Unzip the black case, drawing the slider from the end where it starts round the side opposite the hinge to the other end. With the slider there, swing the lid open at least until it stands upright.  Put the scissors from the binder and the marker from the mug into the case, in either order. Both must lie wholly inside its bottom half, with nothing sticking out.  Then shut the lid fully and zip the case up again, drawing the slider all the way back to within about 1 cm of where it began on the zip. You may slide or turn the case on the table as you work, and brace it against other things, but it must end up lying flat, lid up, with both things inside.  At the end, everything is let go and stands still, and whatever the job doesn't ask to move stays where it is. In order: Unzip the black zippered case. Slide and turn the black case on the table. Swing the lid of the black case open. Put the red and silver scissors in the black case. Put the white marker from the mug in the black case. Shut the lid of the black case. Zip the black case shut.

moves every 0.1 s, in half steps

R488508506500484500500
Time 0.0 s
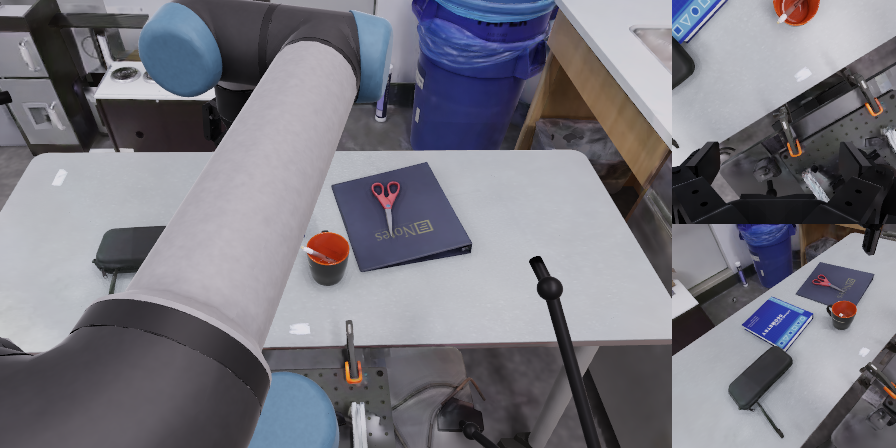C546 R474621384499600497587500451085

R476516512500468500500
R454532525500438500500
R437544535500414500500
R419558546500388500500
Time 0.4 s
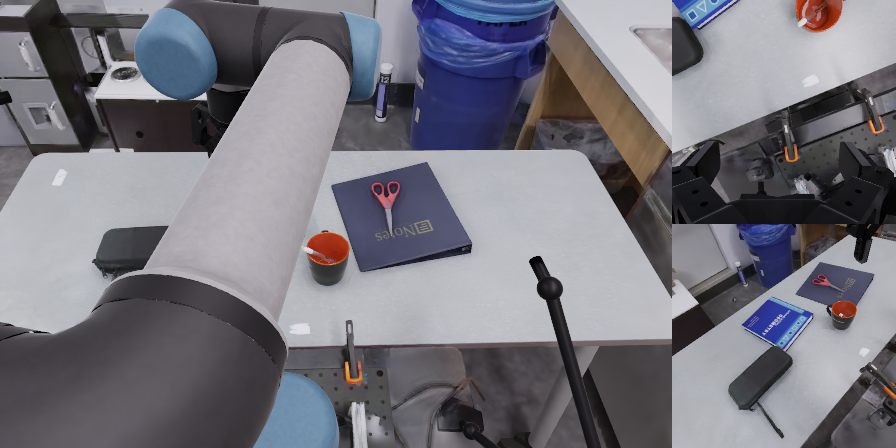C546 R470624387499600498596500471085

R405568552500372500500
R397576556500360500500
R391578558500354500500
R389580558500350500500
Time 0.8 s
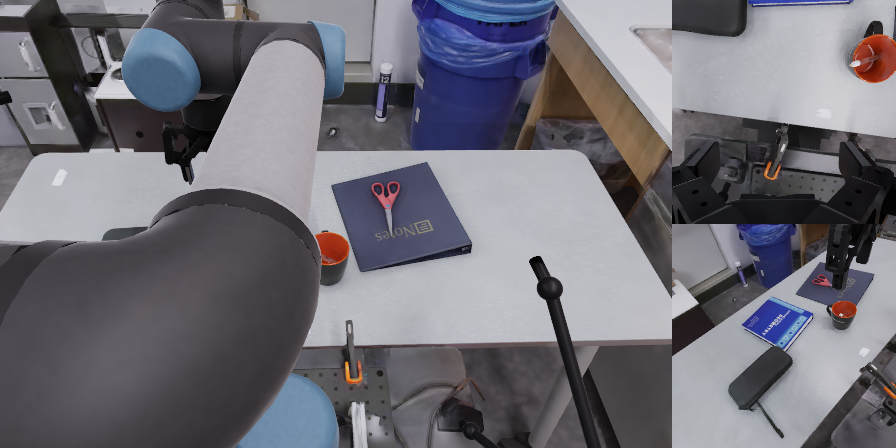C546 R458632394500600498596500526085

R387582558500348500500
R387582558500348500500
R387580560500348500500
R387580560500348500500
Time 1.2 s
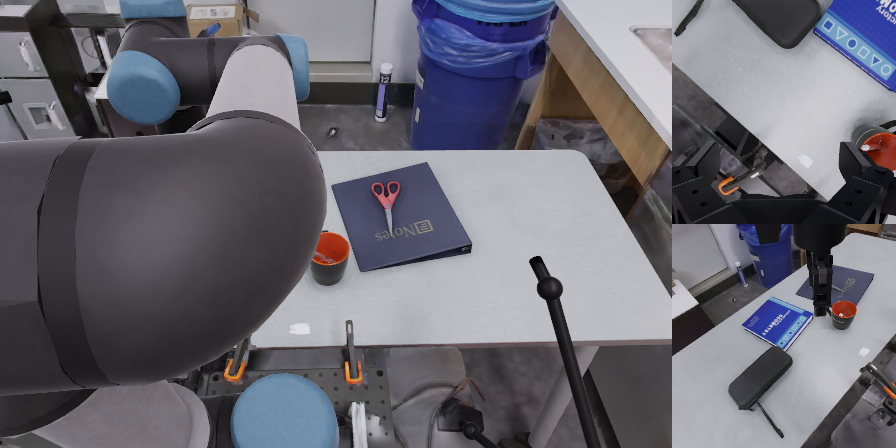C546 R445641401501600499562500579085

R387580560500348500500
R387580560500348500500
R387580560500348500500
R387578560500348500500
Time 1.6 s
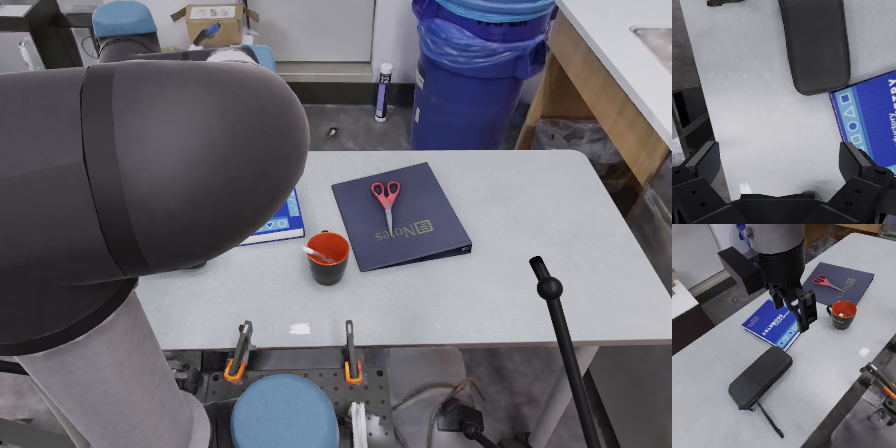C546 R431650409501600500503500600085

R387578560500348500500
R387580560500348500500
R387580560498348500500
R389580560498350500500
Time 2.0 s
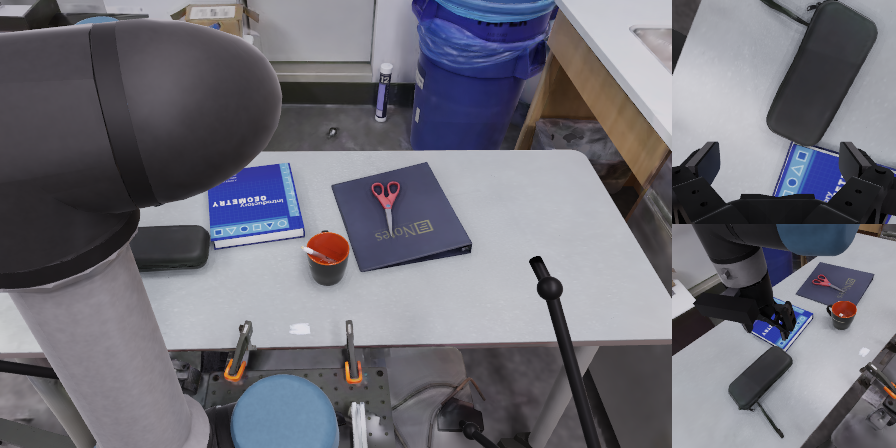C546 R418659416501600501443500582085

R389578558498352500500
R397574554498362500500
R403568550498372500500
R417558542498390500500
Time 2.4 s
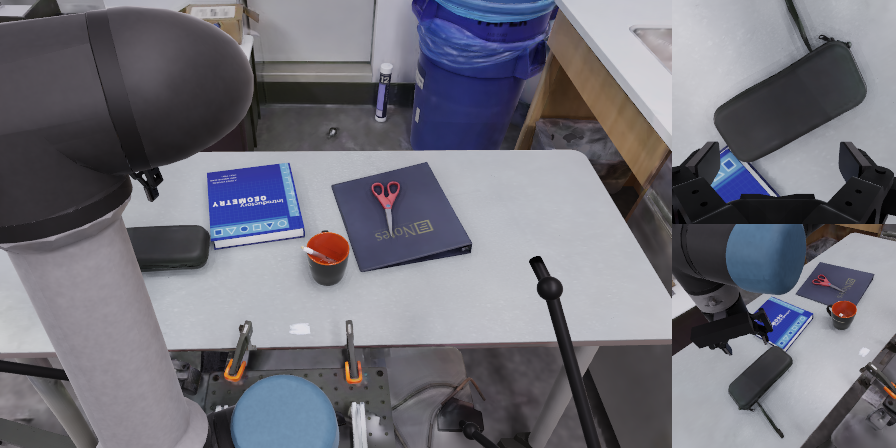C546 R406668423501600501407500537085

R429550535498406500500
R444540525498430500500
R458532519498448500500
R472522511500466500500
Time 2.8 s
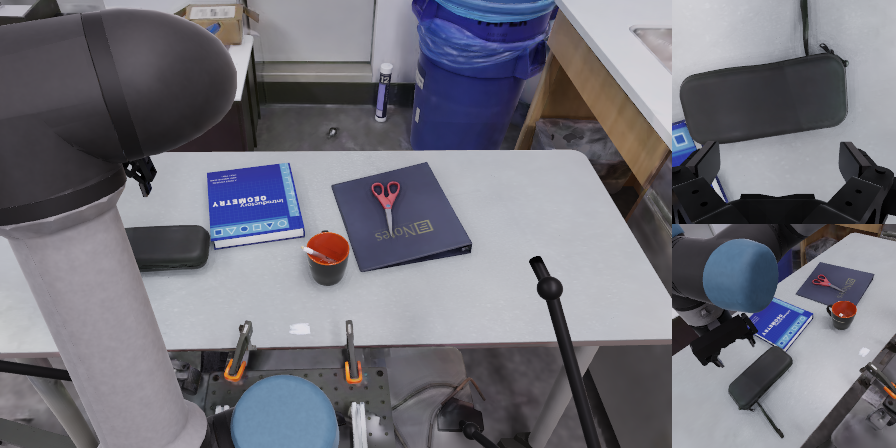C546 R399672427500600500400500505085

R482514504500480500500
R490510500500488500500
R494508498
R496506498
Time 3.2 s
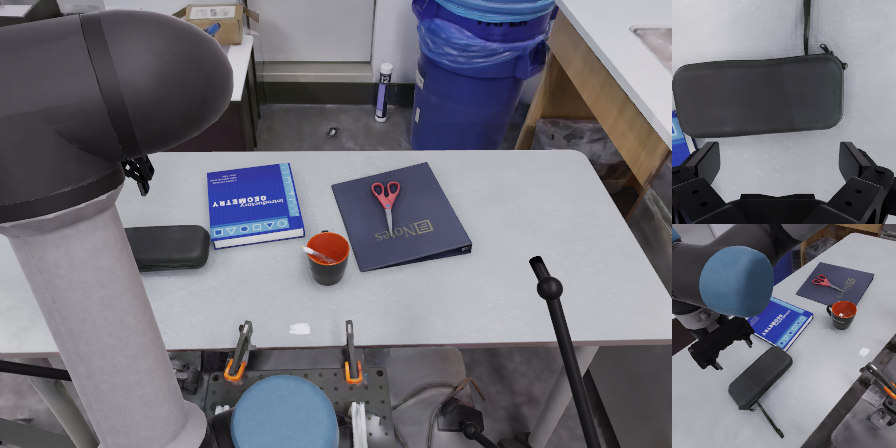C546 R397673428500600501400500499085

R498506498
R498504498
hold
hold
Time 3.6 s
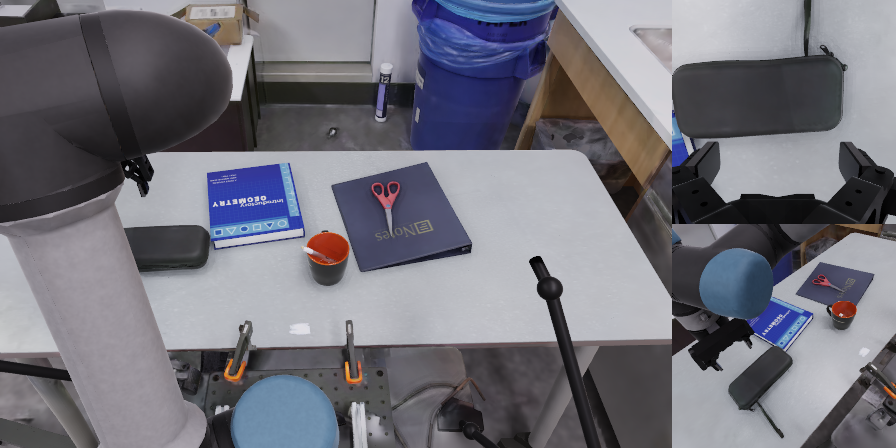C546 R397674428500600500400500498085

hold
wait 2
R492512484506500500460
R483524468514498502460
R469546437526496501460
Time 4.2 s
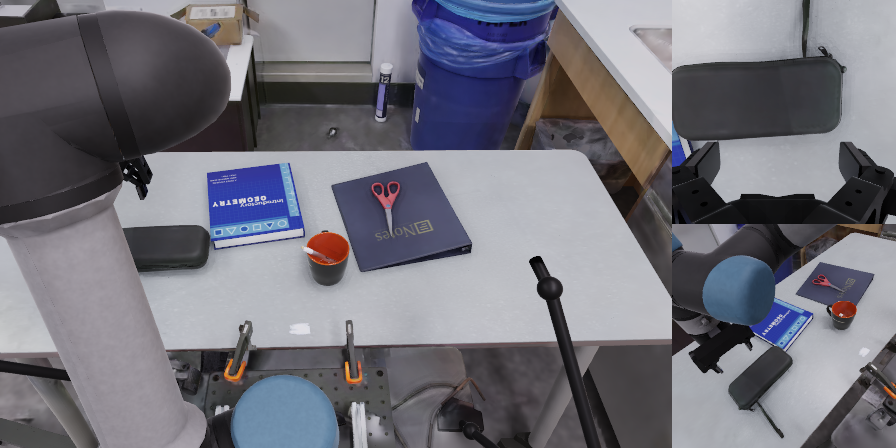C546 R396675426500600503400500497079

R456564411538494501490
R444578385548492503460
R435590369556490503474
R435590369556490505487
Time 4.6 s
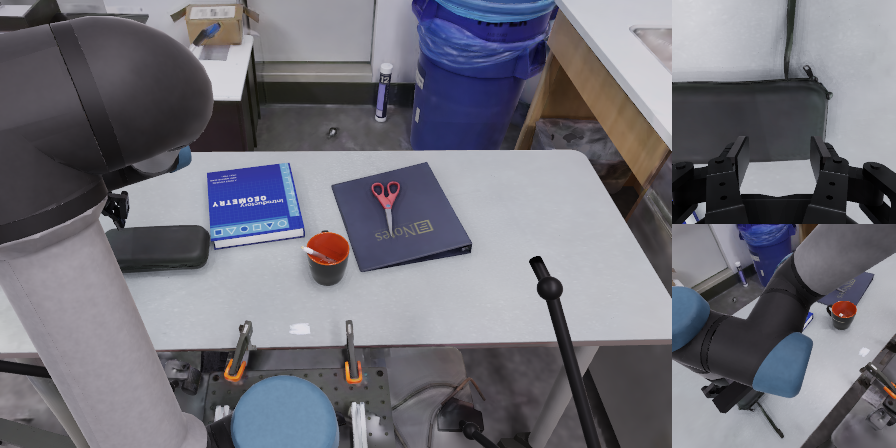C546 R389685414499598521400500494041

R440588375552490505487
R454584399542492505495
R466582423532494503500
R481570448520496502500
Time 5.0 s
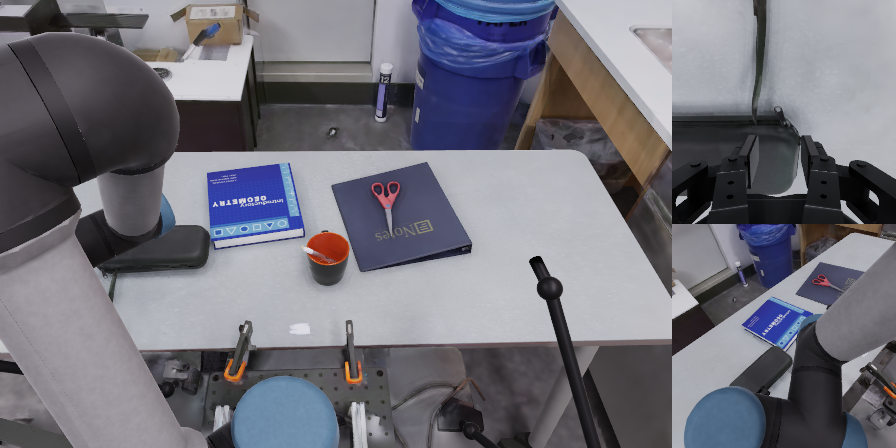C546 R383695402496592539400500490032

R491558468512498502500
R498540482
R500524490
R502514496
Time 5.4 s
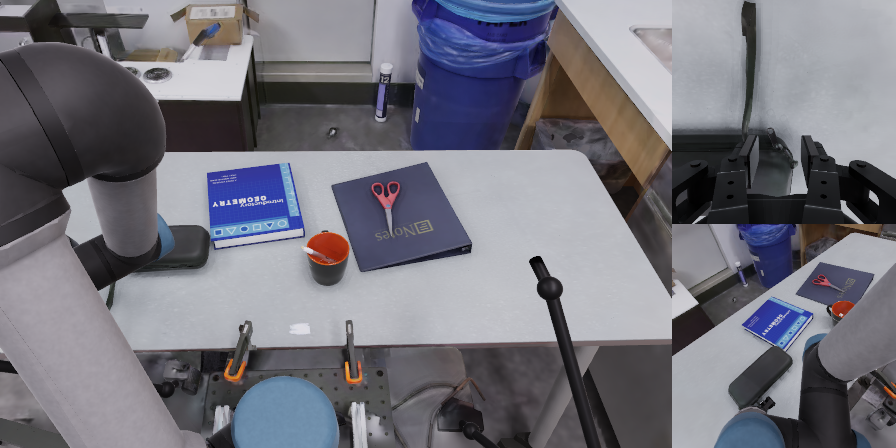C546 R381701399495591542401500489032

R502508498
R504504498
R504502498
R504502498
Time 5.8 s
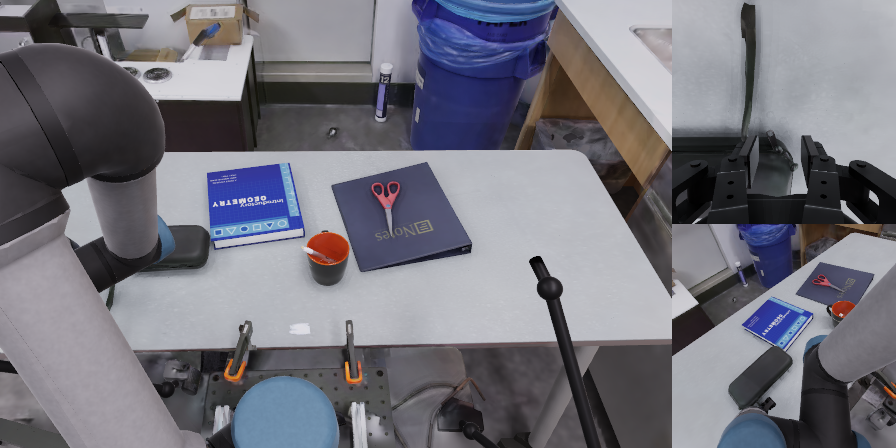C546 R382701399495591542401500489032

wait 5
R498514508
R498530514
R498544522
R497552528
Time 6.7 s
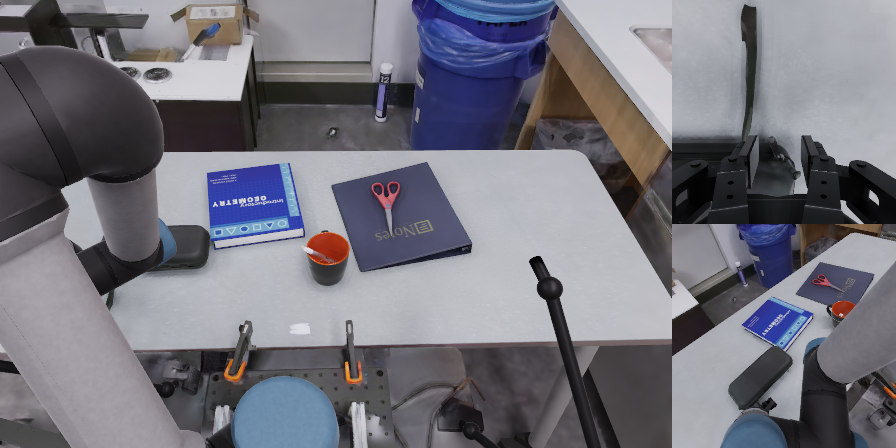C546 R382704400496591542401500490032

R497556530
R497558530
R497550528
R496542524
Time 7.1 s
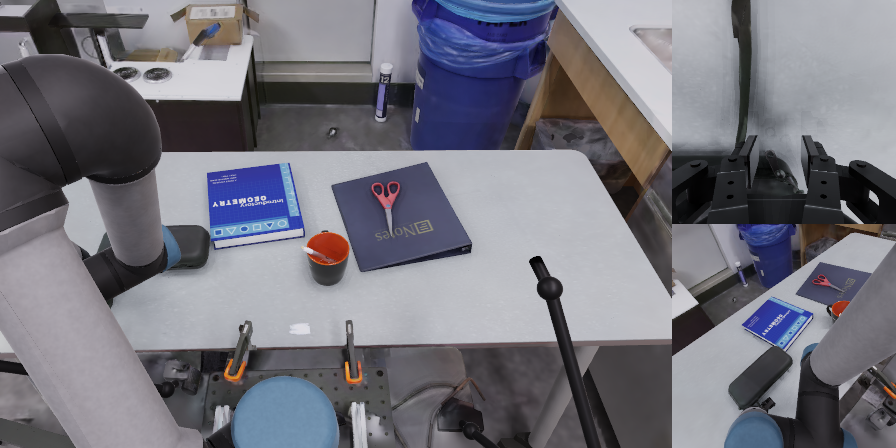C546 R382711403496591542401500490032

R498528518
R498516512
R498506508500500500468
R498500506500500500468
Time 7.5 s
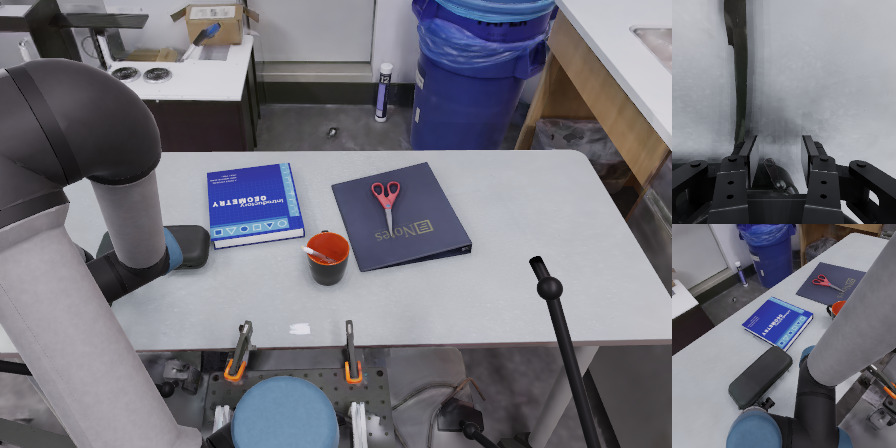C546 R381714404496591542401500490032

R498496506500500500468
R500494504
R498494502492508498479
R498492500484518498494
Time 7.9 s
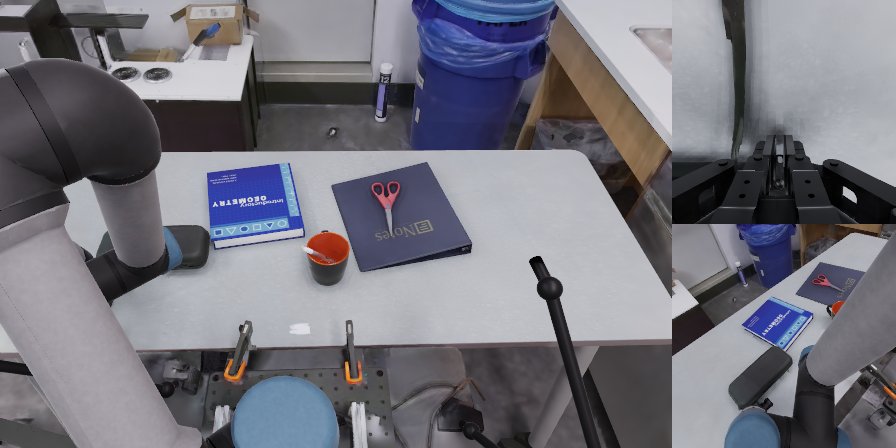C546 R381714404496591541400500490006

R492488498462542501494
R488484496442564503494
R486482498430578509494
R486480498422588514494
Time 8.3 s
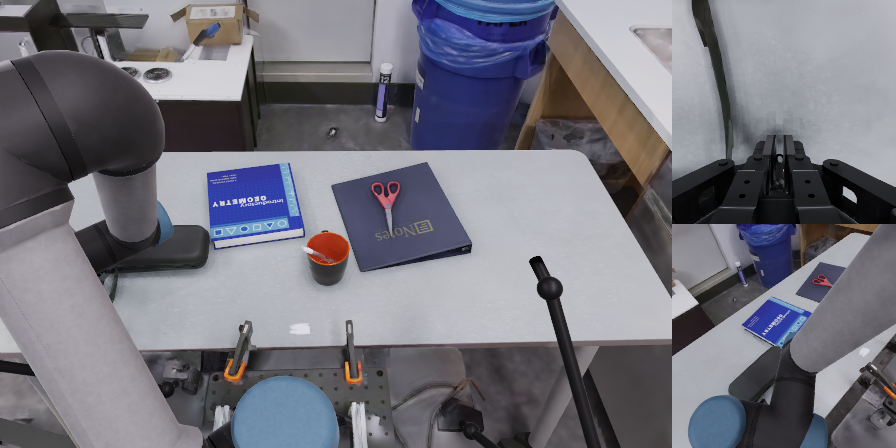C546 R380713404502597522401499512006

R490482498440570511494
R494486498458548509494
R498488498476528504494
R500492500488514502494
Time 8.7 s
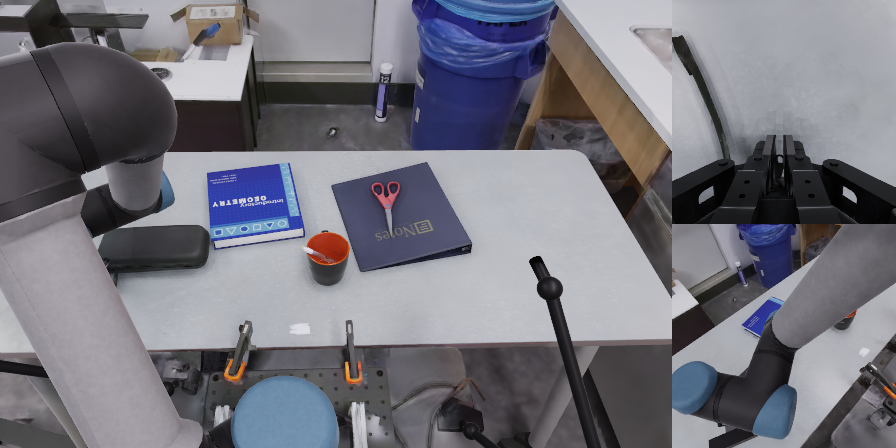C546 R379712404501600502406500535006

R500492500494506500494
R500494500
R500494502
R500494502
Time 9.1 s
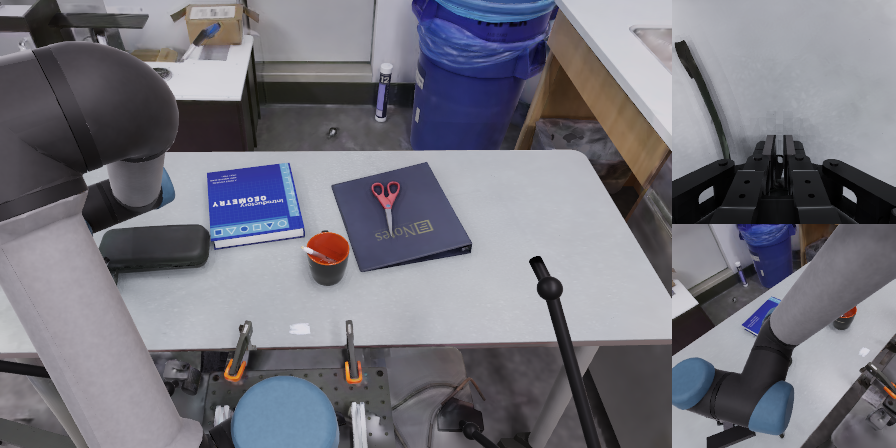C546 R379711404501600499407501537006

R500496502
hold
hold
hold
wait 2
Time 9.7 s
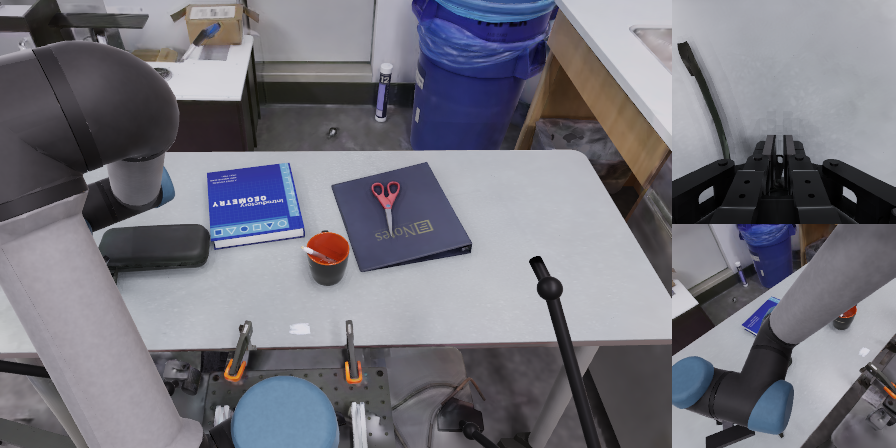C546 R379711404501600500407501537006

hold
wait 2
R496502482500496500494
R491502468500490500494
R489502444500482500494
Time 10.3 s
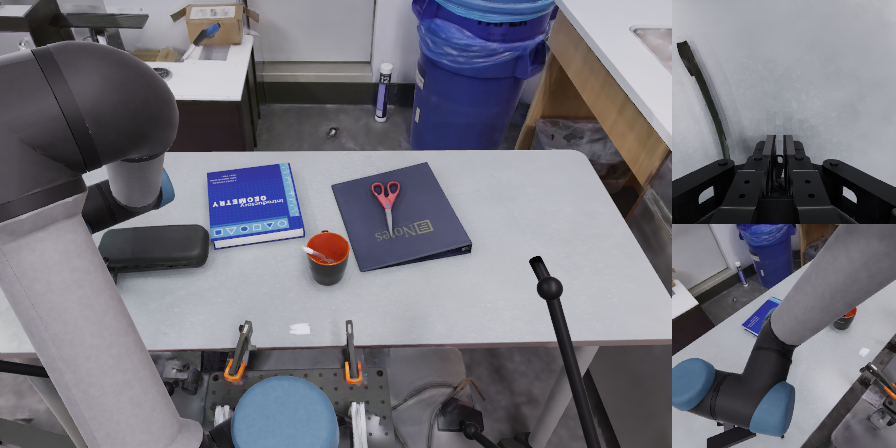C546 R379711403501600500407501536006

R485500426500474500494
R490500410500466500494
R496500402500462500494
R502500400500460500494
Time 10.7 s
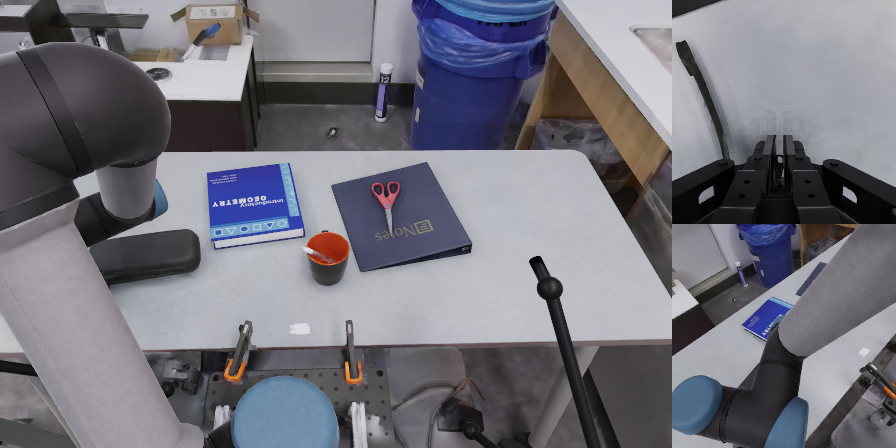C546 R378711393501600500403501524006

R508500402500460500494
R512498412500462500494
R514498420498466502494
R513498432498472502494
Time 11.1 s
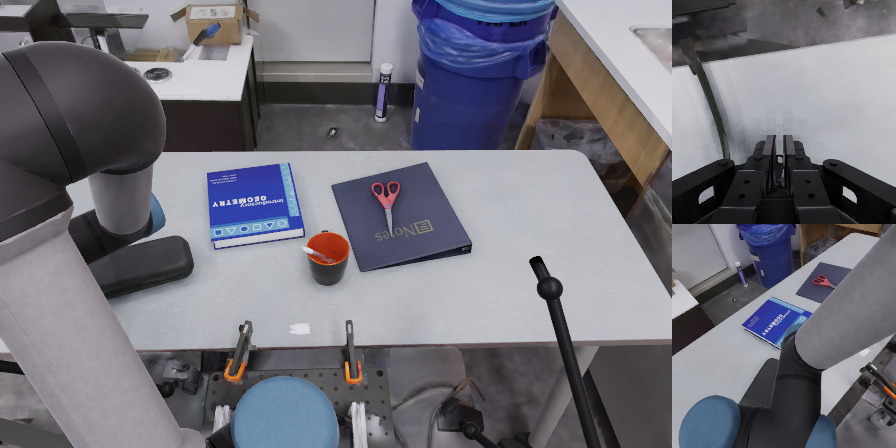C546 R379711382501600500400501508006

R511498442498476502494
R507500456500482500494
R505500466500486500494
R502500476500490500494
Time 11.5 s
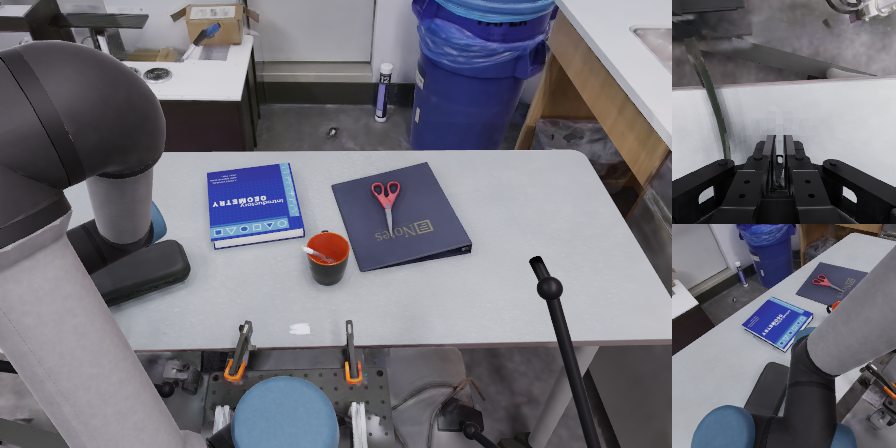C546 R381711377500600500400500500006

R500500484
R498498490
R498498494
R498498496
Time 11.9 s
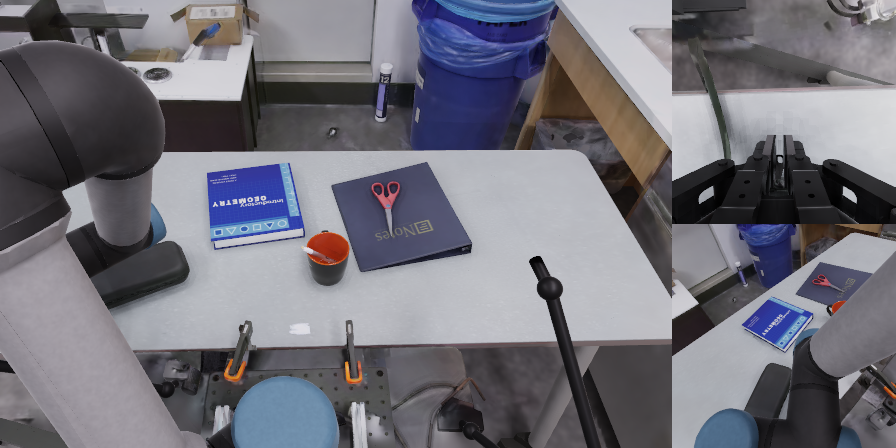C546 R381711376500600500400500498006

hold
hold
hold
hold
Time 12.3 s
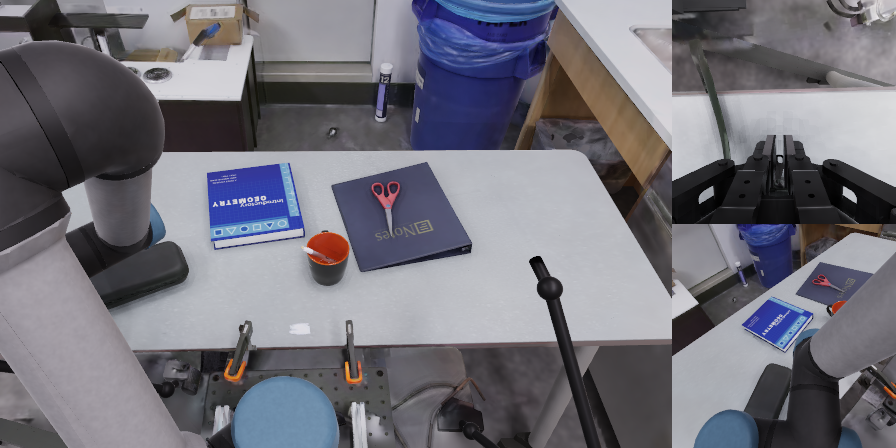C546 R380711375500600500400500498006

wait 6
R500506504
R500510506
R500510506
R500510506
R500508506
R500506506
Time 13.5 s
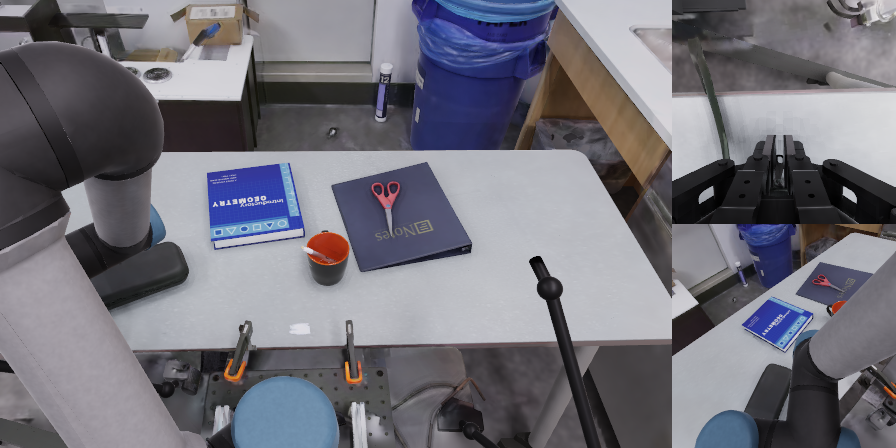C546 R380712375500600500400500498006

R500504506
R502502504
hold
hold
R494502502500516500494
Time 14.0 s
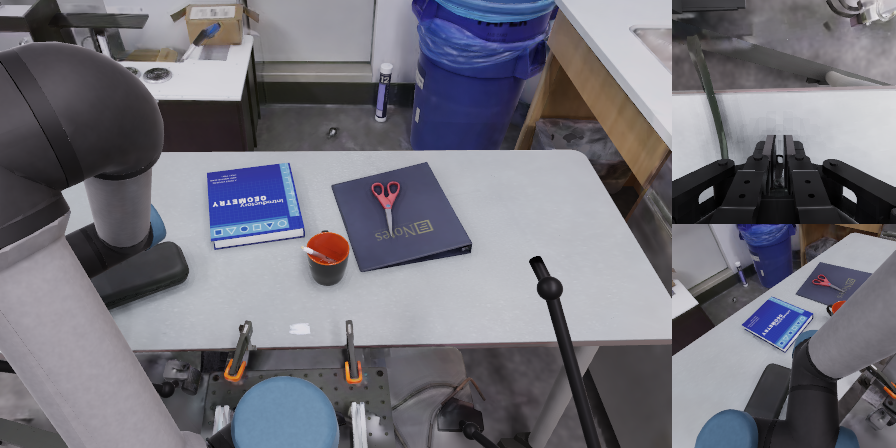C546 R380712376500600500400500498006

R488502504500530500494
R476502506500552500494
R468502507500568500494
R462502511500580500494
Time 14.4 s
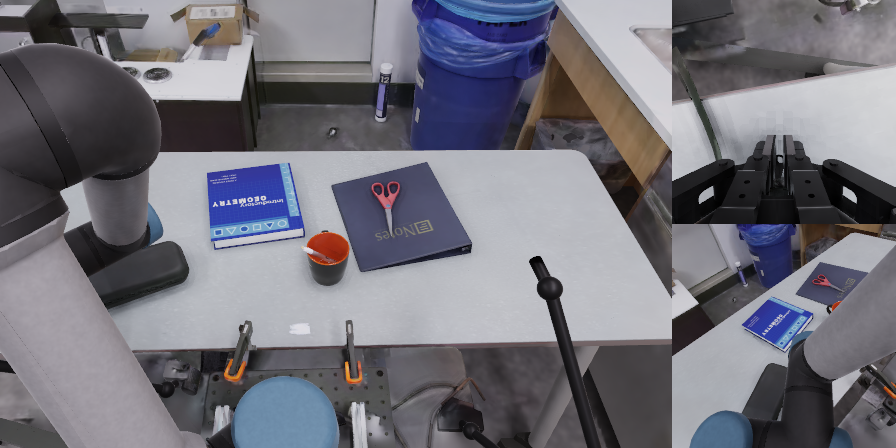C546 R378712377500600500401500516006

R460502513500586498494
R460502515500590498494
R460502519500592498494
R462502523500592498494
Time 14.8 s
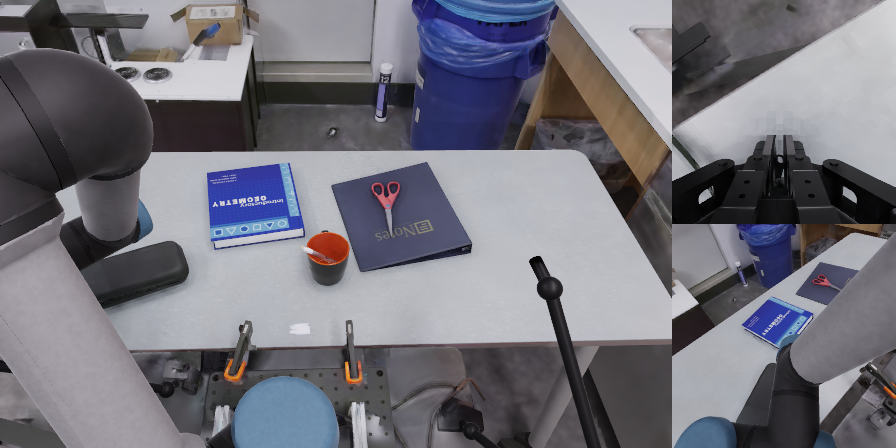C546 R373712379500600500414500551006

R465502527500594500494
R467502533500592500494
R471502539500590500494
R475502540498572500494
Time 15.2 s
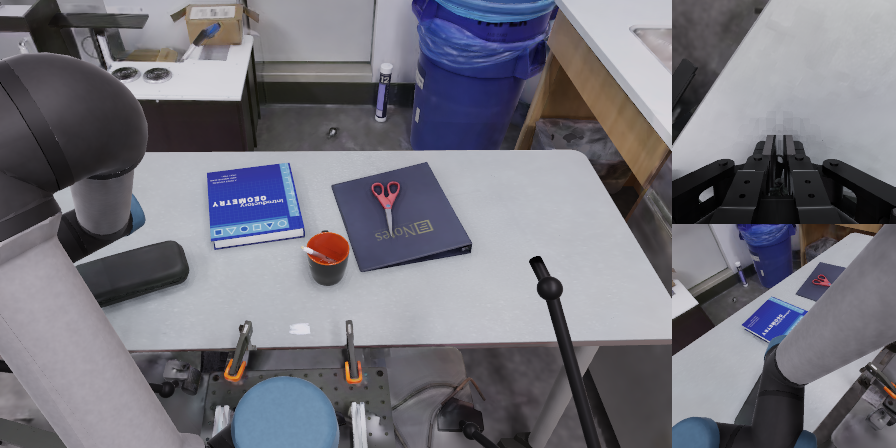C546 R369712383500600500440500580006

R479502540498556498494
R485502534498536498494
R489502526500522498494
R494502518500512498494
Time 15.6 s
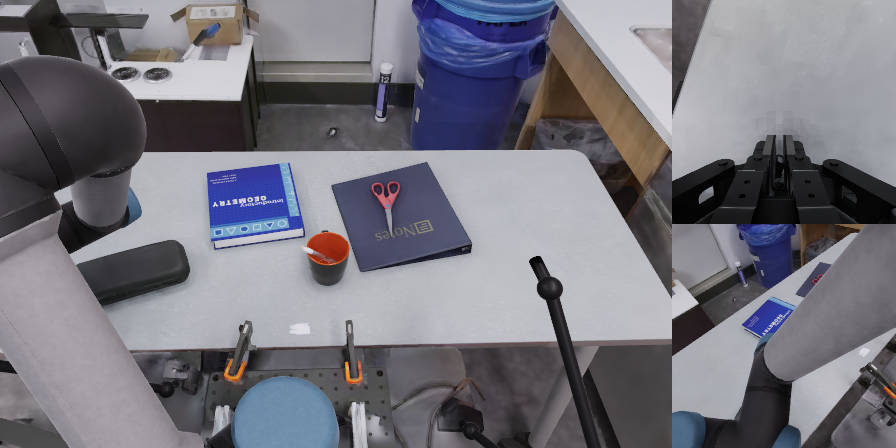C546 R366712388500600500455500589006

R498502510500506500494
R500502506
hold
hold
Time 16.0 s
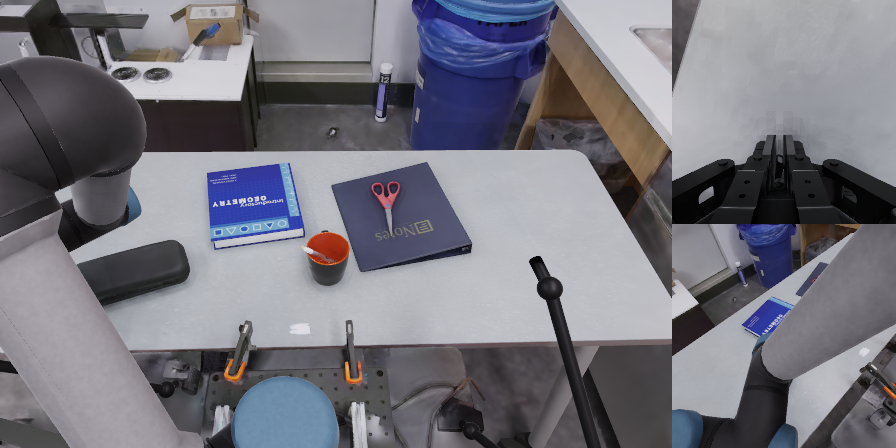C546 R366712389500600500457500590006

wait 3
R500502504500504498494
R498502510500508498494
R494504518500508498494
R493504526500508498494
R487504538498506500494
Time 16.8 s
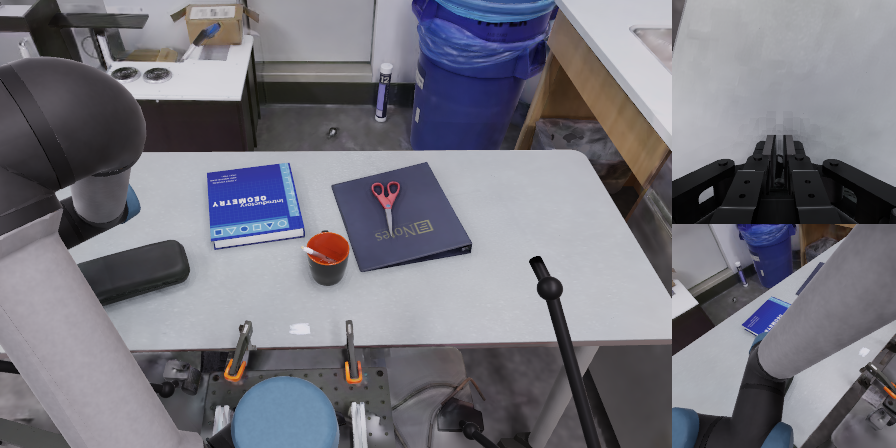C546 R365712391500600500459500591006

R485504546
R483504554498514500494
R481506556498522498494
R483506558498546498494
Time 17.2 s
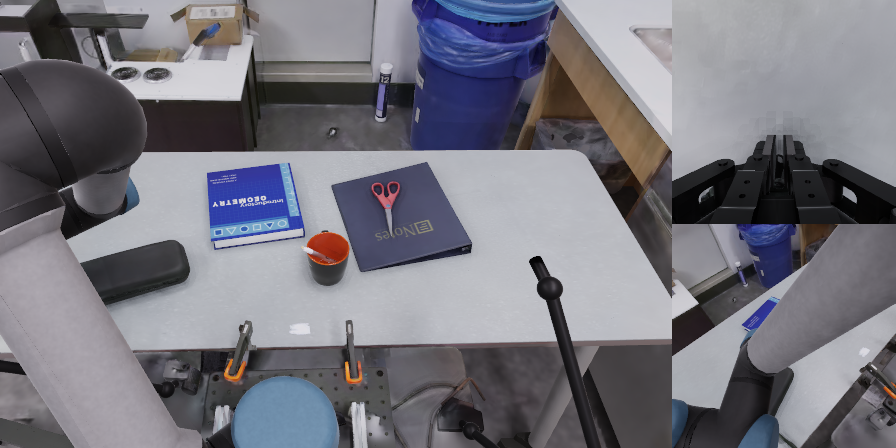C546 R362713397500600500464500593006

R487506556500566498494
R493506552500582498494
R499506550500592498494
R507506548498598498494
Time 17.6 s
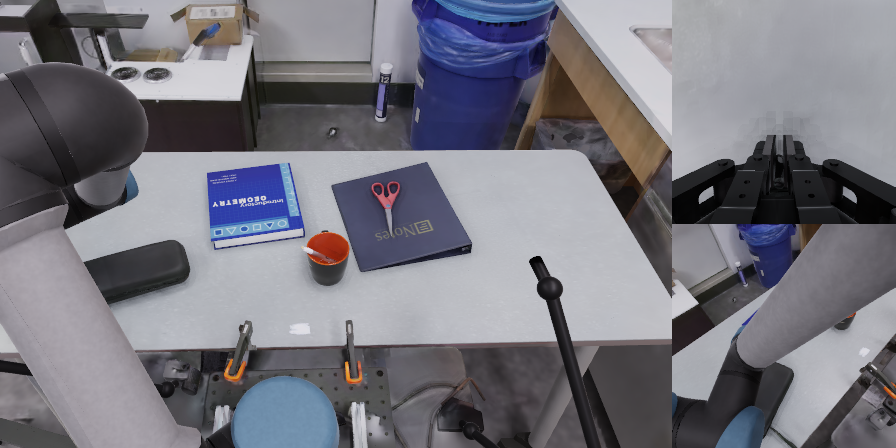C546 R361713404500600500494500600006

R511506546498602498494
R517506544498602498494
R521504542498602498494
R525504538498602498494
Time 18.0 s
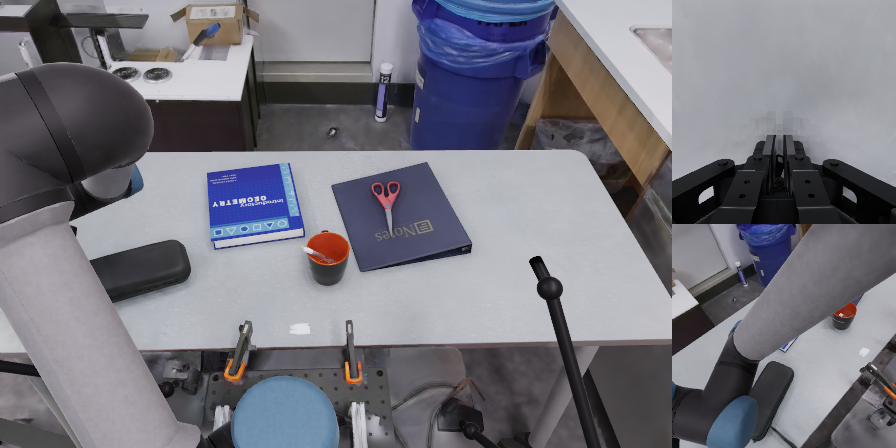C546 R362713410500600500536500593006

R529504535498602498494
R533504533500604498494
R537504531500604498494
R545504527500598498494
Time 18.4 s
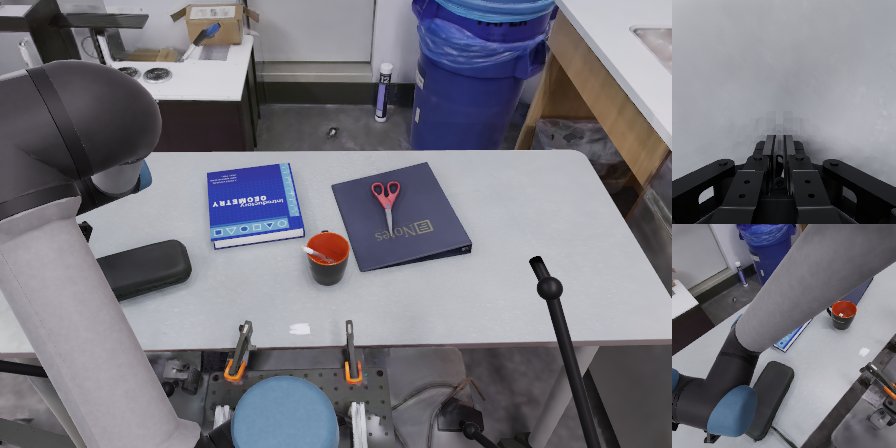C546 R365713414500600500572500570006

R550506525500592498494
R558504523498570500494
R564504523498550500494
R570504523498530500494
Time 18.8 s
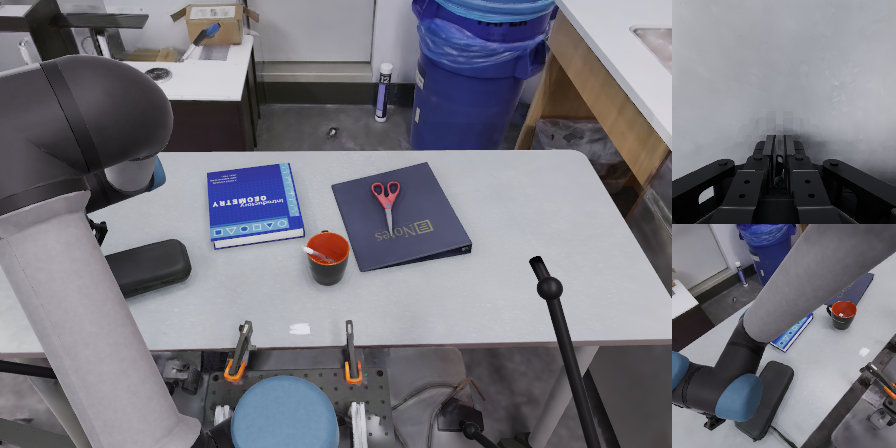C546 R372713418500600500590500544006

R574504523498516498494
R576504523498508498494
R578502522
R578502522
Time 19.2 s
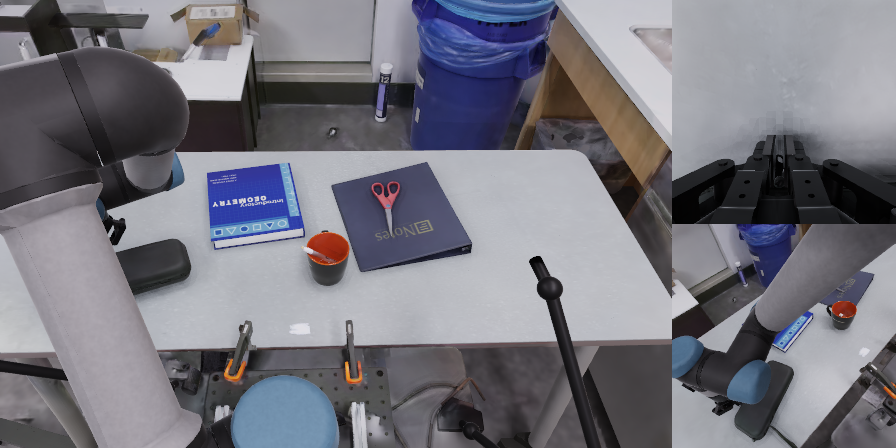C546 R380713422500600500592500539006

R580502522
R580504522
R580504522
R580504522
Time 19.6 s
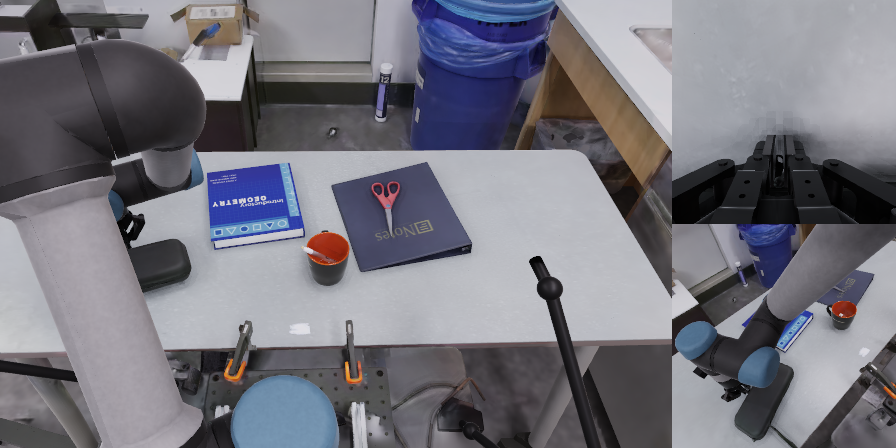C546 R389713426500600500592500539006

R580504520
R578504520
R574504519
R566504515
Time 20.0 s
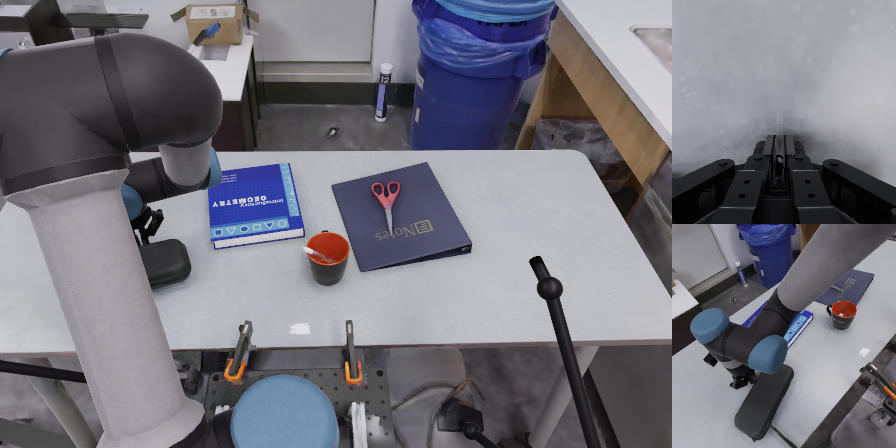C546 R398713429500600500592500539006

R560504511
R548504507
R540504503
R528504497
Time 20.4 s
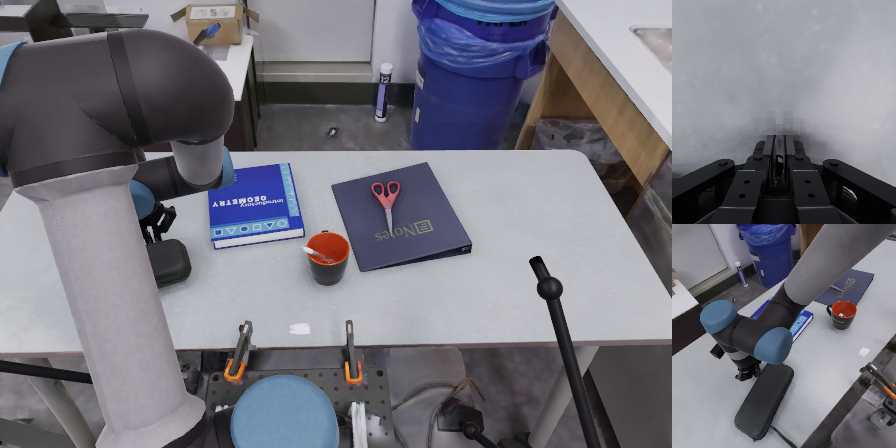C546 R404713432500600500592500539006

R520504494
R512504492
R508504490
R506506490
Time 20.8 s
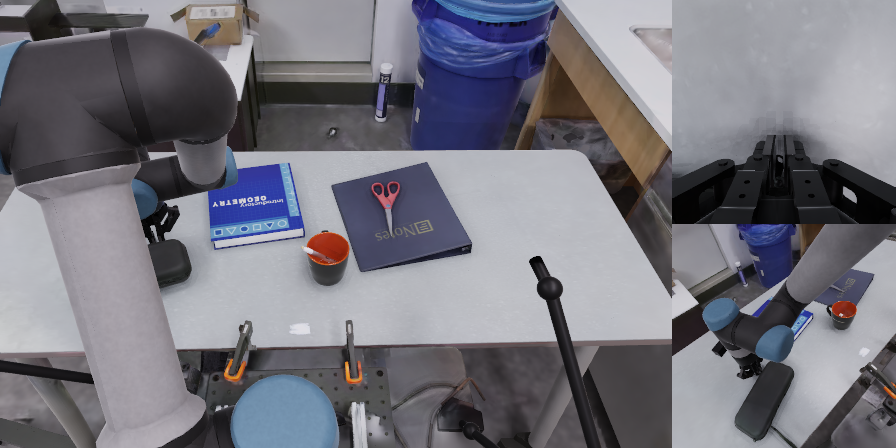C546 R405713432500600500592500539006

R506506490
R506506490
R506506490
R510506492
R514506492
R524506496
R532506499
R544506503498516498494
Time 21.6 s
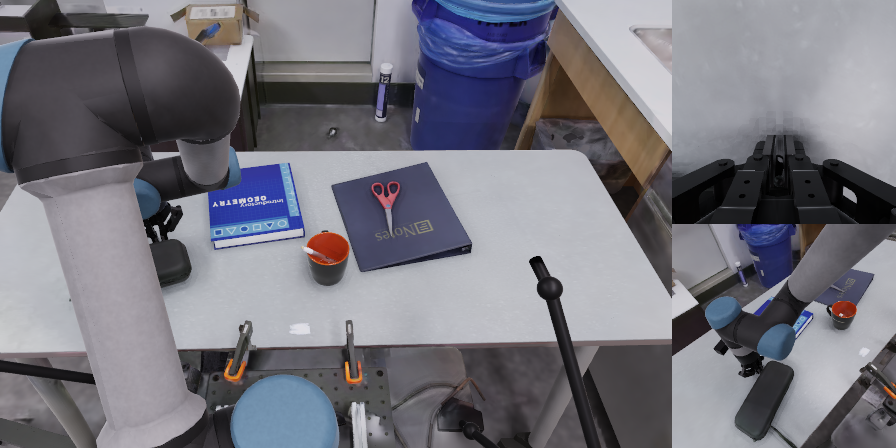C546 R407713433500600500592500539006

R552504507498530500494
R556504505498554500494
R558504503498572500494
R554504497498586500494
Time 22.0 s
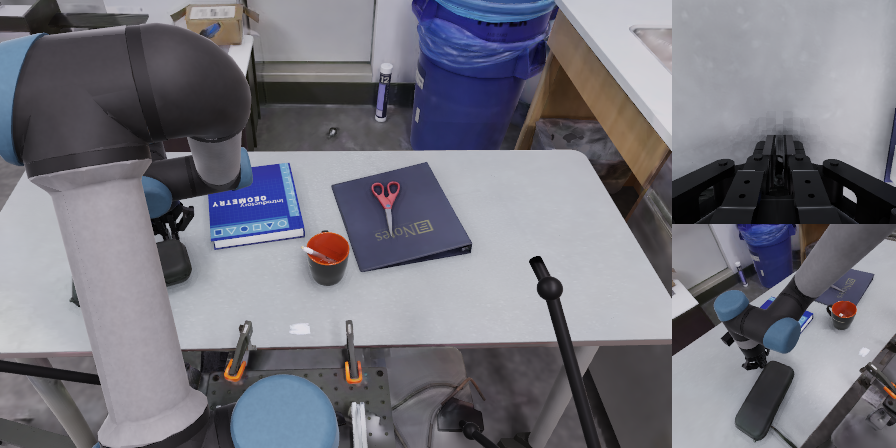C546 R413713434500600500598500520006

R552504491498594498494
R550504485498600498494
R548506479496602498494
R546506475496602500494
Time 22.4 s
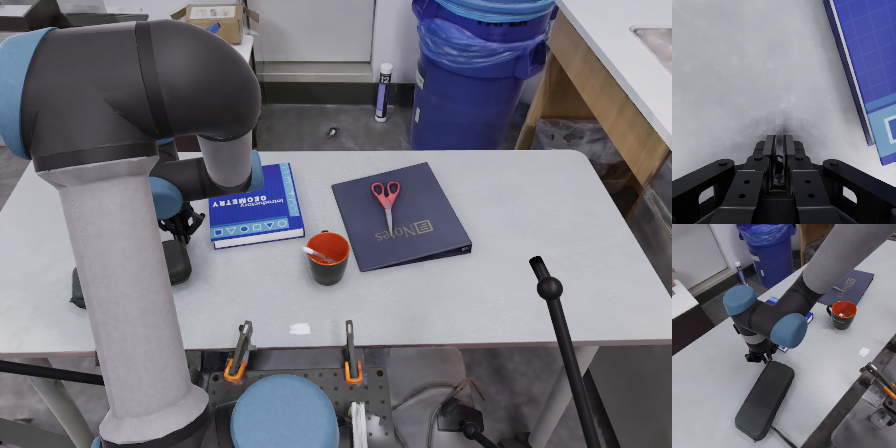C546 R419713434500600501598500480006

R543506471498602500494
R539504465498602500494
R535504463498602500494
R533504457498602500494
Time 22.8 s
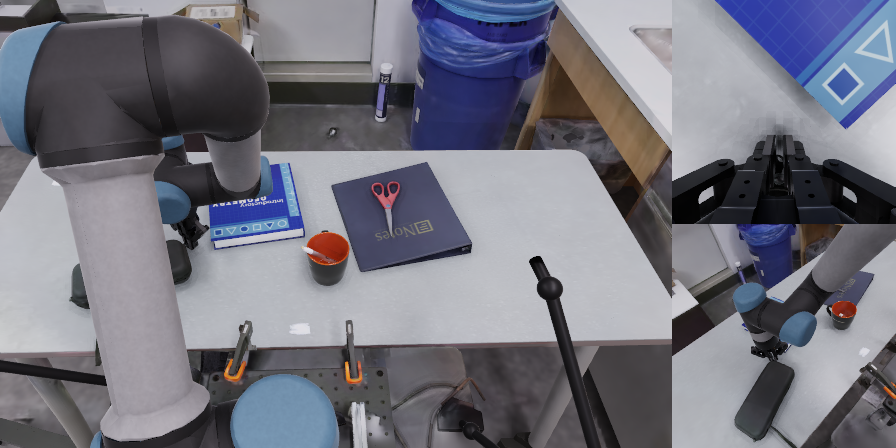C546 R424714432500600501581501441006

R529504455498602500494
R525504450498594500494
R523504448498588500494
R517504452498566500494
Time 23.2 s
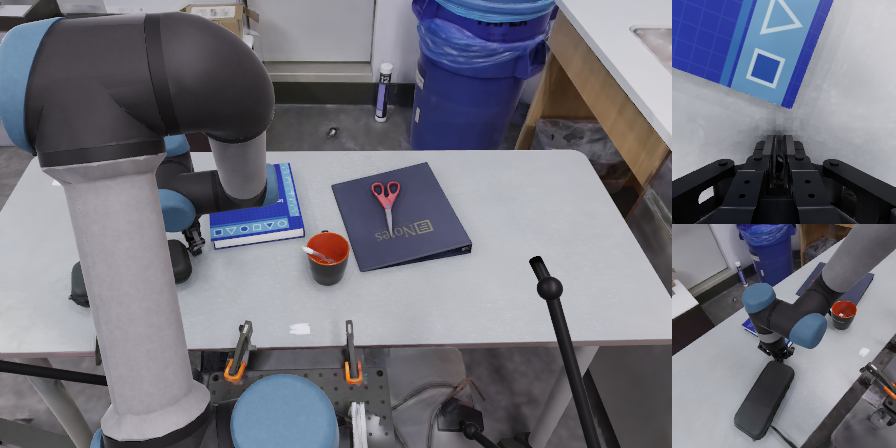C546 R427714427500600501551501414006

R513504458498546500494
R509502468498528500494
R506502476498514500494
R502502482498508500494
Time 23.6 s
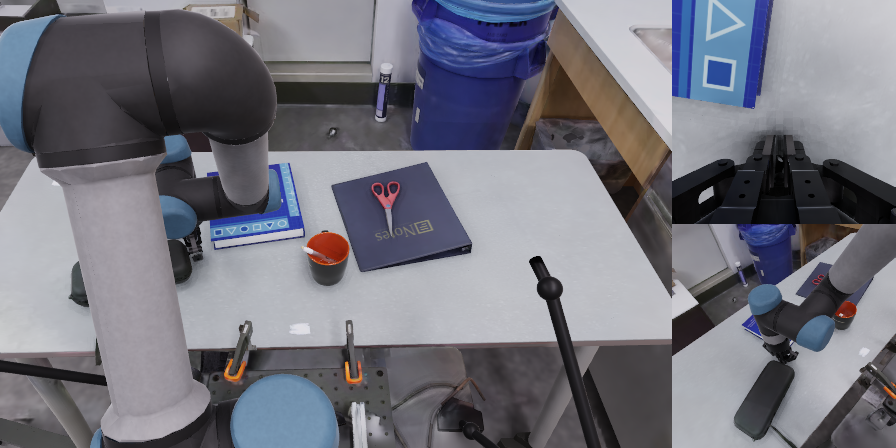C546 R428714424500600501537501407006

R502502486
R500502488
R500502490
R500502490
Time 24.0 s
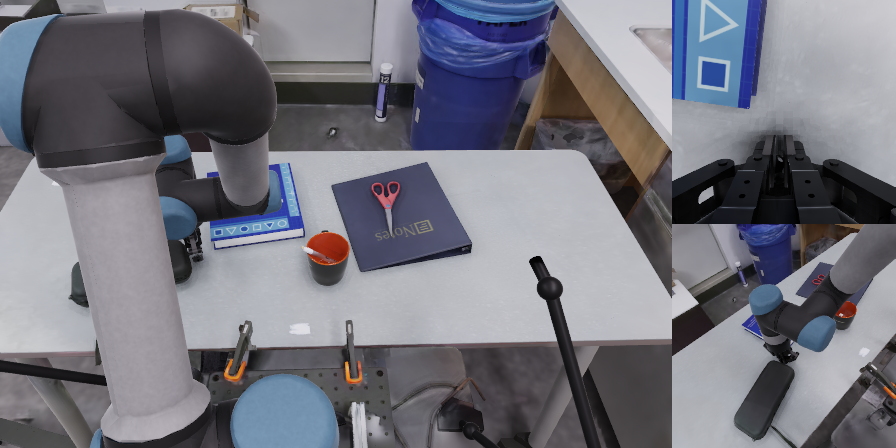C546 R429714423500600501536501407006

R500502492
R502502488498498500494
R502502484
R506502476498494500494
R509502468498492500494
R513502460498492500494
R517502452498494500494
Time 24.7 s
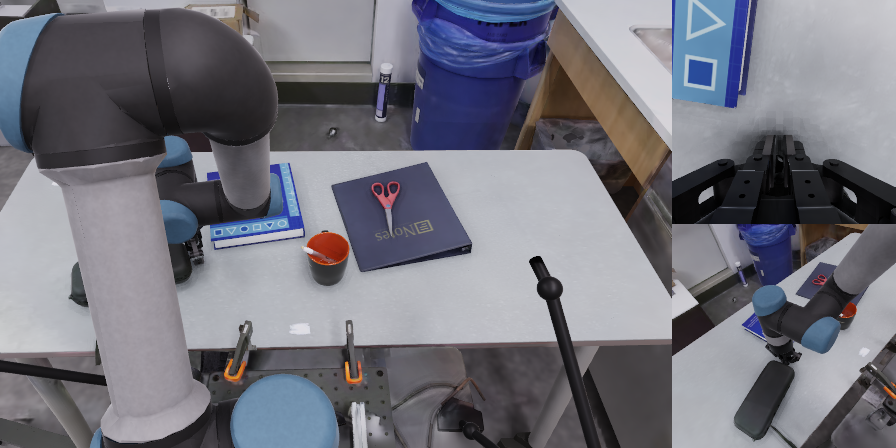C546 R430714421500600501539501408006

R519502446498512500494
R521502442498530500494
R517502440498554500494
R515502442498572500494
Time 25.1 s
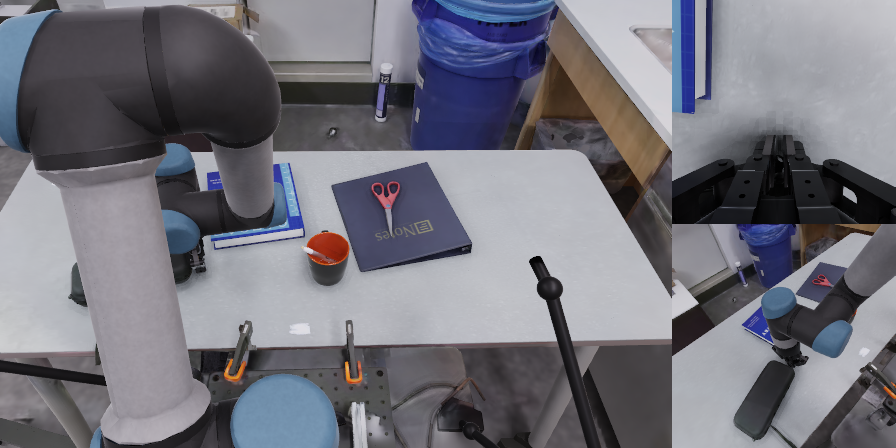C546 R432714415500600501529501404006

R509502444498584500494
R505502446498590500494
R499502448498592500494
R495502450498594500494
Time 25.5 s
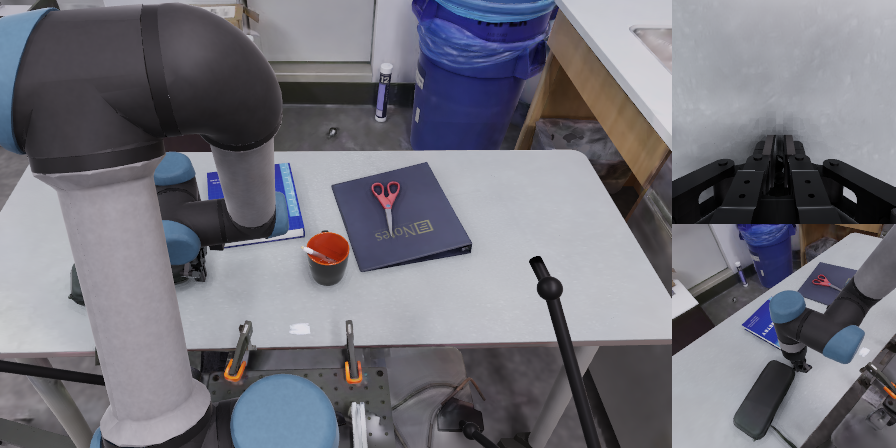C546 R433714409500600500492500400006

R489500452498594500494
R485500454498596500494
R479498456500596500494
R475498458500596500494
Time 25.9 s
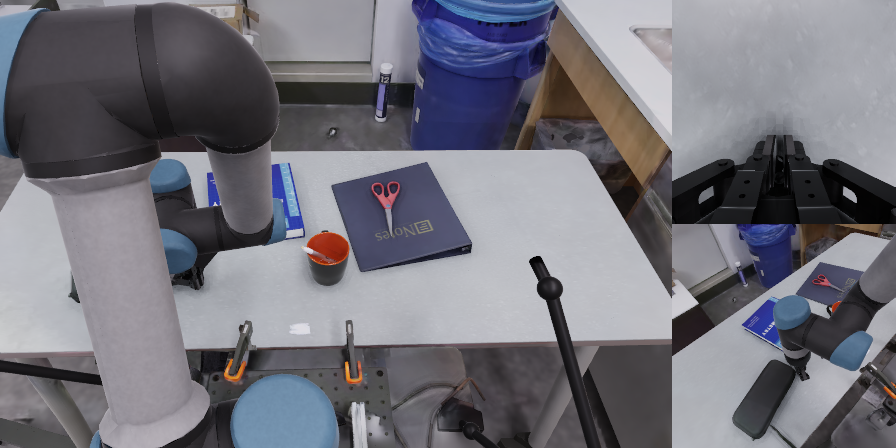C546 R432714404500600500454500411006

R475498462500586500494
R475498468500576500494
R482498476500554500494
R486498482500534500494
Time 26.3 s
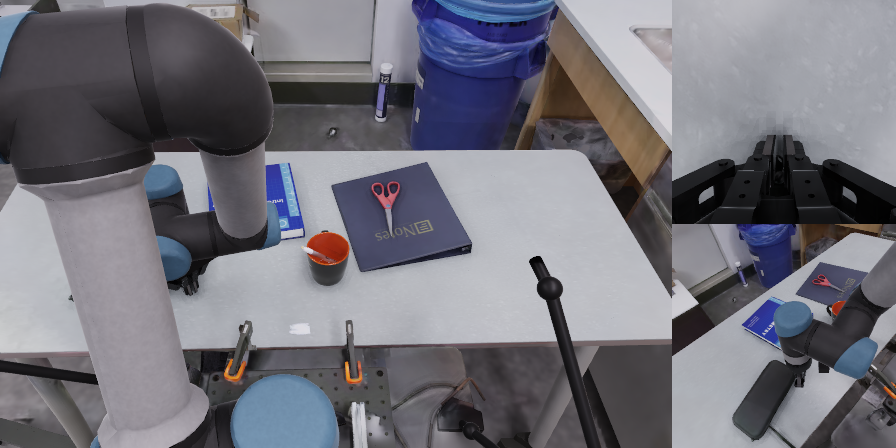C546 R429715401500600500428500431006

R490498488500518500494
R494498492500508500494
R494498494
R496498494
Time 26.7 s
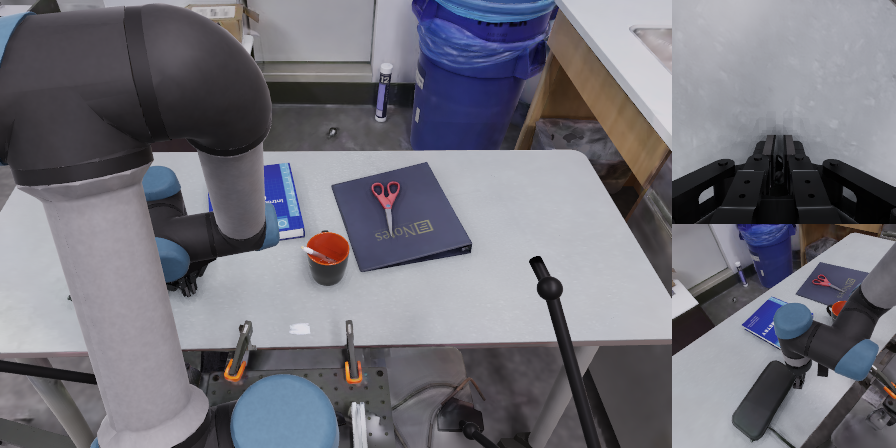C546 R429715400500600500424500435006

R496496496
R498498496
hold
hold
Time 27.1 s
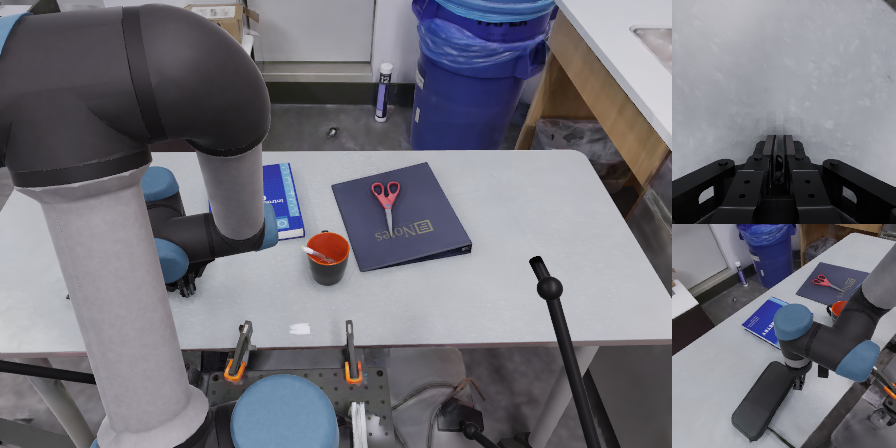C546 R428714400500600500424500435006

hold
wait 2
R500498504498500500494
R498496504494502502494
R498492504482502506494
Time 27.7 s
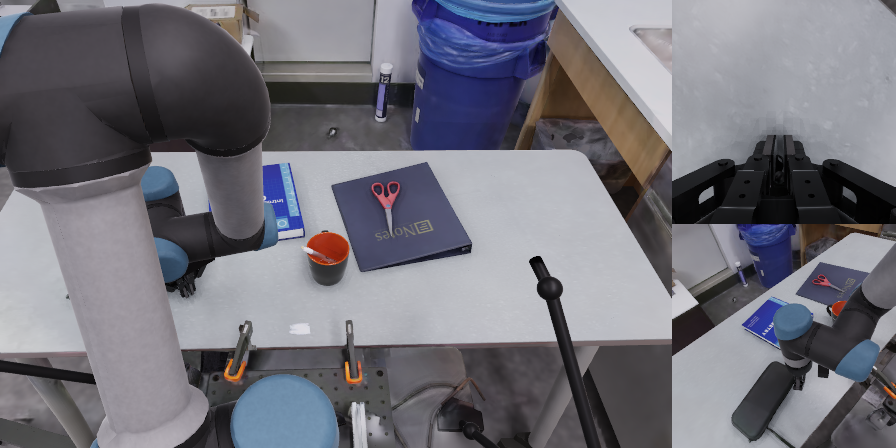C546 R428714399500600499424499435006

R498490504470502513494
R496490500448504521494
R496490498431508527494
R496490494419512532494
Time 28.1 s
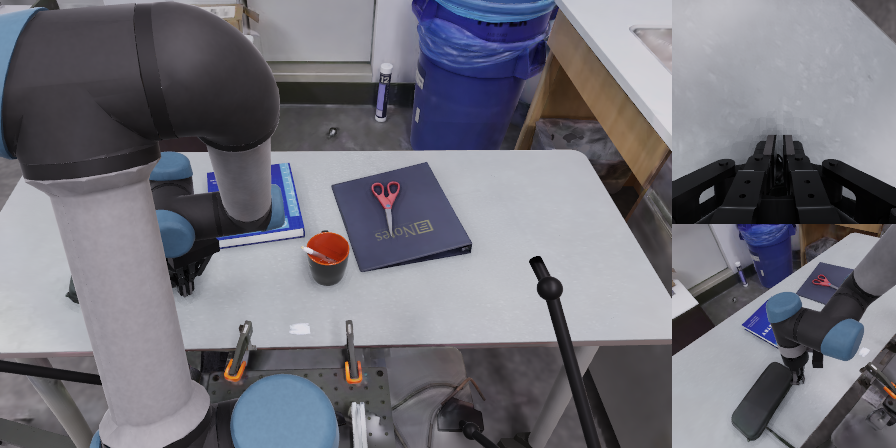C546 R427713399492598480424482438005

R496488494411516534494
R496488494415520534495
R498488496421520530495
R498490498442516521496
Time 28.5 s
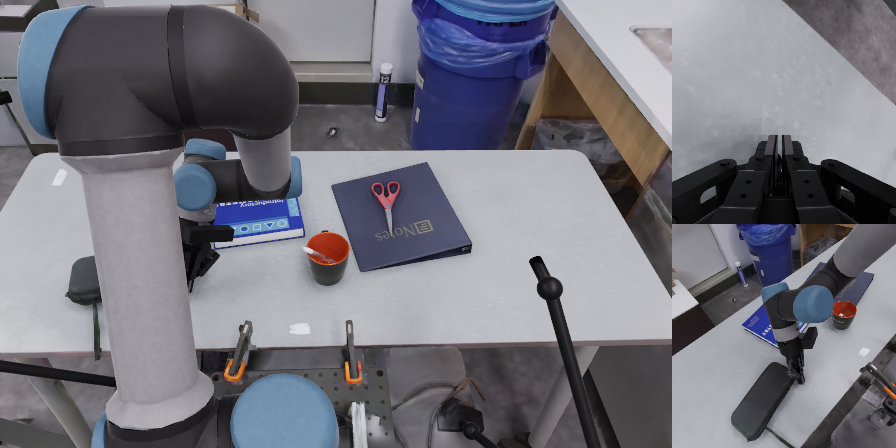C546 R427712398478583449425452455004

R500494500462512515496
R502498502480508508514
R502500502490504504511
R502502502496502502511
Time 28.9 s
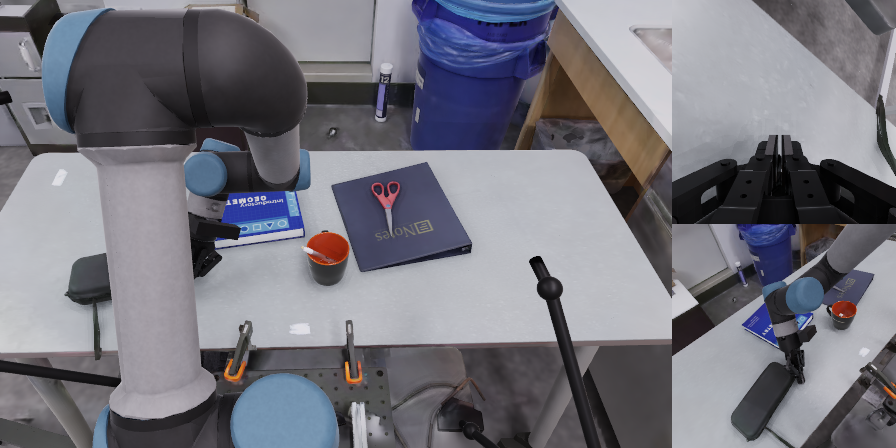C546 R426711398472575441426444463007

R502502504498502500511
R502504504
R502502502
hold
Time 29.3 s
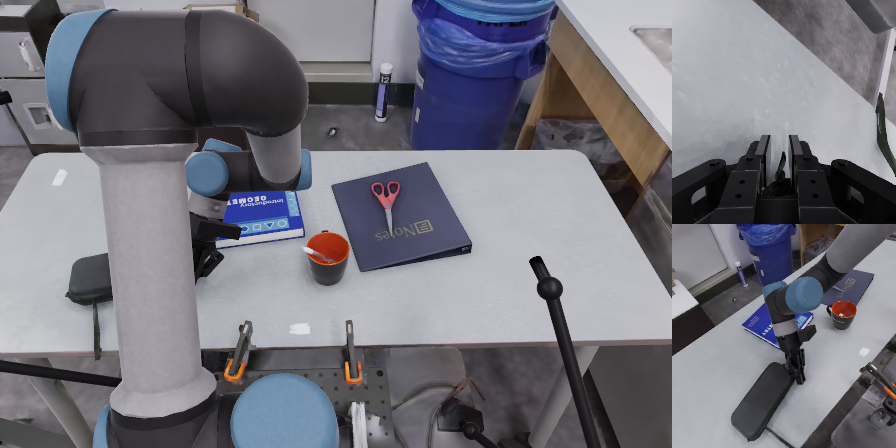C546 R427711398472575440426443464015

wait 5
R512480506
R522460516
R517426534514500496500
R505398550526502489500
R457390565554506477500
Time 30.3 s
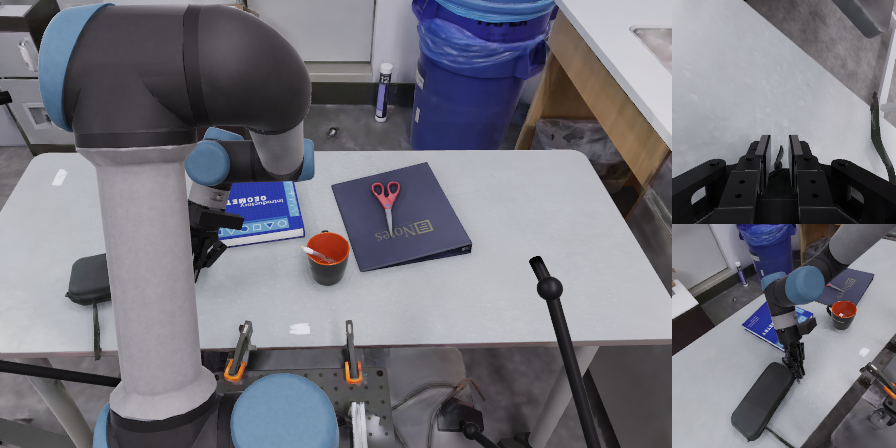C546 R428704401473578444424447462015

R413390574573512465500
R375396576589518454500
R351400577597522446500
R345412575585530452485
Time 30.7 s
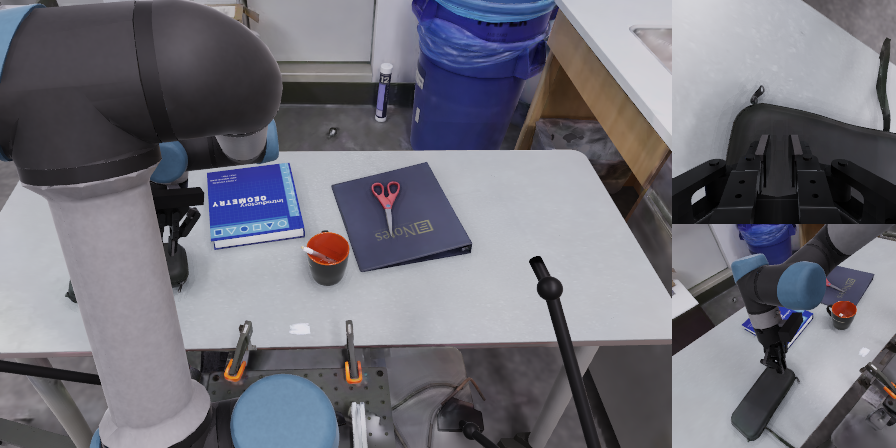C546 R416693411487596474415476454015

R343422575569534459485
R359438569547534473485
R373452562528534483490
R401468548516526492500
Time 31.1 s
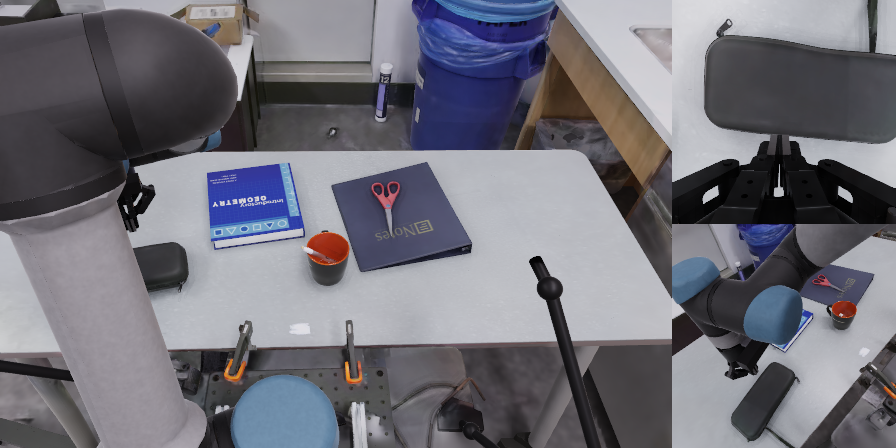C546 R400685419499600498407498464001

R425478535508520496500
R450488523502512498500
R470494513500508500500
R482498506
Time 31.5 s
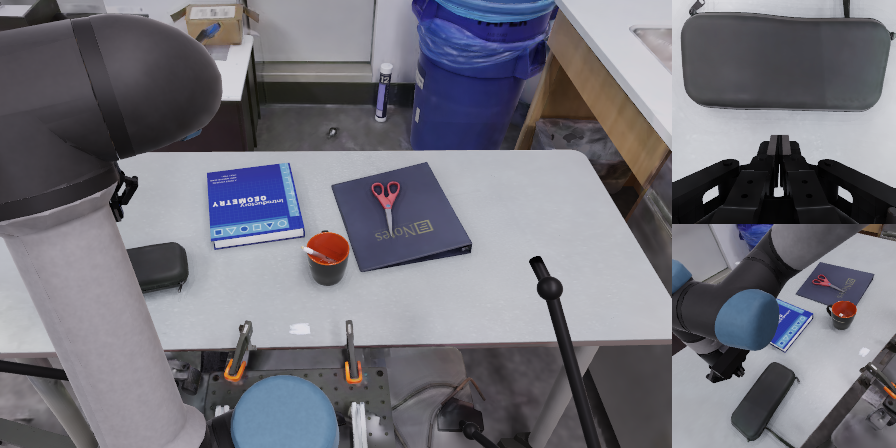C546 R393683423500600500405500470001

R490500502
R494500498
R494500498
R496500498
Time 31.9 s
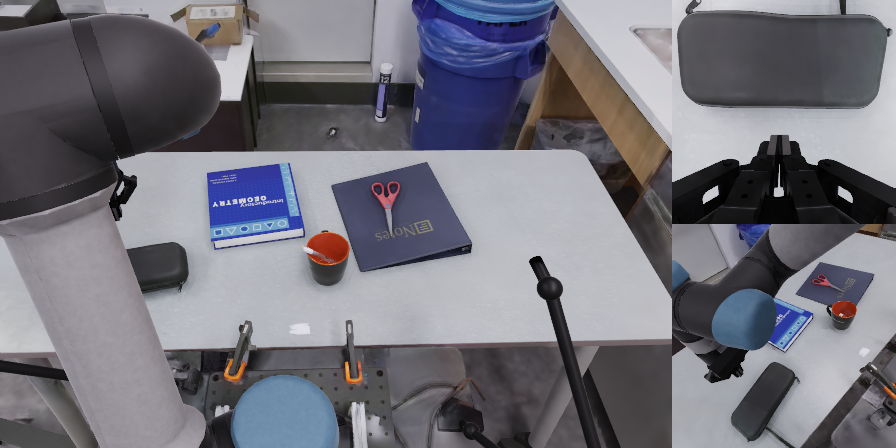C546 R392683423500600500404500471001

hold
hold
hold
hold
hold
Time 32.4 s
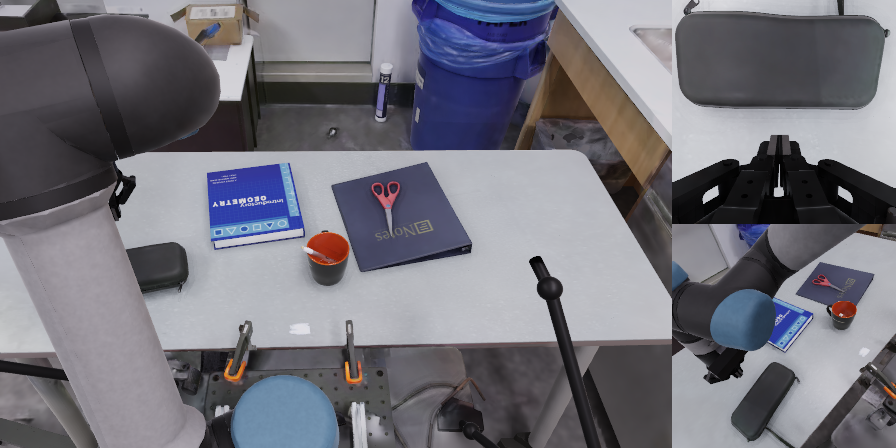C546 R392683423500600499404500471001

R514508480504500500539
R525516462506500502539
R549528425512500504539
R568538395518500506539
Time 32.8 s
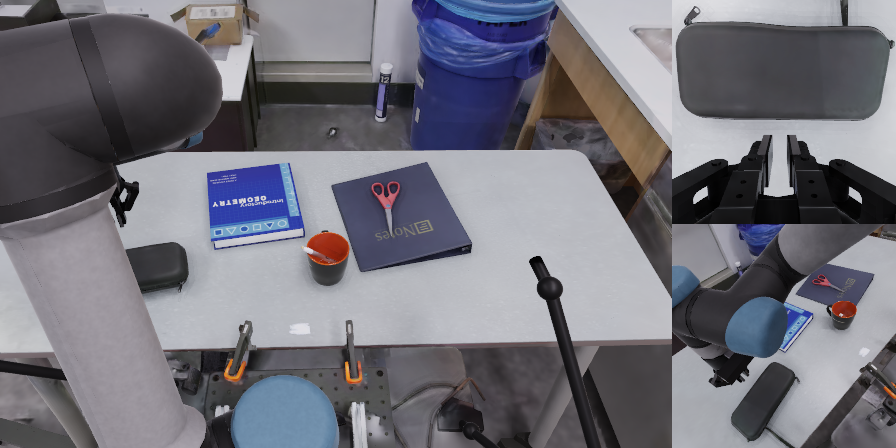C546 R394685418499600501404500471020

R585548368522500506527
R597554352524502506512
R595560358524502506500
R587562368522502506500
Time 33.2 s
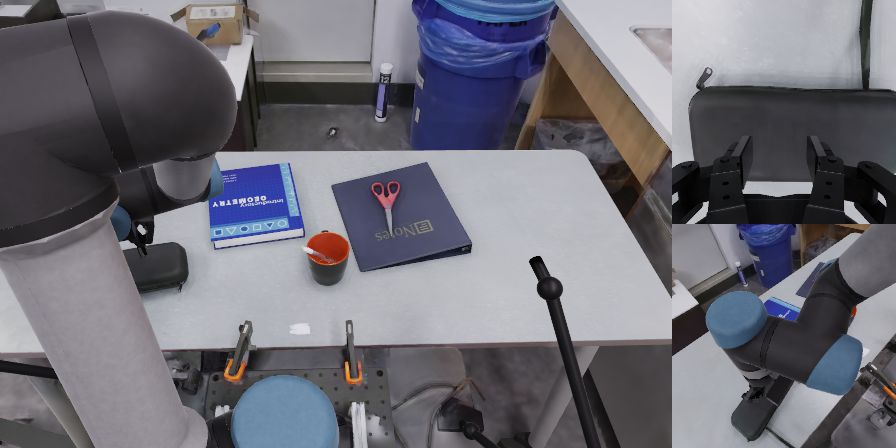C546 R404692402497599510404500471040

R566576403516502504500
R547590435512502504500
R529598465508502502500
R518604486
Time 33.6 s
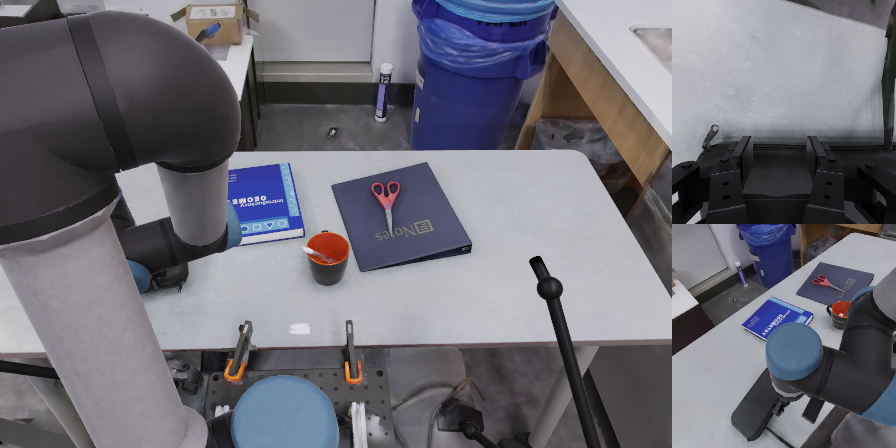C546 R410703392495599516404500471040

R508586510502500500500
R501566528502498500500
R499542546500488500500
R499522560500478500500
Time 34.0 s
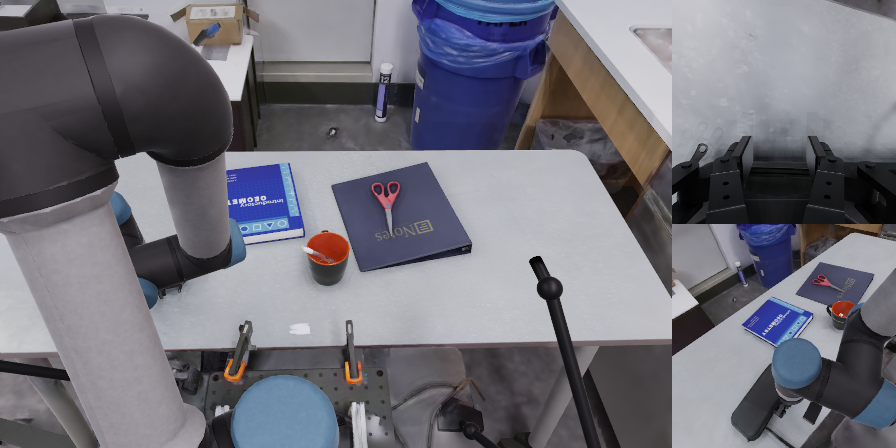C546 R410712394495599516405500469040

R499508570500468500500
R499502574500462500500
R497498576502458500500
R496496578502456500500
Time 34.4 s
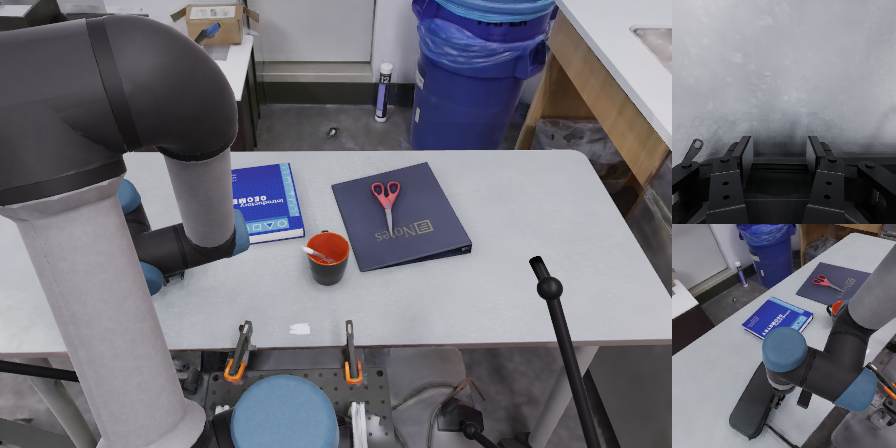C546 R410712403492599515411500455040

R491496576500456500500
R487494576500456500500
R487496566500462500500
R489496556500468500500
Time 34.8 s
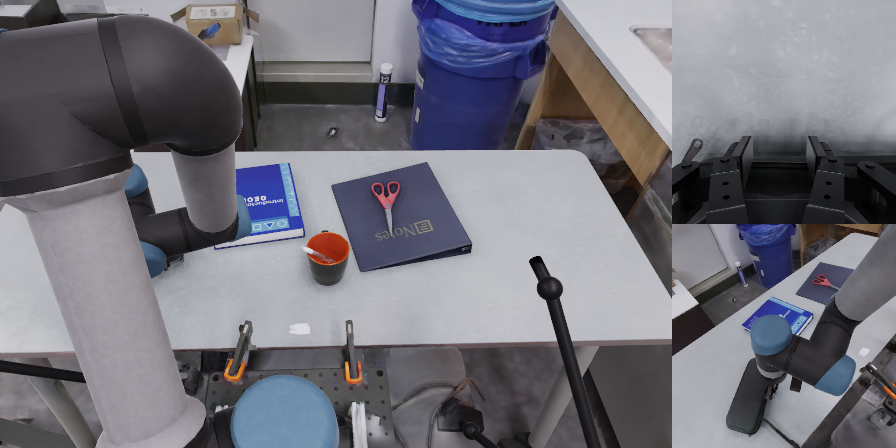C546 R408712411490599514420500440040

R499478534500478500500
R508460514500486500500
R500422506500494500500
R490388504
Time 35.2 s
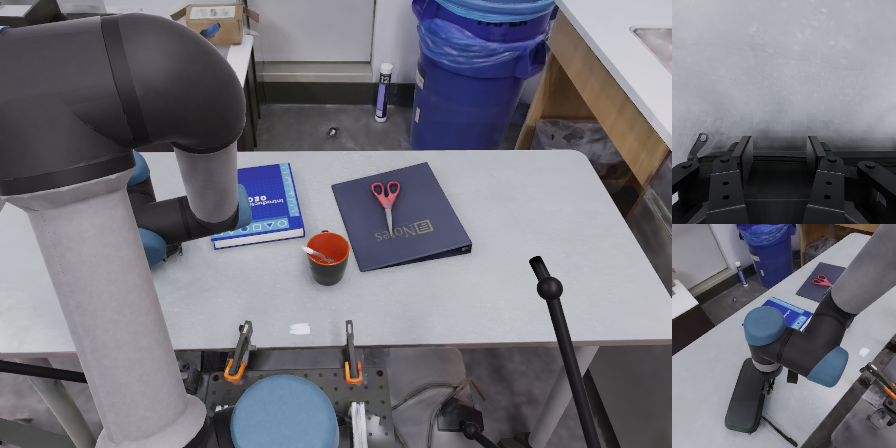C546 R408708414489599512425500434040

R444388515
R398398526500500500500
R361424535498500498500
R335446541
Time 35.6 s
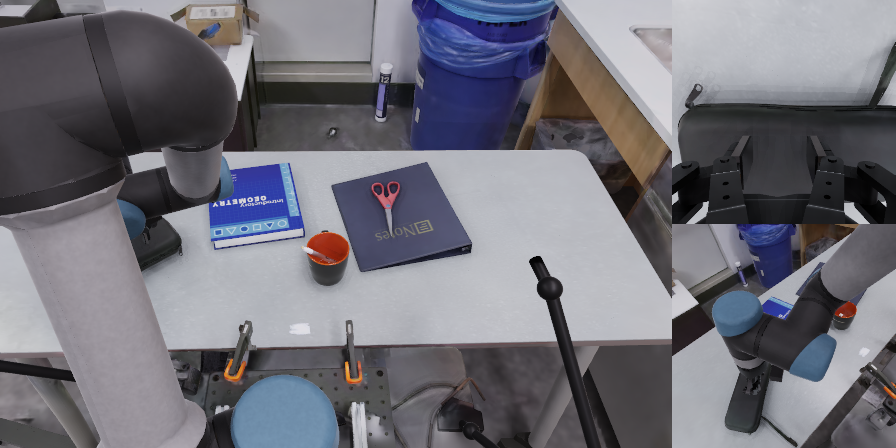C546 R398696416489599512425500434040

R335464541
R343476539498500496500
R365484533
R385490528
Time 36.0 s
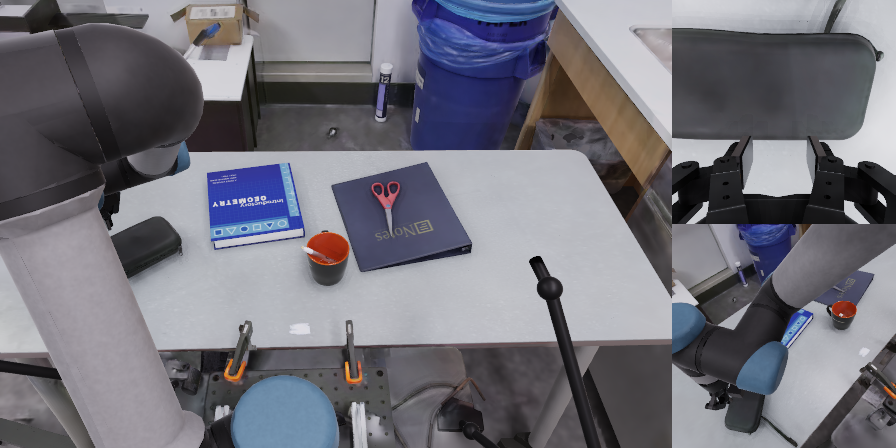C546 R379693421490599511425500434040

R412492520
R434496515
R460498511
R476498506
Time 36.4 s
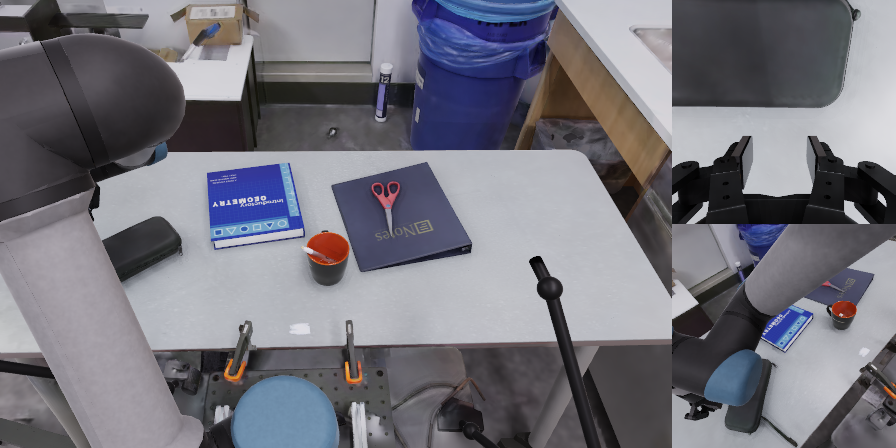C546 R370692423491599511425500433040

R488500504
R496500502
hold
hold
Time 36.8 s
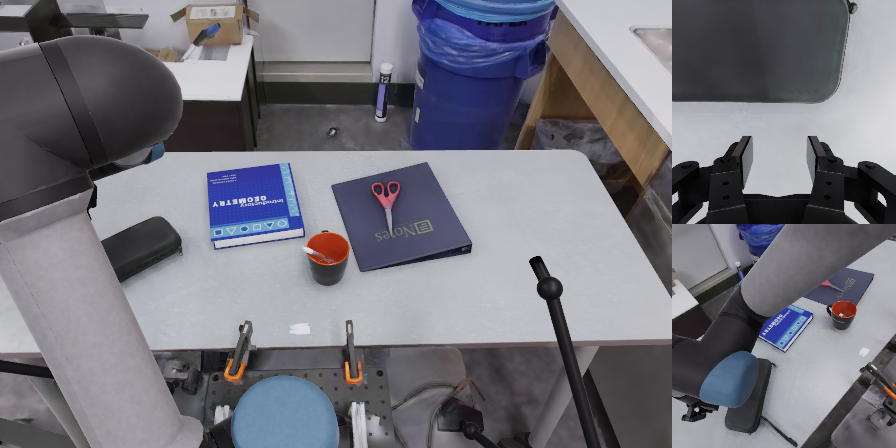C546 R368692423491599511425500434040

hold
R496522502504502504500
R490544504508502508500
R486570506510502510500
R484588506512502512500
R488598502510500510500
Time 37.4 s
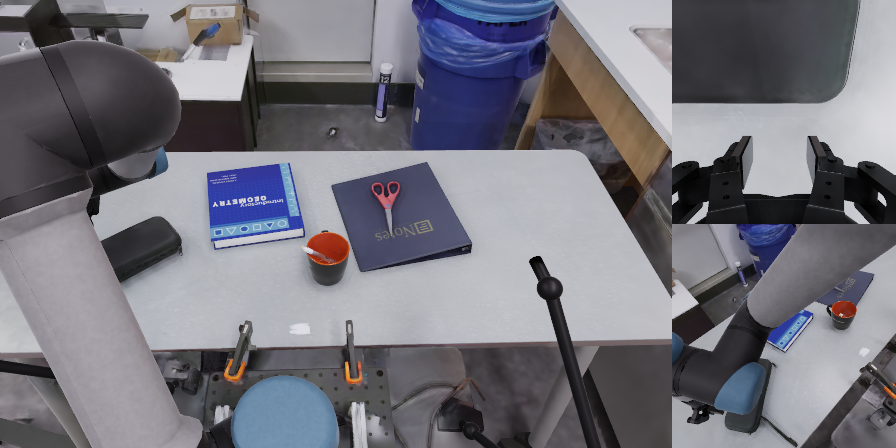C546 R367699424488598515425500434040

R492602500506500506500
R506584480498492500500
R519564462492484494500
R531540441486468486500
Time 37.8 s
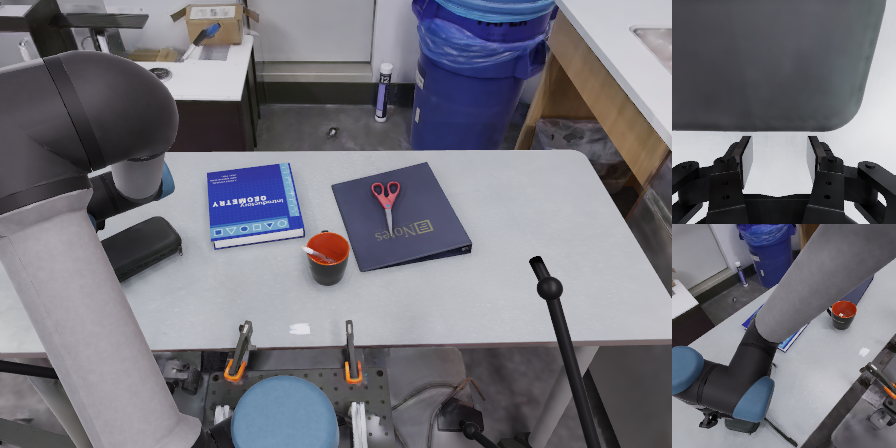C546 R367709423487598515426500432040

R539524427482456480500
R544512419480446476500
R550504415477440474500
R556498417479436470500
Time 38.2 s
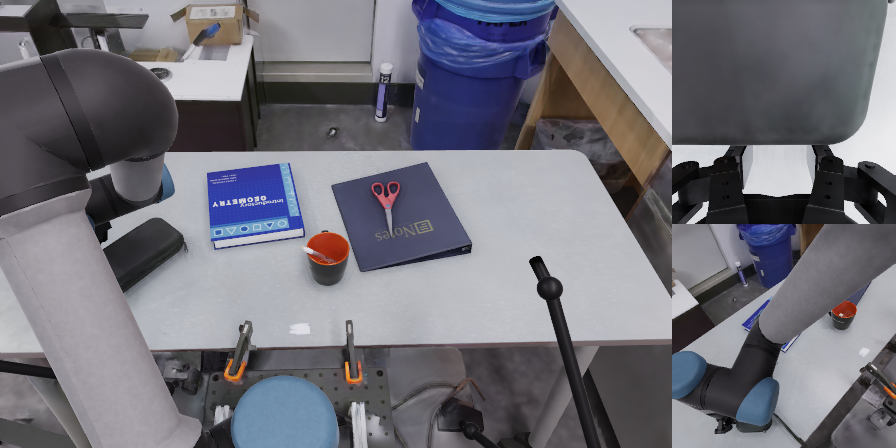C546 R372712414494600505442501419040

R560494419481434470500
R567494425485434472500
R571492429490434476500
R575492435494434482500
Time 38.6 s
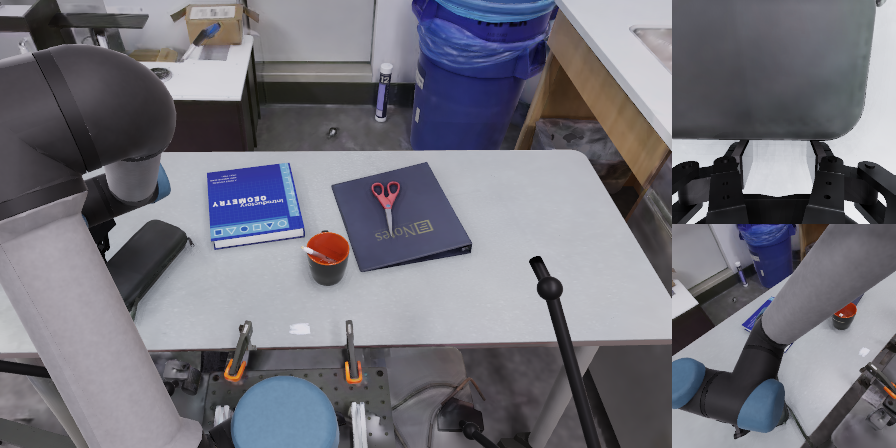C546 R380712405505600498466500406040

R579492440496434488500
R583494446498434494500
R585494452500434496500
R589494460500436498500
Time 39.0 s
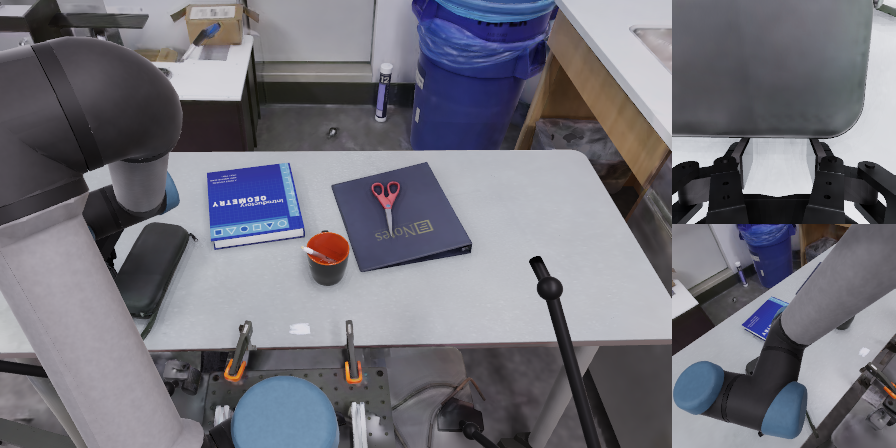C546 R390711398510600499493500400040

R591492466500436498500
R594492474500436498500
R596492480502436498500
R598492486502436498500
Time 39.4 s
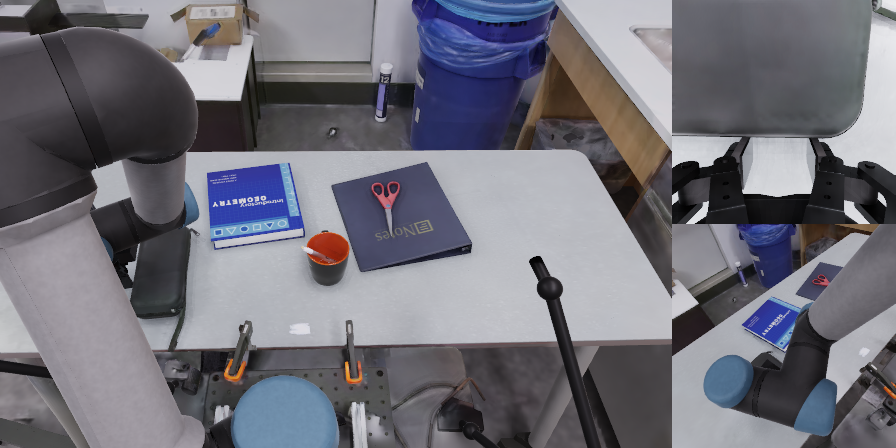C546 R400711394511599501520499402040

R598494492502436498500
R600494500502434498500
R600494506502434498500
R594494512502438498500
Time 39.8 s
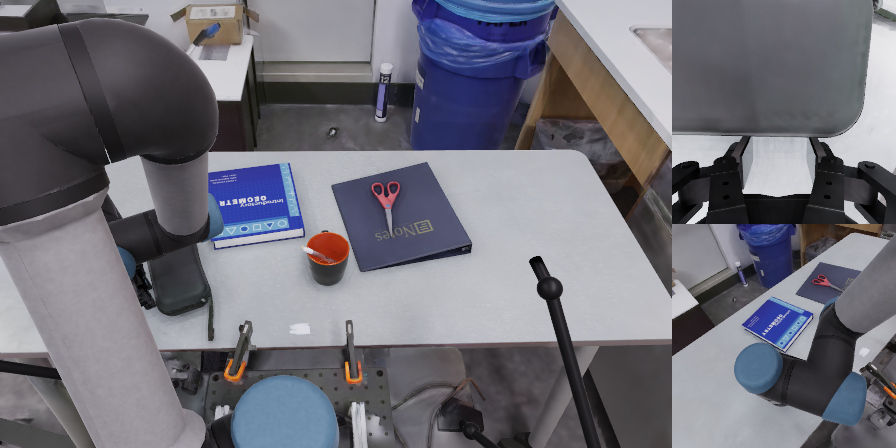C546 R412711394511599505546499411040

R590492516502440498500
R574494517502452498500
R560494515502462500500
R540494511502476500500
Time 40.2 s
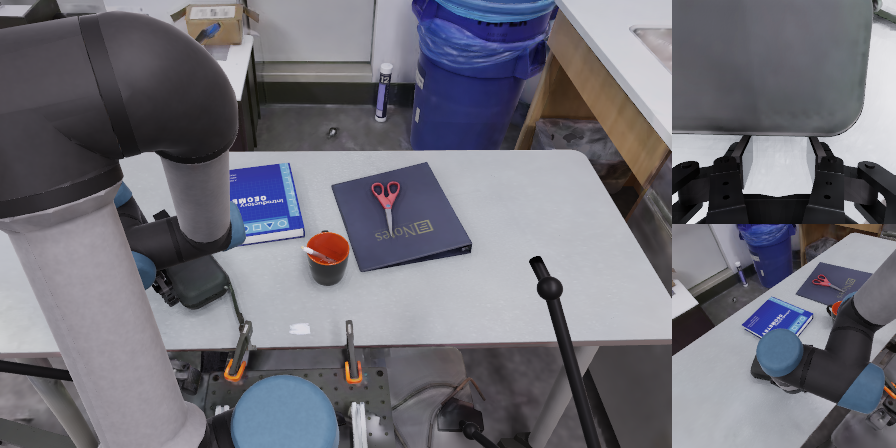C546 R421711395510599507564499423040

R526494507502486500500
R514494506502492500500
R508496504
R506496504
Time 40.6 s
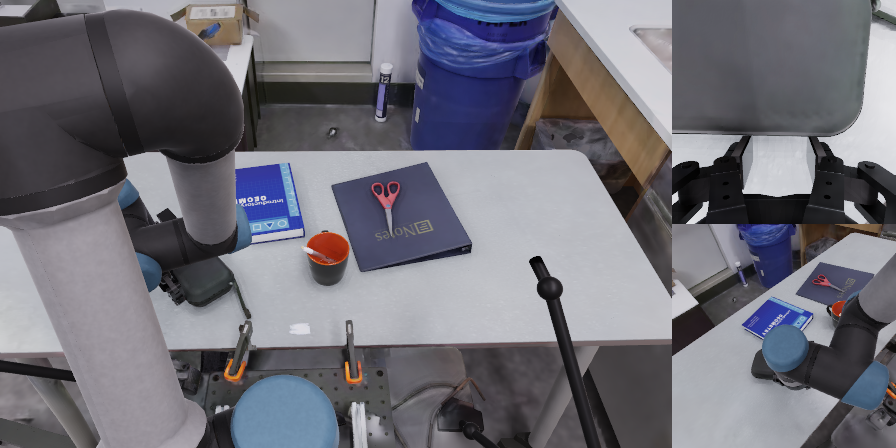C546 R423711396510599508568499426040

R504496504
R504496502
R502496502
hold
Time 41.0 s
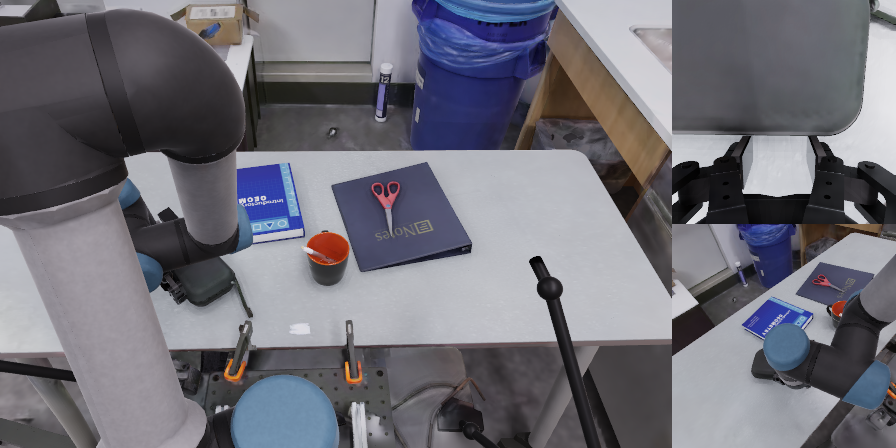C546 R423710396510599509568500427040

hold
hold
hold
hold
R484500498508500492460
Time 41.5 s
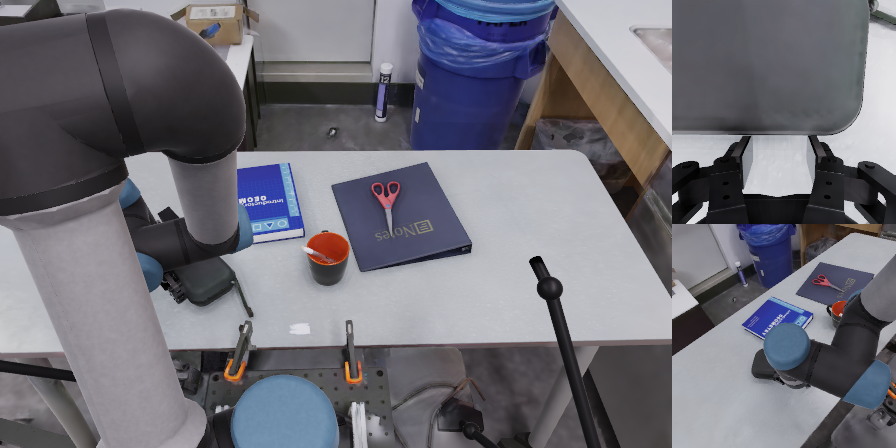C546 R424710396510599509568500427040

R468496497518500482460
R450500513533500463460
R437502529547500447490
R431506543557500439472
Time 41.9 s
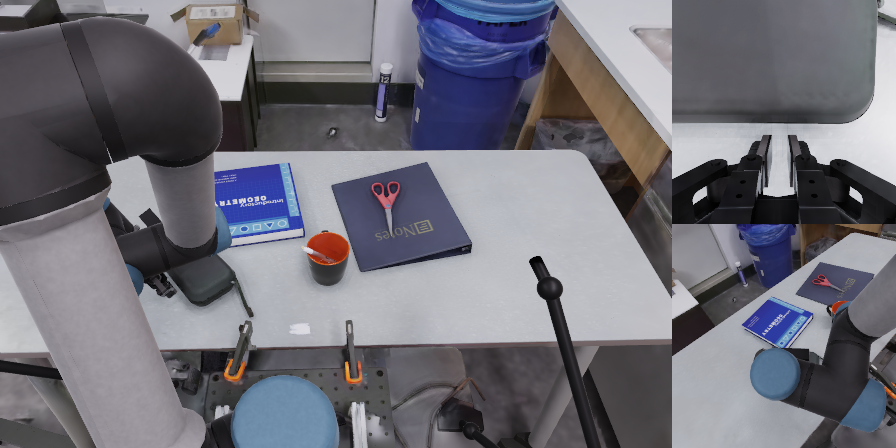C546 R419710398523595520568499426007

R429508551561500435487
R437508551557498441500
R445508549551498447500
R465508541537498461500
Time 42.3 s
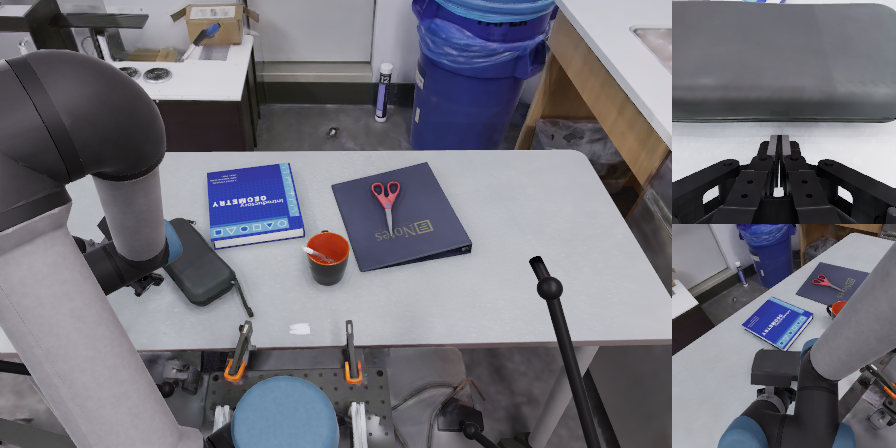C546 R412710404545579541567500426001

R483510534525498474499
R494508522514498484499
R498508512506500492499
R500506506
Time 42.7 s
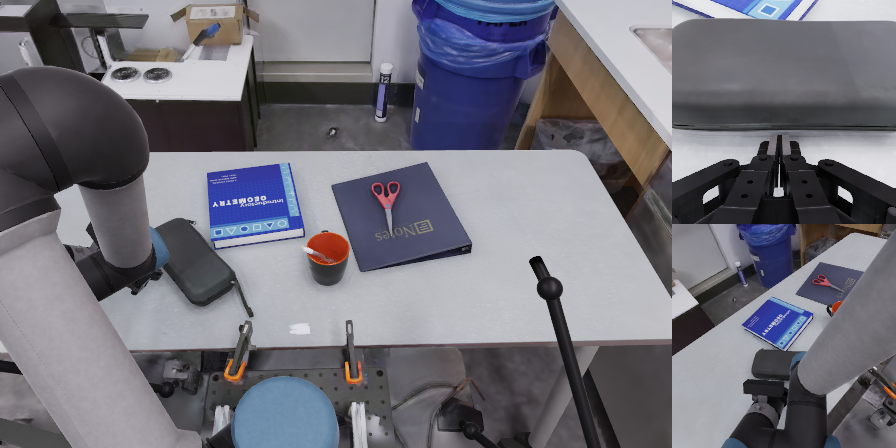C546 R411710408552571547567500426001

R498506502
R498506498
R498506498
R498506498
R498504498
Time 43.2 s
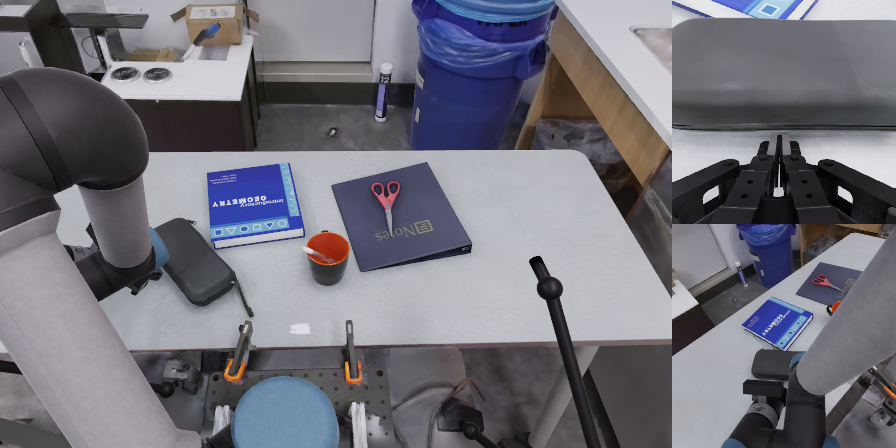C546 R411711408552571547567500426001

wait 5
R504498502
R506496504
R508496508
R510496510
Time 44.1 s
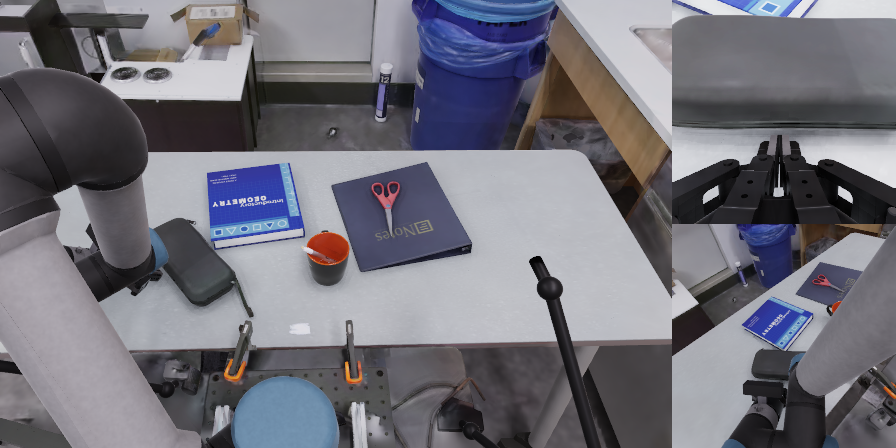C546 R411711408552571547568499426001

R512496512
R514496514
R516496514
R516496514
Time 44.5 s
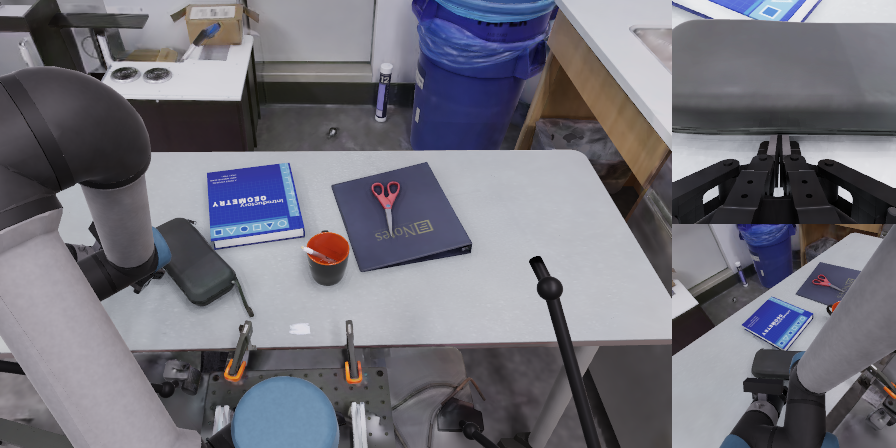C546 R412711409552571547568499426001

R514498512
R512498510
R510498508
R508498506
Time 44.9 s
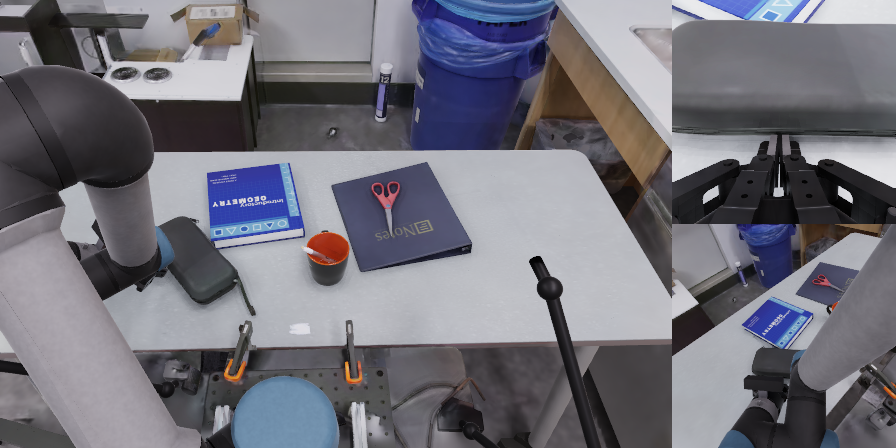C546 R413711410552571547568500426001

R508498504
R506498504
R506500502
R504500502
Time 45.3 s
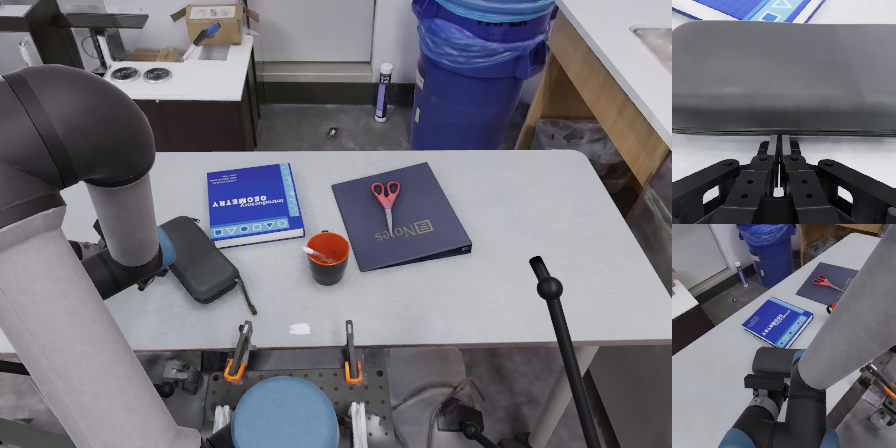C546 R414711411552571547568500426001

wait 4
R502498500
R502496500
R502492502
R504490502
R502486504
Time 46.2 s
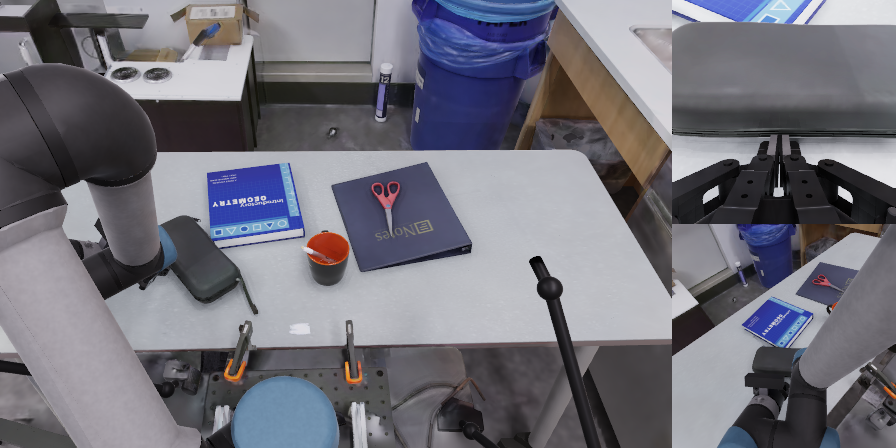C546 R414710411552571547567500426001

R502484504
R502482504
R502480504
R504478502
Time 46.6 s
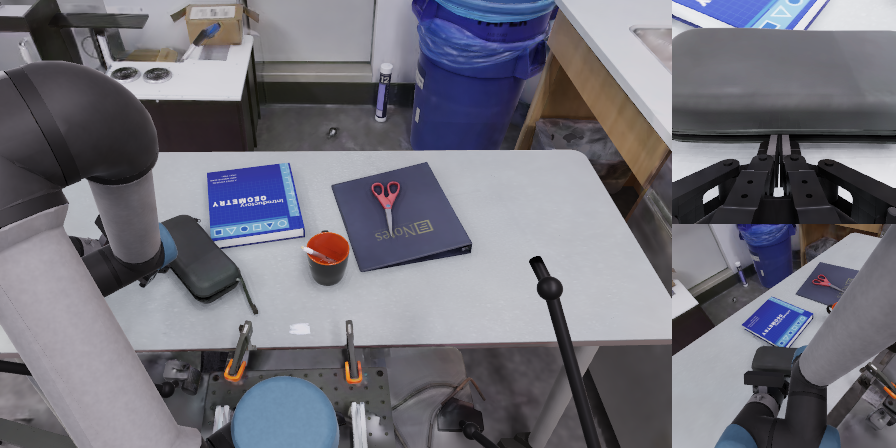C546 R415709411552571547567500426001

R502478502
R502482502
R500488502
R500492500
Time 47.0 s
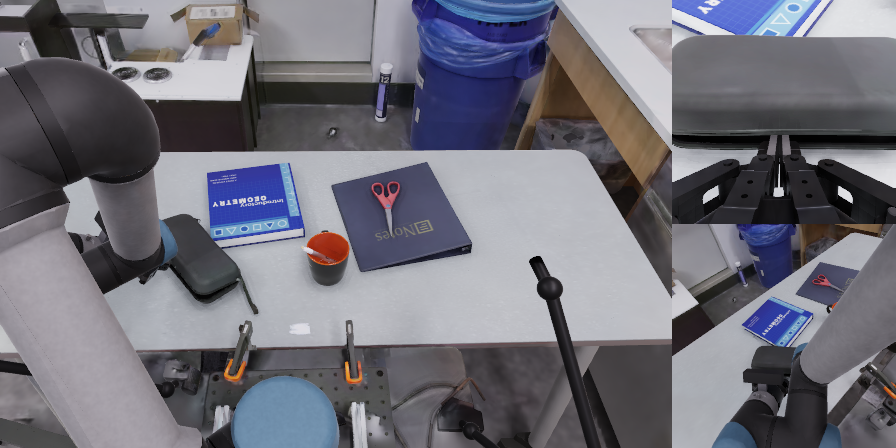C546 R415707412552571547567500426001

R500494500
hold
hold
hold
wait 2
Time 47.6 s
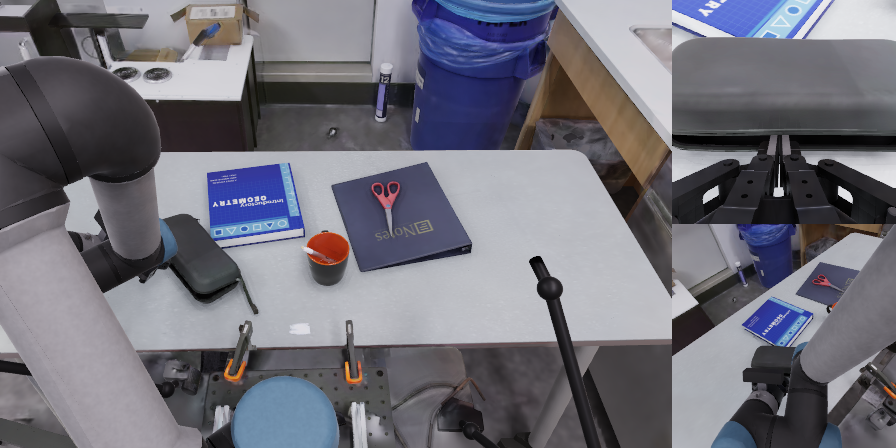C546 R415706412552571547567500426001

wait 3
R500500500
R500498502
R502492504
R504486506
R508478508
R512474510
R514468514
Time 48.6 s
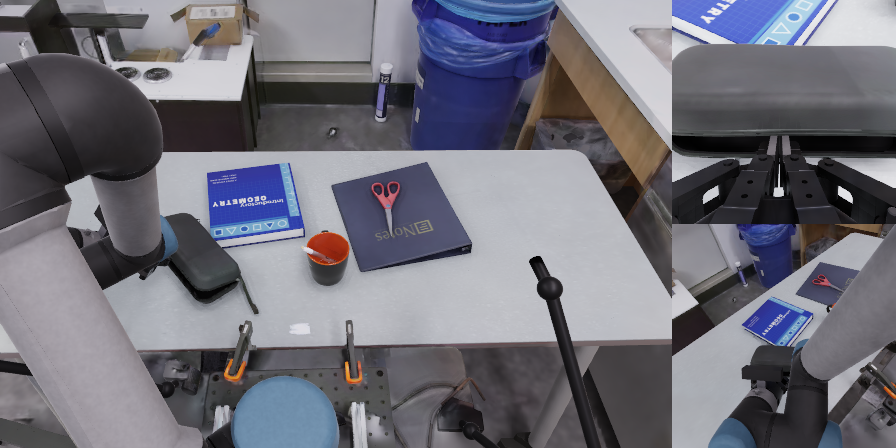C546 R416704413552571547567500426001

R518464516
R522458520
R524454522
R528452525
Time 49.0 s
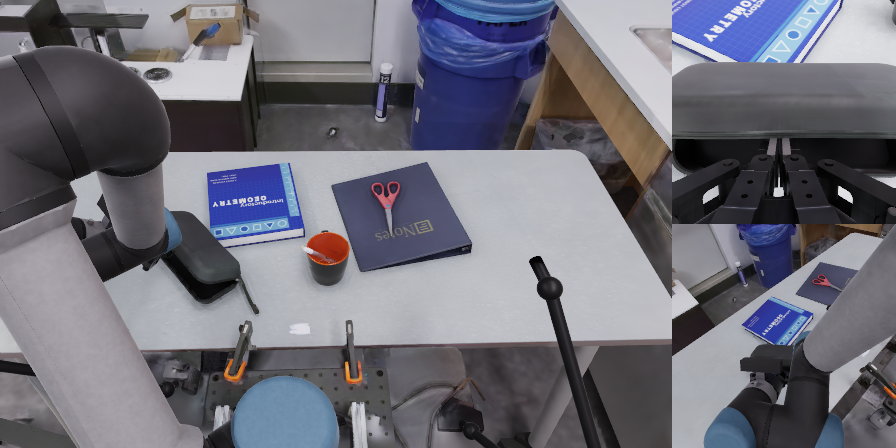C546 R418699415552571547567500426001

R533452529
R537452533
R539452535
R545454539
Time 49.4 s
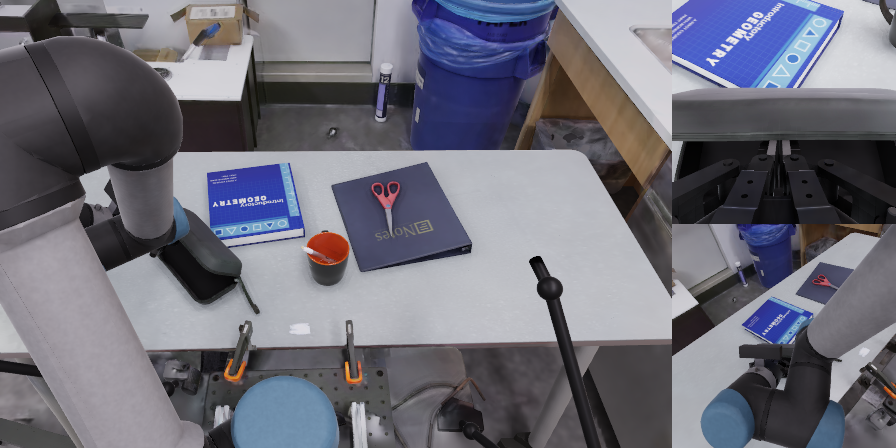C546 R422693418552571547567499426001

R547454543
R551460547
R555466551
R557474553
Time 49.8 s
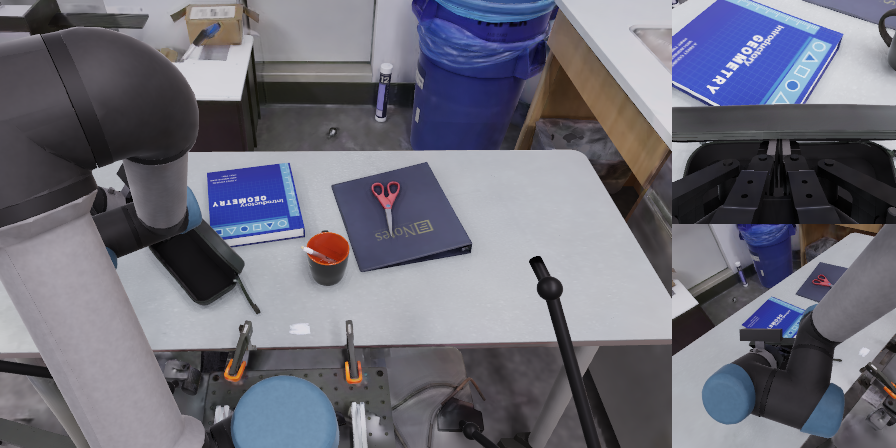C546 R428688424552571547567499426001

R557482553
R553488549
R549494547
R543500539
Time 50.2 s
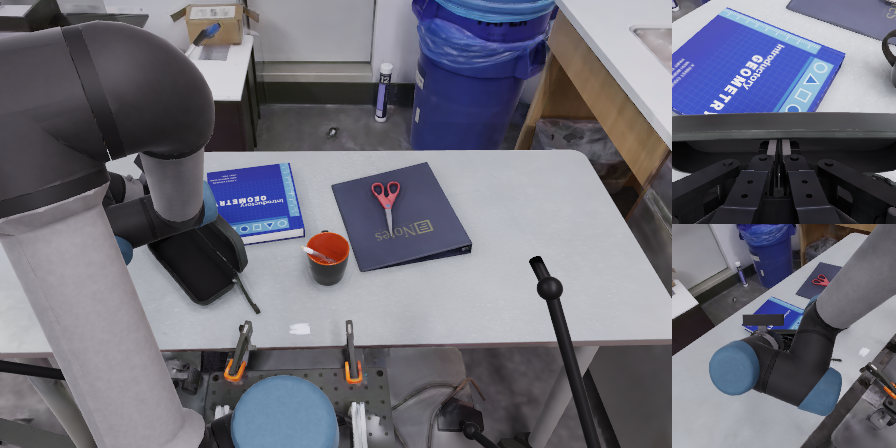C546 R434687430552571547567500426001

R537504533
R528506525
R522508520
R514506514
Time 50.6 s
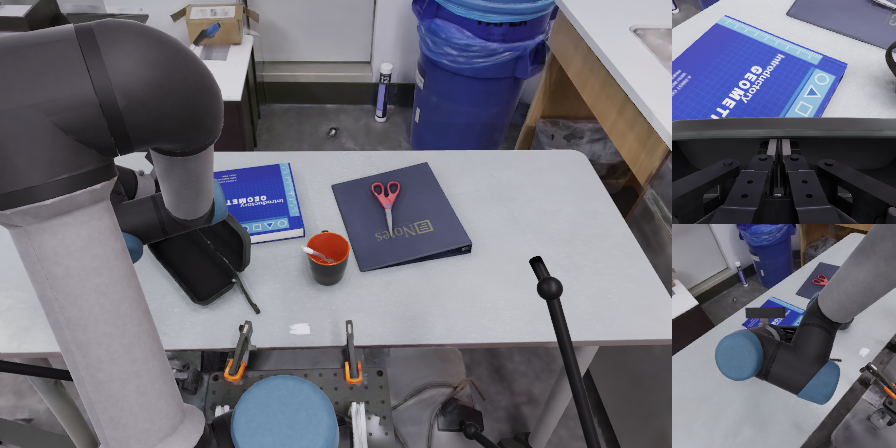C546 R438687433552571547567500426001

R508506510
R504506506
R502504504
R502504502
R500504502
R500504502
hold
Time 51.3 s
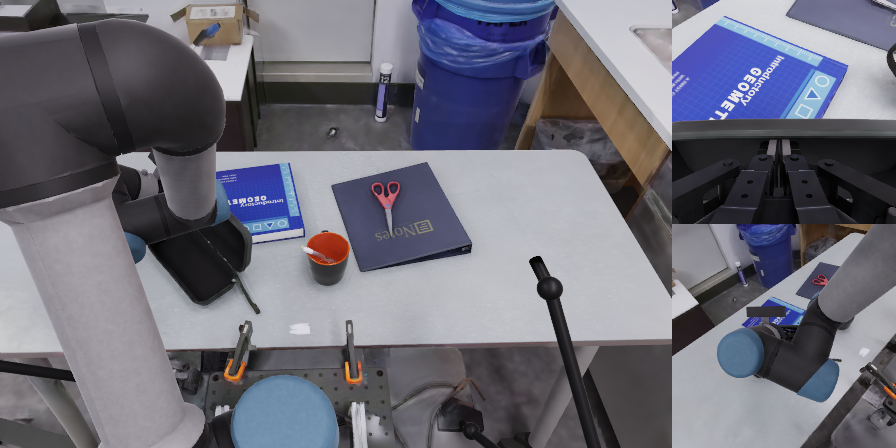C546 R439687434552571547567500426001

hold
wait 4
R490482490
R478466478
R476424478490492510499
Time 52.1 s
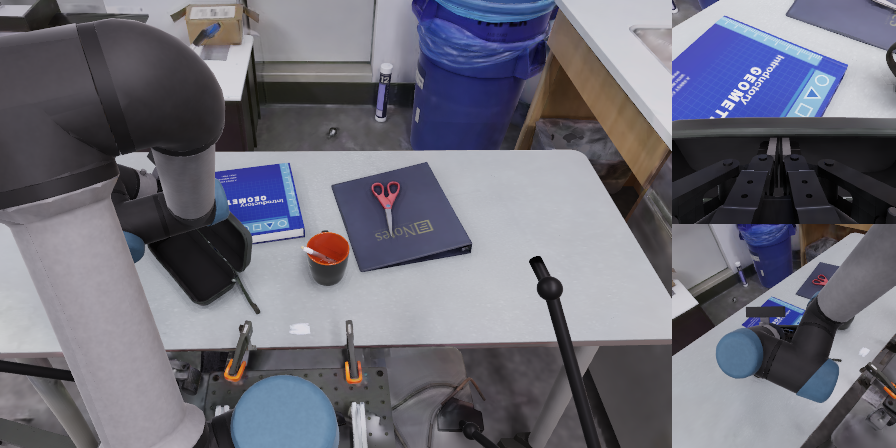C546 R438686433552571547567499426001

R478388480480484520499
R524380506465468533539
R573382529453454543539
R625416546449446541539
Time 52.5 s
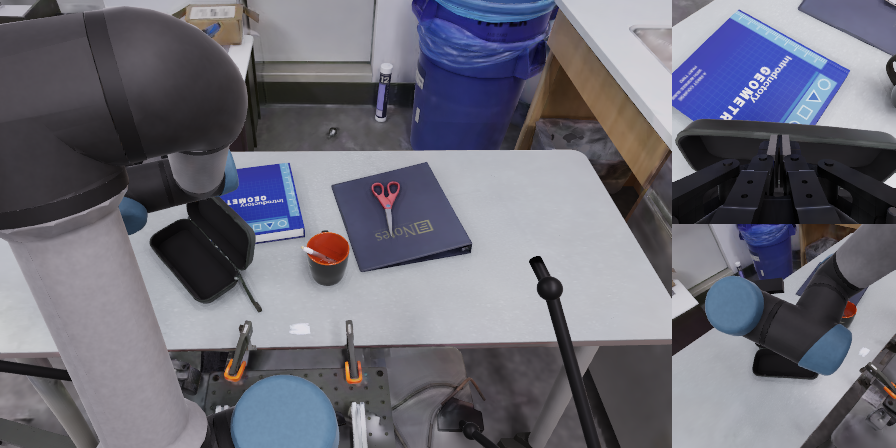C546 R440674434538583541575498434007

R661448557449440539539
R685476560453440533528
R699494560455440529512
R705504560456440525500
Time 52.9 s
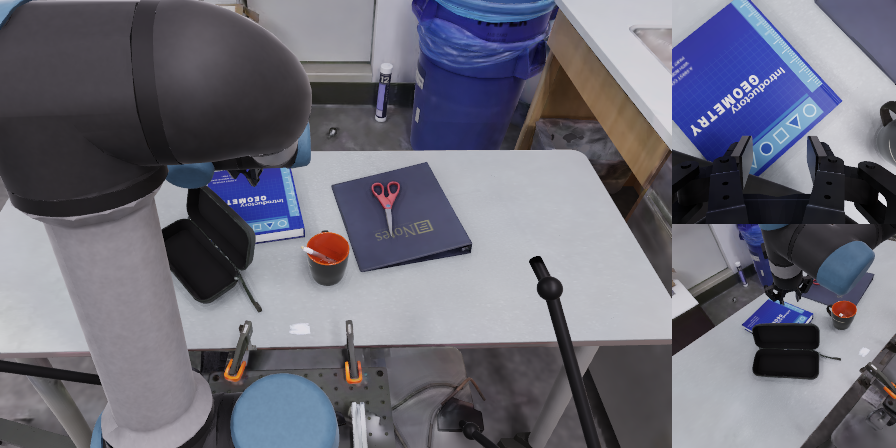C546 R461670441517594529589498455040

R707508560456440521500
R709512560456442517500
R711516560456442515500
R709532560460450509500
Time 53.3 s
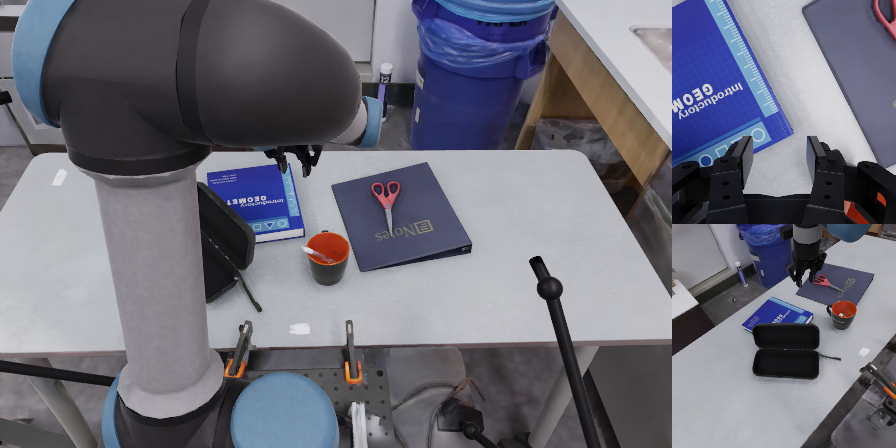C546 R486672449505599513598498478040

R709544560466456503500
R699566558476468496500
R691582556484478492500
R673590549492486488500
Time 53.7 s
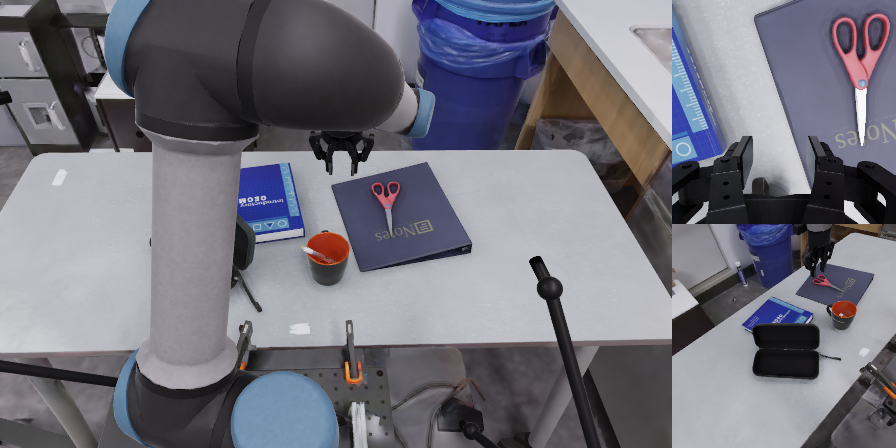C546 R510678456504600503600496494040

R655592545496492486500
R631584537500496488500
R611574532502498488500
R584556524502500492500
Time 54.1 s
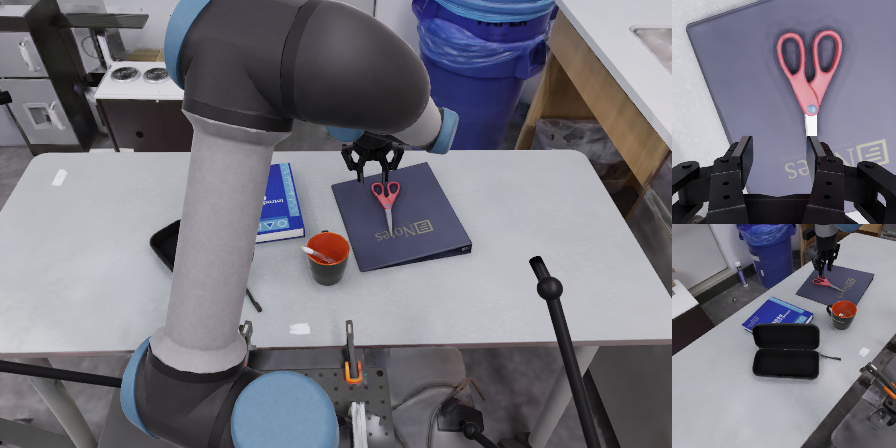C546 R527689461509600502600491496040

R562542517502500492500
R540528511
R524516506
R512508504
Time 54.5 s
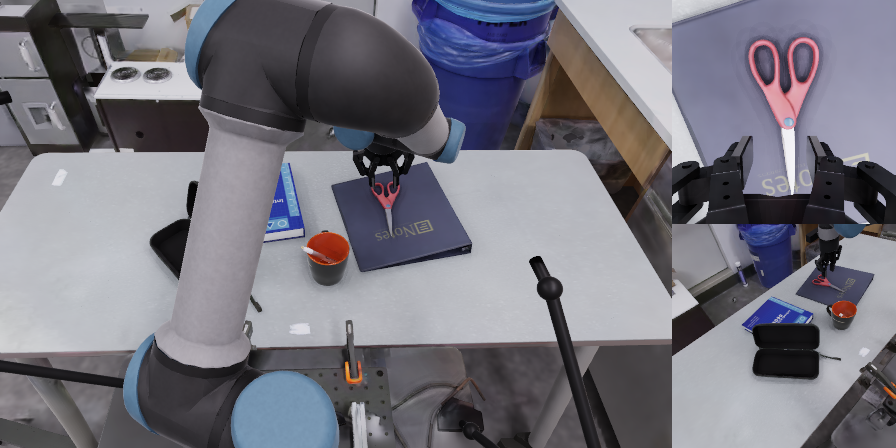C546 R532693463511599503599489496040

R506504502
R504502500
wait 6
R504522502498498502500
R510544502498494502500
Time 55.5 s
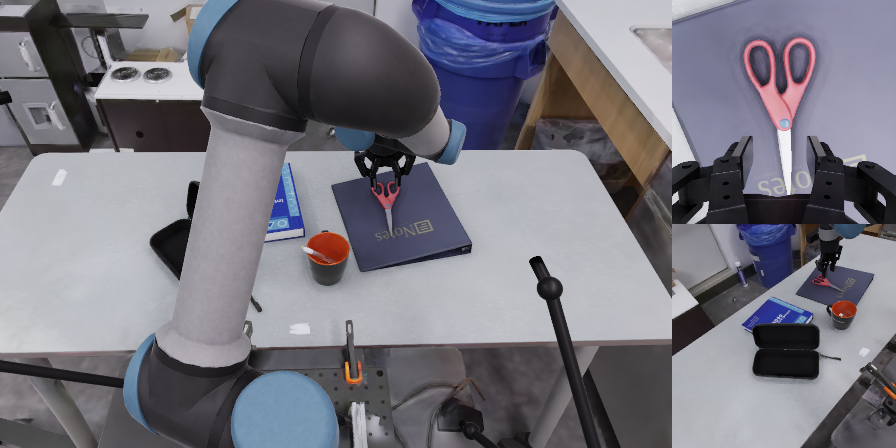C546 R533694463512599503599488496040

R514564504498492500500
R516576504498492500500
R516580506500494500500
R514578504
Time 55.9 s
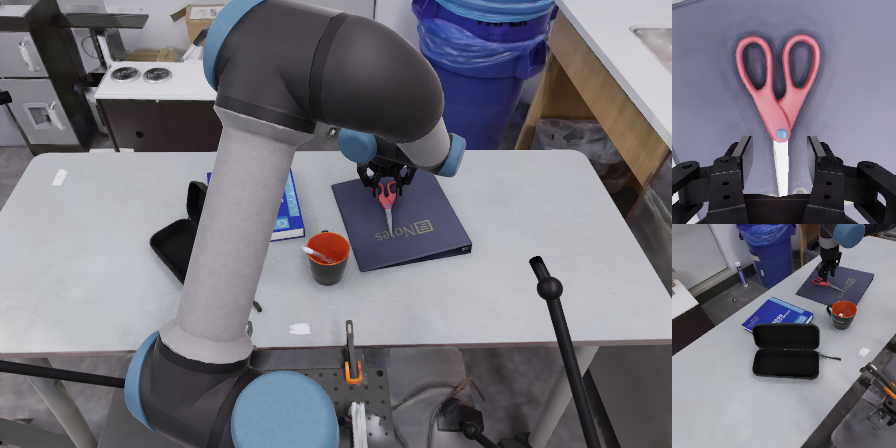C546 R535702464512599502599489499040

R510566504
R508556502
R504538502
R500524500
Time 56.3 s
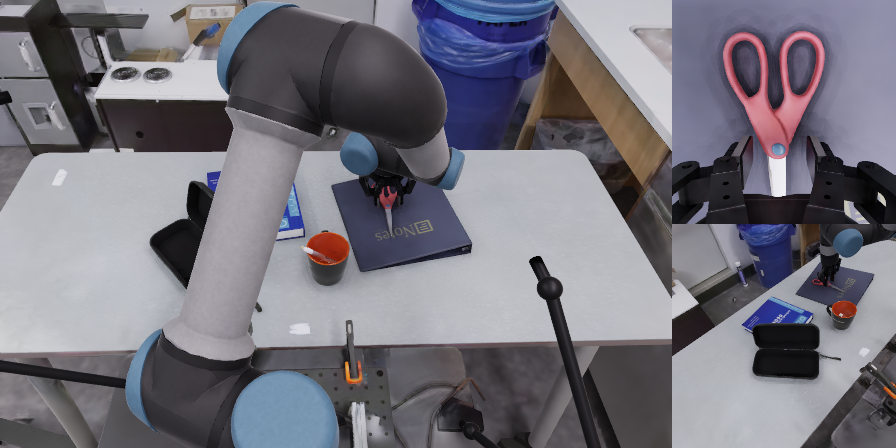C546 R536709464512599502599488500040

R500514500500500500460
R498508500500500500460
R498504500500500500460
hold
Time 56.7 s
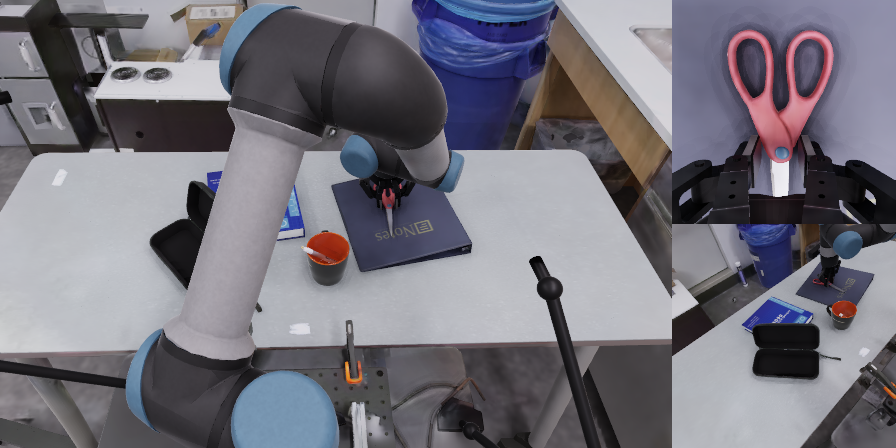C546 R537710464512599502599488500027

R498502500500500502472
R498502498500500502474
R498502498500500502474
R498502498500500500474
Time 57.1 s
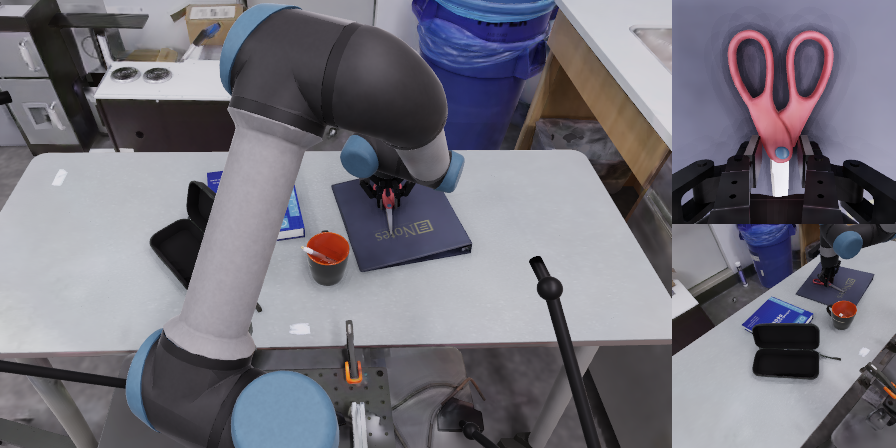C546 R537710464512599503599488500026

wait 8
R496476498
R494454498
R490406496
R486366498
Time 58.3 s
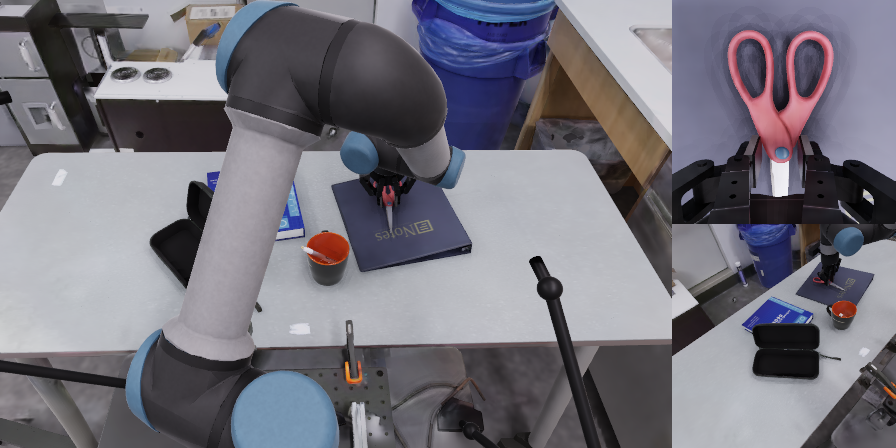C546 R536706464511599502599489500026

R458336493500492502490
R430318489500484502490
R382338482498470504490
R343364475498460506490
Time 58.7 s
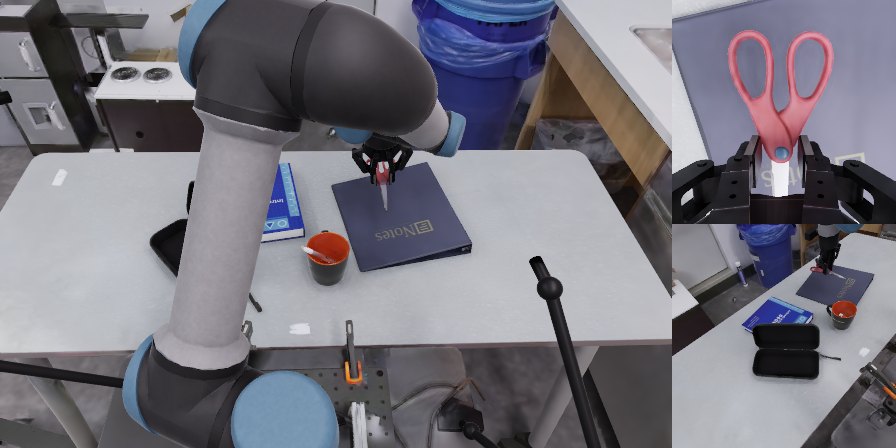C546 R529687462510599502599490506026

R311400468498450506490
R291426462498444508490
R279442460496440508490
R273452458496438508490
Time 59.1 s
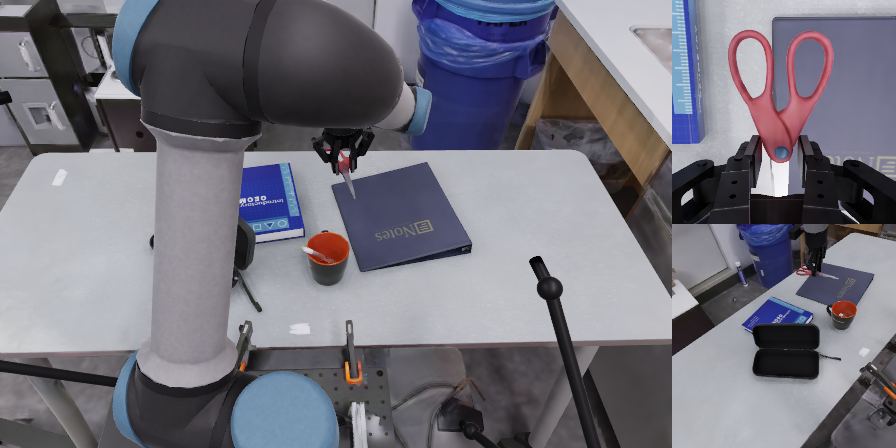C546 R505678458507600503596493527026

R271456456496438508490
R271458456494438508490
R273460450494440508490
R273462444494442506490
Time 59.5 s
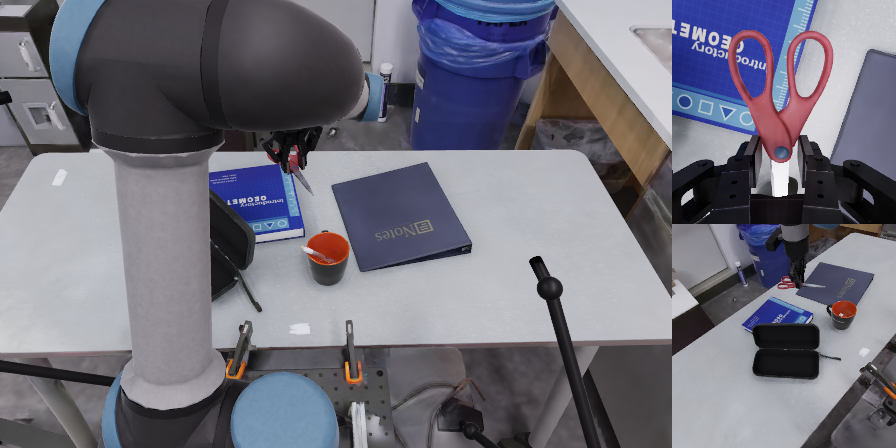C546 R478673453503600501586497551026

R279466428496450506490
R284470412496458504490
R296476390498470504490
R307482372498480502490
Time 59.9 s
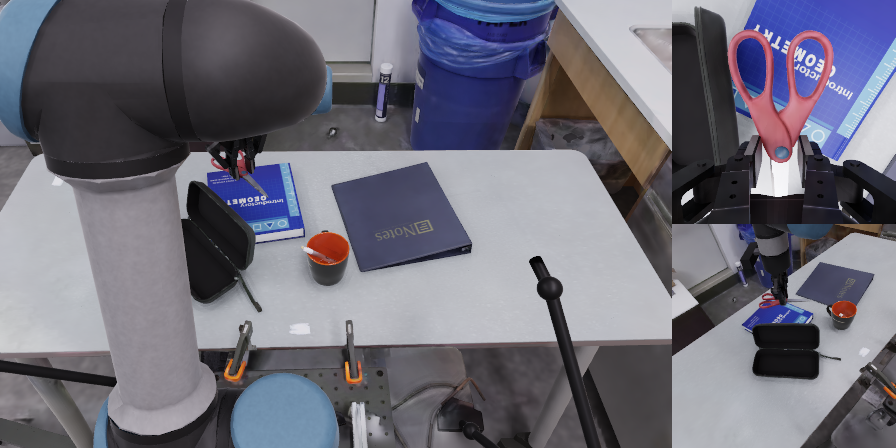C546 R452671444501600500576500566026

R317500360500488502490
R327516351
R358564373
R388608394
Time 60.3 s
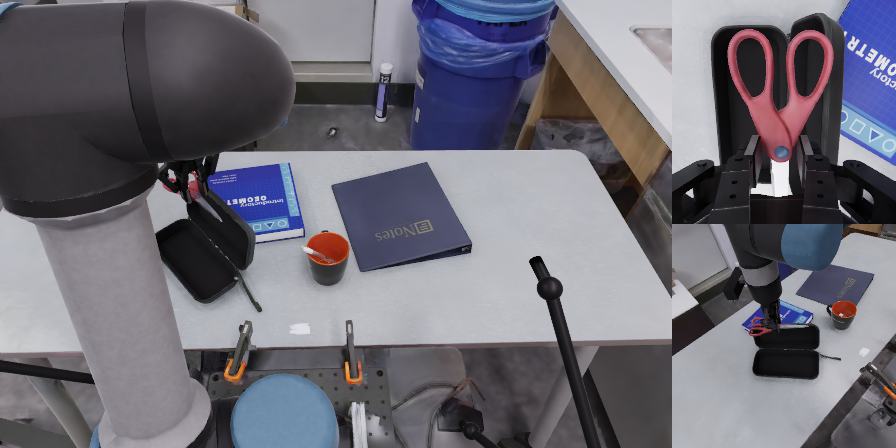C546 R432674427500600499573500568026

R429636429
R461652457
R482642478
R494630490
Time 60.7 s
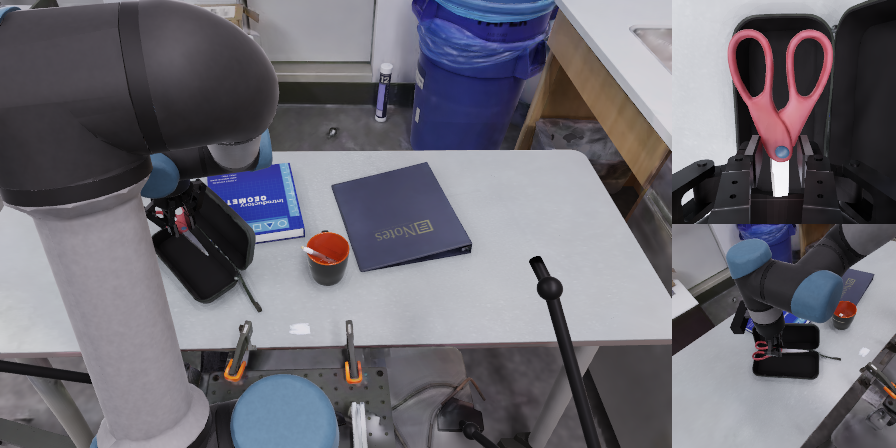C546 R426691421500600500573500568026

R498600496
R500576498
R500548498
R500528500
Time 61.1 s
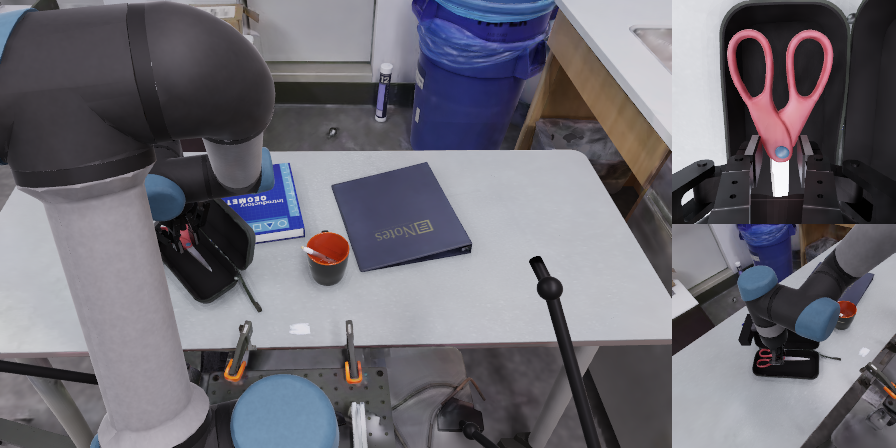C546 R426701421500600500573500568026

R498514500
R498506500
hold
hold
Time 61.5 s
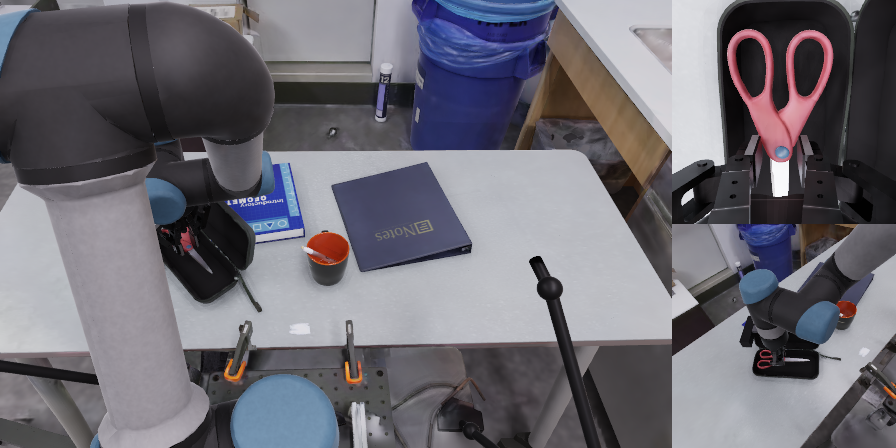C546 R426703421500600500573500568026

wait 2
R500514502
R502530502
R502542502
R502550502
R502550502
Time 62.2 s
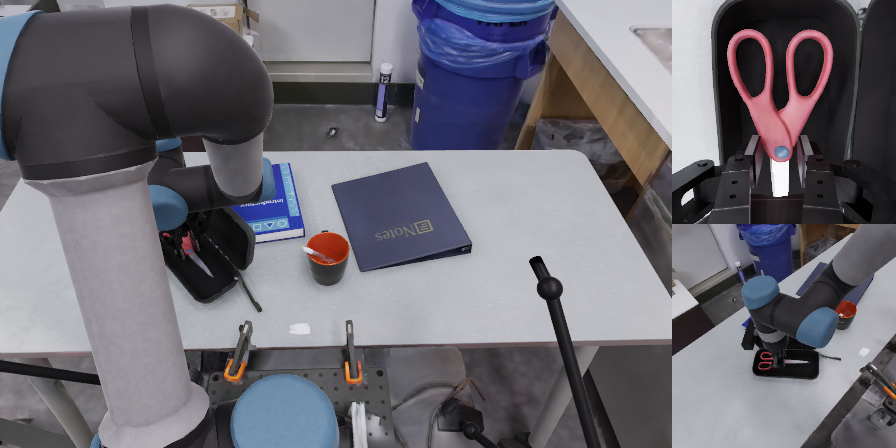C546 R426707421500600500573500569026

R502550502
R502542502
R502536502
R502524502
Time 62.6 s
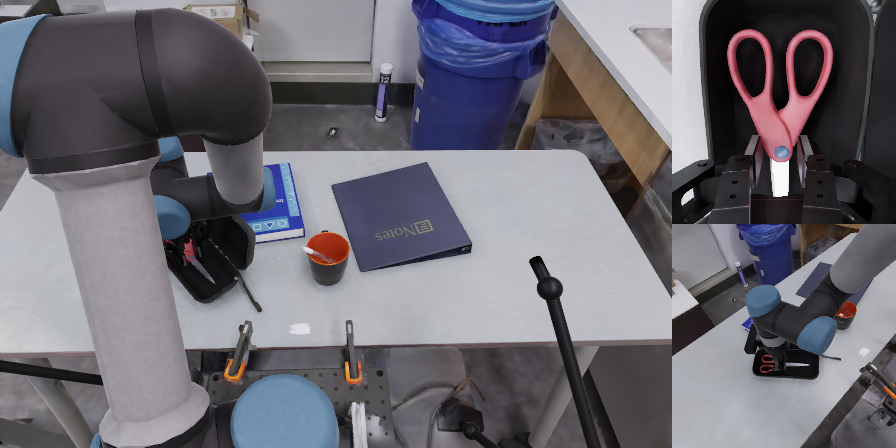C546 R426712421500600500573500569026

R502516502
R502508500
R504504500
hold
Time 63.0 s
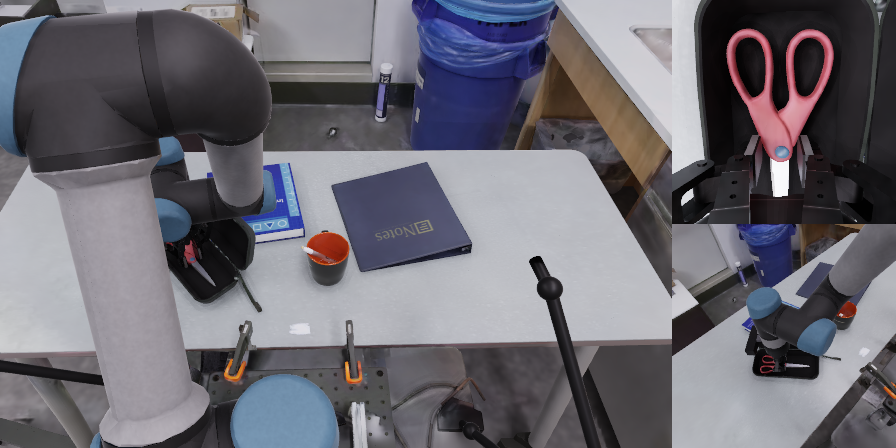C546 R426713421500600500573500569026

hold
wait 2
R504502500498502498514
R502502500498502498514
R502502500498502498514
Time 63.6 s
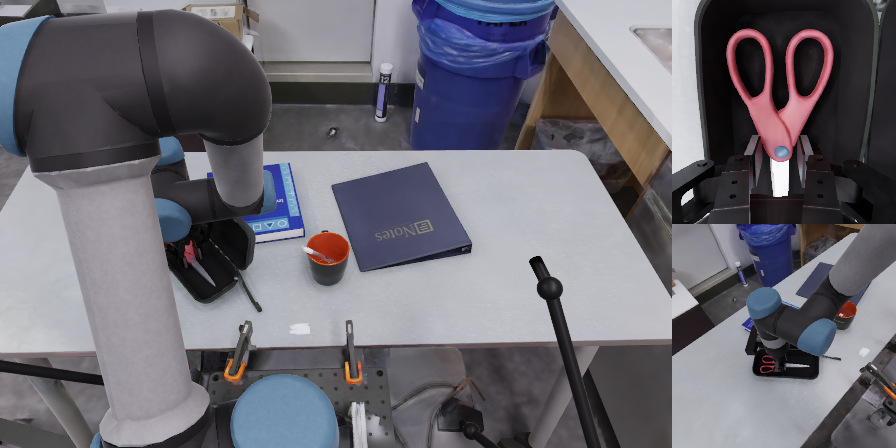C546 R426713421500600500573500568027

R504502500500500498514
R504502500500500500512
hold
hold
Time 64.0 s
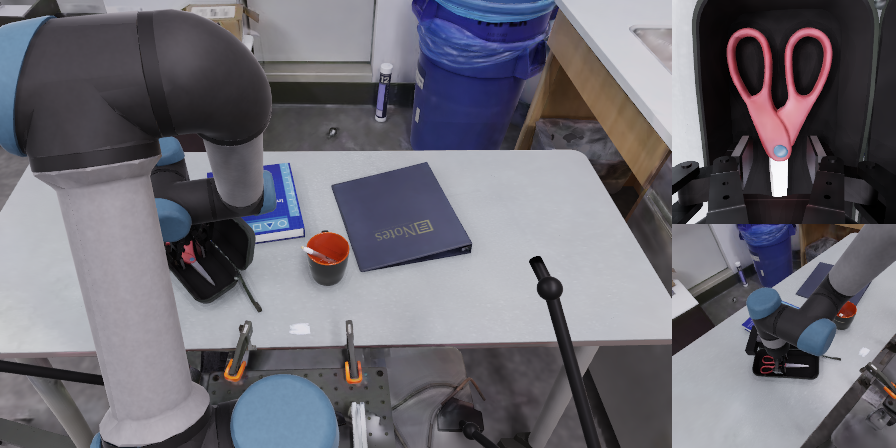C546 R426714421500600500573500568040

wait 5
R498474500
R498450500
R498404502
R498362502
R500324502
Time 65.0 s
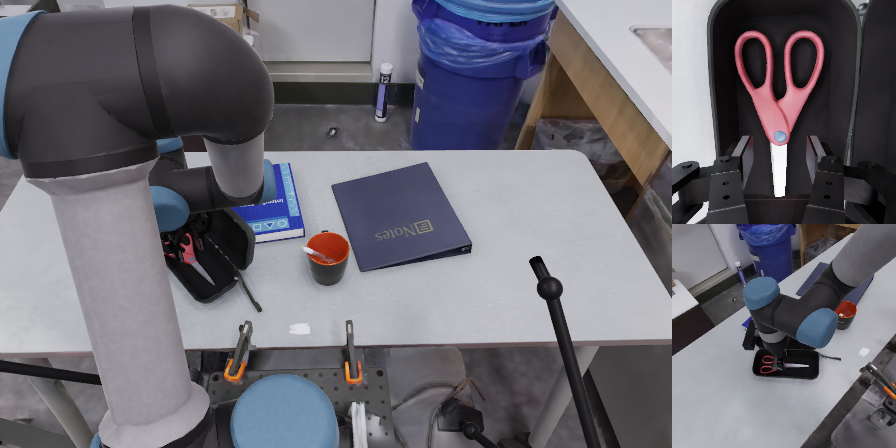C546 R426705421500600499573501568040

R500296502500502498500
R534292499496528496490
R566296495492552492490
R616340488484590488490
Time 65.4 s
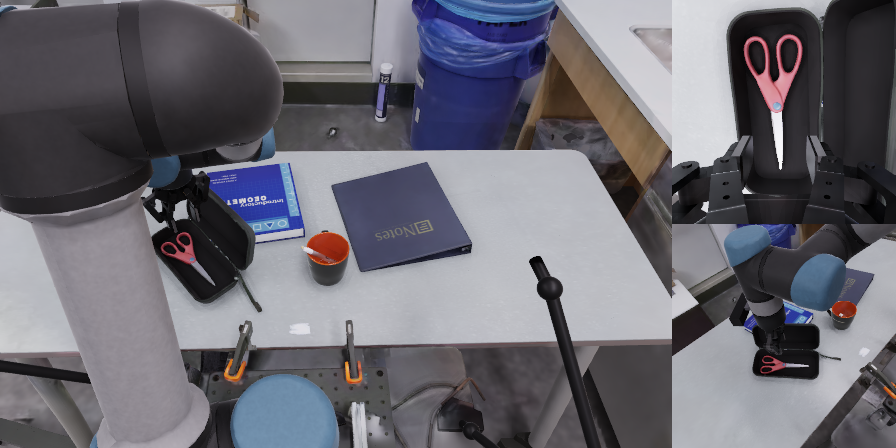C546 R429682421501600497579501561036

R656382483476620486490
R684424480470642489500
R700452478466656493500
R708468478462662499500
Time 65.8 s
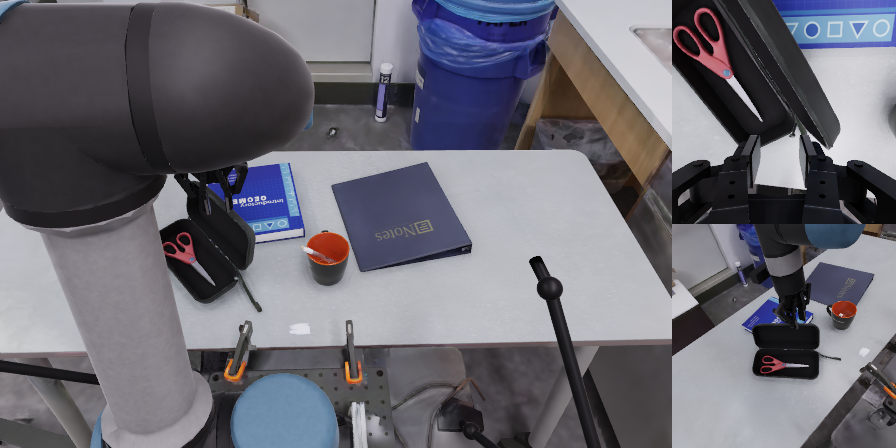C546 R450671419501599484599501510030

R710476478462664505500
R708480478464664511500
R704484478466664517500
R688498480470652519500
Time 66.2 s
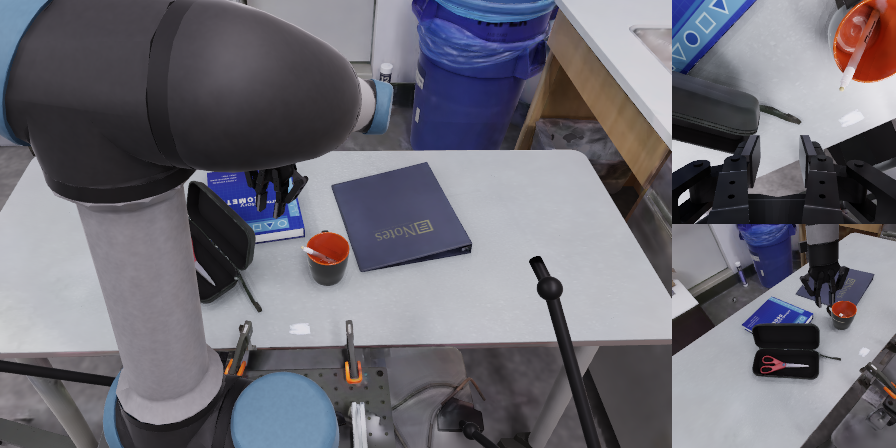C546 R476669416482595475583501445030

R674512481474640523500
R628538486482604518500
R588558490488572512500
R552560493494542508500
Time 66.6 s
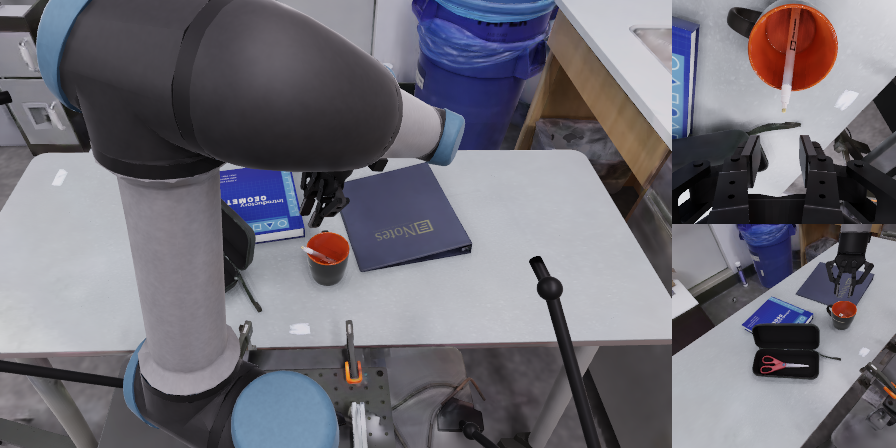C546 R493673414464591480548500413030

R526556495496522504500
R512540498498512502500
R506526498
R502514500
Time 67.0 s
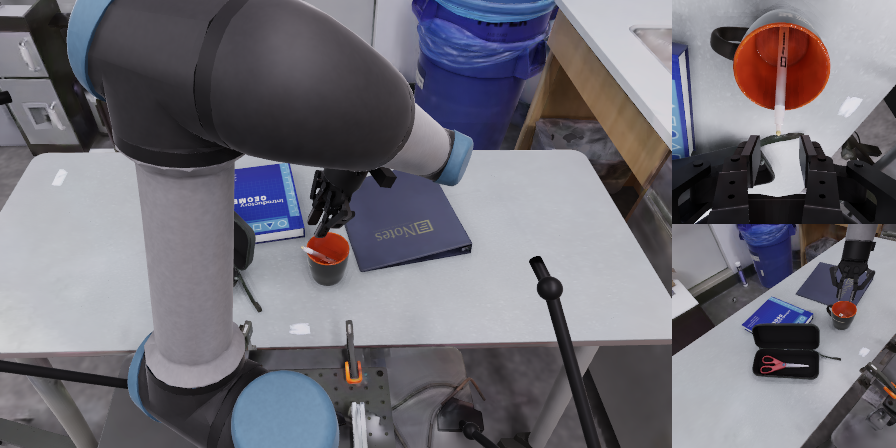C546 R495679414461590482542500409030

R500506500
hold
hold
hold
R494518498500504500500
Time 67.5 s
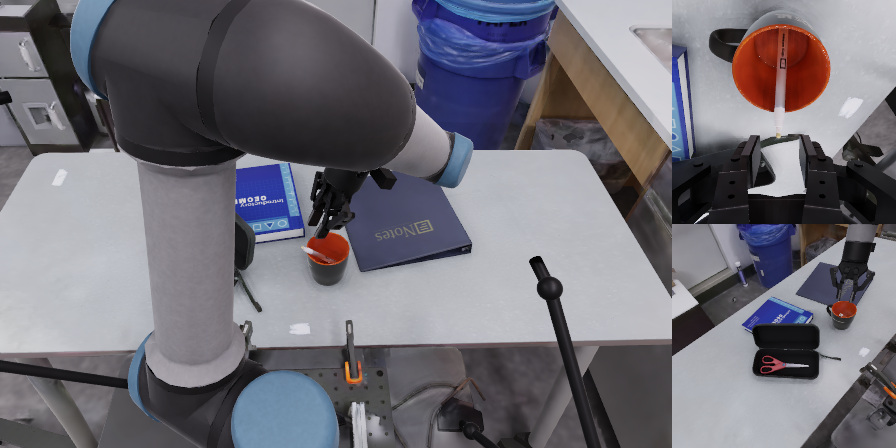C546 R495679414461590482541500409030

R490536494500508500500
R484550492500510500500
R480558492500508500500
R478560490500506500500
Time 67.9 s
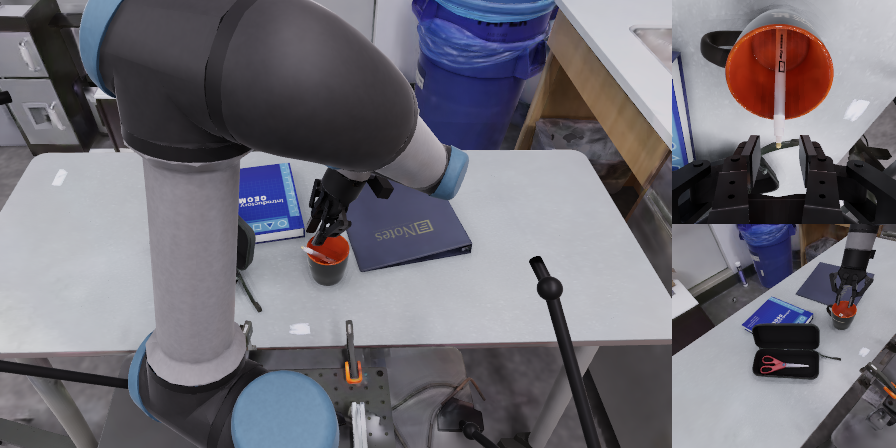C546 R494684413461590483538500408030

R474560491
R476552490
R478544492
R484530494
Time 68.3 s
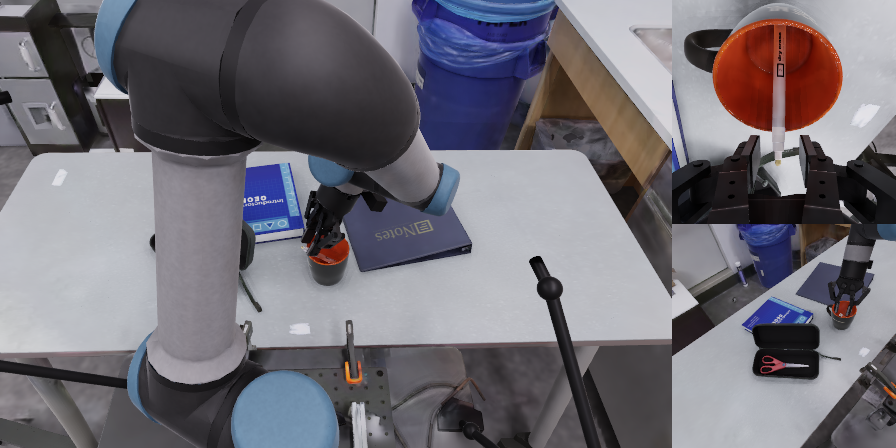C546 R491691412460590484537500407030

R490518496
R492510498500500500470
R496504500500500500470
R496502500500500500470
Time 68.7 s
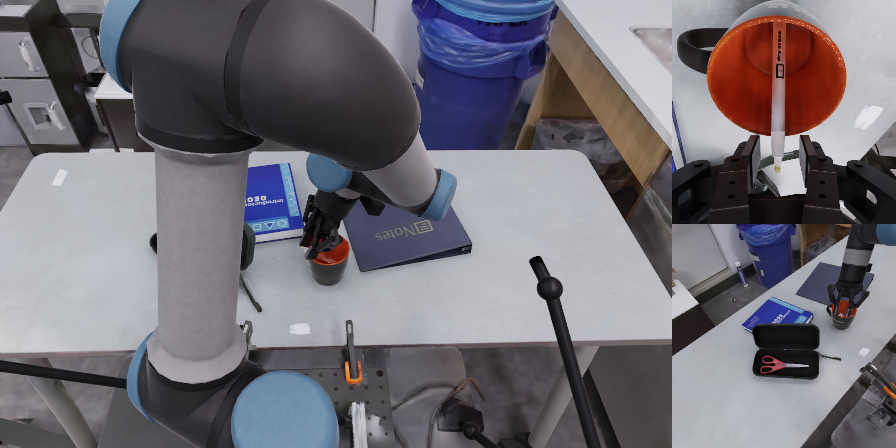C546 R490693412460590484536500407024

hold
R496500500500498500482
R498500500500498500491
R498500500500498500490
R500500500500500500490
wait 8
R490482496
R480464490
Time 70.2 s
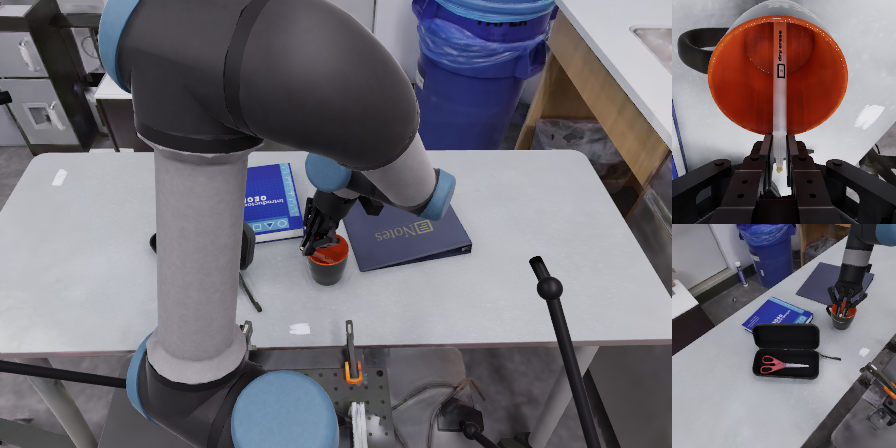C546 R490692412460590484537500407010

R470442489
R464424487
R460400485
R460382485
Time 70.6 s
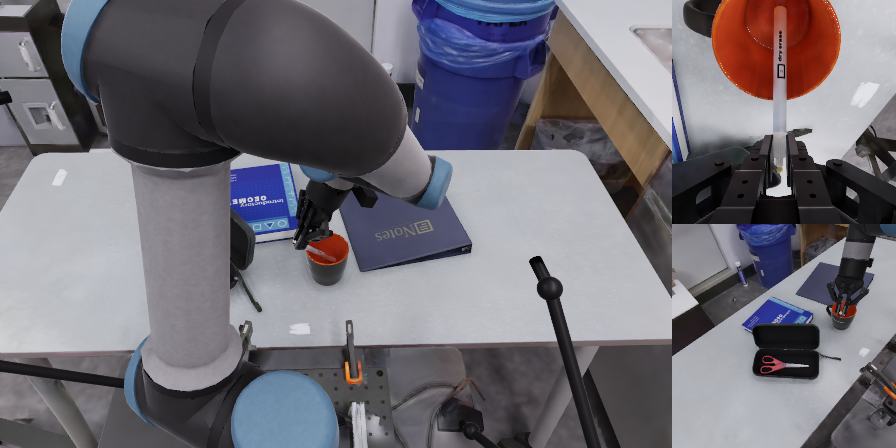C546 R486684410460590484536499407010

R450354483504484494490
R440334481508468488490
R426358479516430478490
R416388478523398468490
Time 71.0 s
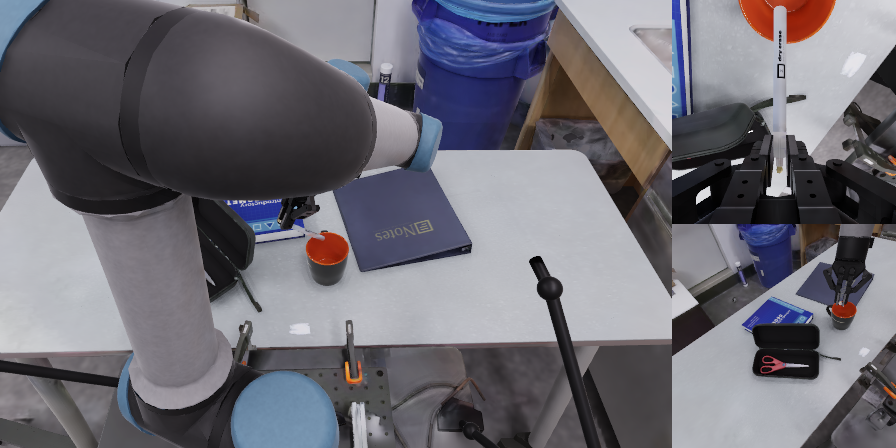C546 R479667408466592481548500412010

R412430480535372465490
R412464482543356463490
R412488486551348469490
R412502490556346475490
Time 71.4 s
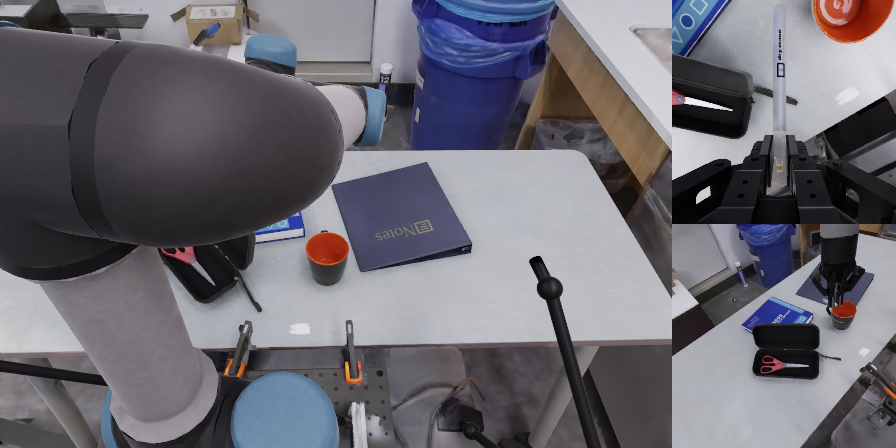C546 R469662406490598485588502452010

R410512490560344483490
R410516490562344491490
R406520488562344503490
R402522488560342511490
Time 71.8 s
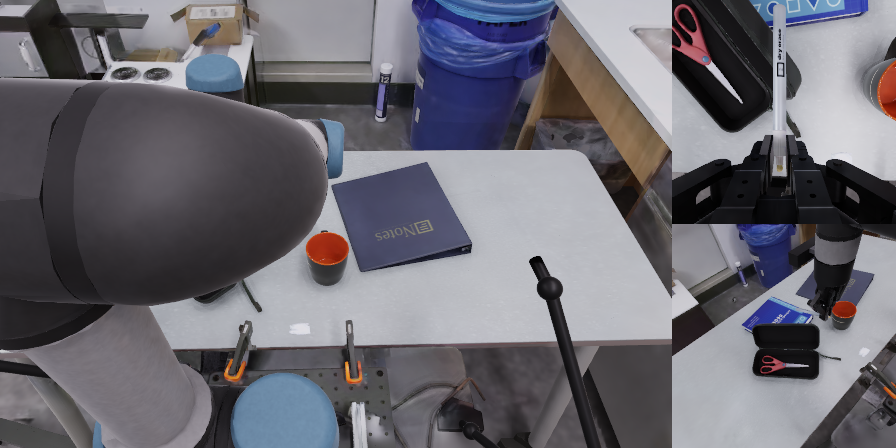C546 R458665405497600507599502516010

R386536484556350521490
R372552480550358525490
R386594482536394521490
R402632482524430516490
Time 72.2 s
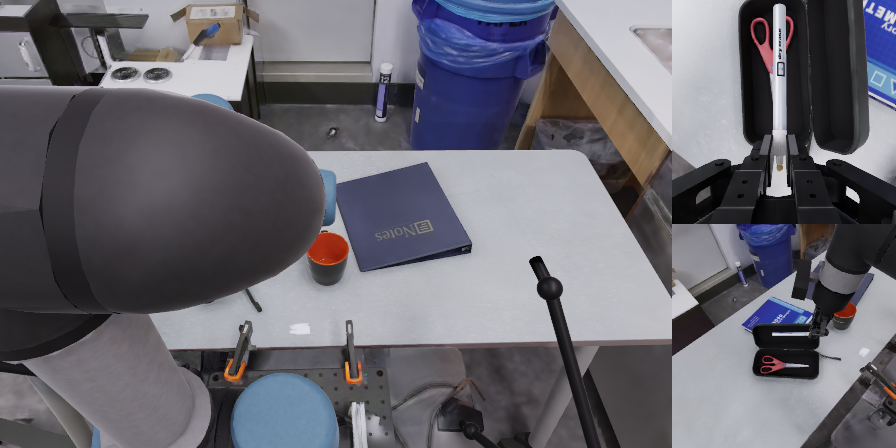C546 R444671403479596520574502568010

R434654487514460508490
R458664489508480504490
R476648492504490502490
R488632494
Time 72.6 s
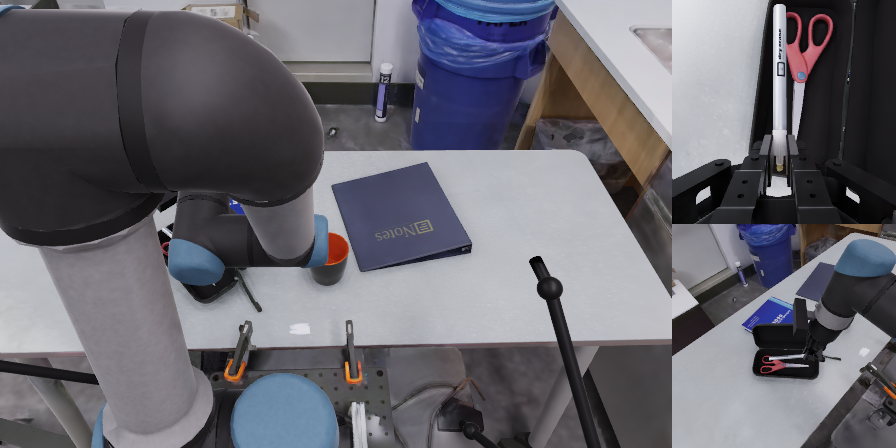C546 R438690402474594522565500576010

R494602494
R496576496
R496548496
R498528498
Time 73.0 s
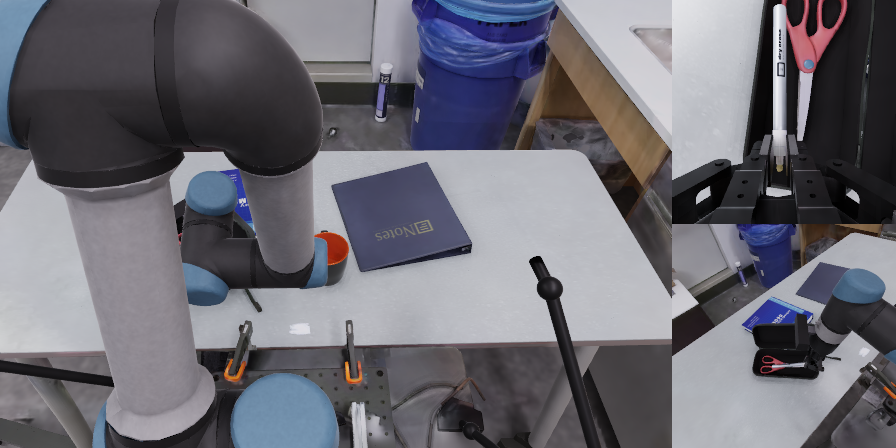C546 R437701402474594522565500576010

R498514498
R498506500
hold
hold
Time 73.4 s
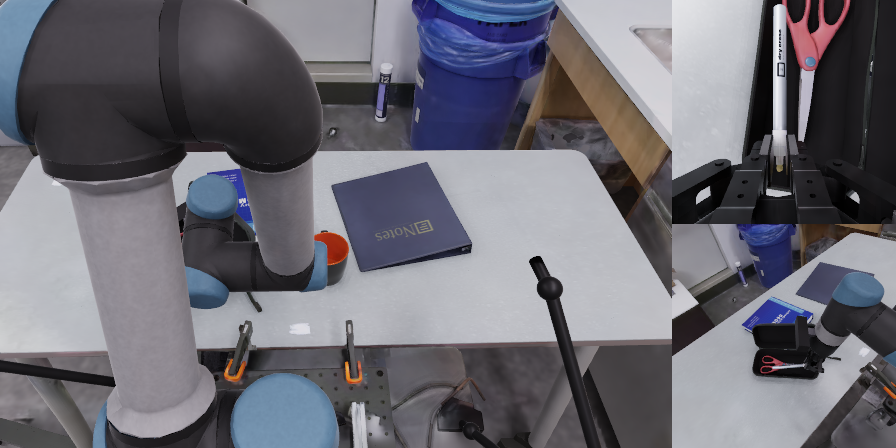C546 R437702402474594522564500577010

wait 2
R500518498500502500490
R502536496500504500490
R502550496
R502556496
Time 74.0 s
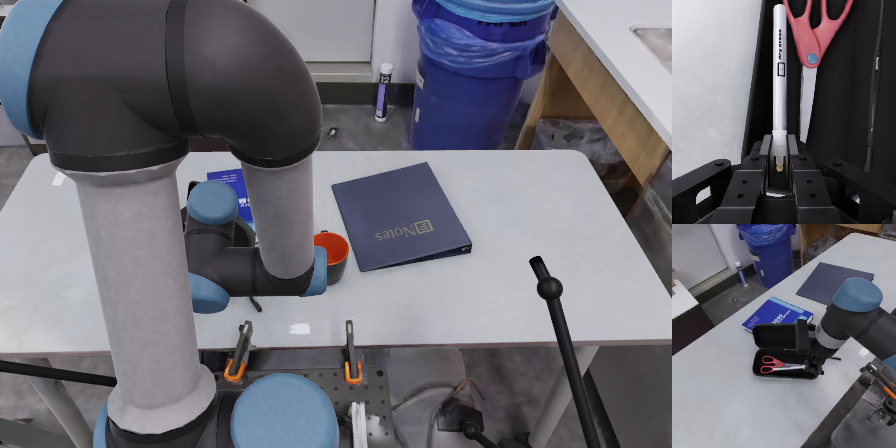C546 R437705401474594522565500576010

R502552496
R502548496
R502534498
R502522498
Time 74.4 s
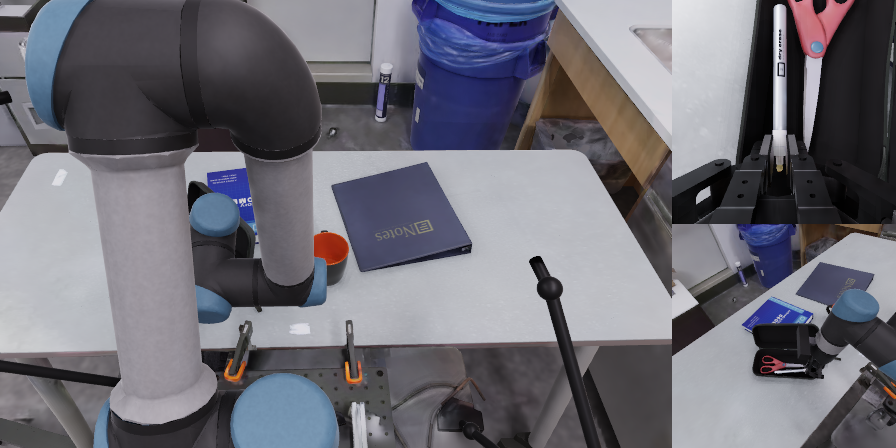C546 R437711401474594522565500576010

R502512498
R502506500
hold
hold
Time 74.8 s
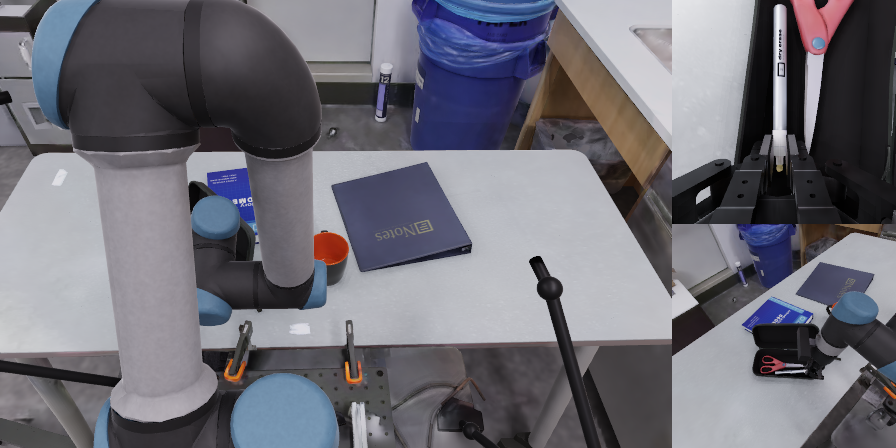C546 R437712401474594522565500576010

R502500500500502500514
R502500500500502500510
R502498500500502500510
R500500500500500500510
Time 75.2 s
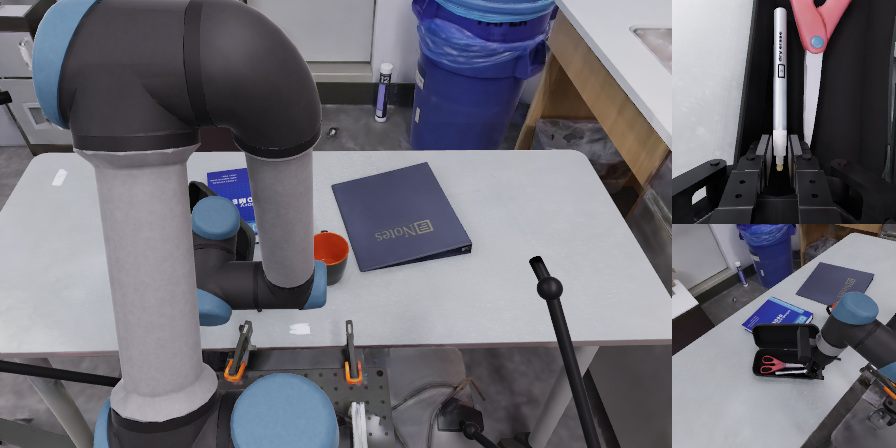C546 R437712401474594522566500575017

R500500500500500500506
hold
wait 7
R500478500
R500456500
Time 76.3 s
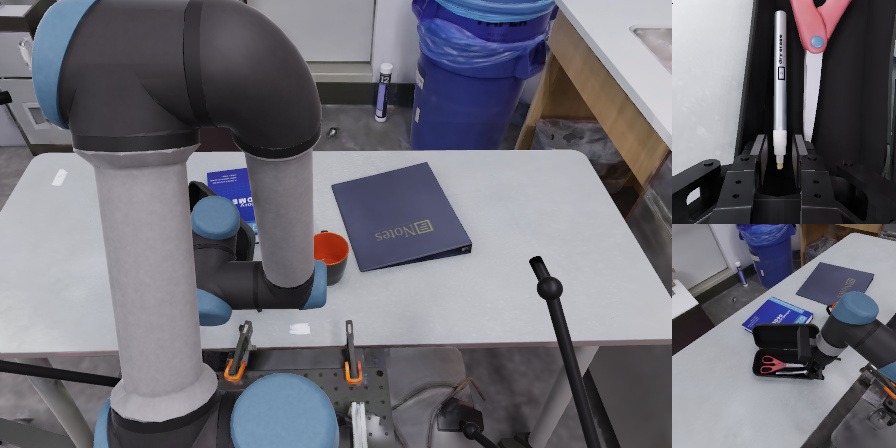C546 R437712401474594522566500575020

R500414504498500498500
R500378506496502496500
R500350522488506486500
R501330538480510476500
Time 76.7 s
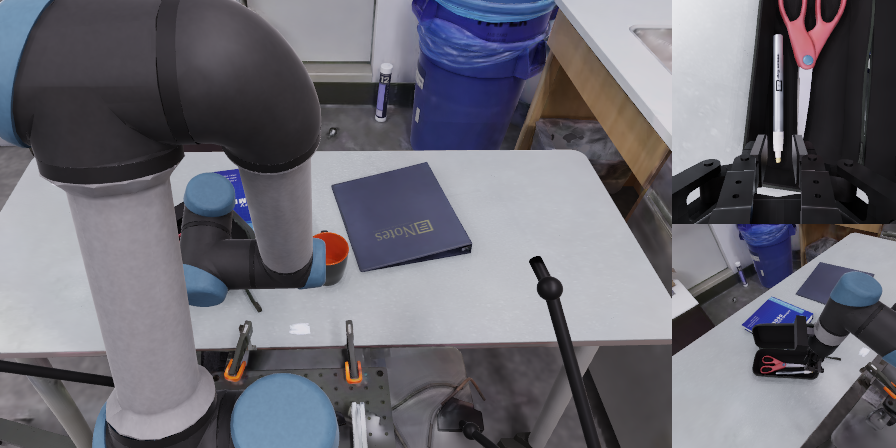C546 R437699402477595520567501575020

R499332550471512469500
R499338556467514465500
R499358552469512467500
R499378548471512469500
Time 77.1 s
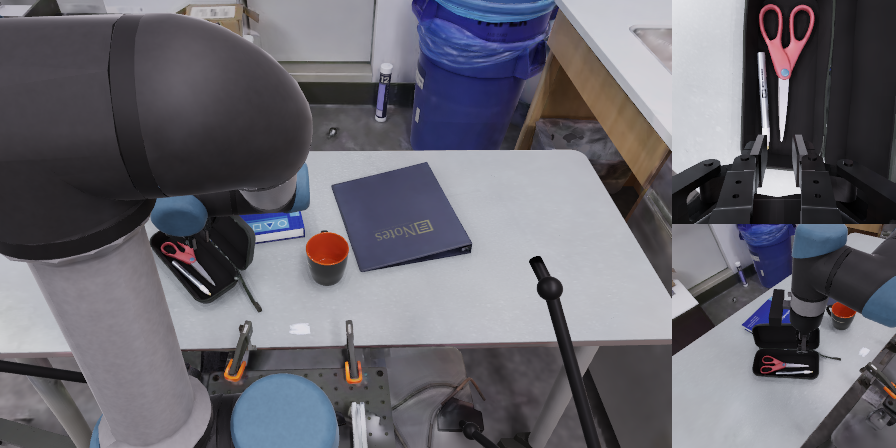C546 R438681409490599509570501571020

R499406538478508476500
R499428528484506482500
R498452518490504488500
R498470510494502492500
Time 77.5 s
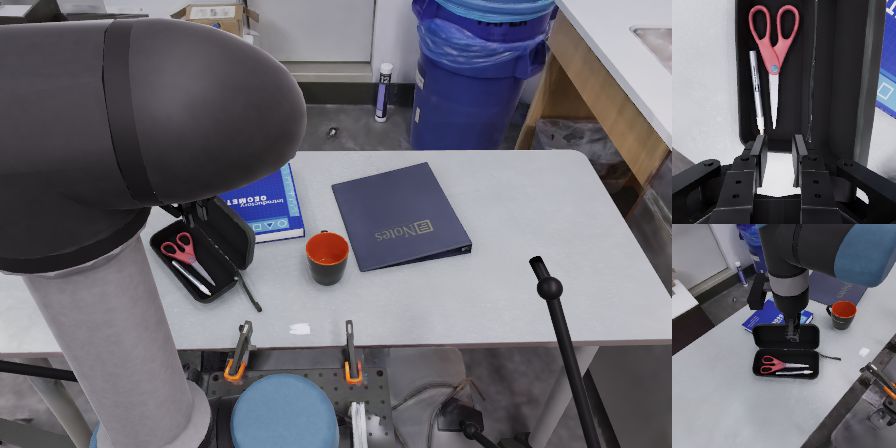C546 R438672413499600501573500569020

R498484506496502496500
R498492502
hold
hold
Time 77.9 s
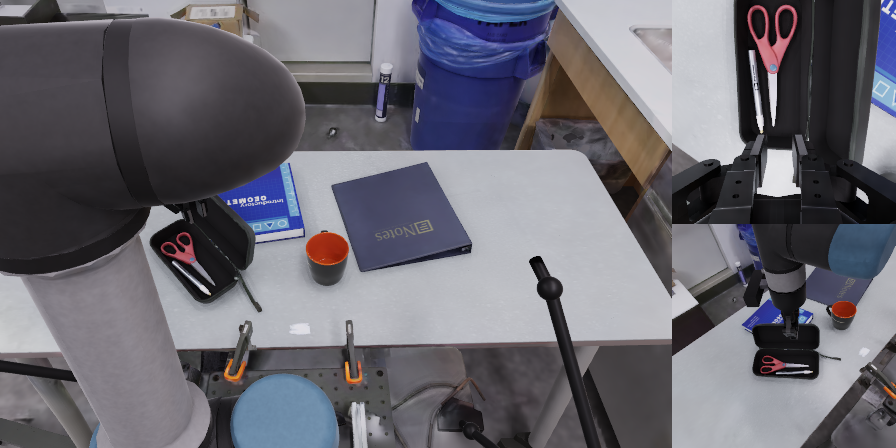C546 R437670413500600500573500568020

hold
hold
hold
hold
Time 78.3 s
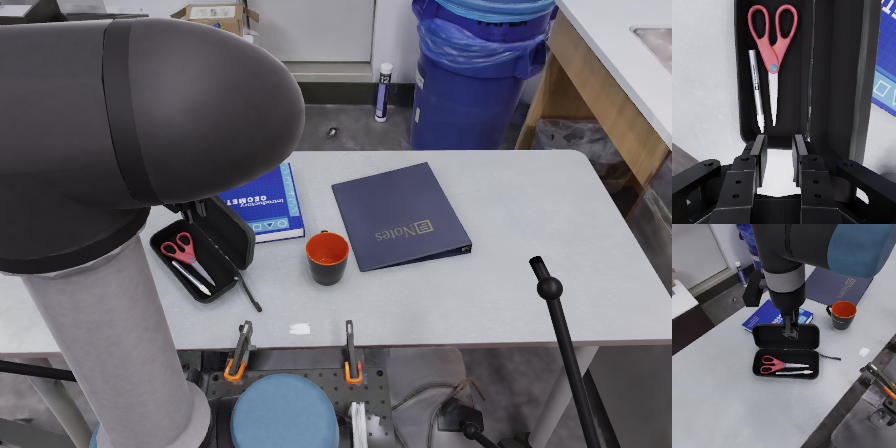C546 R437670413500600499573500568020

R488518502500500500480
R476534504500500500480
R452566507500500500480
R432592509
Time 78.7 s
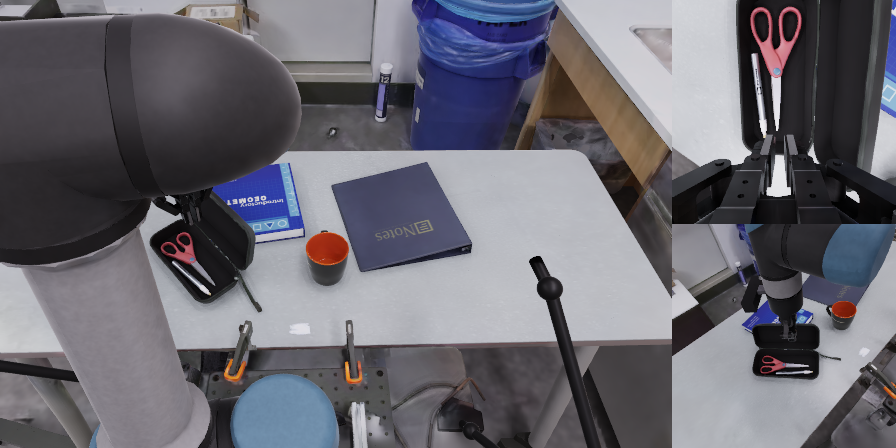C546 R435674413500600499573501568005

R416612510502500500491
R408624510
R416622510
R428616507
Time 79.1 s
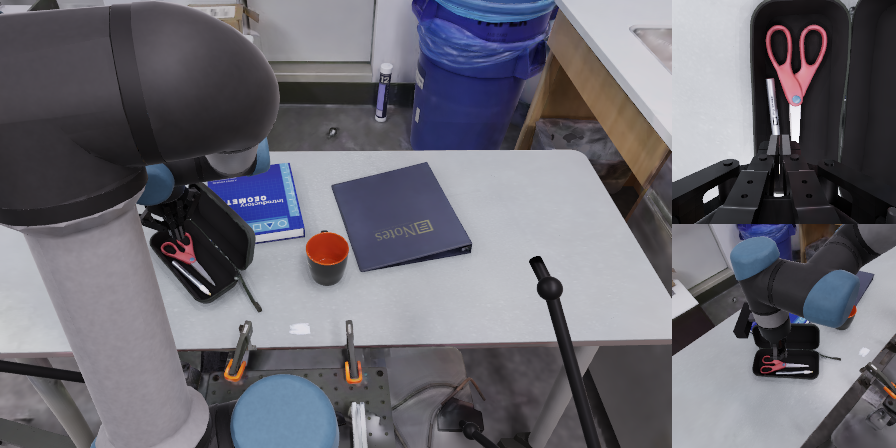C546 R424688415500600499573500568001

R448608505
R464602505
R478596502
R488592502
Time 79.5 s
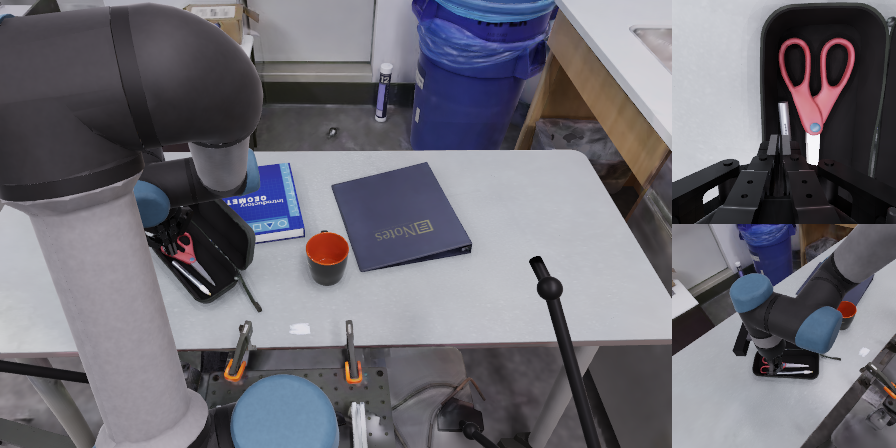C546 R419701415500600500573500568001

R494576502
R498562500
R492540486500496500499
R485524472500494500499
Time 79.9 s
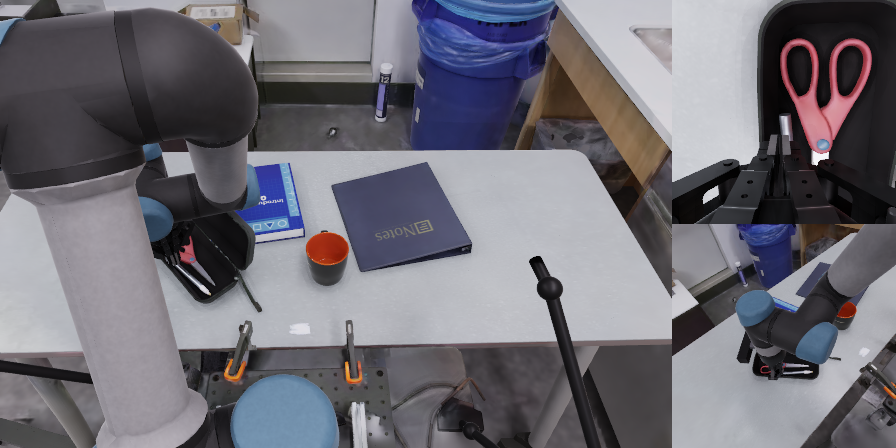C546 R418708415500600500573500569001

R481514458500488500499
R477506450500484500499
R477504444500480500499
R477500442500480500499
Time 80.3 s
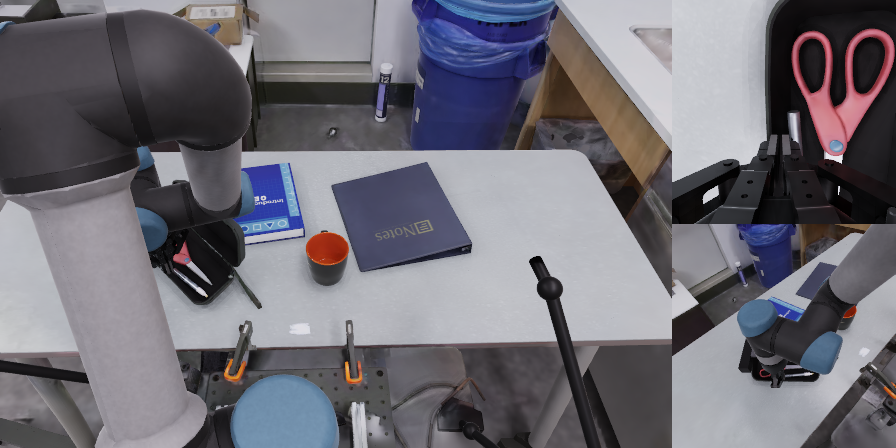C546 R416710410500600500569500573001

R479500448500480500499
R483498452500482500499
R487498462498486500499
R500500500500500500499
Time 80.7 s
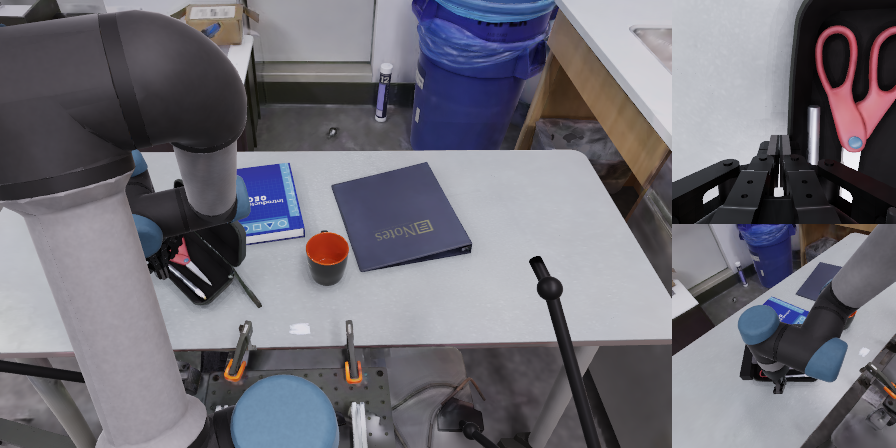C546 R414710407501600500565500576001

hold
R502500506
R502500506
R502500504
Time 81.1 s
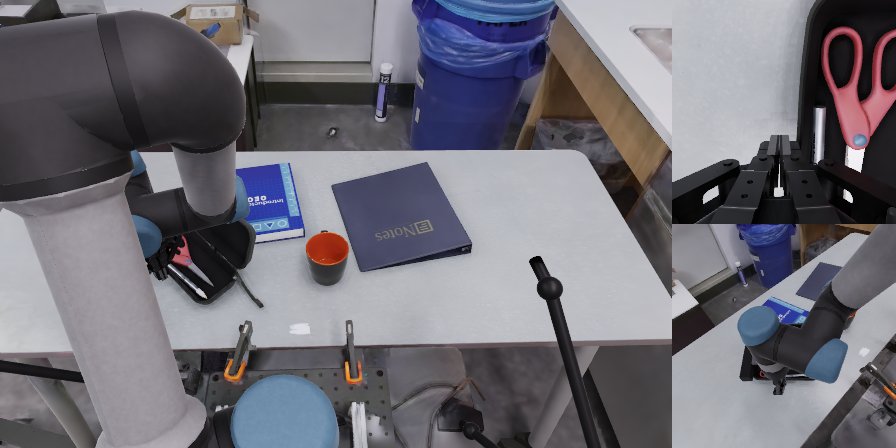C546 R414710407501600500565500576001

R504500504
hold
hold
hold
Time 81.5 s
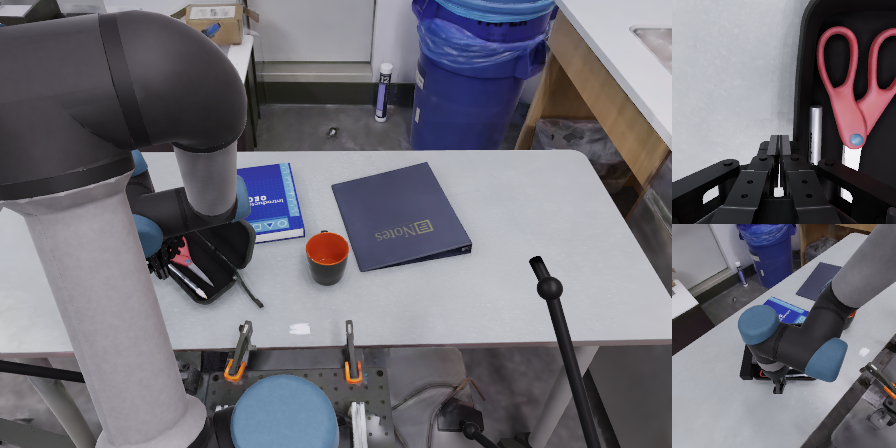C546 R415710407501600500566499575001

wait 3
R496478496
R494456492
R502414500500502500499
R512378508500504500499
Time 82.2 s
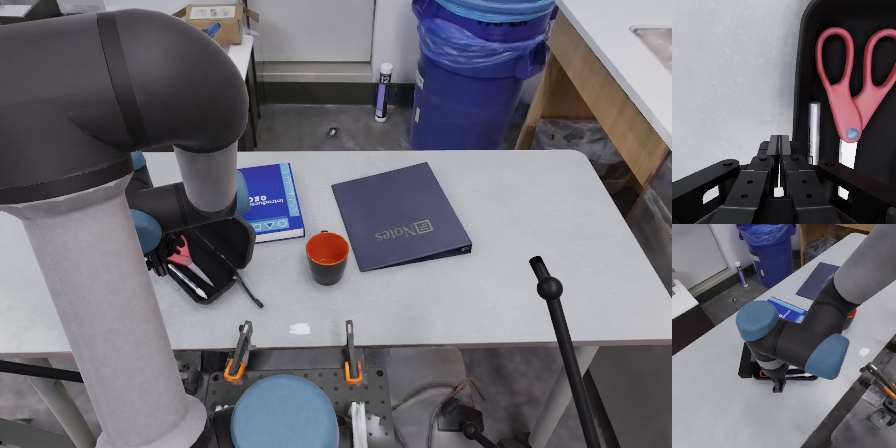C546 R415705407501600500566500575001

R528346525500508500499
R547324539500510500499
R571328563500512502499
R594336584500512502499
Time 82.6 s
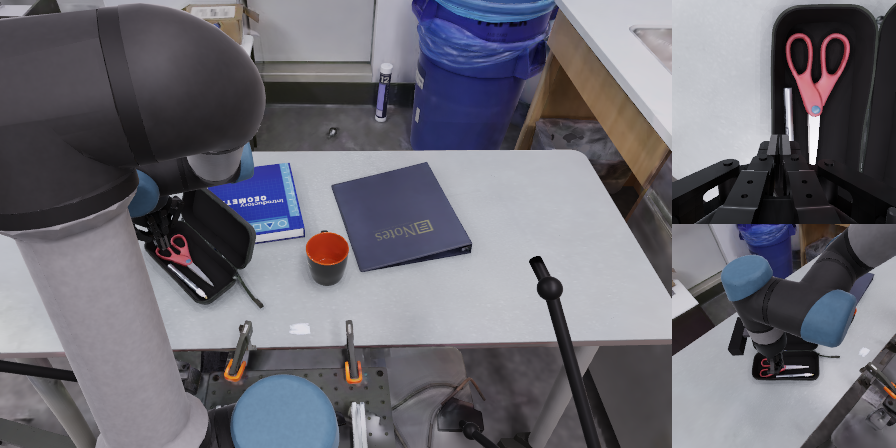C546 R420687412501600500569500573001

R614374604500508502499
R628410620500506500499
R628444622
R622466620
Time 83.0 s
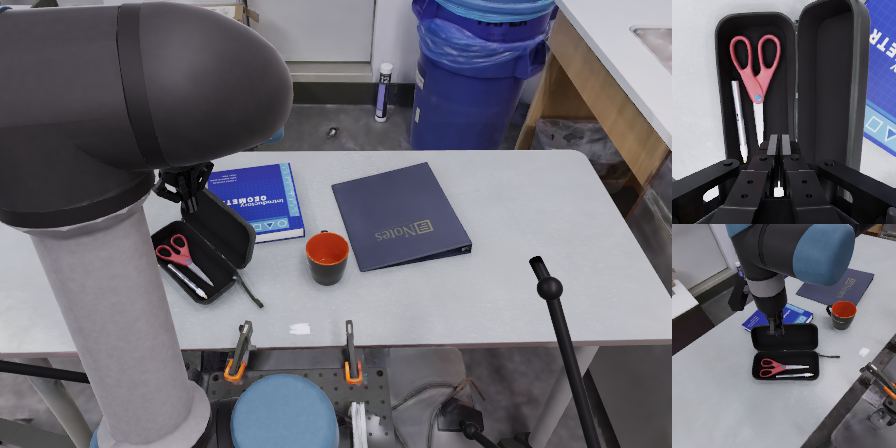C546 R434675425500600500571500571001

R606482604
R592490590
R571496567
R553498551
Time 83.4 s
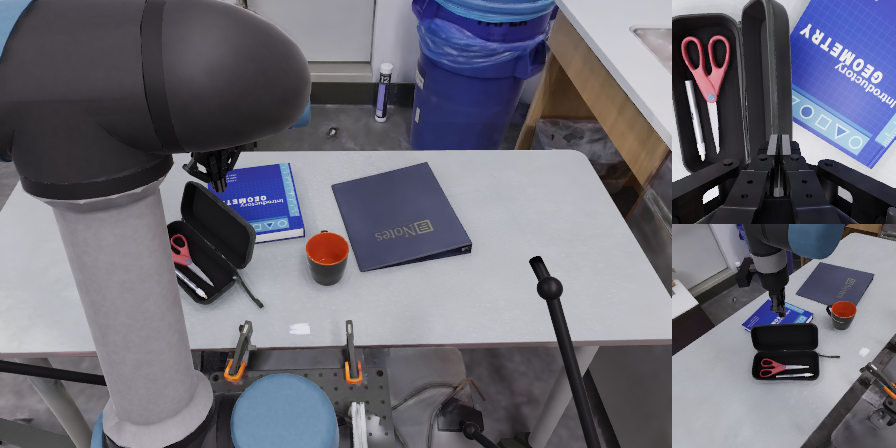C546 R445673436500600500571500570001

R535500531
R520500520
R510500510
R506500504
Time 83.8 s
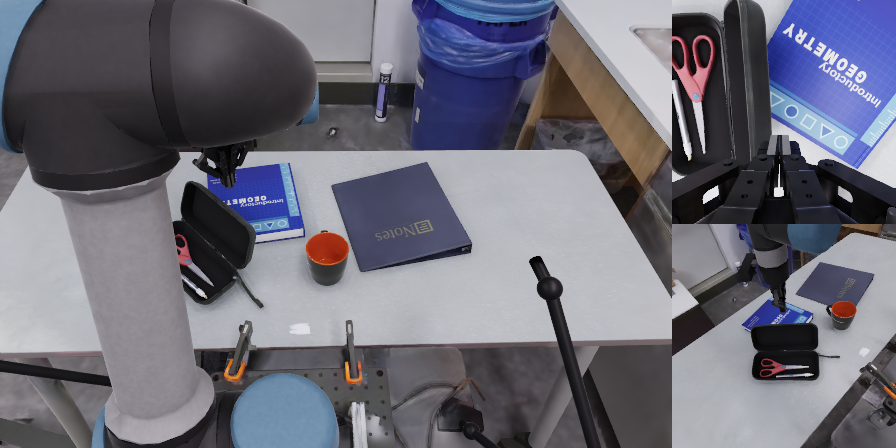C546 R449673439500600500571500570001

hold
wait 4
R506518512
R512538524500496502499
R513562526
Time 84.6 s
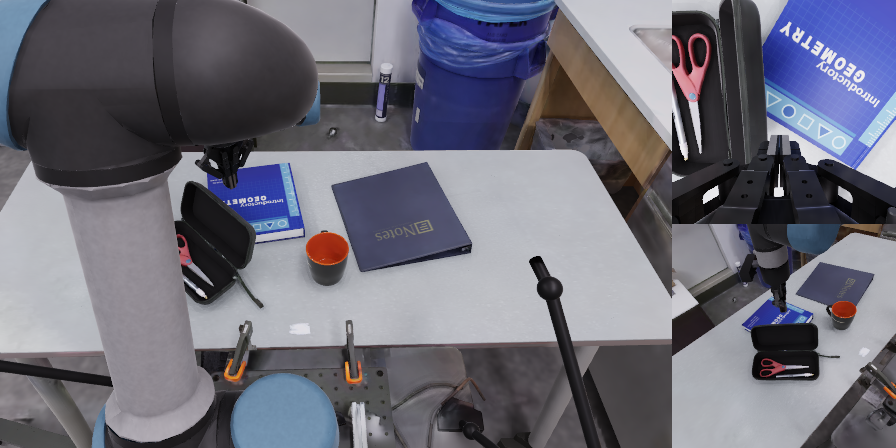C546 R450675440501600499571500571001

R510580524
R504574516
R502566508
R492548494
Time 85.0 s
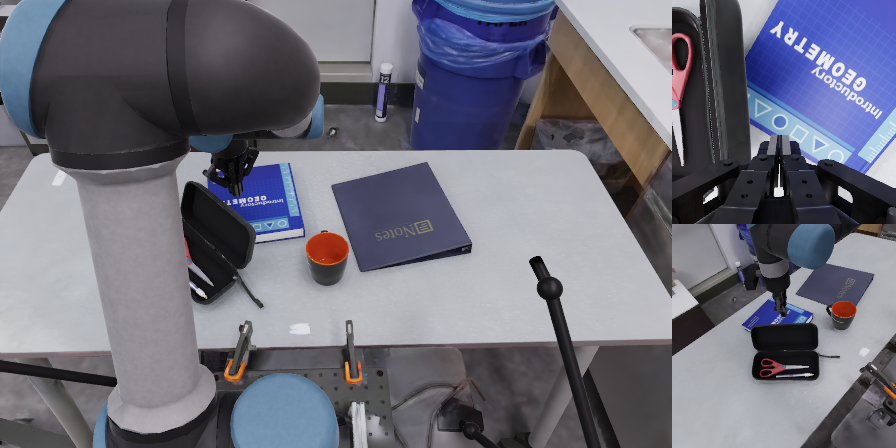C546 R451683443500600500570500572001

R484532484
R474518475
R465510465
R457508457
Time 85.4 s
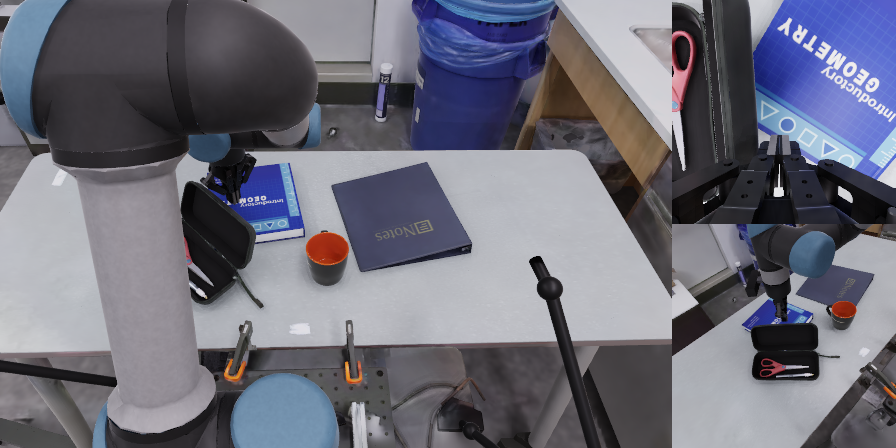C546 R449687441500600499570500572001

R451506451
R445500447
R441494443
R437494437
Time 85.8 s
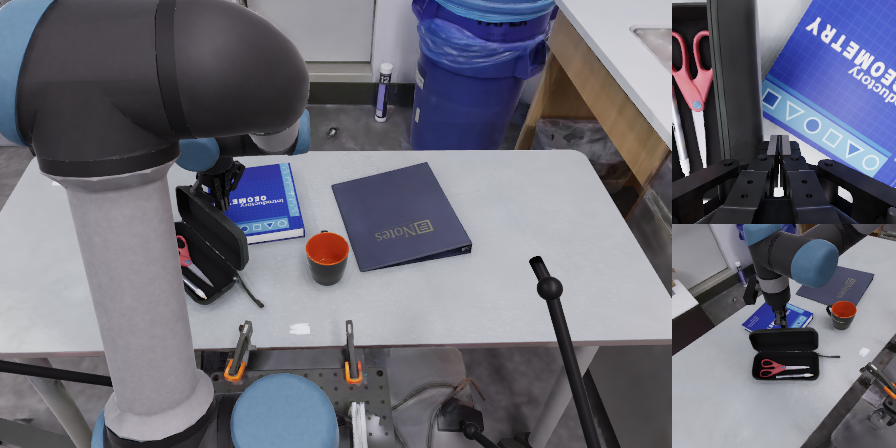C546 R443687435500600499570500571001

R435494435
R433500435
R433508433
R435516437
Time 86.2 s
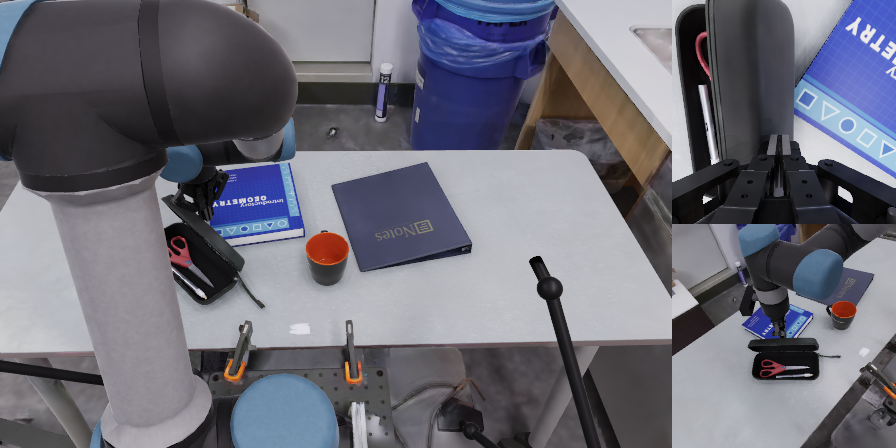C546 R436687428500600499570500571001

R439524439
R443532443
R447538447
R453544453
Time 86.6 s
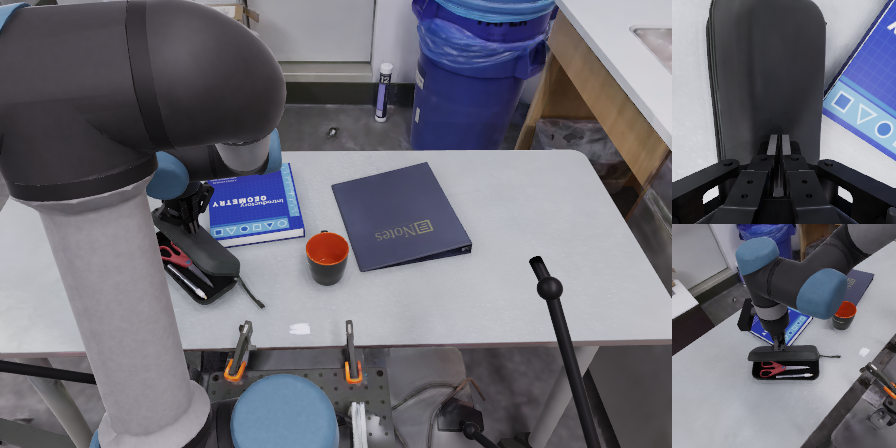C546 R430691421500600500570500571001

R459548459
R465546465
R471546471
R476540476
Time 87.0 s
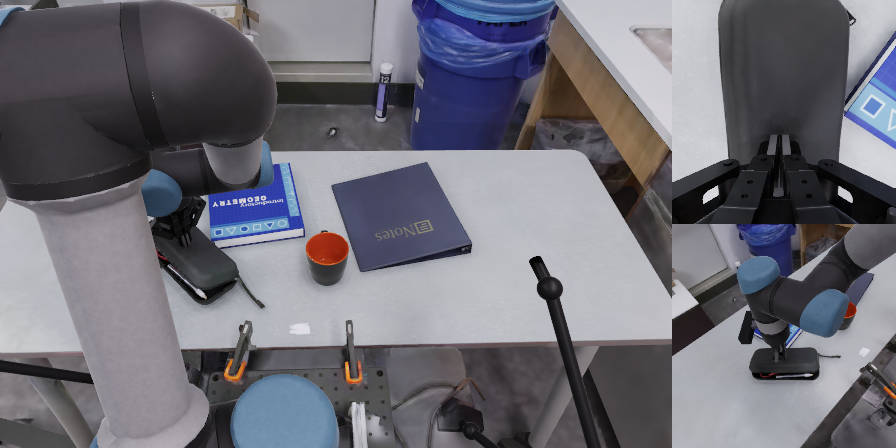C546 R426696417500600500570500571001

R480536480
R484530484
R488524486
R490518490
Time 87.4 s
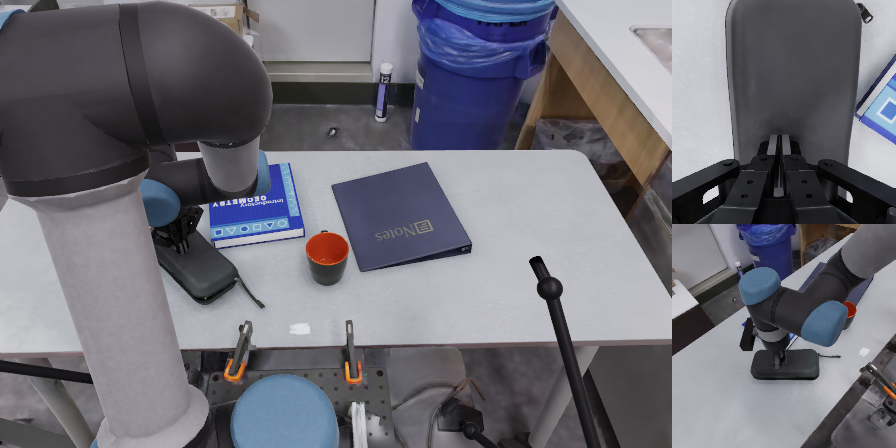C546 R424700416500600500570500571001

R492512492
R494506492
R494504494
R494502494
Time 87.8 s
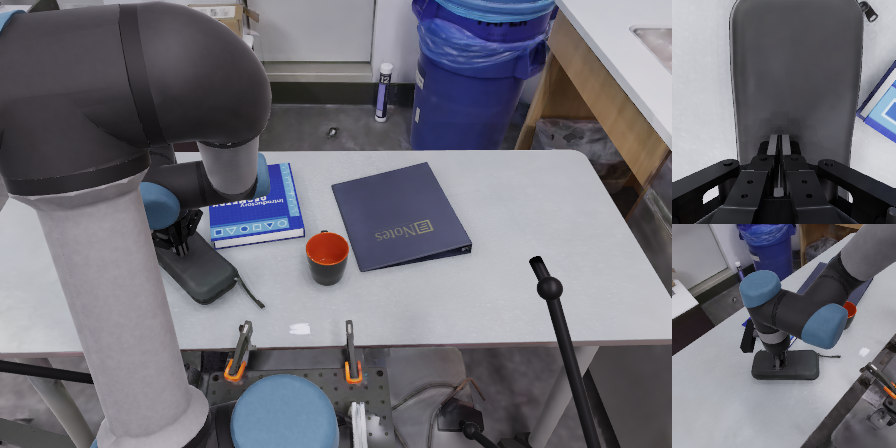C546 R424701416500600500570500572001

R496502494
R496502496
hold
hold
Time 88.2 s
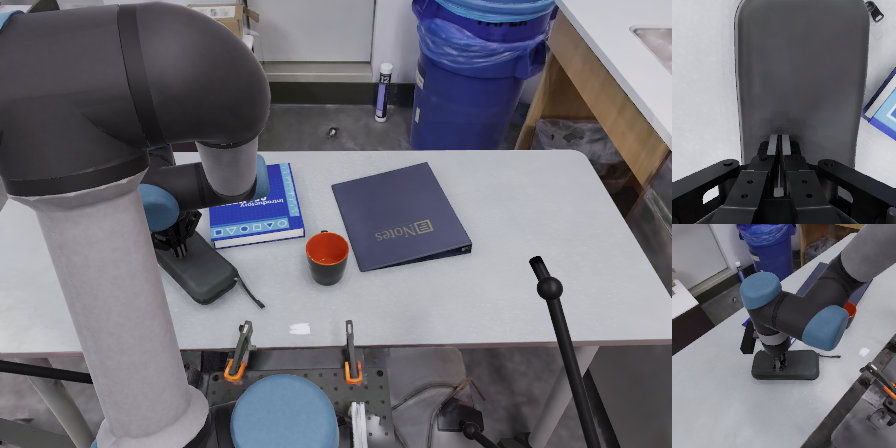C546 R423701415500600500570500572001

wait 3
R502480504500510500499
R500460506500518500499
R498446514500554500518
R494436522500586500518
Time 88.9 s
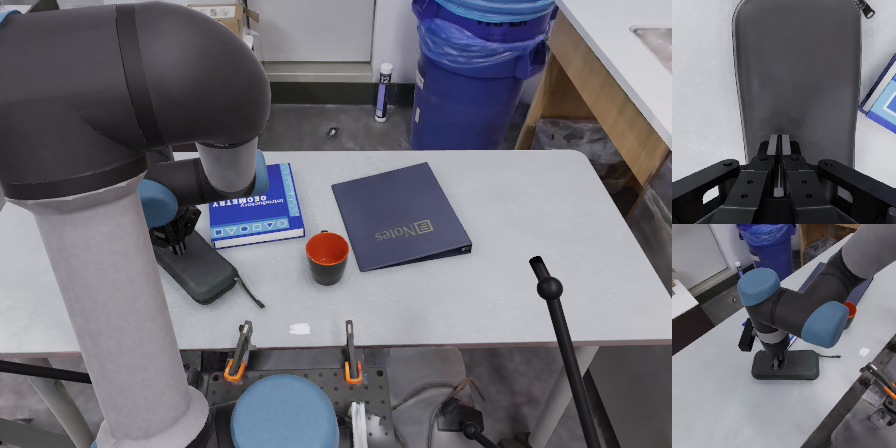C546 R423698415500600499576501565001

R493434530500620498518
R491436536500644498518
R489436540500658498509
R489438540500664500500
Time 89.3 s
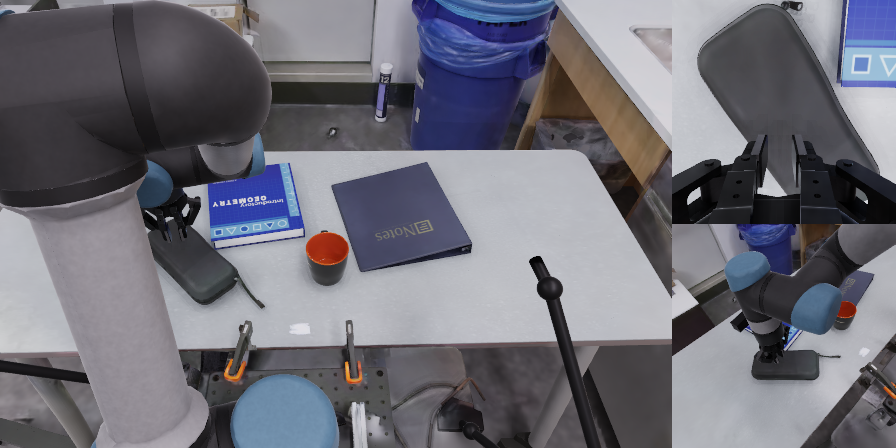C546 R422691419500600499599500515019

R489442540502656500500
R491446536502646500500
R493452532502626500500
R493458528502608500500
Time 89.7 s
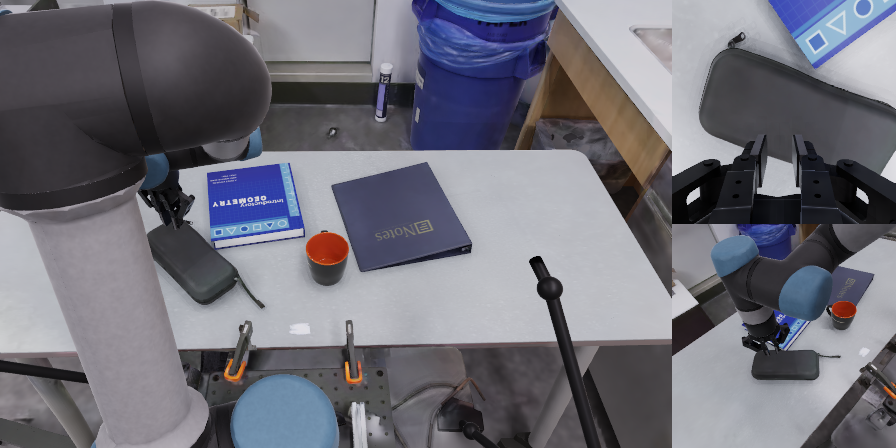C546 R421685423500600499589500455020

R494466522500582500500
R496472518500562500500
R498480512500540500500
R498484508502524500500
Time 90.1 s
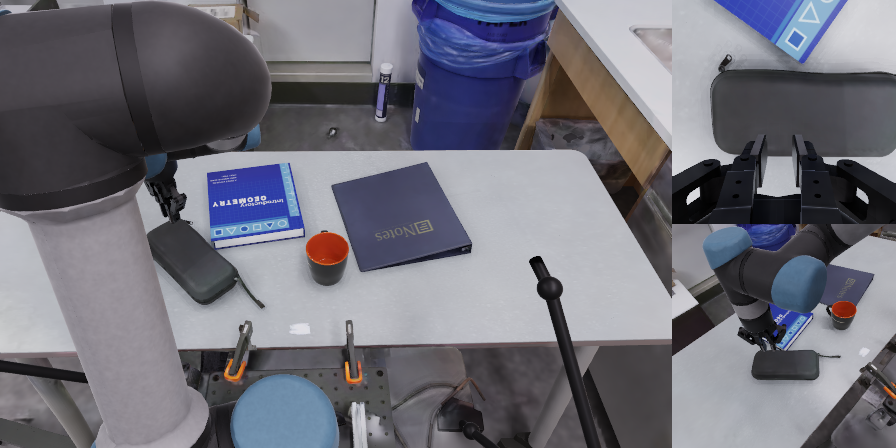C546 R420683425500600499573500431020

R500488506502512500500
R500490506
R500490504
R500490504
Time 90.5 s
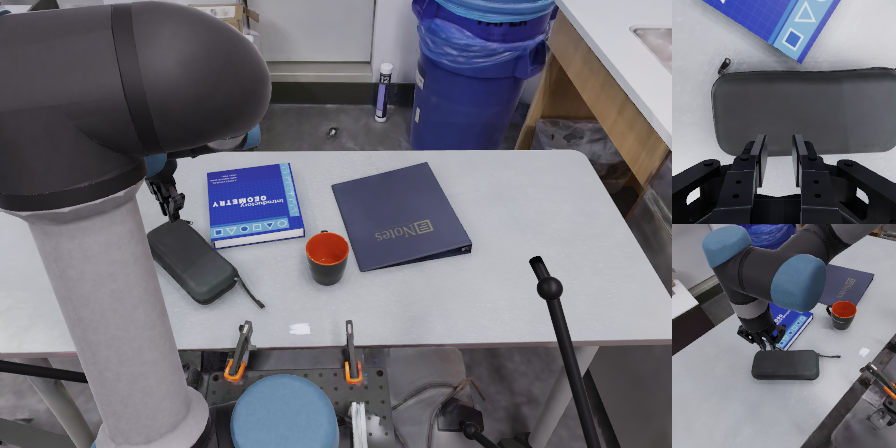C546 R420682425500600499570500429020

R500492504
R500494504
hold
hold
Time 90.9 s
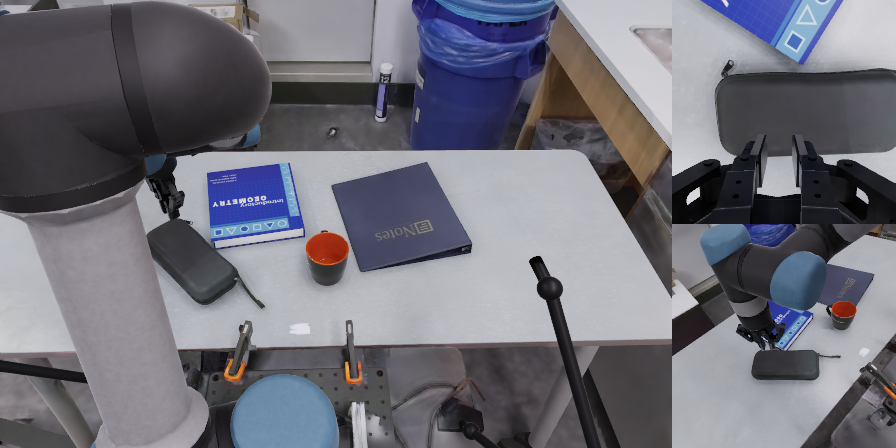C546 R420681425500600500570500428020

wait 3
R504512518492504506500
R509522538486510512500
R518542578477520526500
R526558610467530537500
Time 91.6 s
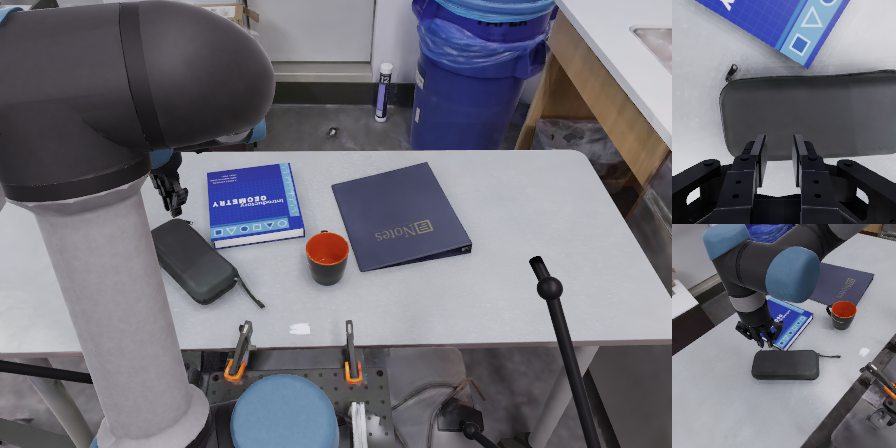C546 R421683430495600495567500426020

R531570629463534545500
R533576637463536549500
R528580617469532543500
R524582594475526534500
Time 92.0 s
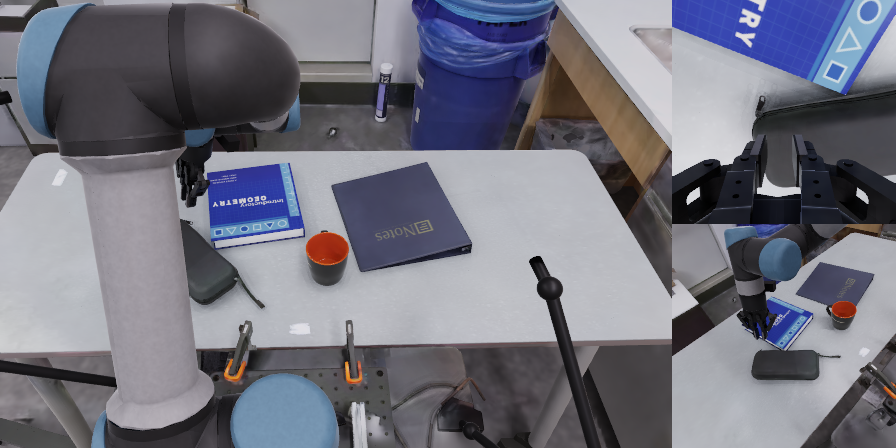C546 R424691445475595483557500418020

R517574562484518522500
R513564538490510514500
R508546520494506508500
R504530510496502504500
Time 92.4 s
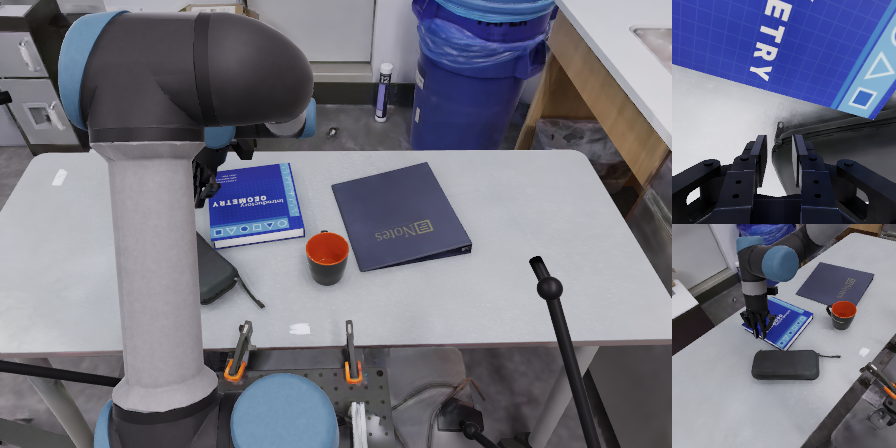C546 R425699451467592480552500415020

R504520504
R502512502
R502510502
R502508500
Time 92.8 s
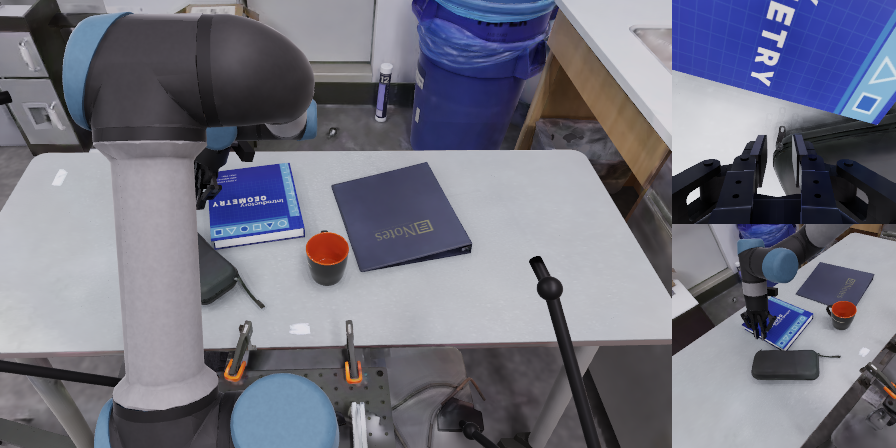C546 R425700451467592479552500415020

R502506500
R502504500
hold
hold
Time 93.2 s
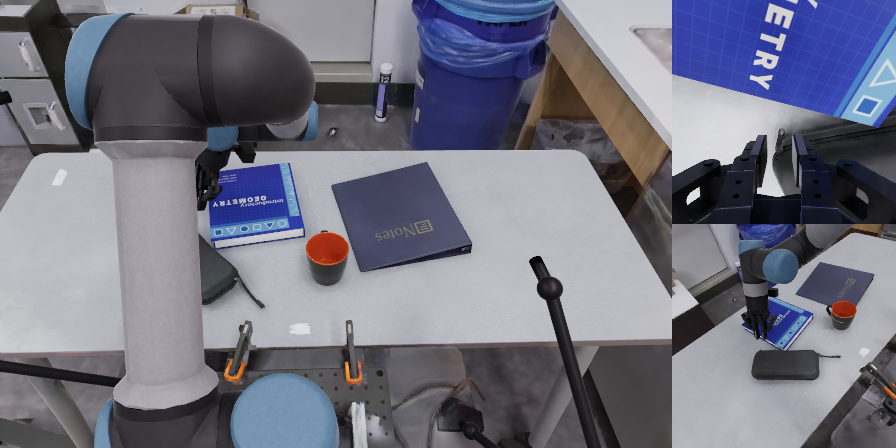C546 R426701451467592479552499414020

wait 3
R498508494512510506500
R498518486522520512500
R494532482532528515500
R490540478538534517500
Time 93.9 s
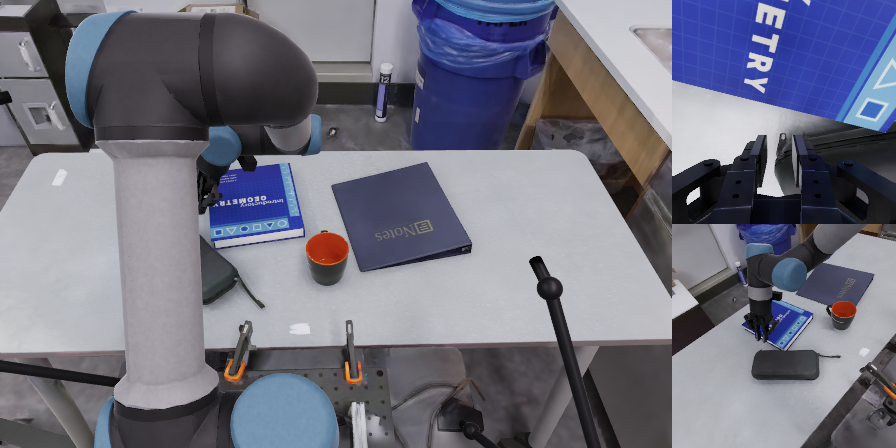C546 R425703450462592488546507411020

R482548482532528515500
R476556486522520510500
R476550492514512506500
R478548494506506504500
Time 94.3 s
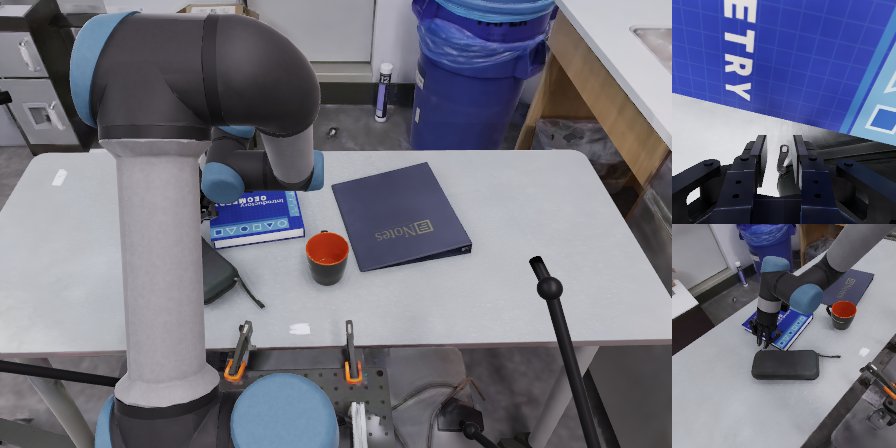C546 R423709449457590502537519409020

R482534496
R486524496
R490512496500500500480
R492506496500500500480
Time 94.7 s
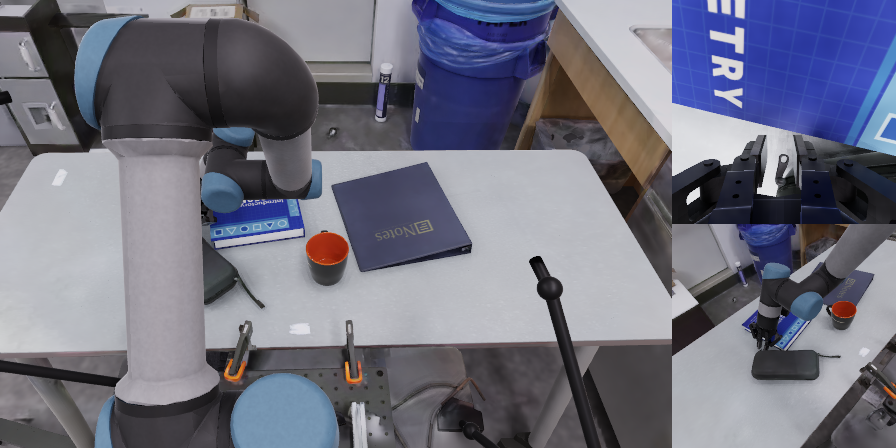C546 R422713449457590503536520409020

R494500496500500500480
R494496496
R496496498500488494491
R496494500502478490494
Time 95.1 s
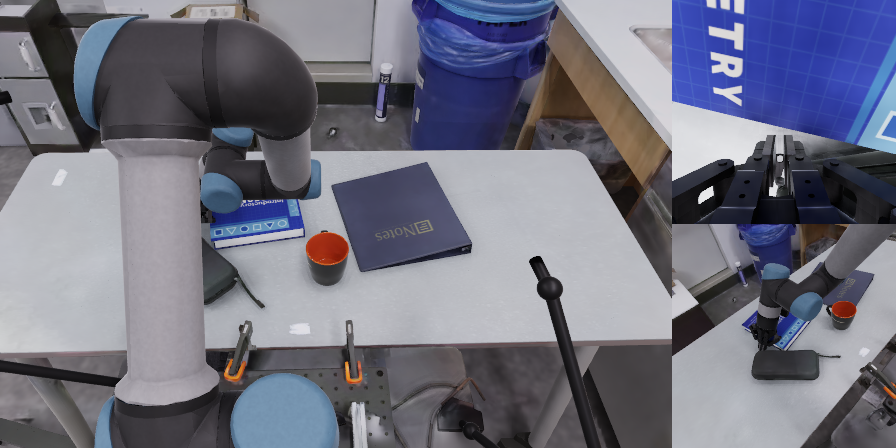C546 R422713449457590503537520409006

R494492506504448476494
R492490510507420462494
R488486512515394448494
R484484514521376440494
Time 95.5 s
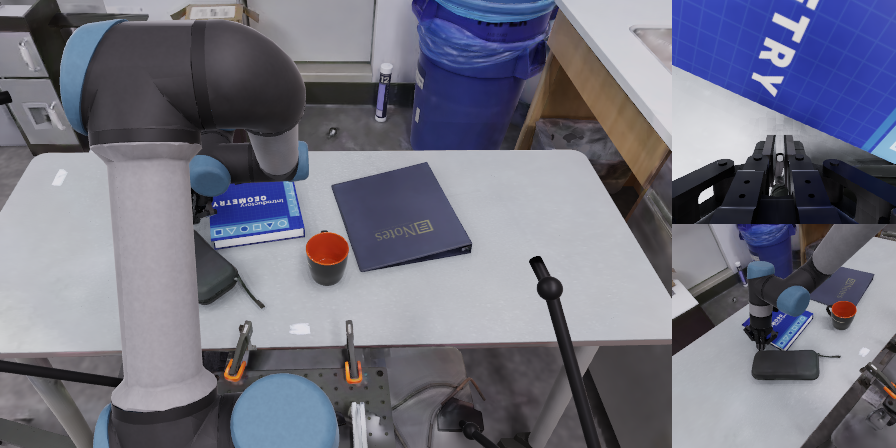C546 R421712450470595495563516424007

R482486512525376440493
R480486510527380443493
R484490508521412460493
R488492504513442474493
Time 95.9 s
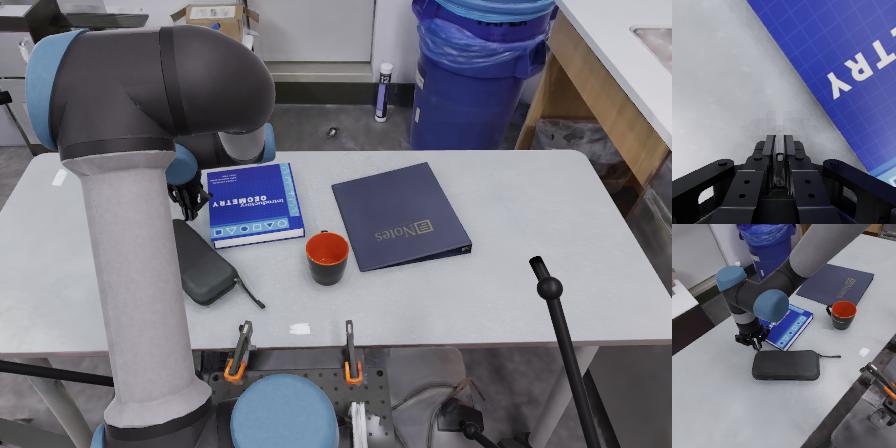C546 R419710452495600497593504463007

R492496502508466484493
R496498500504484492494
R498498500502492496494
hold
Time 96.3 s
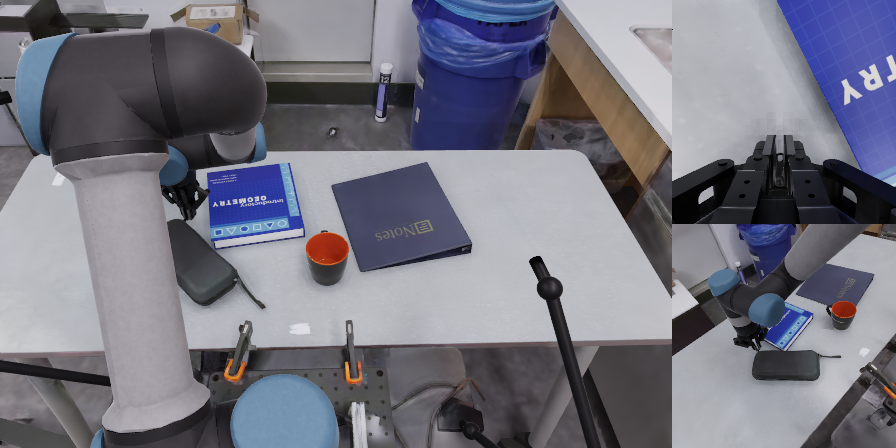C546 R419710452500600499596500473006

hold
hold
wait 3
R496506498
R492512496
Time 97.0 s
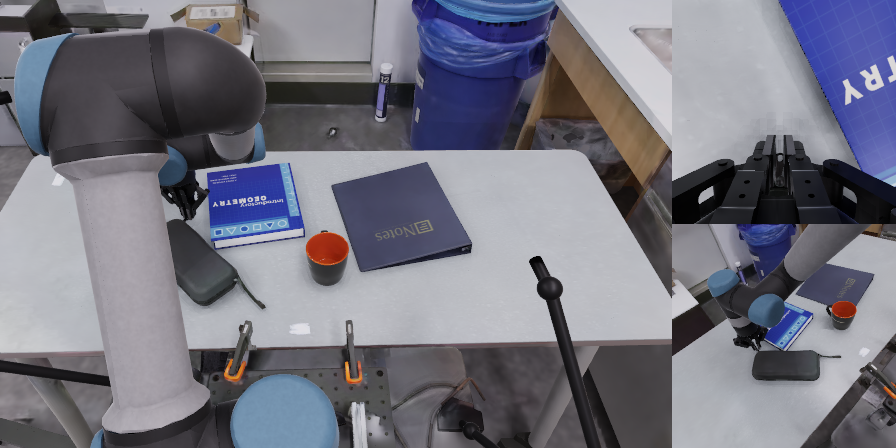C546 R418710452500600500597500474006

R494512496
R494510496
R496508496
R498508494
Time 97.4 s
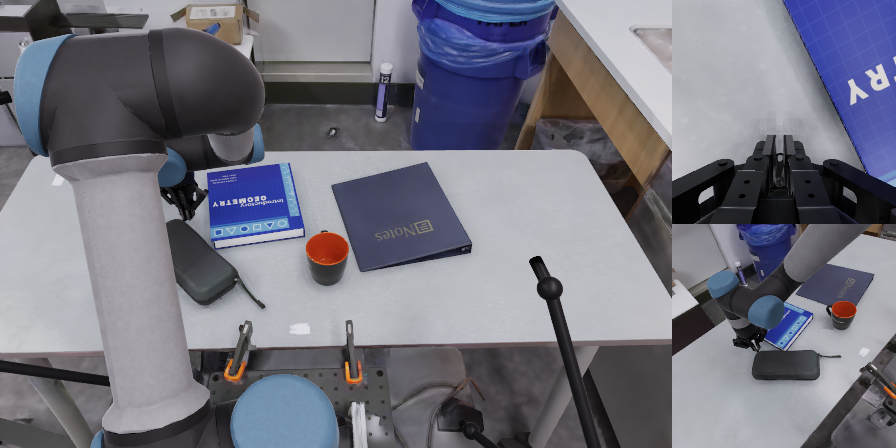C546 R418711452500600500596500474006

R498508494
R500508494
R500508494
R500508494
R500508492
R498508492
R498508492
R498508492
R500508492
R500508492
R500508492
R500508492
R500508492
R500508492
R500508490
R498508490
R498508490
R498508490
R498508490
R500508490
R500508490
R500508490
R500506490
R500506490
R492508492498482500494
R484508492498464500494
R474508493498442500494
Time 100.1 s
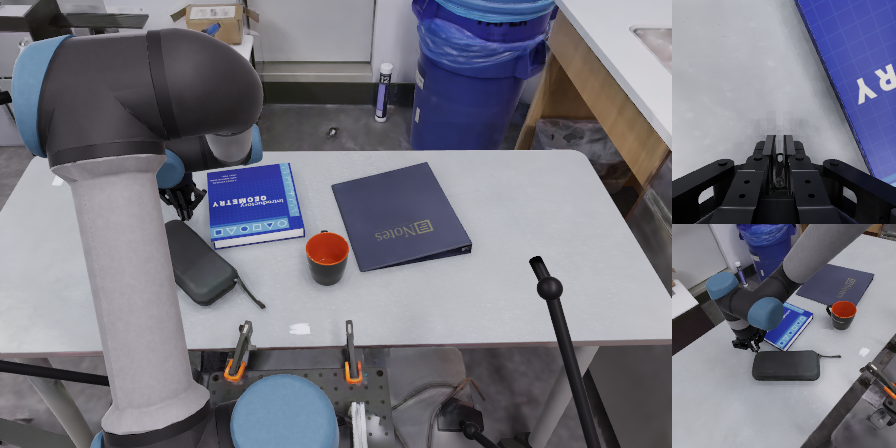C546 R416711452500600501598500479006

R464508493498426500494
R460508489498414500494
R456508487498406498494
R456508481498404498494
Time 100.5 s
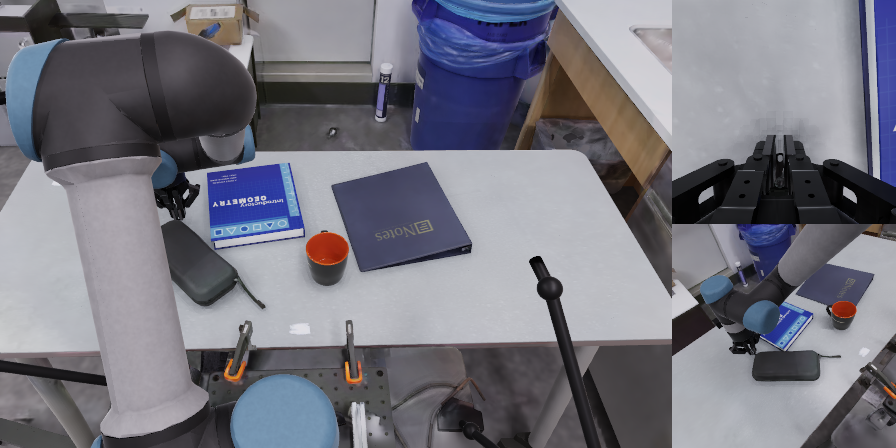C546 R412711451500600501599500513006

R456508477498402498494
R457508473496402498494
R459508469496402500494
R459508461496406500494
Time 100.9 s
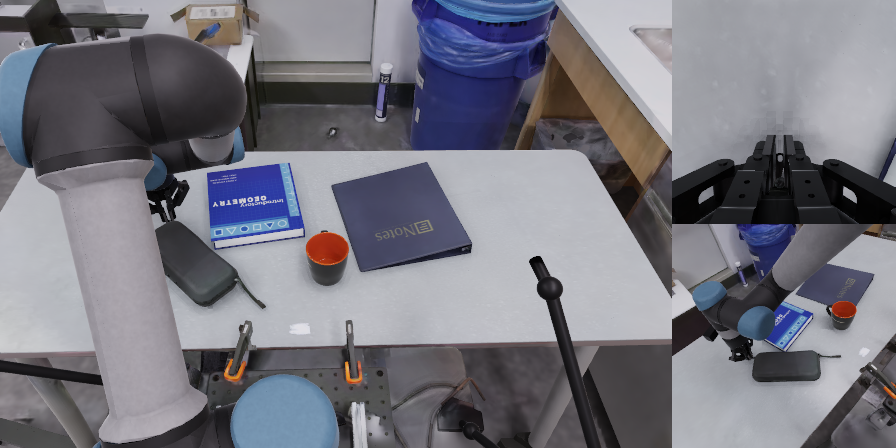C546 R406711449500600501586500552006

R461508455498412500494
R465508453498434500494
R469508453498454500494
R475506458498472500494
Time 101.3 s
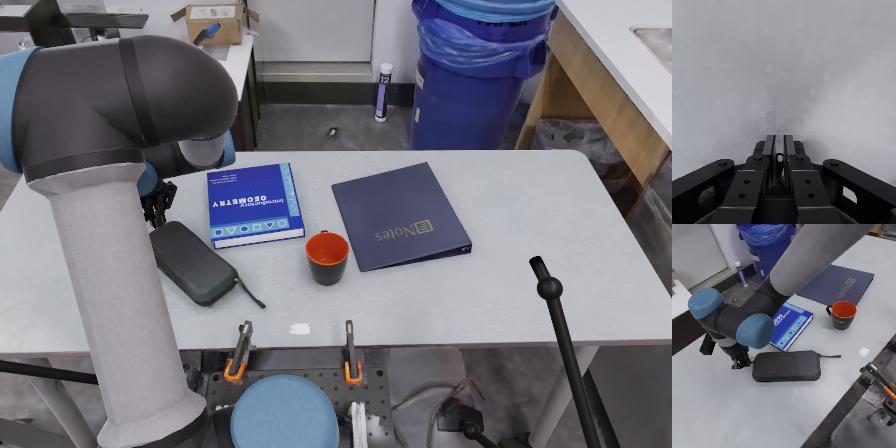C546 R402711444500600501567500575006

R481506464498484498494
R487506474498492498494
R494506480
R500506486
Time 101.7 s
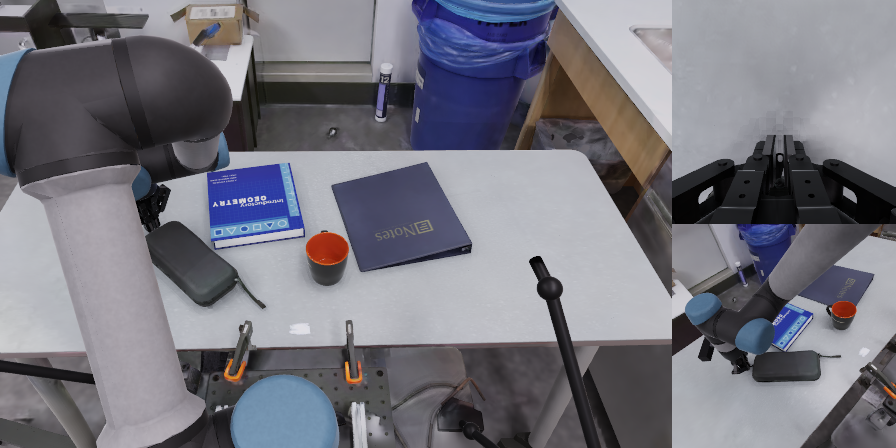C546 R399711442500600501563499578006

R502504490
R504504492
R504504492
R504504492
R504504492
R502504488
R498504486498502500494
R492506478498504500494
R487506472498506500494
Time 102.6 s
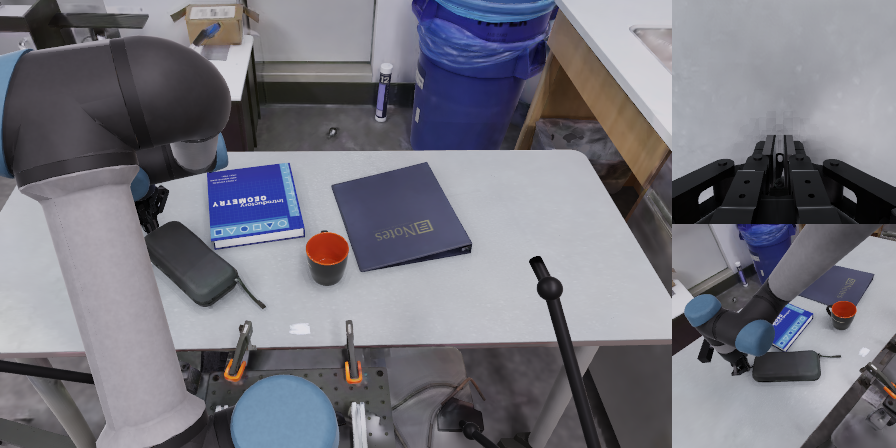C546 R399712441500600501563499578006

R479506462498502500494
R473506455498498500494
R471506449498476500494
R469506445498456498494
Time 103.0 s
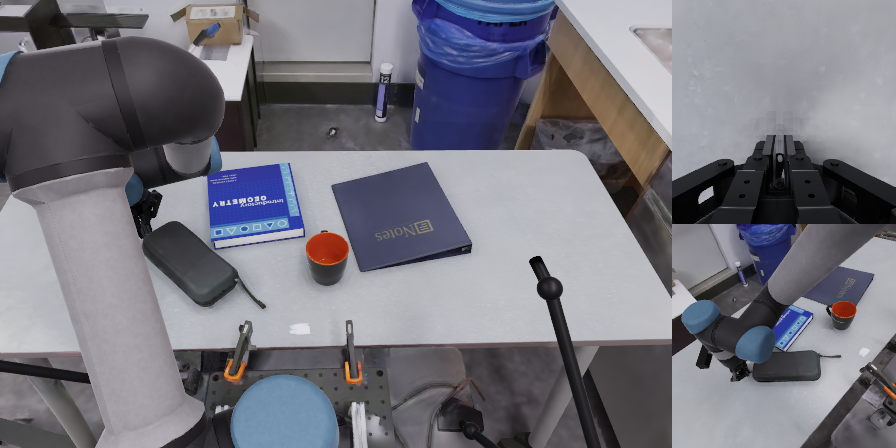C546 R395712437500600501562500579007

R473506445498434498494
R477504444498418498493
R485504444498410498493
R489504446498404498493
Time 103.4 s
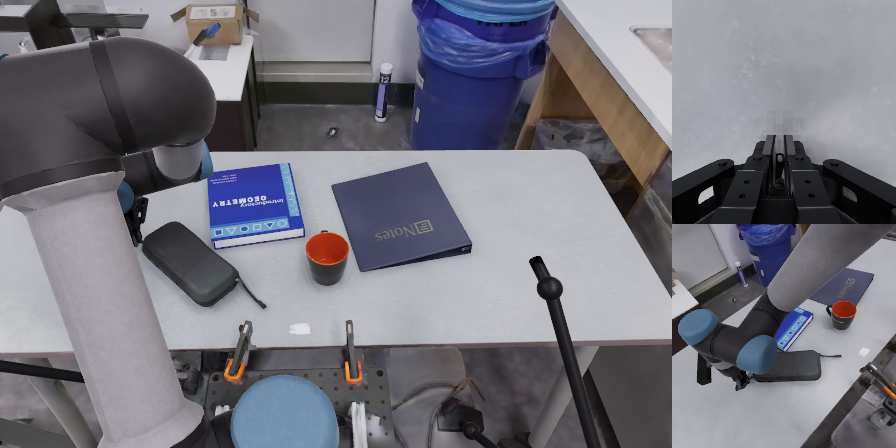C546 R392712431500600501534499594007

R497504446498402498493
R501504448498402498493
R507504448498400500493
R511504448498400500493
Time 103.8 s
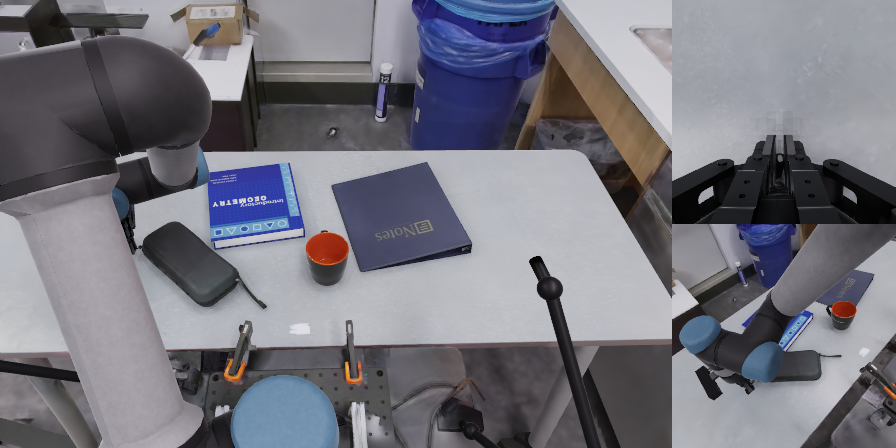C546 R391712425500600500494500600007

R515504450498400500493
R519504452498400500493
R527504451500402498493
R531504453500402498493
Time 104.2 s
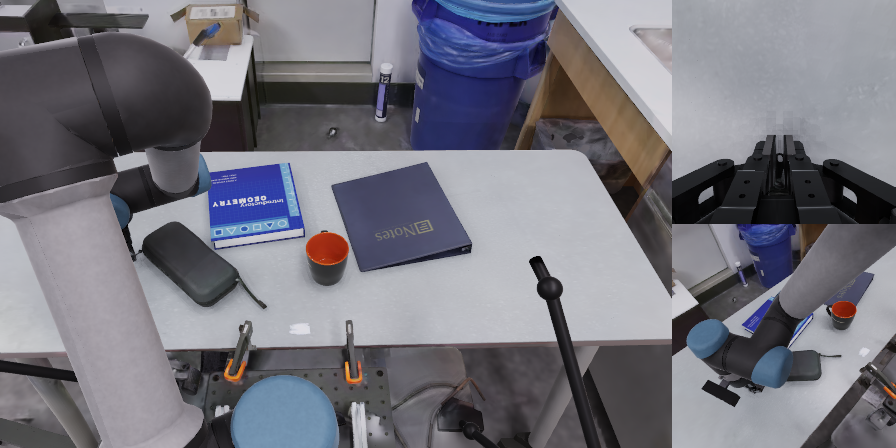C546 R393712420500600500454500589007

R539504453500414498493
R545502453500426500493
R551502453498450500493
R557502451498468500493
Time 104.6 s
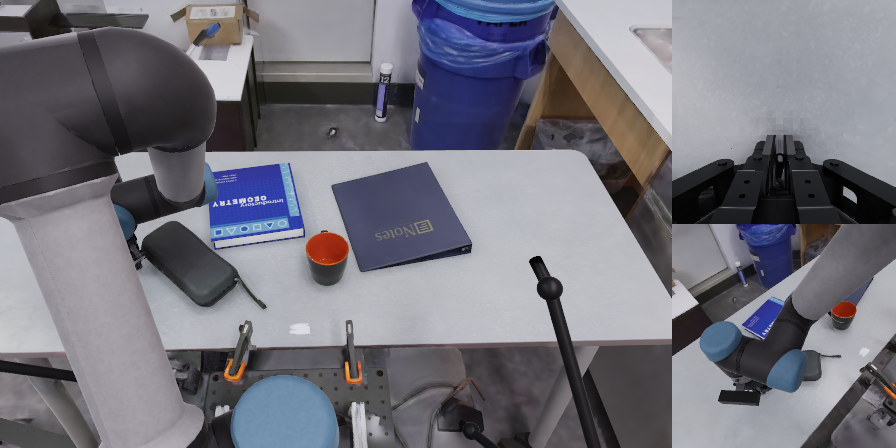C546 R397713414500600501428500569007

R561502451498484500493
R563500449500492500493
R565500449
R565500449
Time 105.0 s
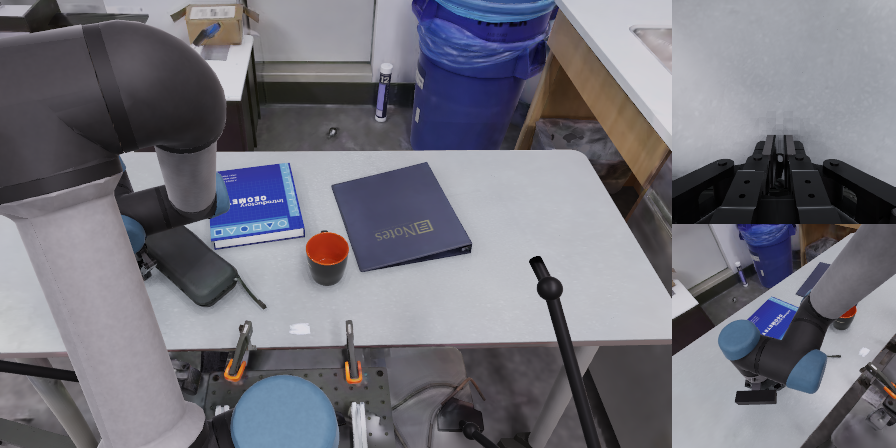C546 R404713408500600500424500565007

R565500449
R567502449
R567502447
R567502447
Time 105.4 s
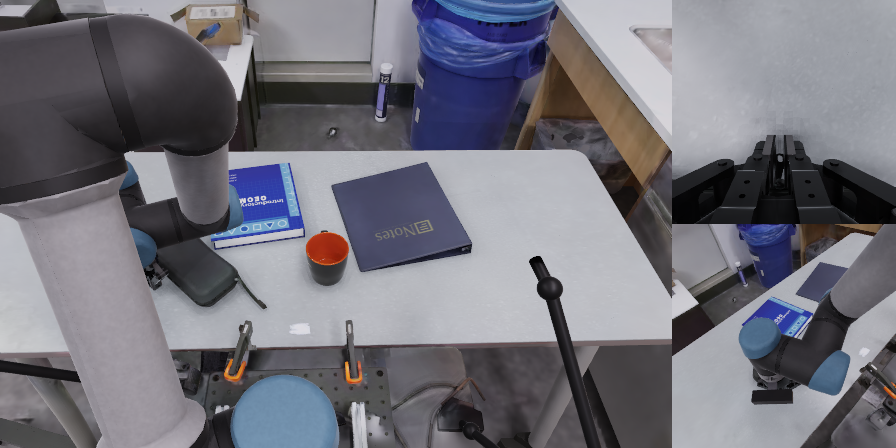C546 R411713402500600501424499565007

R567502447
R567502447
R565502449
R563502453
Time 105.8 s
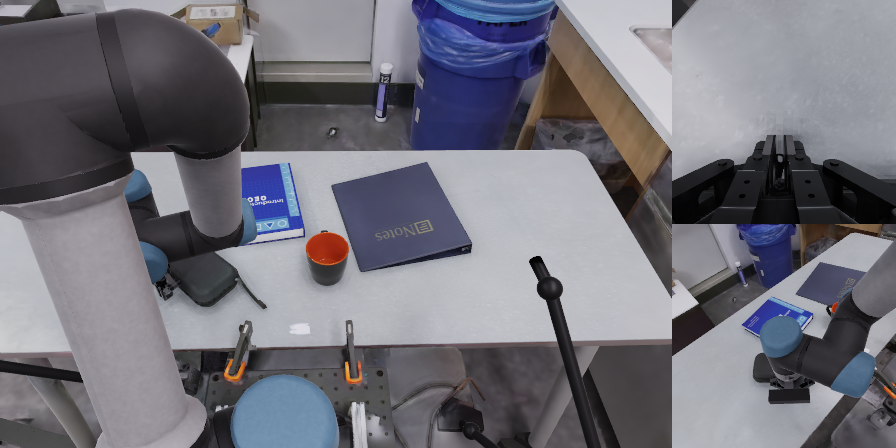C546 R418713396500600501424499565007

R555502457
R549502463
R541502471
R534502477
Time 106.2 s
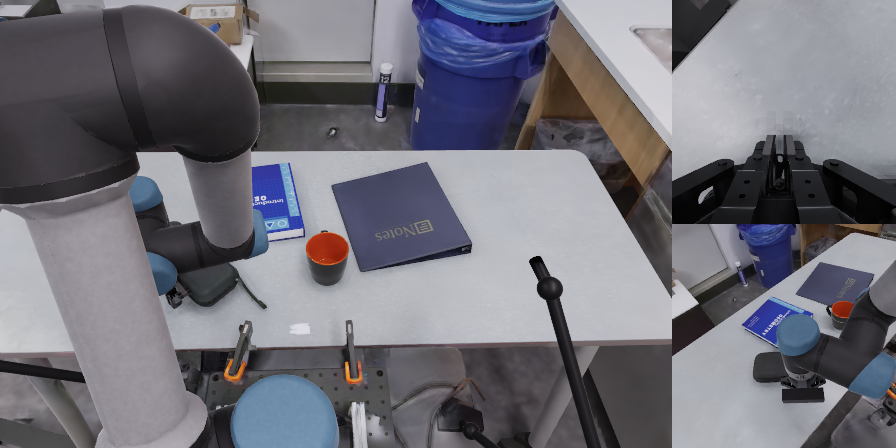C546 R424713392500600501424499565007

R524502484
R518502490
R512502494
R510500496
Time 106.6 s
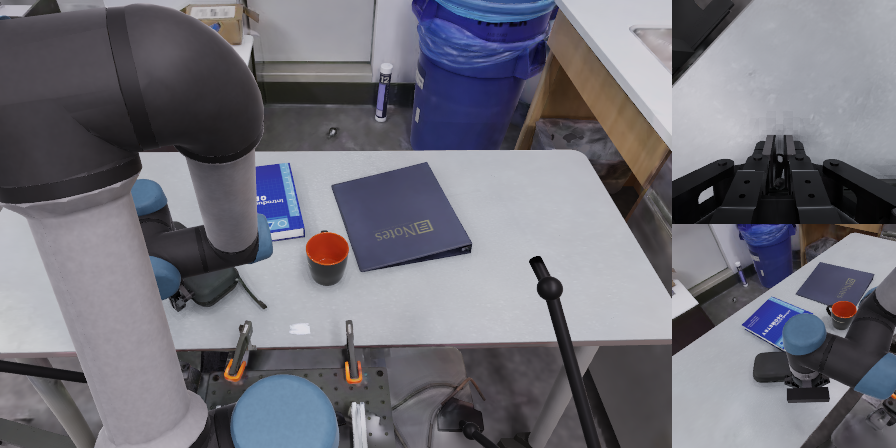C546 R426713390500600501424499565007

R508500498
R506500498
R506500498
R506500498
R506500498
R510500496
R512500492
R520502488498498500494
R528502481
R536502475498480500494
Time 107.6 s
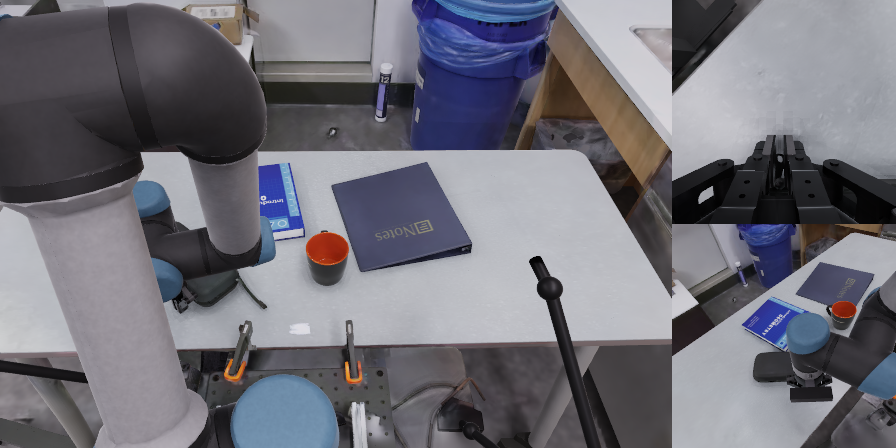C546 R427713389500600500424500564007

R543502471498466500494
R547500471500444500494
R549500473500428500494
R550500479500416500494
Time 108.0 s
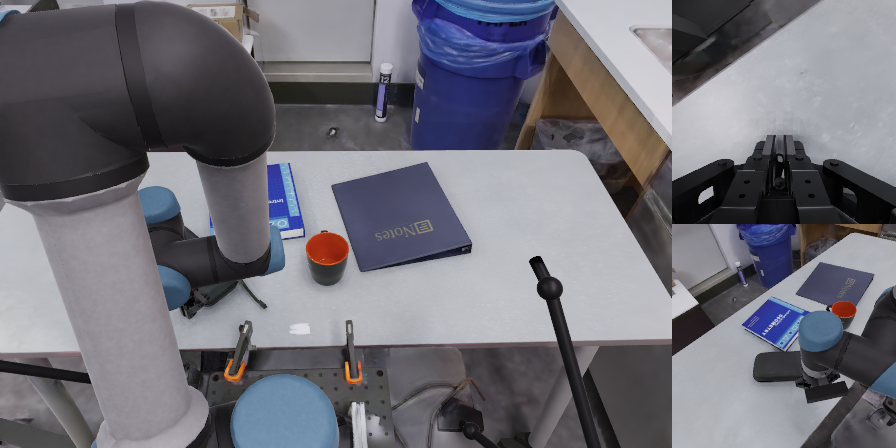C546 R432713386500600500412500547007

R550500483500408500494
R548500489500406500494
R548500493500404500494
R548500499500404500494
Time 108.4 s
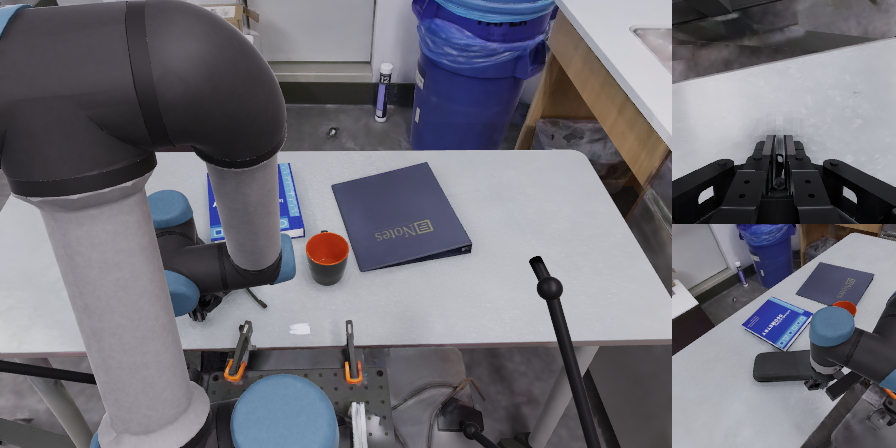C546 R438713384500600500400500510007

R548500505500402500494
R546500509500402500494
R544500513500402500494
R542500519502402500494
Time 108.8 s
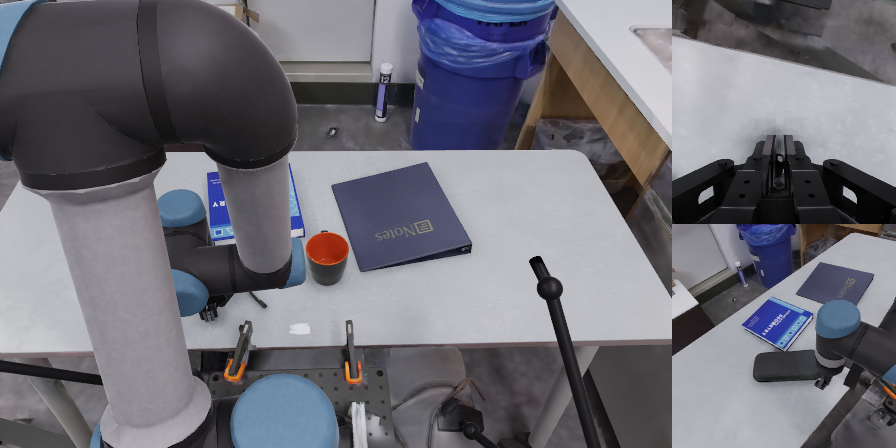C546 R443713385500600500405500469007

R542500523502404500494
R541500531502406500494
R541500535500410500494
R539500537500430500494
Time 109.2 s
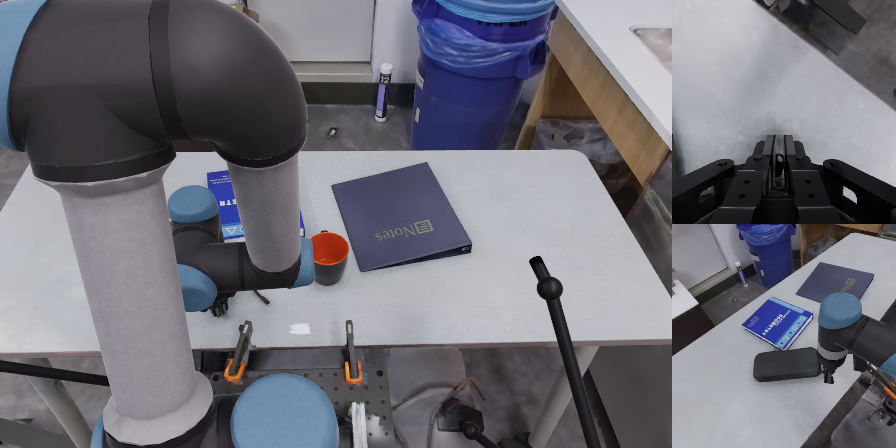C546 R448713388500600500424500434007

R535502537500448500494
R529502531500468500494
R525502526500482500494
R516502518500490500494
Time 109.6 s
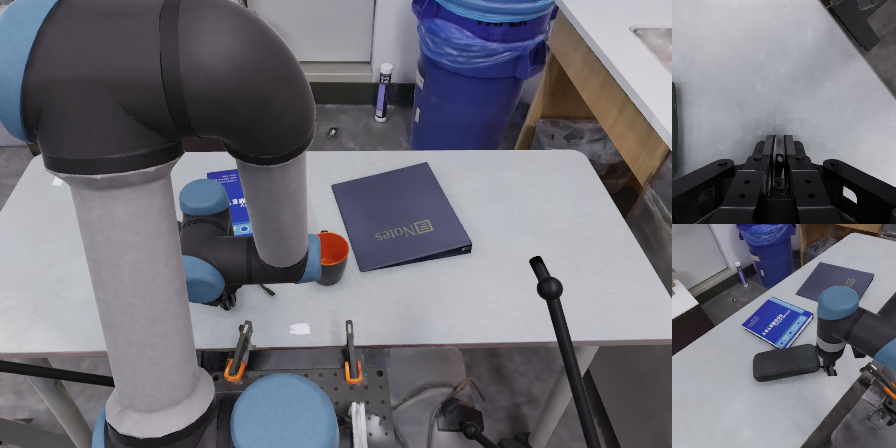C546 R451713392500600500437500422007

R512502512
R508500506
R506500504
R504500502
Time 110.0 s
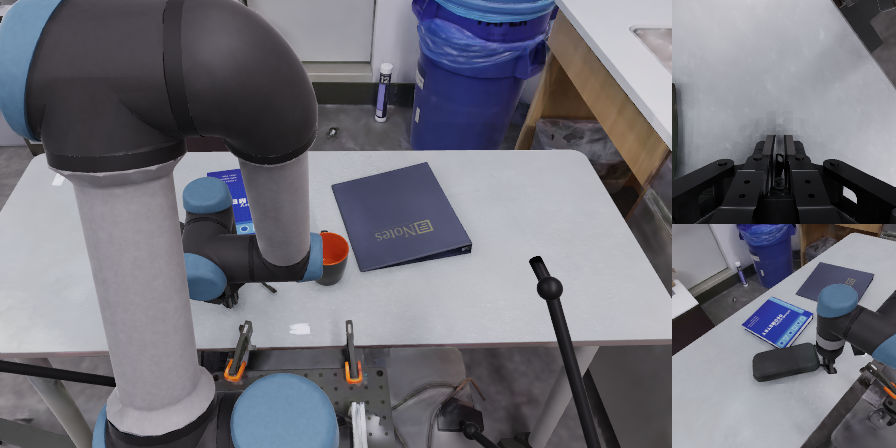C546 R452713393500600501438500421007

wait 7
R500502500
R500504502
R500504502
R500504500
hold
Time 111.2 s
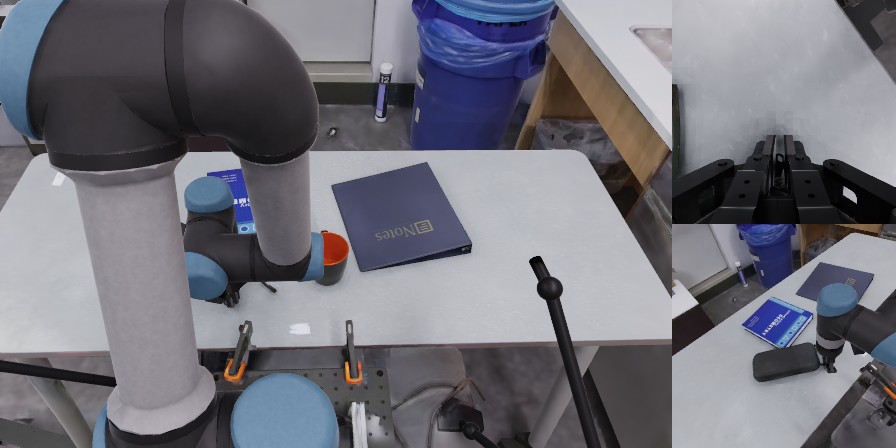C546 R452714394500600500438500421007

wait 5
R500502500
R498502502
hold
hold
hold
hold
R504502506500492500494
R508502510500484500494
R512502518500474500494
R517502526500466500494
R521502536500472500494
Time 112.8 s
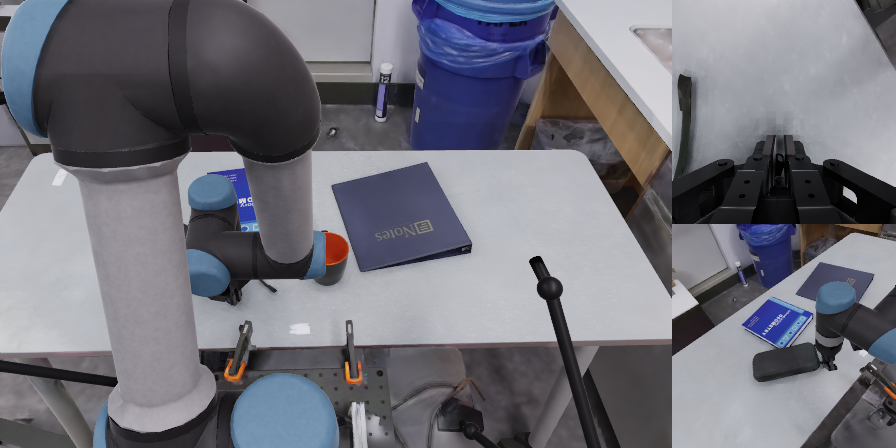C546 R454714396500600500446500416007

R523502544500480500494
R525502550500488500494
R525502552500494500494
R523502550
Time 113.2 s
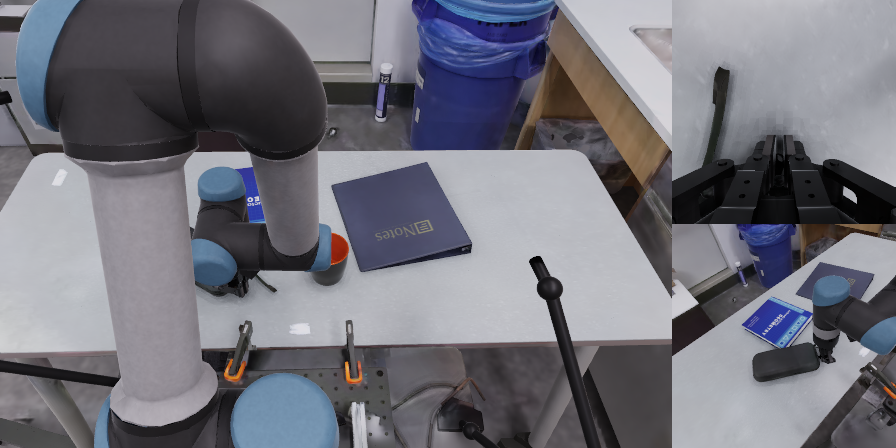C546 R456714401500600500451500413007

R521502546
R517502536500496500494
R515502530
R510502520
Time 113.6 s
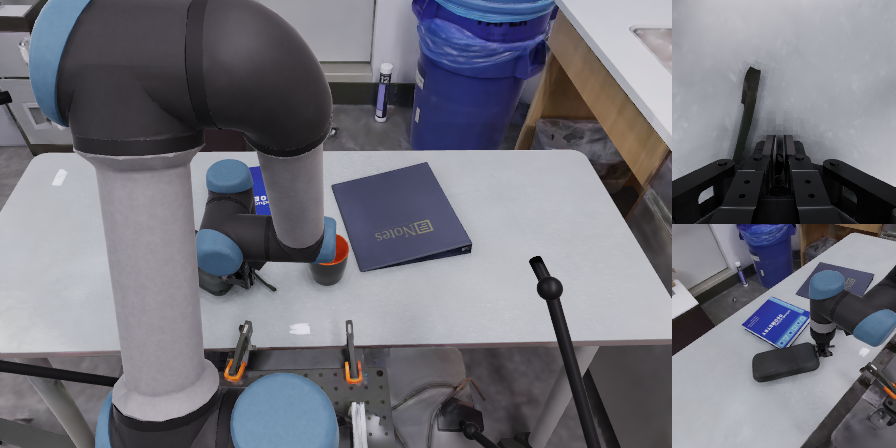C546 R459714406500600500452500412007

R506502512
R502502506
hold
hold
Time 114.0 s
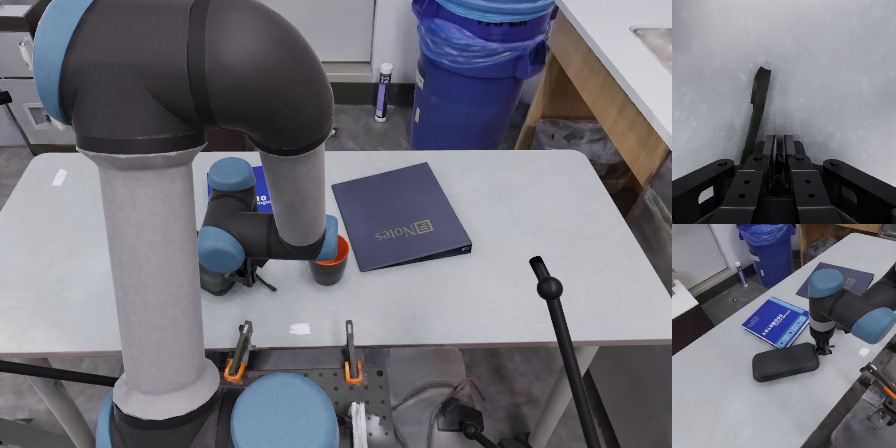C546 R459714407500600501453500412007

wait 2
R502502504498494500494
R504502508498488500494
R508502518498470500494
R511502528500452500494
R511502536500434500494
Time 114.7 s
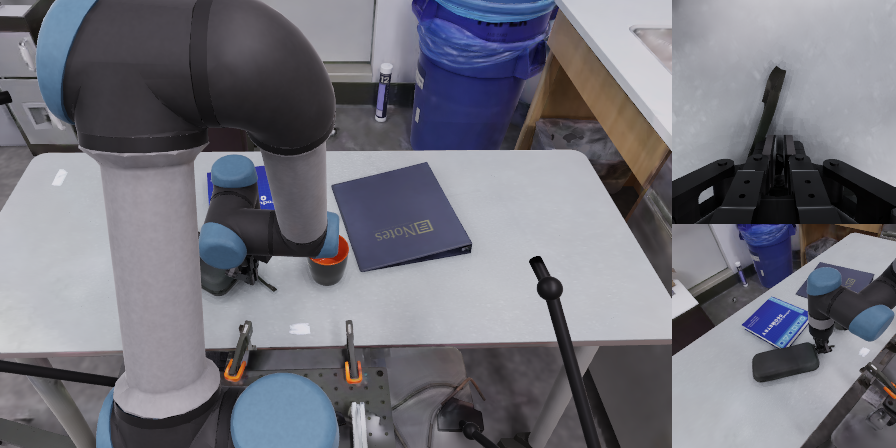C546 R460714409500600500462500407006

R509502540500420500494
R505502542500412500494
R501502544500408500494
R497502544500406500494
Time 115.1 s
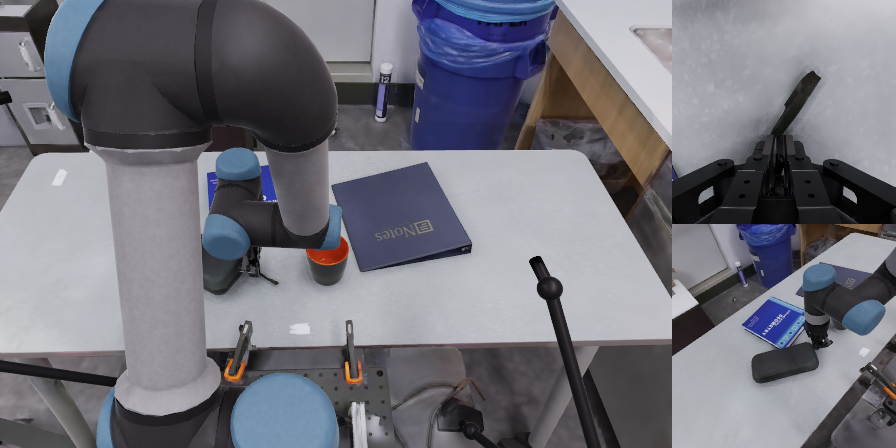C546 R461714414500600500497500400006

R493502542500404500494
R487502540500404500494
R483502538500404500494
R481504534500412500494
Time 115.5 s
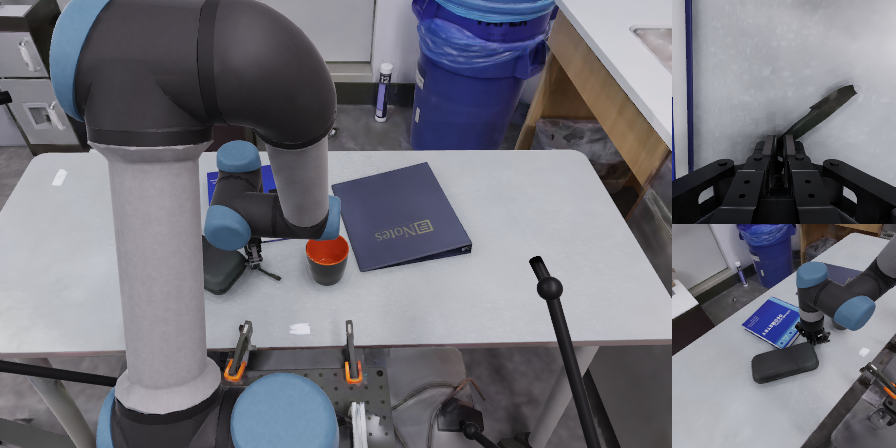C546 R461714420500600500536500407006

R481504528498422500494
R484504520498444500494
R488502512498464500494
R490502504500480500494
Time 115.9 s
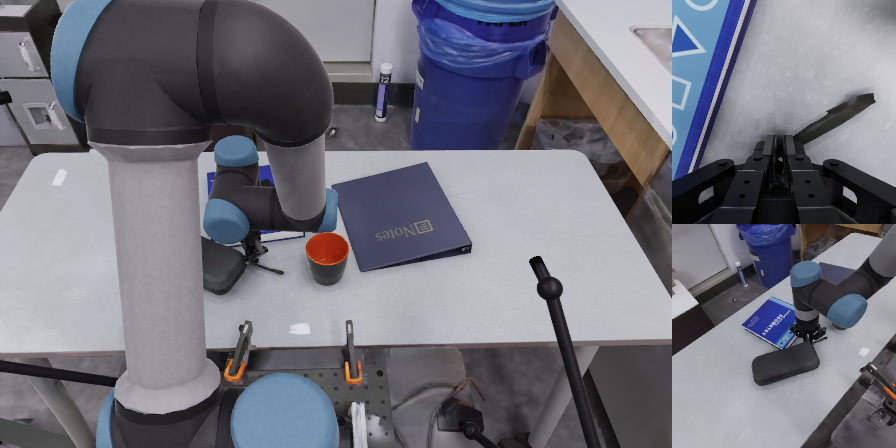C546 R459714423500600500558500419006

R494502500500490500494
R494502500
R496502498
R496504498
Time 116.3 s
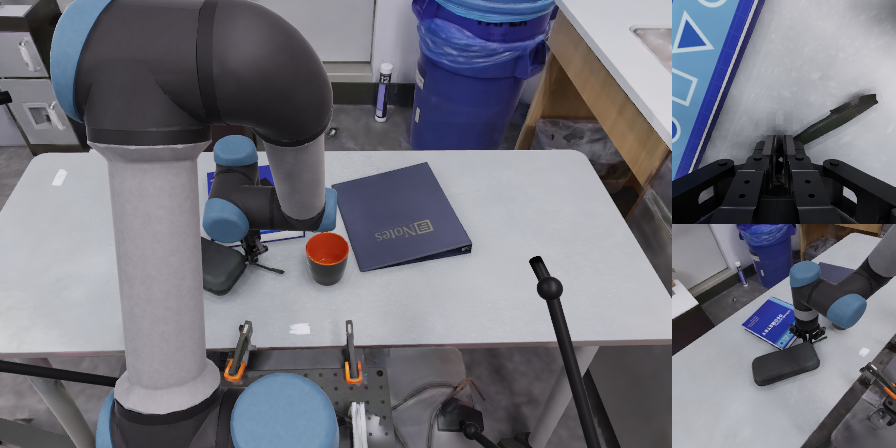C546 R459714423500600500560500420006

R496504498
R496498500506498492494
R498494500514498482494
R498492500519498474494
R500492500523500468494
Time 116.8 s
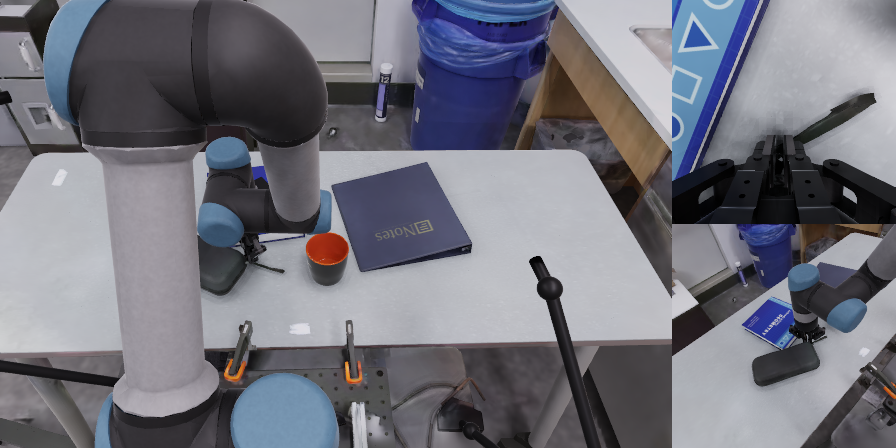C546 R459714423506600504561500421006

R500492500523500470494
R500494500521500474494
R498496498516500482494
R498498498510500488494
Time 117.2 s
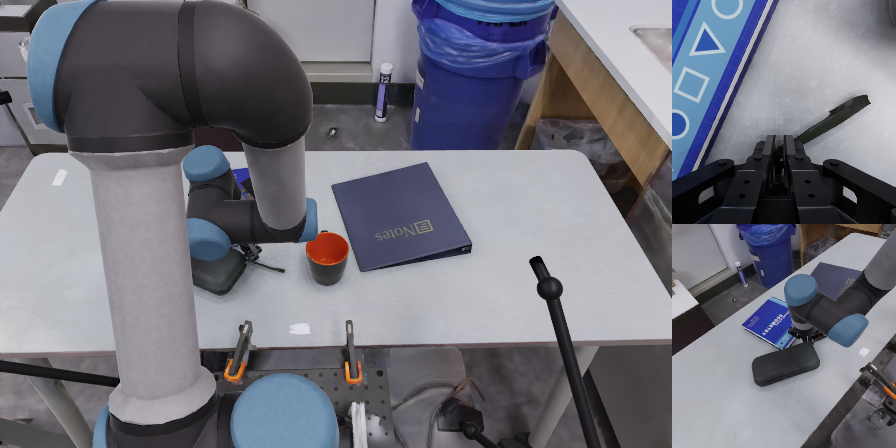C546 R459713424517598513561500421006

R496500496506500494514
R496500496502500496512
R496500496500498498512
R496502496500498500512
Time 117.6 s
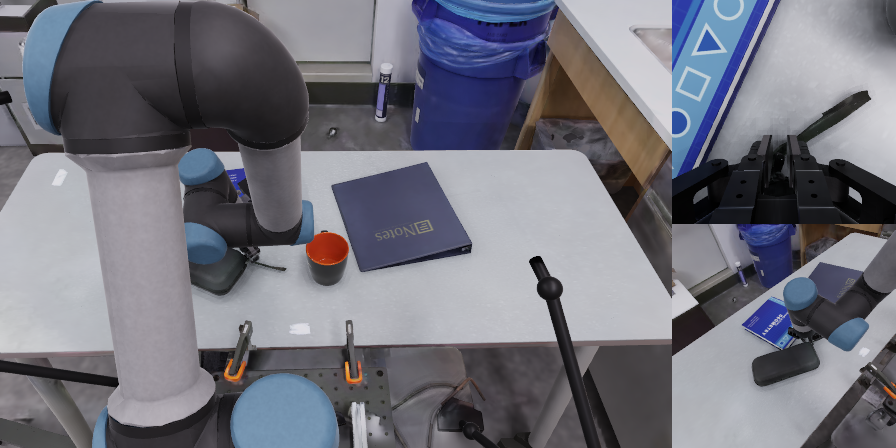C546 R459712423519597515561500421016

R498502498500498500505
hold
hold
hold
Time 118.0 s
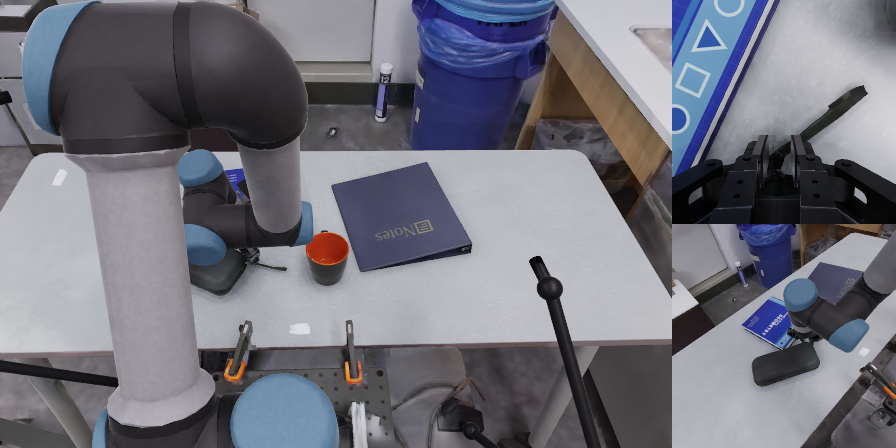C546 R459713423519597515561500421018

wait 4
R502478500
R502456500
R494416500498500502522
R488380498496498504522
R458358493490490512522
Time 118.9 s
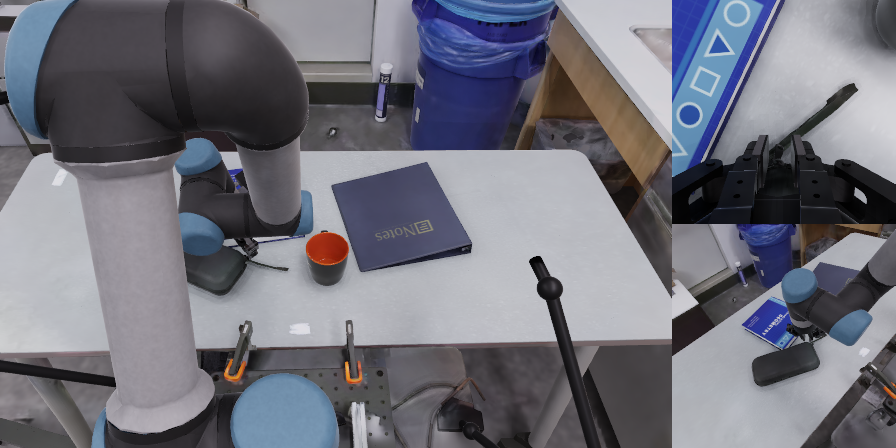C546 R458705423518597514562500421023

R432344489484484518522
R414350486480478522511
R404358482478476524500
R412378482480478522500
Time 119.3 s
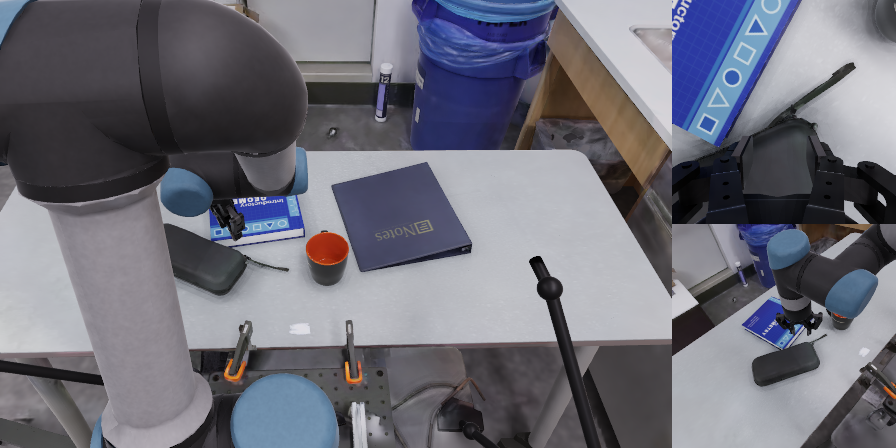C546 R449688421509599507568499426040

R420396484482480520500
R438420487486484516500
R452438491490488512500
R468458495494492508500
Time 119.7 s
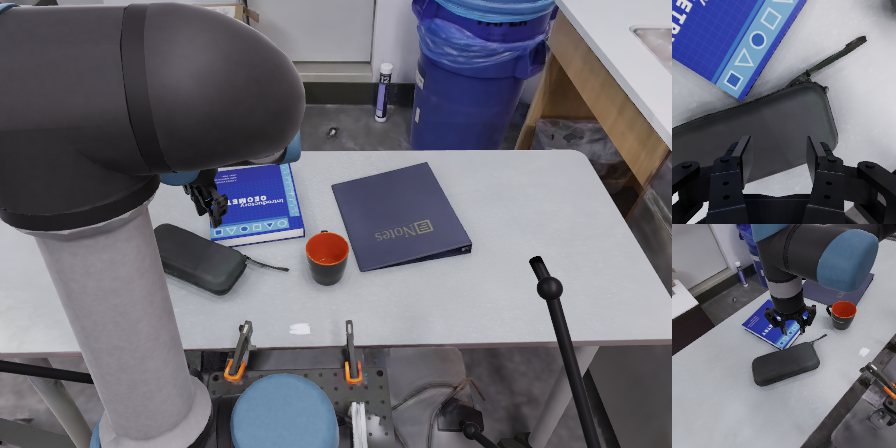C546 R441678419501600501573499431040

R480472498496494504500
R488482500
R494488500
R496490500
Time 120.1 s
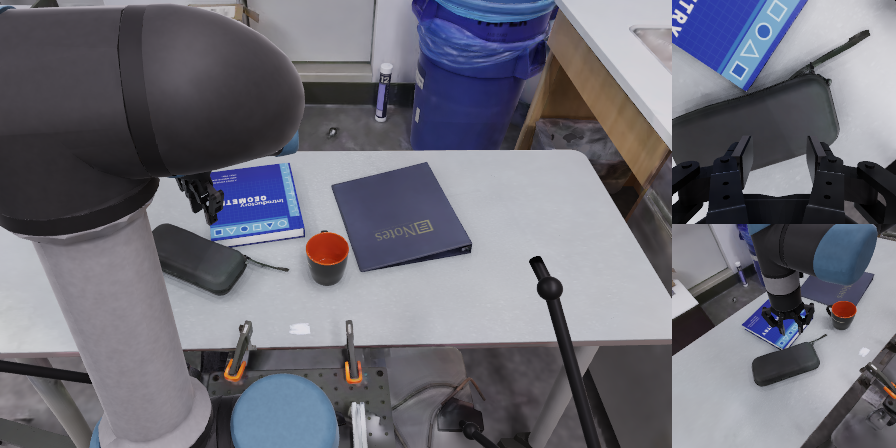C546 R440676419500600499574499433040

R496492502
R498494502
R498496502
hold
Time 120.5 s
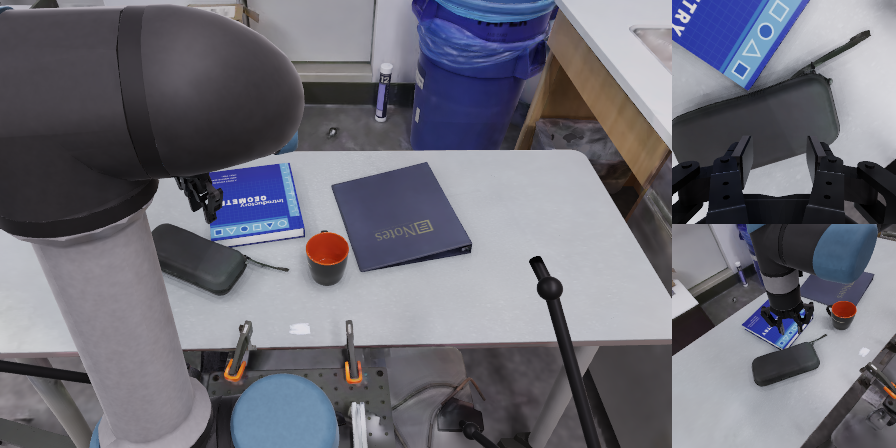C546 R439675419500600499574499433040

hold
hold
hold
hold
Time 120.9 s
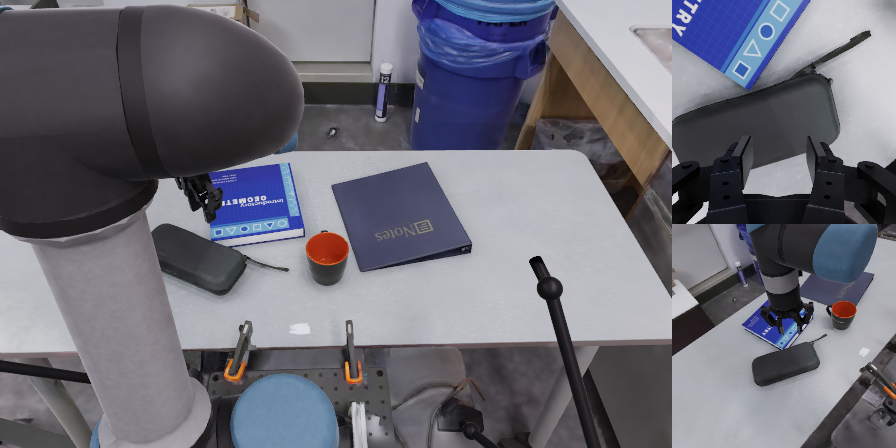C546 R439675419500600499574500433040

hold
hold
hold
hold
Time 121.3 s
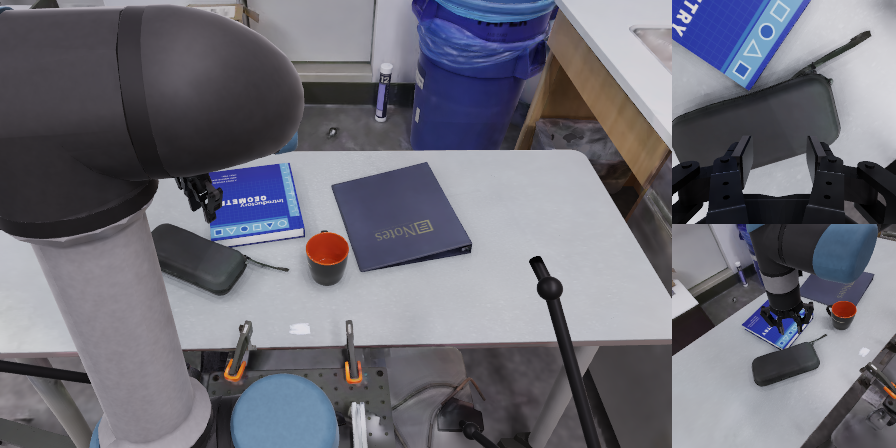C546 R439675419500600499574500433040

hold
hold
hold
hold
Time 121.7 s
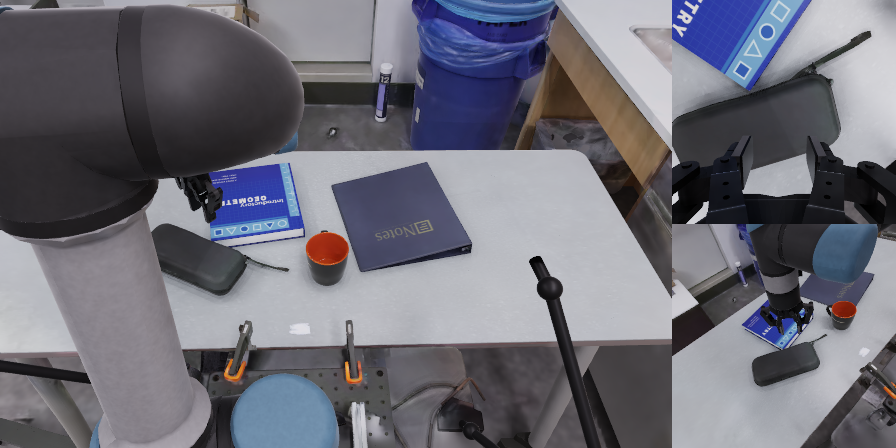C546 R439675419500600500574500433040

done
